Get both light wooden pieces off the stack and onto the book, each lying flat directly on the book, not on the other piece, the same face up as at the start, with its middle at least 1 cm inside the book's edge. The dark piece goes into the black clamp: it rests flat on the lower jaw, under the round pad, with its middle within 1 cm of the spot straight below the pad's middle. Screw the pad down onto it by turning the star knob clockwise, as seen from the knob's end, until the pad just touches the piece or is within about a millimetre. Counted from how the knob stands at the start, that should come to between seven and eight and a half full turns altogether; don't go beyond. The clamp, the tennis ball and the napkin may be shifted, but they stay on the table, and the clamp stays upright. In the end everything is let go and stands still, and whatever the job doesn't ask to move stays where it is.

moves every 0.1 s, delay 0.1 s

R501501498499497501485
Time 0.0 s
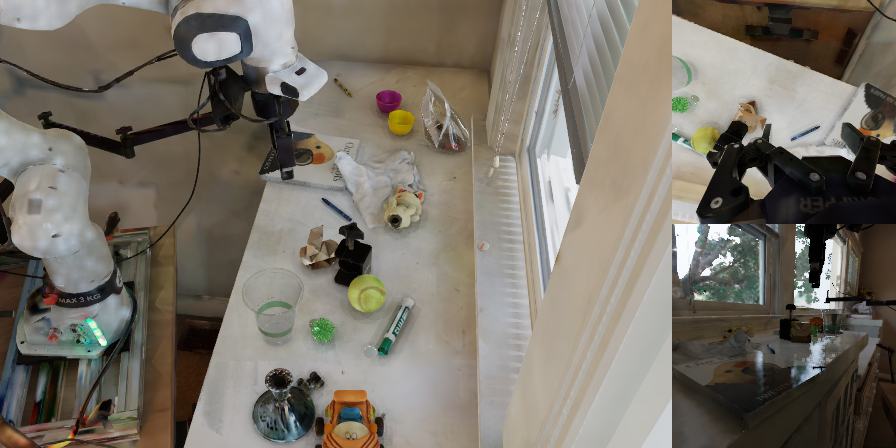C543 R474684481504600500477501597087e356599453

R502502496498494502485
R505503491496487504472
R508504487495482505482
R510503484494478507470
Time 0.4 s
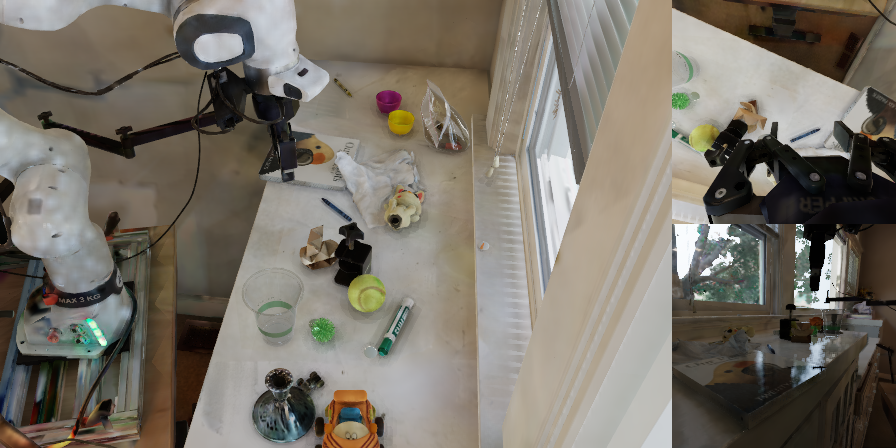C543 R475686480503600498468503595066e358599454

R511503483493476508477
R511503483493475508487
R512503484493474509500
R512502484493474509500
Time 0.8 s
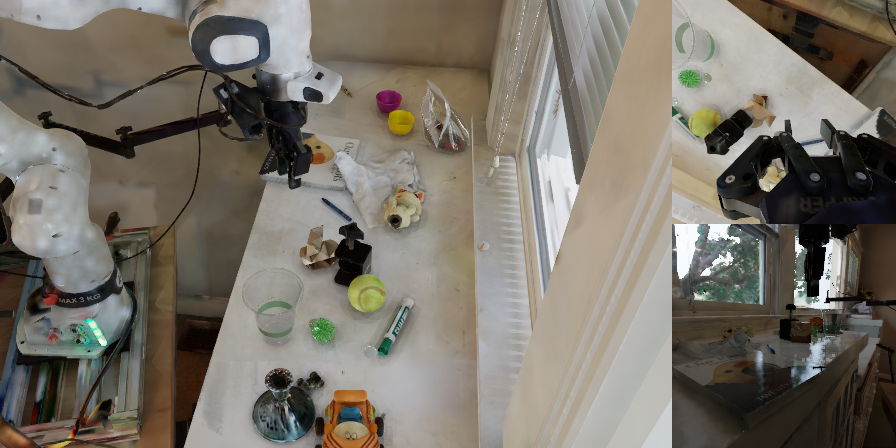C543 R478688474498599490444507583043e365597454

R512502484493474509500
R512502484493474509500
R512502483493474509500
R511502483493474509500
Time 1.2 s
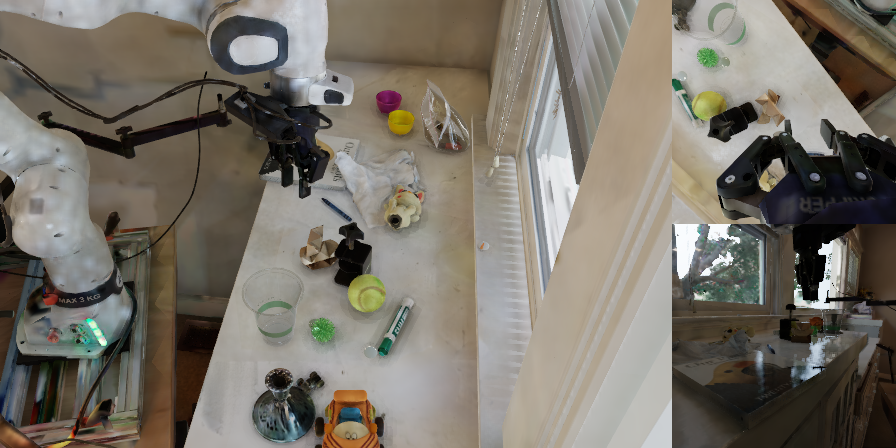C543 R481690470495598483427508568043e370596454

R511501483493474509500
R511501483493475508500
R512501484493475508500
R509499488494482506500
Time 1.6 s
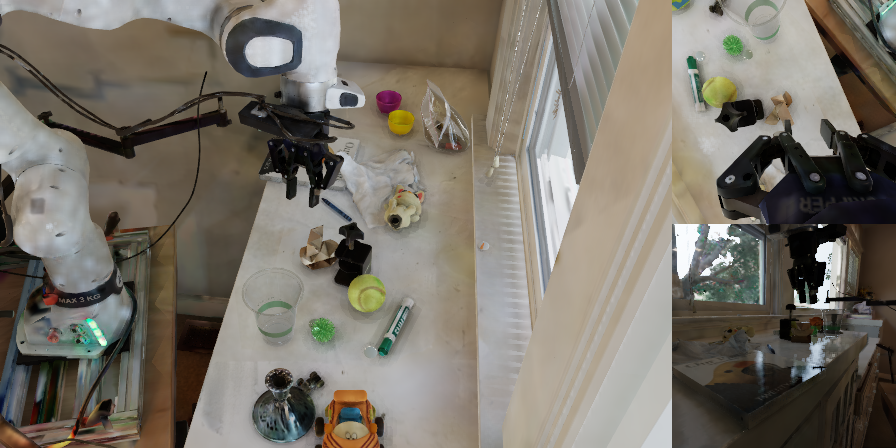C543 R484692465493596473411506545043e376595455

R508499489495484506500
R507498490495485506500
R507498489496485506500
R505497491497489504500
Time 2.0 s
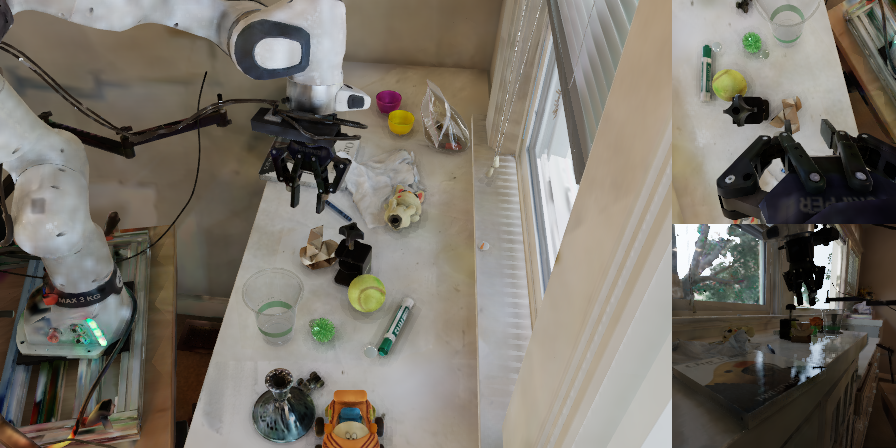C543 R485693463493595469406504533043e378595456

R505498492497489504500
R506498491496488504500
R506498493497489504500
R506498494497491503500
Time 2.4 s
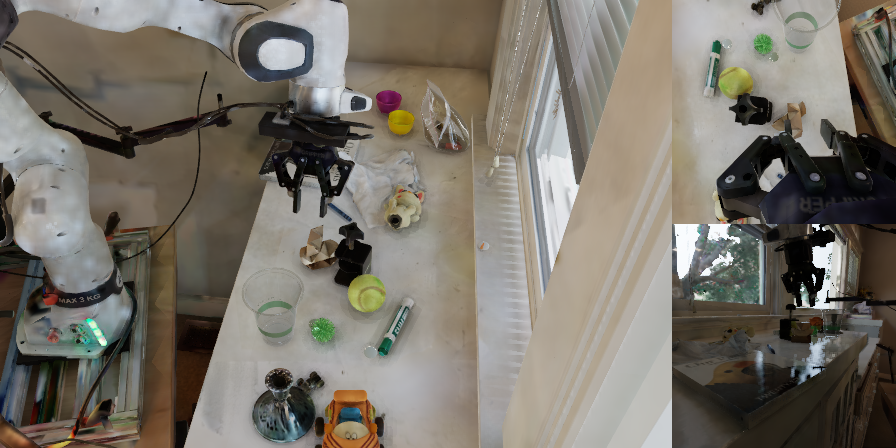C543 R486693461494594465403502523043e379595456

R506498494498492503500
R505497495498494502500
R504496496499496501500
R504496498499497501500
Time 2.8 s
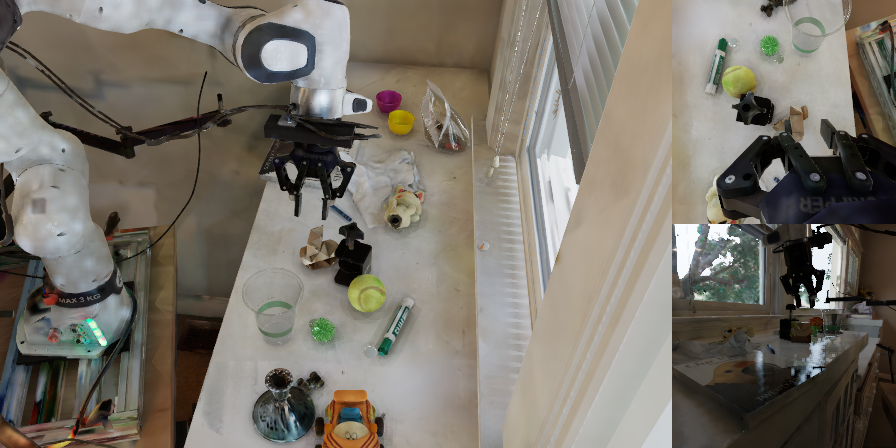C543 R487694460494593464402500518043e380595456

R504496498
R504496498
R504496498
R503496499
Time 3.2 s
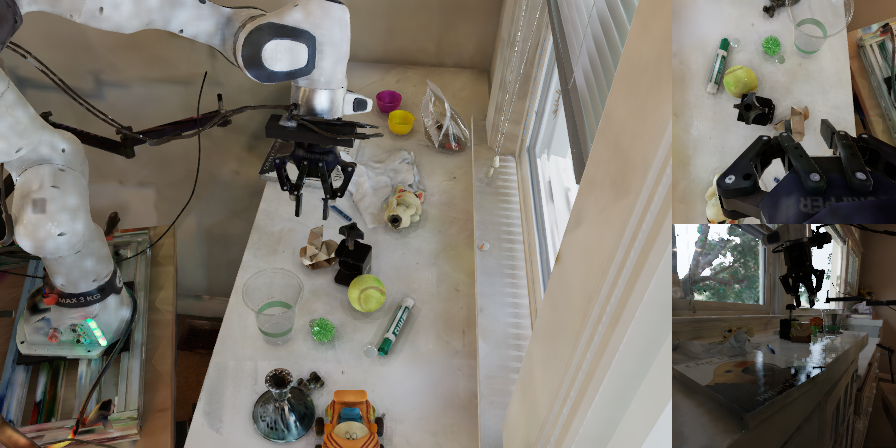C543 R488693459494593463401500516043e380595456

R501497499
hold
hold
hold
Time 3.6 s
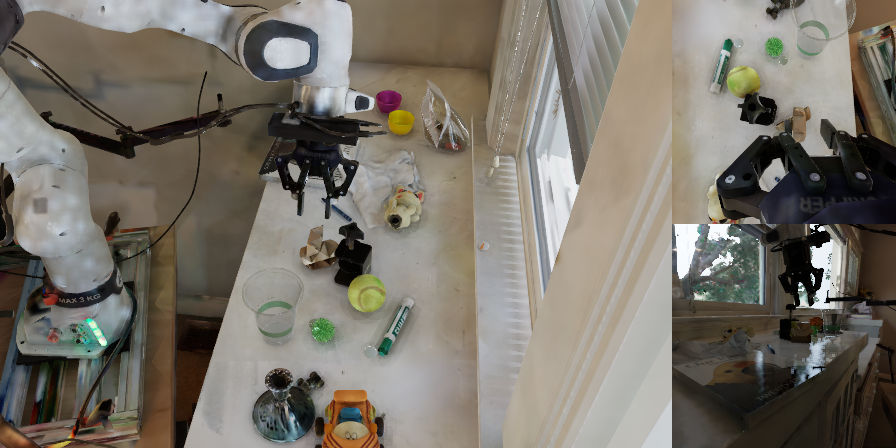C543 R488693459494593463401500516043e381595456

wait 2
R500510500
R500519500
R500532499
R501542499501499499500
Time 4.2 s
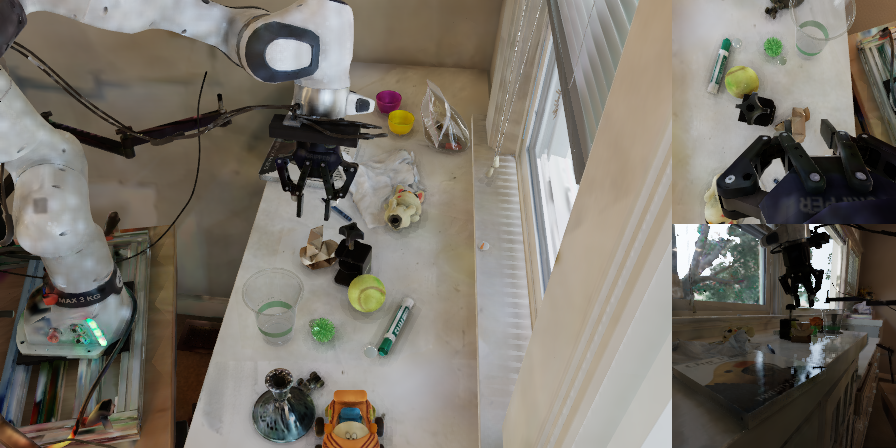C543 R488695459493592462401498515043e383595456

R500543499
R500539499
R500527500500501497500
R500518501500502496500
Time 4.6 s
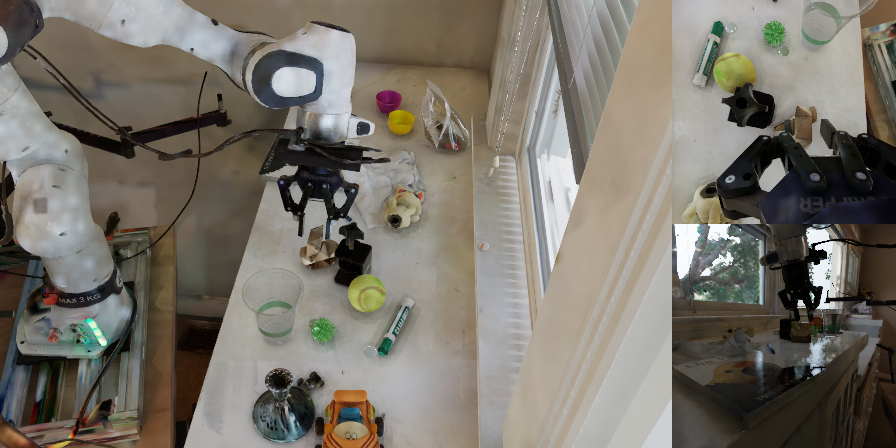C543 R488706459492592462401497513043e387595457

R500510501501502496500
R499506501501502496500
R499504501501502496500
R499504501501502496500
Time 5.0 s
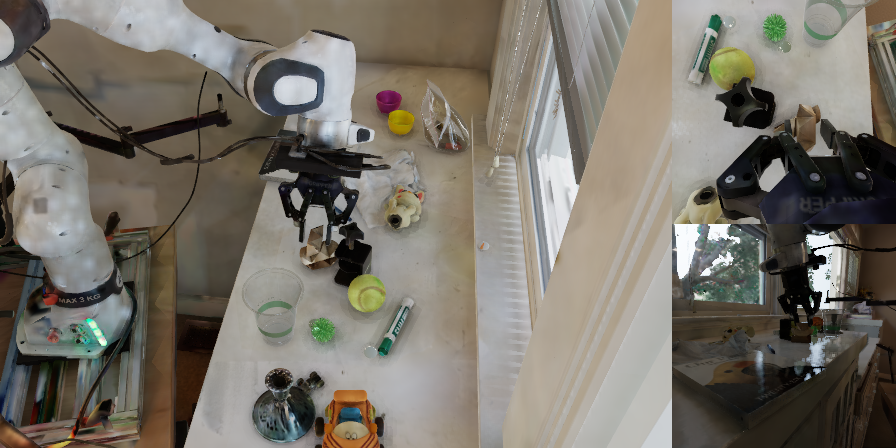C543 R488708459492592462401497513043e388595457

R499504501501502497460
R499504500501502497460
R498503500500502497461
R498501499500502498470
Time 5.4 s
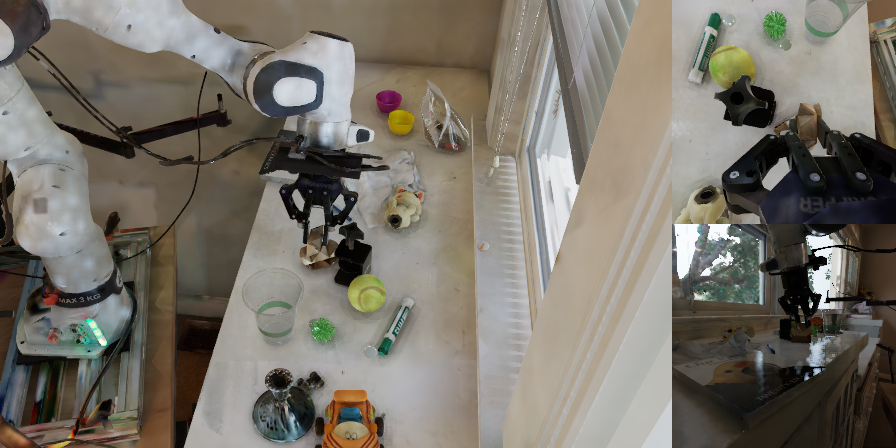C543 R488709459494593463401499514021e388595457

R498499499500501498480
R498499499500500499480
R498499499500500500480
hold
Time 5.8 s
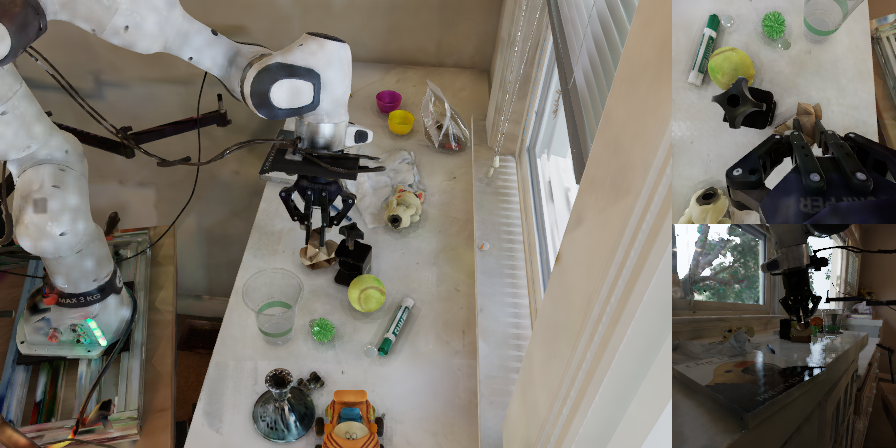C543 R488709459494593463401500515020e387595457

hold
hold
hold
R500491501
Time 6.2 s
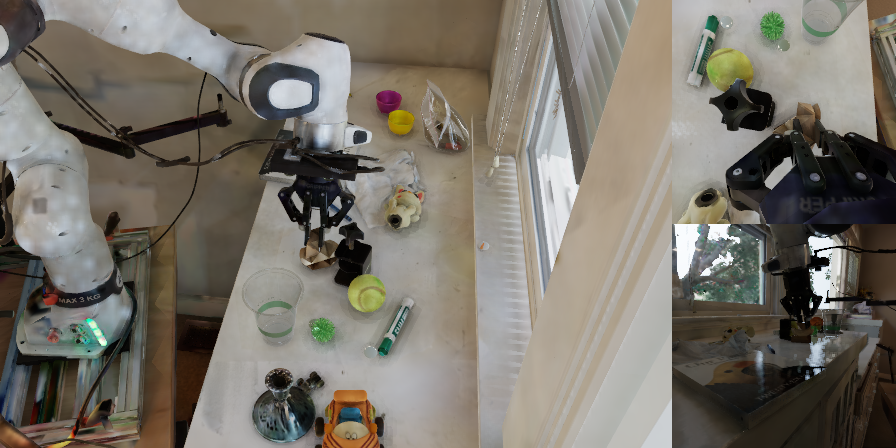C543 R488709459494593463401500515020e386595457

R500483501
R500469500
R500458500
R500464500
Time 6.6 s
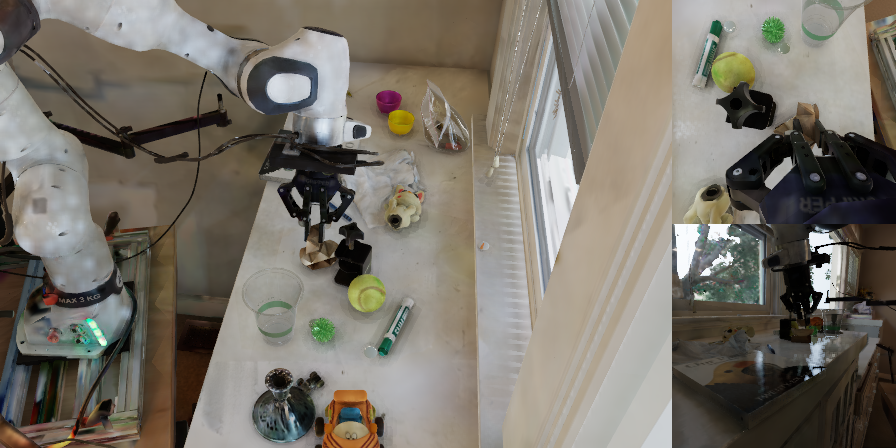C543 R488704458495592462401502515020e384595456

R499476502
R498489503502499503490
R498497503502499504490
R499499503502499504490
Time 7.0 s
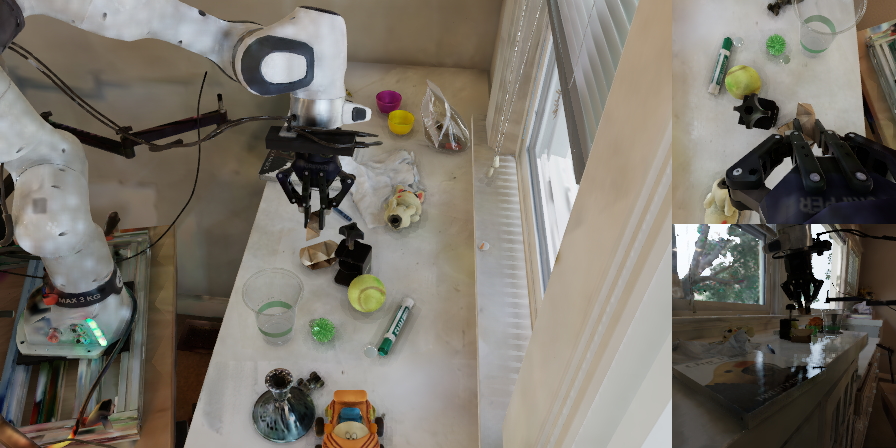C543 R488698458497592462401503516020e381595456

R499499503502499504490
R500499503501499503490
R502499502
R502500502
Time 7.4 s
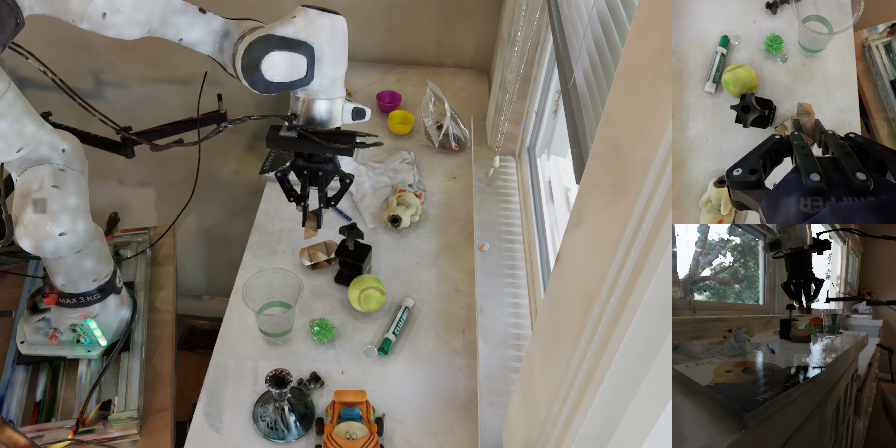C543 R487697458495593463401501515020e381595456

R502501501
R501502501
hold
hold
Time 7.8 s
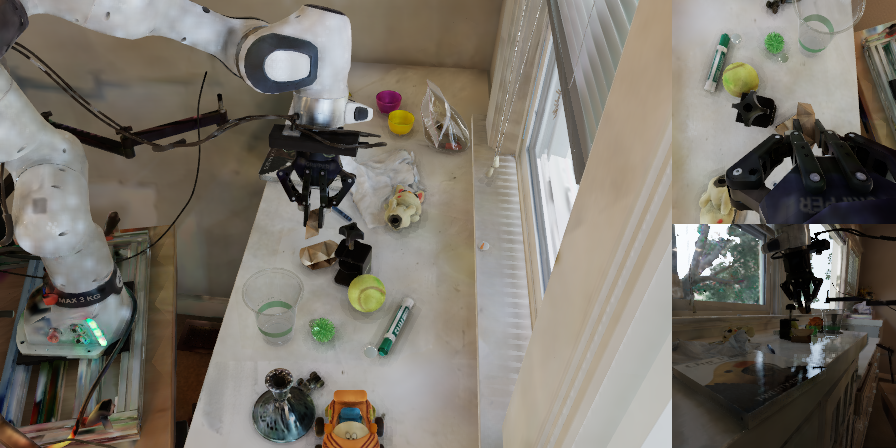C543 R488698459494593463401499515020e382595456

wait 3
R500499502500501499490e499500499
R502500506501504499490e502500500
R504500513502508498490e507500502
R506501521502514497490e513500503
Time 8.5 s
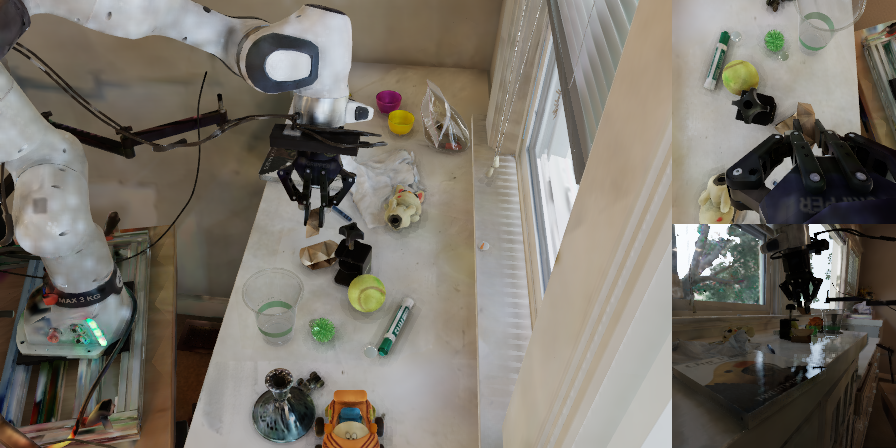C543 R488697461494593464402500517020e383595456

R508503530503519497490e519501506
R510504539503523497490e525501508
R511506546503527497490e530502511
R512507552502530497490e534503513
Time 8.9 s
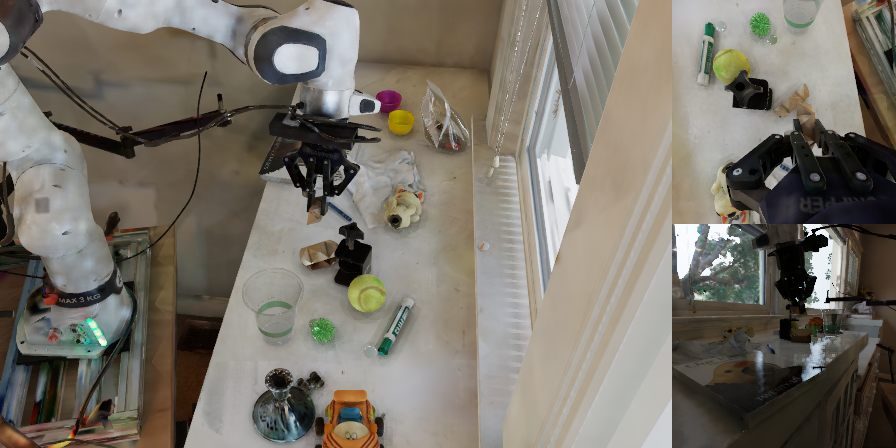C543 R490698473490595471408502538020e389595458

R512508558502533498490e537505516
R511508563502535499490e538506518
R509509566501536500490e539508520
R507509568500537501490e539510521
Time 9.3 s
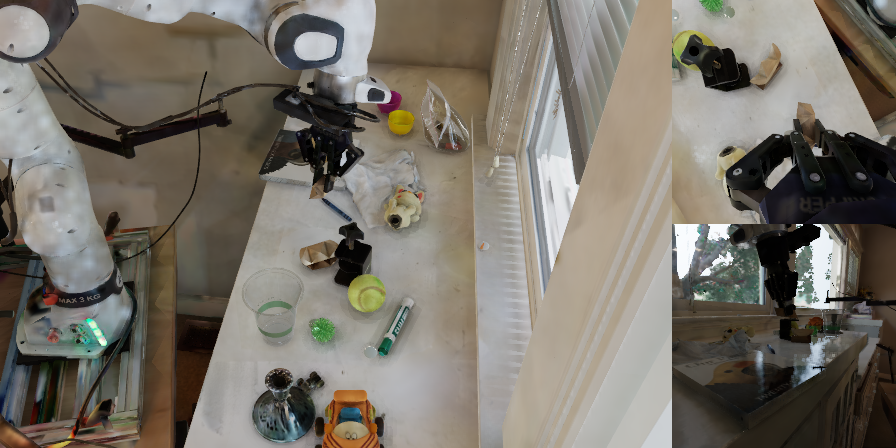C543 R491700490484596478422501563020e396596462

R505509569500537502490e538511522
R503509570499536503490e537513523
R501509568498535504490e535514524
R499509564497533505490e532515524
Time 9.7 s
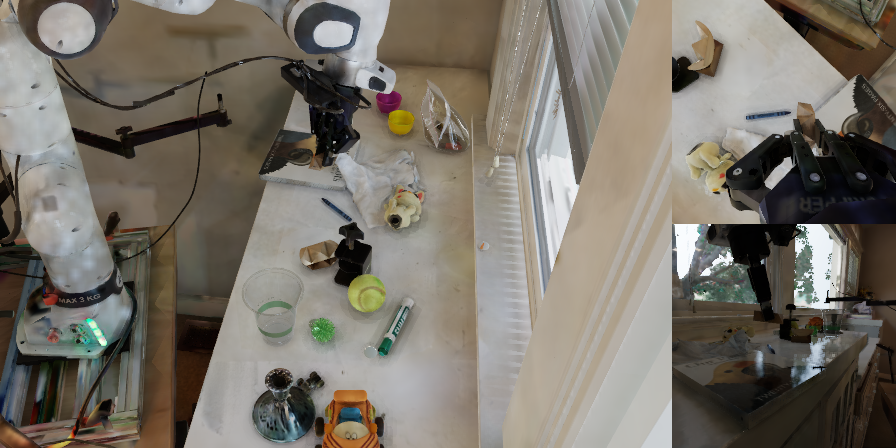C543 R490702512475596487448498586020e405599468

R498509559496531506490e529515524
R498509552496528506490e526515522
R498508545496525505490e523514520
R498506537496522505490e519512517
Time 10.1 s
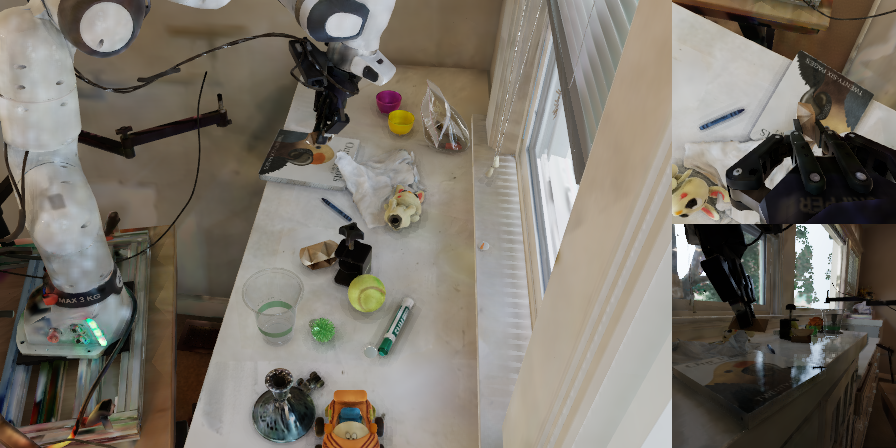C543 R487704531467594494473497596020e412603474

R499505528496518504490e514510513
R500503517496513503490e511507509
R502502507497509502490e507505506
R503502501497506501490
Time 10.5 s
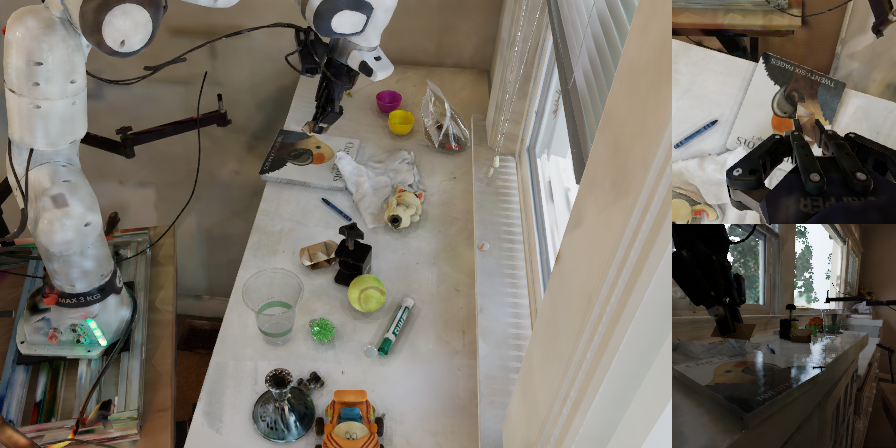C543 R486705538463593496485498599020e415605478

R503501498498505500490
R502502497498504500490
R502502497498504500490
R501502497498504500490
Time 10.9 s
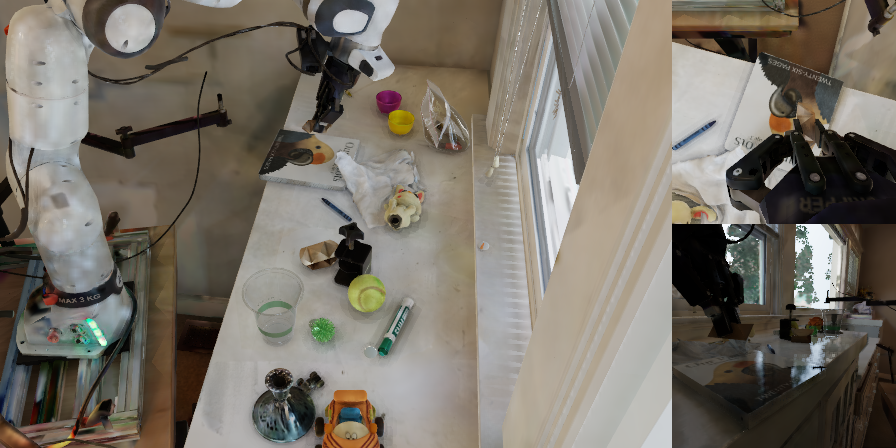C543 R486705539463593496486499599020e416605478

R501502497498503500490
R501501498
R500501499
hold
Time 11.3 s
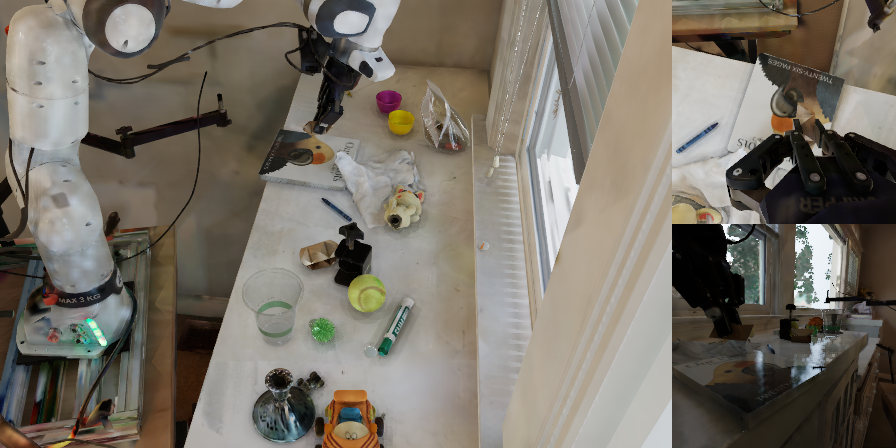C543 R486705538463593496489500599020e416605478

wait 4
R501511499
R501522499
R501531499
R501536500
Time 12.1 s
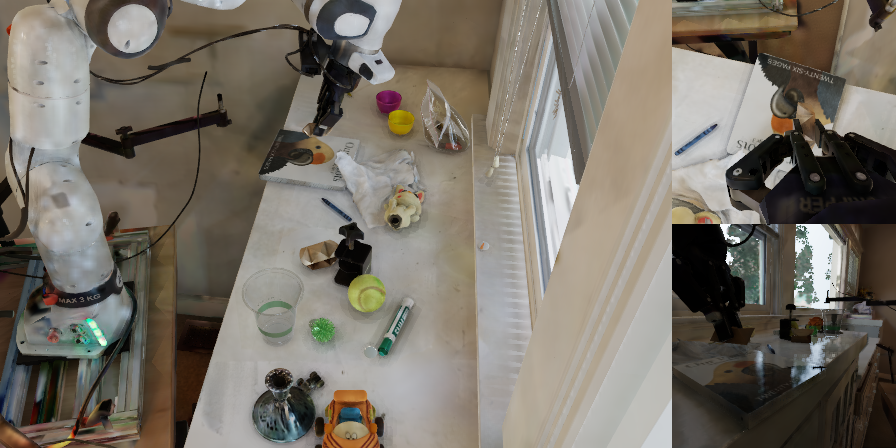C543 R486708538462592495489501599020e417606479

R501530500
R500522500
R500512500
R500505500
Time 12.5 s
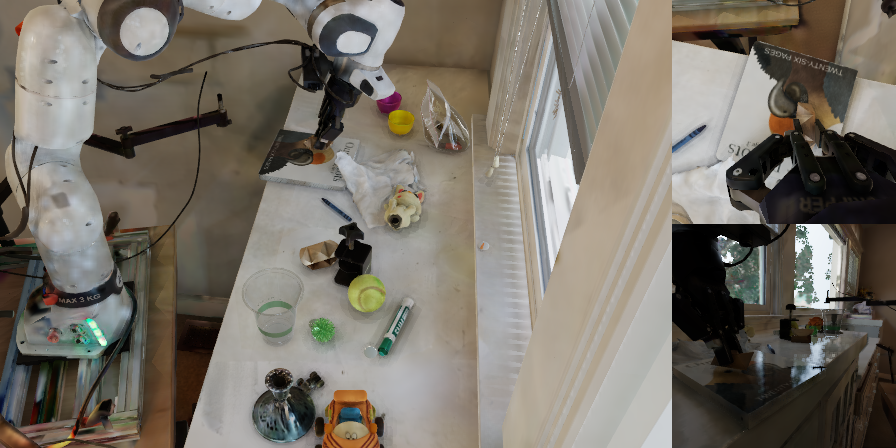C543 R486716538461592494490502599020e419608481

R500502499502499498523
R500502499502499498523
R500502499502499498523
R500502499502499498514
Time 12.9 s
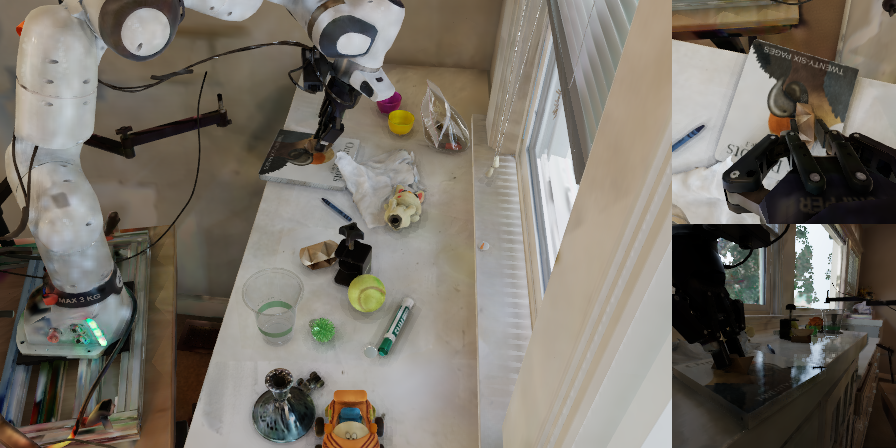C543 R486716538461592494490502599038e419608481

R499501499502499499505
R498500498
R498499498
R498498498
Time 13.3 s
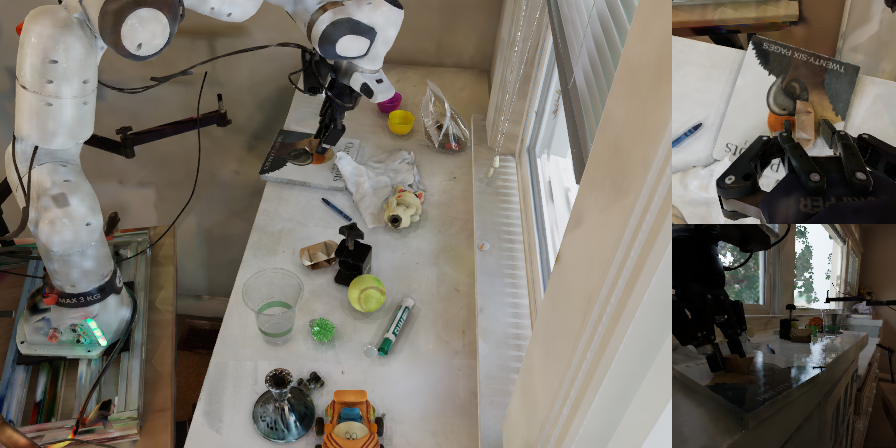C543 R487717538462592495489501599043e419608481

R498498499
R499498500
hold
hold
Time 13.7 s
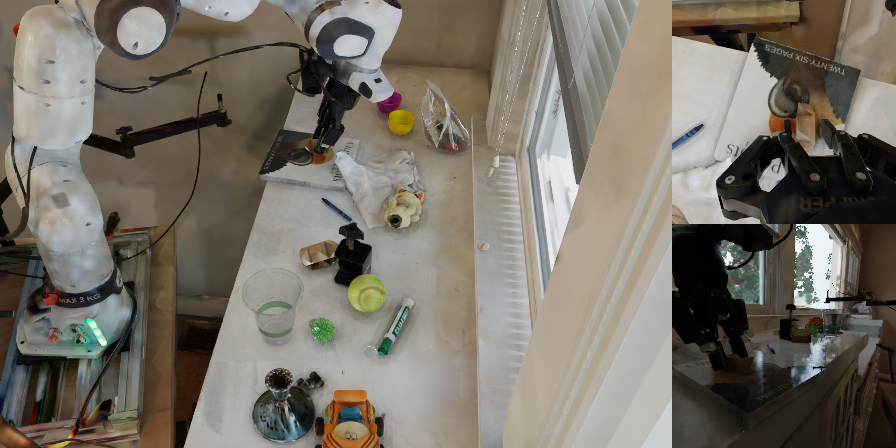C543 R486716538463593496489500599043e418607480

R501491500
R501482500
R500470500
R499459500
R499466500
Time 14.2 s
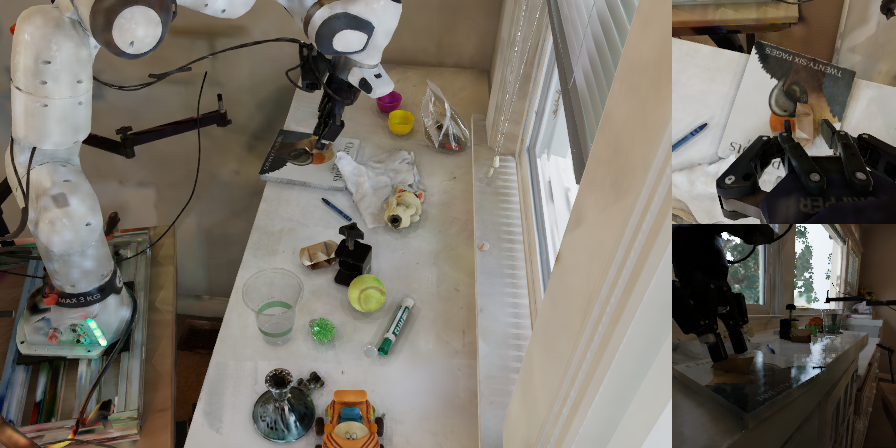C543 R486711538463593497489499599043e417606479

R500477500
R500490500
R500497500
hold
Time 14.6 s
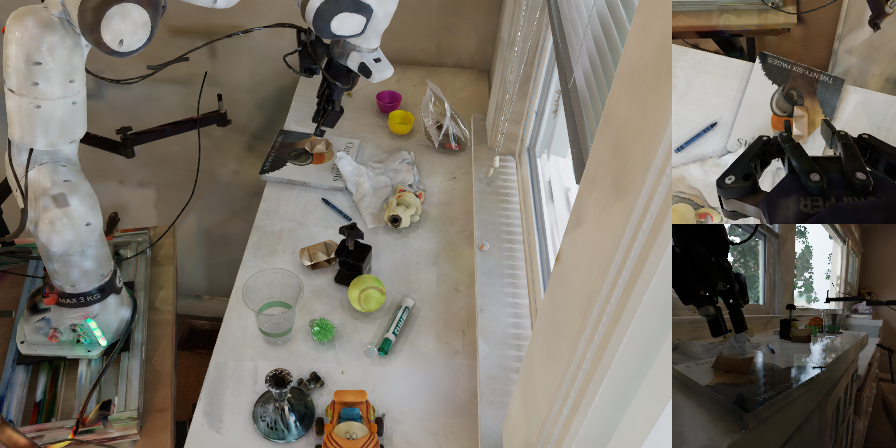C543 R486705538464593497488498599043e415605478

hold
R502500501
R503500502
R504501502
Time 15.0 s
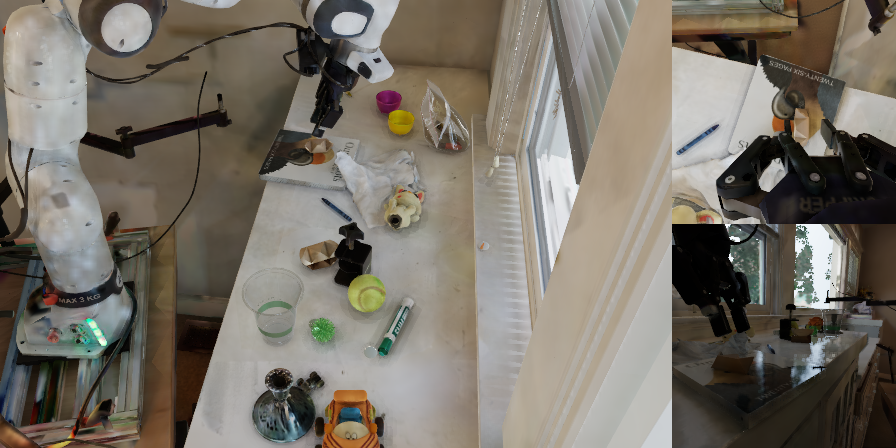C543 R486705538462593496488499599043e415605478

R503501501499502500500e503502502
R503500498499504499500e500500499
R504499494498508498500e496497495
R505497489498512497500e493494492
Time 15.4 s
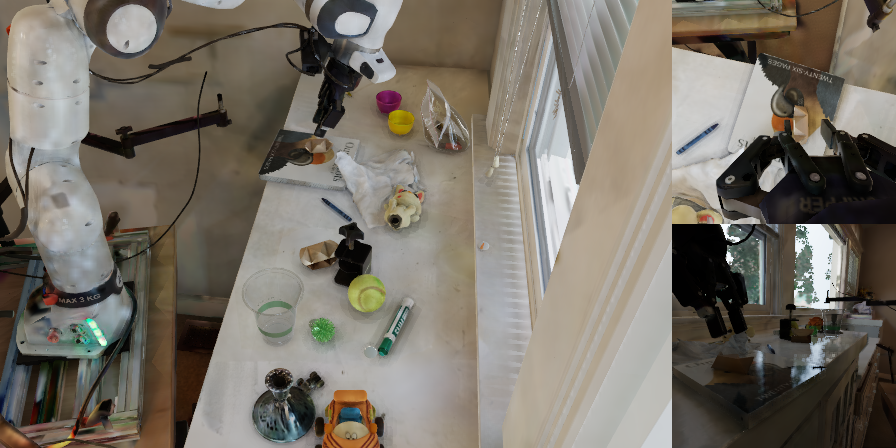C543 R487705538462592496492501600043e416606478

R507496484498516496500e489492488
R508494479497521494500e484489484
R507493475497525493500e479486480
R505492471497529492500e473483476
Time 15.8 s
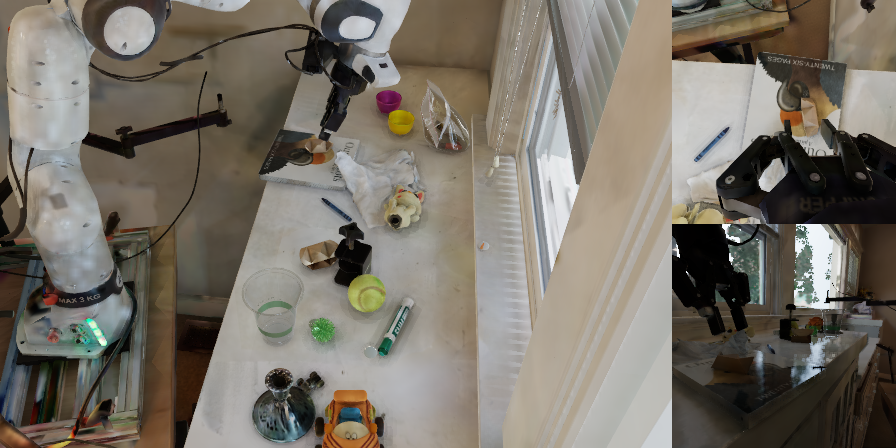C543 R491705533464593499511505599043e416605476

R503492466497533491500e468481474
R501491463497536491500e463480472
R499492461498539491500e459481472
R497492460498542491500e456481472
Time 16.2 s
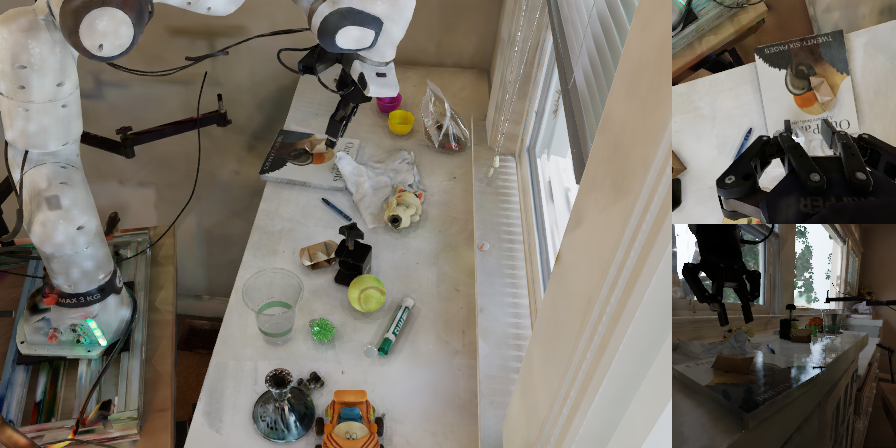C543 R496702522471596506545508589043e411602470

R496493458498544491500e453482473
R494493455498546492500e451484474
R493494453499547492500e448486476
R491494452499549492500e446487477
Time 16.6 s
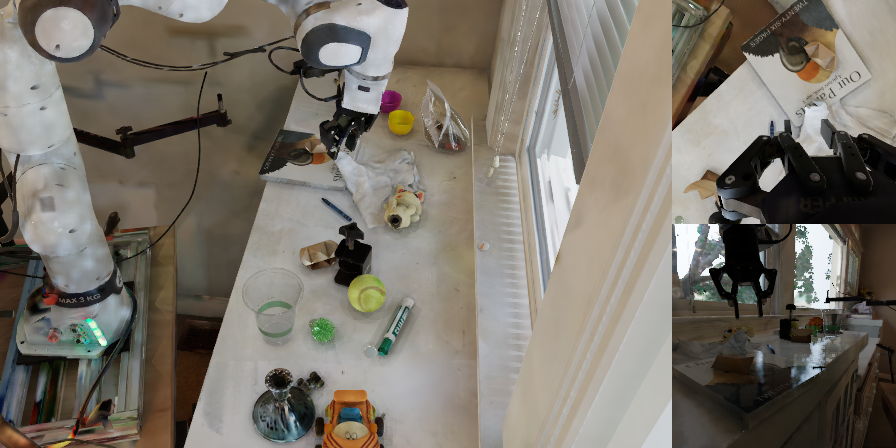C543 R499700509482597513581507558043e403598464

R489495451500550492500e444489479
R487496451500550492500e443492482
R485497452501549492500e442494485
R483498452502549493500e441496488
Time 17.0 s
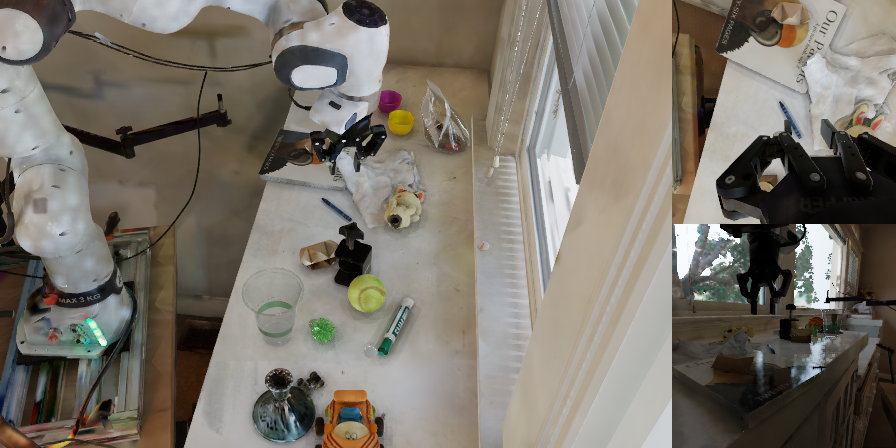C543 R500699492497598518600503504043e390596459

R481498453503548493500e442498490
R480499455503547493500e442500493
R479500457504546492500e443502496
R479500459504544492500e444504498
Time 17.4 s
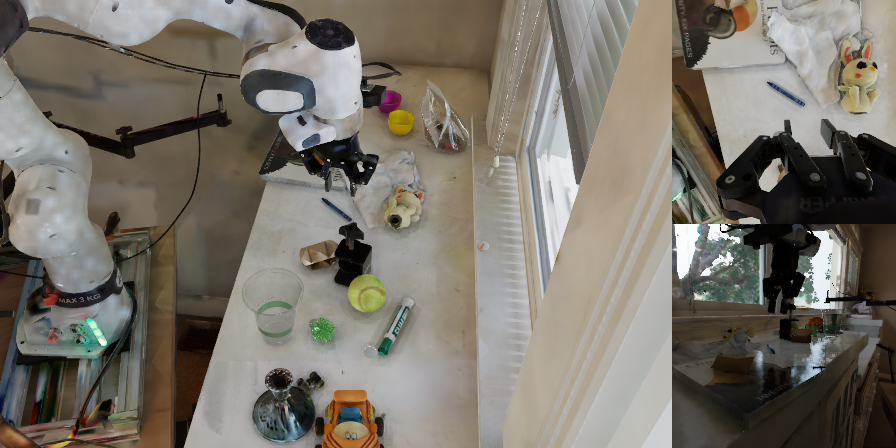C543 R498699478510598519590499457043e379595456

R478501462505542493500e447506500
R478501464505539493500e449507502
R478502468505536493500e452508504
R479502471504533493500e456508505
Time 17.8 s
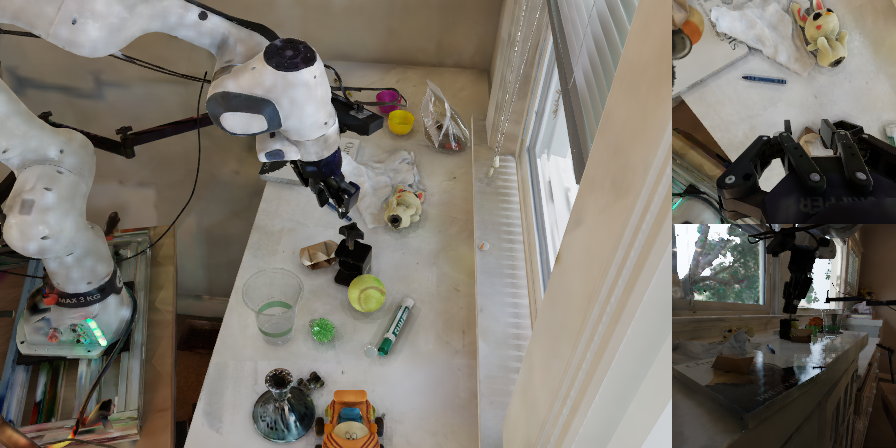C543 R495699466520596517566499425043e370596456

R480502475504529493500e459509506
R481502479503525494500e463509506
R483501483503520494500e467508506
R486501487502516494500e472508506
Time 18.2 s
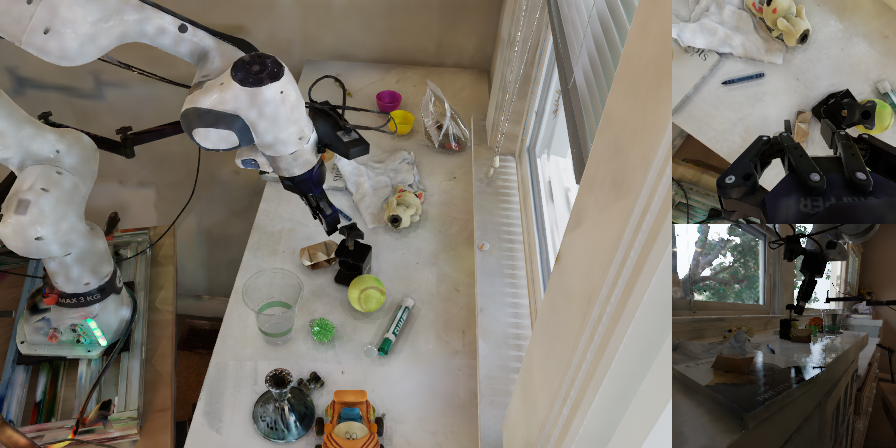C543 R492699459527595515545501411043e363597457

R489501491501511495500e477506505
R491501496500506496500e481505504
R492501499499503496500
R494501500499502496500
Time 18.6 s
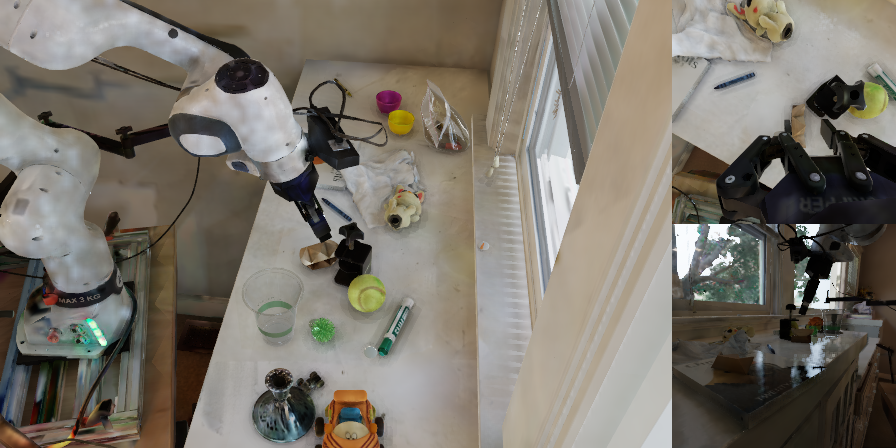C543 R491699458528595514539502408043e361598457

R494501500499501496500
R494501500499501496500
R494500500499500497500
R495500500
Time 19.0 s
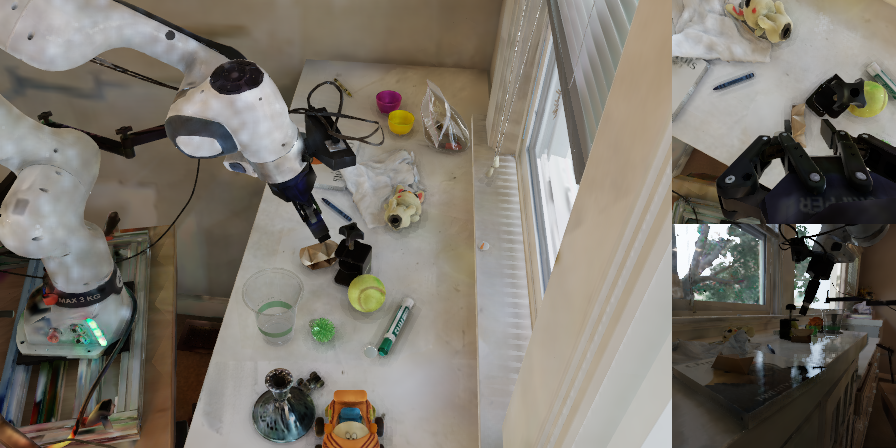C543 R490700458531594513538501408043e359598458

R497499500
hold
hold
hold
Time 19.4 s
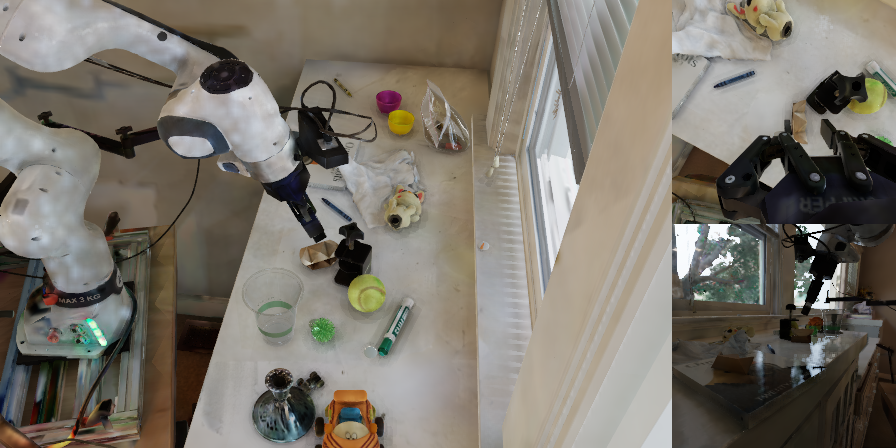C543 R489699458532594513538500407043e357599458

R502501500
R502501500
R502501500
R502501500
R502501500
R502501500
R502501500
R502500500
R502499500
R502499500
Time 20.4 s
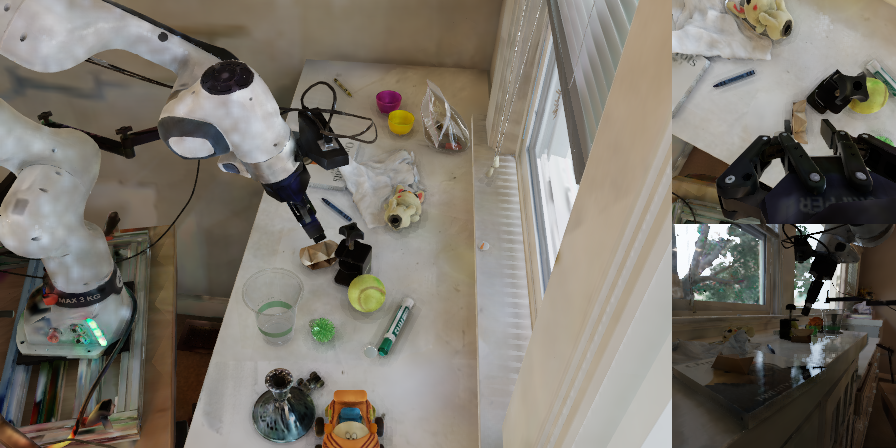C543 R489700458532594513538500407043e357599458

hold
hold
hold
hold
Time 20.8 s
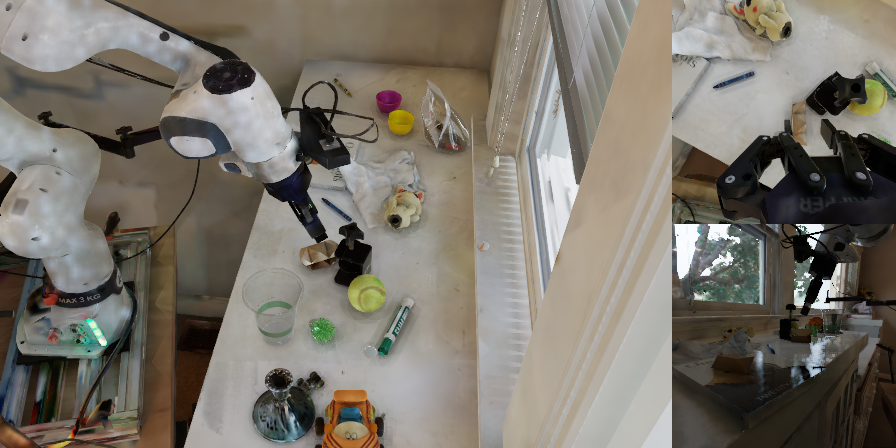C543 R489700458532594513538500408043e358599458

hold
R500508500
R500516500
R501529501500498500500
R500539502
R499539503
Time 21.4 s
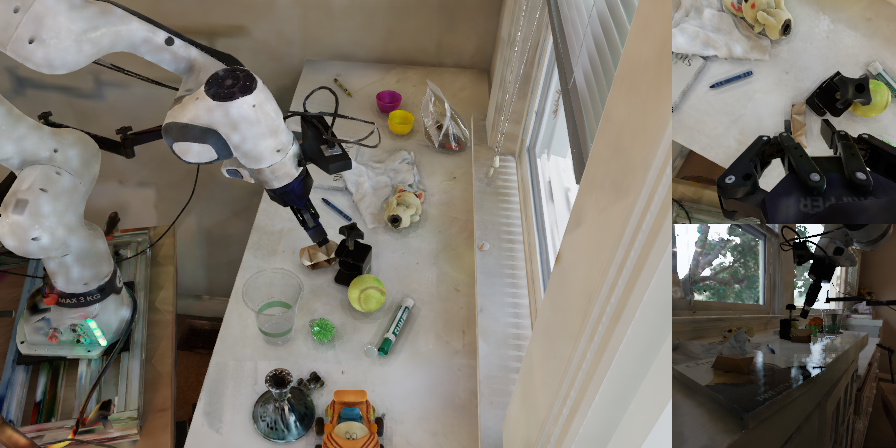C543 R490705457532594513539500408043e362598458

R499535503500498501500
R499524503
R499516502
R499508502
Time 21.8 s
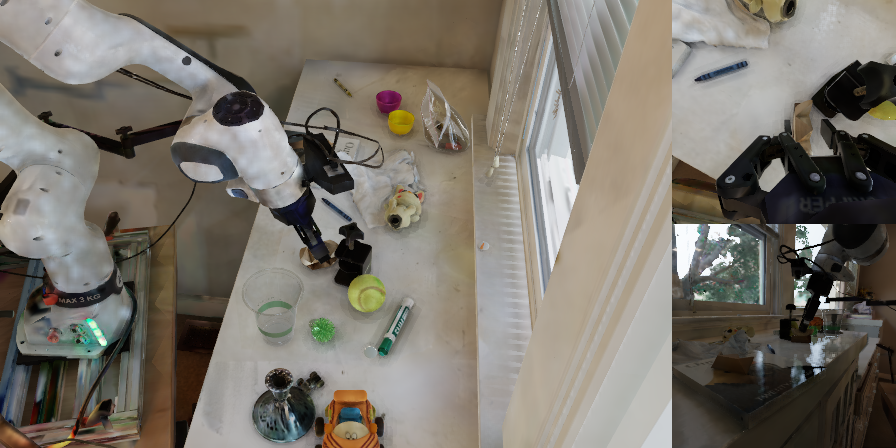C543 R491714458530594513540499409043e368596457

R498503502
R497501503
R497500503
R497500503501499499460
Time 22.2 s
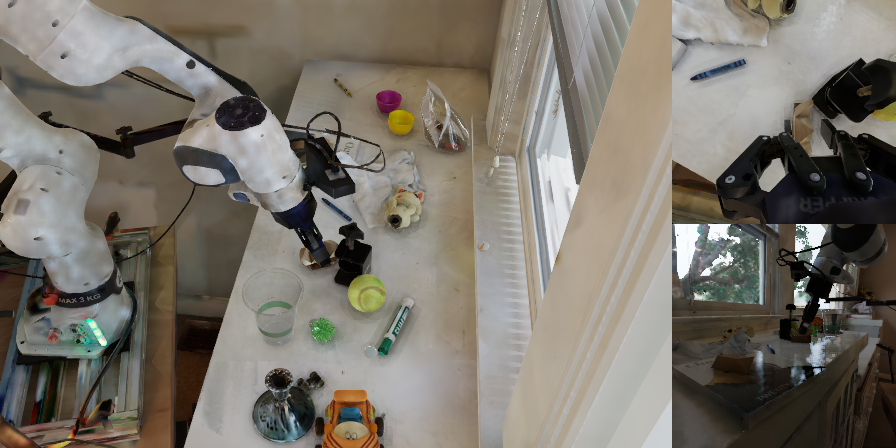C543 R491714458530594513541499409043e370596457

R497500503501499499460
R497500502501499499460
R497500501501500499470
R497500501500500499478
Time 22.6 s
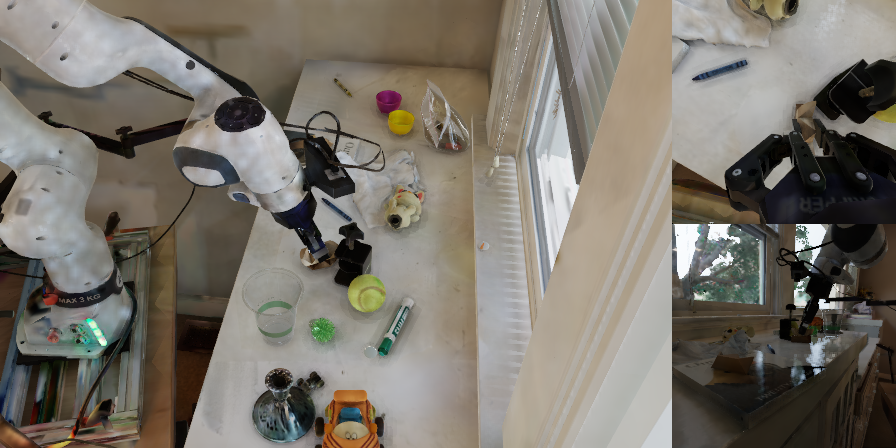C543 R491715458531594514541500409023e370596456

R497500501500500500478
R497500501500500500478
R497500501
hold
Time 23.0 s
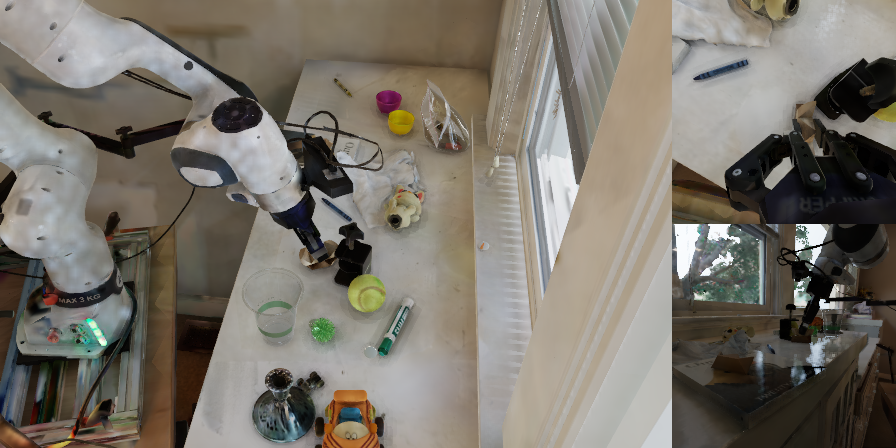C543 R490715458532594514541500409023e369596456

hold
hold
R500492500
R501483500
R501469500
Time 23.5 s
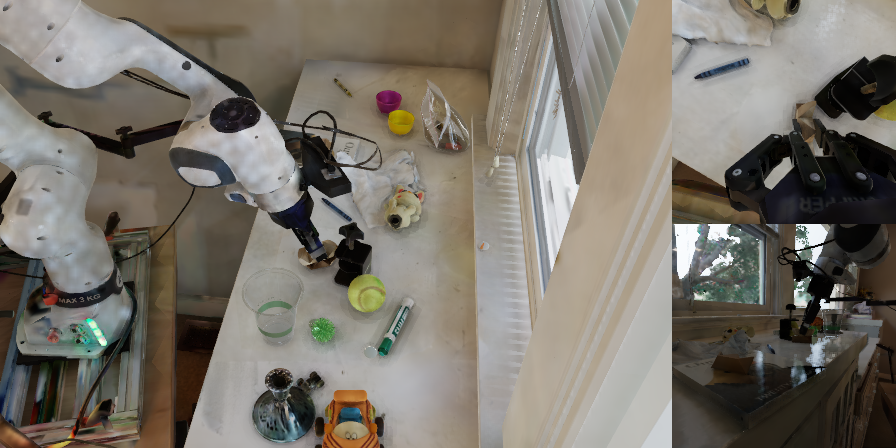C543 R490714458532594514541500409023e367596456

R501457499
R502463497
R501474495
R500487495498502502490
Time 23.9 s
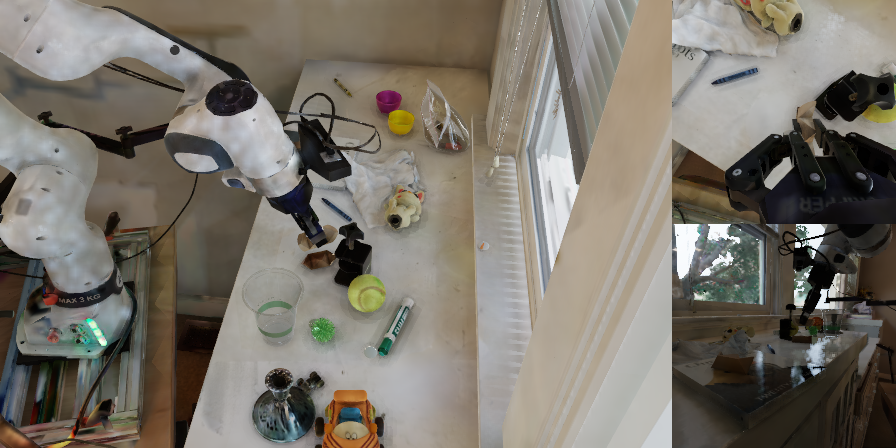C543 R490704460533593517543501410023e362598456

R500495495498502502490
R501498495498502502490
R502498494498502502490
R502498495498502502490
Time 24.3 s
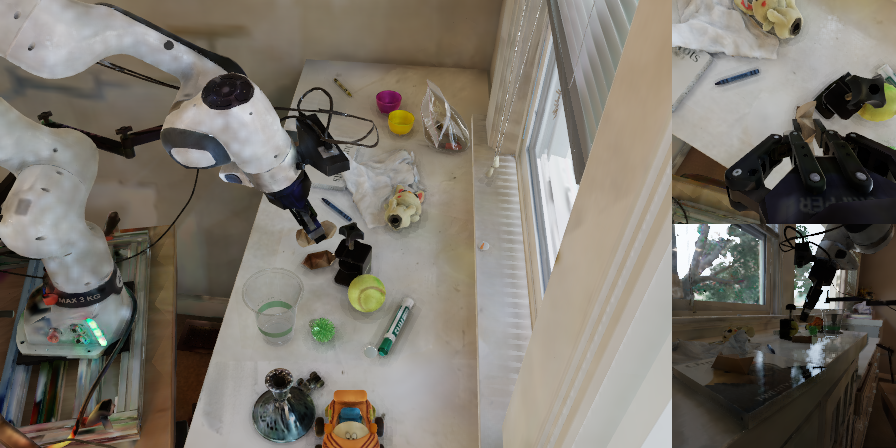C543 R489704459532593515542500409023e360598456

R503498497
R503499499
R502500500
R502502500
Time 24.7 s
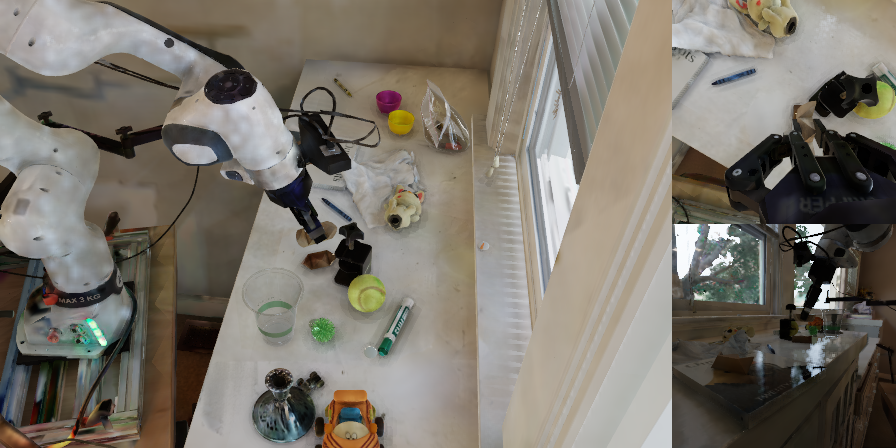C543 R490703458531594514541500409022e360598457

R501502500
R501502500
hold
hold
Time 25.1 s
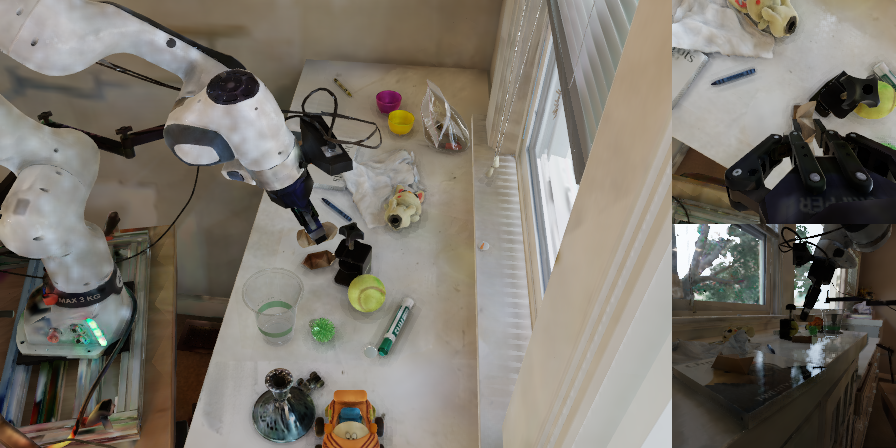C543 R490703458531594514541500409022e361598457

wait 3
R501499508500497500490e500500498
R501500530500491500490e503499494
R500501562500481500490e507498488
R495503596500471500490e512497483
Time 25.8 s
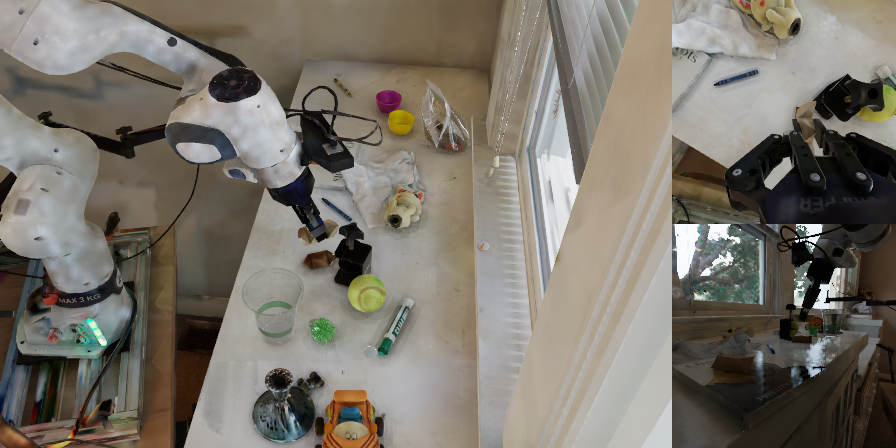C543 R490703464530594515546500411022e362598456

R486504620500463500490e518496480
R475504632501458500490e522496481
R464504631501457500490e525496484
R457504619502460500490e525496488
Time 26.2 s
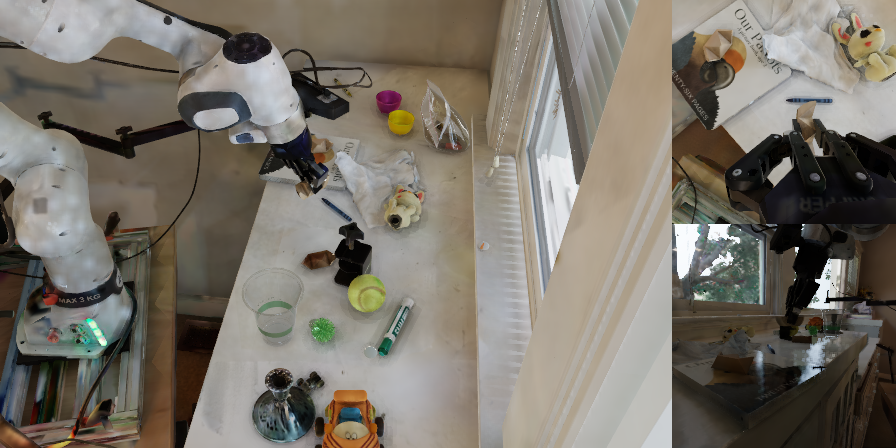C543 R481704506521594525580499439022e366597451

R457504598502466500490e522497493
R467503567502475500490e517498496
R482502536502485500490e511498498
R494501516502492500490
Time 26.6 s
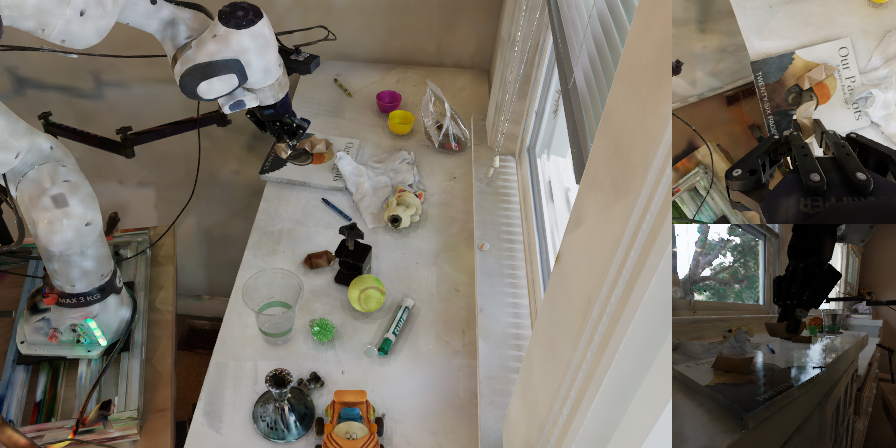C543 R471705526514595529591499459022e370596449

R500501506503496500490
R500500503503497500490
R500500503503497500490
R500500503503498500490
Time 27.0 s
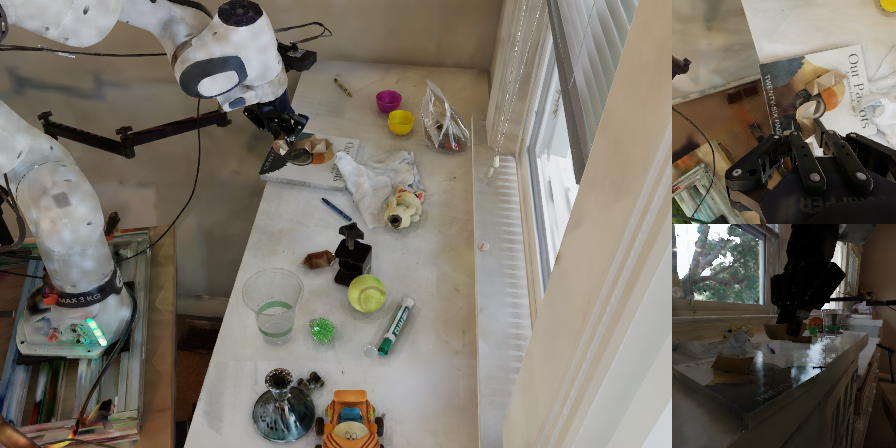C543 R471705527513594530592499461022e371596449

R500500503
R500500503
R500501502
hold
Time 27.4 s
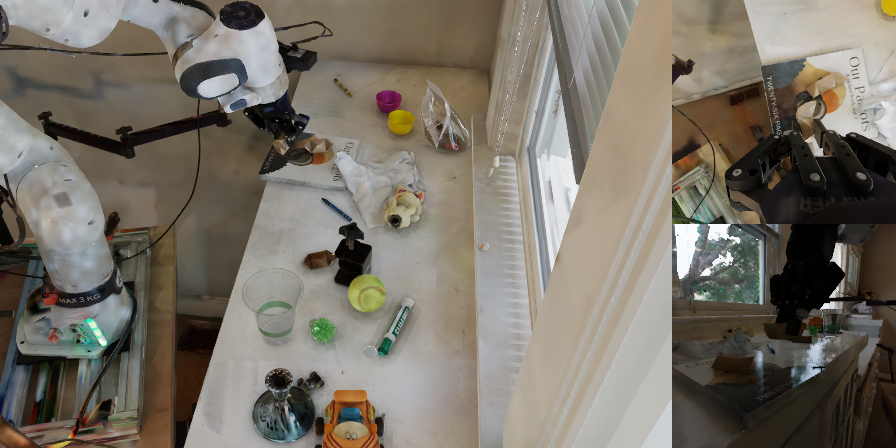C543 R471705528513594532593500462022e372596449

hold
hold
hold
hold
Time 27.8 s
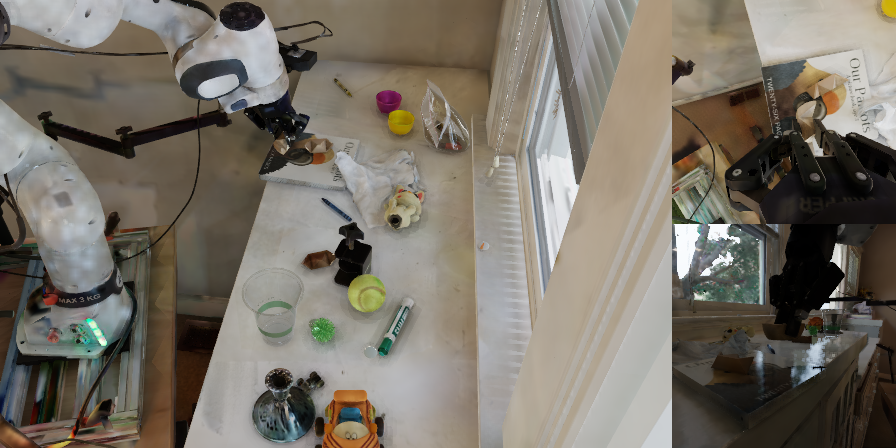C543 R471705528513594532593500462022e372596449

R499511499
R499522499
R499530499
R499535499
R499528499
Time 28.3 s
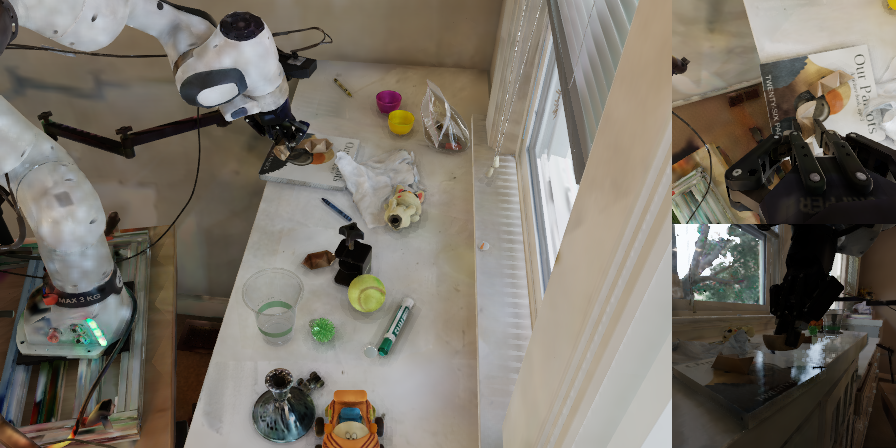C543 R471713528513594532593500462022e376595451

R500519500
R500509500
R500502500
R499499500500499500531
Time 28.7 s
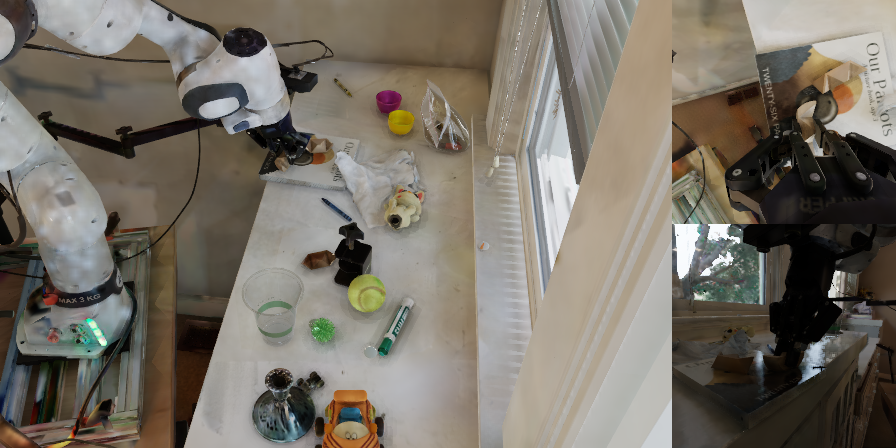C543 R471717528513594532593500462022e379595453

R499499500500499500531
R499499500500500500531
R499499500500500500522
R499499500500500500513
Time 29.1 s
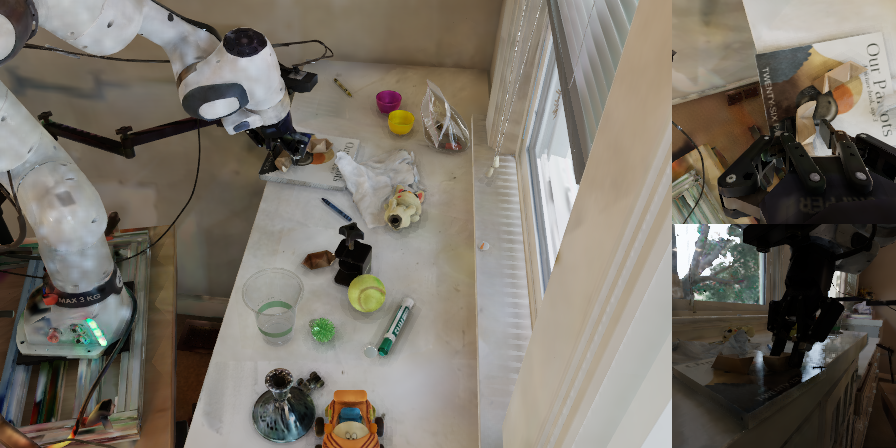C543 R471717528513594532593500462051e379595453

hold
hold
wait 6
R499490500
R499480500
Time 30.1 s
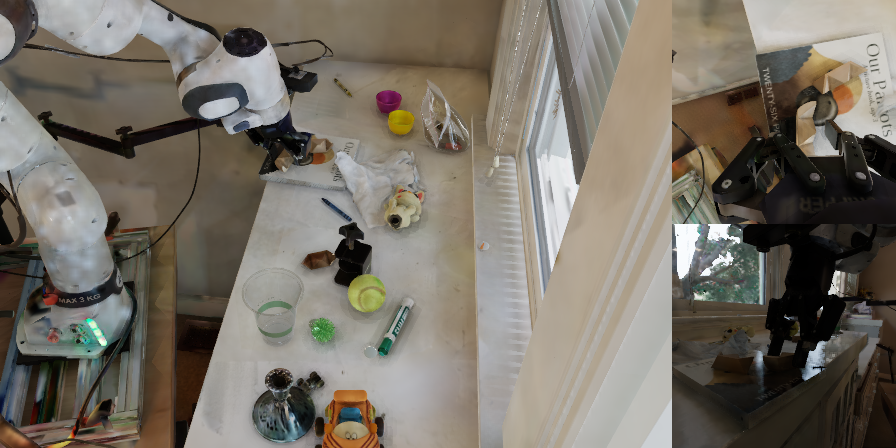C543 R471716528513594532593500463053e378595452

R499469499
R499460499
R500468497
R501480495
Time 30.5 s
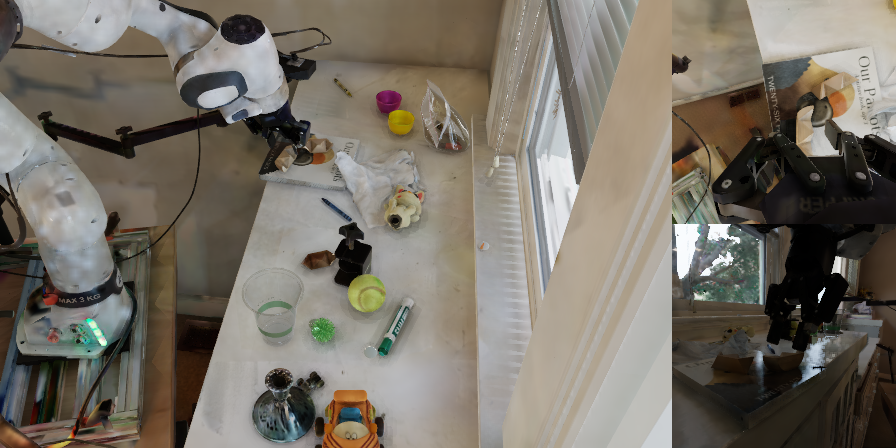C543 R471707529513593534593500464053e374596449

R500492495497502501500
R501500495497502501500
R501503495497502501500
R502503496497502501500
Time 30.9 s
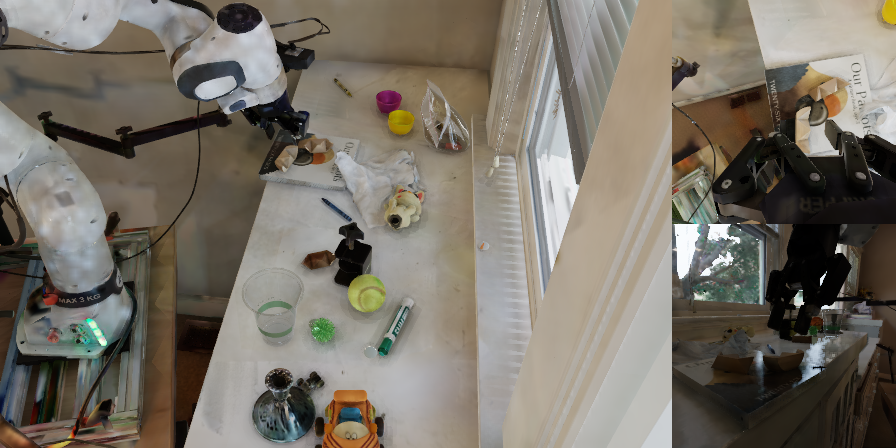C543 R470704528513593534593500464053e371596448

R502502497497502501500
R502502498
R502501500
R502500501
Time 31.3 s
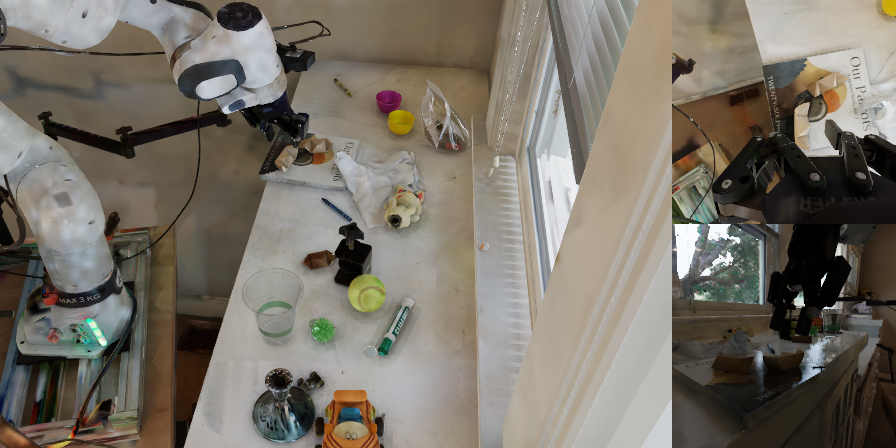C543 R470705527513594532593500462053e371596448

R502500501
R501500501
R501501501
hold
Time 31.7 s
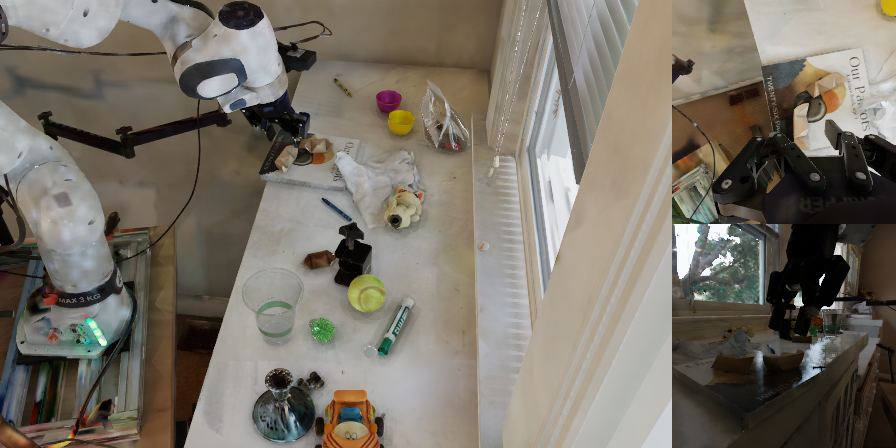C543 R471705528513594531593500462053e371596449

hold
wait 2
R504499493501502500500e497500499
R515499472501510499500e491501499
R528499442502521498500e483503499
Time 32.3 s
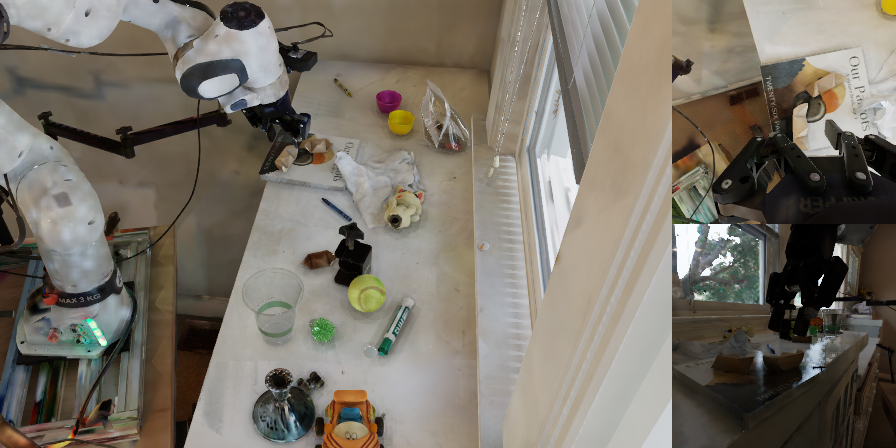C543 R472705526513594531592500460053e371596449

R536499410503533497500e472505501
R536499384503541496500e462507504
R526499368504546495500e455509508
R513498366504547494500e452511513
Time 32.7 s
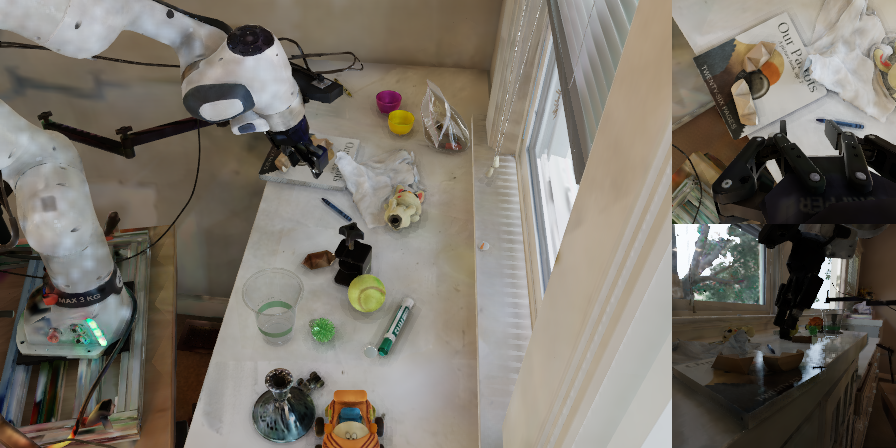C543 R486706495524594525570501429053e366597452

R500498377503545493500e453512517
R490498399503538493500e458512518
R487498432502527494500e466511514
R488498464501516495500e474509508
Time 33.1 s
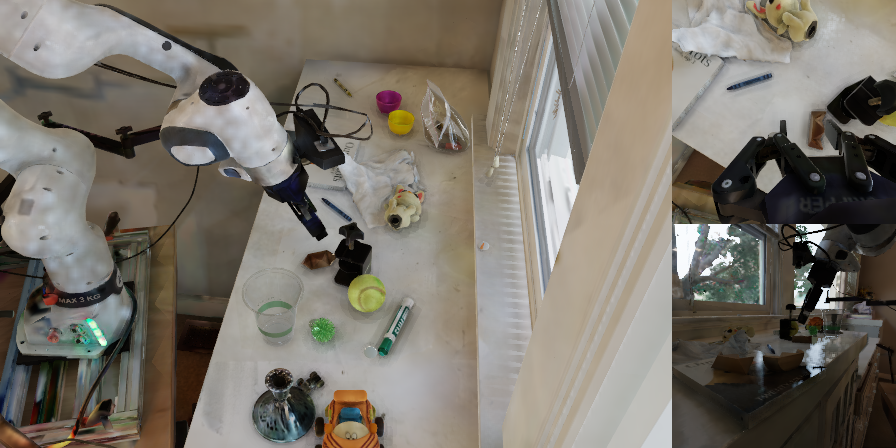C543 R488706460536592514536501407053e358598456

R491498487500508496500
R494498498500503496500
R496499500500502497500
R496499500500501497500
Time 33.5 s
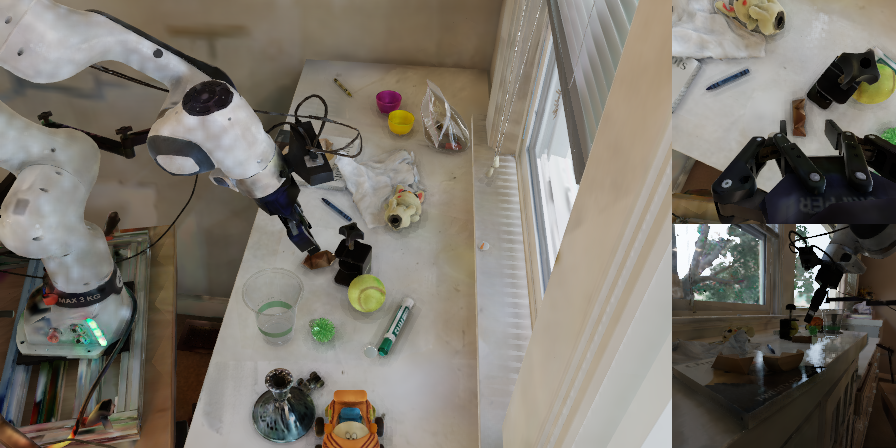C543 R487706457538592513530501405053e355600458

R497499500500501497500
R497499501
R497499501
R498499502
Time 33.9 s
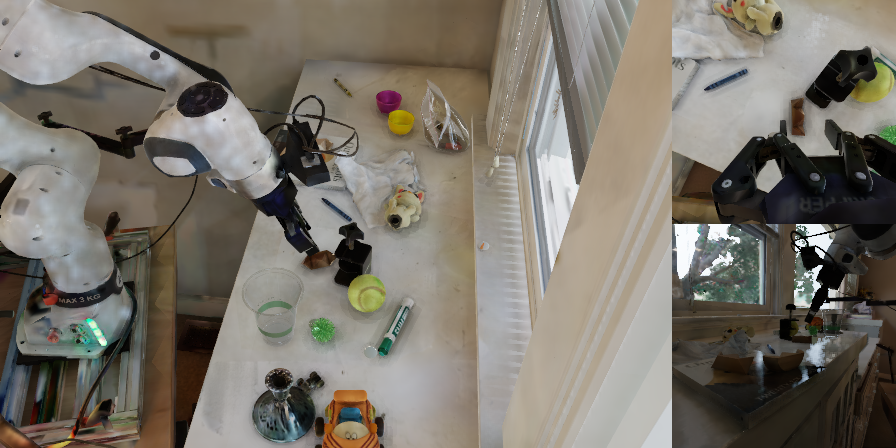C543 R486706457540591512529500404053e353600458

R499499502
R501499502
hold
hold
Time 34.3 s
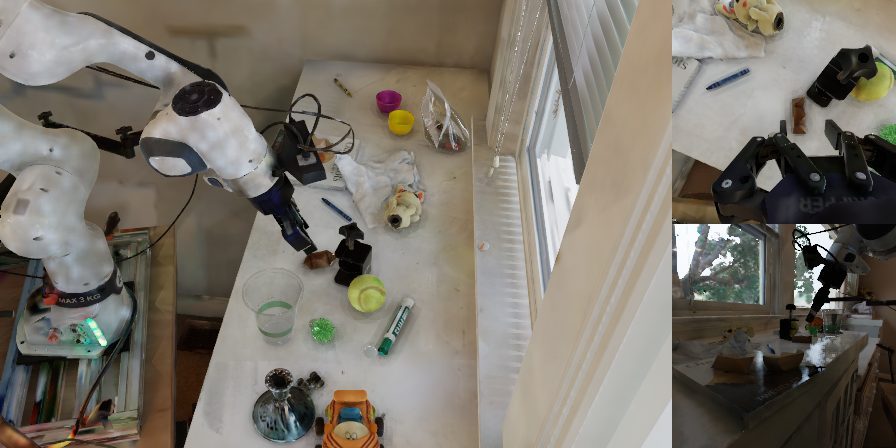C543 R486705457541590512529500404053e352601458

hold
hold
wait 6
R502509500
R502517500
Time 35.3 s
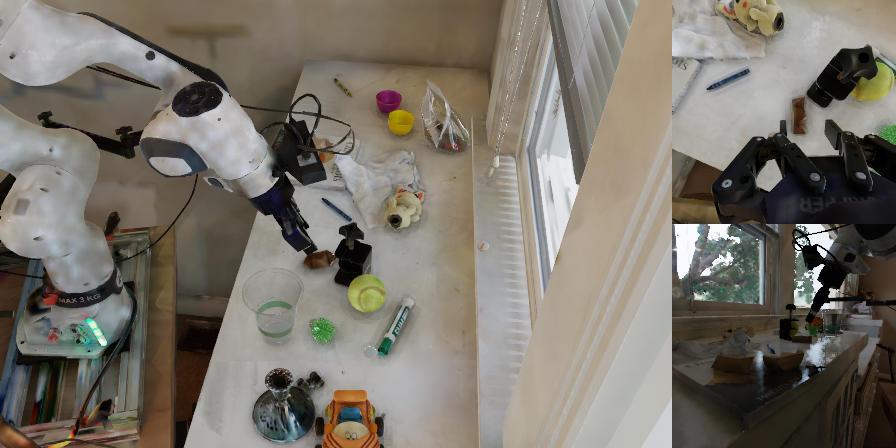C543 R486705457541590512529500404053e354600457

R501524500
R500528500
R498527500
R498523500
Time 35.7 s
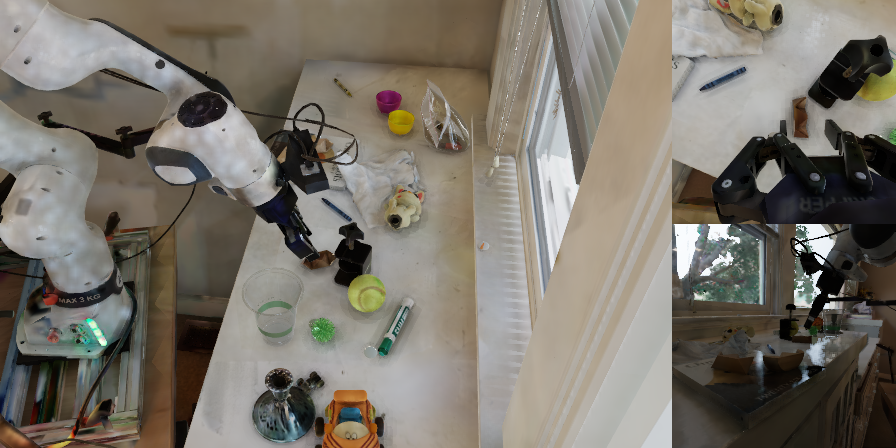C543 R487713458540591512528501404053e360598456

R498518499
R498514499
R498512499e510498502
R497512499e509498503
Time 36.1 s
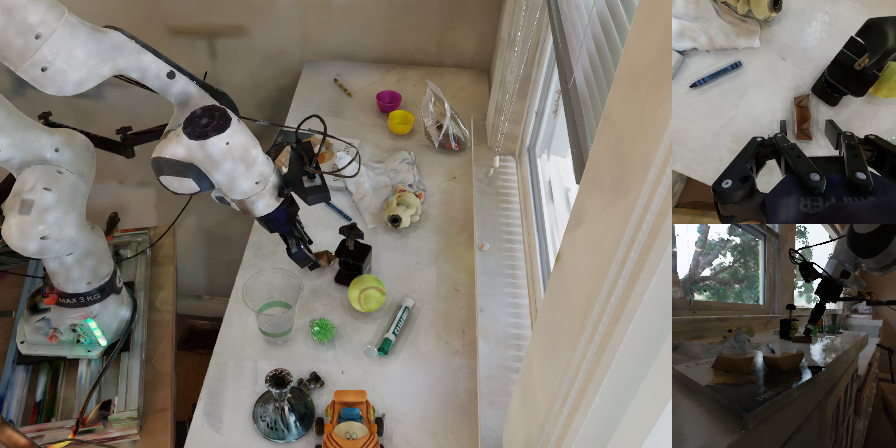C543 R487716458540591512528501404053e364597455

R497510499499497499500
R497509500498497499500
R497508501498497499500
R496505501
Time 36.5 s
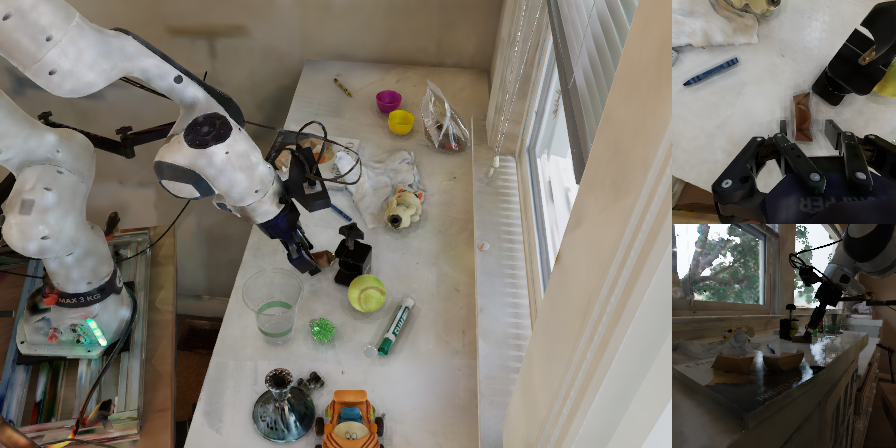C543 R487719457540591513528501404053e367596455

R496504501
R496502500
R496501500
R496501500
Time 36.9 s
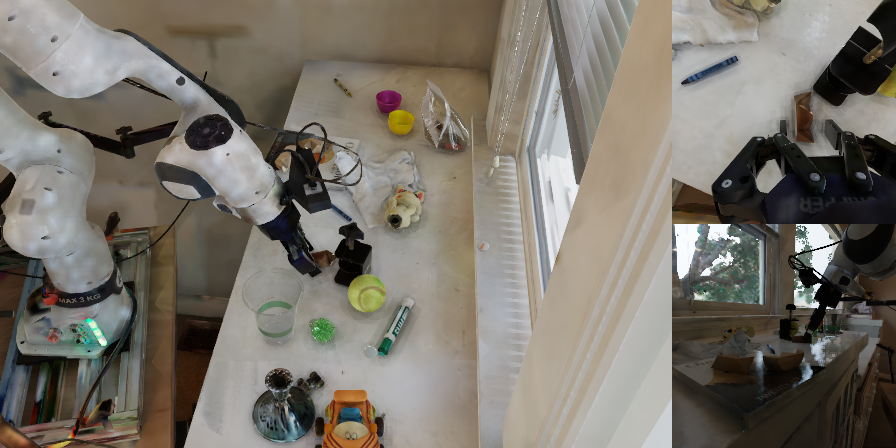C543 R487719457540591513529501404053e368596455

R496501500
R496501500
R497500501
R498499500
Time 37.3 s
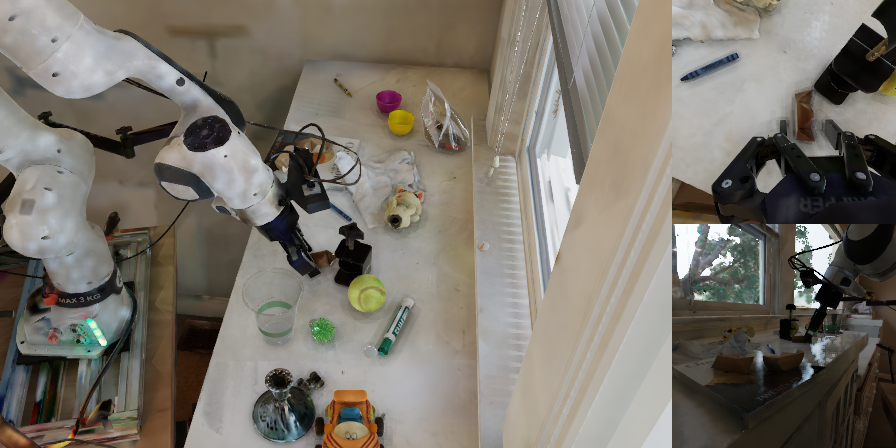C543 R486720457540591512530500405053e368596455

R499498500
R499498499
R499498499
R499498499
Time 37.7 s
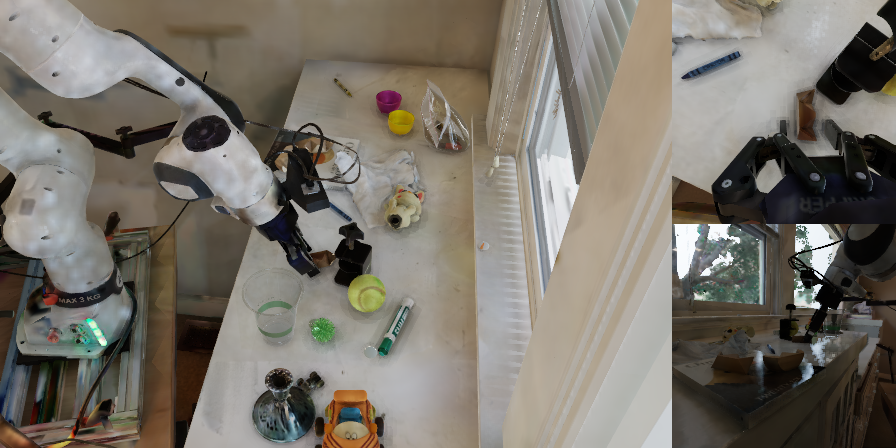C543 R486720458541591512530500405053e368596455

R499499499
hold
hold
hold
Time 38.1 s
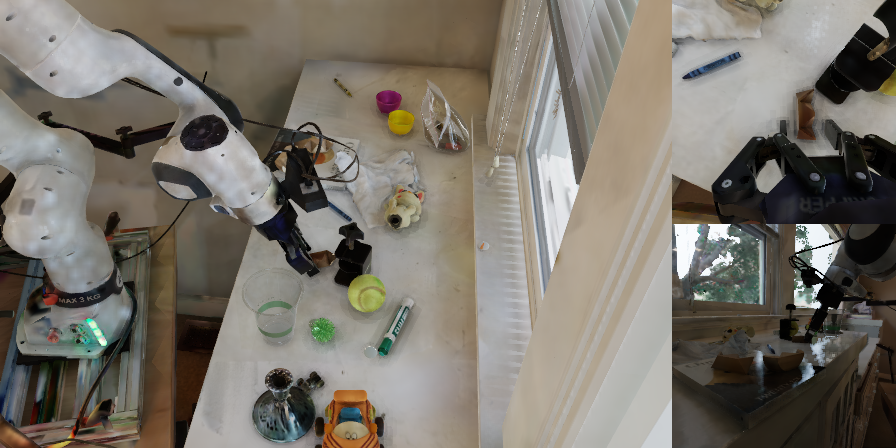C543 R486720457541590512530499405053e367596455

hold
hold
R500500500501500501460
R500500500501500501460
R500500500501500501460
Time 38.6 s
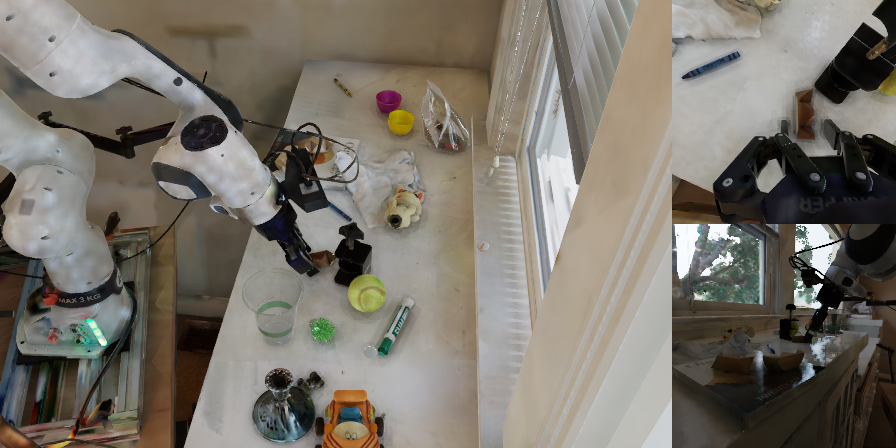C543 R486720457541590512530499405036e367596455

R500500500501500501460
R501500500500500501469
R501499500500500500479
R501500500500500500481
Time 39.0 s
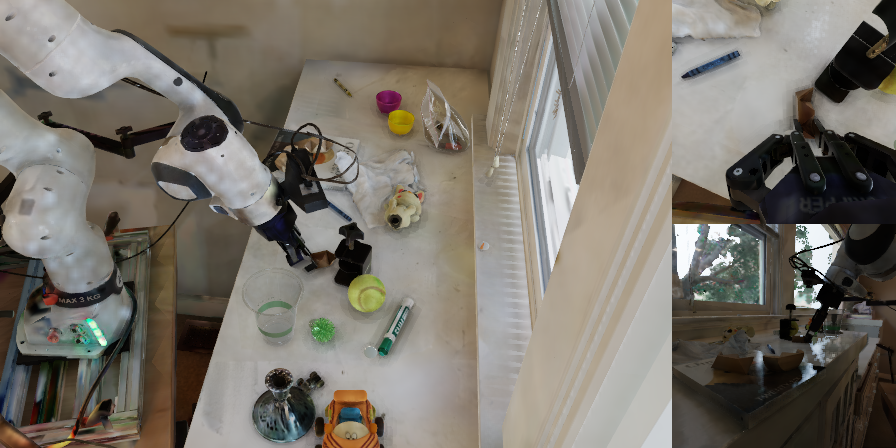C543 R486720457541591512530500405020e367596455

R501500501500500500481
R501500501500500500481
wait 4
R501494500
R501488500
R501474500
R500463499
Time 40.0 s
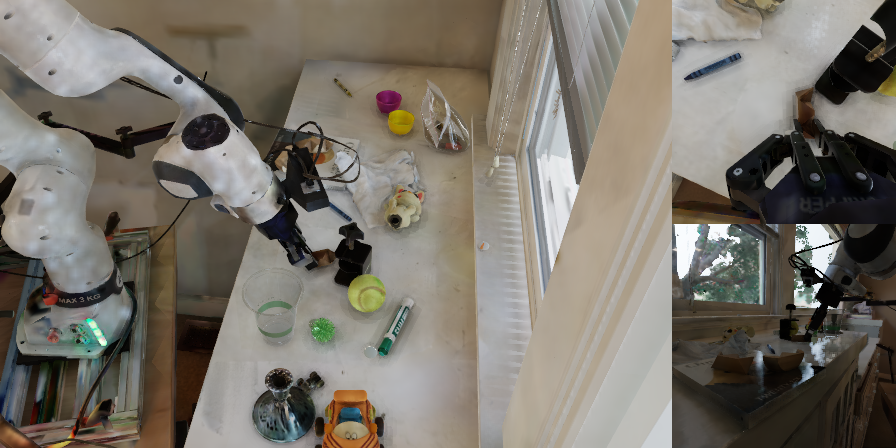C543 R487717458540591513531500405020e363597456

R499458499
R497458498
R496471498
R495484498
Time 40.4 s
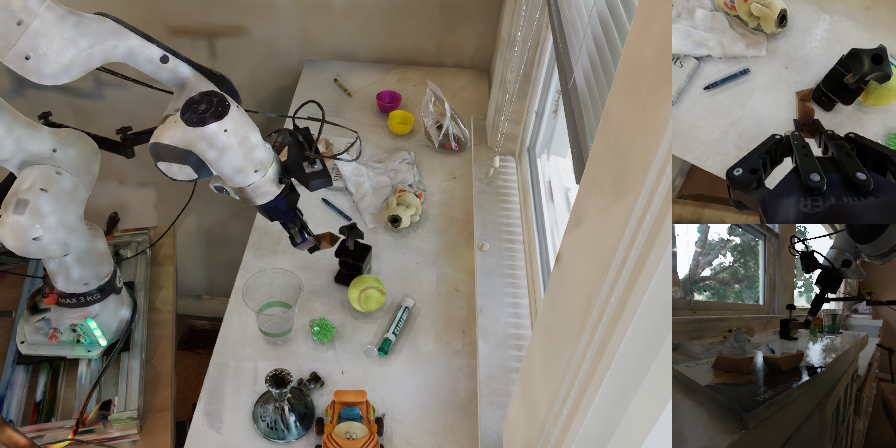C543 R487706458541590514532501405020e357599458

R496495498
R496501498
R497503498
R497503497
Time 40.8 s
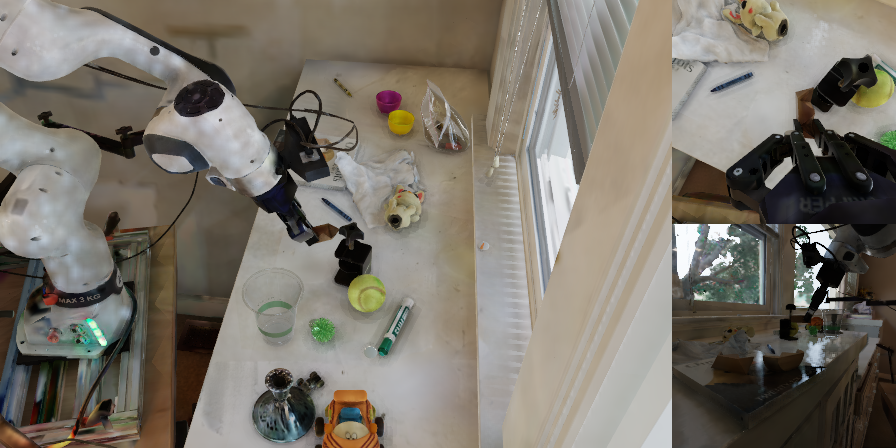C543 R487704458541590514532500405020e353600459

R497503498
R498502499
hold
hold
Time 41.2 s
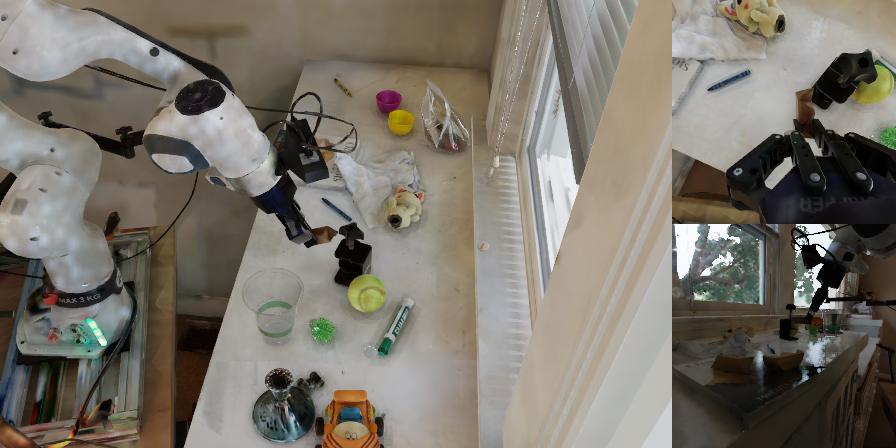C543 R486705458540591513530500405020e353600460

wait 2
Re499500500
R500499499500499500490e499500500
R500500500499497499490e500500500
R500500500498495499490e500500500
R500500500497493499490e500500500
R500500500495490499490e500500499
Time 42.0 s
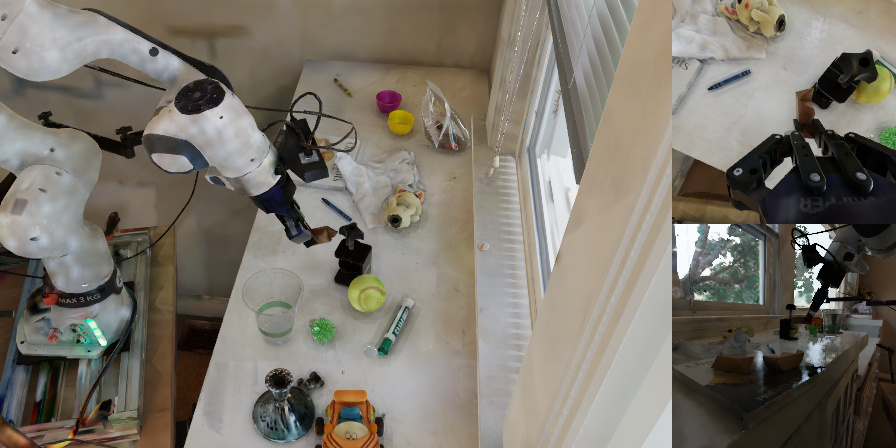C543 R486705458540591512532498405020e353600460

R500500500495488499490e500500499
R500500500494486498490e500500500
R500500501493484498490e500500500
R499500501492482498490e500500500
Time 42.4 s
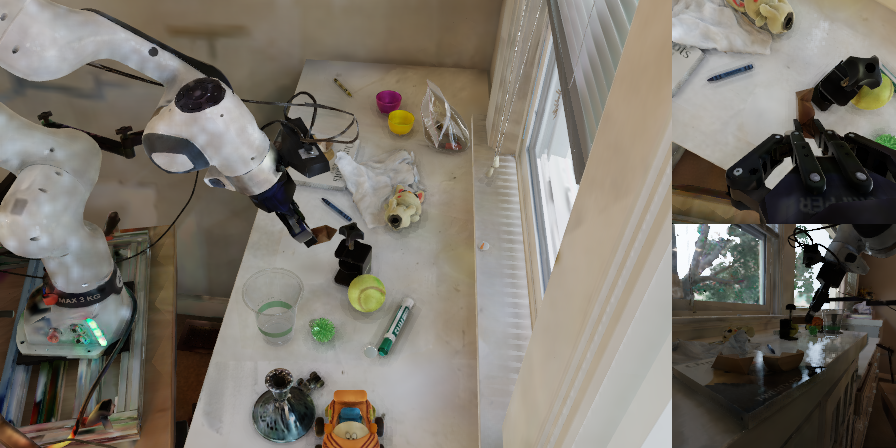C543 R486705458540591512541493409020e353600460

R499500501492481498490e500500500
R499500501491480498490e500500500
R499500501490478498490e500500500
R499501502490476498490e500500500
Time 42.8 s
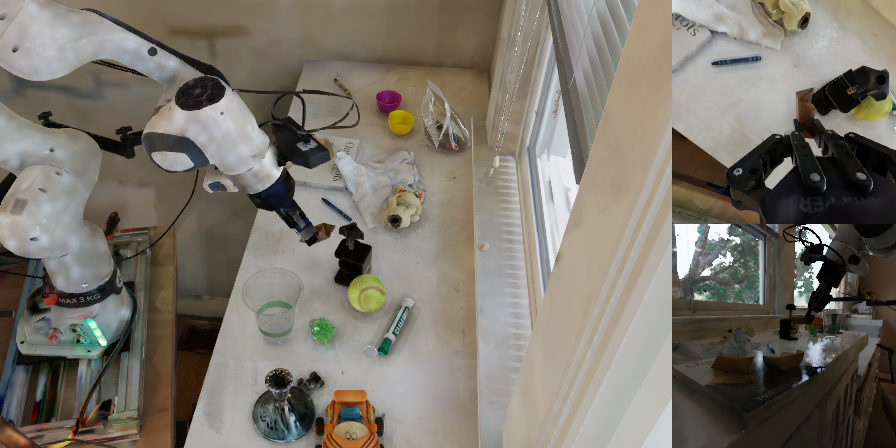C543 R486704458540591511556485419020e353601460

R499501502489475498490e500500500
R499501502489474498490e500500500
R498501502488473498490e499500500
R498501502487471498490e499500500
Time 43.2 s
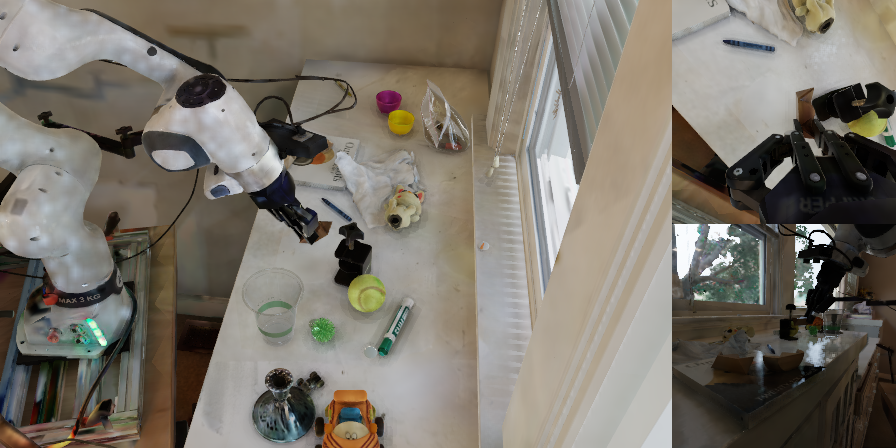C543 R486705458540591510573475436020e352601460

R498500502487470498490e499500500
R498500502486469498490e499500500
R498500502486468498490e499500499
R497501502486467498490e499500499
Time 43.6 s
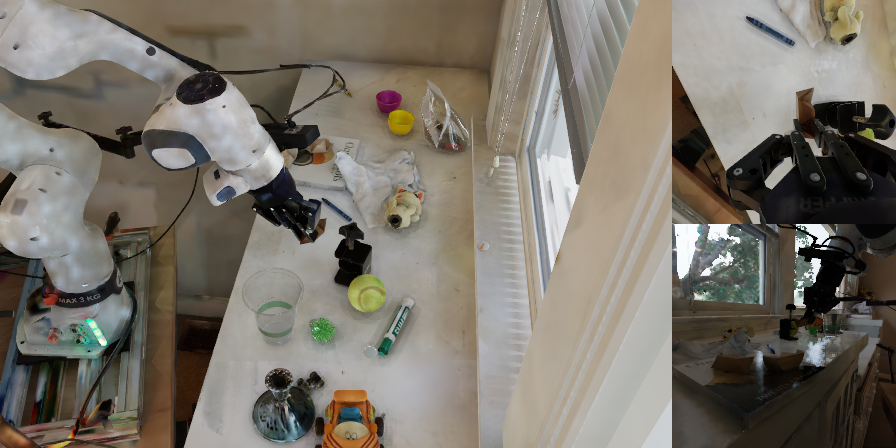C543 R485704459539592509587466464020e352601460

R497501503485466498490e499500500
R497501503485465499490e499500500
R497501503484464499490e499500500
R497501503484463499490e499500499
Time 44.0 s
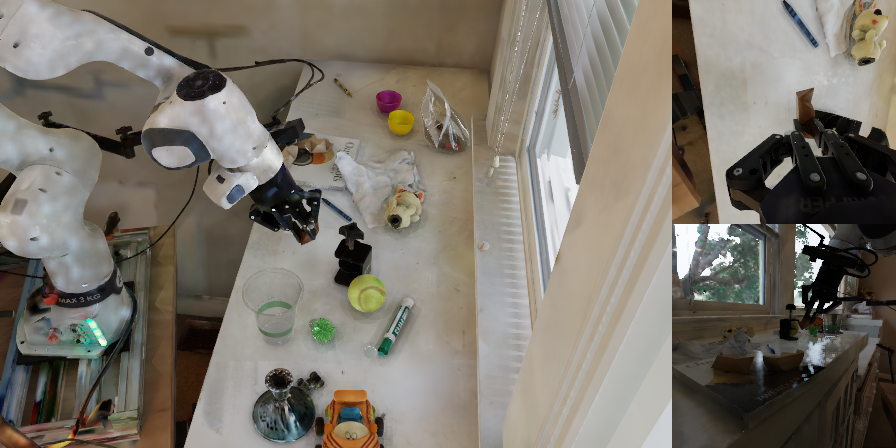C543 R485704459539592507592461499020e352601460

R497501503484462499490e499500499
R496501503484462499490e499501499
R496501503483461500490e498501499
R496501503483460500490e498501500
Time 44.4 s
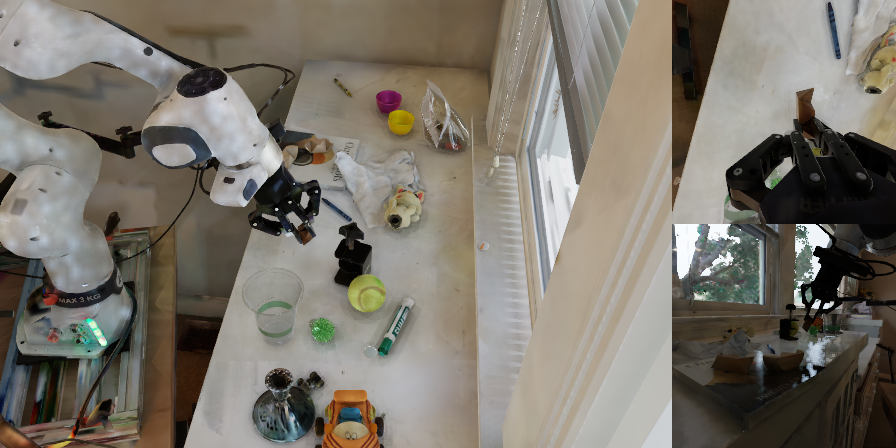C543 R484705459538592505583463543020e351601461

R496501503483460500490e498501500
R496501503483459500490e498501499
R496501502482459500490e498501499
R496501502482458500490e498501499
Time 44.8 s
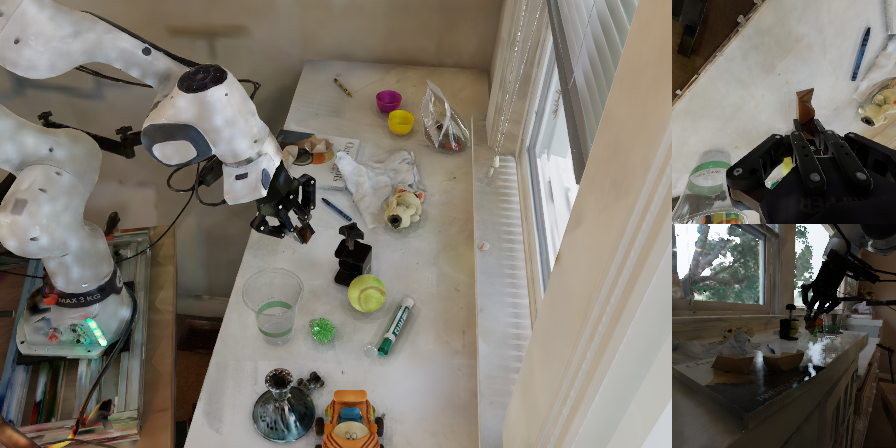C543 R484705459538593503563472573020e351601461

R496501503482458501490e498501499
R497500503482458501490e498501499
R497500503482458501490e498501499
R497500503482458501490e498501499
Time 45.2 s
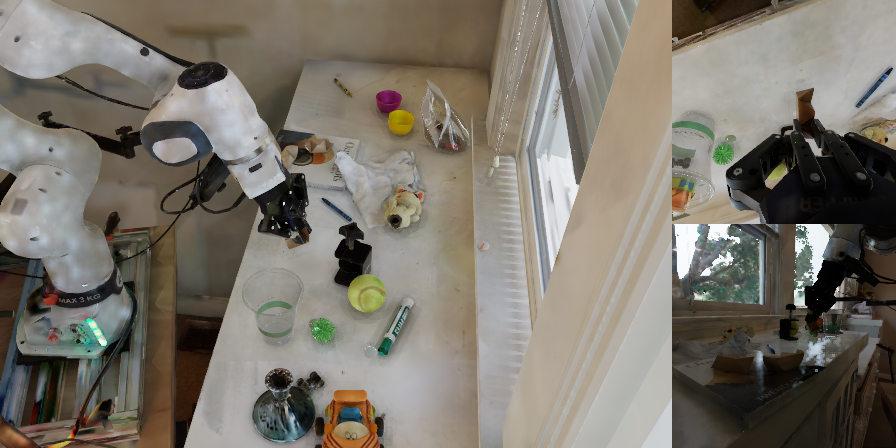C543 R483705459537593501529488595020e350601461

R497500503482457501490e498501499
R497500503481457502490e498501499
R497500502481457502490e498501499
R497500502482457502490e498501499
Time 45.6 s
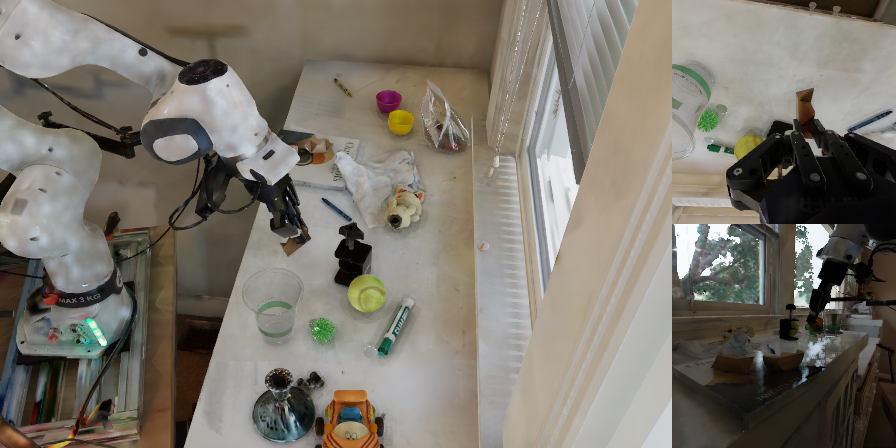C543 R483705459537593498484509598020e350602461

R498500503482458502490e498501499
R498499502482458502490e498501499
R498499502482458503490e498501499
R498499502482458503490e498501499
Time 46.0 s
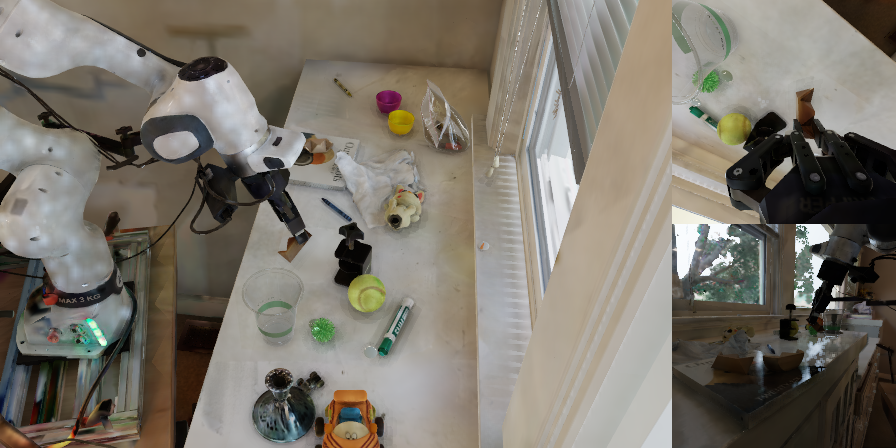C543 R482705459537593495447525581020e349602462

R498499502482459503490e498501499
R499499503482459503490e498501499
R499499503483460503490e498501499
R499499503483460503490e498501498
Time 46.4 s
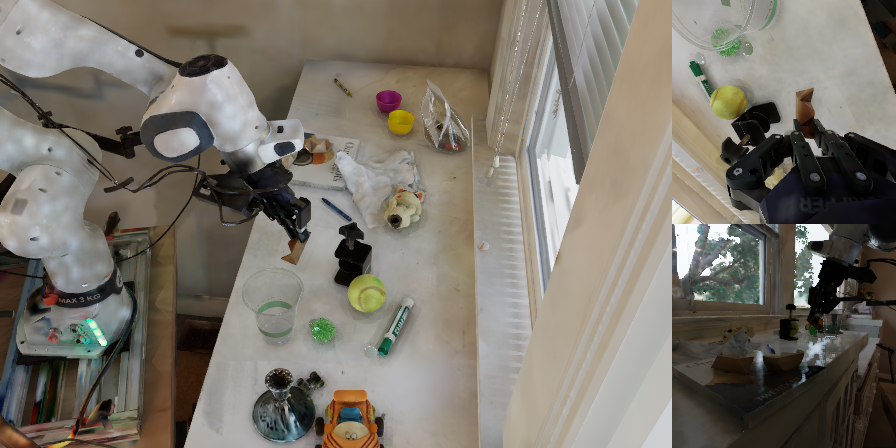C543 R482705458537593493423535554020e349602462

R499498503483461504490e498501498
R499498503483461504490e497501498
R499498504484462504490e498501498
R500498504485463504490e498501498
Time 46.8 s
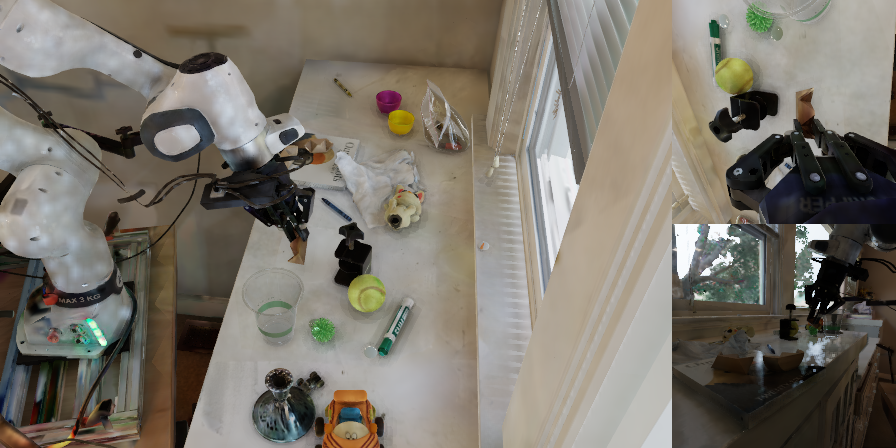C543 R482705458537592490409538517020e349602462

R500498504485464504490e498501498
R500498504485465504490e498501498
R499498504485465504490e498501498
R499498504486466504490e497501498
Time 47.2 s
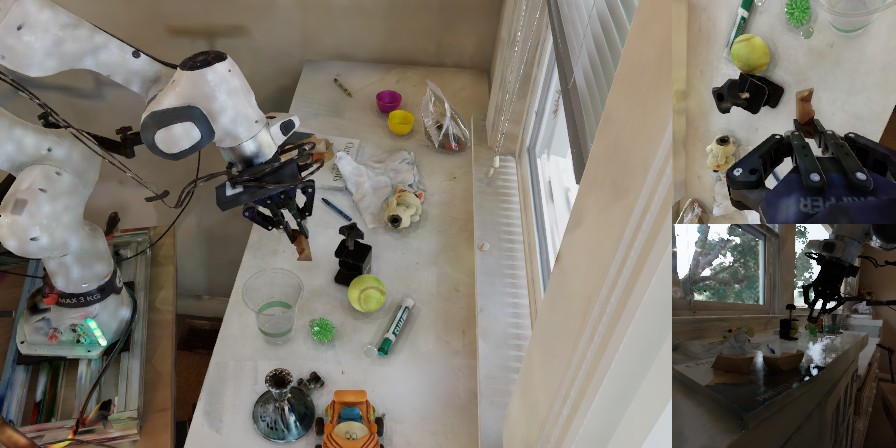C543 R482704458538592488408535480020e348602462

R499498504486467504490e497501498
R500498504487469504490e498501498
R500499505487470504490e498501498
R500499505488471504490e499501498
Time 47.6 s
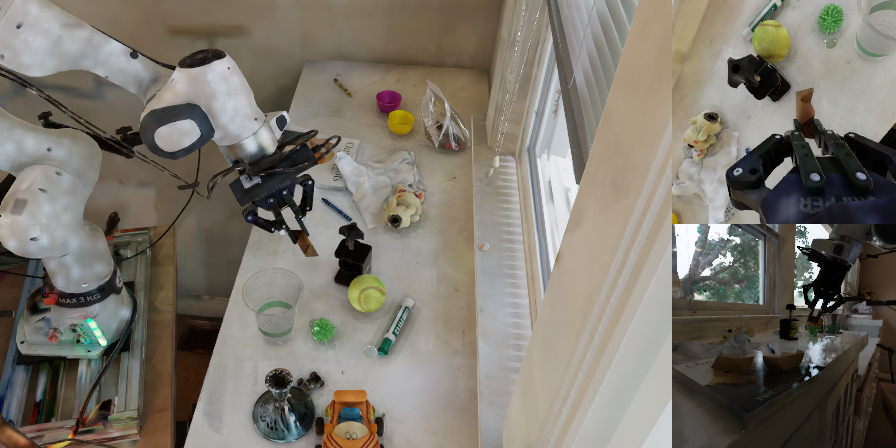C543 R482704458539591486419526447020e348603462

R500499505488472504490e498501498
R500499504489473504490e498501497
R500498504490475504490e498501497
R499498505490476504490e498501497
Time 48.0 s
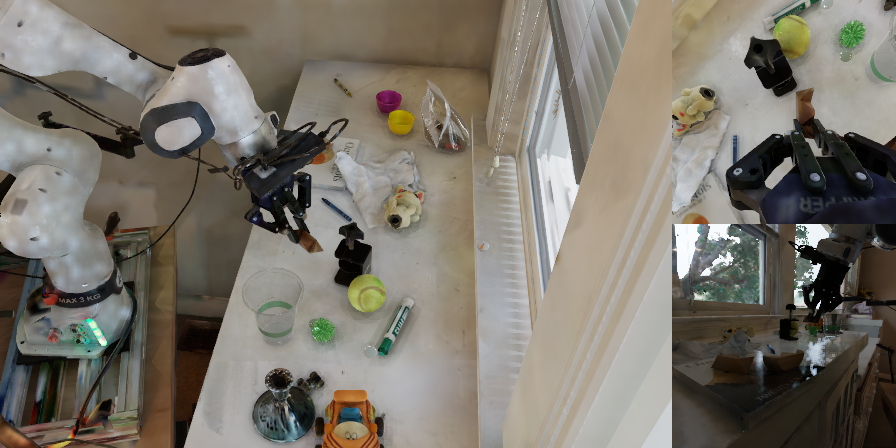C543 R482704458539591485434517427020e347603463

R499498505491477504490e498501497
R499499505492479504490e498501497
R500499505493480503490e499500497
R500499505493482503490e499500497
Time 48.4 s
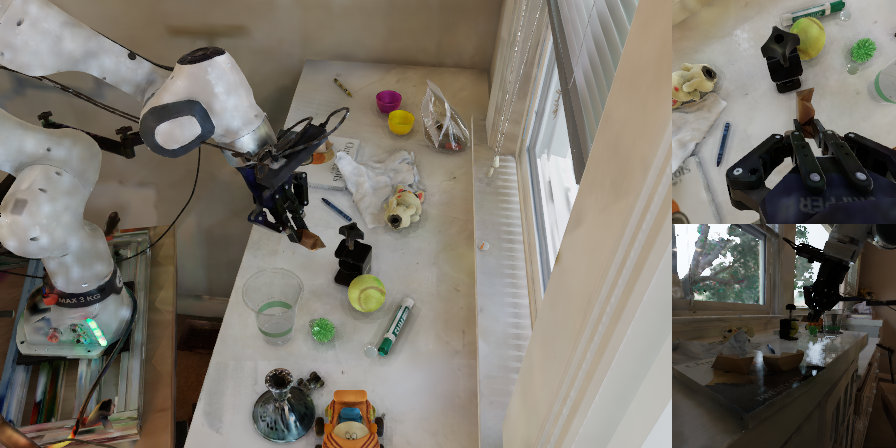C543 R482704458539591484446509416020e347603463

R500499505494484503490e499500497
R500499506495485503490e499500497
R500499506496487502490e499500497
R500499506496489502490e499500497
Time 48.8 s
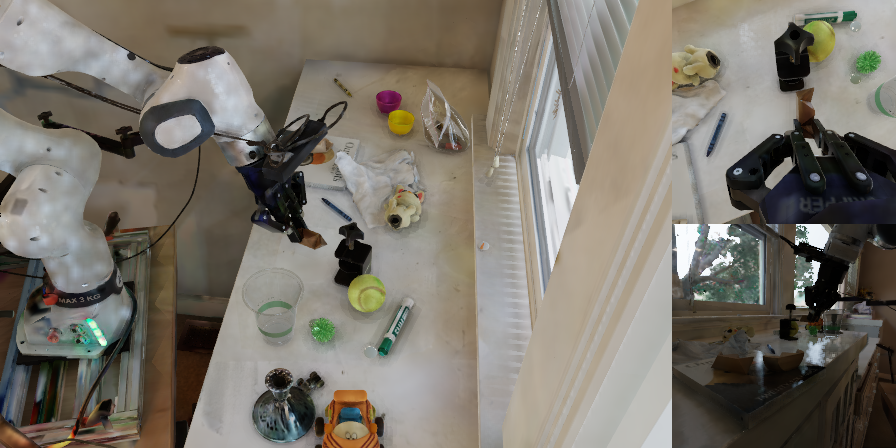C543 R482703458540590484457503410020e347603463

R499499505497491502490e499500497
R499500505498492502490e499500497
R499500505499494502490e499500497
R500500505500495501490
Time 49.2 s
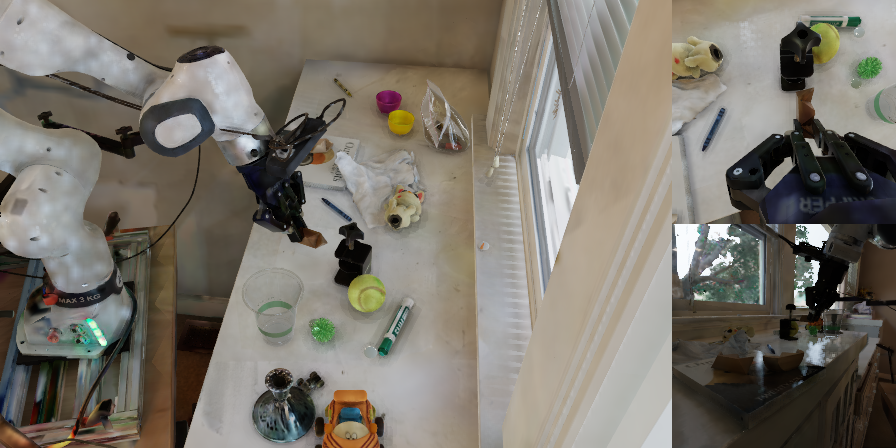C543 R482703458540590483460500408020e347603463

R500500505500496501490
R500499505500496501490
R500499505500496501490
R500500504
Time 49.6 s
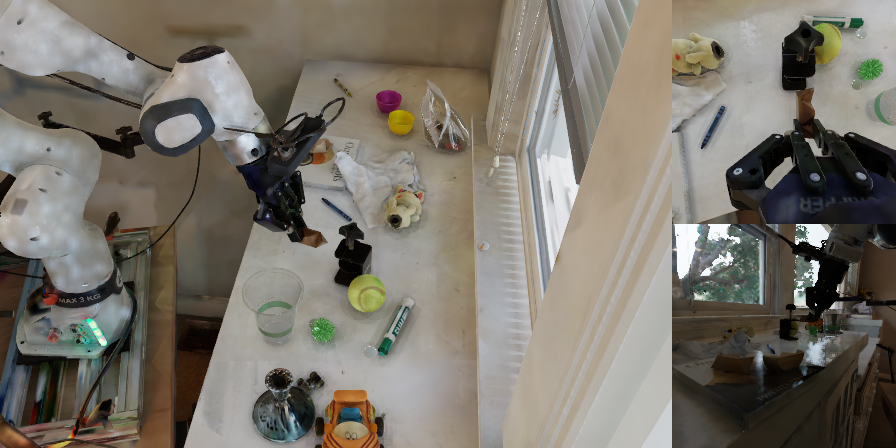C543 R482703459540590484464499407020e347603463

R500499503
hold
hold
hold
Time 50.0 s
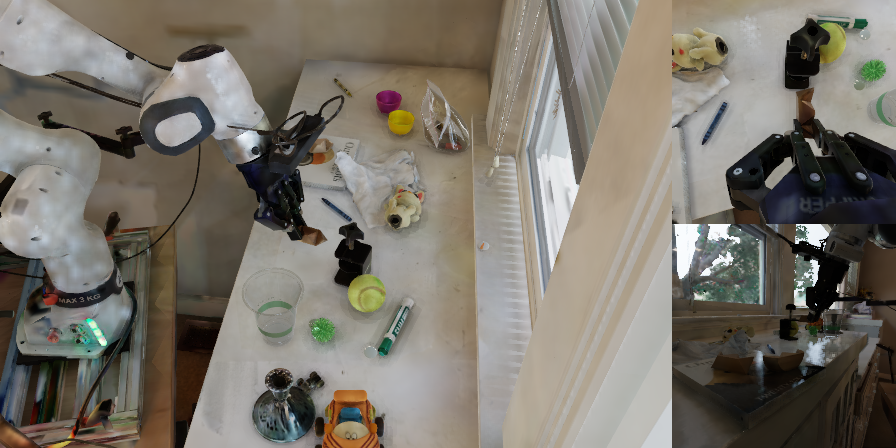C543 R482703459540590484465499406020e347603462

hold
hold
hold
hold
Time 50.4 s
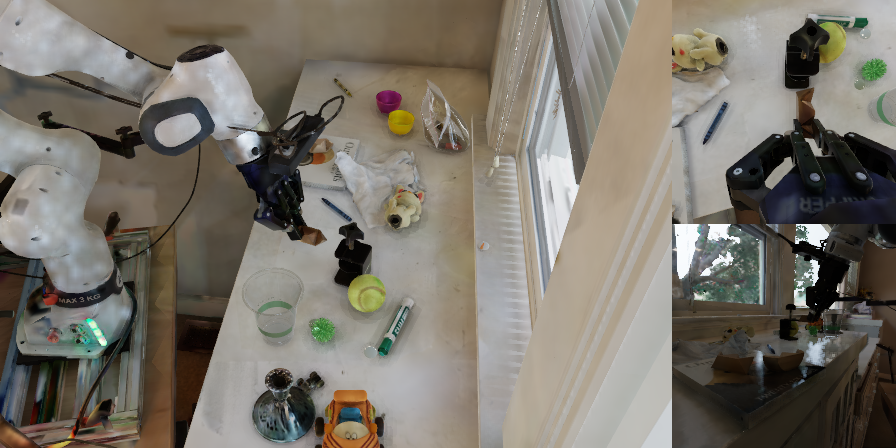C543 R482703459539591485464500407020e347603462

hold
R501506500
R502512500
R502521499500501500490
R503528499
R504527499
R505526497
R505523497499503498490
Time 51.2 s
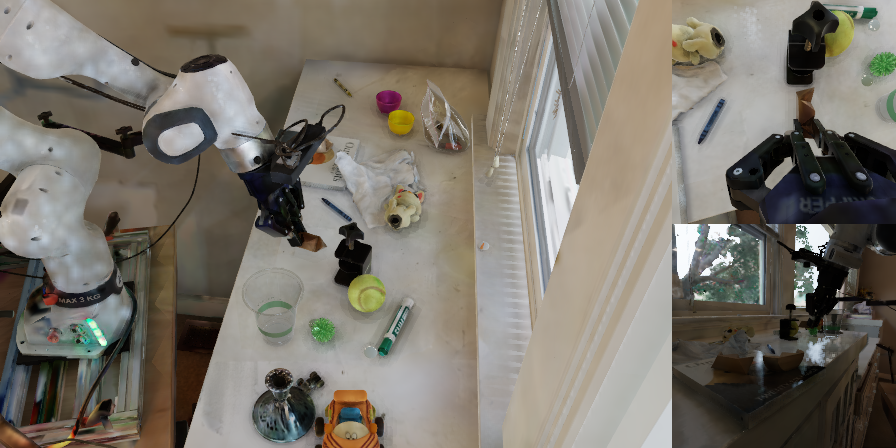C543 R482709460538591486465500406020e351601462

R505521497498503498490
R504518498498503498490
R505516498498502498490
R506514497499502498490
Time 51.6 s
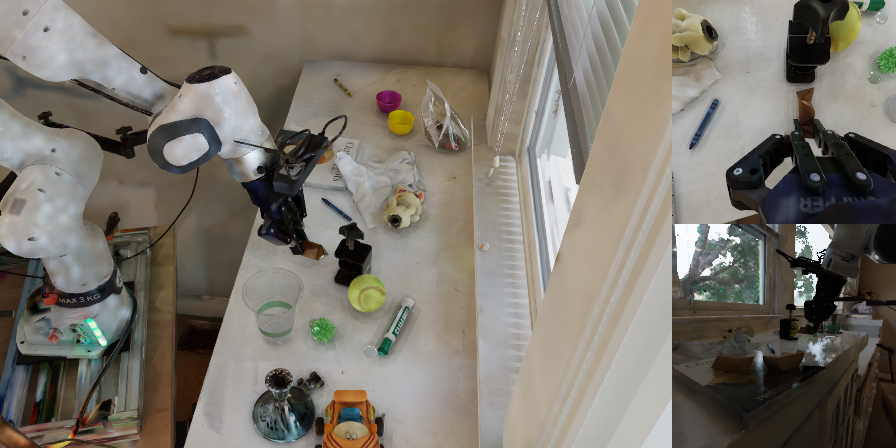C543 R483713459538591485464500407020e356600464

R507514497499502498490
R505512497499502498490
R506511498499502498490
R506509498
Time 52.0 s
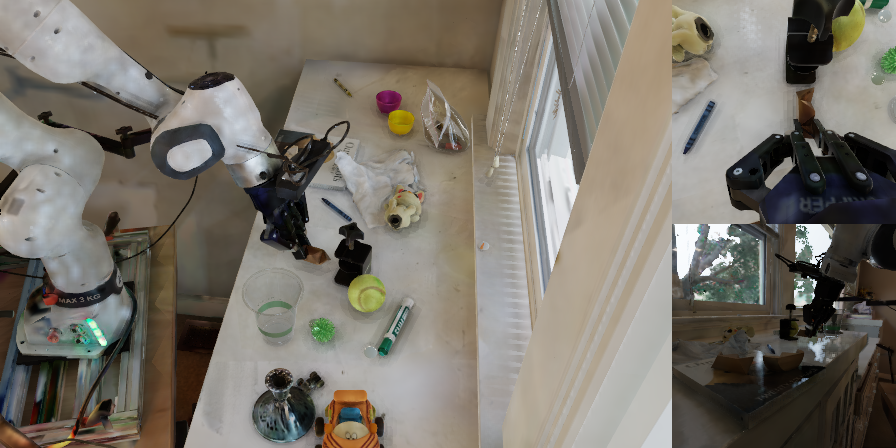C543 R483716458538591485464500407020e359599465

R506508499
R505506499
R505505500
R504504500
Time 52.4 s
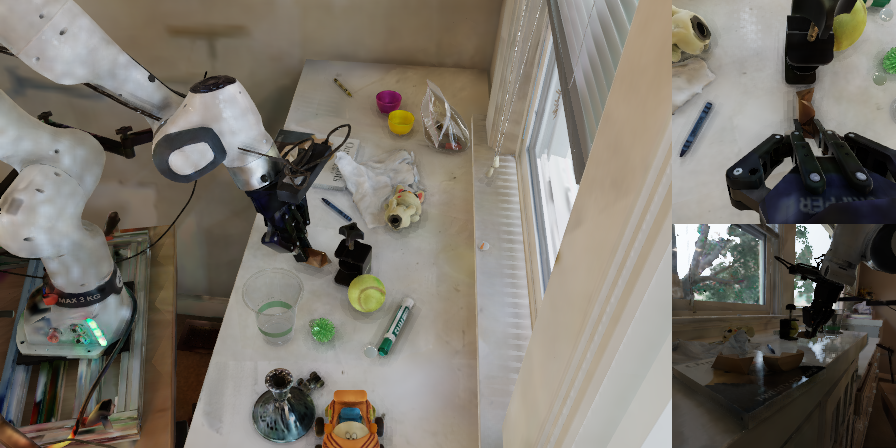C543 R484716458538591485464499407020e361598465

R505504500
R503504500
R502504500
R501502500
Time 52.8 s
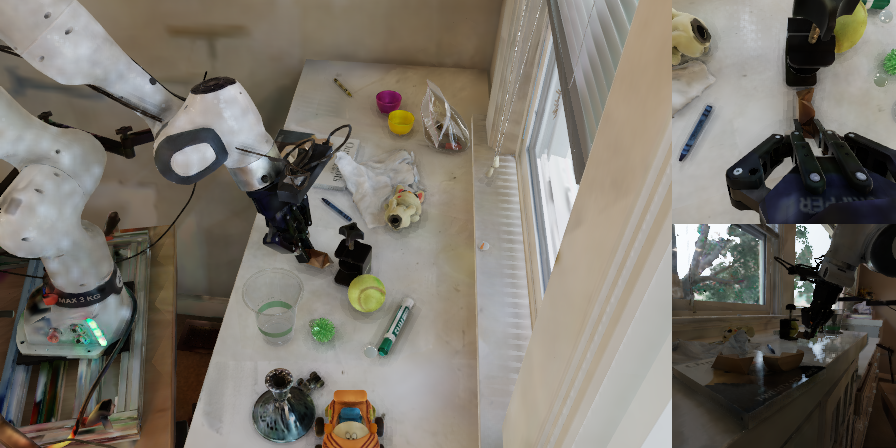C543 R485717458539590484463499407020e362598466

hold
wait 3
R502499499
R504499498
R508499497
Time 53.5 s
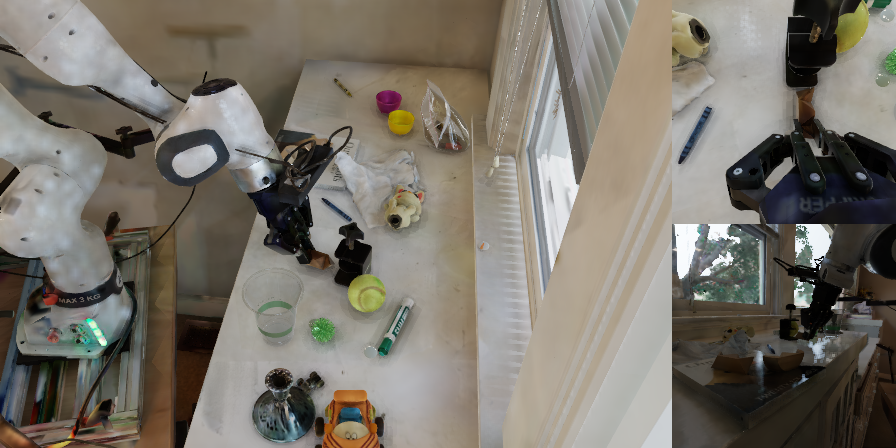C543 R485717458540590484463500407020e363598466

R511500496
R513501495
R515502494
R516503494
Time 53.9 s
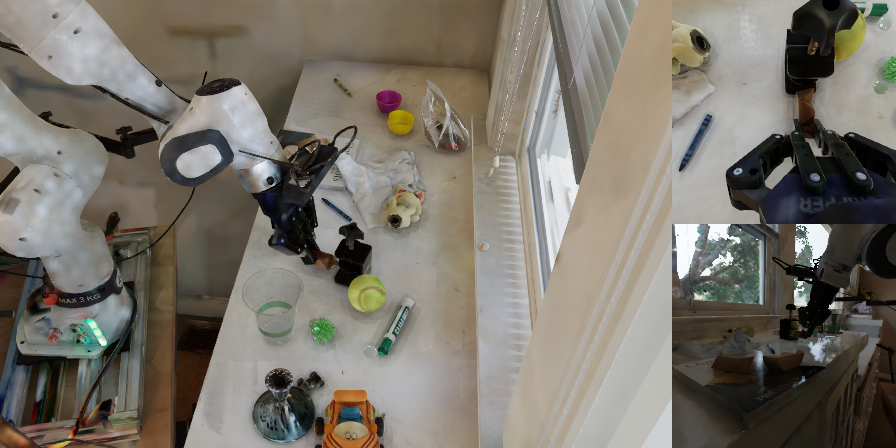C543 R488716457540590483462500407020e366597466

R517503494
R517503495
R516503495
R514503496
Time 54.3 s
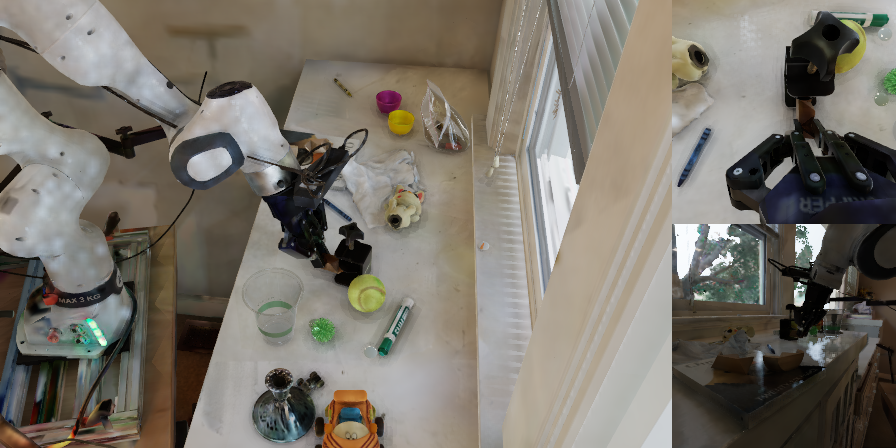C543 R493717455540590483462500408020e372596465

R513503496
R511502497
R509502497
R508502497
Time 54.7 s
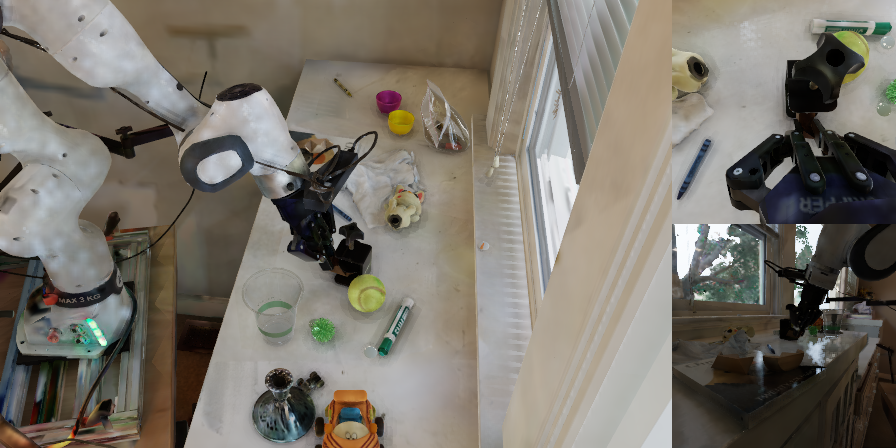C543 R496717454540590483462500408020e376596465

R507502498
R506502498
R505502498
R504502498
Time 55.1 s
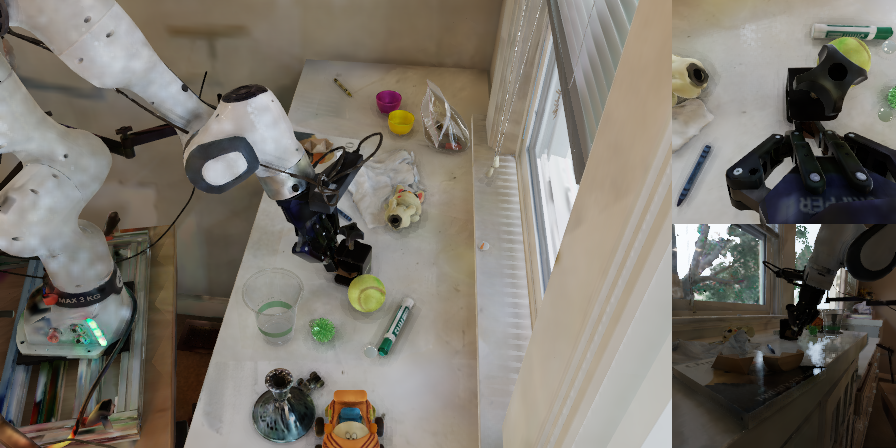C543 R498717453540590483462500408020e377595465

R504501498
R503501499
R503501499
R502502499
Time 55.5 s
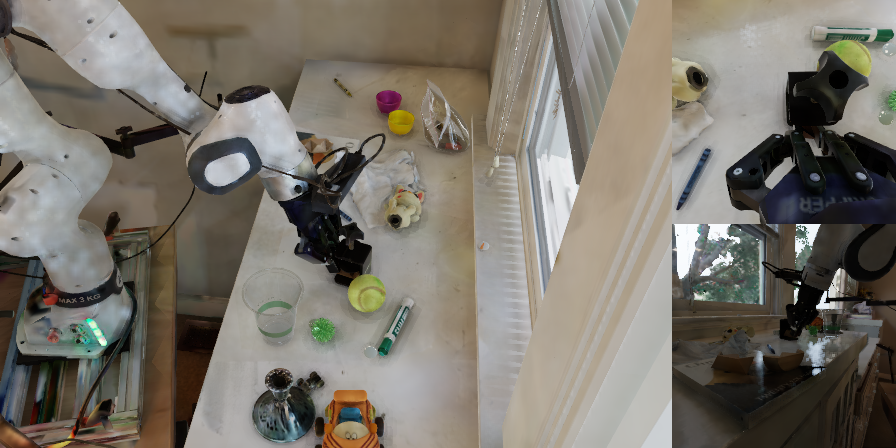C543 R498717453540590483462500408020e378595464

R502503499
R502504499
R502505499
R502504499
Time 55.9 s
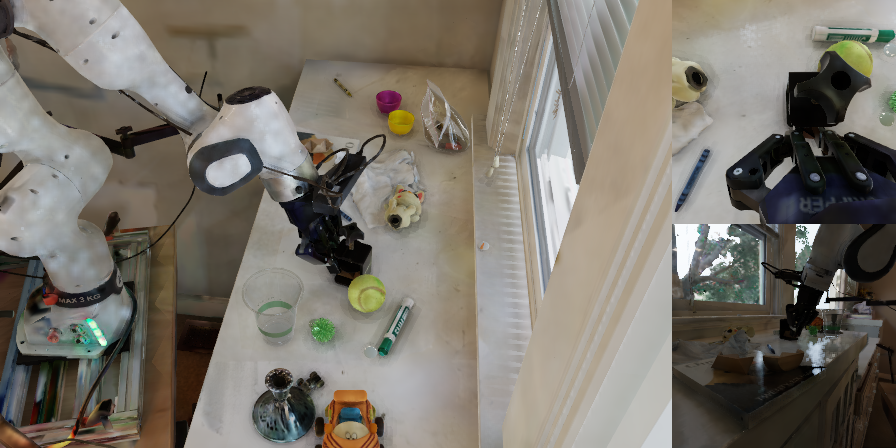C543 R499718453540590483462499407020e379595464

R501503500
R501502500
hold
hold
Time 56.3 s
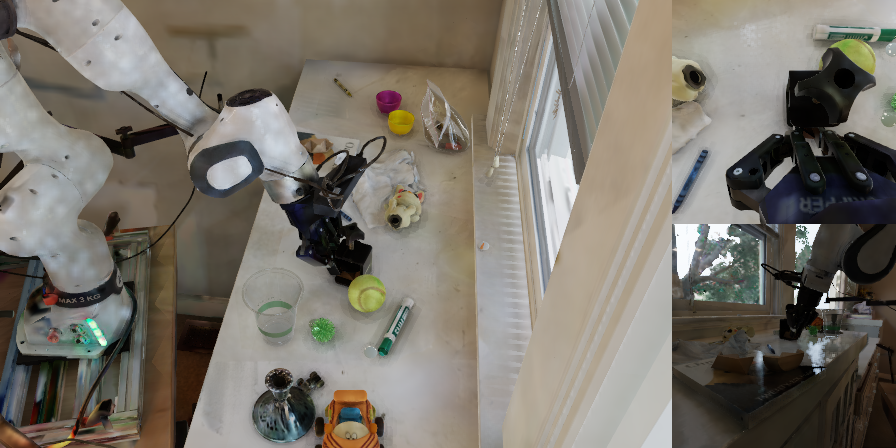C543 R499718453540590483463499407020e380595464

hold
R501501500500500500518
R501500500500500500518
R501500500500500500518
R500501500500500500510
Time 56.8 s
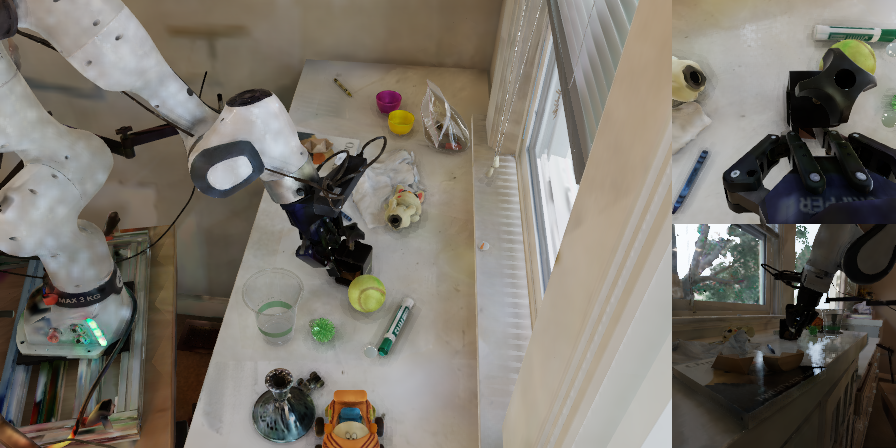C543 R499718453540590483463500407037e380595464

hold
hold
hold
hold
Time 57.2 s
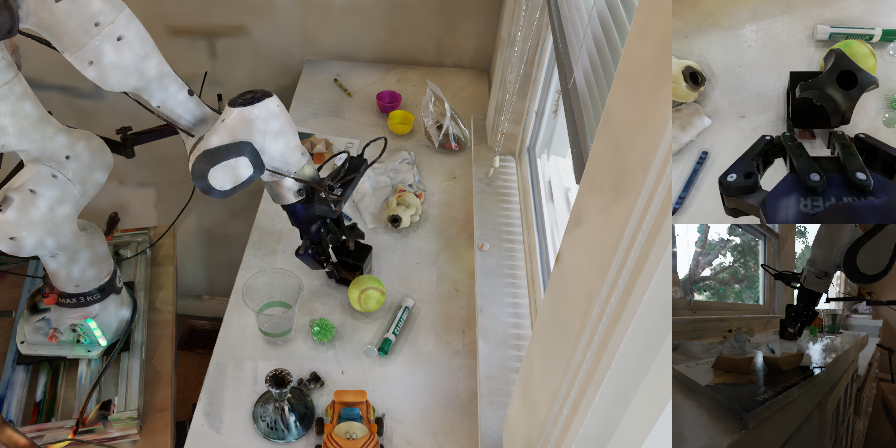C543 R499719453540590483463500407038e379595464

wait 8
R497495501
R494491503500501500500
R489481505501504501500
R483472508502506502500
R482463508505511505508
R484457507508515507508
R488455505510518508513
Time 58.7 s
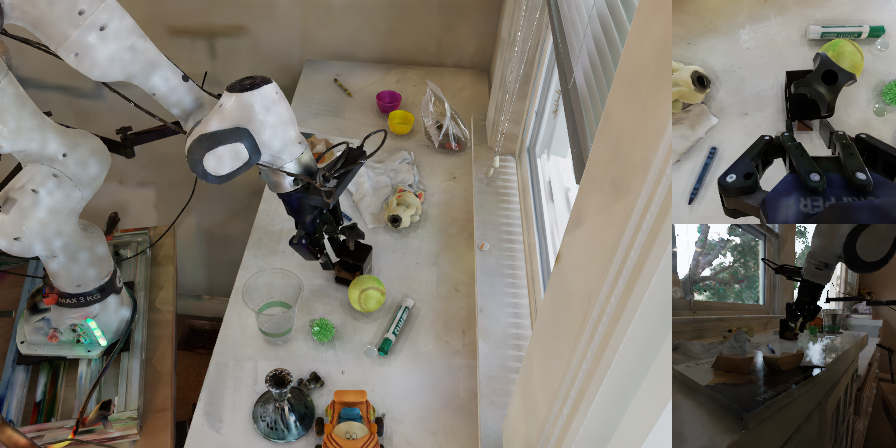C543 R496710454534592482452501413047e372596465

R492457505512520509507
R494461506513520509512
R496464507514520510506
R499468507514520511511
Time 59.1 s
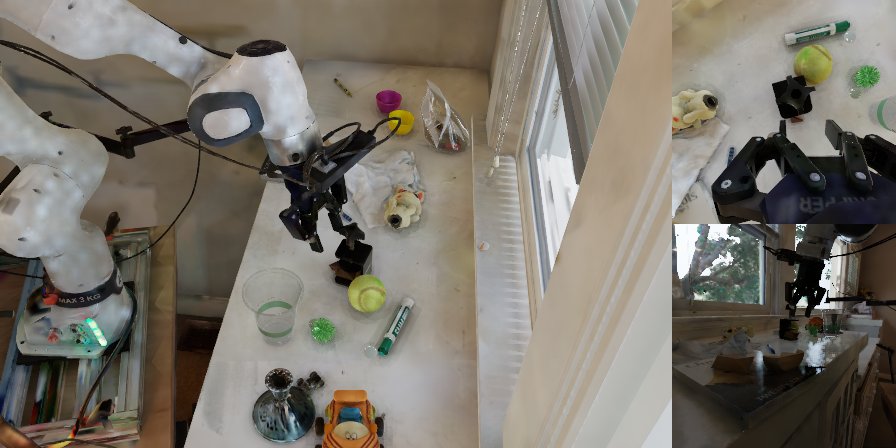C543 R494699453525596485436504423060e367597465

R503470506514520511505
R510475504514520512510
R517481500513520512506
R521489498512517511506
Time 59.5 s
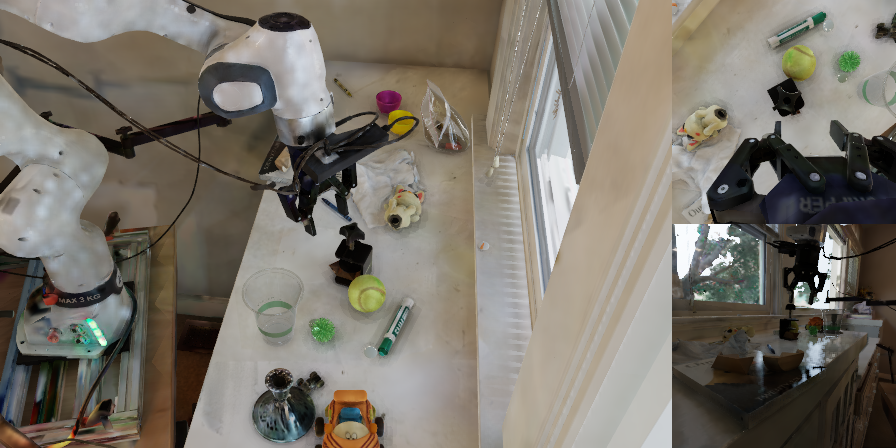C543 R495690452514599490421505439069e370596464

R521495499510513510500
R519499501509510509500
R515500503507507508500
R510499504506504506500
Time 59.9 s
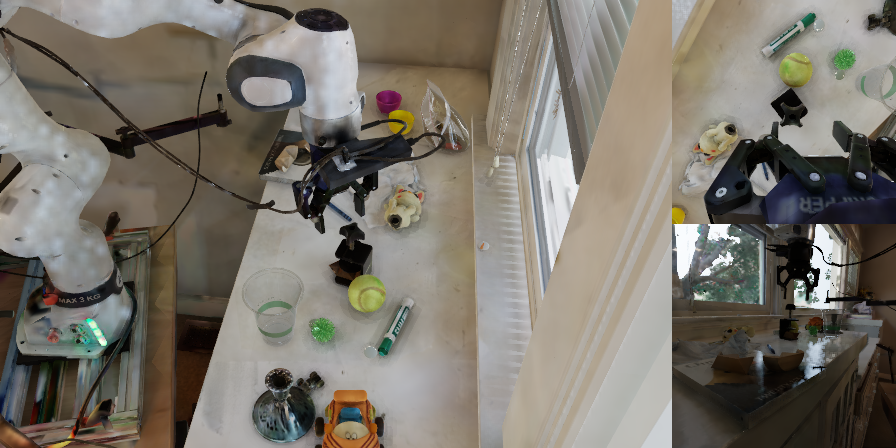C543 R501689450506600494413502451071e380595462

R508498504506504505500
R507497504506504505500
R508496503506504505500
R507497504506504505500
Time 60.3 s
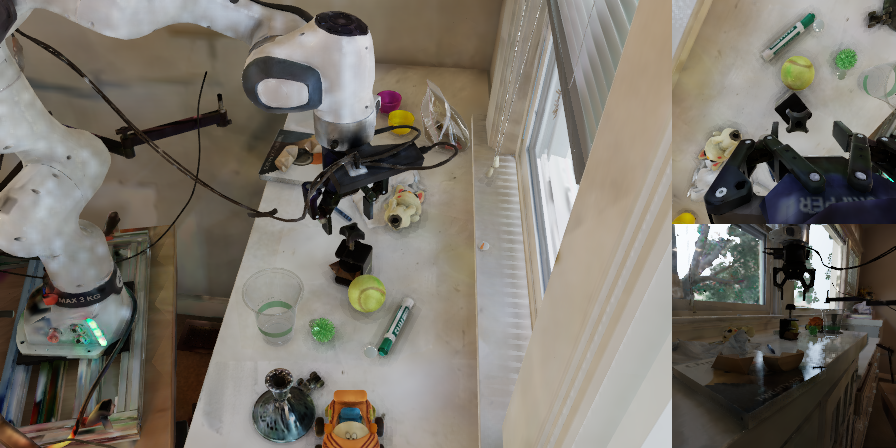C543 R503689449503600495411501454071e384595461

R505498505505502504500
R503498506505501503500
R501498506505500503500
R500498507505500502500
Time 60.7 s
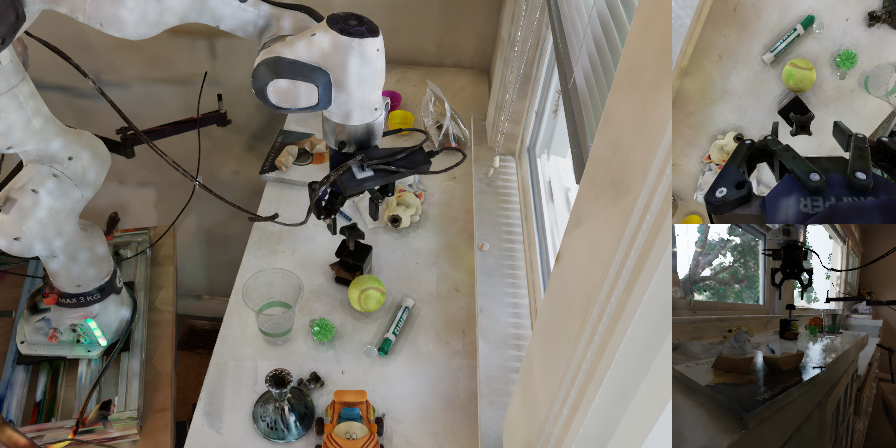C543 R505689449502600496410500456071e387595460

R499498507504500502500
R500498505503499502500
R500499504502499501500
R500500503
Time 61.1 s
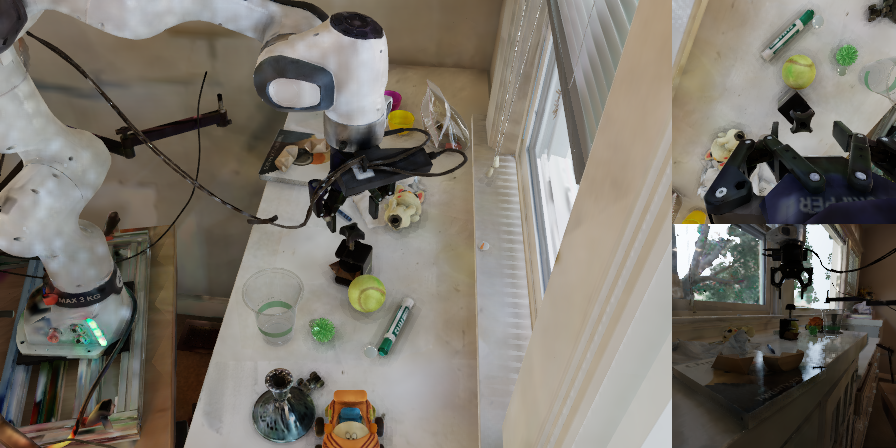C543 R504688450500600499410500457071e387595460

R500501502
hold
hold
hold
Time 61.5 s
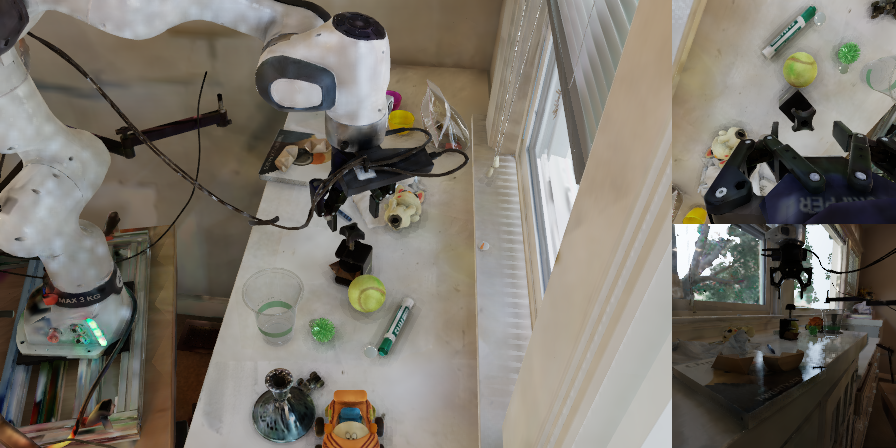C543 R504689450500600500410500456071e388595460

hold
hold
R499505500
R499511500500499500500
R499516499
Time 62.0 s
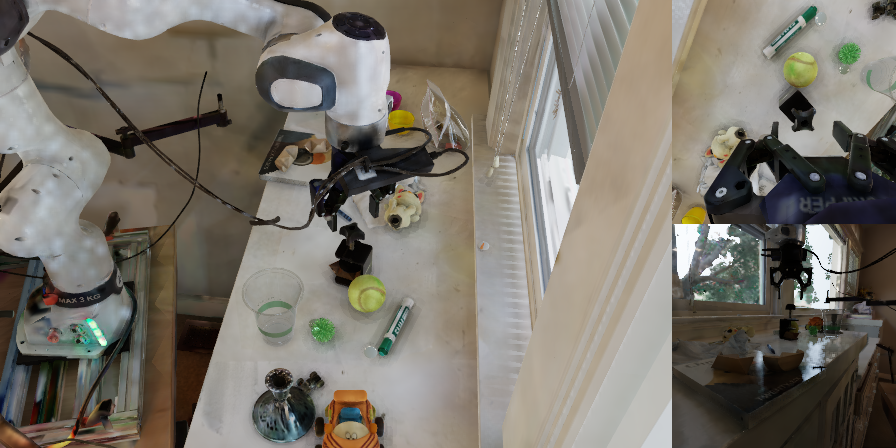C543 R504689450499600500410499456071e388595459

R500520499
R501518499500499499500
R502515499
R502510499
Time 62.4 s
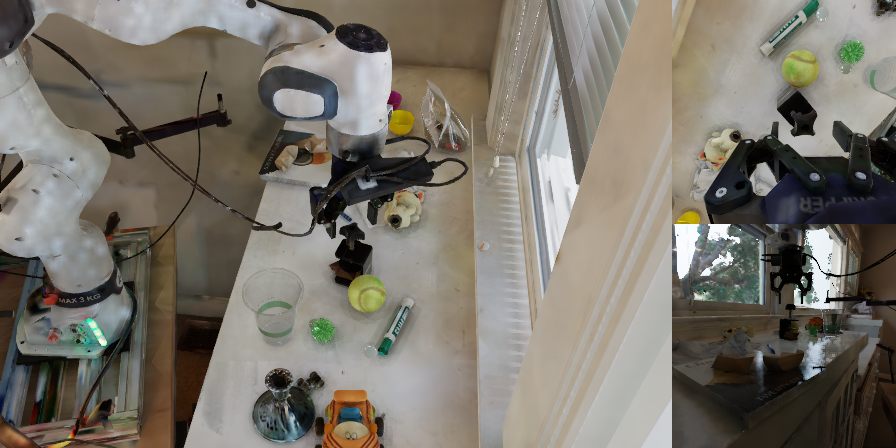C543 R504694450498600500411498455071e389595459

R502506499
R502504499500500497466
R501504499499500497466
R500504500500500498466
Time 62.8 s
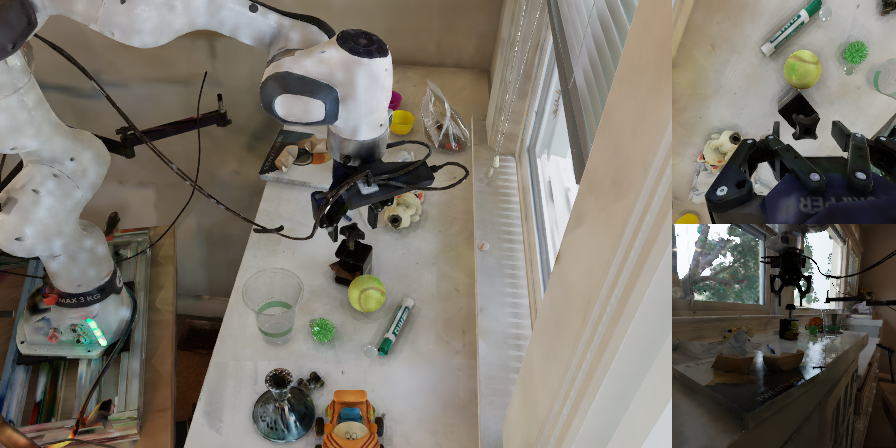C543 R505695450499600500411499455059e390595459

R498503500500500499476
R498501500500500499483
R499500500500500500493
hold
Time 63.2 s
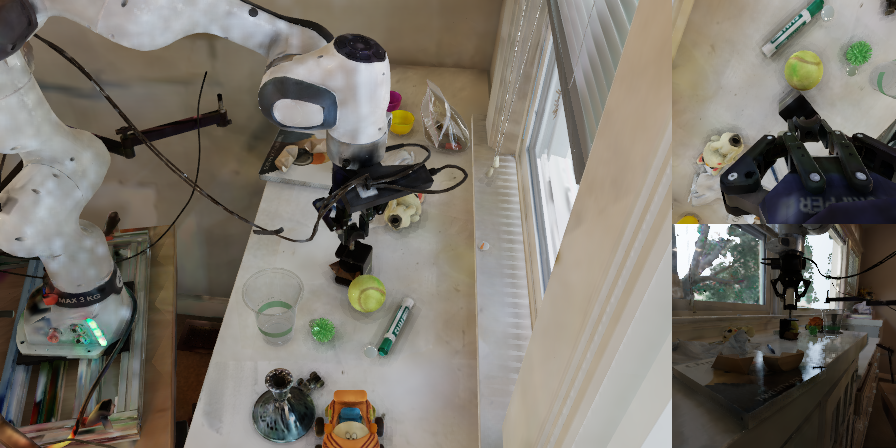C543 R505696450500600500411500455034e390595459

R499500500
R497501500500508500494
R495503500500516500494
R495503500499533500466
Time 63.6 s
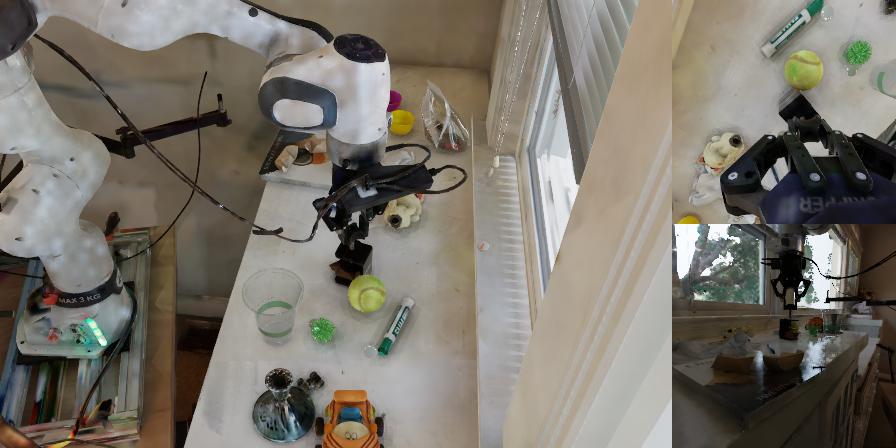C543 R504696450500600501408500462034e390595459

R494502501499547500466
R494502501499560500466
R494502501500568500490
R494503501500572501490
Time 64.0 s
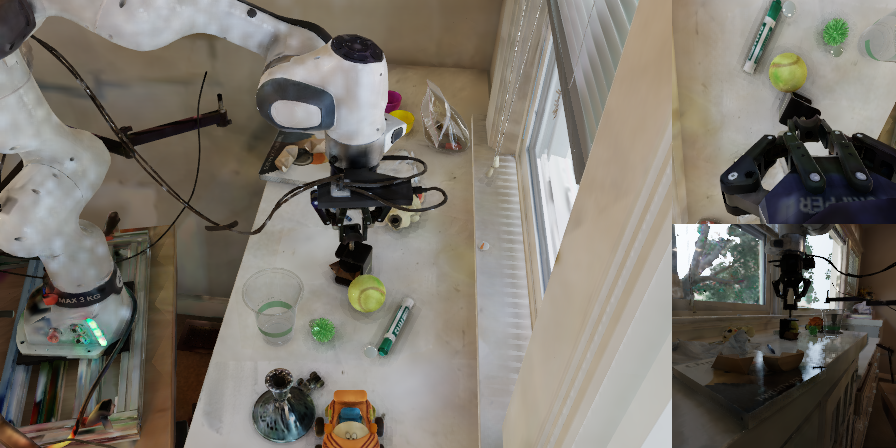C543 R504696450500600501402500518034e389595459

R495503501500574501490
R495503501499575501490
R495503502499576501490
R495503502499576501490
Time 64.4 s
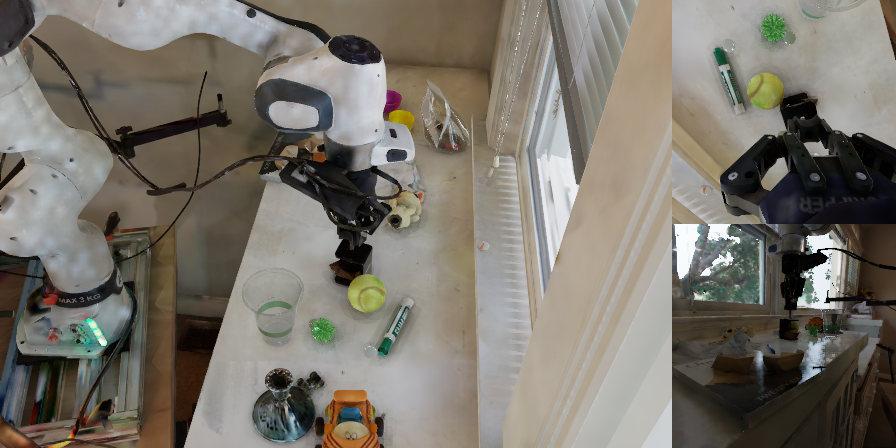C543 R504696450500600501441500581034e389595460

R495503502499576501490
R495503501500576501490
R495503501500576501490
R495503501500577501490
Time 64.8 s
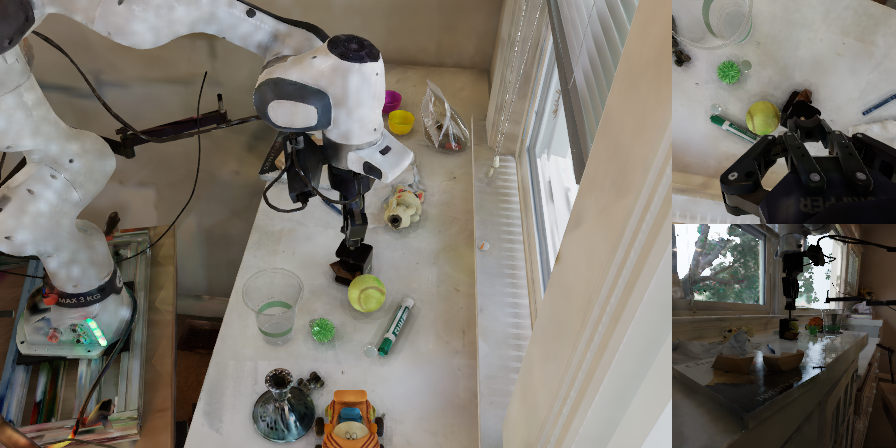C543 R504696450500600501503499600034e389595461

R495503501499577501490
R494503501499576501490
R494503501499576501490
R494503500499576501490
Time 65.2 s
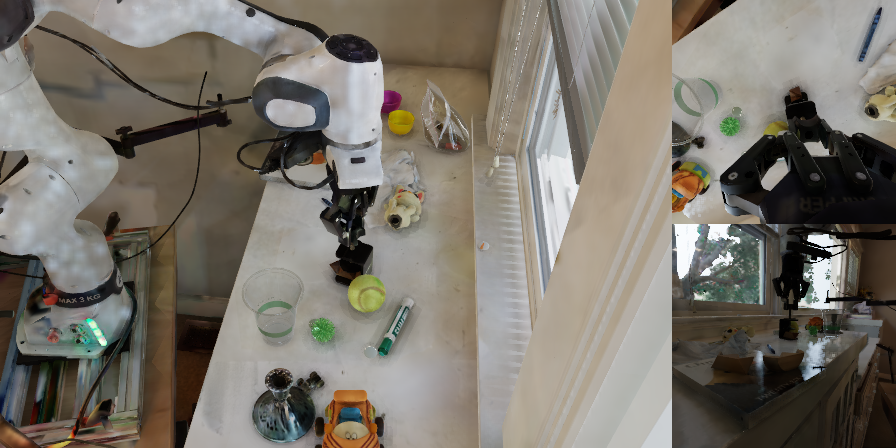C543 R504696450501600501572499570034e388595463

R494503500500576502490
R494503499500576502490
R494503499500576502490
R494503499500572502490
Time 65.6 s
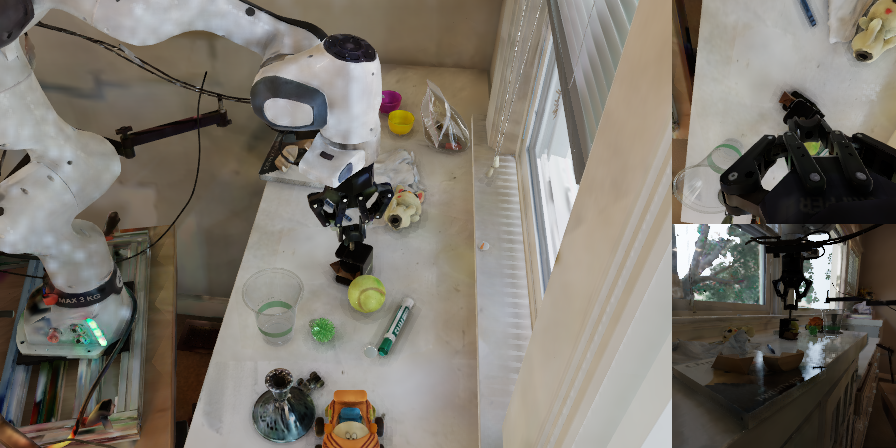C543 R504696450502600501600498501034e388596465

R493503500500568503490
R492503500500560503490
R492503500499552503490
R492503500499541503490
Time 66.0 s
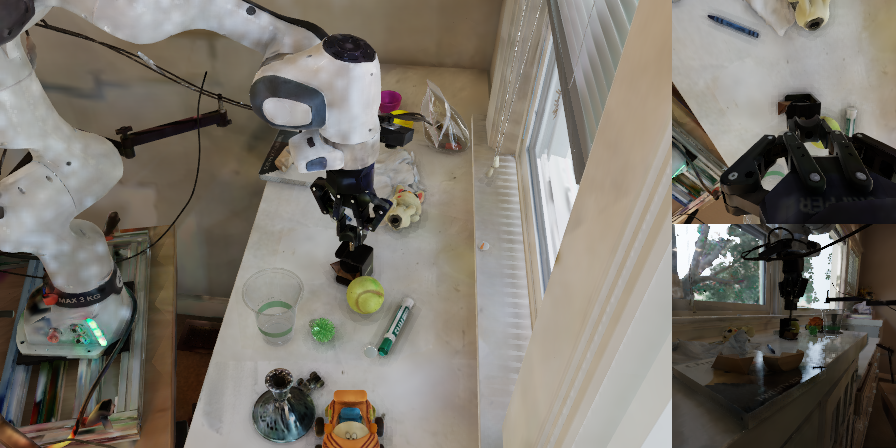C543 R504696450503600501582498442034e388596466

R492503500499533503490
R492503500500522503490
R491503499500514503490
R491502500500508503516
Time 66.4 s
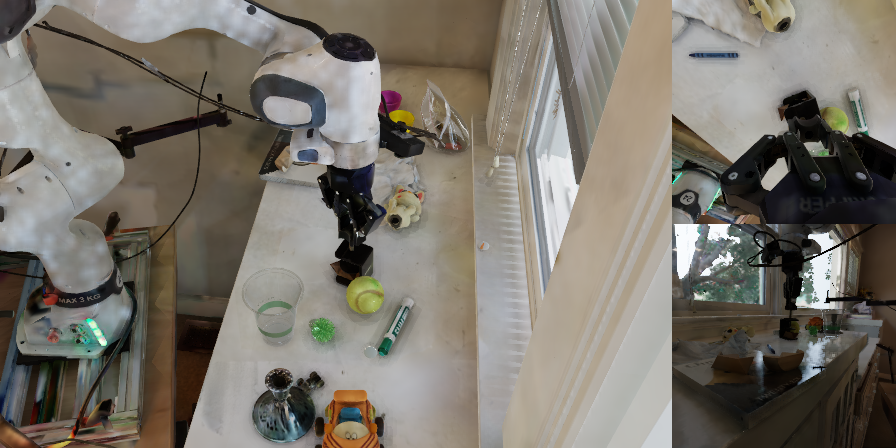C543 R504696450503600501565499424034e388596467

R491502500499506503516
R494501500499503503539
R498499500499501503532
R502496499499498502523
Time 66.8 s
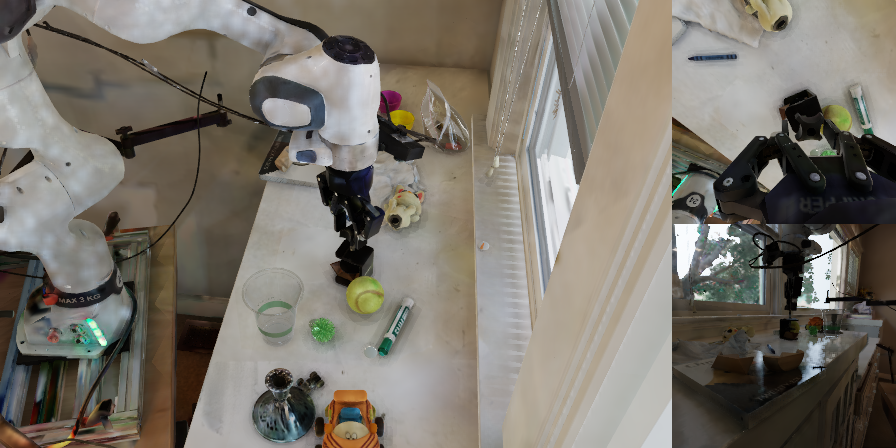C543 R503697451502600501564499423063e388596467

R504495499499497502514
R504495498499475502505
R504495498499453502500
R503496497499437502500
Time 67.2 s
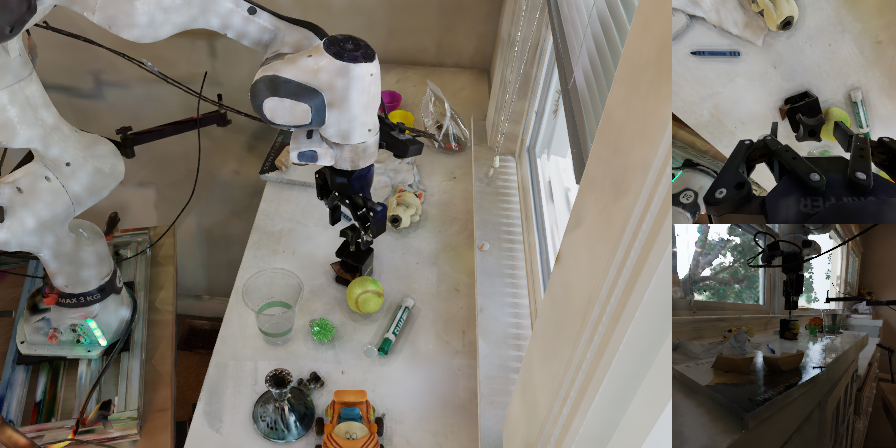C543 R504696451502600501582499443073e388596467

R503496498499430502500
R503497498499426502500
R503497498498425502500
R504498498498424502500
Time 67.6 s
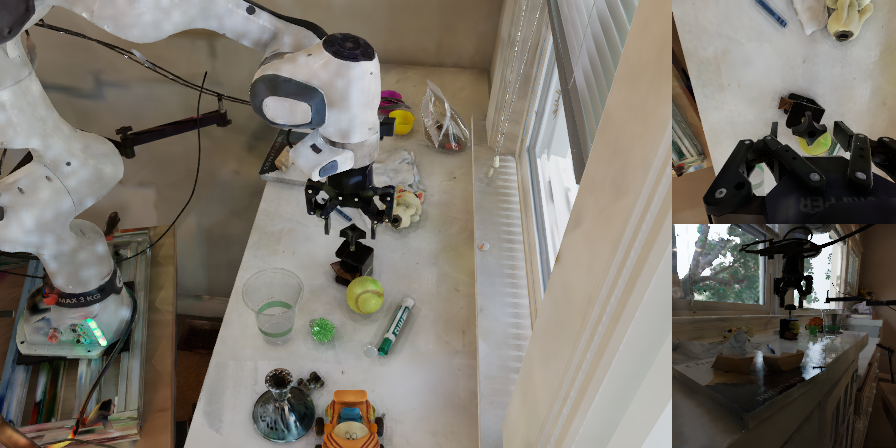C543 R503696451502600501599498513073e388596466

R504498497498424502500
R505498497499424502500
R505499497499424501500
R505499497499424501500
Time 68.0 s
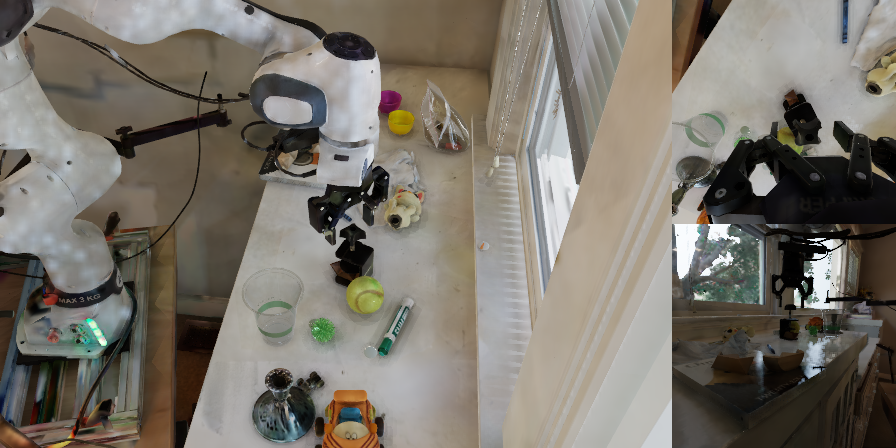C543 R503696451501600501561498579073e388595464

R506499496498424501500
R506499496498424500500
R506498496498423500500
R507498496498423500500
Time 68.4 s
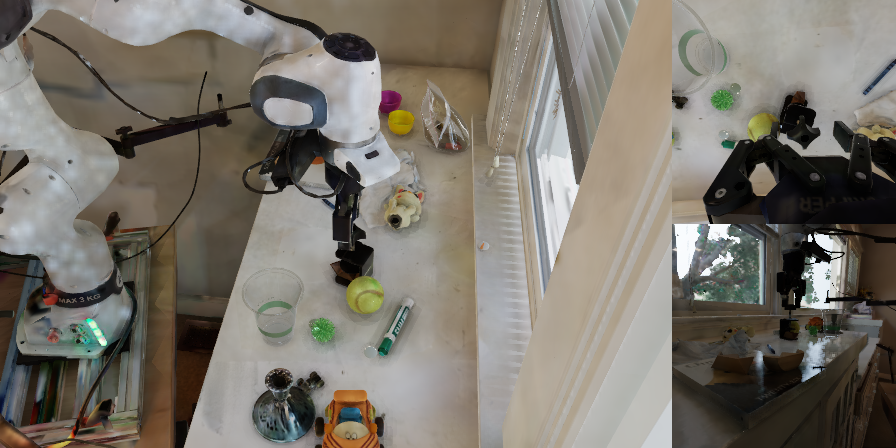C543 R502696451501600502498498600073e387595463

R507498496498423500500
R507499496498424500500
R507499496498424500500
R507499495498424500500
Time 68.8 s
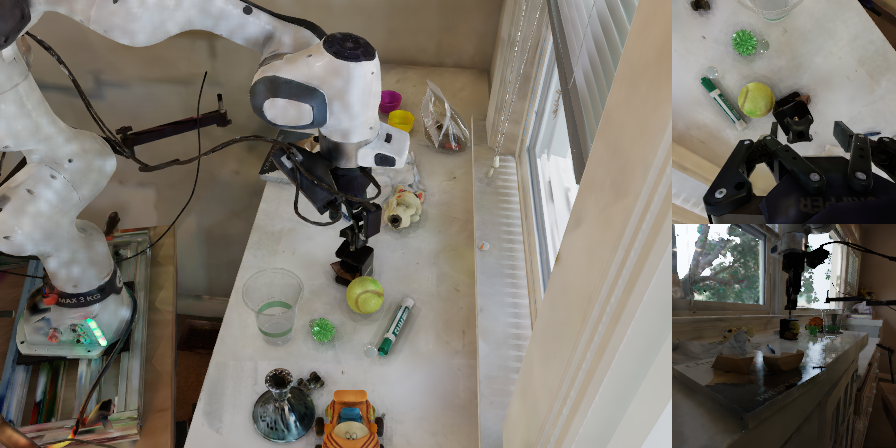C543 R502696451501600502429499570073e387595462

R507498495498424500500
R506498495498424500500
R506498496497424501500
R506498496497424501500
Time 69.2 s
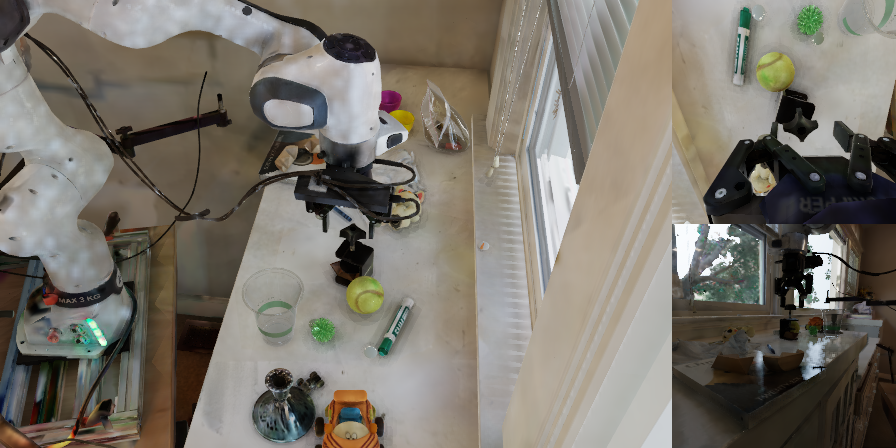C543 R503696451501600502400501500073e387595461

R505498496497424501500
R505498496498446501500
R504498496498468502500
R504498496498484502500
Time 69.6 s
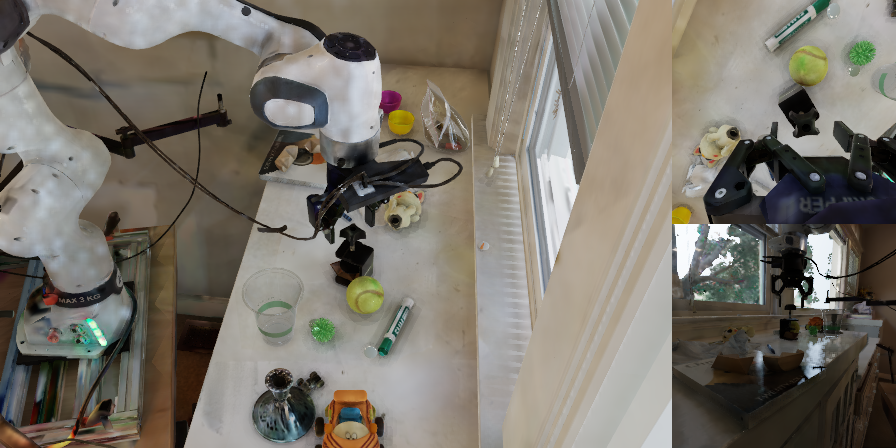C543 R503696451502600501417502444073e387595460

R504498496498492502500
R504498496498495502500
R504498496498497502500
R504498497
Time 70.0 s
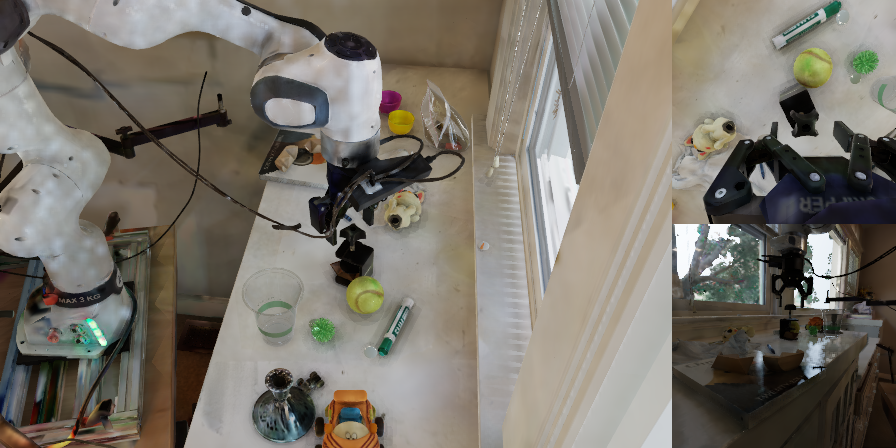C543 R503695451501600500421501439073e388595460

R503499498
R502500499
hold
hold
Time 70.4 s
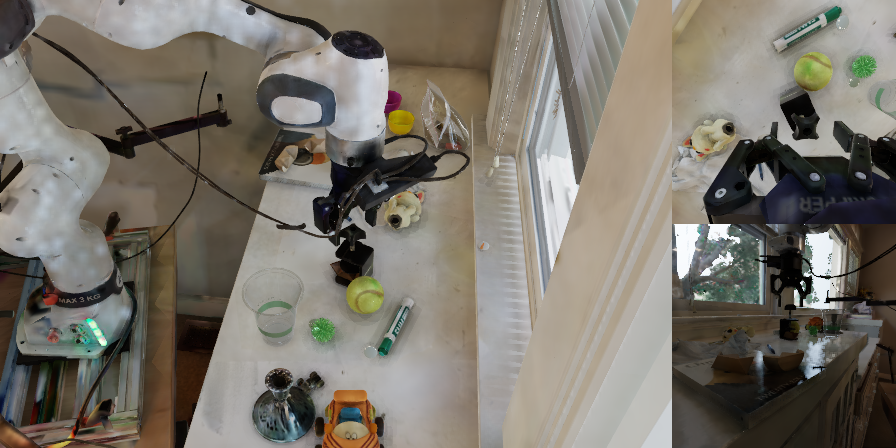C543 R504695450500600500421500438073e389595459

hold
hold
hold
R500499499500497500478
R500499499500494500478
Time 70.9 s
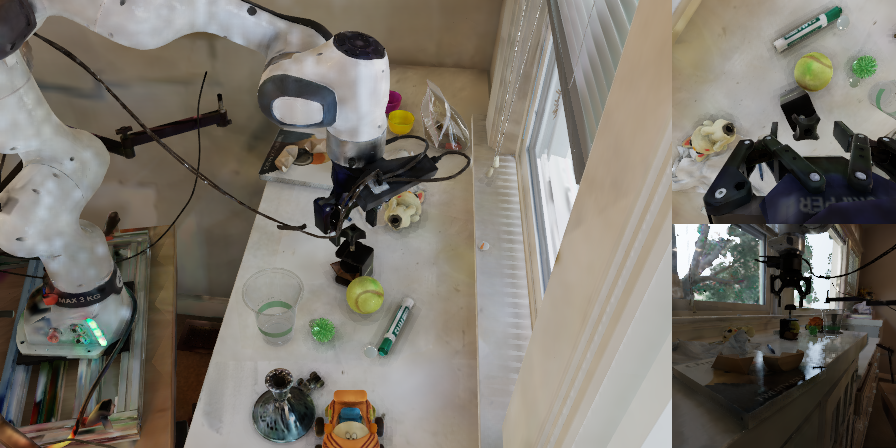C543 R504695450500600500422500438070e390595459

R500500499500495500468
R500500499500497500477
R500501500500499500484
R500502500500499500493
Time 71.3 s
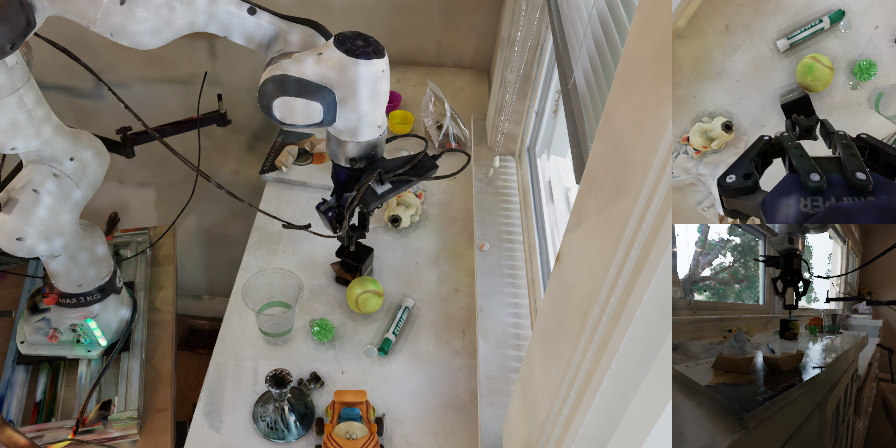C543 R504695450500600500424500435037e390595459

R500502500
R500503500
R500503500
R500504500
R498505500500508500494
R496505500500516500494
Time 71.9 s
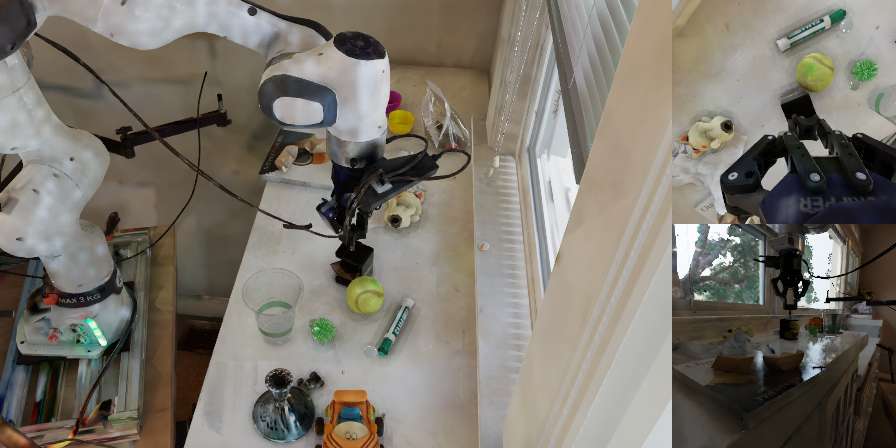C543 R504696450499600500423499436032e390595459

R495505500500533499468
R495505500500546499469
R495505500500558499469
R495505500500566499469
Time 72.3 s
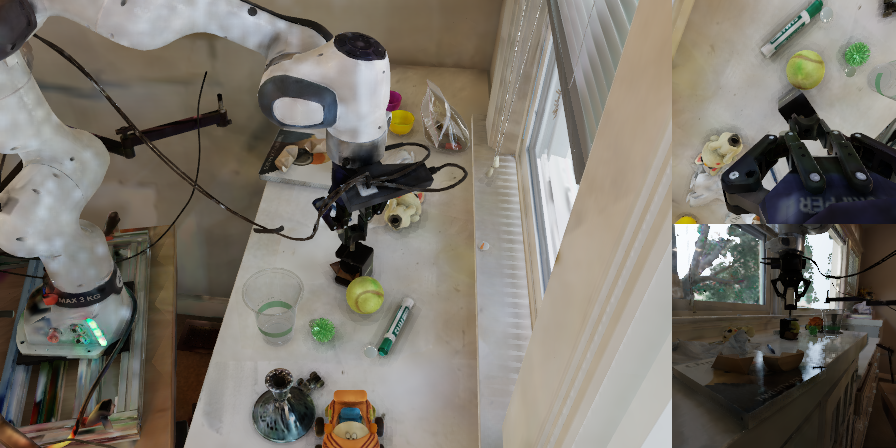C543 R504696450499600499406499467031e390595459

R495505501500571499490
R495505502500573499490
R495505502501574499490
R495505502501575499490
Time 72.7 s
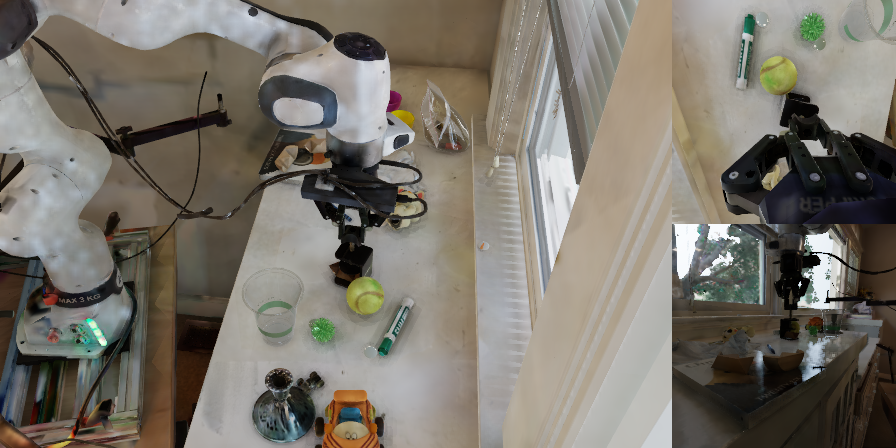C543 R504696450499600499407499537031e390595460

R495505502500575499490
R494505502500575499490
R494505502500575499490
R494505502500575499490
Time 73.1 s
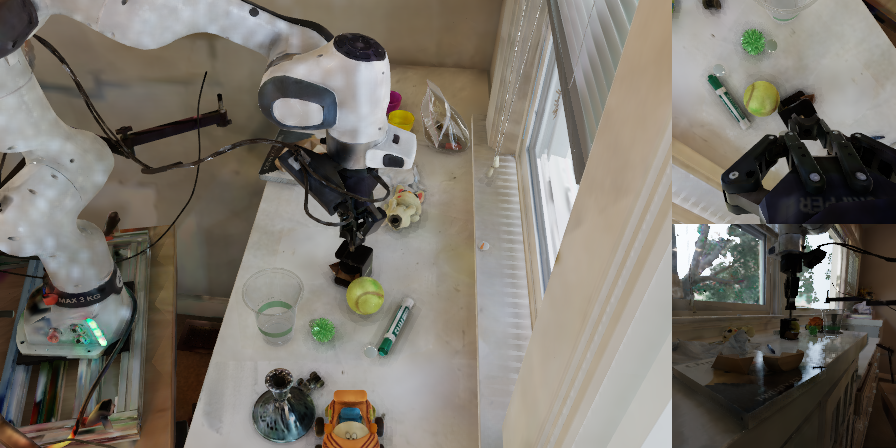C543 R504696450499600500457500590031e390595460

R493505502500574499490
R493505502500574499490
R493505502500575499490
R492505502500575499490
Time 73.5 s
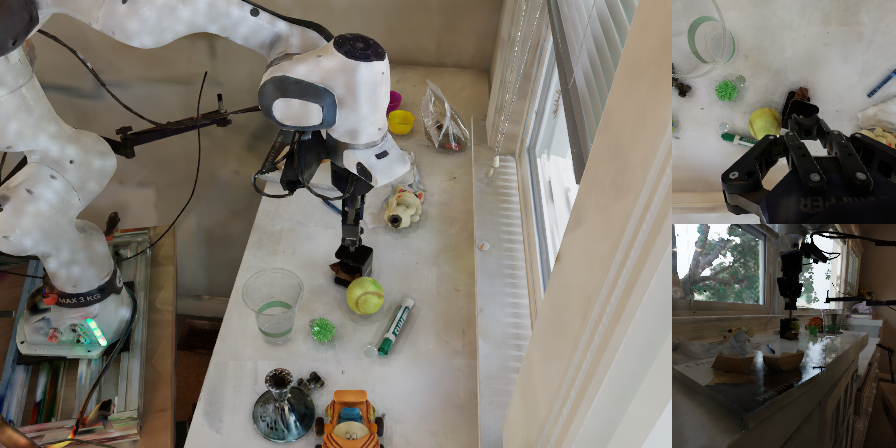C543 R504696450499600500529500596031e390595461

R492505503500575499490
R492505503500575499490
R492505503500575499490
R492505503500575499490
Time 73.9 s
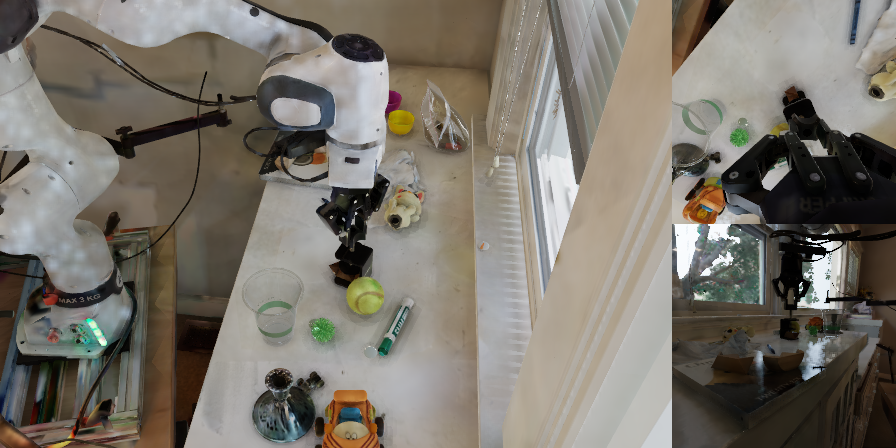C543 R504696450499600500586500551031e390596463

R491505503500575500490
R491505503500575500490
R491505503500571500490
R491505503500567500490
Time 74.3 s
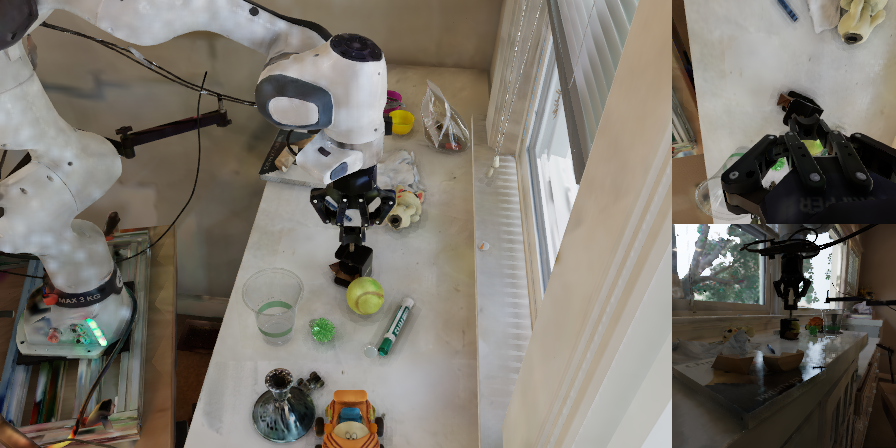C543 R504696450500600500598500480031e389596464

R491505503500558500490
R491505503500551500490
R491505503500541500490
R491505503501533500490
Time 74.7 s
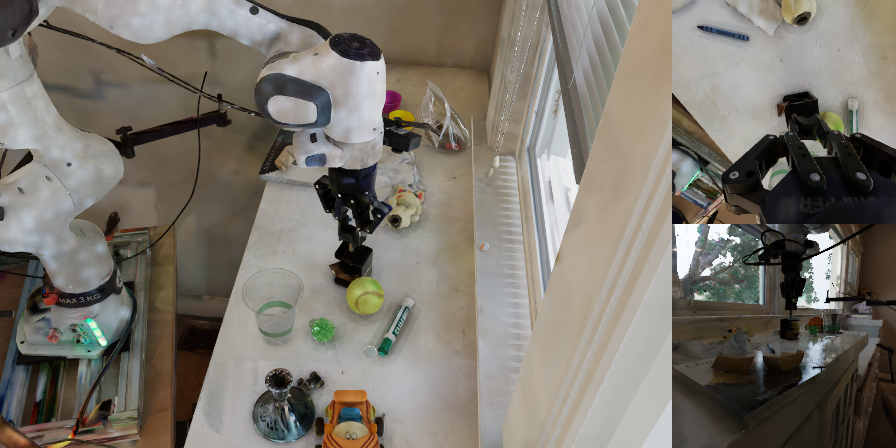C543 R504696450500600499575499434031e389596466

R491504503501522500490
R491504502501514501490
R491504502500509501519
R491503502500507501519
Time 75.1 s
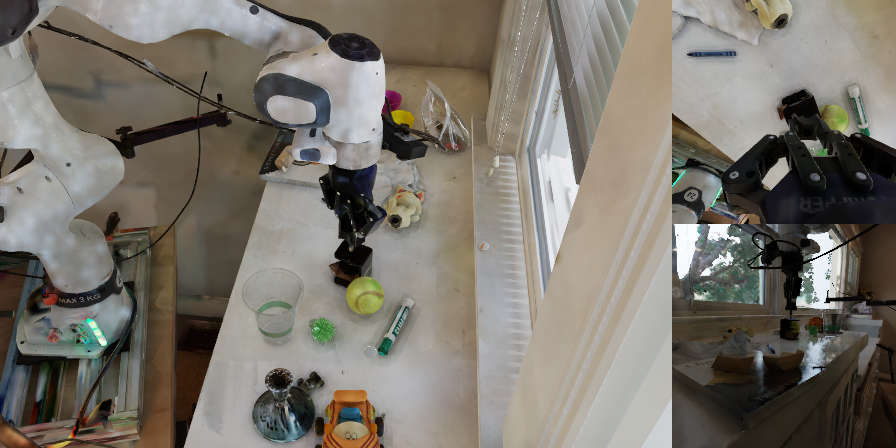C543 R504696450501600500565499424031e389596466

R494502502500504501540
R498501502500502500534
R502500501500500500525
R505498501501498500517
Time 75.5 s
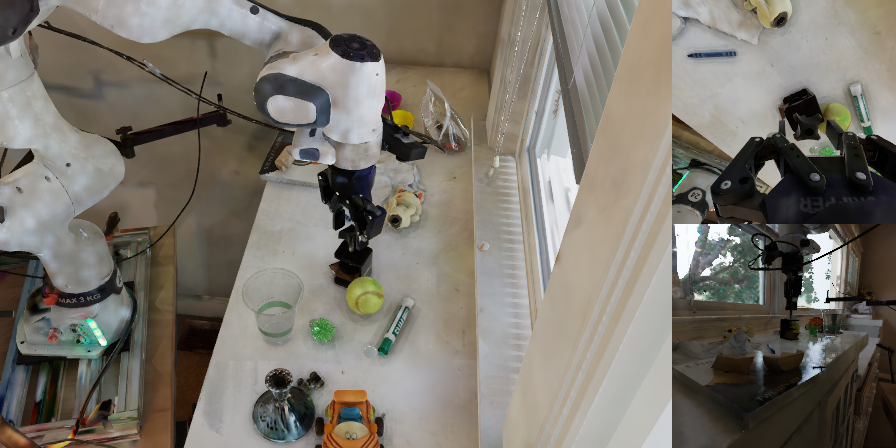C543 R503696450500600500564500423069e389596466

R506498500501498500507
R505498500501476500500
R504500499501454500500
R503501499501438500500
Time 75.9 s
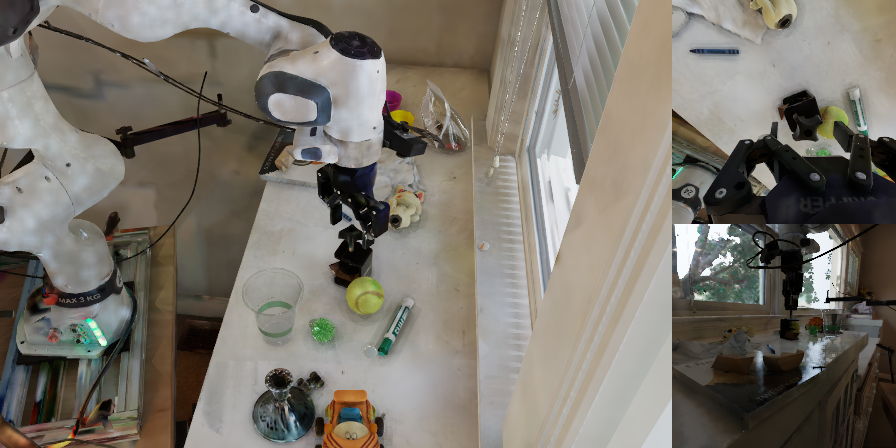C543 R504696450500600500582500443073e389596466

R503501499500431500500
R503501499500427500500
R504502499500425500500
R504502499500425500500
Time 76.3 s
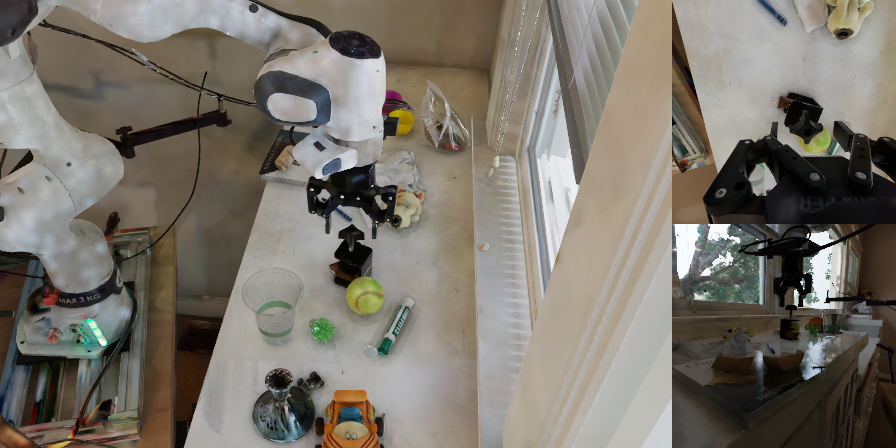C543 R503695450500600500599500513073e389596465

R505503498500425500500
R505503498500424499500
R506502498500424499500
R506502498500424499500
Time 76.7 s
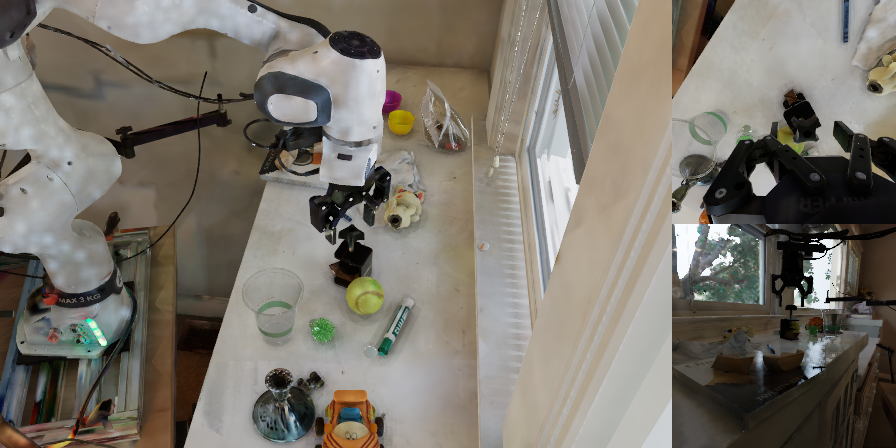C543 R503695451499600501562500579073e389596464

R507502498500424499500
R507502498500424499500
R507503497500424498500
R507503497499424498500
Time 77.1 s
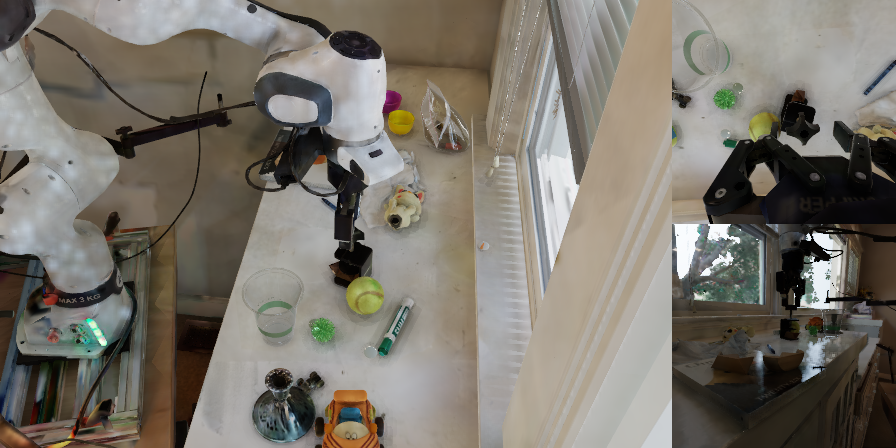C543 R503695451499600501498499600073e389595463

R507502497499424498500
R507502497499424498500
R507502498500425498500
R507502497500425498500
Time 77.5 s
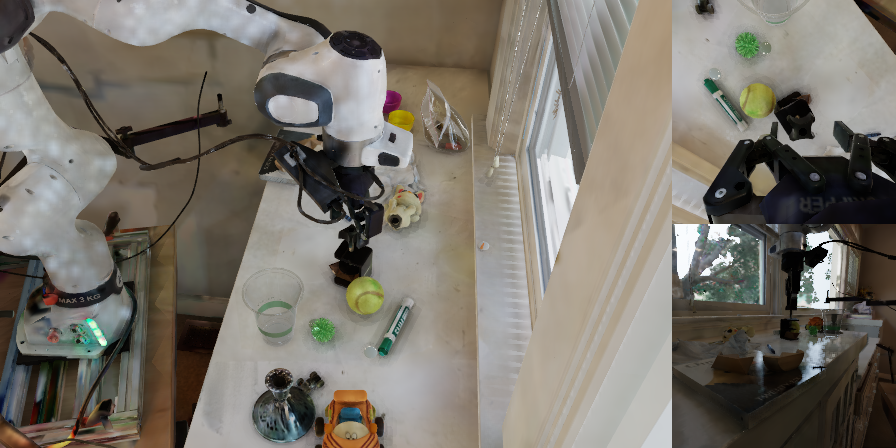C543 R503695451499600501429499570073e389595461

R507502497499424499500
R507502497499424499500
R506502498499424499500
R506502498500424499500
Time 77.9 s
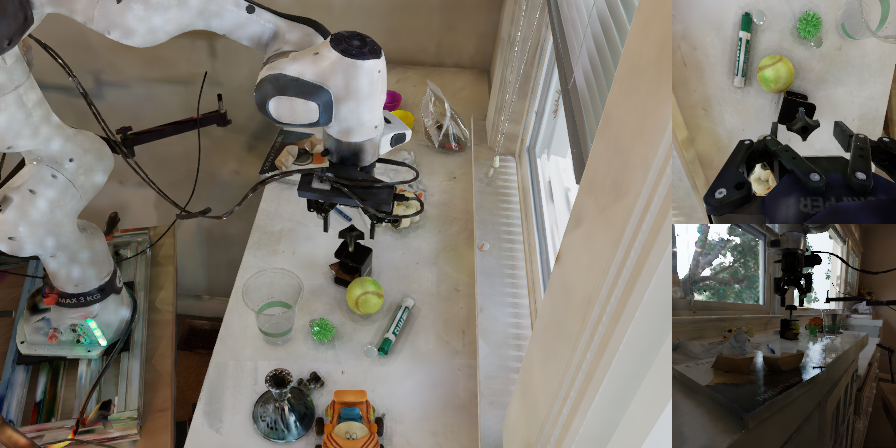C543 R503695450499600500400499500073e389595460

R505501498500425499500
R505501498500447499500
R504501498499469500500
R504502498499485500500
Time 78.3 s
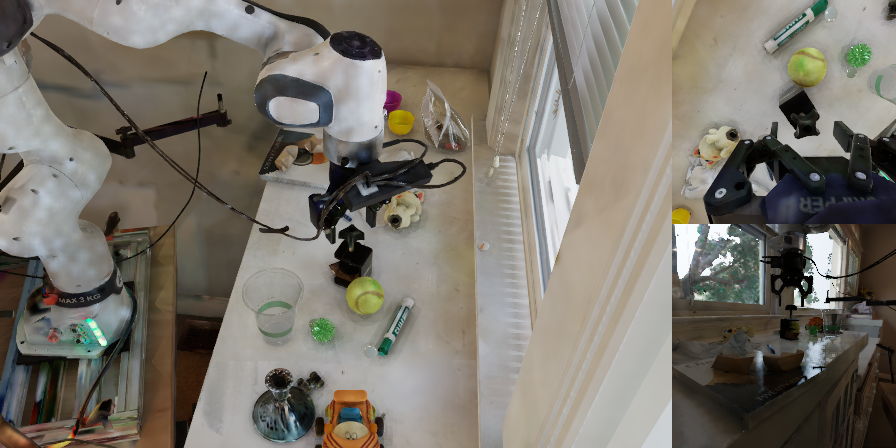C543 R504695450500600501418500443073e389595460

R504502498499492500500
R504502498499496500500
R504501498
R504501499
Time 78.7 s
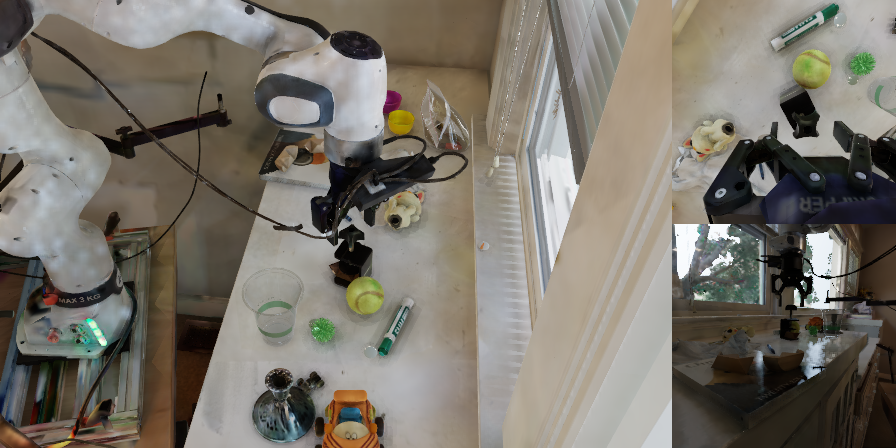C543 R504695450500600500420500439073e389595459

R504501499
R503501500
R502500500
hold
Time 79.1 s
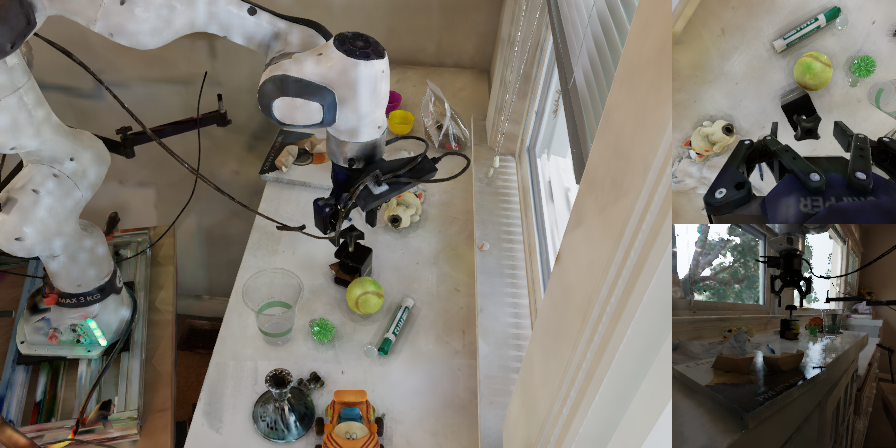C543 R504696450499600500421499439073e390595459

hold
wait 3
R498500499500497500500
R497500498500494500500
R497500498500494500500
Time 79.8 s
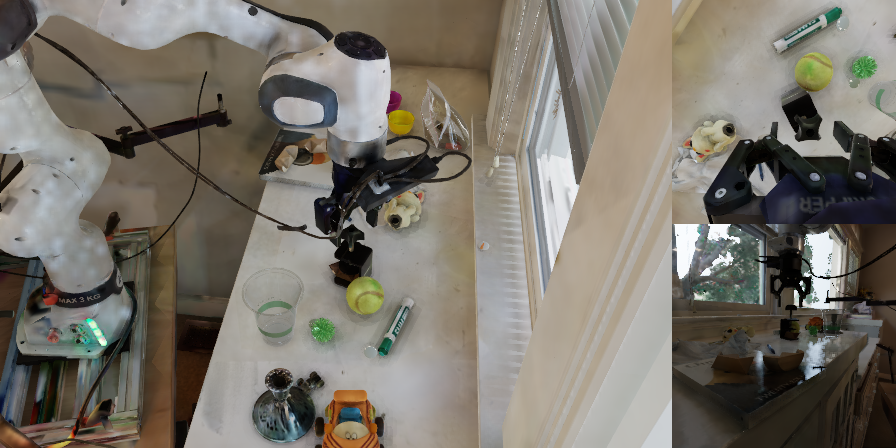C543 R505695450500600500422499437073e390595459

R497500499500496500500
R497500499
R497500500
R497501500500499500464
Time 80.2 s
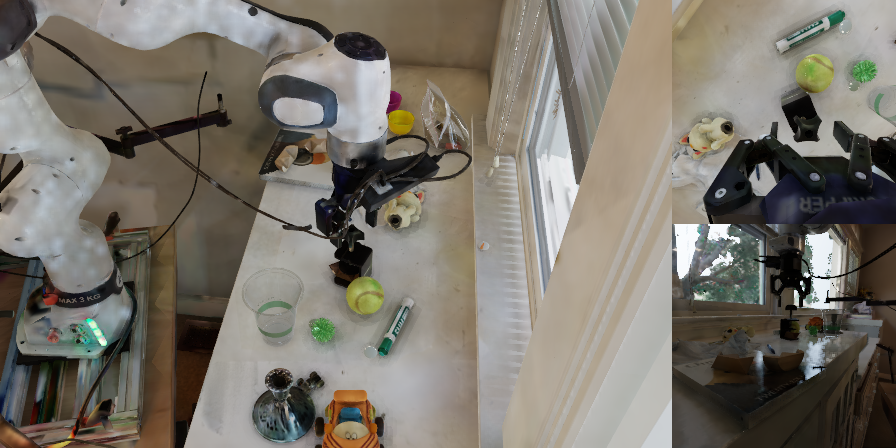C543 R505695450500600500424500435073e390595459

R497501500500500500464
R497502500500500500464
R497502500500500500474
R497503500500500500482
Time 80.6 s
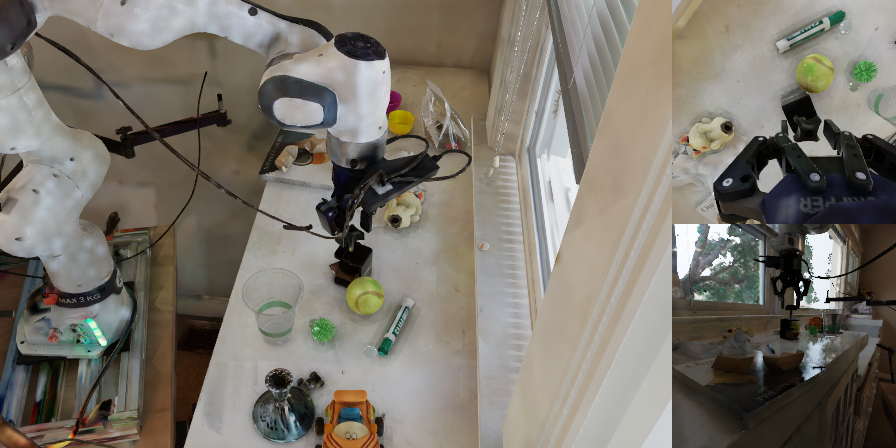C543 R505696449500600500424499435038e390595459

R498503500500500500491
R498503500
R498504500
R496505501500508500493
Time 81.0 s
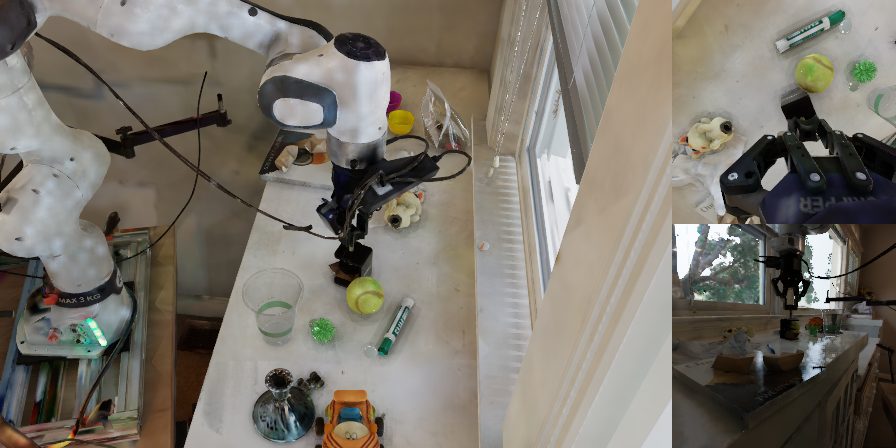C543 R505696449500600500424499435035e390595459

R494506502500516500493
R494506502500533500466
R494506502500546500466
R494506502500559499466
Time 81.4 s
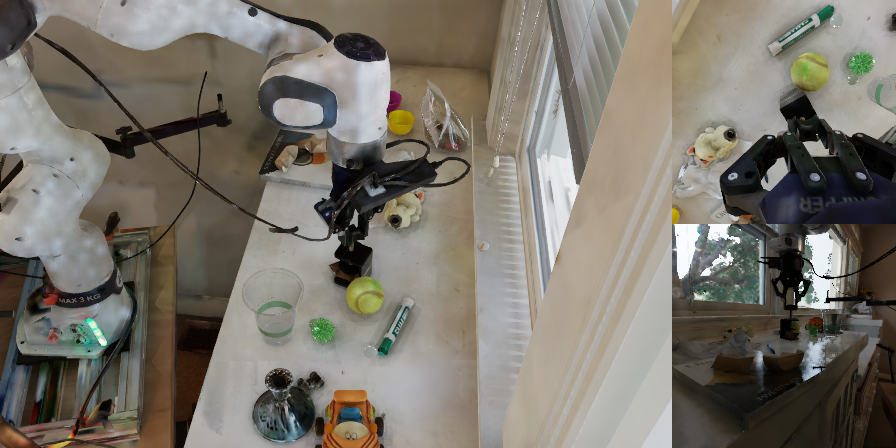C543 R504696449499600499408499461035e390595459

R493506502500566499490
R493506503500571499490
R494506503501573500490
R494506503501574500490
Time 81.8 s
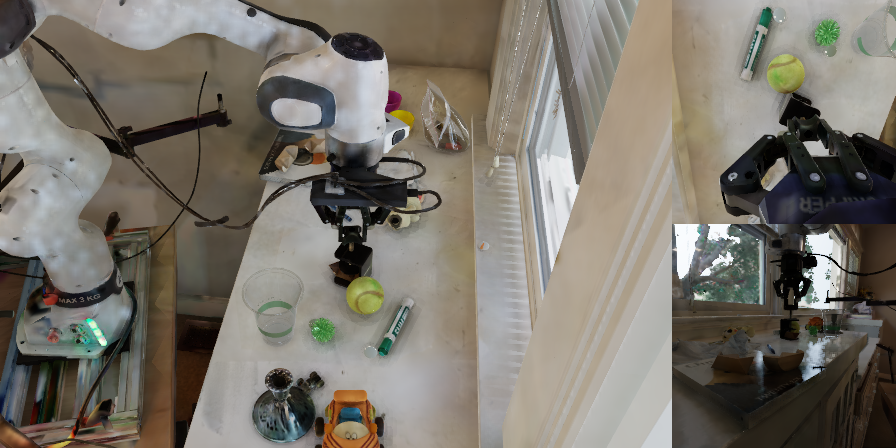C543 R504696449500600499402500519034e389595460

R494506504501575499490
R494506504501575499490
R495506505501575499490
R495506504501575499490
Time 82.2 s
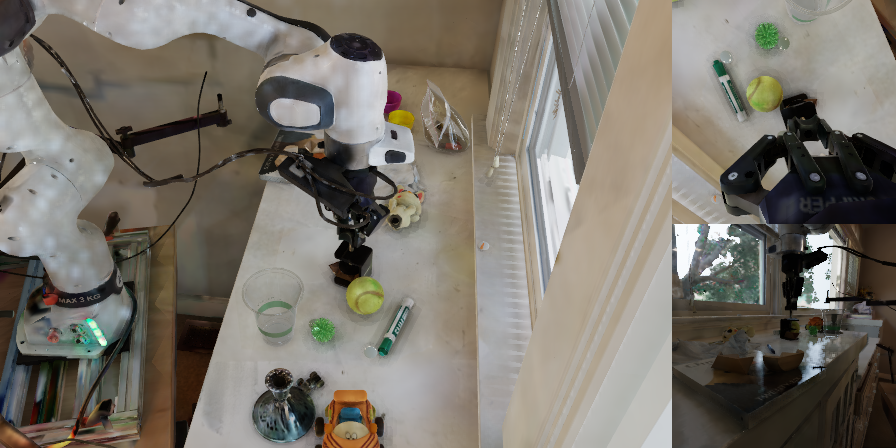C543 R504696449499600499441500581034e389595461

R496506504501575499490
R496506504501575499490
R496506504501574499490
R496506504500574499490
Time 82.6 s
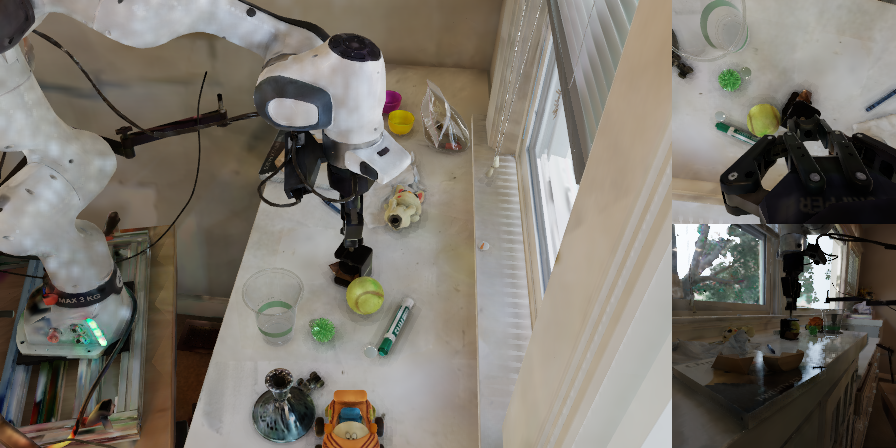C543 R503696449499600500511500599034e389595462

R496506503500575499490
R496506503500575499490
R496506502500575499490
R496506502501575500490
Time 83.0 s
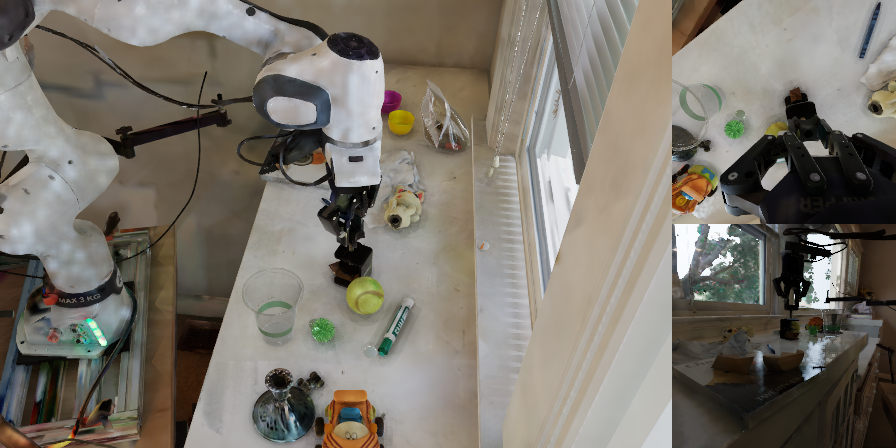C543 R503696450500600500575500566034e388595463

R495506501501575500490
R495506501501575500490
R494506501500575500490
R493506502500571501490
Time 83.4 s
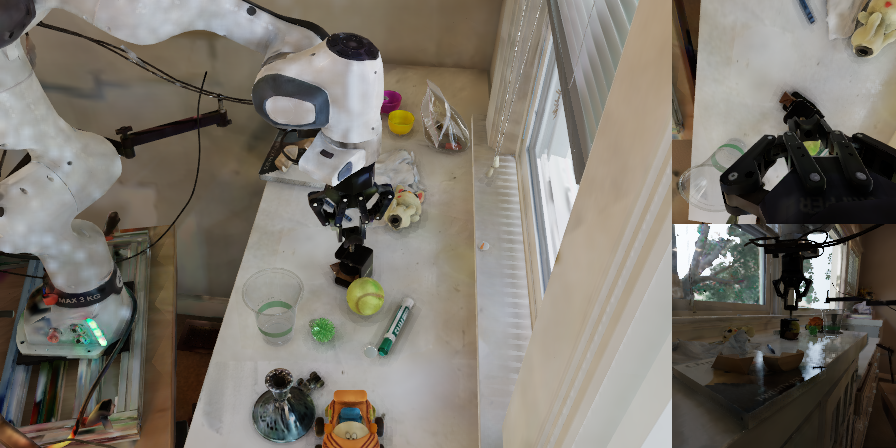C543 R504696450501600500599499489034e388596465

R493506502501567501490
R492506502501558501490
R492506502501552501490
R491506502501541501490
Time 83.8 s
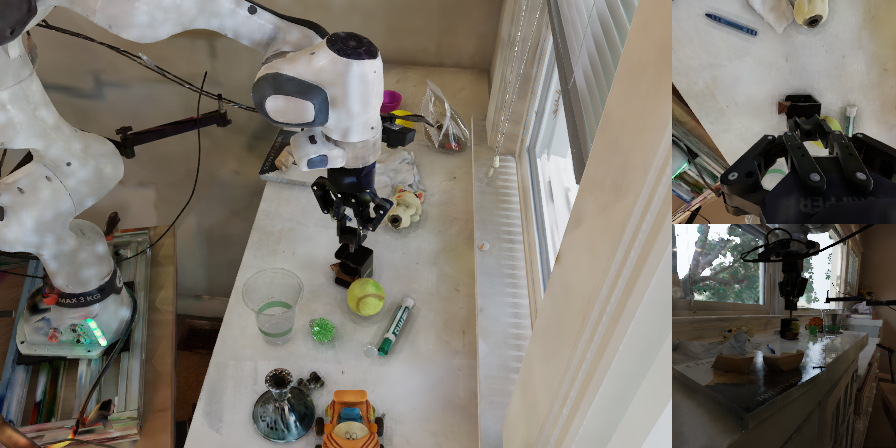C543 R504696450501600499581498442034e388596466

R491506502501533502490
R491506502501522502490
R491506502501514502490
R491505502501509502516
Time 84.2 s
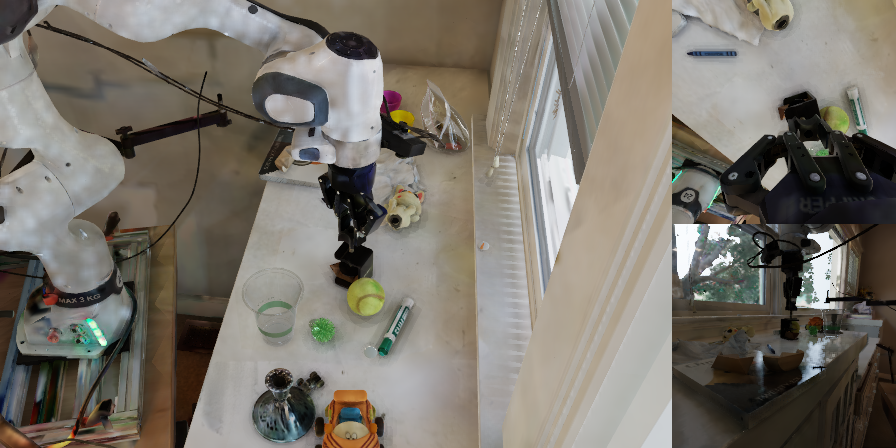C543 R504696450502600499566498425034e388596467

R491505502501507502516
R493504501501504502539
R497502500501502502532
R501499500501499501523
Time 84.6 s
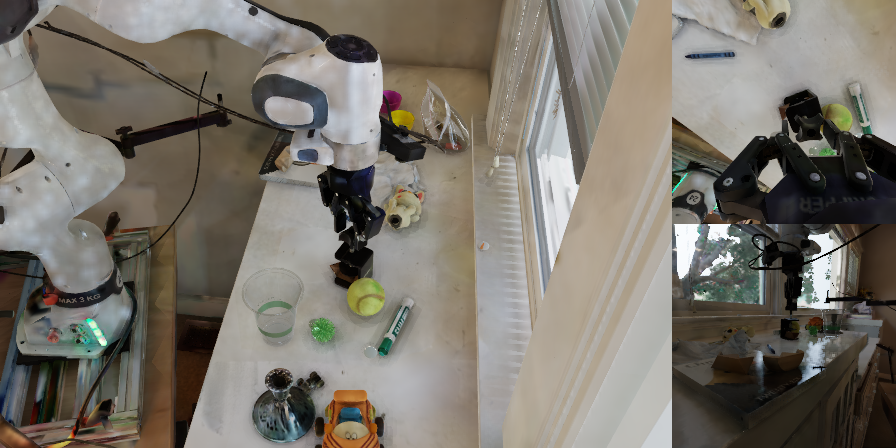C543 R503697449501600499564499423058e389596467

R504497500501498501514
R504497501501475501505
R504497501501453501500
R504497501501437501500
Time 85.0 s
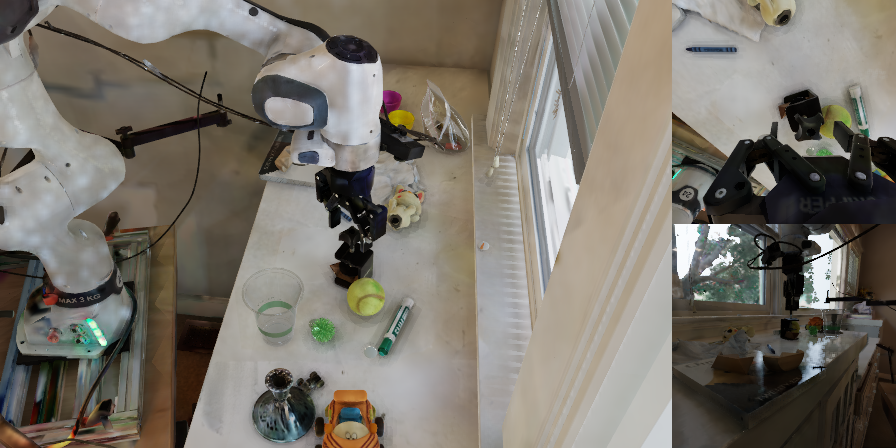C543 R503697449501600499577499436073e389596467

R503497500501430501500
R504498500500427501500
R504499500500426501500
R504500500500425501500
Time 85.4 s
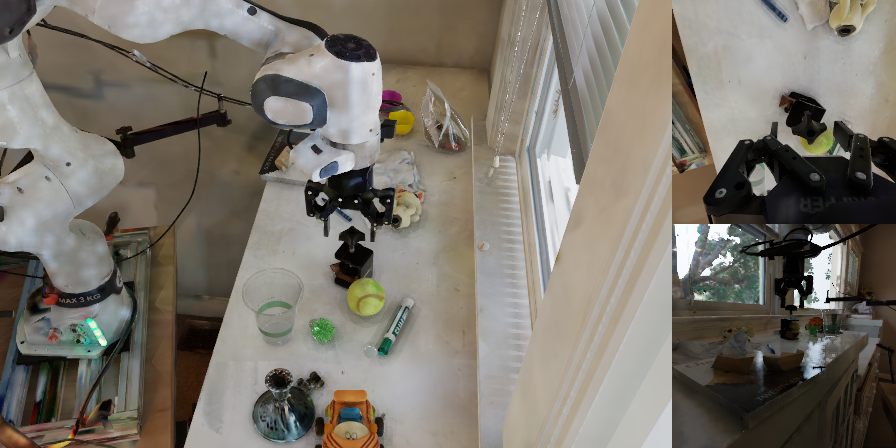C543 R503696450501600500600499503073e388596466

R505500500500425501500
R505500499500424501500
R506500499500424500500
R507500499500424500500
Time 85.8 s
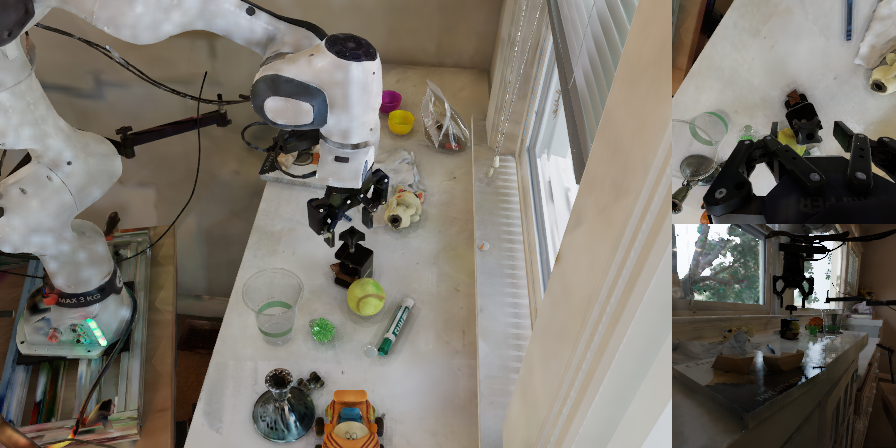C543 R502696450500600500569500572073e388596465

R507500499500424500500
R507500499500424500500
R508500499500424500500
R508500498500424499500
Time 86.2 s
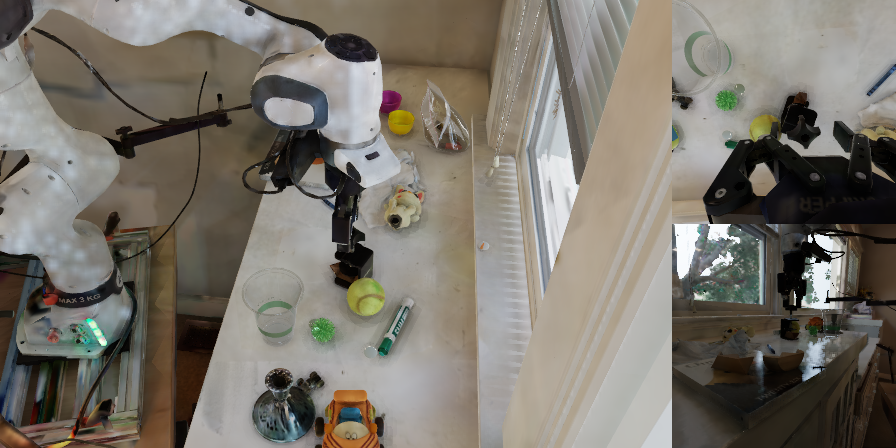C543 R502696450499600500498500600073e388595463

R508500498500424499500
R507500498500424499500
R508500498499424499500
R507500498499425499500
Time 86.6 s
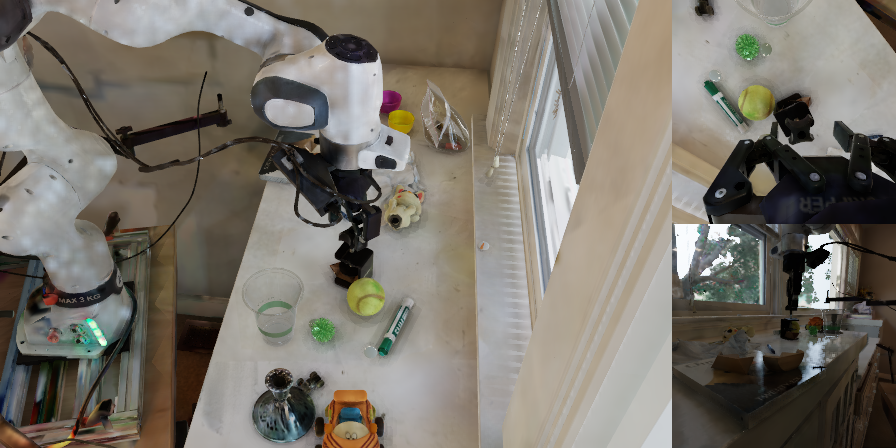C543 R502696450500600501422499563073e388595462

R507500499499425500500
R507500499500425500500
R507500498500424500500
R506499498500424500500
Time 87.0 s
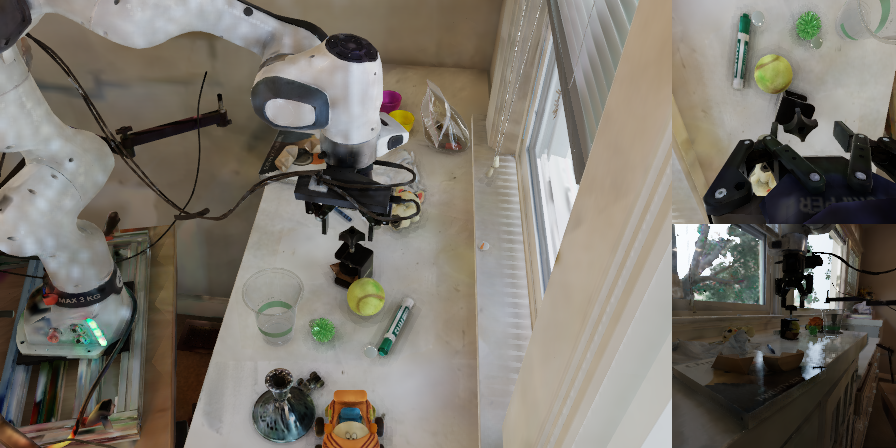C543 R503696450500600500400500500073e388595461

R506499498499424500500
R505498499499446500500
R505499499499469501500
R504499499500485501500
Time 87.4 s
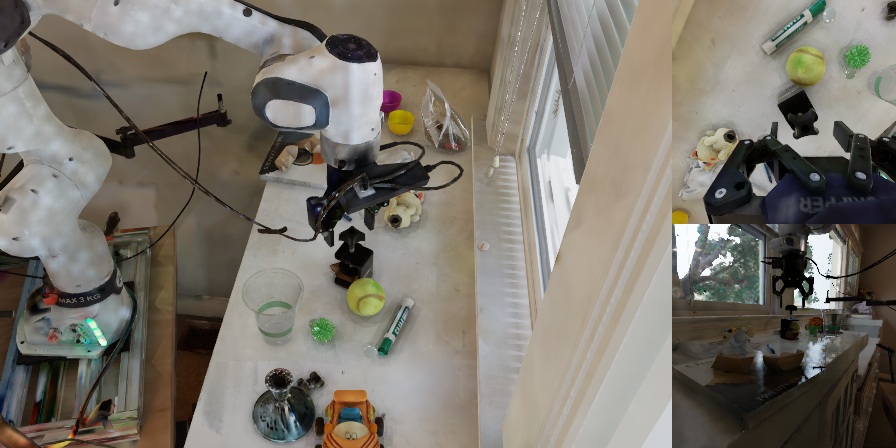C543 R503696450501600500417501444073e388595460

R504499499500493501500
R504499499500496501500
R504499499500497501500
R504499499
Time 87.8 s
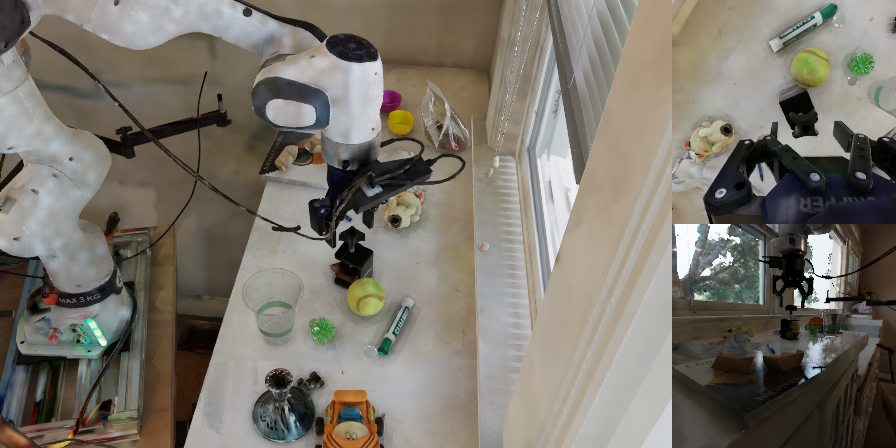C543 R503696450501600500420500440073e388595460

R503500499
R502500500
hold
hold
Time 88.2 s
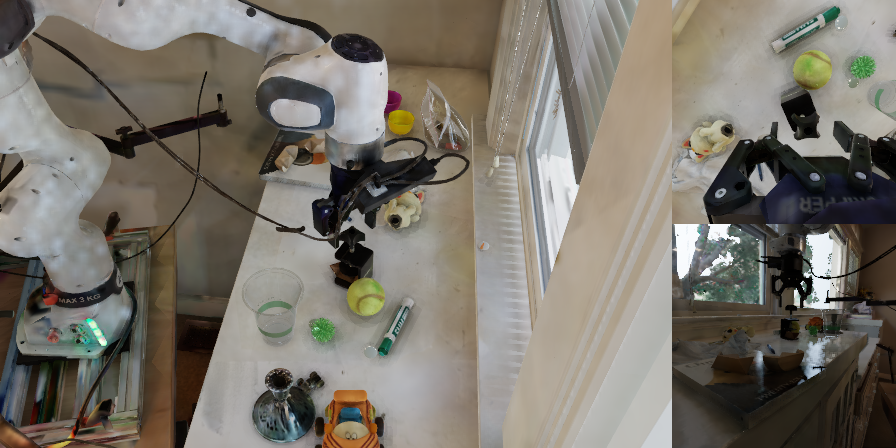C543 R504696450500600500421500439073e389595459

hold
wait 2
R500499498500494500500
R500499497500487500500
R500500497500488500500
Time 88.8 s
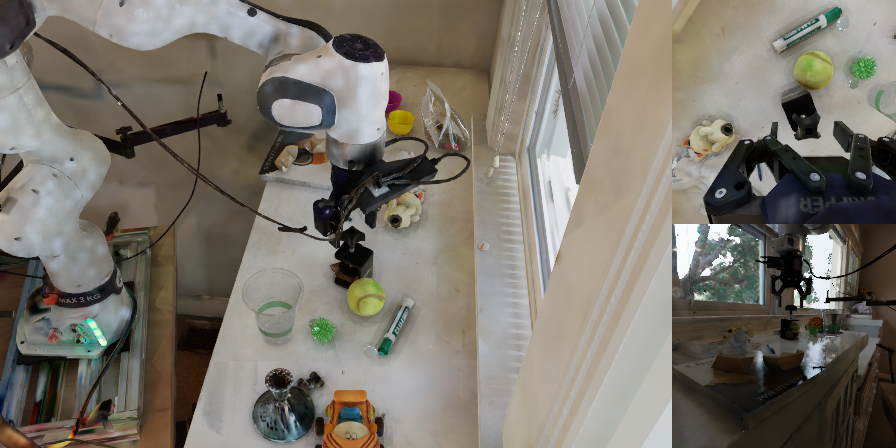C543 R504696449500600500425500433073e390595459

R500500499500492500500
R500501500500496500464
R500501500500498500464
R500502500500499500464
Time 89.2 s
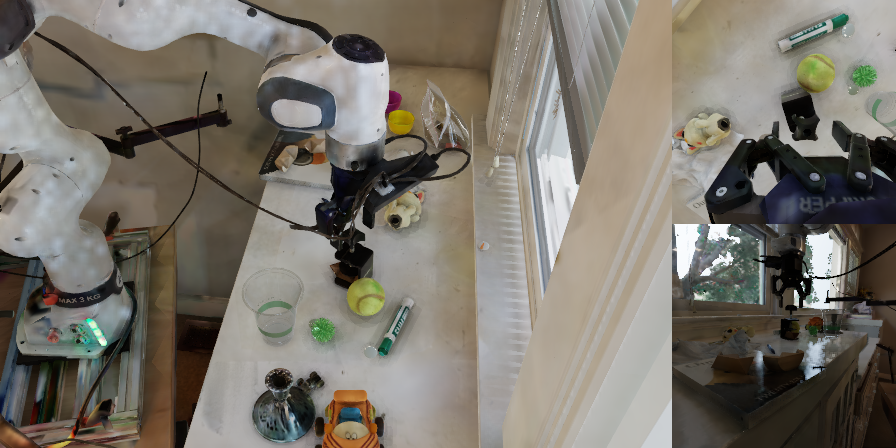C543 R504696449500600500429500430060e390595459

R500502500500500500474
R500503500500500500482
R500503500500500500491
R500503500
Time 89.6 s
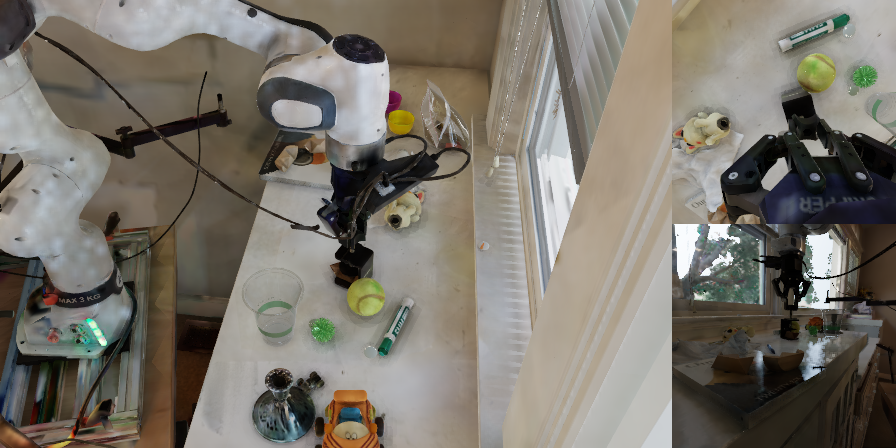C543 R504696449500600500429500430033e390595459

R500504500
R498505501500508500500
R496506502500516500500
R495506502500533499468
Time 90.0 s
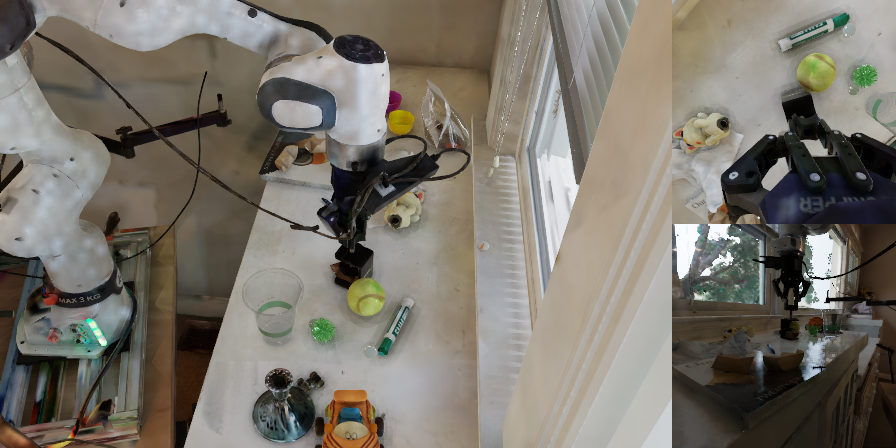C543 R504696449499600500426499433032e390595459

R495505502500547499468
R496505502500560499469
R495505502500568499490
R495505502500572499490
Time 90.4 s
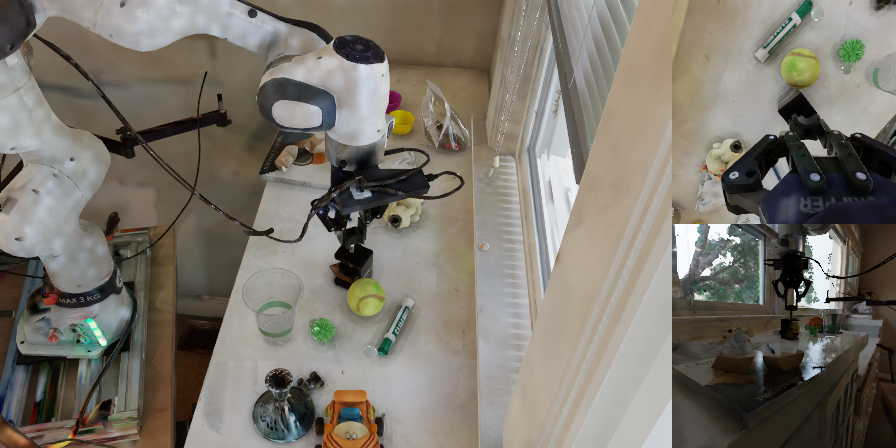C543 R504696449499600500402499478031e390595459

R495505502500574499490
R495505502500576499490
R494505502500576499490
R494505502500576499490
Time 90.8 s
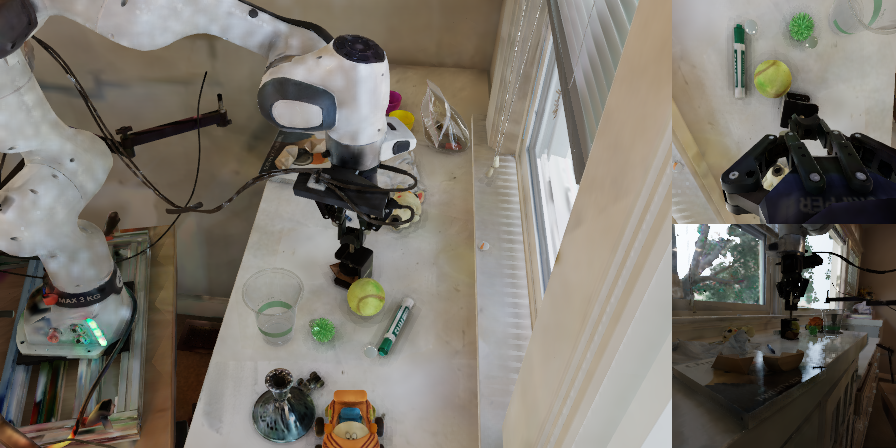C543 R504696449499600499418500557031e390595460

R493505502500576499490
R493505502500576499490
R492505502500576499490
R492505503500576499490
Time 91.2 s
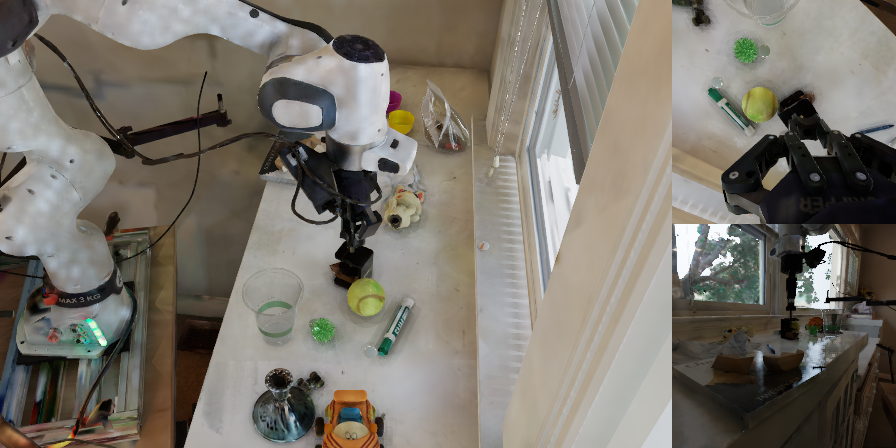C543 R504696449499600499470500596031e390595461

R491505503500577499490
R491506503500577499490
R491506503500576499490
R491505503500576499490
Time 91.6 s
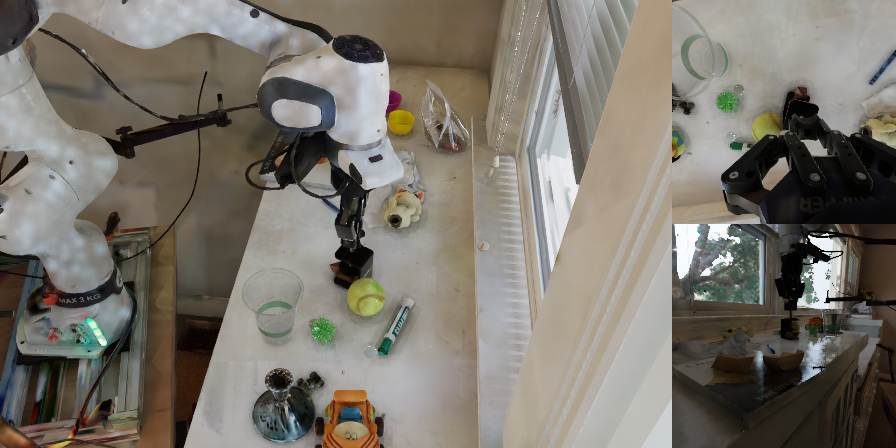C543 R504696449499600500544501590031e390595462

R491505503500576499490
R490505504500576499490
R490505504500576500490
R490505504500577500490
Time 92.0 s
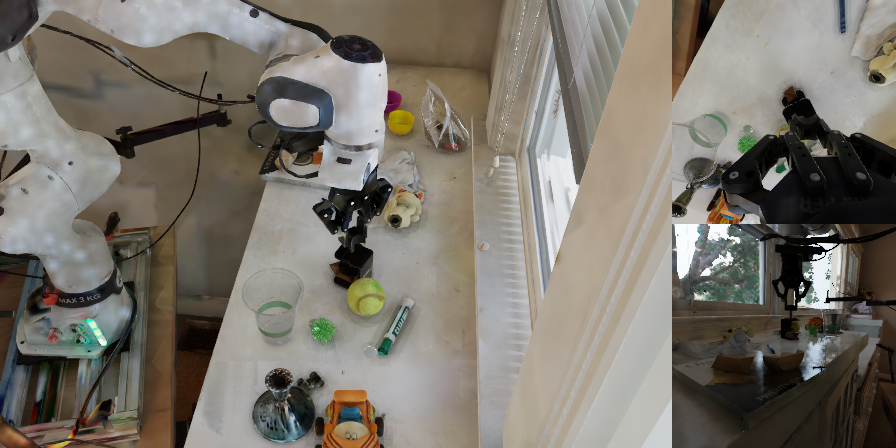C543 R504696449500600500594500535031e390596463

R490505504500577500490
R490505504501573500490
R490505504501568500490
R490505504501560500490
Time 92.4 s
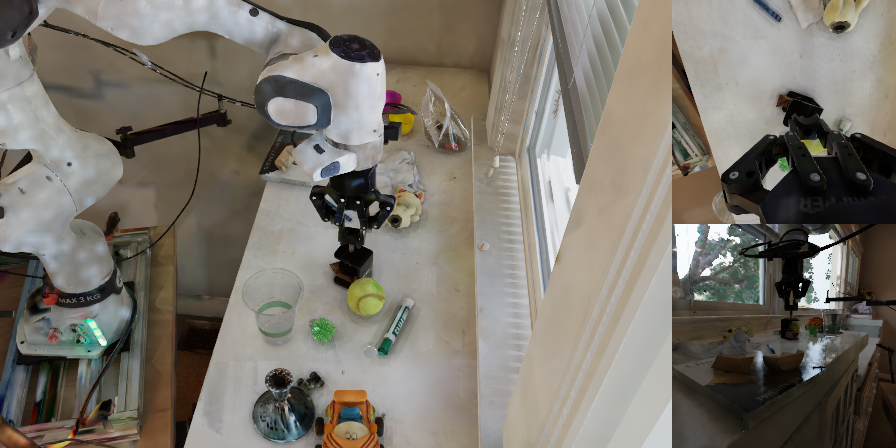C543 R504696449500600500591499458031e389596465

R490505504501553500490
R490505504501542501490
R491505504501534501490
R491505504501523501490
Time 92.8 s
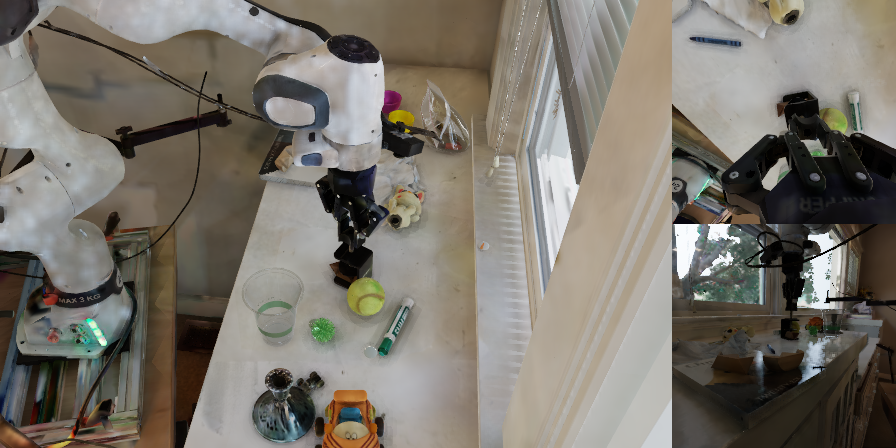C543 R504696449501600500568499426031e389596466

R491505504501514501490
R491504504501509501519
R491503504501507501519
R494503503500504501540
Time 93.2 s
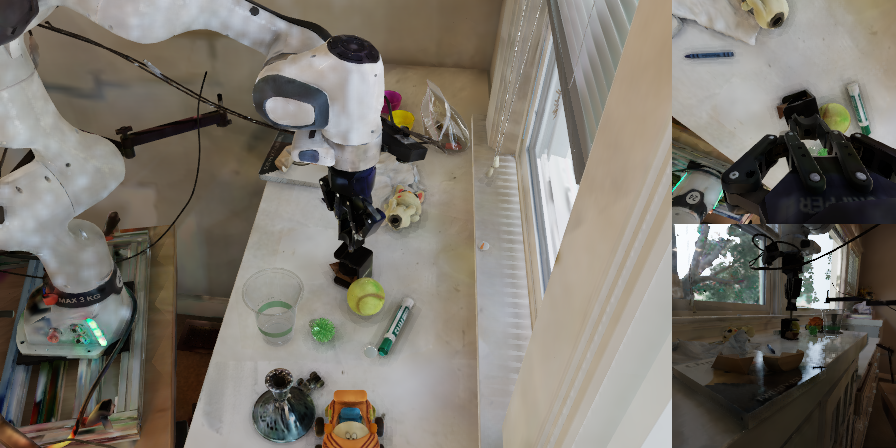C543 R503696449501600500563500423038e389596467

R497502502500502501534
R500500500500501500525
R503500498500500500517
R504499497500499500507
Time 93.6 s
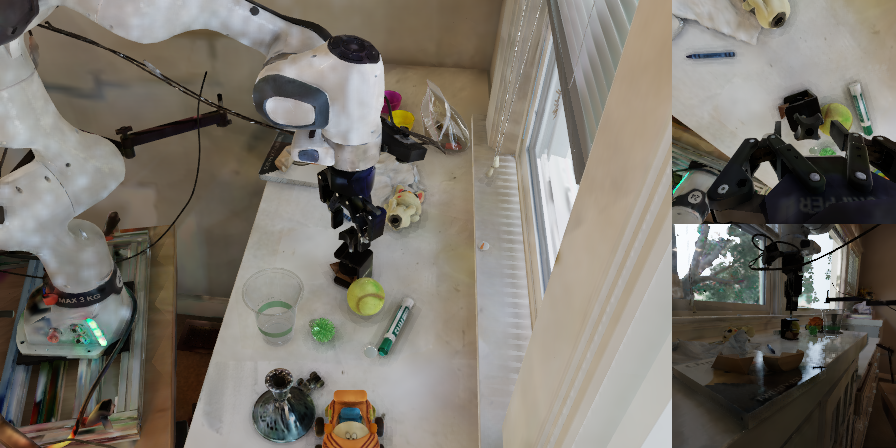C543 R503696449500600500564500423073e389596467

R504500498500477500500
R503500498500455501500
R502501499500439501500
R501501499500432501500
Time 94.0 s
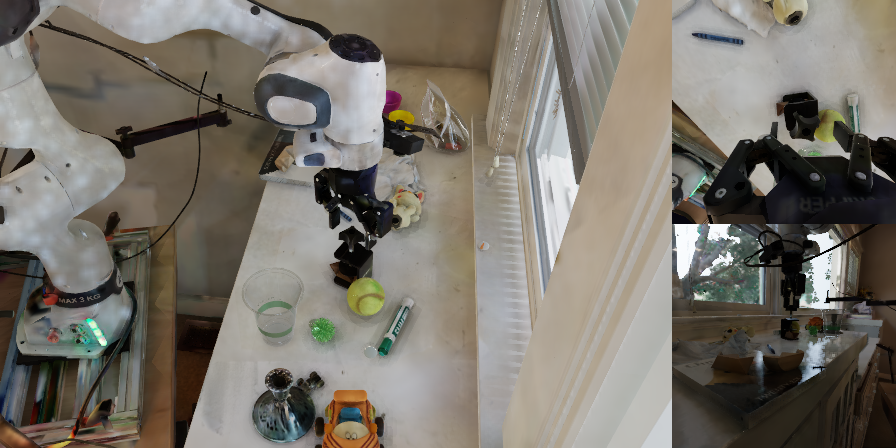C543 R504696449500600500587499450073e389596466

R500501500500429501500
R500501500500428500500
R501501500500427500500
R501502500500427500500
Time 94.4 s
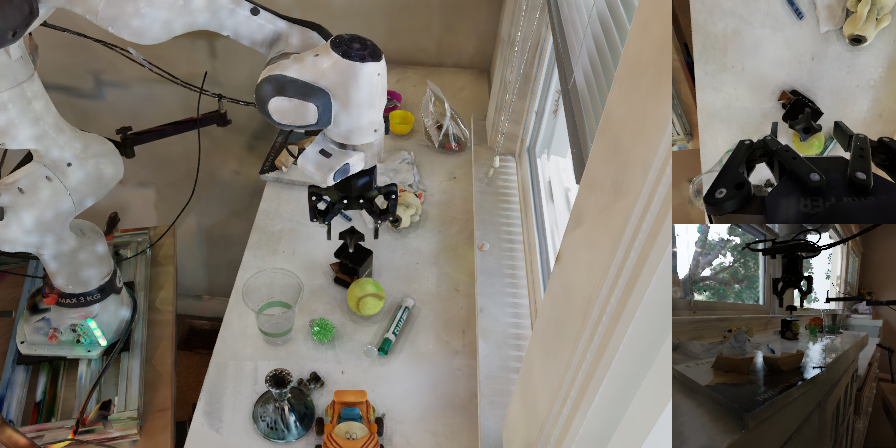C543 R504696449500600500597500523073e389596465

R502502500500427500500
R503502500500426500500
R503502499500426499500
R503502499500426499500
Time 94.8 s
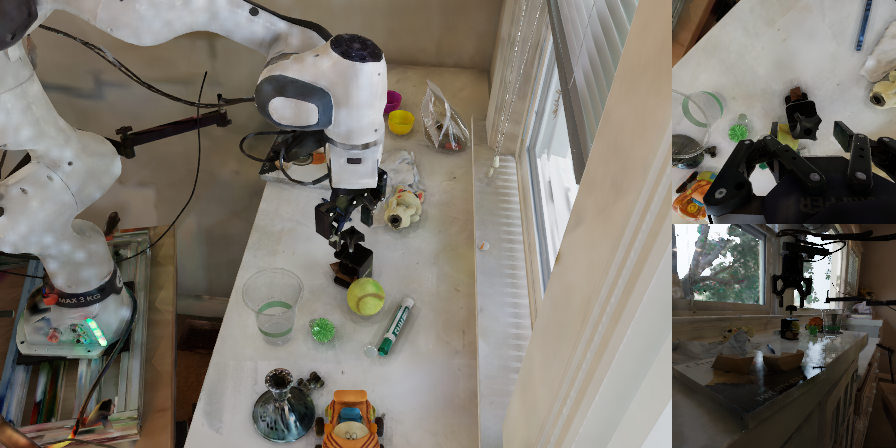C543 R503696449499600500553500585073e389596463

R504501499500427499500
R504501499500427499500
R504501499500426499500
R504501499500426499500
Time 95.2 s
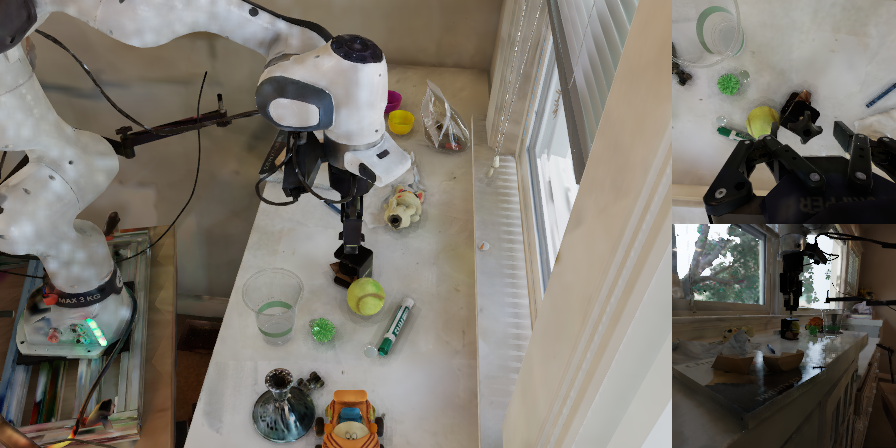C543 R503696449499600500470499595073e389595462

R504501499500426498500
R504501499500426498500
R504501499500426498500
R503501499500426499500
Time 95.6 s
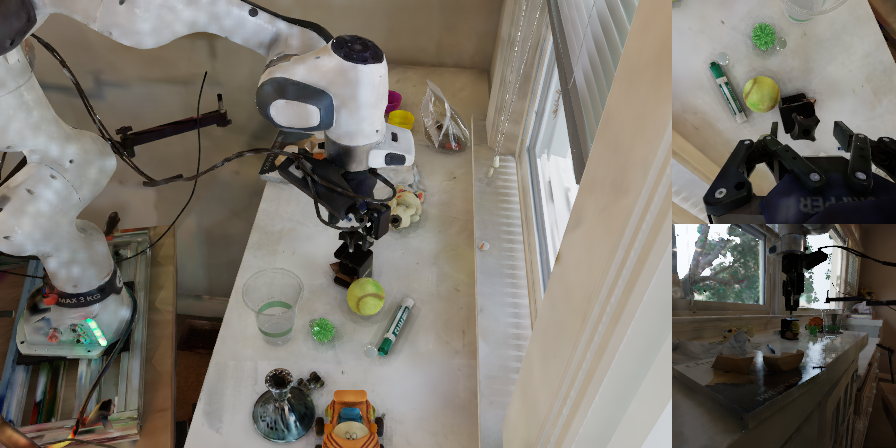C543 R503696449499600501416499555073e390595461

R503501499500427499500
R503500499500427499500
R502500499500427499500
R502499500500426499500
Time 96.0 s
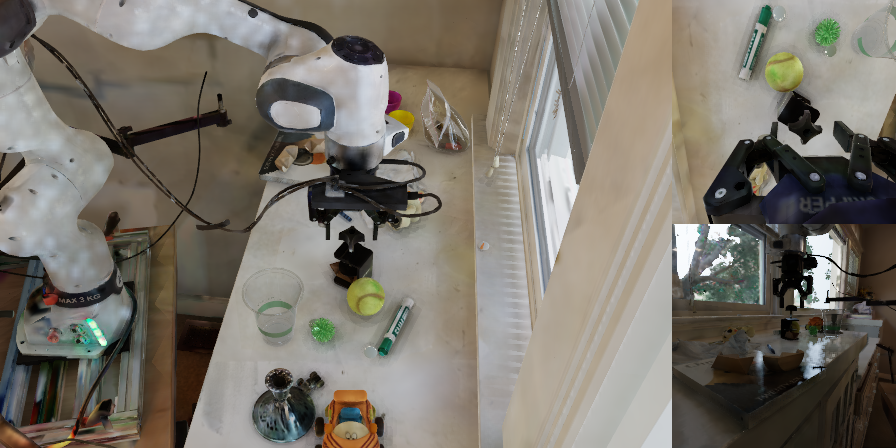C543 R504696449500600500404500471073e390595460

R501499500500448499500
R501499500500471500500
R500500500500487500500
R500500500500495500500
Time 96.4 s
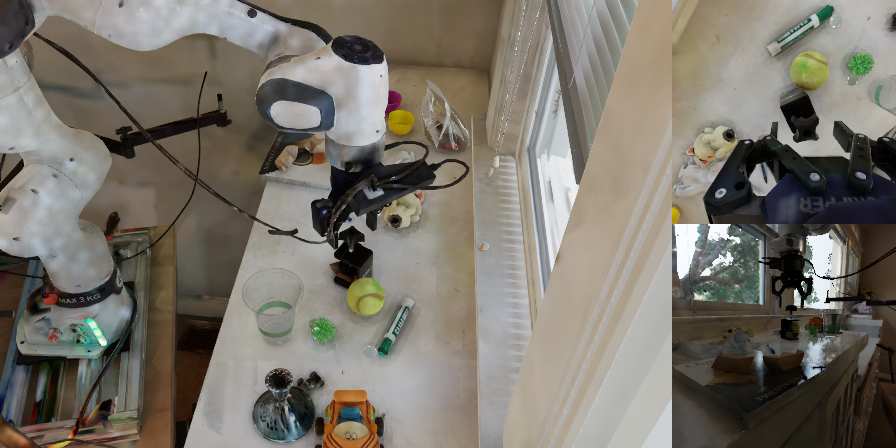C543 R504696449500600500419500441073e389595459

hold
hold
hold
hold
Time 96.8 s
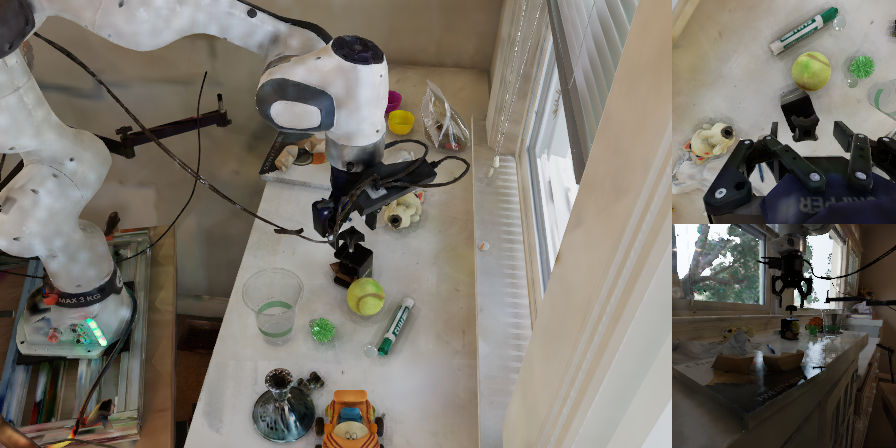C543 R504696449500600500420500440073e389595459

R500500500500496500478
R500500501500493500478
R500500501500494500467
R500501501500496500477
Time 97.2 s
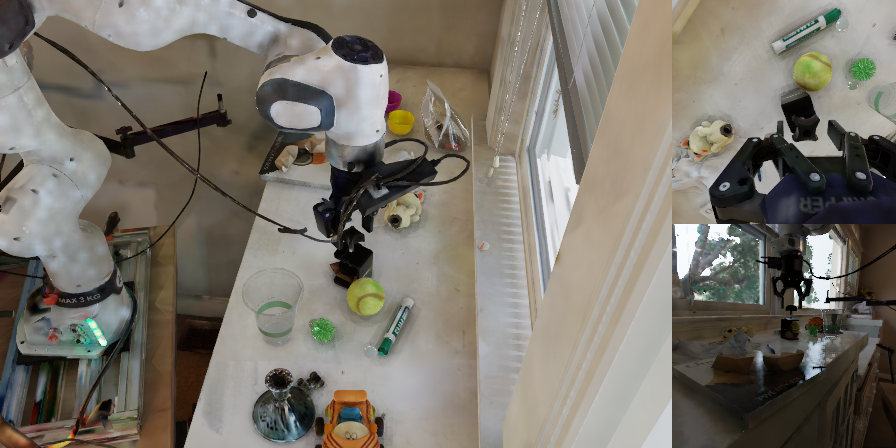C543 R504696449500600500423500436046e389595459

R500501500500498500484
R500502500500499500493
R500502500
R500503500
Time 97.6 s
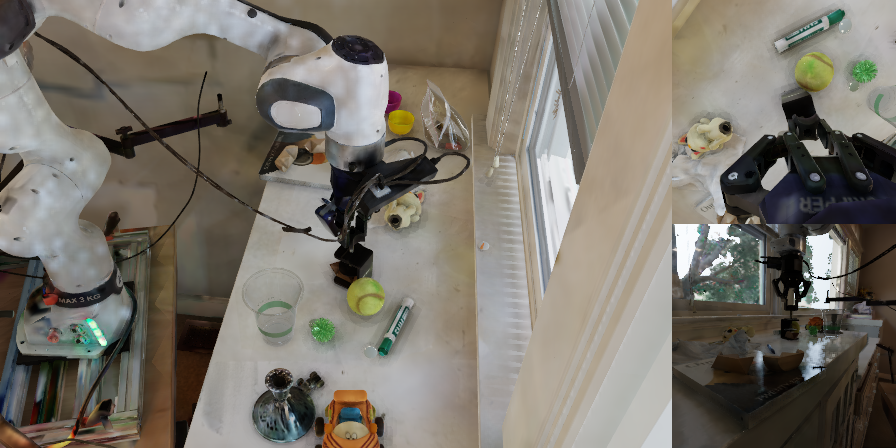C543 R504696449500600500424500435034e390595459

R500503500
R500503500
R498504501500508500494
R496505502499516500494
R496504502499533500468
R496504502499546500469
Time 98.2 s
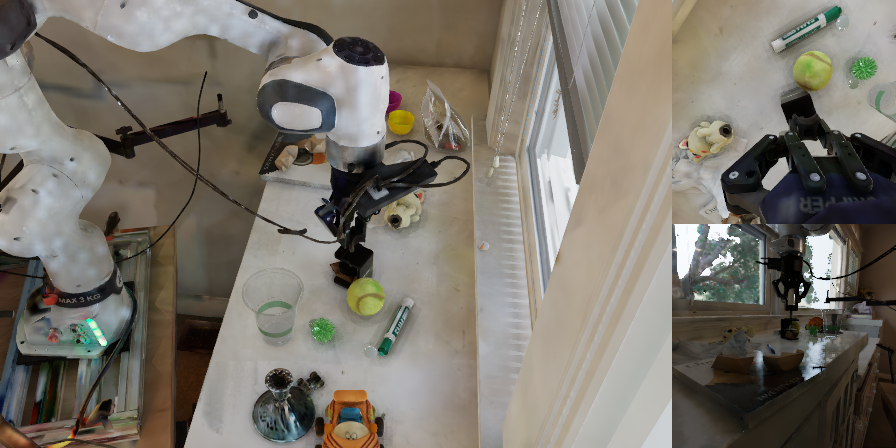C543 R504697449499600500414499449031e390595459

R496504502499559499469
R496504502499567499469
R496504502499571499490
R496504502500573499490
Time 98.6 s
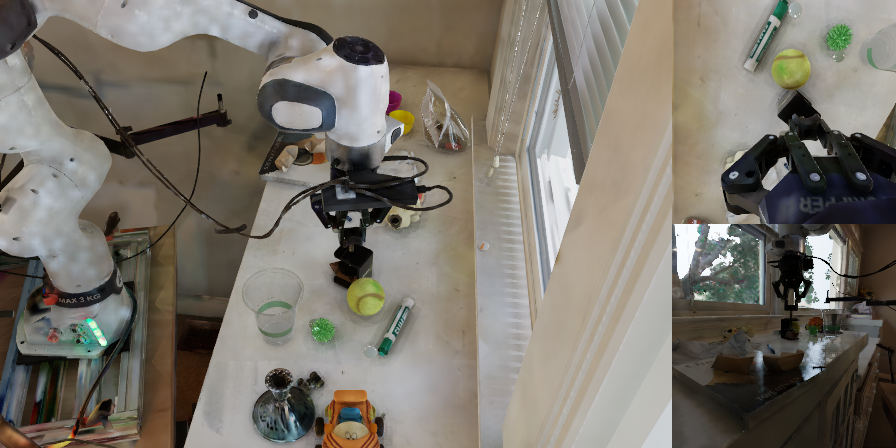C543 R504697449499600500401499511031e390595459

R496504502500574499490
R495504502500574499490
R495504502500575499490
R495504502500575499490
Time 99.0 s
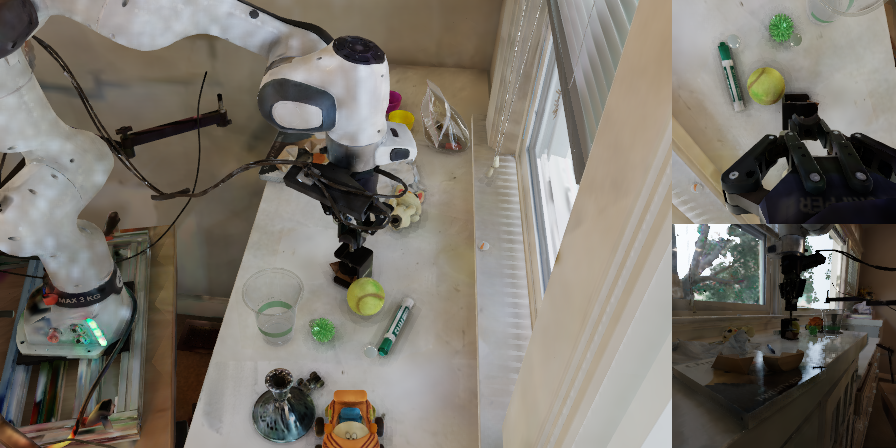C543 R504697449499600500427499568031e390595460

R494504502500575499490
R494504502500575499490
R494504503500575499490
R494504503500575499490
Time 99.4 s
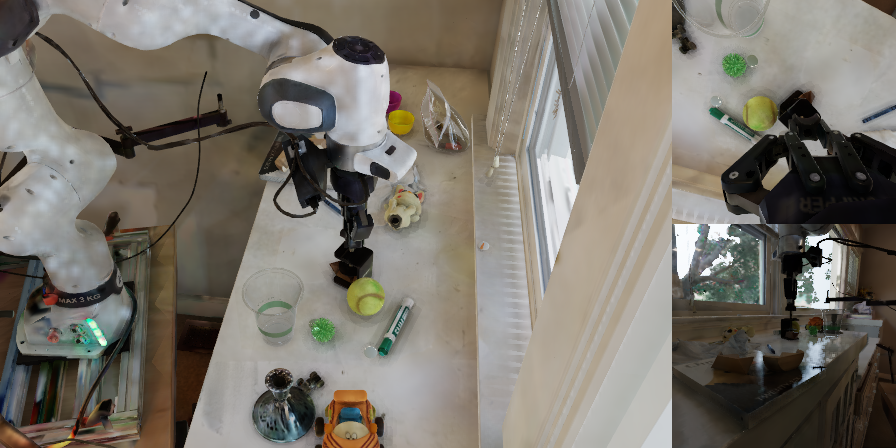C543 R504697449499600500502500600031e390595461

R493504503500575499490
R493504503500575499490
R493504504500575499490
R493504504500575499490
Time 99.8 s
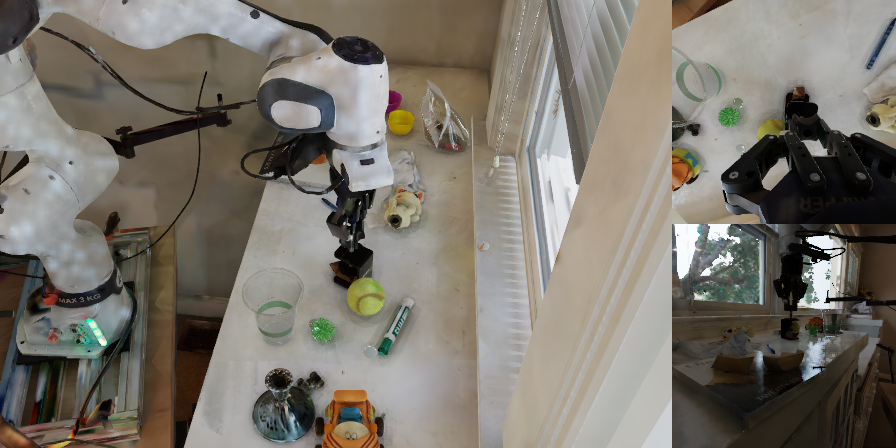C543 R504697449499600500569501573031e390596462

R493504504500575499490
R493504504500575499490
R493504504500575500490
R492504504500575500490
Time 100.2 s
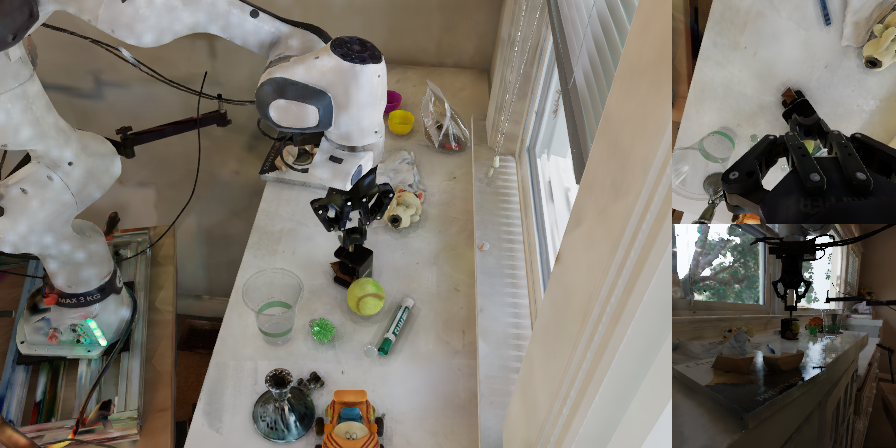C543 R504697449500600500599500516031e390596464

R492504504500571500490
R492504504500567500490
R492504504501559500490
R492504504501552500490
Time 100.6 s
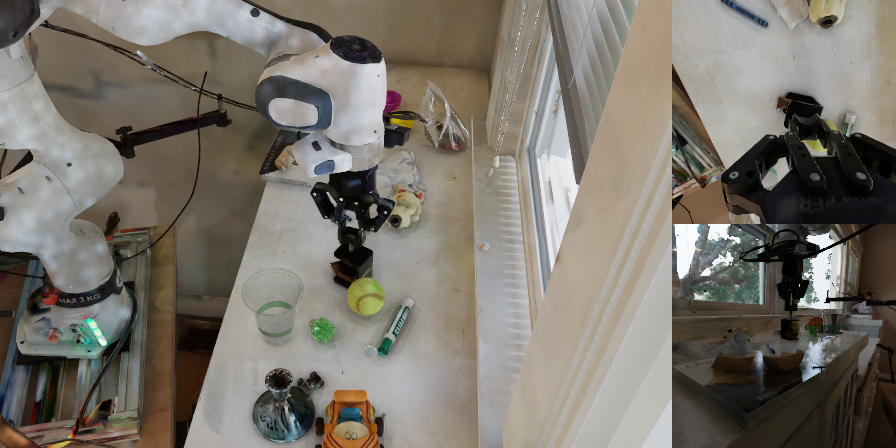C543 R504697450500600500585500447031e390596465

R492504503501541500490
R492504503500533500490
R492504503500522500490
R492504503500514500490
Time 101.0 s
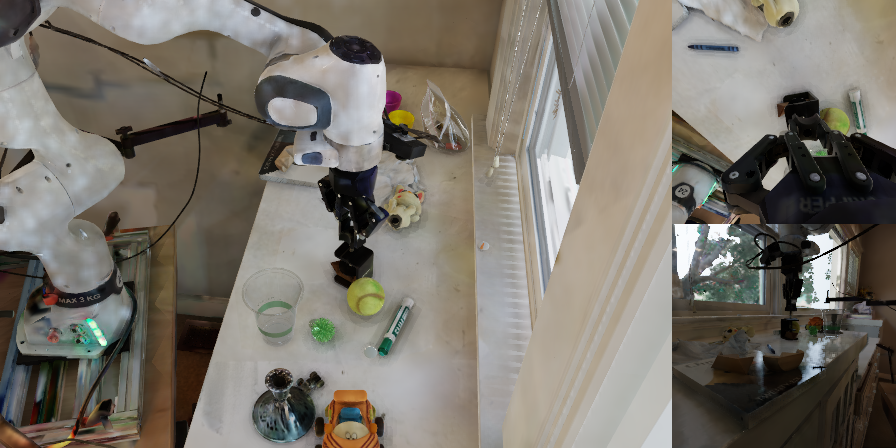C543 R504697450500600500567499426031e390596466

R492503503501509500519
R492502503501507500519
R494501502501504500540
R497500499500501500534
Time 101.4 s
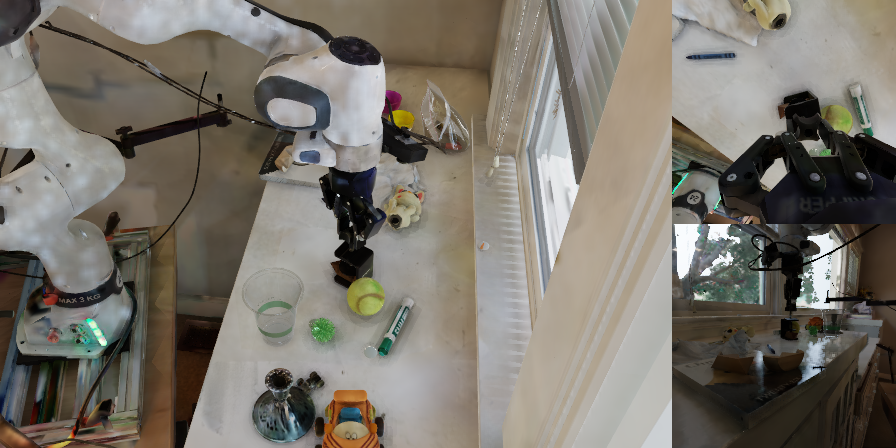C543 R503697450500600501564500423047e389596466

R501498497499499500525
R503497497499498500516
R503497497499475500507
R503497497500453500500
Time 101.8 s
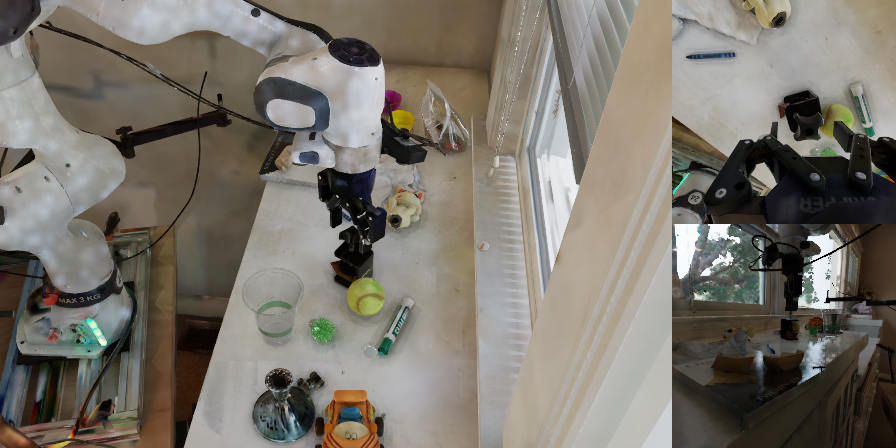C543 R503697450500600500568500426072e389596466

R503497497500437500500
R502497497500430500500
R503498498500427500500
R503499499499425500500
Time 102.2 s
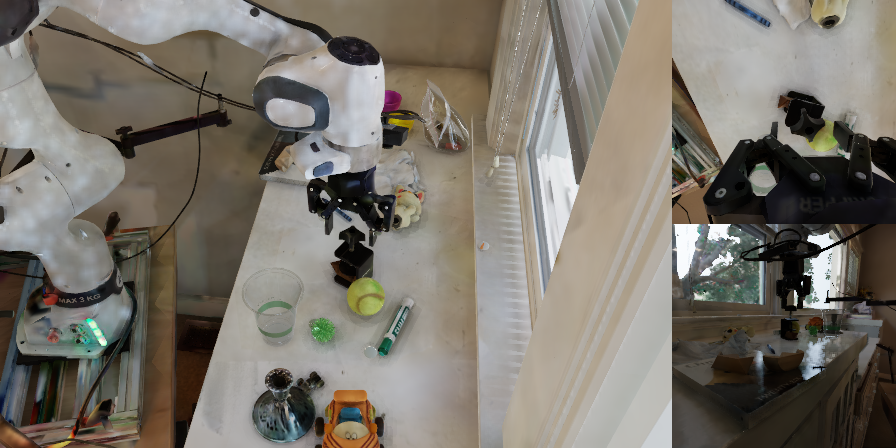C543 R503696449500600501600500494072e389596466

R503500499499425500500
R504500499500425500500
R505501498500424500500
R505501498500424499500
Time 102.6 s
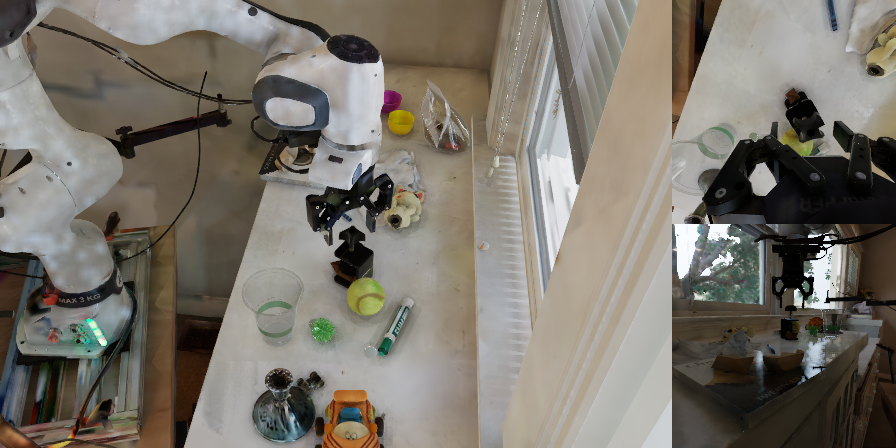C543 R503696450499600501576500565072e389596464

R506501498500424499500
R506501498499424499500
R506501497499424499500
R507500497499424499500
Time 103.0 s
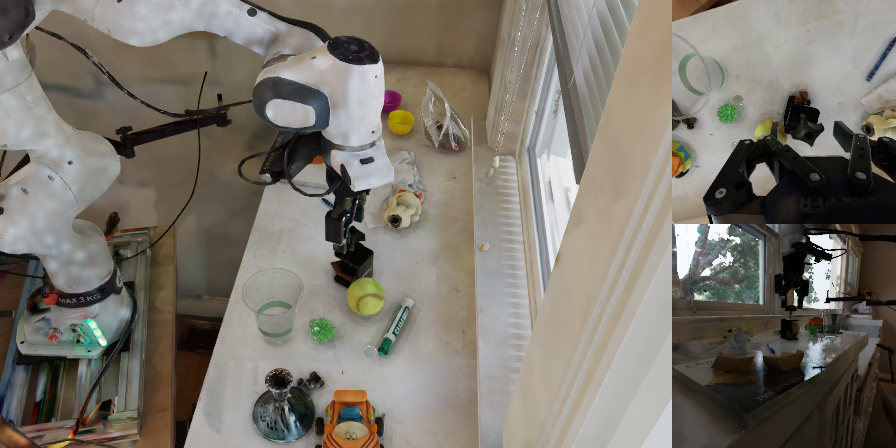C543 R502696450499600501508499600072e389595463

R507500497499424498500
R507500497500424498500
R507500497500424498500
R507500497499424499500
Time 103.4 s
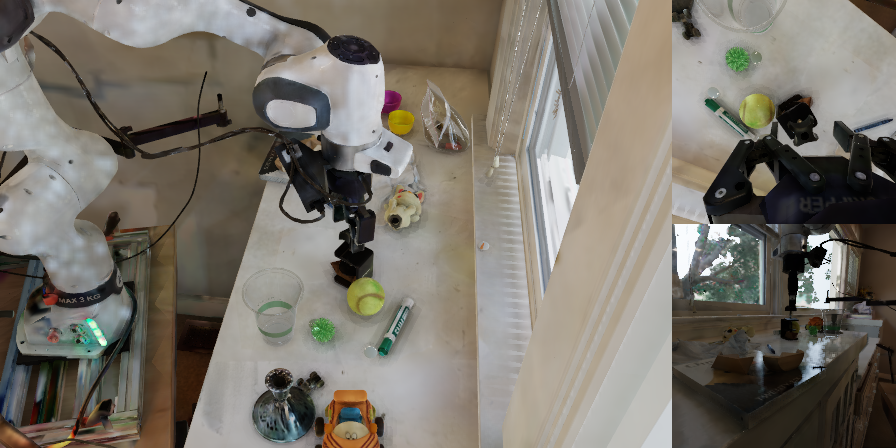C543 R502696450499600501436498577072e389595462

R507501497499424499500
R507500498499424499500
R506500498499425499500
R506499497500425499500
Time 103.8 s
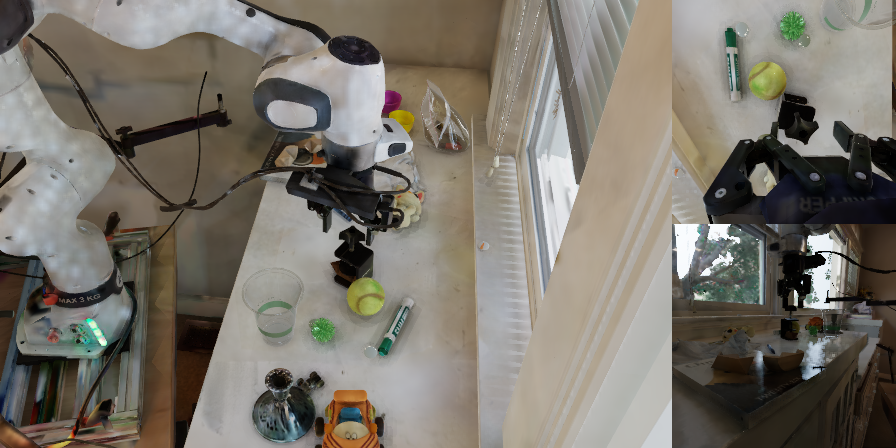C543 R503696450499600501402499519072e389595461

R506499497500424499500
R505499497499424499500
R504499498499446500500
R504500499499468500500
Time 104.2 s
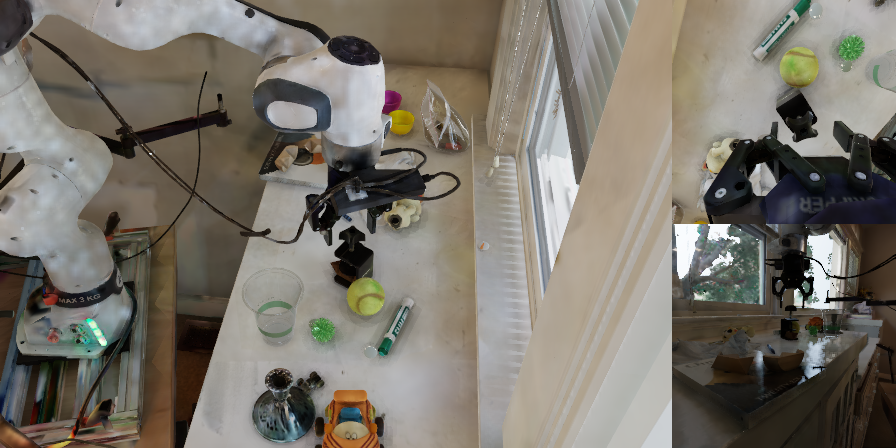C543 R503696449500600501415501447072e388595460

R504500499499485500500
R503500498499492500500
R503500498499496500500
R503500497499497500500
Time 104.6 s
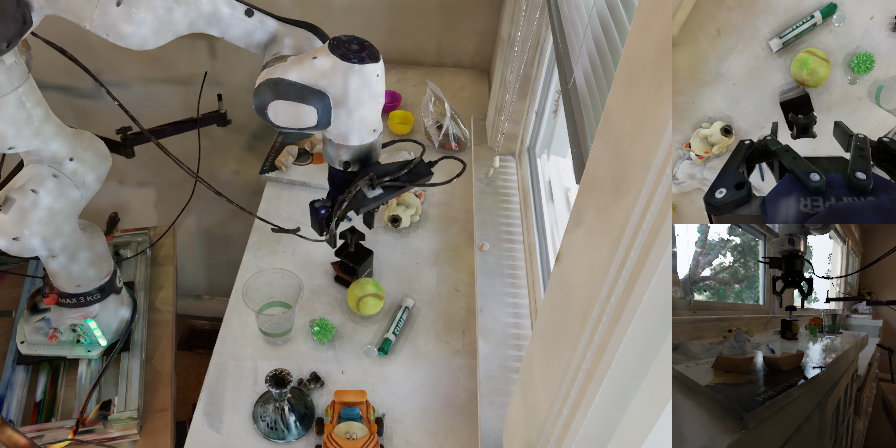C543 R503696449500600500420500440072e389595460

R503500498
R503500499
R503499500
R502499500
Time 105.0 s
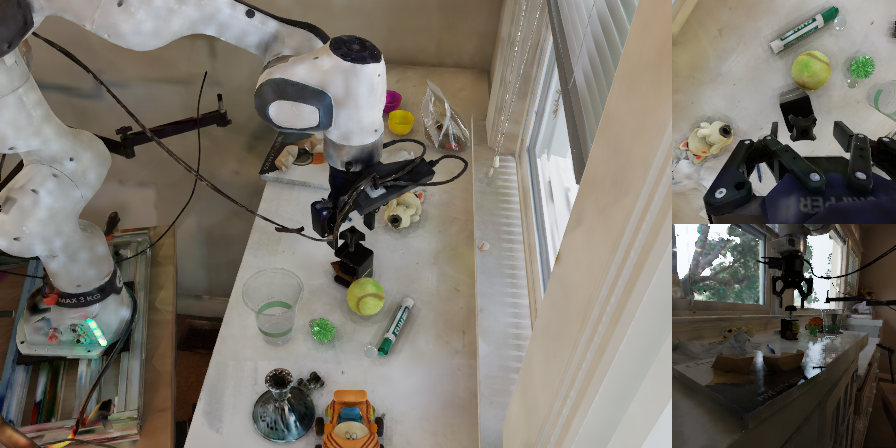C543 R504696449500600500421500439072e389595459

hold
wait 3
R499500501500498500500
R500500502500495500500
R500500502500495500500
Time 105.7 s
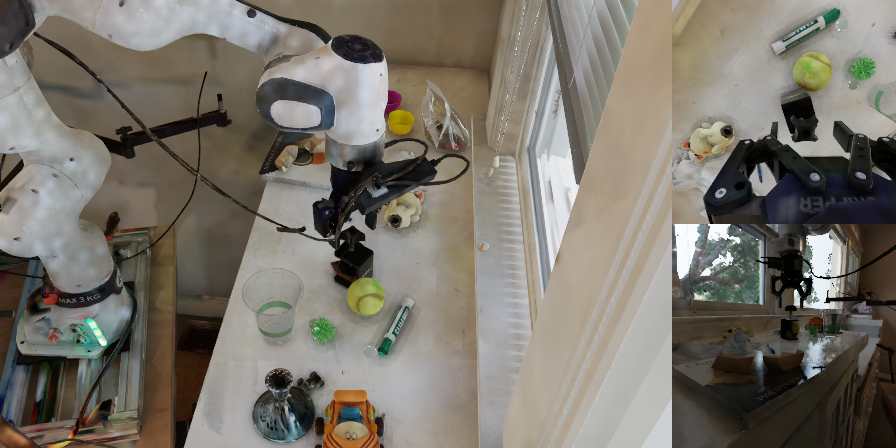C543 R504696449500600500422500437072e389595459

R500500501500497500500
R500501500500499500465
R499501500500499500465
R499502500500499500465
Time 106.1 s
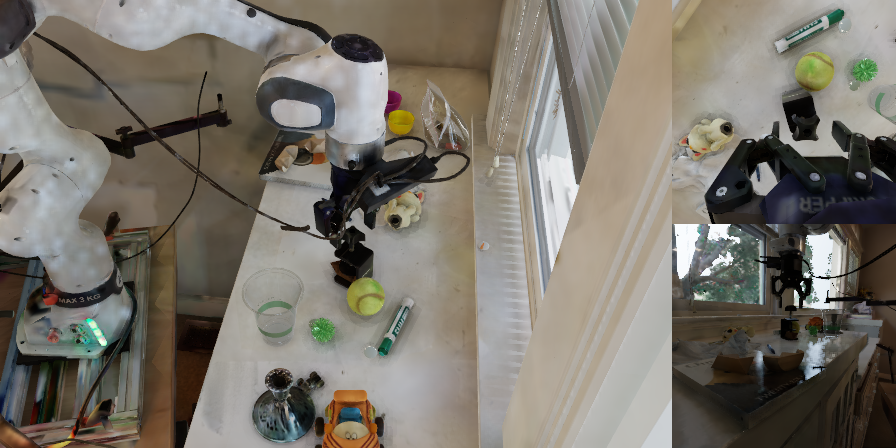C543 R504696449500600500424500435055e389595459

R499502500500500500475
R499503500500500500482
R500503500500500500492
R500503500
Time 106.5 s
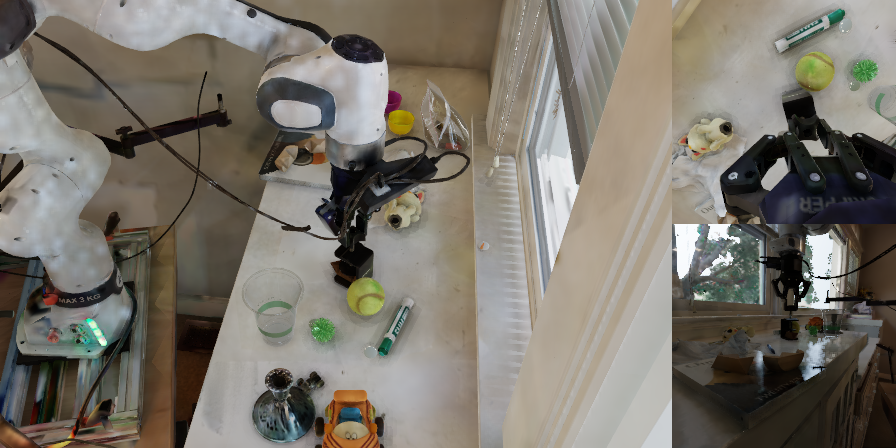C543 R504696450500600500424500435032e390595459

R500504500
R498505501500508500500
R496506502500516500500
R496506502500533500468
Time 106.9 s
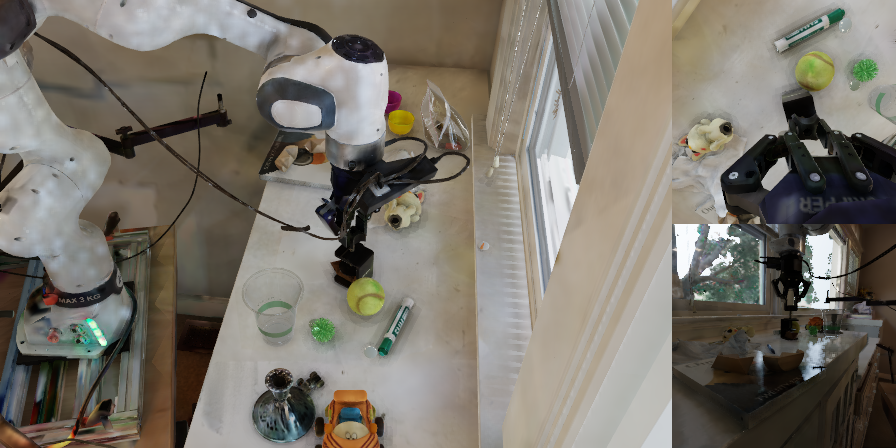C543 R504696450500600500419500441032e390595459

R496506502500546500468
R496506502500559500469
R496506502500567500469
R497506502500571499469
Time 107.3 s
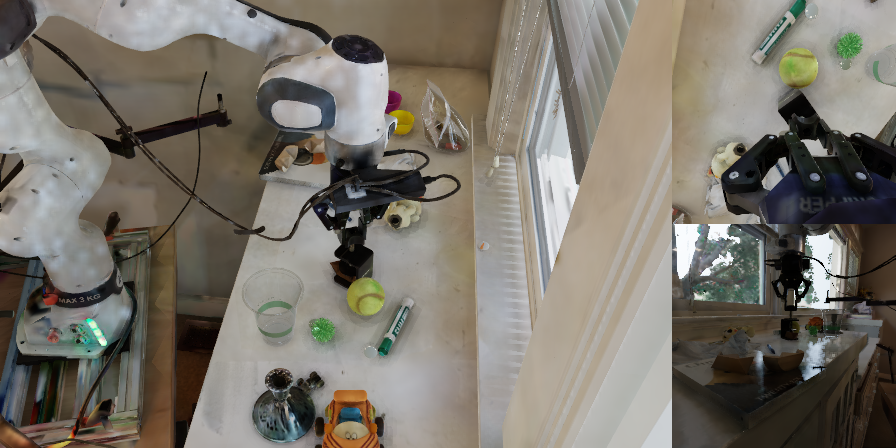C543 R504696450499600499401499485031e390595459

R497506502501573499490
R496506502501574499490
R496506502501575499490
R496505503501575499490
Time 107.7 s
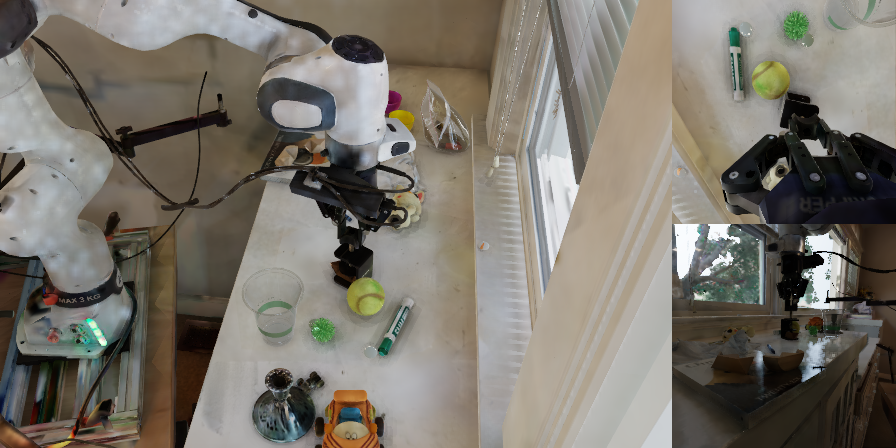C543 R504696450499600499416500554031e390595460

R496505503500575499490
R496505503500575499490
R495506503500575499490
R495506503500575499490
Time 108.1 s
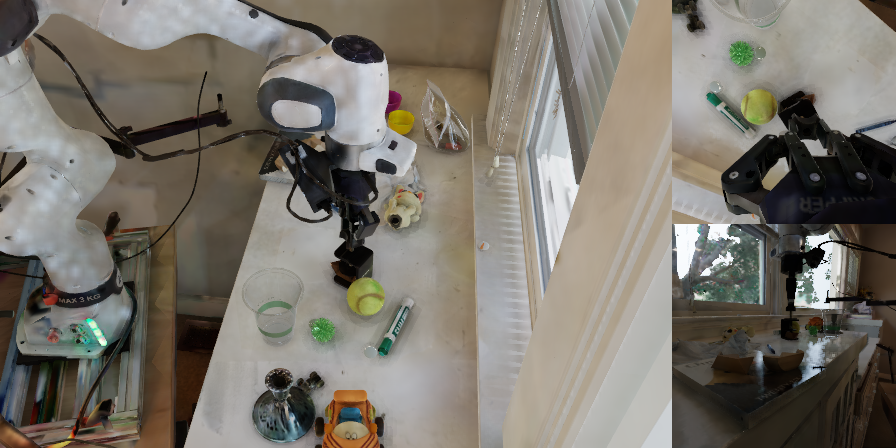C543 R504696450499600499484501599031e390595461

R495506503500575499490
R494506503500575499490
R494506503501575499490
R494506503501575499490
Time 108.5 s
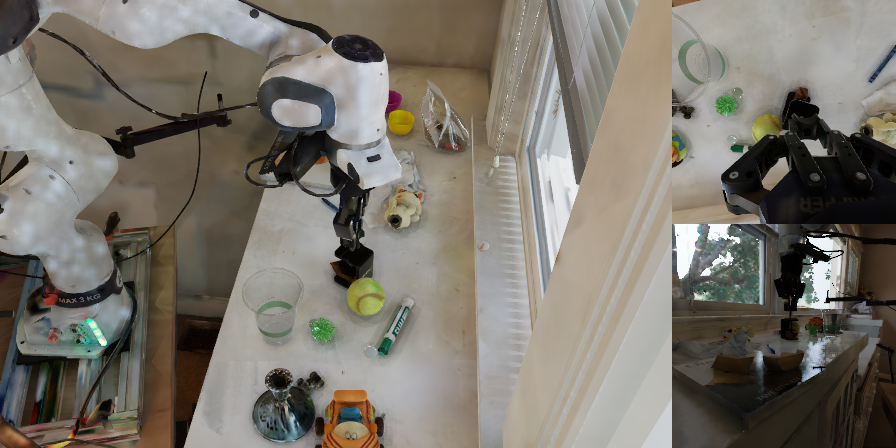C543 R504697450499600499547501588031e390595462

R493505503500575499490
R493505504500575499490
R493505504500575500490
R492505504500575500490
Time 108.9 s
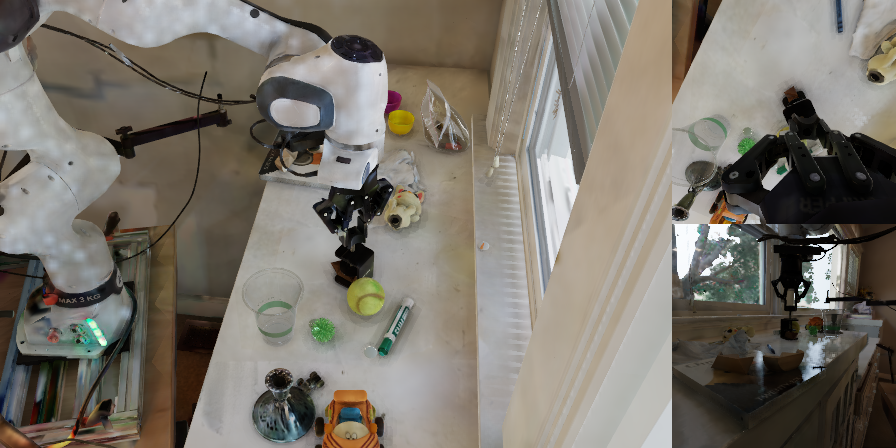C543 R504697450500600500594500533031e390596463

R492505503501575500490
R492505503501571500490
R491505503501567500490
R491505503500559500490
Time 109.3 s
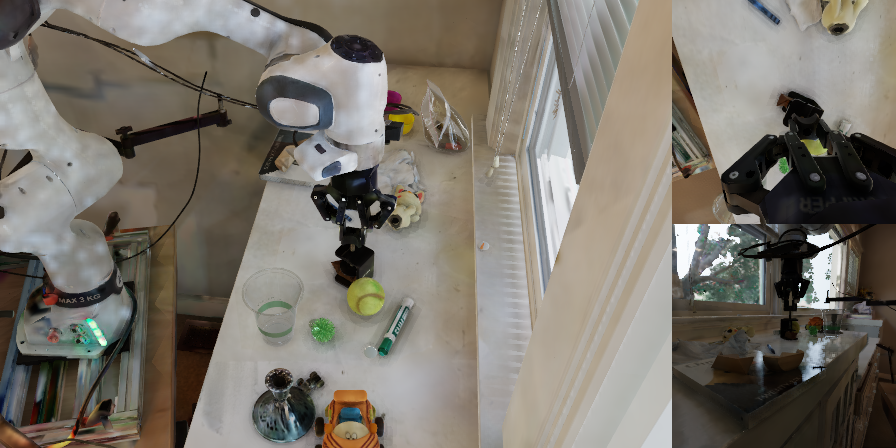C543 R504697450500600500593500464031e390596465

R491505504500552500490
R491505504500541500490
R491505504501533500490
R491505503501522501490
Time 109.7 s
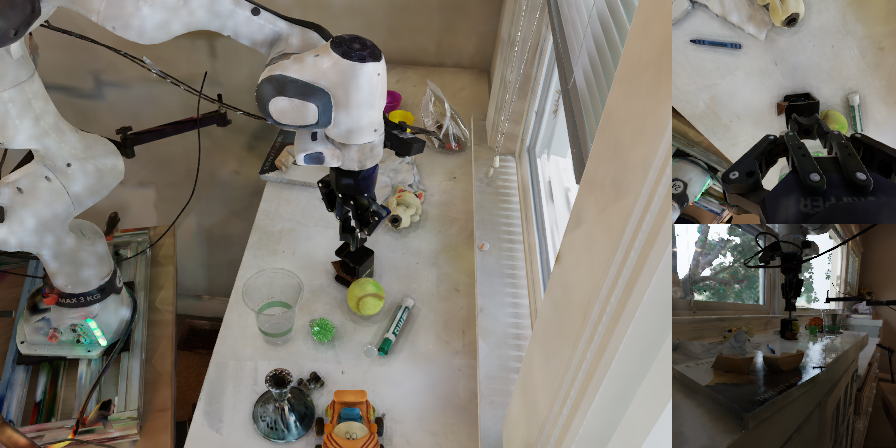C543 R504697450501600500570499428031e390596466

R491505503501514501490
R491505504500509501519
R491504504500507501519
R494503502500504501540
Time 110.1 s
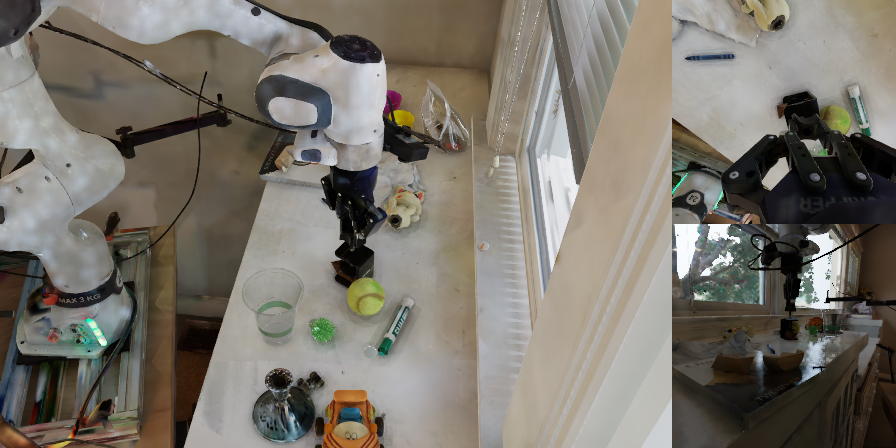C543 R504697450500600500564499423038e390596466

R497502500500502501534
R501499498500499500525
R502498498501498500516
R502498498501476500507
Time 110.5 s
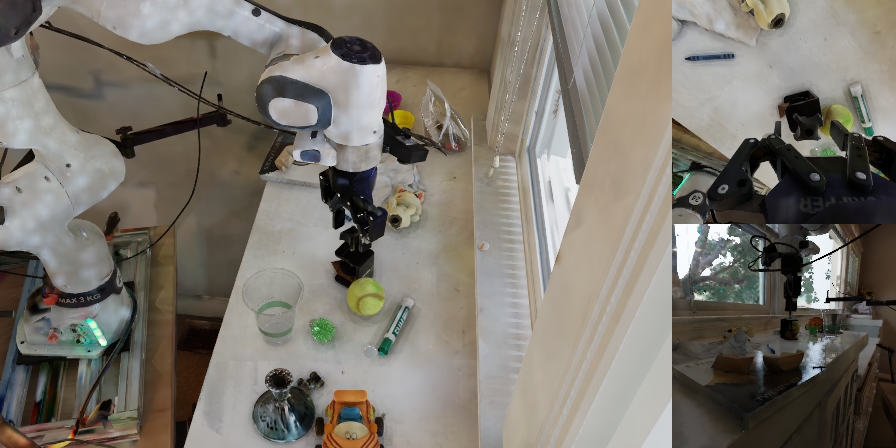C543 R504697450500600500565500424072e390596466

R502498499501454500500
R502498499501438500500
R502498498500431500500
R502499499500427500500
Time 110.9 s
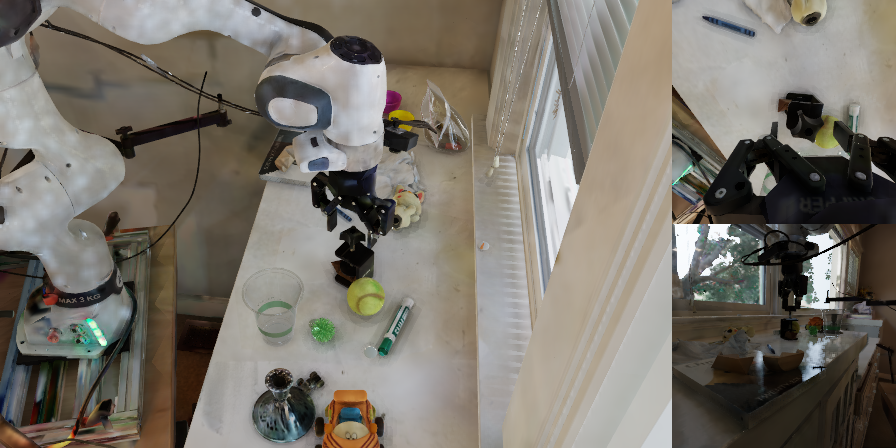C543 R504697450500600500597500474072e390596466

R502500499500426500500
R503501499500425500500
R503501498500425500500
R504501498500424499500
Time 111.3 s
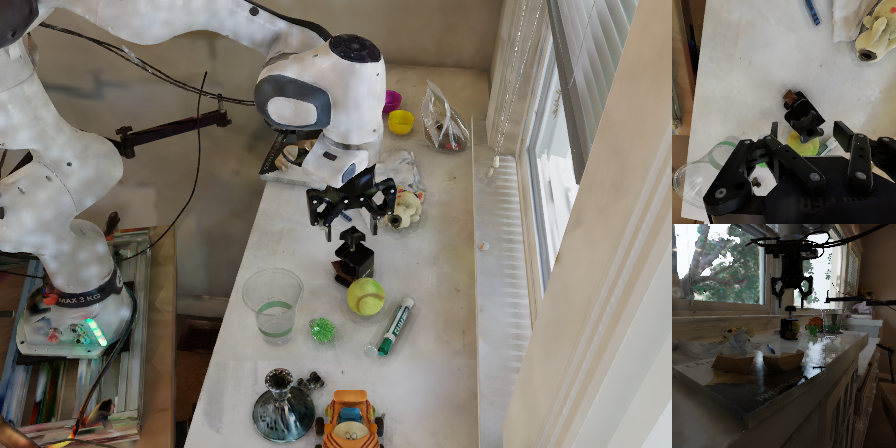C543 R503696450499600501592500540072e389596465

R504501498500424499500
R505501498500424499500
R505502498499424499500
R506502497499425499500
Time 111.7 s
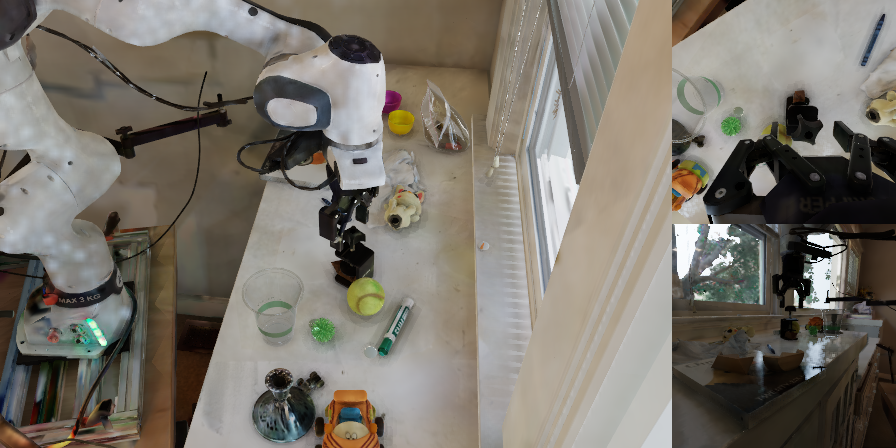C543 R503696450499600501528499596072e389595463

R506501497499425498500
R507501497500424498500
R507501497500424498500
R507501497500424498500
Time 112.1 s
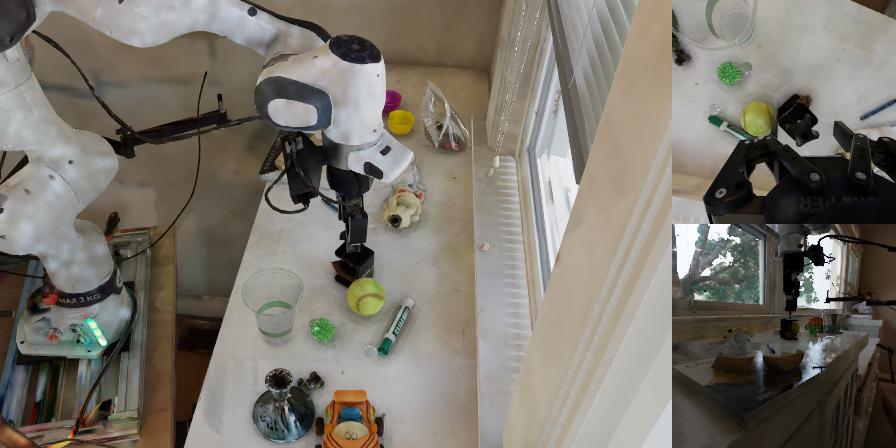C543 R503696450499600501453498588072e389595462

R507501497499424498500
R507501497499424498500
R506500498499425498500
R506500498499425498500
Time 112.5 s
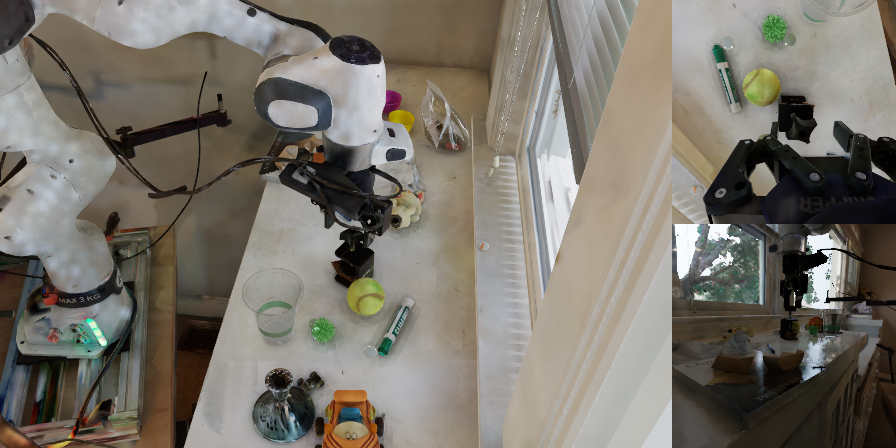C543 R503696450499600501405499530072e389595461

R506500498499425499500
R505500497499424499500
R505501497500424499500
R504501498500446500500
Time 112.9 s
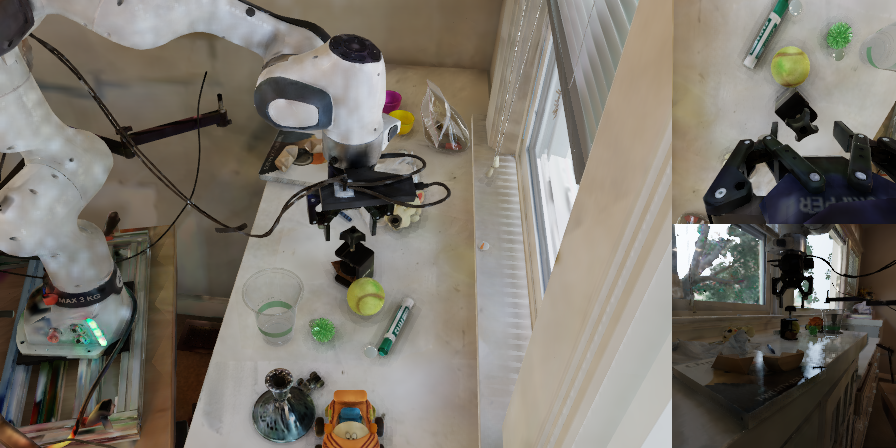C543 R503696450500600501410500457072e389595460

R504501498500469500500
R504500498499485500500
R503500498499492500500
R503499498499496500500
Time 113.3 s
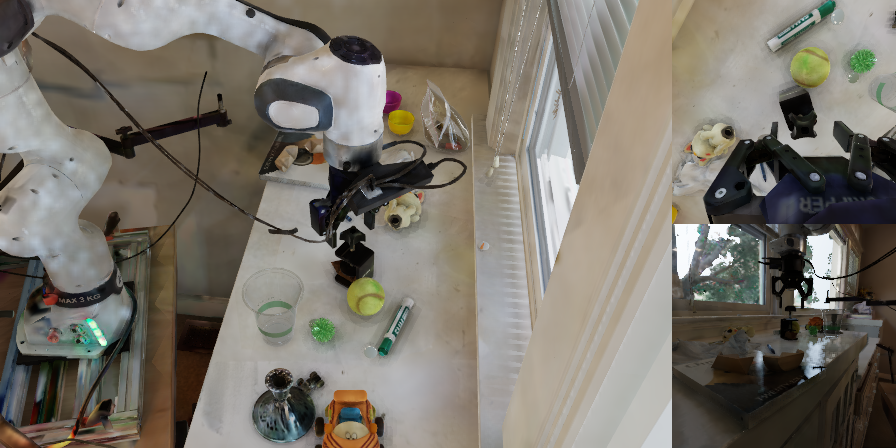C543 R503696450500600500419500442072e389595460

R503499498
R503500499
R503500499
hold
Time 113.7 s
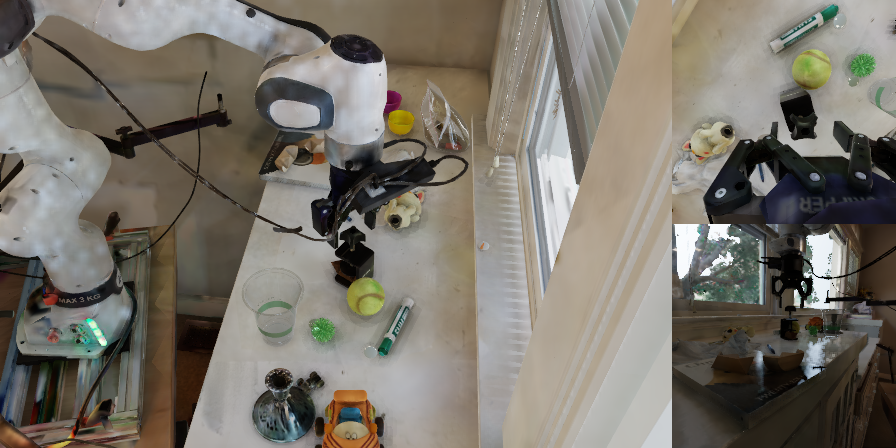C543 R504696450500600500420500440072e389595459

hold
hold
hold
hold
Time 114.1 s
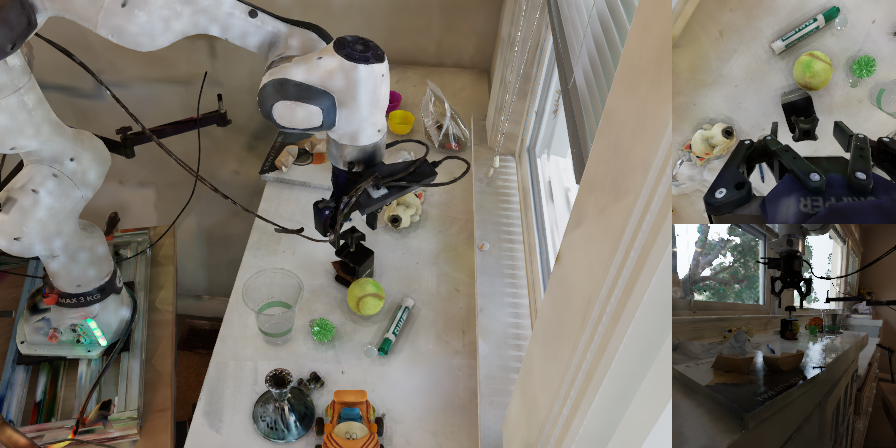C543 R504696449500600500420500440072e390595459

hold
R499500501500497500478
R500500501500494500478
R500500500500494500468
R500501500500496500478
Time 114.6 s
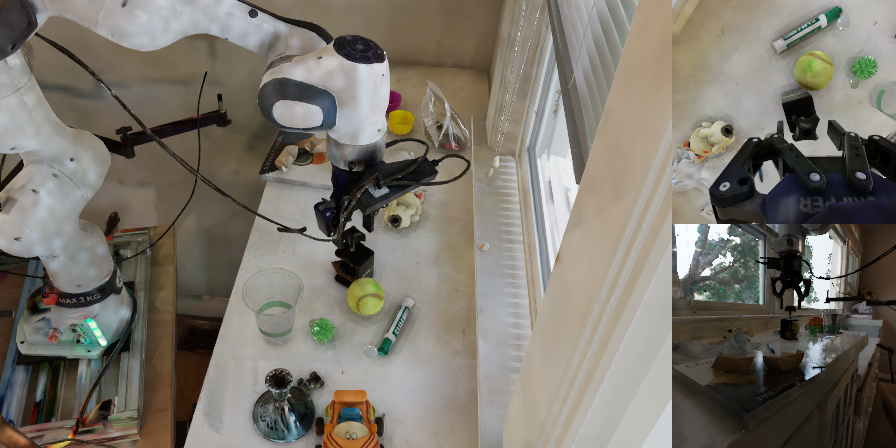C543 R504696450500600500423500437045e390595459

R500501500500498500484
R500502500500499500494
R500502500500499500495
R500503500
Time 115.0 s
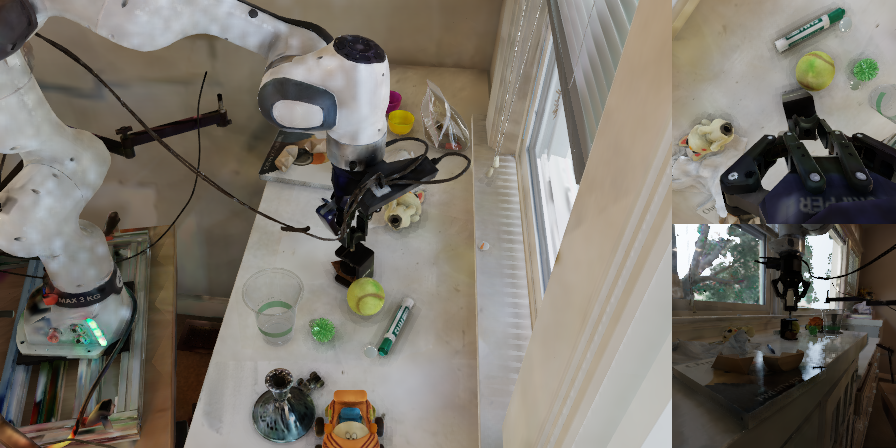C543 R504696450500600500423500436033e390595459

R500503499
R500503499
R498504500500508500500
R496506501500516500500
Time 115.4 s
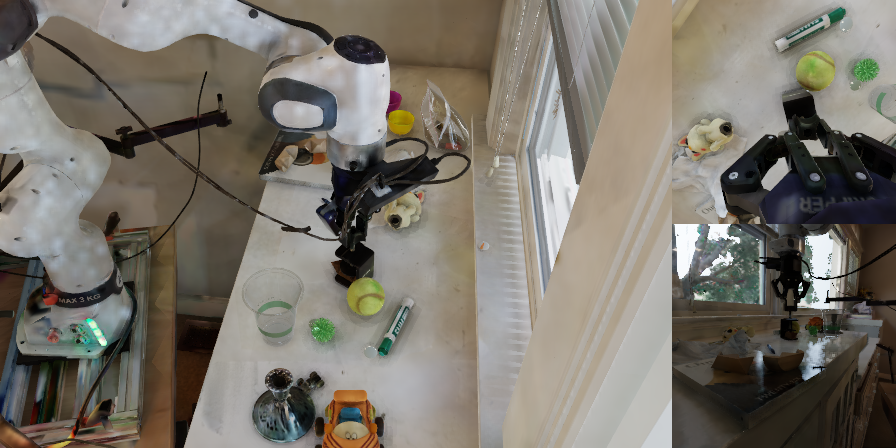C543 R504697450500600500423499436033e390595459

R496506501500533500468
R496506501500546499468
R496505502500558499469
R496505502500566499469
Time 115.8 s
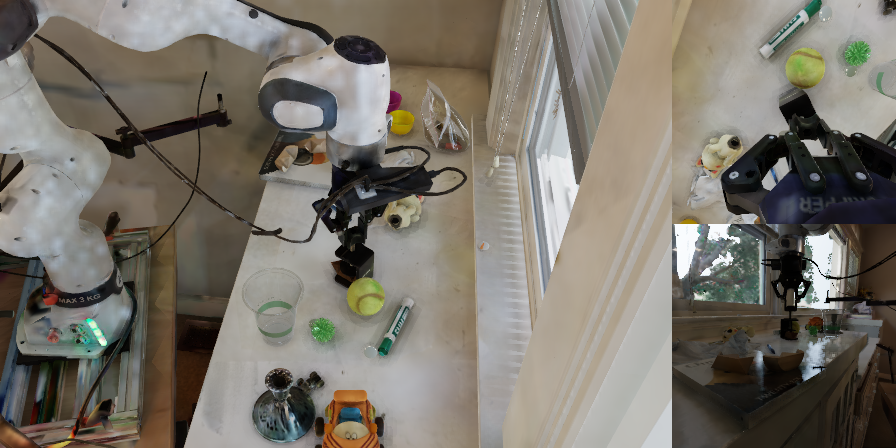C543 R504697450499600500403499477031e390595459

R496505502500571499469
R496506502500573499490
R496506502500574499490
R495505502500574499490
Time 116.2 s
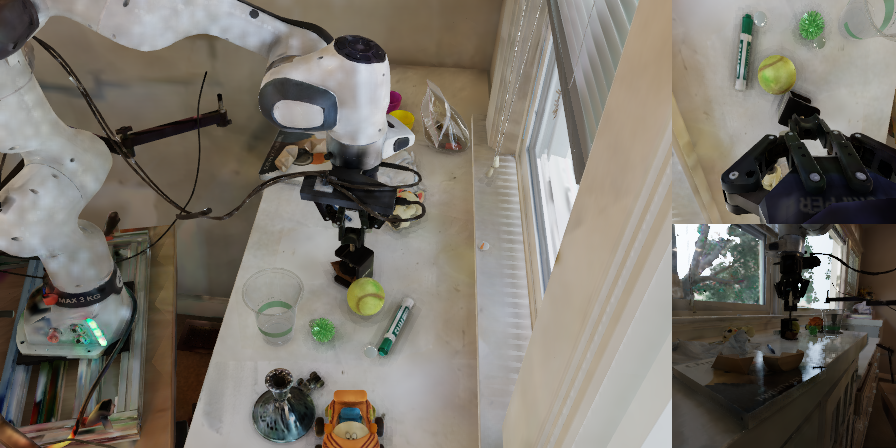C543 R504697450499600499408499539031e390595460

R495505502501574499490
R495506502501574499490
R494506502500574499490
R494506503500575499490
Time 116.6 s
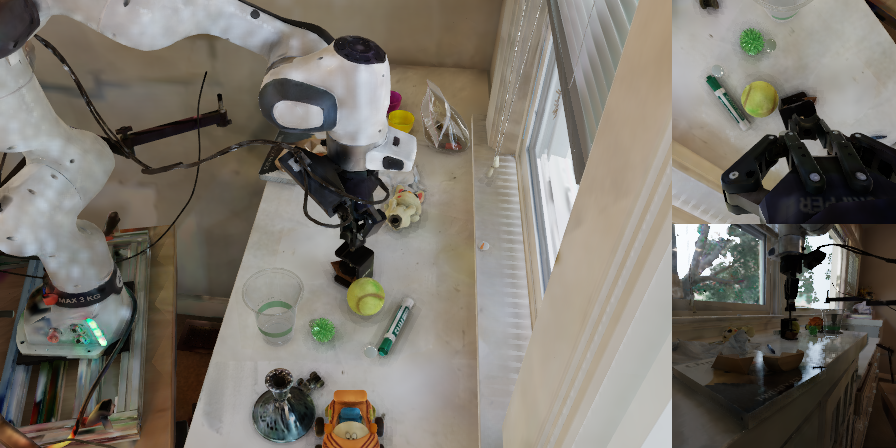C543 R504697450499600500466500594031e390595461

R494506503500575499490
R493506503500575499490
R493506503500574499490
R493506503500574499490
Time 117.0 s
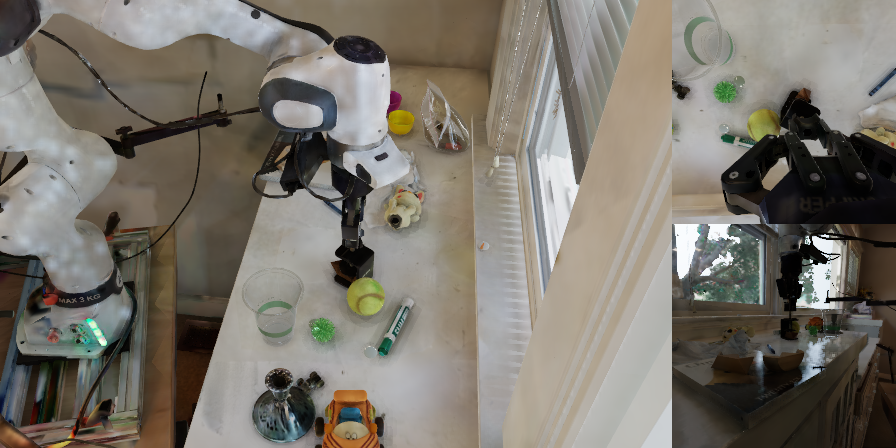C543 R504697450499600500530501595031e390596461

R492506503500574499490
R492506503500575499490
R492506504500575499490
R492506504500575499490
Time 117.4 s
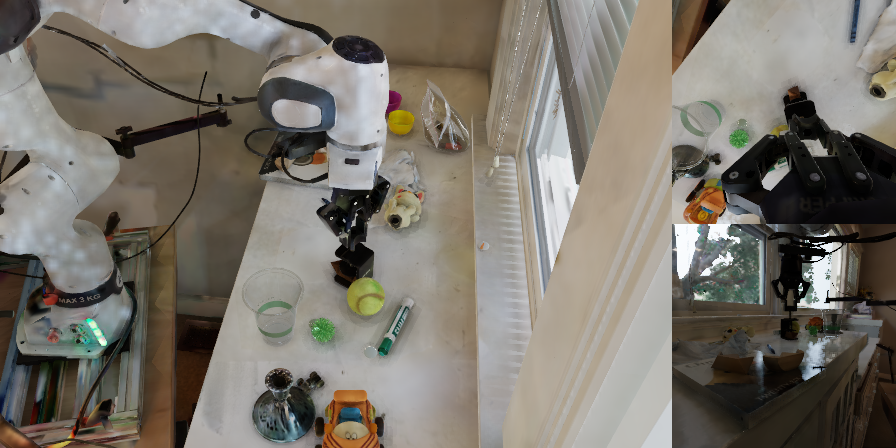C543 R504697450500600500591501542031e390596463

R492506504500574499490
R491505504501574500490
R491505503501571500490
R491505503501567500490
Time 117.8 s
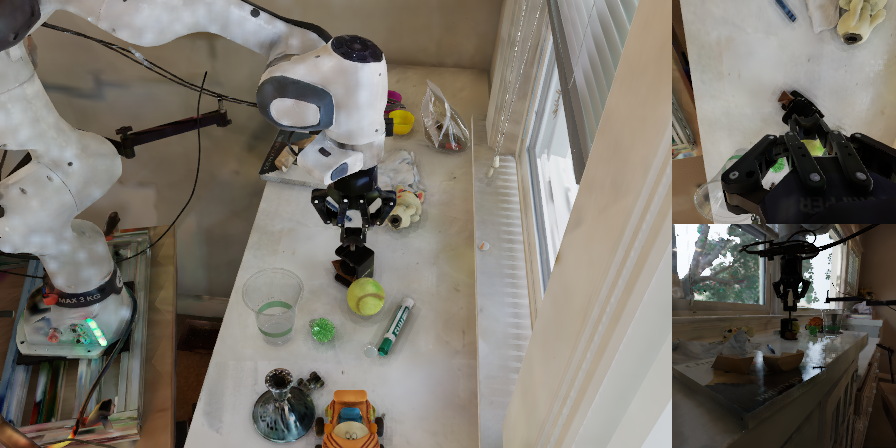C543 R504697450500600500598500479031e390596464

R491505503500558500490
R491505503500551500490
R491505503500541500490
R491505502501533500490
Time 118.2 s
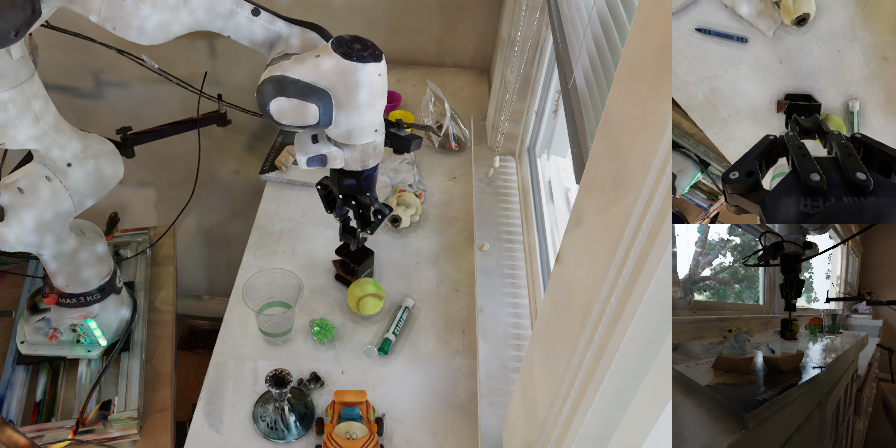C543 R504697450500600499575499434031e390596465

R491505502501522500490
R491505502501514500490
R491505503500509500519
R491504503500506500519
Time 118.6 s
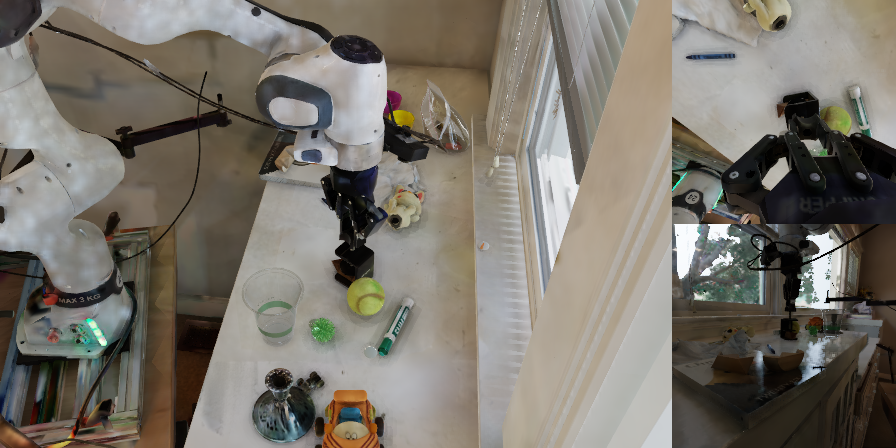C543 R504697450500600500563500422035e389596466

R494503502500502501540
R499500499500499500534
R506497496500497500525
R509495495500495499517
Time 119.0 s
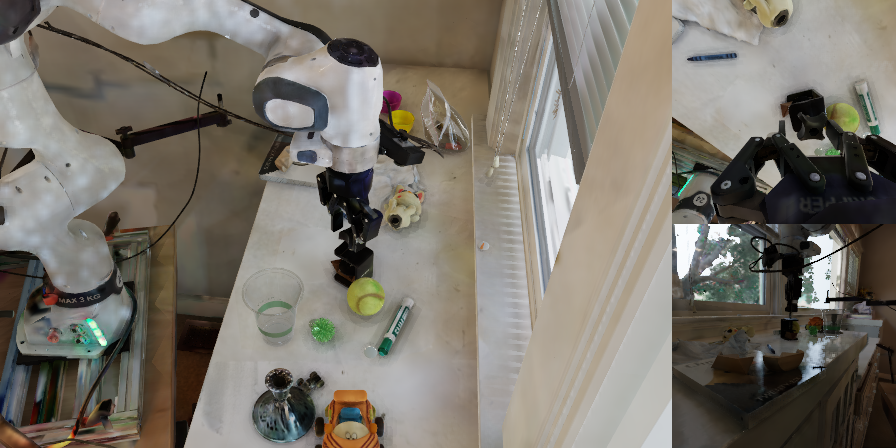C543 R502698451499600500561501421065e389596467

R509495496500473499507
R509494497500451499500
R509495497500435499500
R509495496500427499500
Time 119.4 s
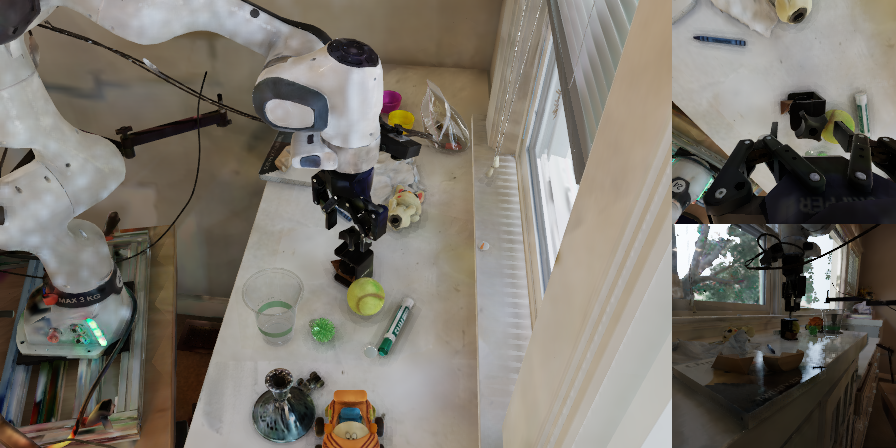C543 R502698451499600501585501447073e389596467

R509496496500424499500
R509497496500422499500
R509498496499422499500
R510499496499421499500
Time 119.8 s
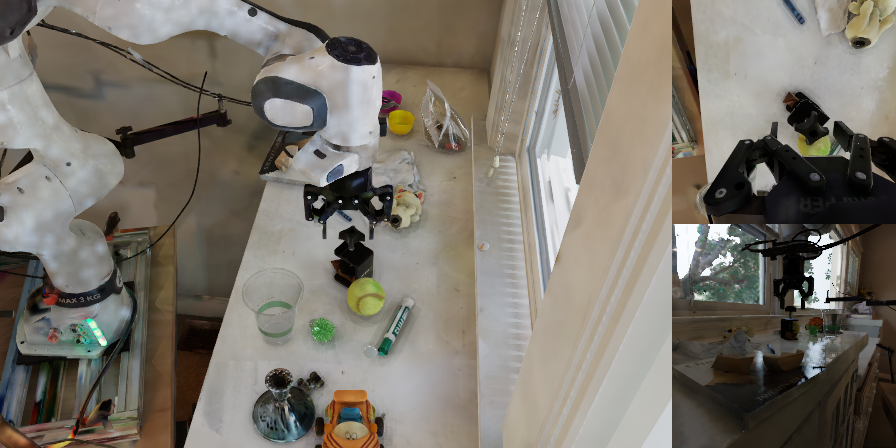C543 R502697451499600501598500519073e388596466

R510499496499421499500
R511500495499421499500
R511500495499421499500
R511500495499421499500
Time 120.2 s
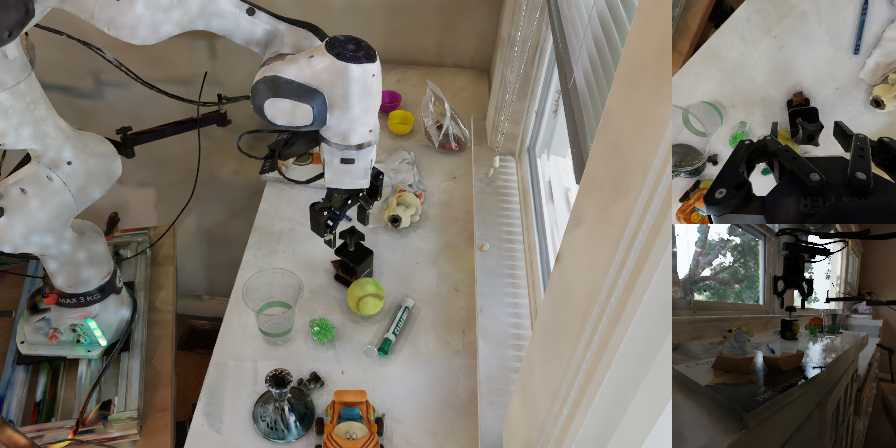C543 R501697451499600501548500588073e388596464

R512500495499421499500
R512500494499421498500
R513500494499421498500
R512500494499421498500
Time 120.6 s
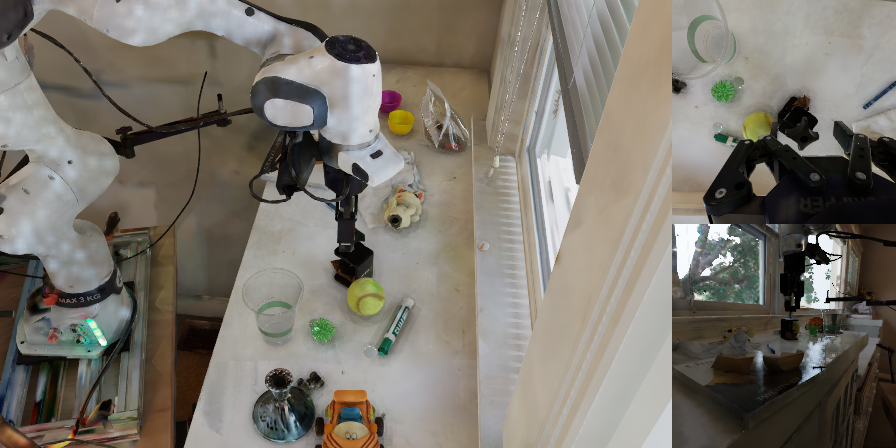C543 R501697451499600501482498598073e388595463

R512500494499421498500
R512500494499422498500
R512500494499422498500
R512500494498421499500
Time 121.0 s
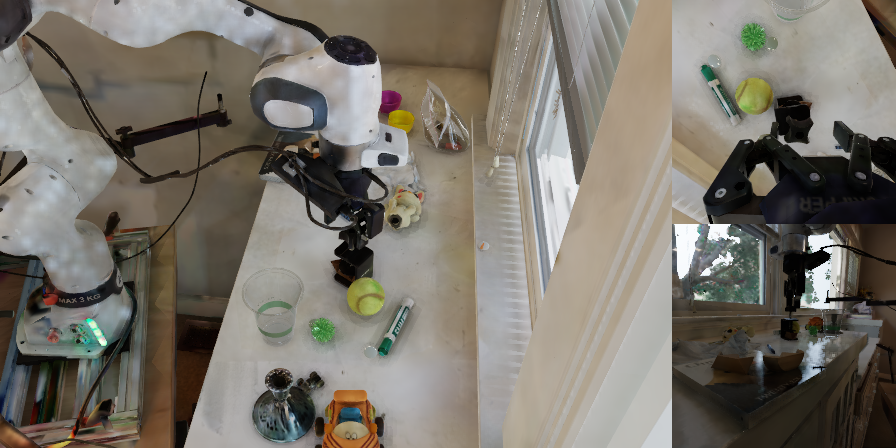C543 R502696451499600502419498558073e388595462

R512500494498421499500
R511500495498421499500
R511500495499421499500
R511499494499422499500
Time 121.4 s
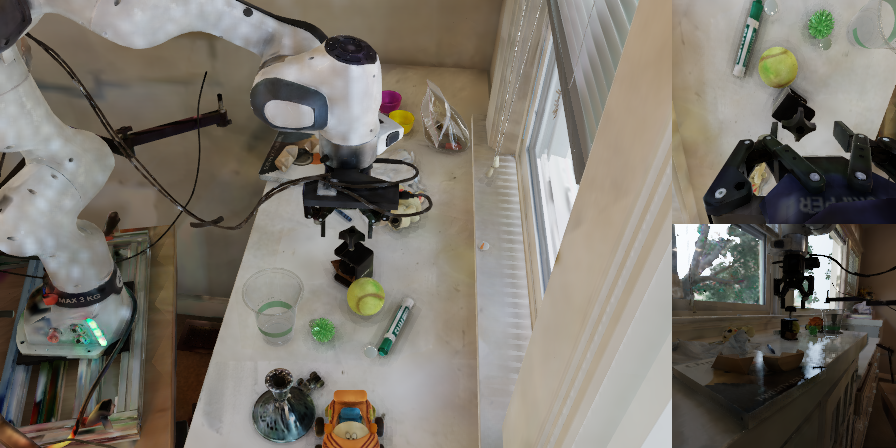C543 R502697451500600501401500484073e388595461

R510500494498444500500
R510500494498466500500
R509500495498482500500
R509500495499489500500
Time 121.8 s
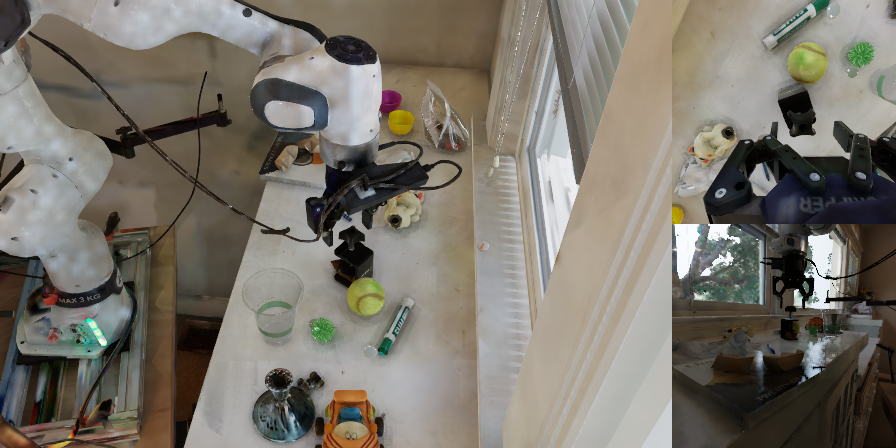C543 R502697451500600501417501445073e388595460

R509499495499493500500
R509499495499494500500
R508500496499496500500
R506500497
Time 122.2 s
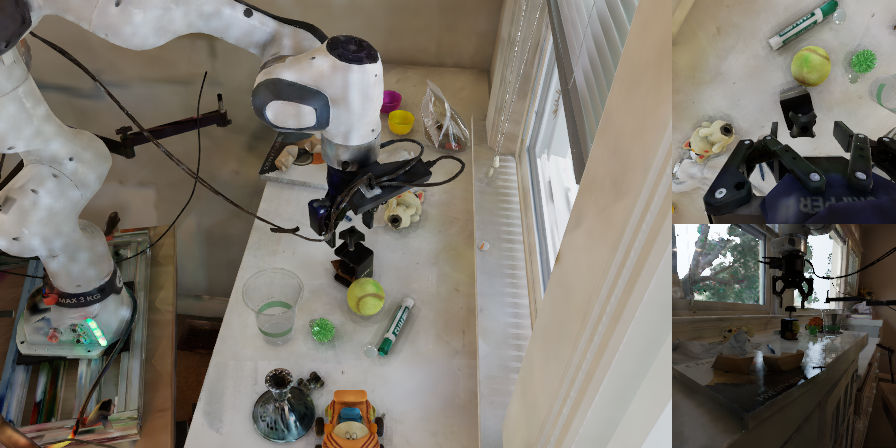C543 R503696450500600500420501440073e389595460

R504501499
hold
hold
hold
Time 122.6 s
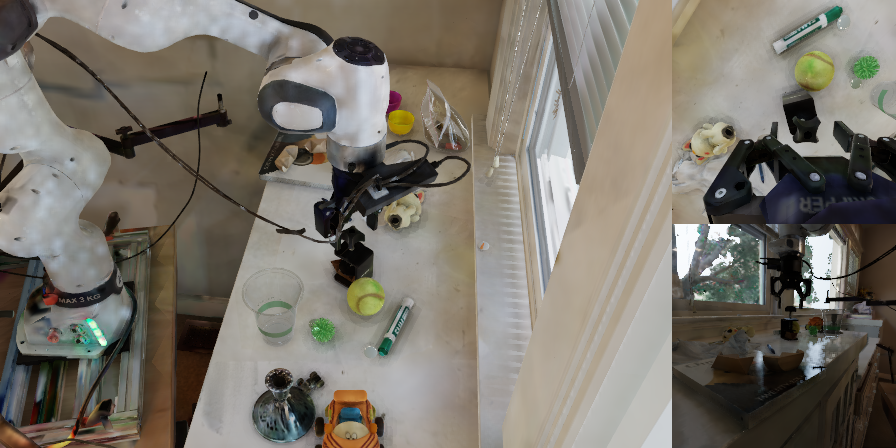C543 R505697450500600500421500439073e390595459

R498499500
R498499500
R498499500
R498499500
R498499500
R498499500
R498499500
R498499500
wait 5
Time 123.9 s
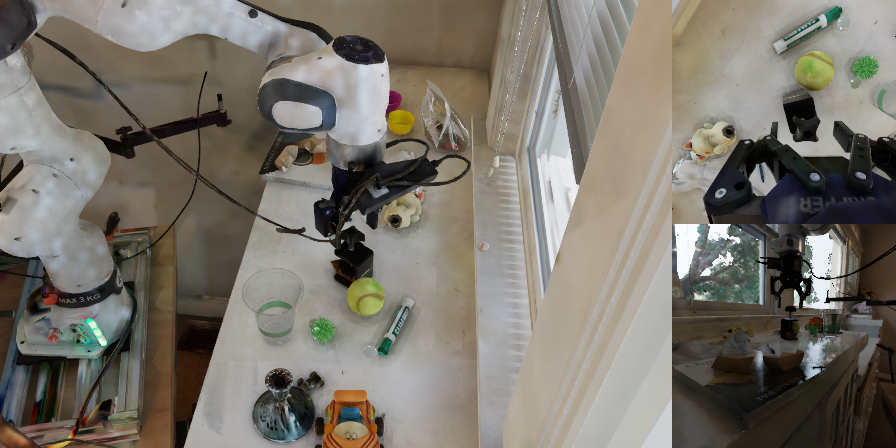C543 R504697450500600500421500439073e390595459

hold
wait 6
R501500500500500500478
R500500501500499500478
R500501501500499500468
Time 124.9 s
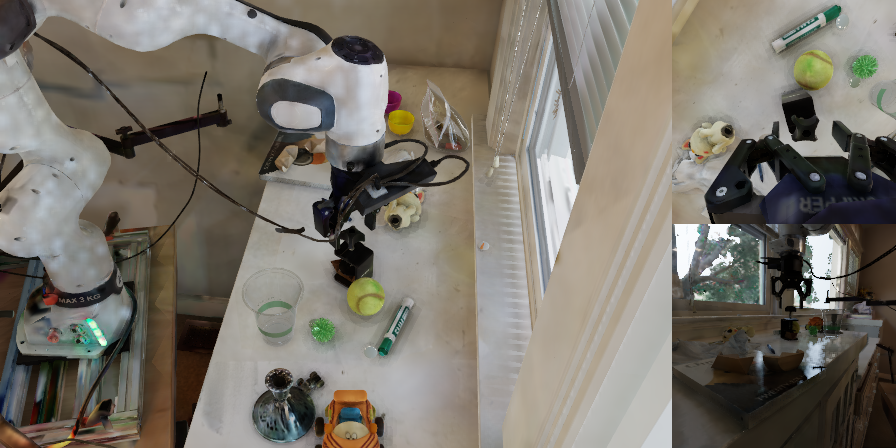C543 R504696450500600500421500439055e390595459

R500501501500499500477
R500502501500499500484
R500502501500499500493
R501502501
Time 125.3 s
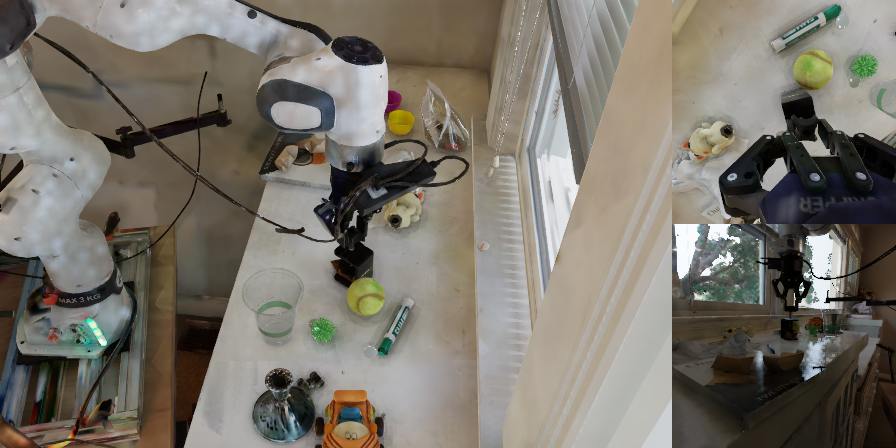C543 R504697450500600500421500439034e390595459

R501502501
R501503501
R501503501
R499505502500507500494
R497506503500515500494
R497506503500531500466
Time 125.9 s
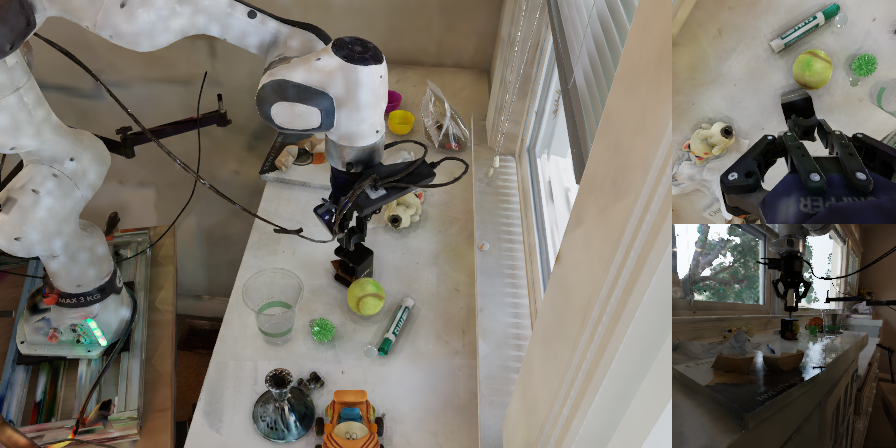C543 R504697450500600500415500447034e389595459

R497506503500543500466
R497506503500555500466
R498506503500563500490
R498506503500567500490
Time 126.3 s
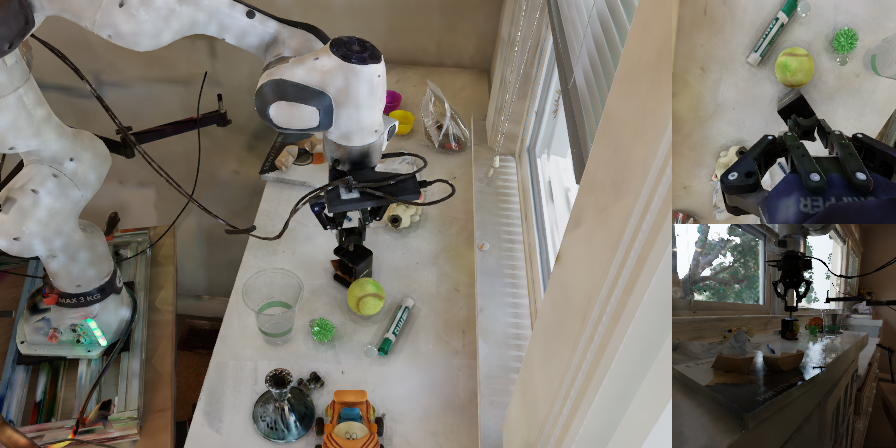C543 R503697450500600499400500500034e389595460

R499506503500569500490
R499506503501570500490
R499506502501570499490
R499506502501570499490
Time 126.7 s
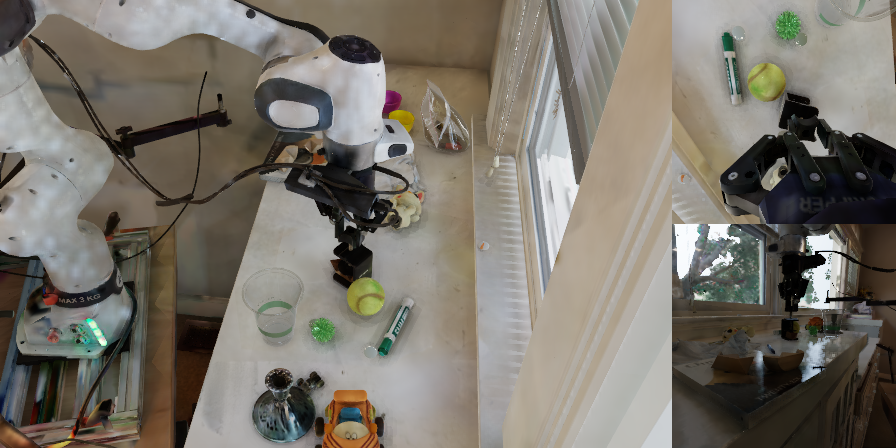C543 R503697450500600500426500567034e389595461

R499506502500570500490
R499506502500571500490
R499506502500571500490
R498506501500571500490
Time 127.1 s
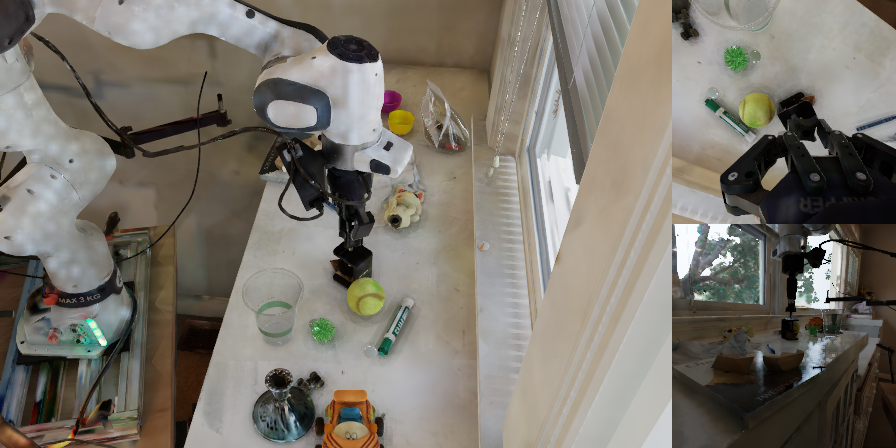C543 R503697450500600499481500598034e389595462

R498506501501570500490
R498506501501570500490
R497506501501570500490
R497506501500571500490
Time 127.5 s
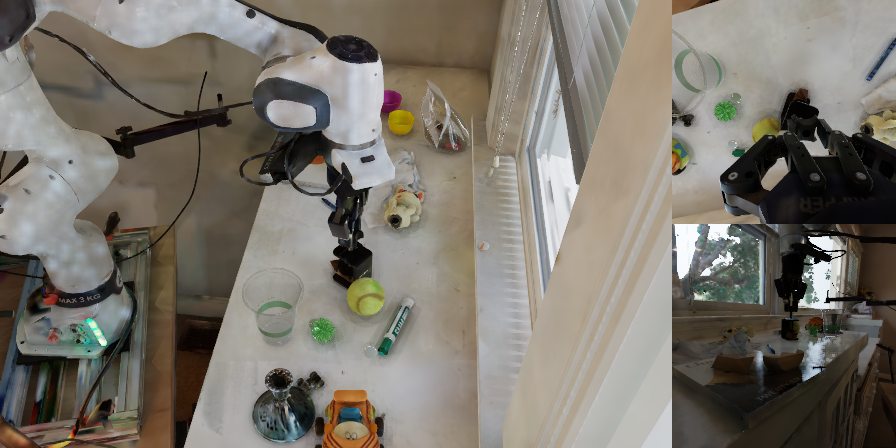C543 R503697450500600500559500581034e388595463

R497506501500571500490
R496506501500570501490
R496506501501570501490
R496506501501570501490
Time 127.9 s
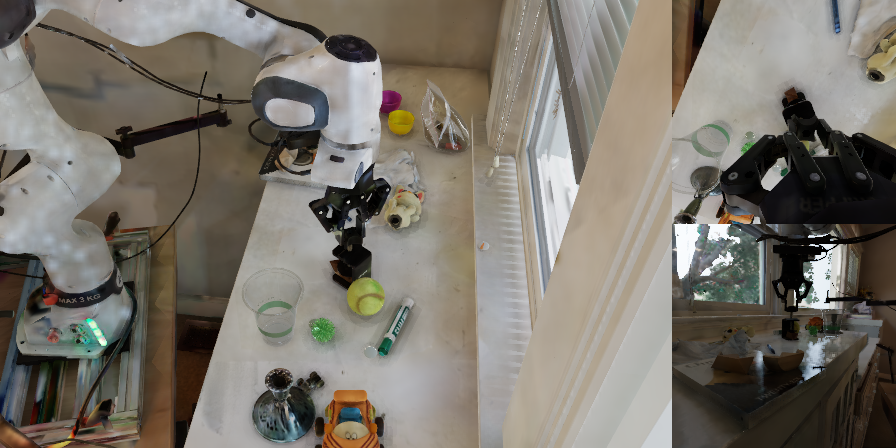C543 R503697450501600499596499529034e388596465

R495506502501571501490
R495506502501567501490
R495506503502563501490
R494506503502554502490
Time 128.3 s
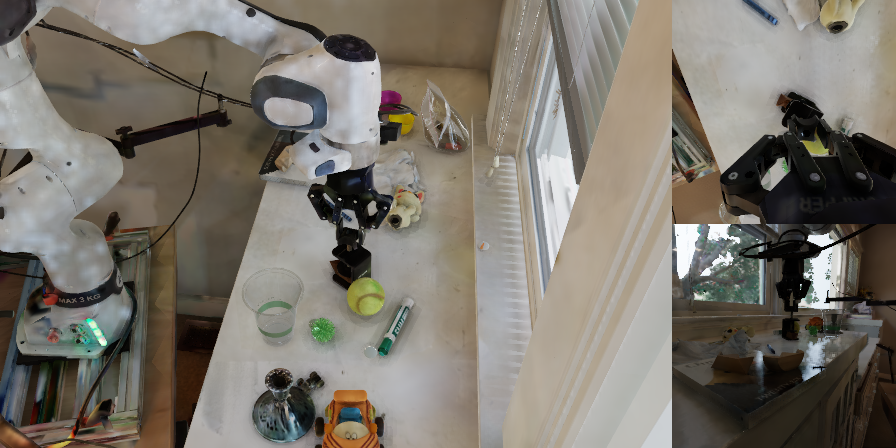C543 R503697450502600499592498460034e388596466

R494506503502547502490
R494506504502537502490
R494506504502529502490
R494506504502518502490
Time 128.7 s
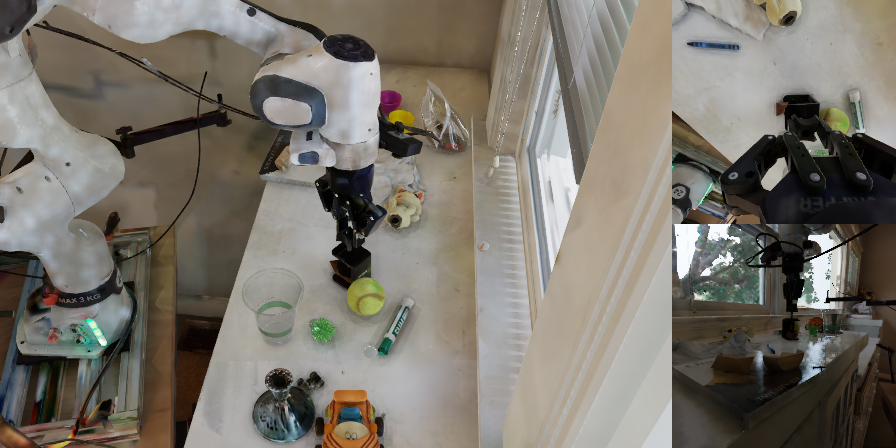C543 R503697450502600499567497426034e388596467

R494506504502510502490
R494505504502505503517
R494505504502503503517
R497504504502500503539
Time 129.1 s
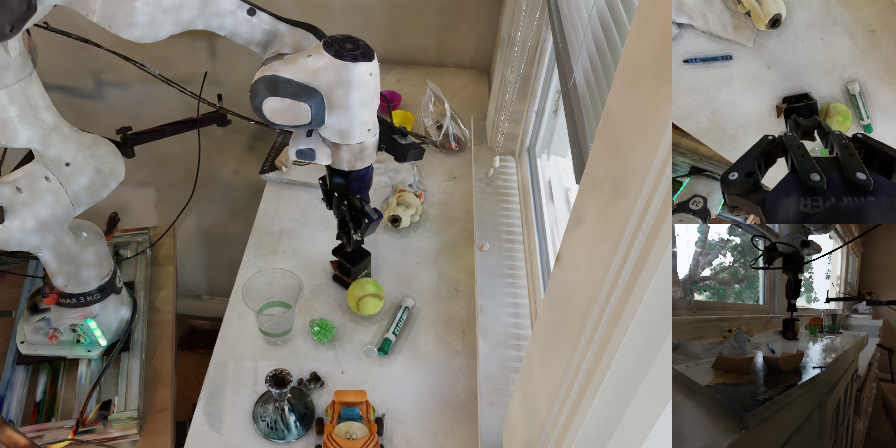C543 R503697450502600499561498420041e388596468

R502502503502497502532
R508498502501495501523
R510497501502495501514
R510497500502473501505
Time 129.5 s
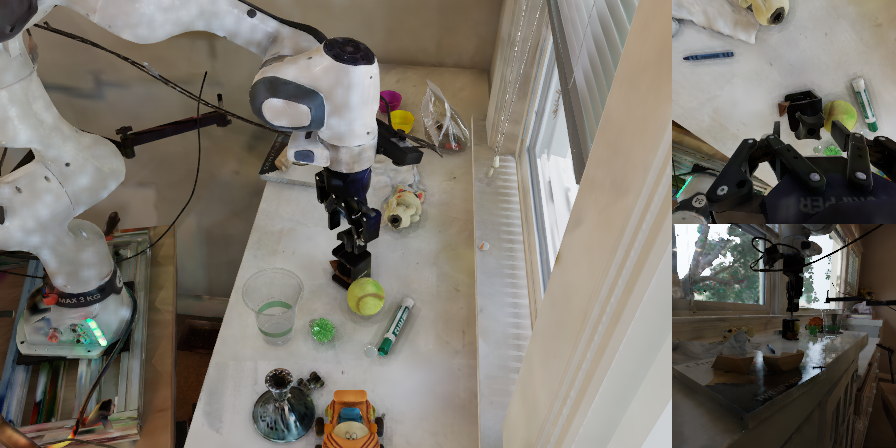C543 R502698450500600499561499421073e388596468

R509497500501451501500
R508497499501435501500
R508498499501427501500
R508498500501424501500
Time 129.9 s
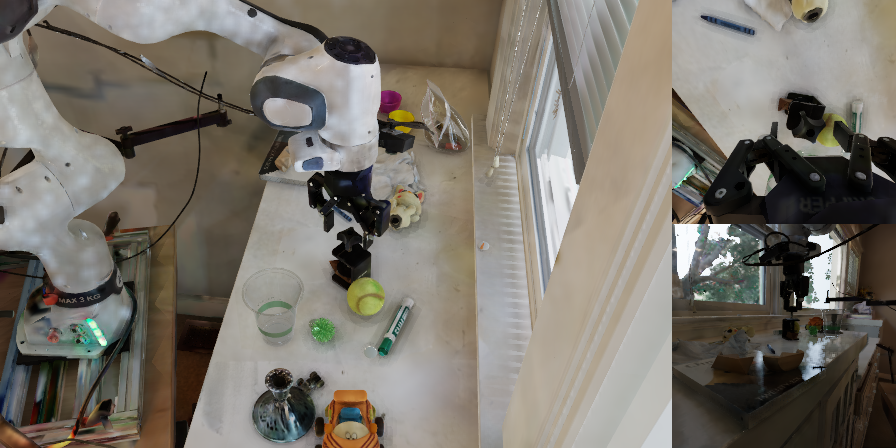C543 R502697450500600499593499463073e388596467

R508499500501423501500
R509499501501423501500
R509499500501422500500
R510499500501422500500
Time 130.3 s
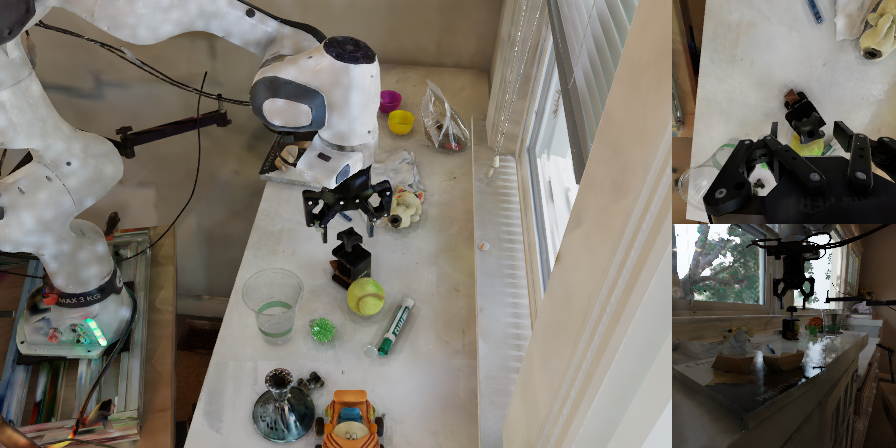C543 R502697450500600500593500537073e388596466

R510499499500422500500
R511500499500422500500
R511500499500422500500
R511500499500422499500
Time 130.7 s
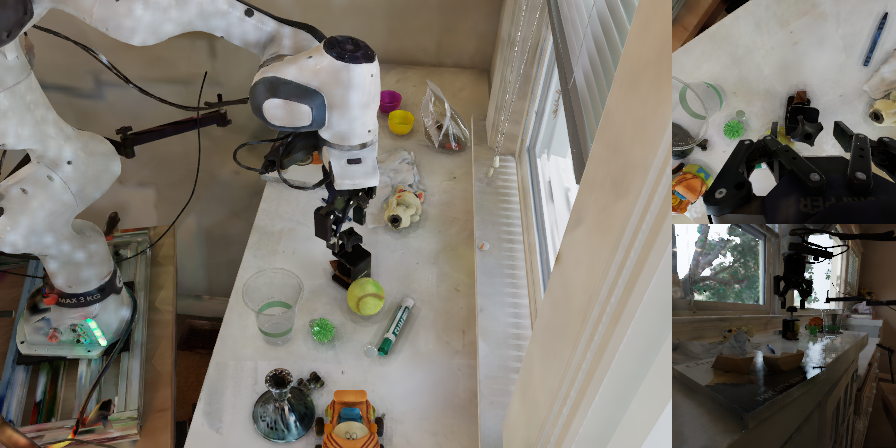C543 R501697450499600500540500592073e388595464

R511500498500422499500
R511500498500422499500
R511501498500422499500
R511501498500422499500
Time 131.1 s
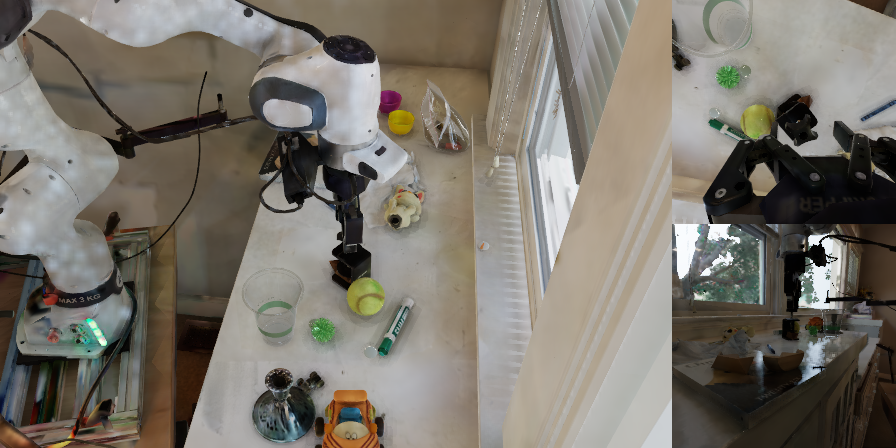C543 R501697450499600501455499589073e387595463

R511501498500422499500
R511501498500422499500
R511500498499422499500
R511500498499422499500
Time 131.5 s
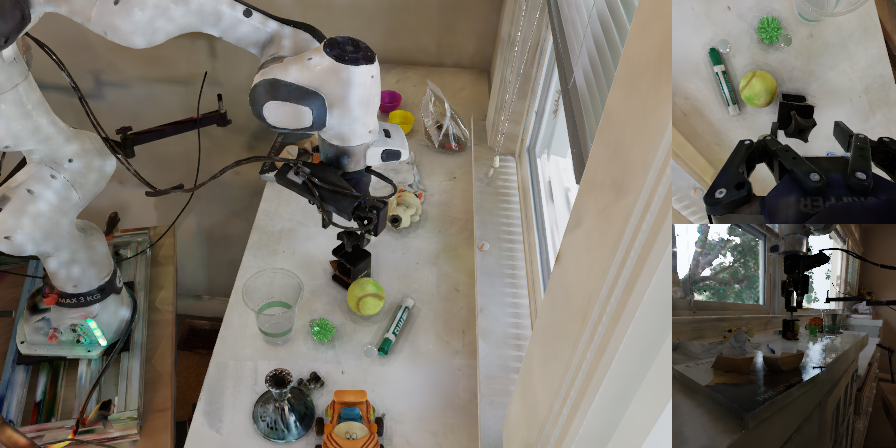C543 R502697450500600501409499541073e387595462

R511500498499422500500
R510500498499422500500
R510500498500422500500
R509500498500444500500
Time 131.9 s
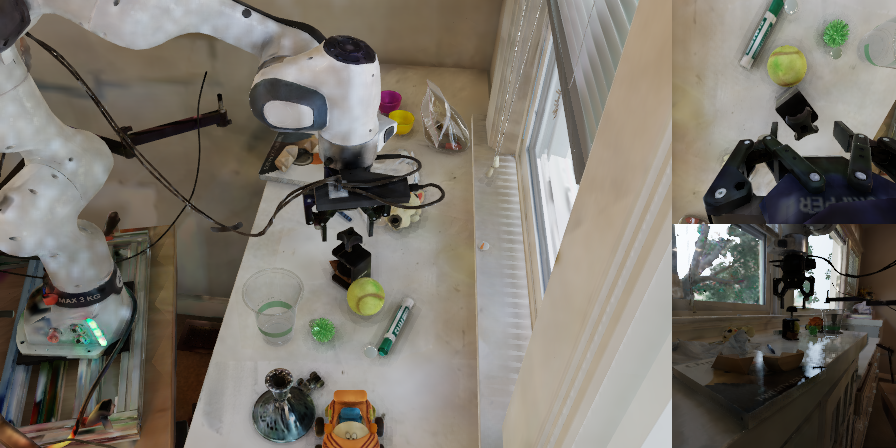C543 R502697450500600500406501466073e387595461

R509500498500466501500
R508500499499483501500
R508500499499490501500
R508500499499493501500
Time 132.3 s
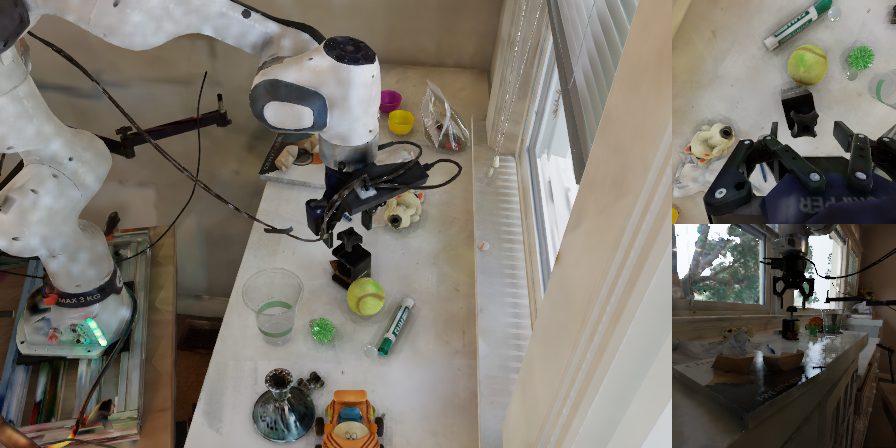C543 R502697450501600500417501444073e388595460

R508499499500495501500
R507500499500497501500
R506500499
R504500499
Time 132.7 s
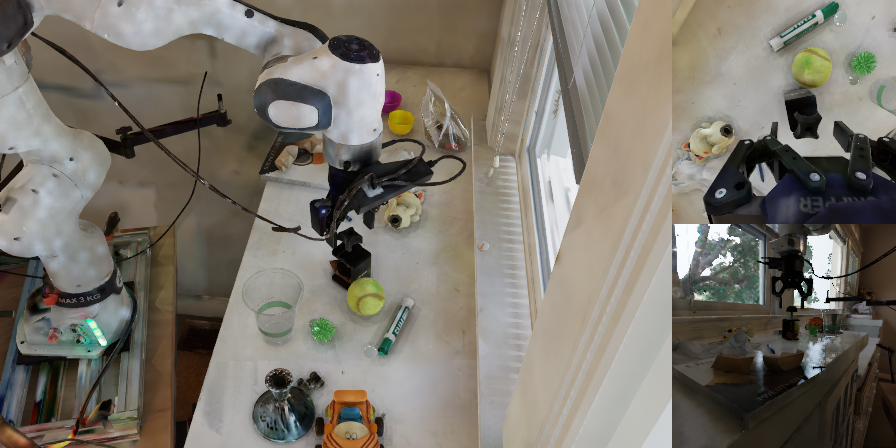C543 R504697450500600500420500440073e389595459

hold
hold
hold
R498499500
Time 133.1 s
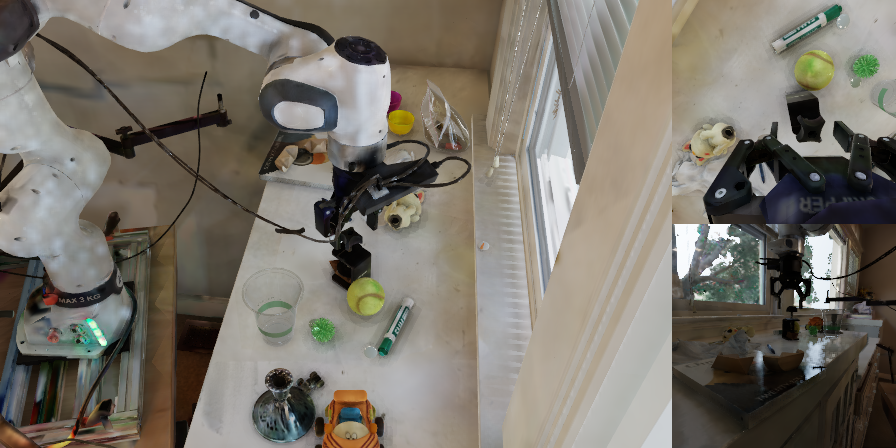C543 R505697450500600500420500440073e390595459

R498499500
R498499500
R498499500
R498499500
R498499500
R498499500
R498499500
R498500500
hold
R498501500
R498501500
hold
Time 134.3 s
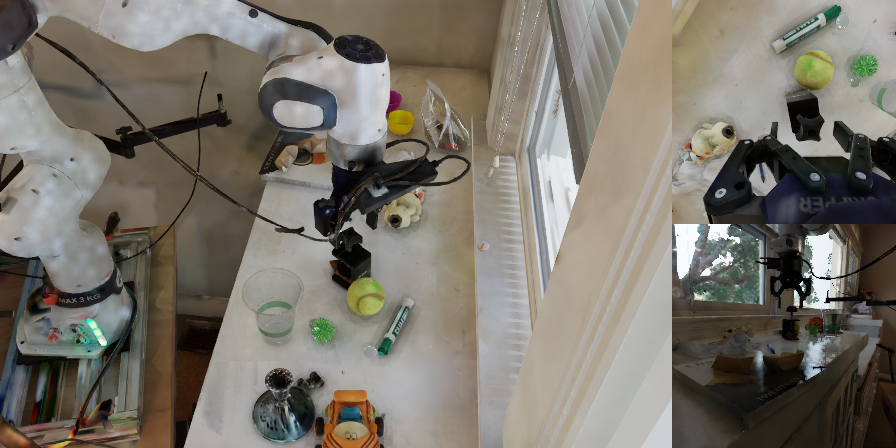C543 R504697450500600500420500440073e390595459

hold
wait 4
R499500499500502500500
R497500498500504500500
R497500498500504500500
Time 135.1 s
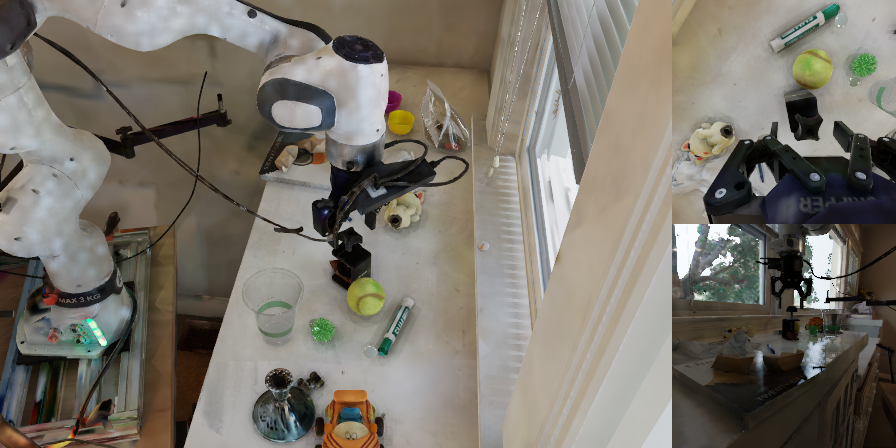C543 R504697450499600500419499441073e389595459

R498500499
hold
hold
R500501500500501499464
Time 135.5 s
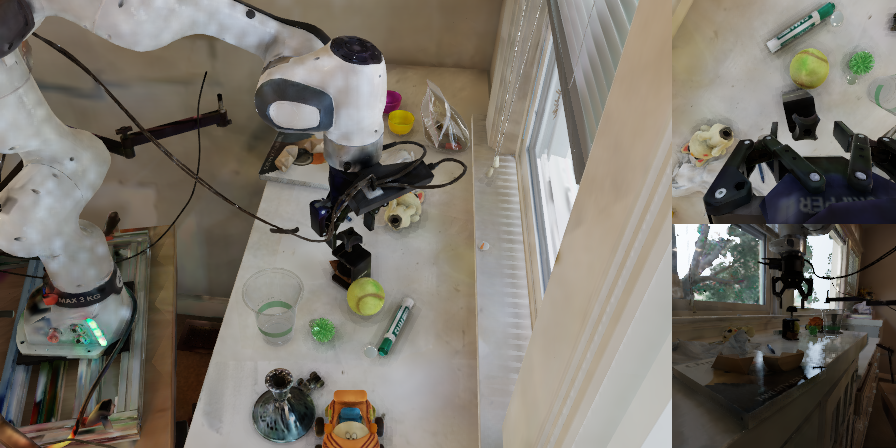C543 R503697449499600500418499442073e389595459

R500502500500500499464
R500502500500500499464
R501502500500500499474
R502502500500500499482
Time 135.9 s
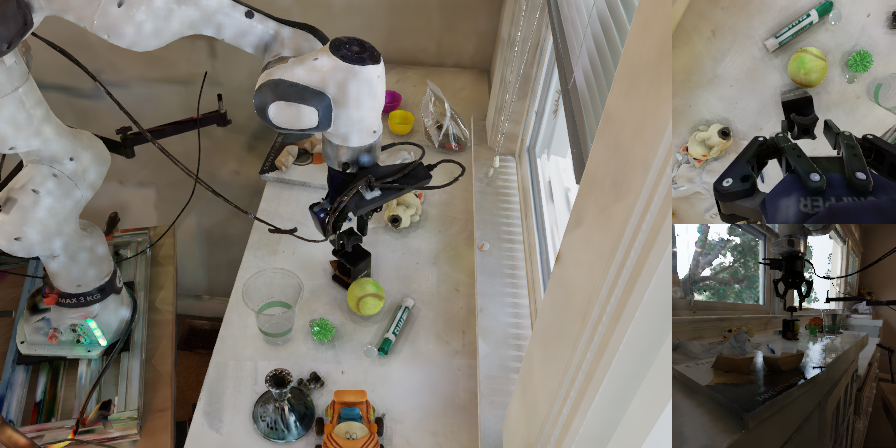C543 R502697449499600500418499443041e389595459

R503502500500500499491
R503503500
R503503500
R501504501500508499500
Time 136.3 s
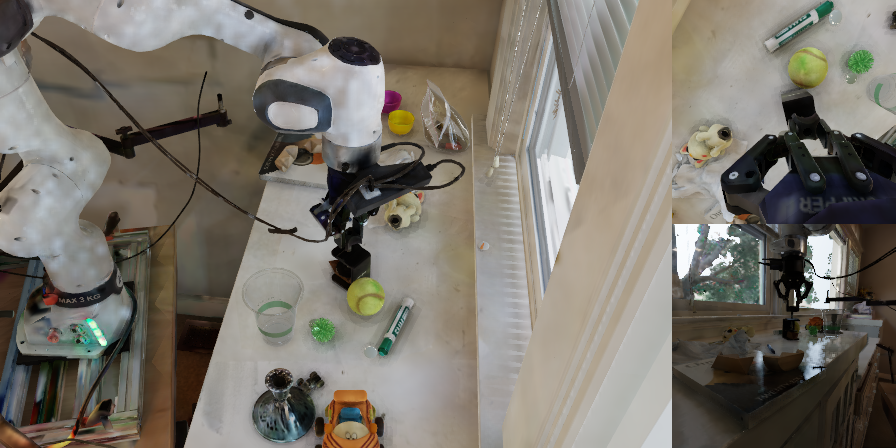C543 R503697449500600500418499443032e389595459

R499505503500516500500
R499505503500531500468
R499505503500542500468
R499504502501554500469
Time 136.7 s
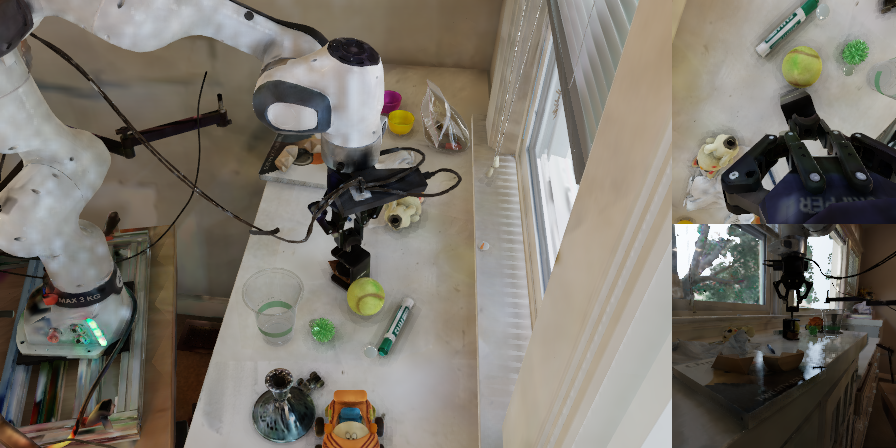C543 R503697450500600499406499466031e389595460

R499504502501561500490
R499504503501566500490
R499504503500568500490
R498504503500569500490
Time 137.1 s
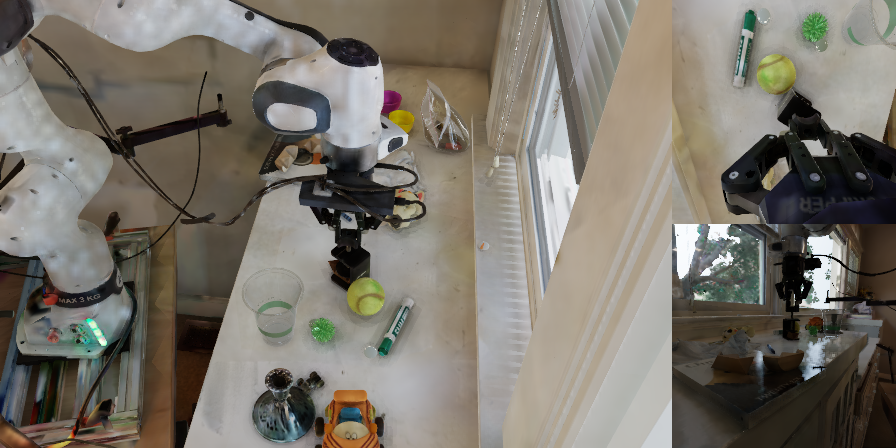C543 R503697450500600499405500531031e389595460

R498504503501569500490
R498504503501569499490
R499504503501569499490
R499504504500569500490
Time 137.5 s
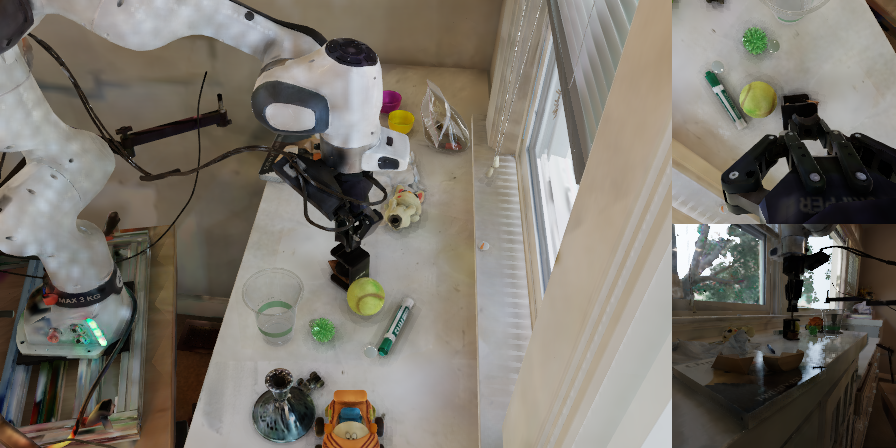C543 R502698450500600500450500587031e388595461

R499504504500569500490
R499504504501569500490
R499504504501569500490
R499504504501569500490
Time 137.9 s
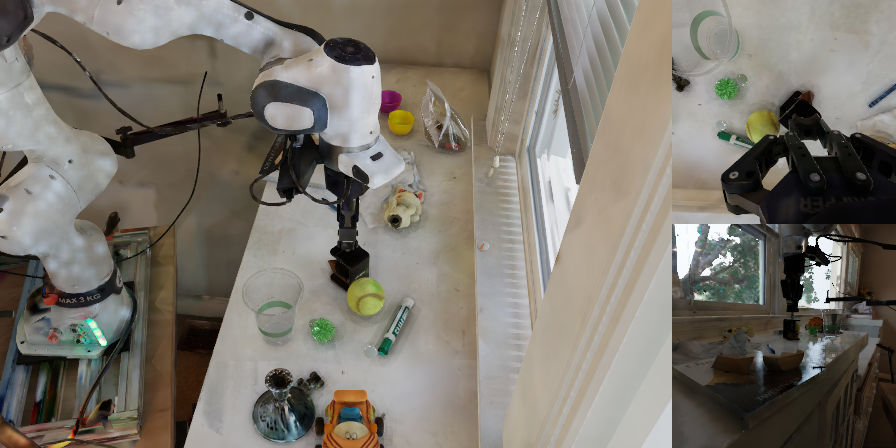C543 R502698450500600500520500598031e388595463

R499504504501569500490
R498504505501569500490
R498504505501569500490
R498504505501569500490
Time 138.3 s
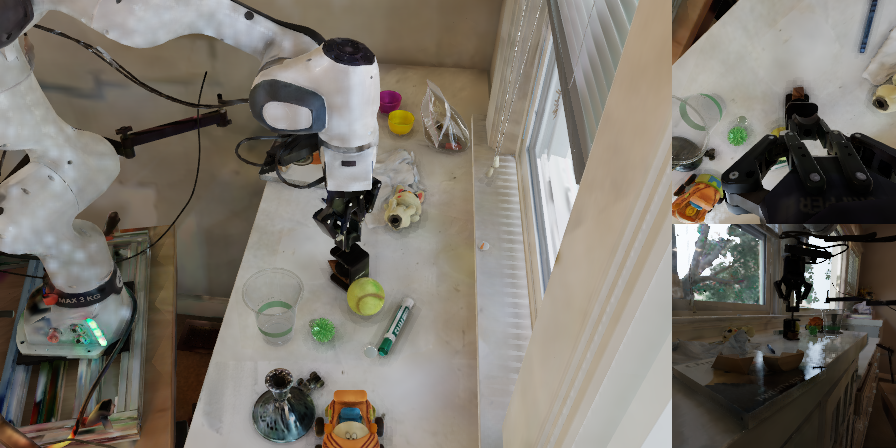C543 R502698450501600499580500560031e388595464

R498504505501569501490
R498504505501569501490
R498504505501569501490
R498504505502565501490
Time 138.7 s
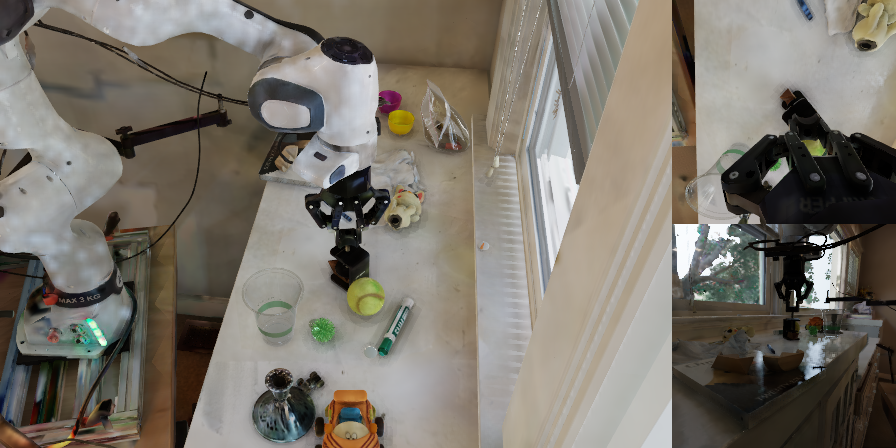C543 R502698450501600499598498483031e387596466

R497504505502561501490
R497504505502553501490
R497504505502546502490
R497504505502536502490
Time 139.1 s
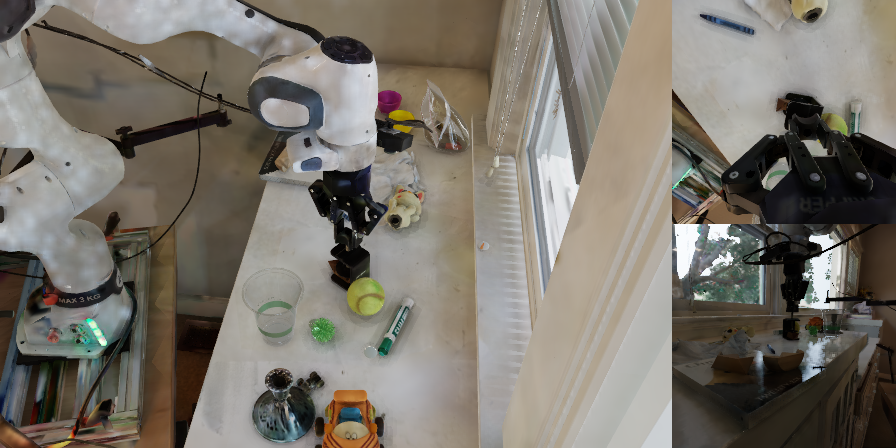C543 R502698450502600498575498434031e387596468

R497504505502528502490
R497504505502517502490
R497504505502509502490
R497503505502504502519
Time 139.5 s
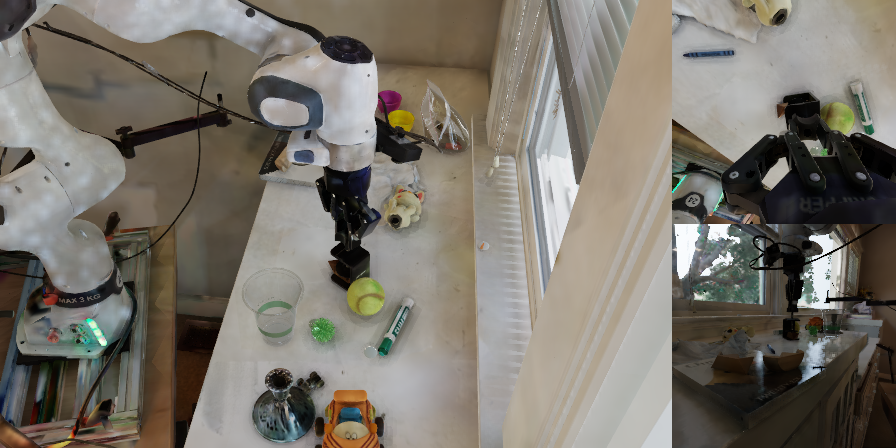C543 R502698450502600498562498421031e387596468

R497503505502502502519
R499502503502499502540
R502500501502497502534
R506496498501495501525
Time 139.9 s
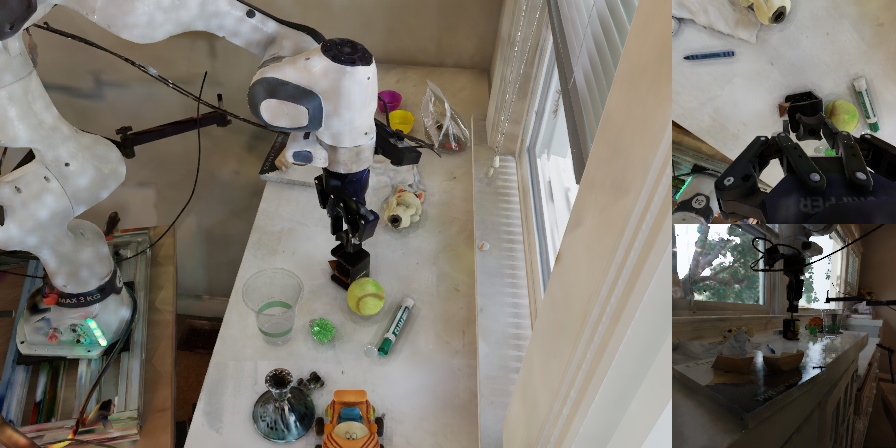C543 R501699450500600499561499420056e388596469

R508495497502494501517
R508495497501472501507
R508496498501450501500
R507496498501434501500
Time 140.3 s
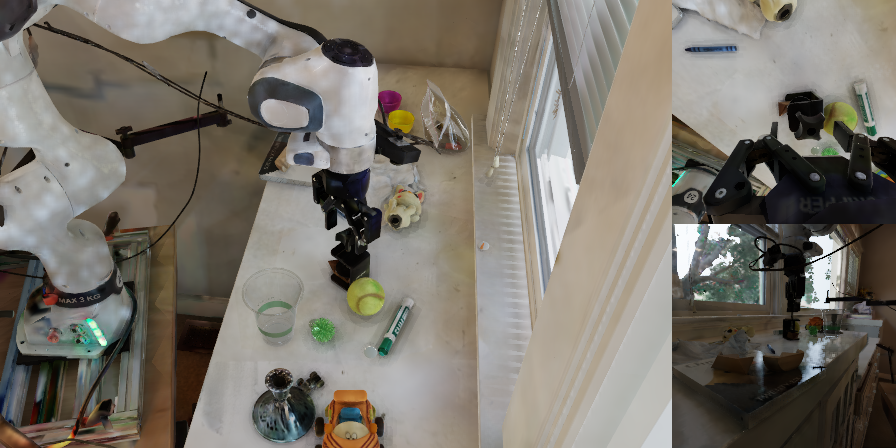C543 R501698450500600499575499434073e388596468

R507496498501427501500
R507496498501424501500
R508497499501423500500
R508497499500422500500
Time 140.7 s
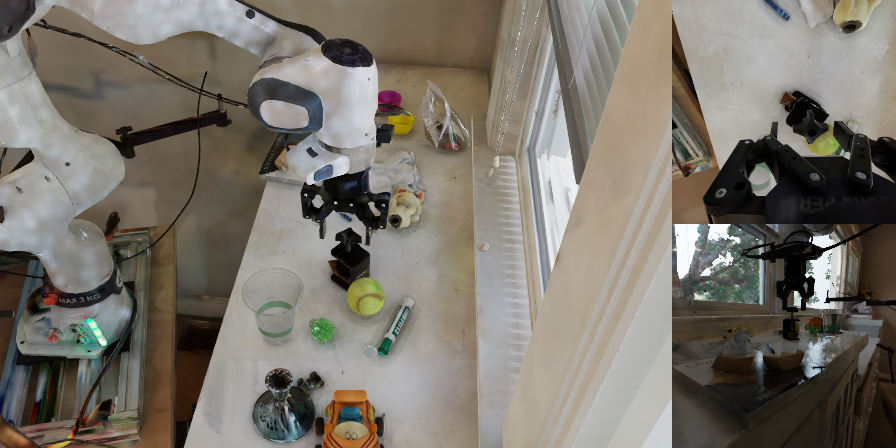C543 R501698450500600500600500510073e387596467

R509498498500421500500
R509498498500421500500
R510498497500421500500
R510498497500422499500
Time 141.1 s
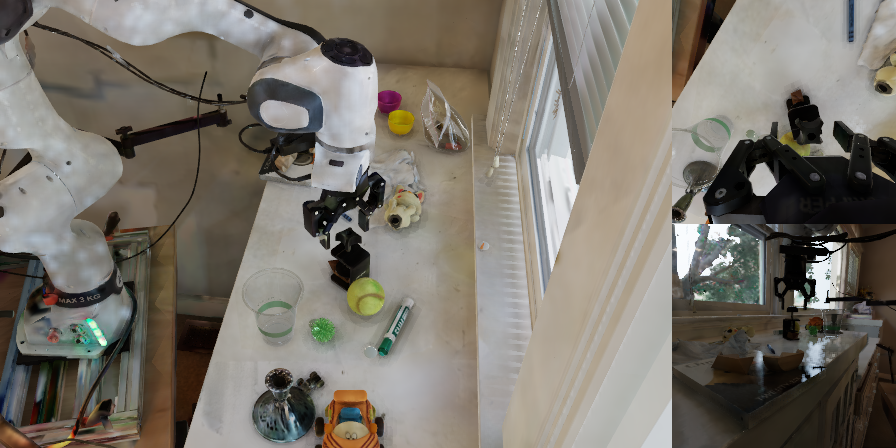C543 R501698450499600501571500570073e387596465

R510499497500422499500
R510499497499421499500
R511499496499421499500
R511499496499421499500
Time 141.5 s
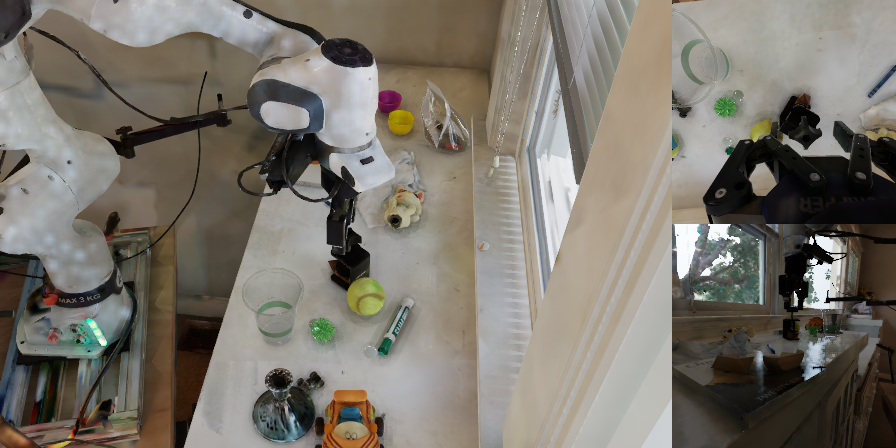C543 R500697450499600501501499600073e387595464

R511499496500422499500
R511499496500422499500
R511498496499422499500
R511498496499421499500
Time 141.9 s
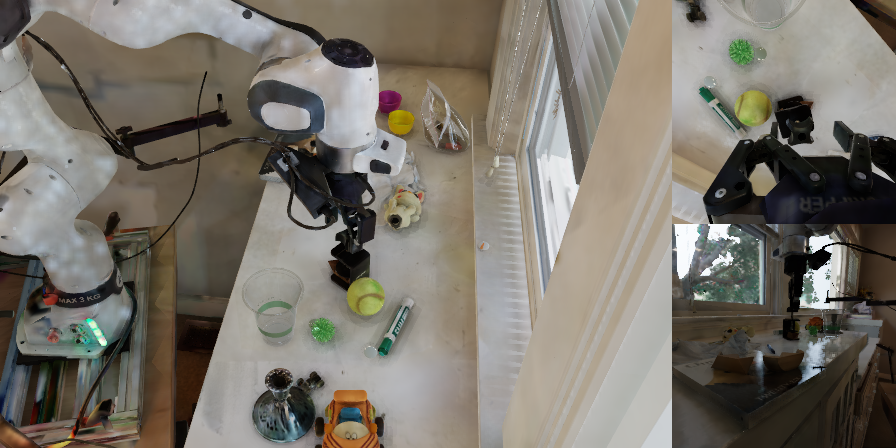C543 R500698450499600501431499573073e387595462

R511498496499421499500
R510498496499421499500
R510498496499422499500
R510498496499422499500
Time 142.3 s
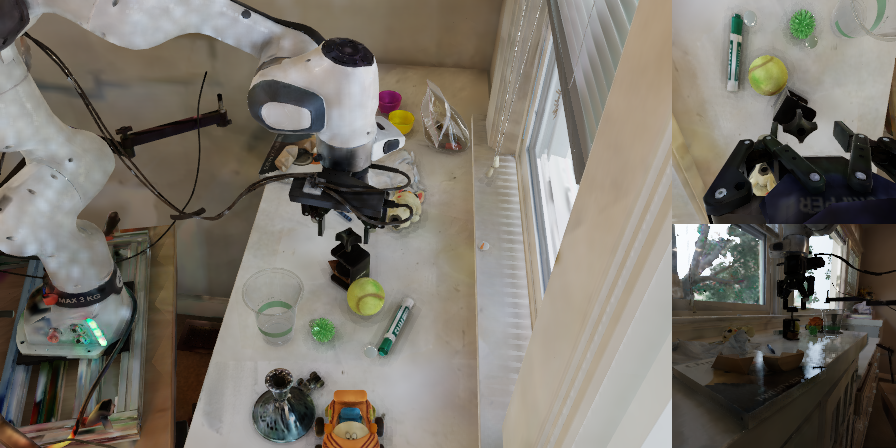C543 R501697450500600501400500503073e387595461

R509499497499422500500
R509499497499444500500
R508499497499466500500
R508499496499482501500
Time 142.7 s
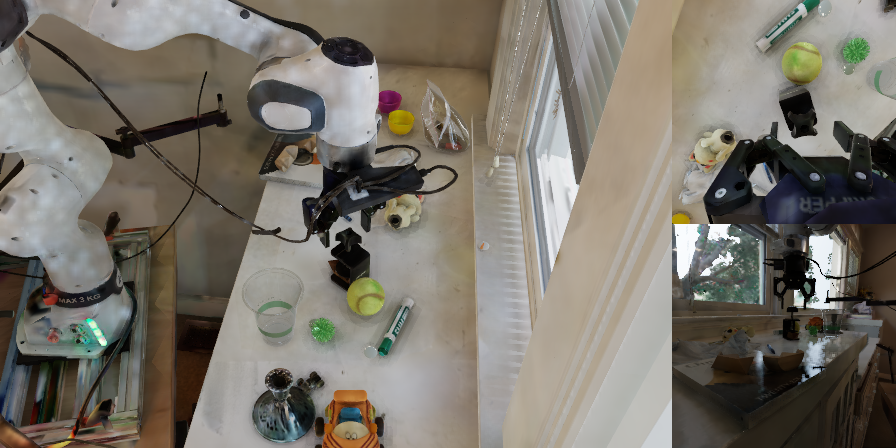C543 R501697450500600501416501446073e387595460

R507499496499489501500
R507499496499493501500
R508499496499494501500
R507499497500496500500
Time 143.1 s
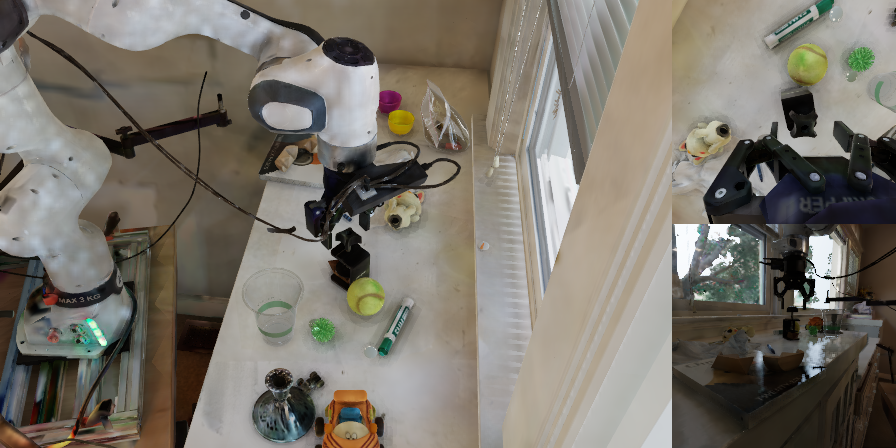C543 R502697450500600500419500441073e387595460

R505499498
R503500499
hold
hold
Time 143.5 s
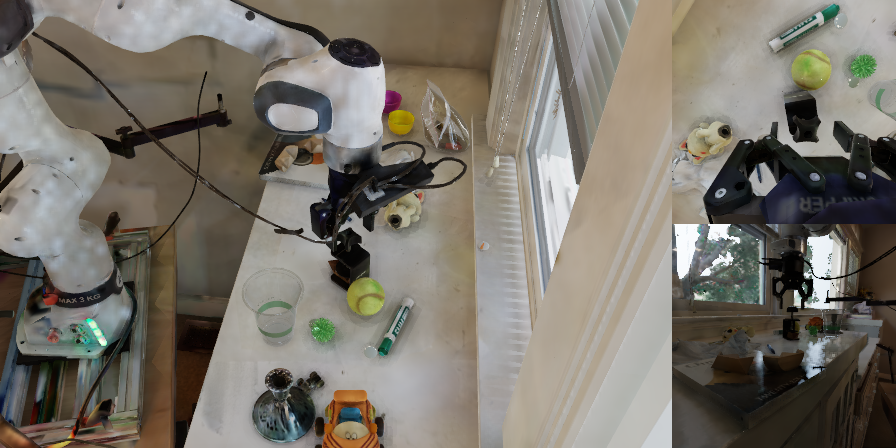C543 R504697449500600500421500439073e389595459

hold
hold
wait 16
R498500500
R498500501
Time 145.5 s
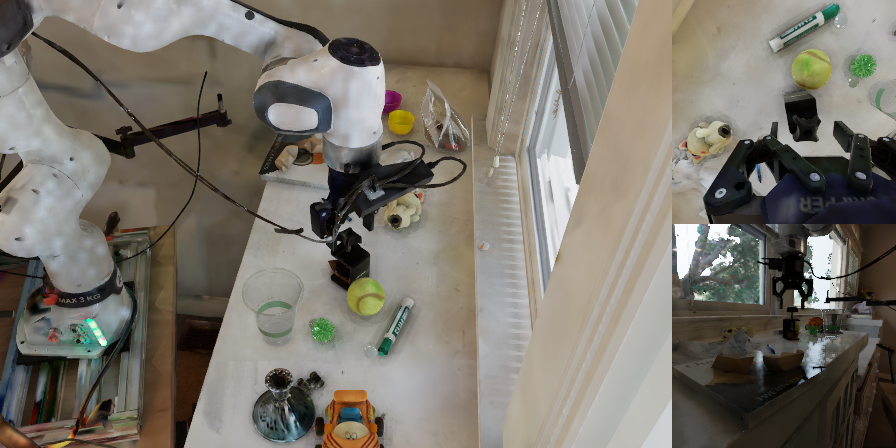C543 R503697449500600500421500439073e389595459

hold
hold
hold
hold
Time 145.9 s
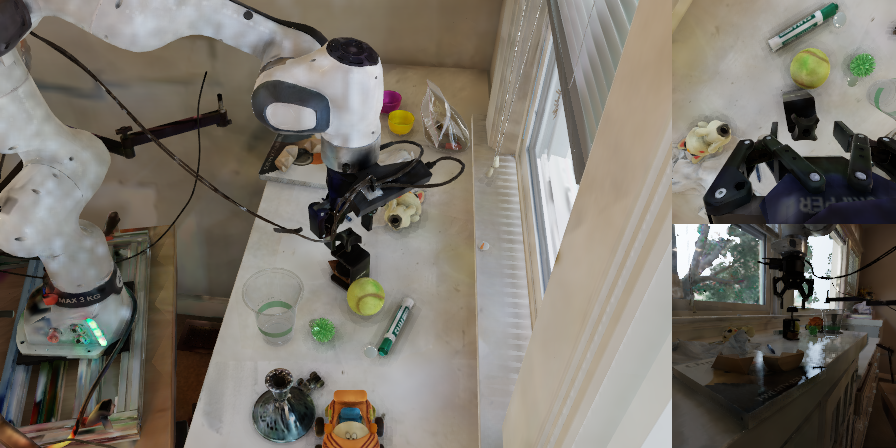C543 R503697449500600500421500439073e388595459

R501501501500501500464
R501501501500501500464
R501502501500500500464
R501502501500500500474
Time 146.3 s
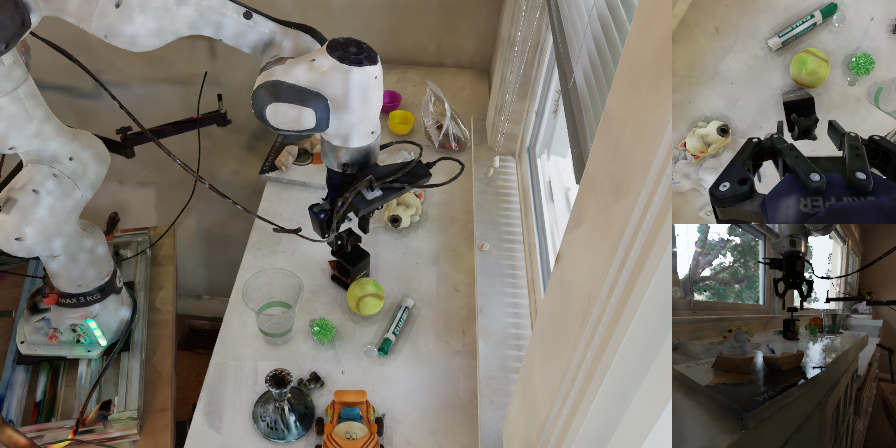C543 R502697449500600500420500439050e388595459

R501503501500500500482
R502503501500500500491
R502503501
R502503500
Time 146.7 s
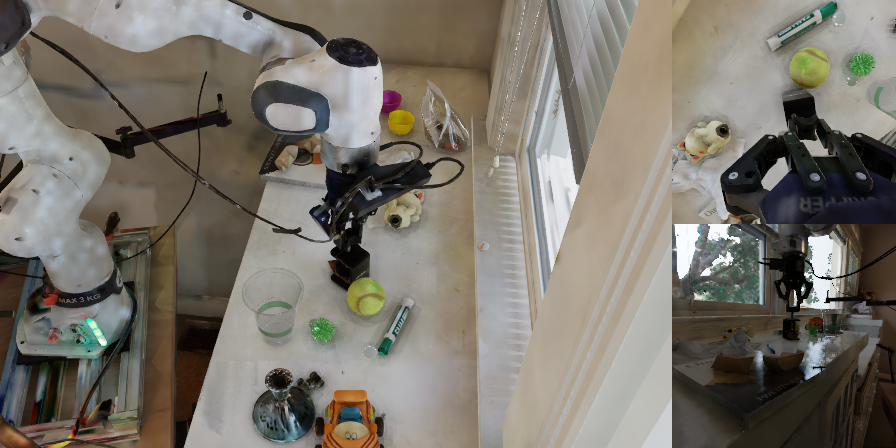C543 R502697449500600500420500439032e388595459

R501505502500508500500
R501506503500516500500
R501506504500531500468
R501505503500542500468
R501505503500553500469
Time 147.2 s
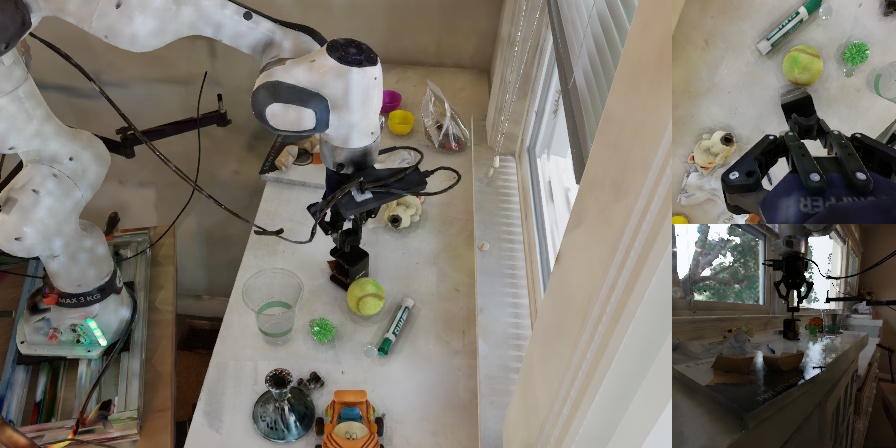C543 R502697450499600500405499469031e388595460

R501505503500560499490
R502505503500564499490
R502505503500566499490
R501505503500567499490
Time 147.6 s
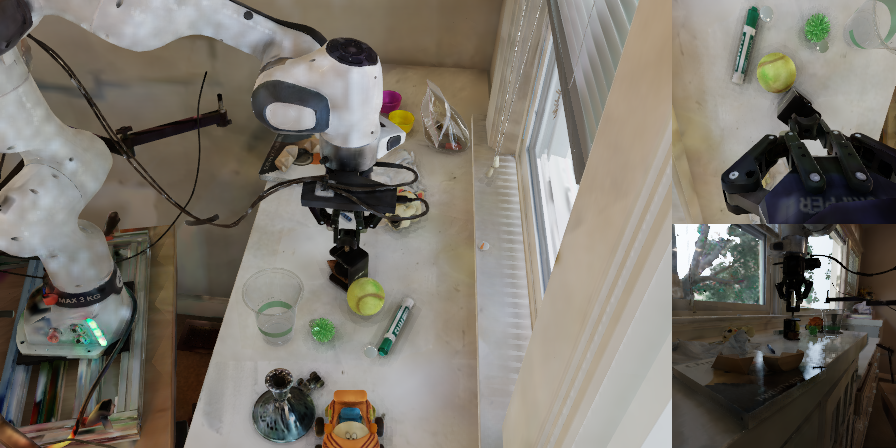C543 R502697450499600499403499526031e388595460

R501505503500568499490
R501505503500568499490
R501505503500568499490
R501505503501568499490
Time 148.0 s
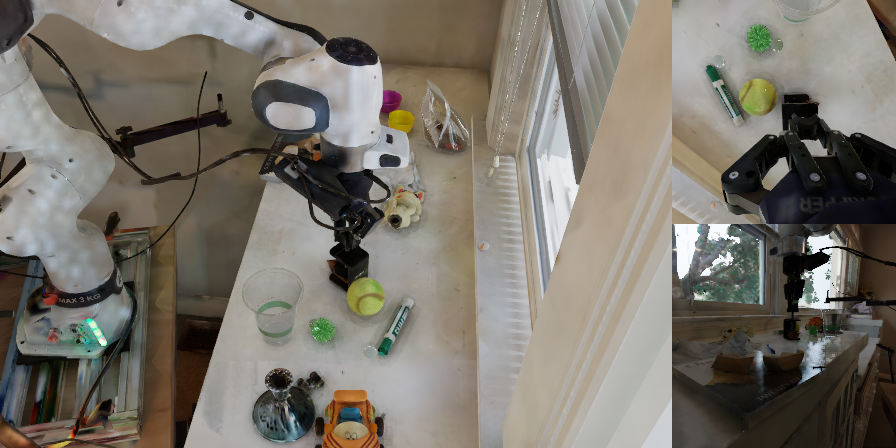C543 R502697450499600499444500583031e388595461

R500505503501568499490
R500505503501568499490
R500505503500568500490
R500505503500567500490
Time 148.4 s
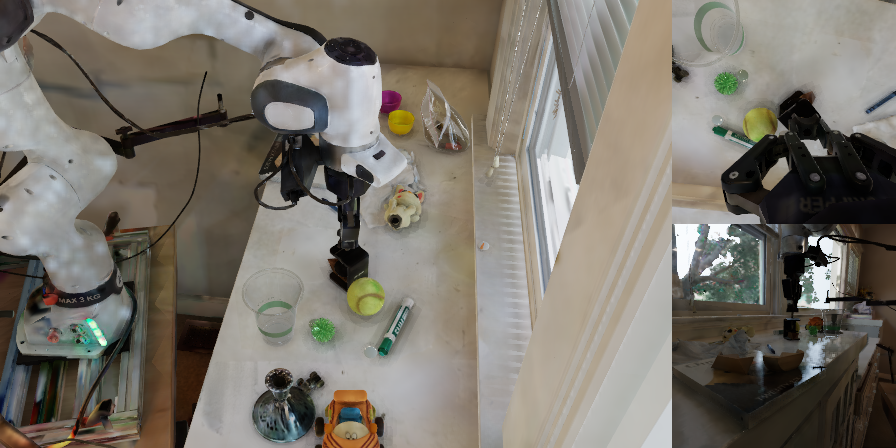C543 R502697450500600500520500598031e388595463

R500505503500567500490
R500505503500568500490
R500505502501568500490
R499505502501568500490
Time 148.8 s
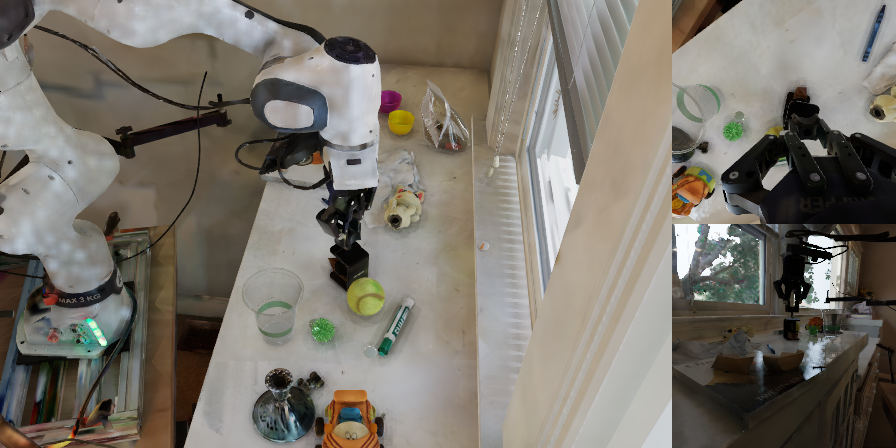C543 R502698451500600499573500568031e388595464

R499505502501568500490
R499505502501568500490
R499505502501568501490
R499505502501568501490
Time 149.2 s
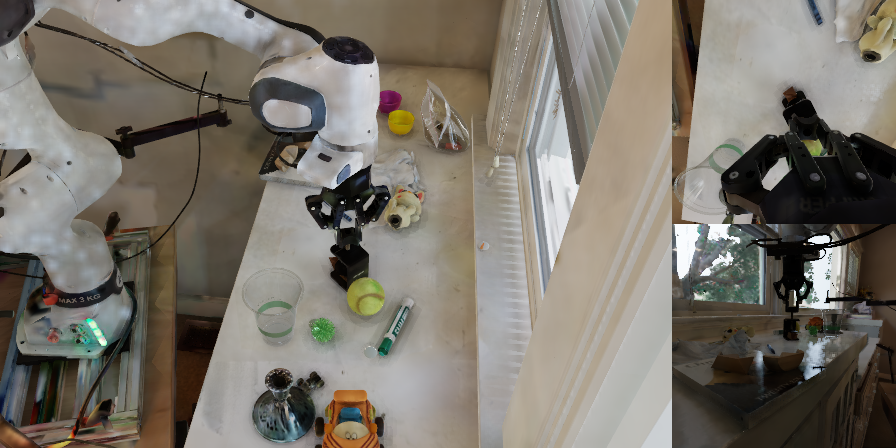C543 R502698451501600499600499503031e388596466

R499505502501568501490
R499505503501564501490
R499505503501560501490
R499505503501552501490
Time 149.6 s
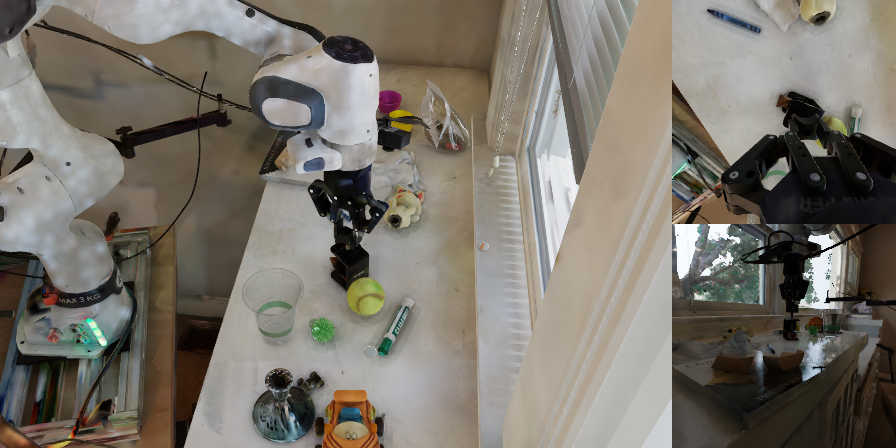C543 R502698451501600499580498440031e388596467

R499505503502545501490
R499505502502535501490
R499505502502528501490
R499505503502517501490
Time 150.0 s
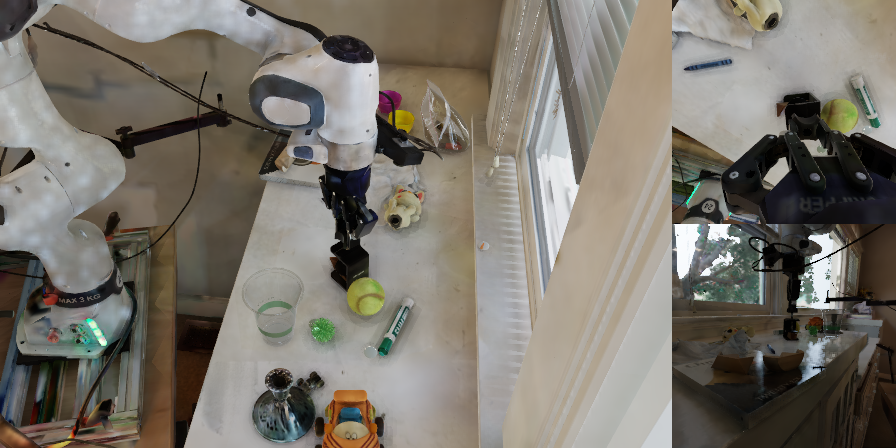C543 R502698451501600499549498413031e388596468

R499505503501509501490
R499504503501504501519
R499503503501502501519
R501501499502501501540
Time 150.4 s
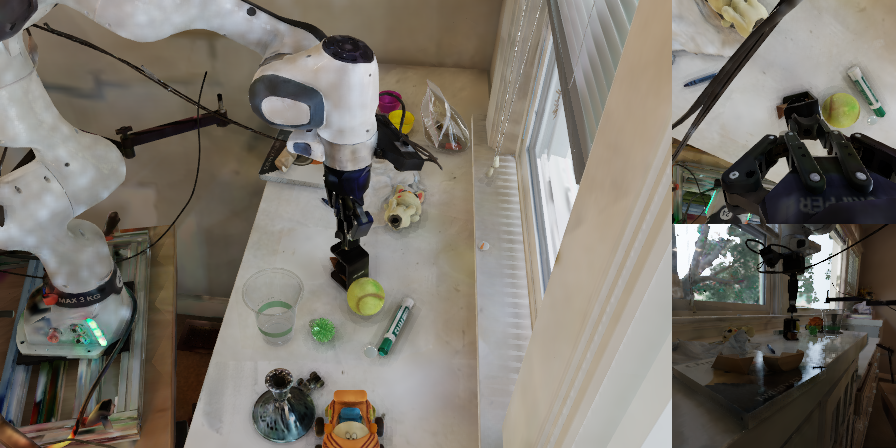C543 R502698451501600499542498409038e388596469

R503499495502501501534
R504490495502500501525
R504482498502500501517
R505470500502499501507
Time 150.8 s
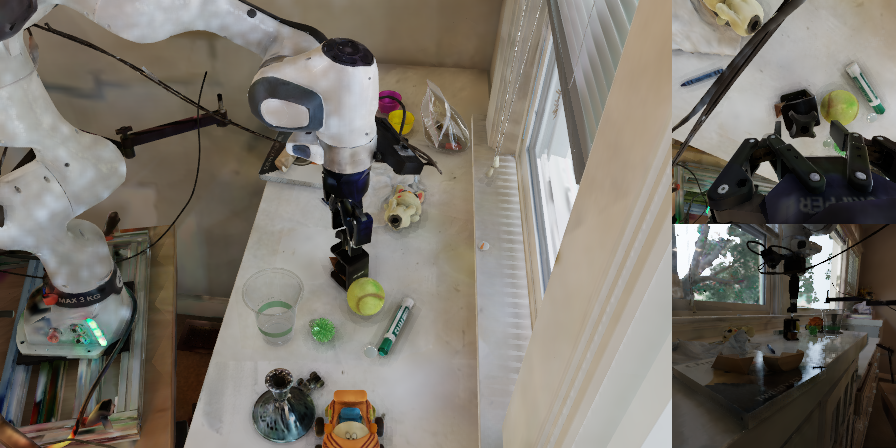C543 R502697449500600499541499409073e388596469

R504461501
R504459501
R503460501
R502472501
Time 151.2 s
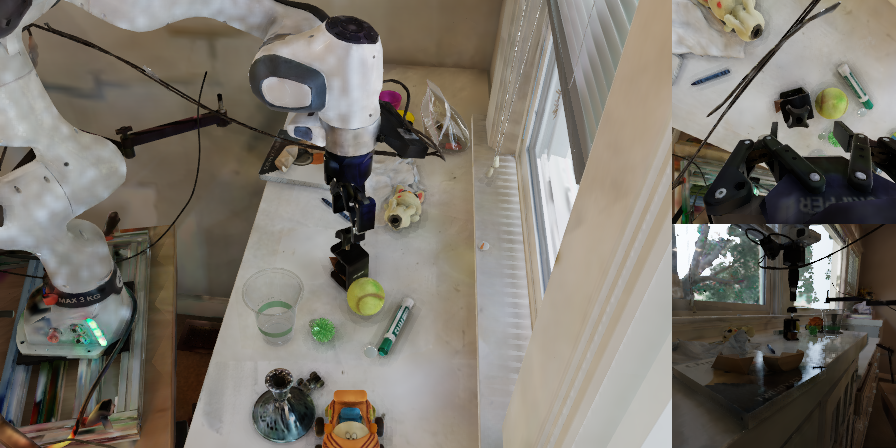C543 R502687449500600498540498408073e386596470

R502483501
R502492501
R502496500502498501500
R502497500502498500500
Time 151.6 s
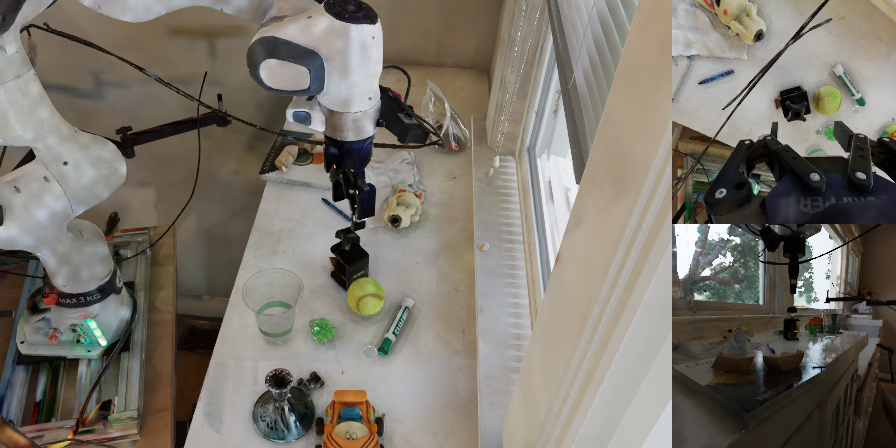C543 R502684449500600498540498408073e385596471

R502497500
R503497500
R502497500
R502498500
hold
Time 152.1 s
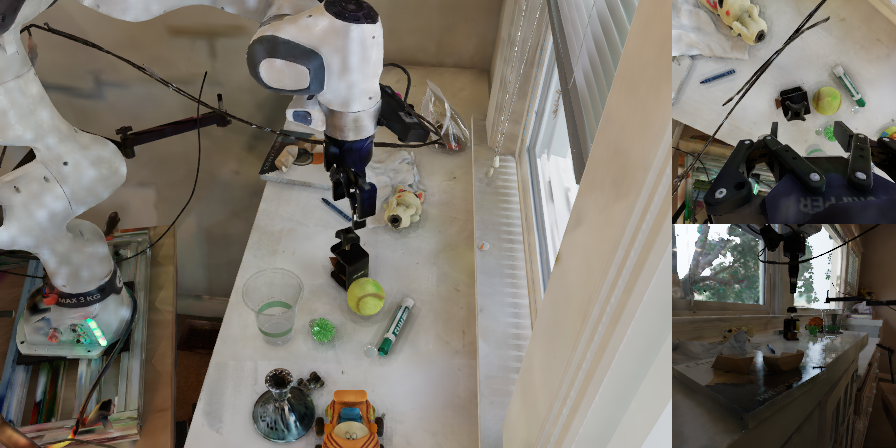C543 R503683449501600499542499409073e385596471

hold
R501502501
R501502501
hold
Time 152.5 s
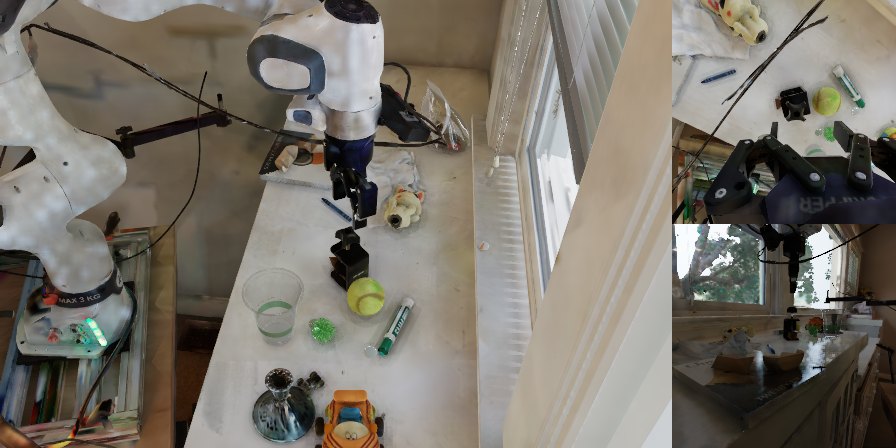C543 R503683449500600500542500409073e385596470

hold
hold
hold
hold
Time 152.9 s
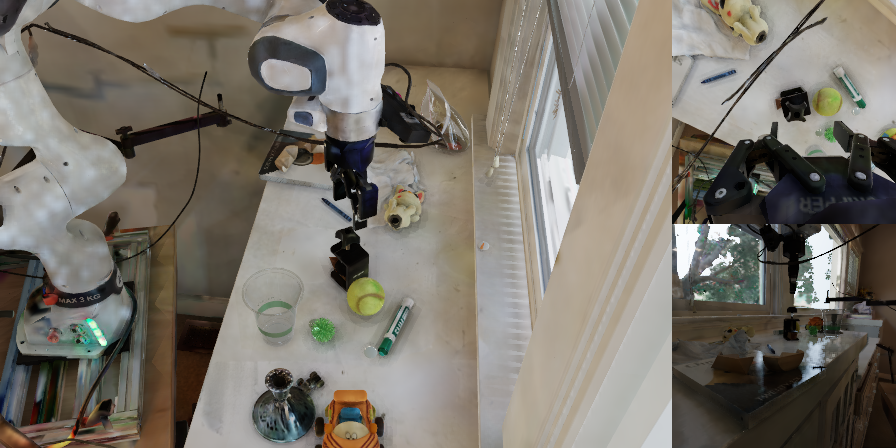C543 R503683449500600500542500409073e386596470

hold
hold
hold
hold
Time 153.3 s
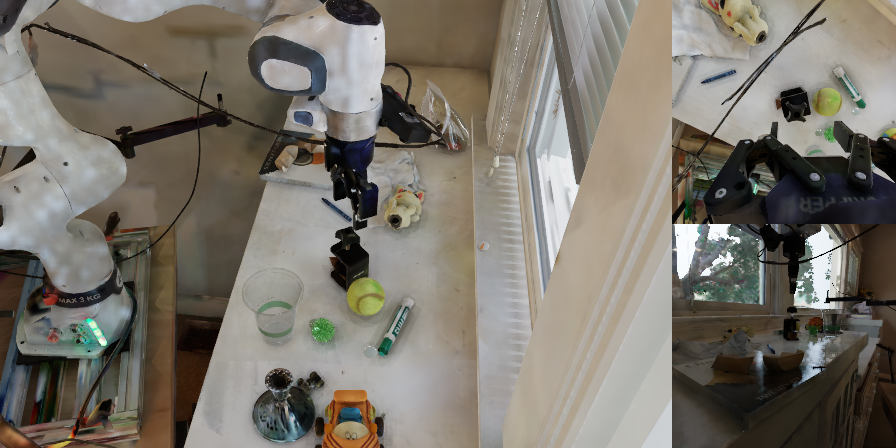C543 R503683449500600500542500409073e386596470

hold
hold
hold
hold
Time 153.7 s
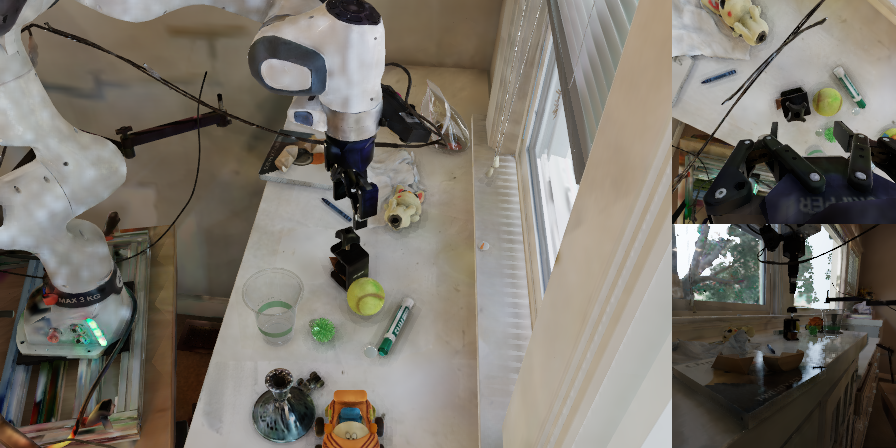C543 R503683449500600500542500409073e386596470

hold
hold
hold
hold
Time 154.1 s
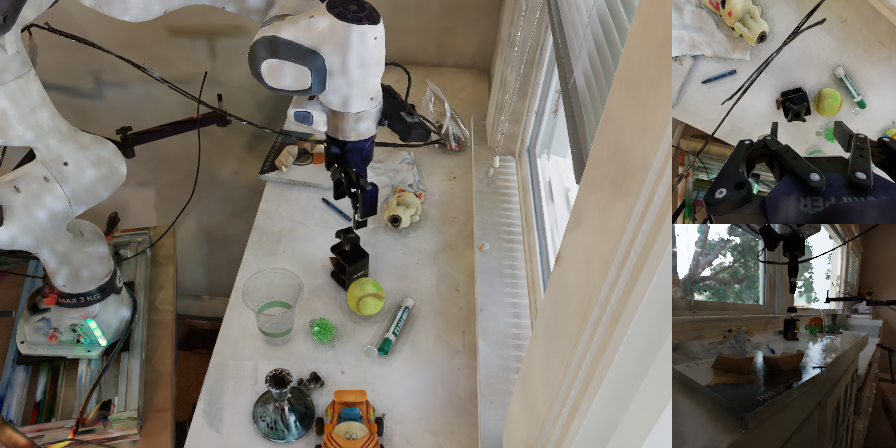C543 R503683450500600500542500409073e386596470

done
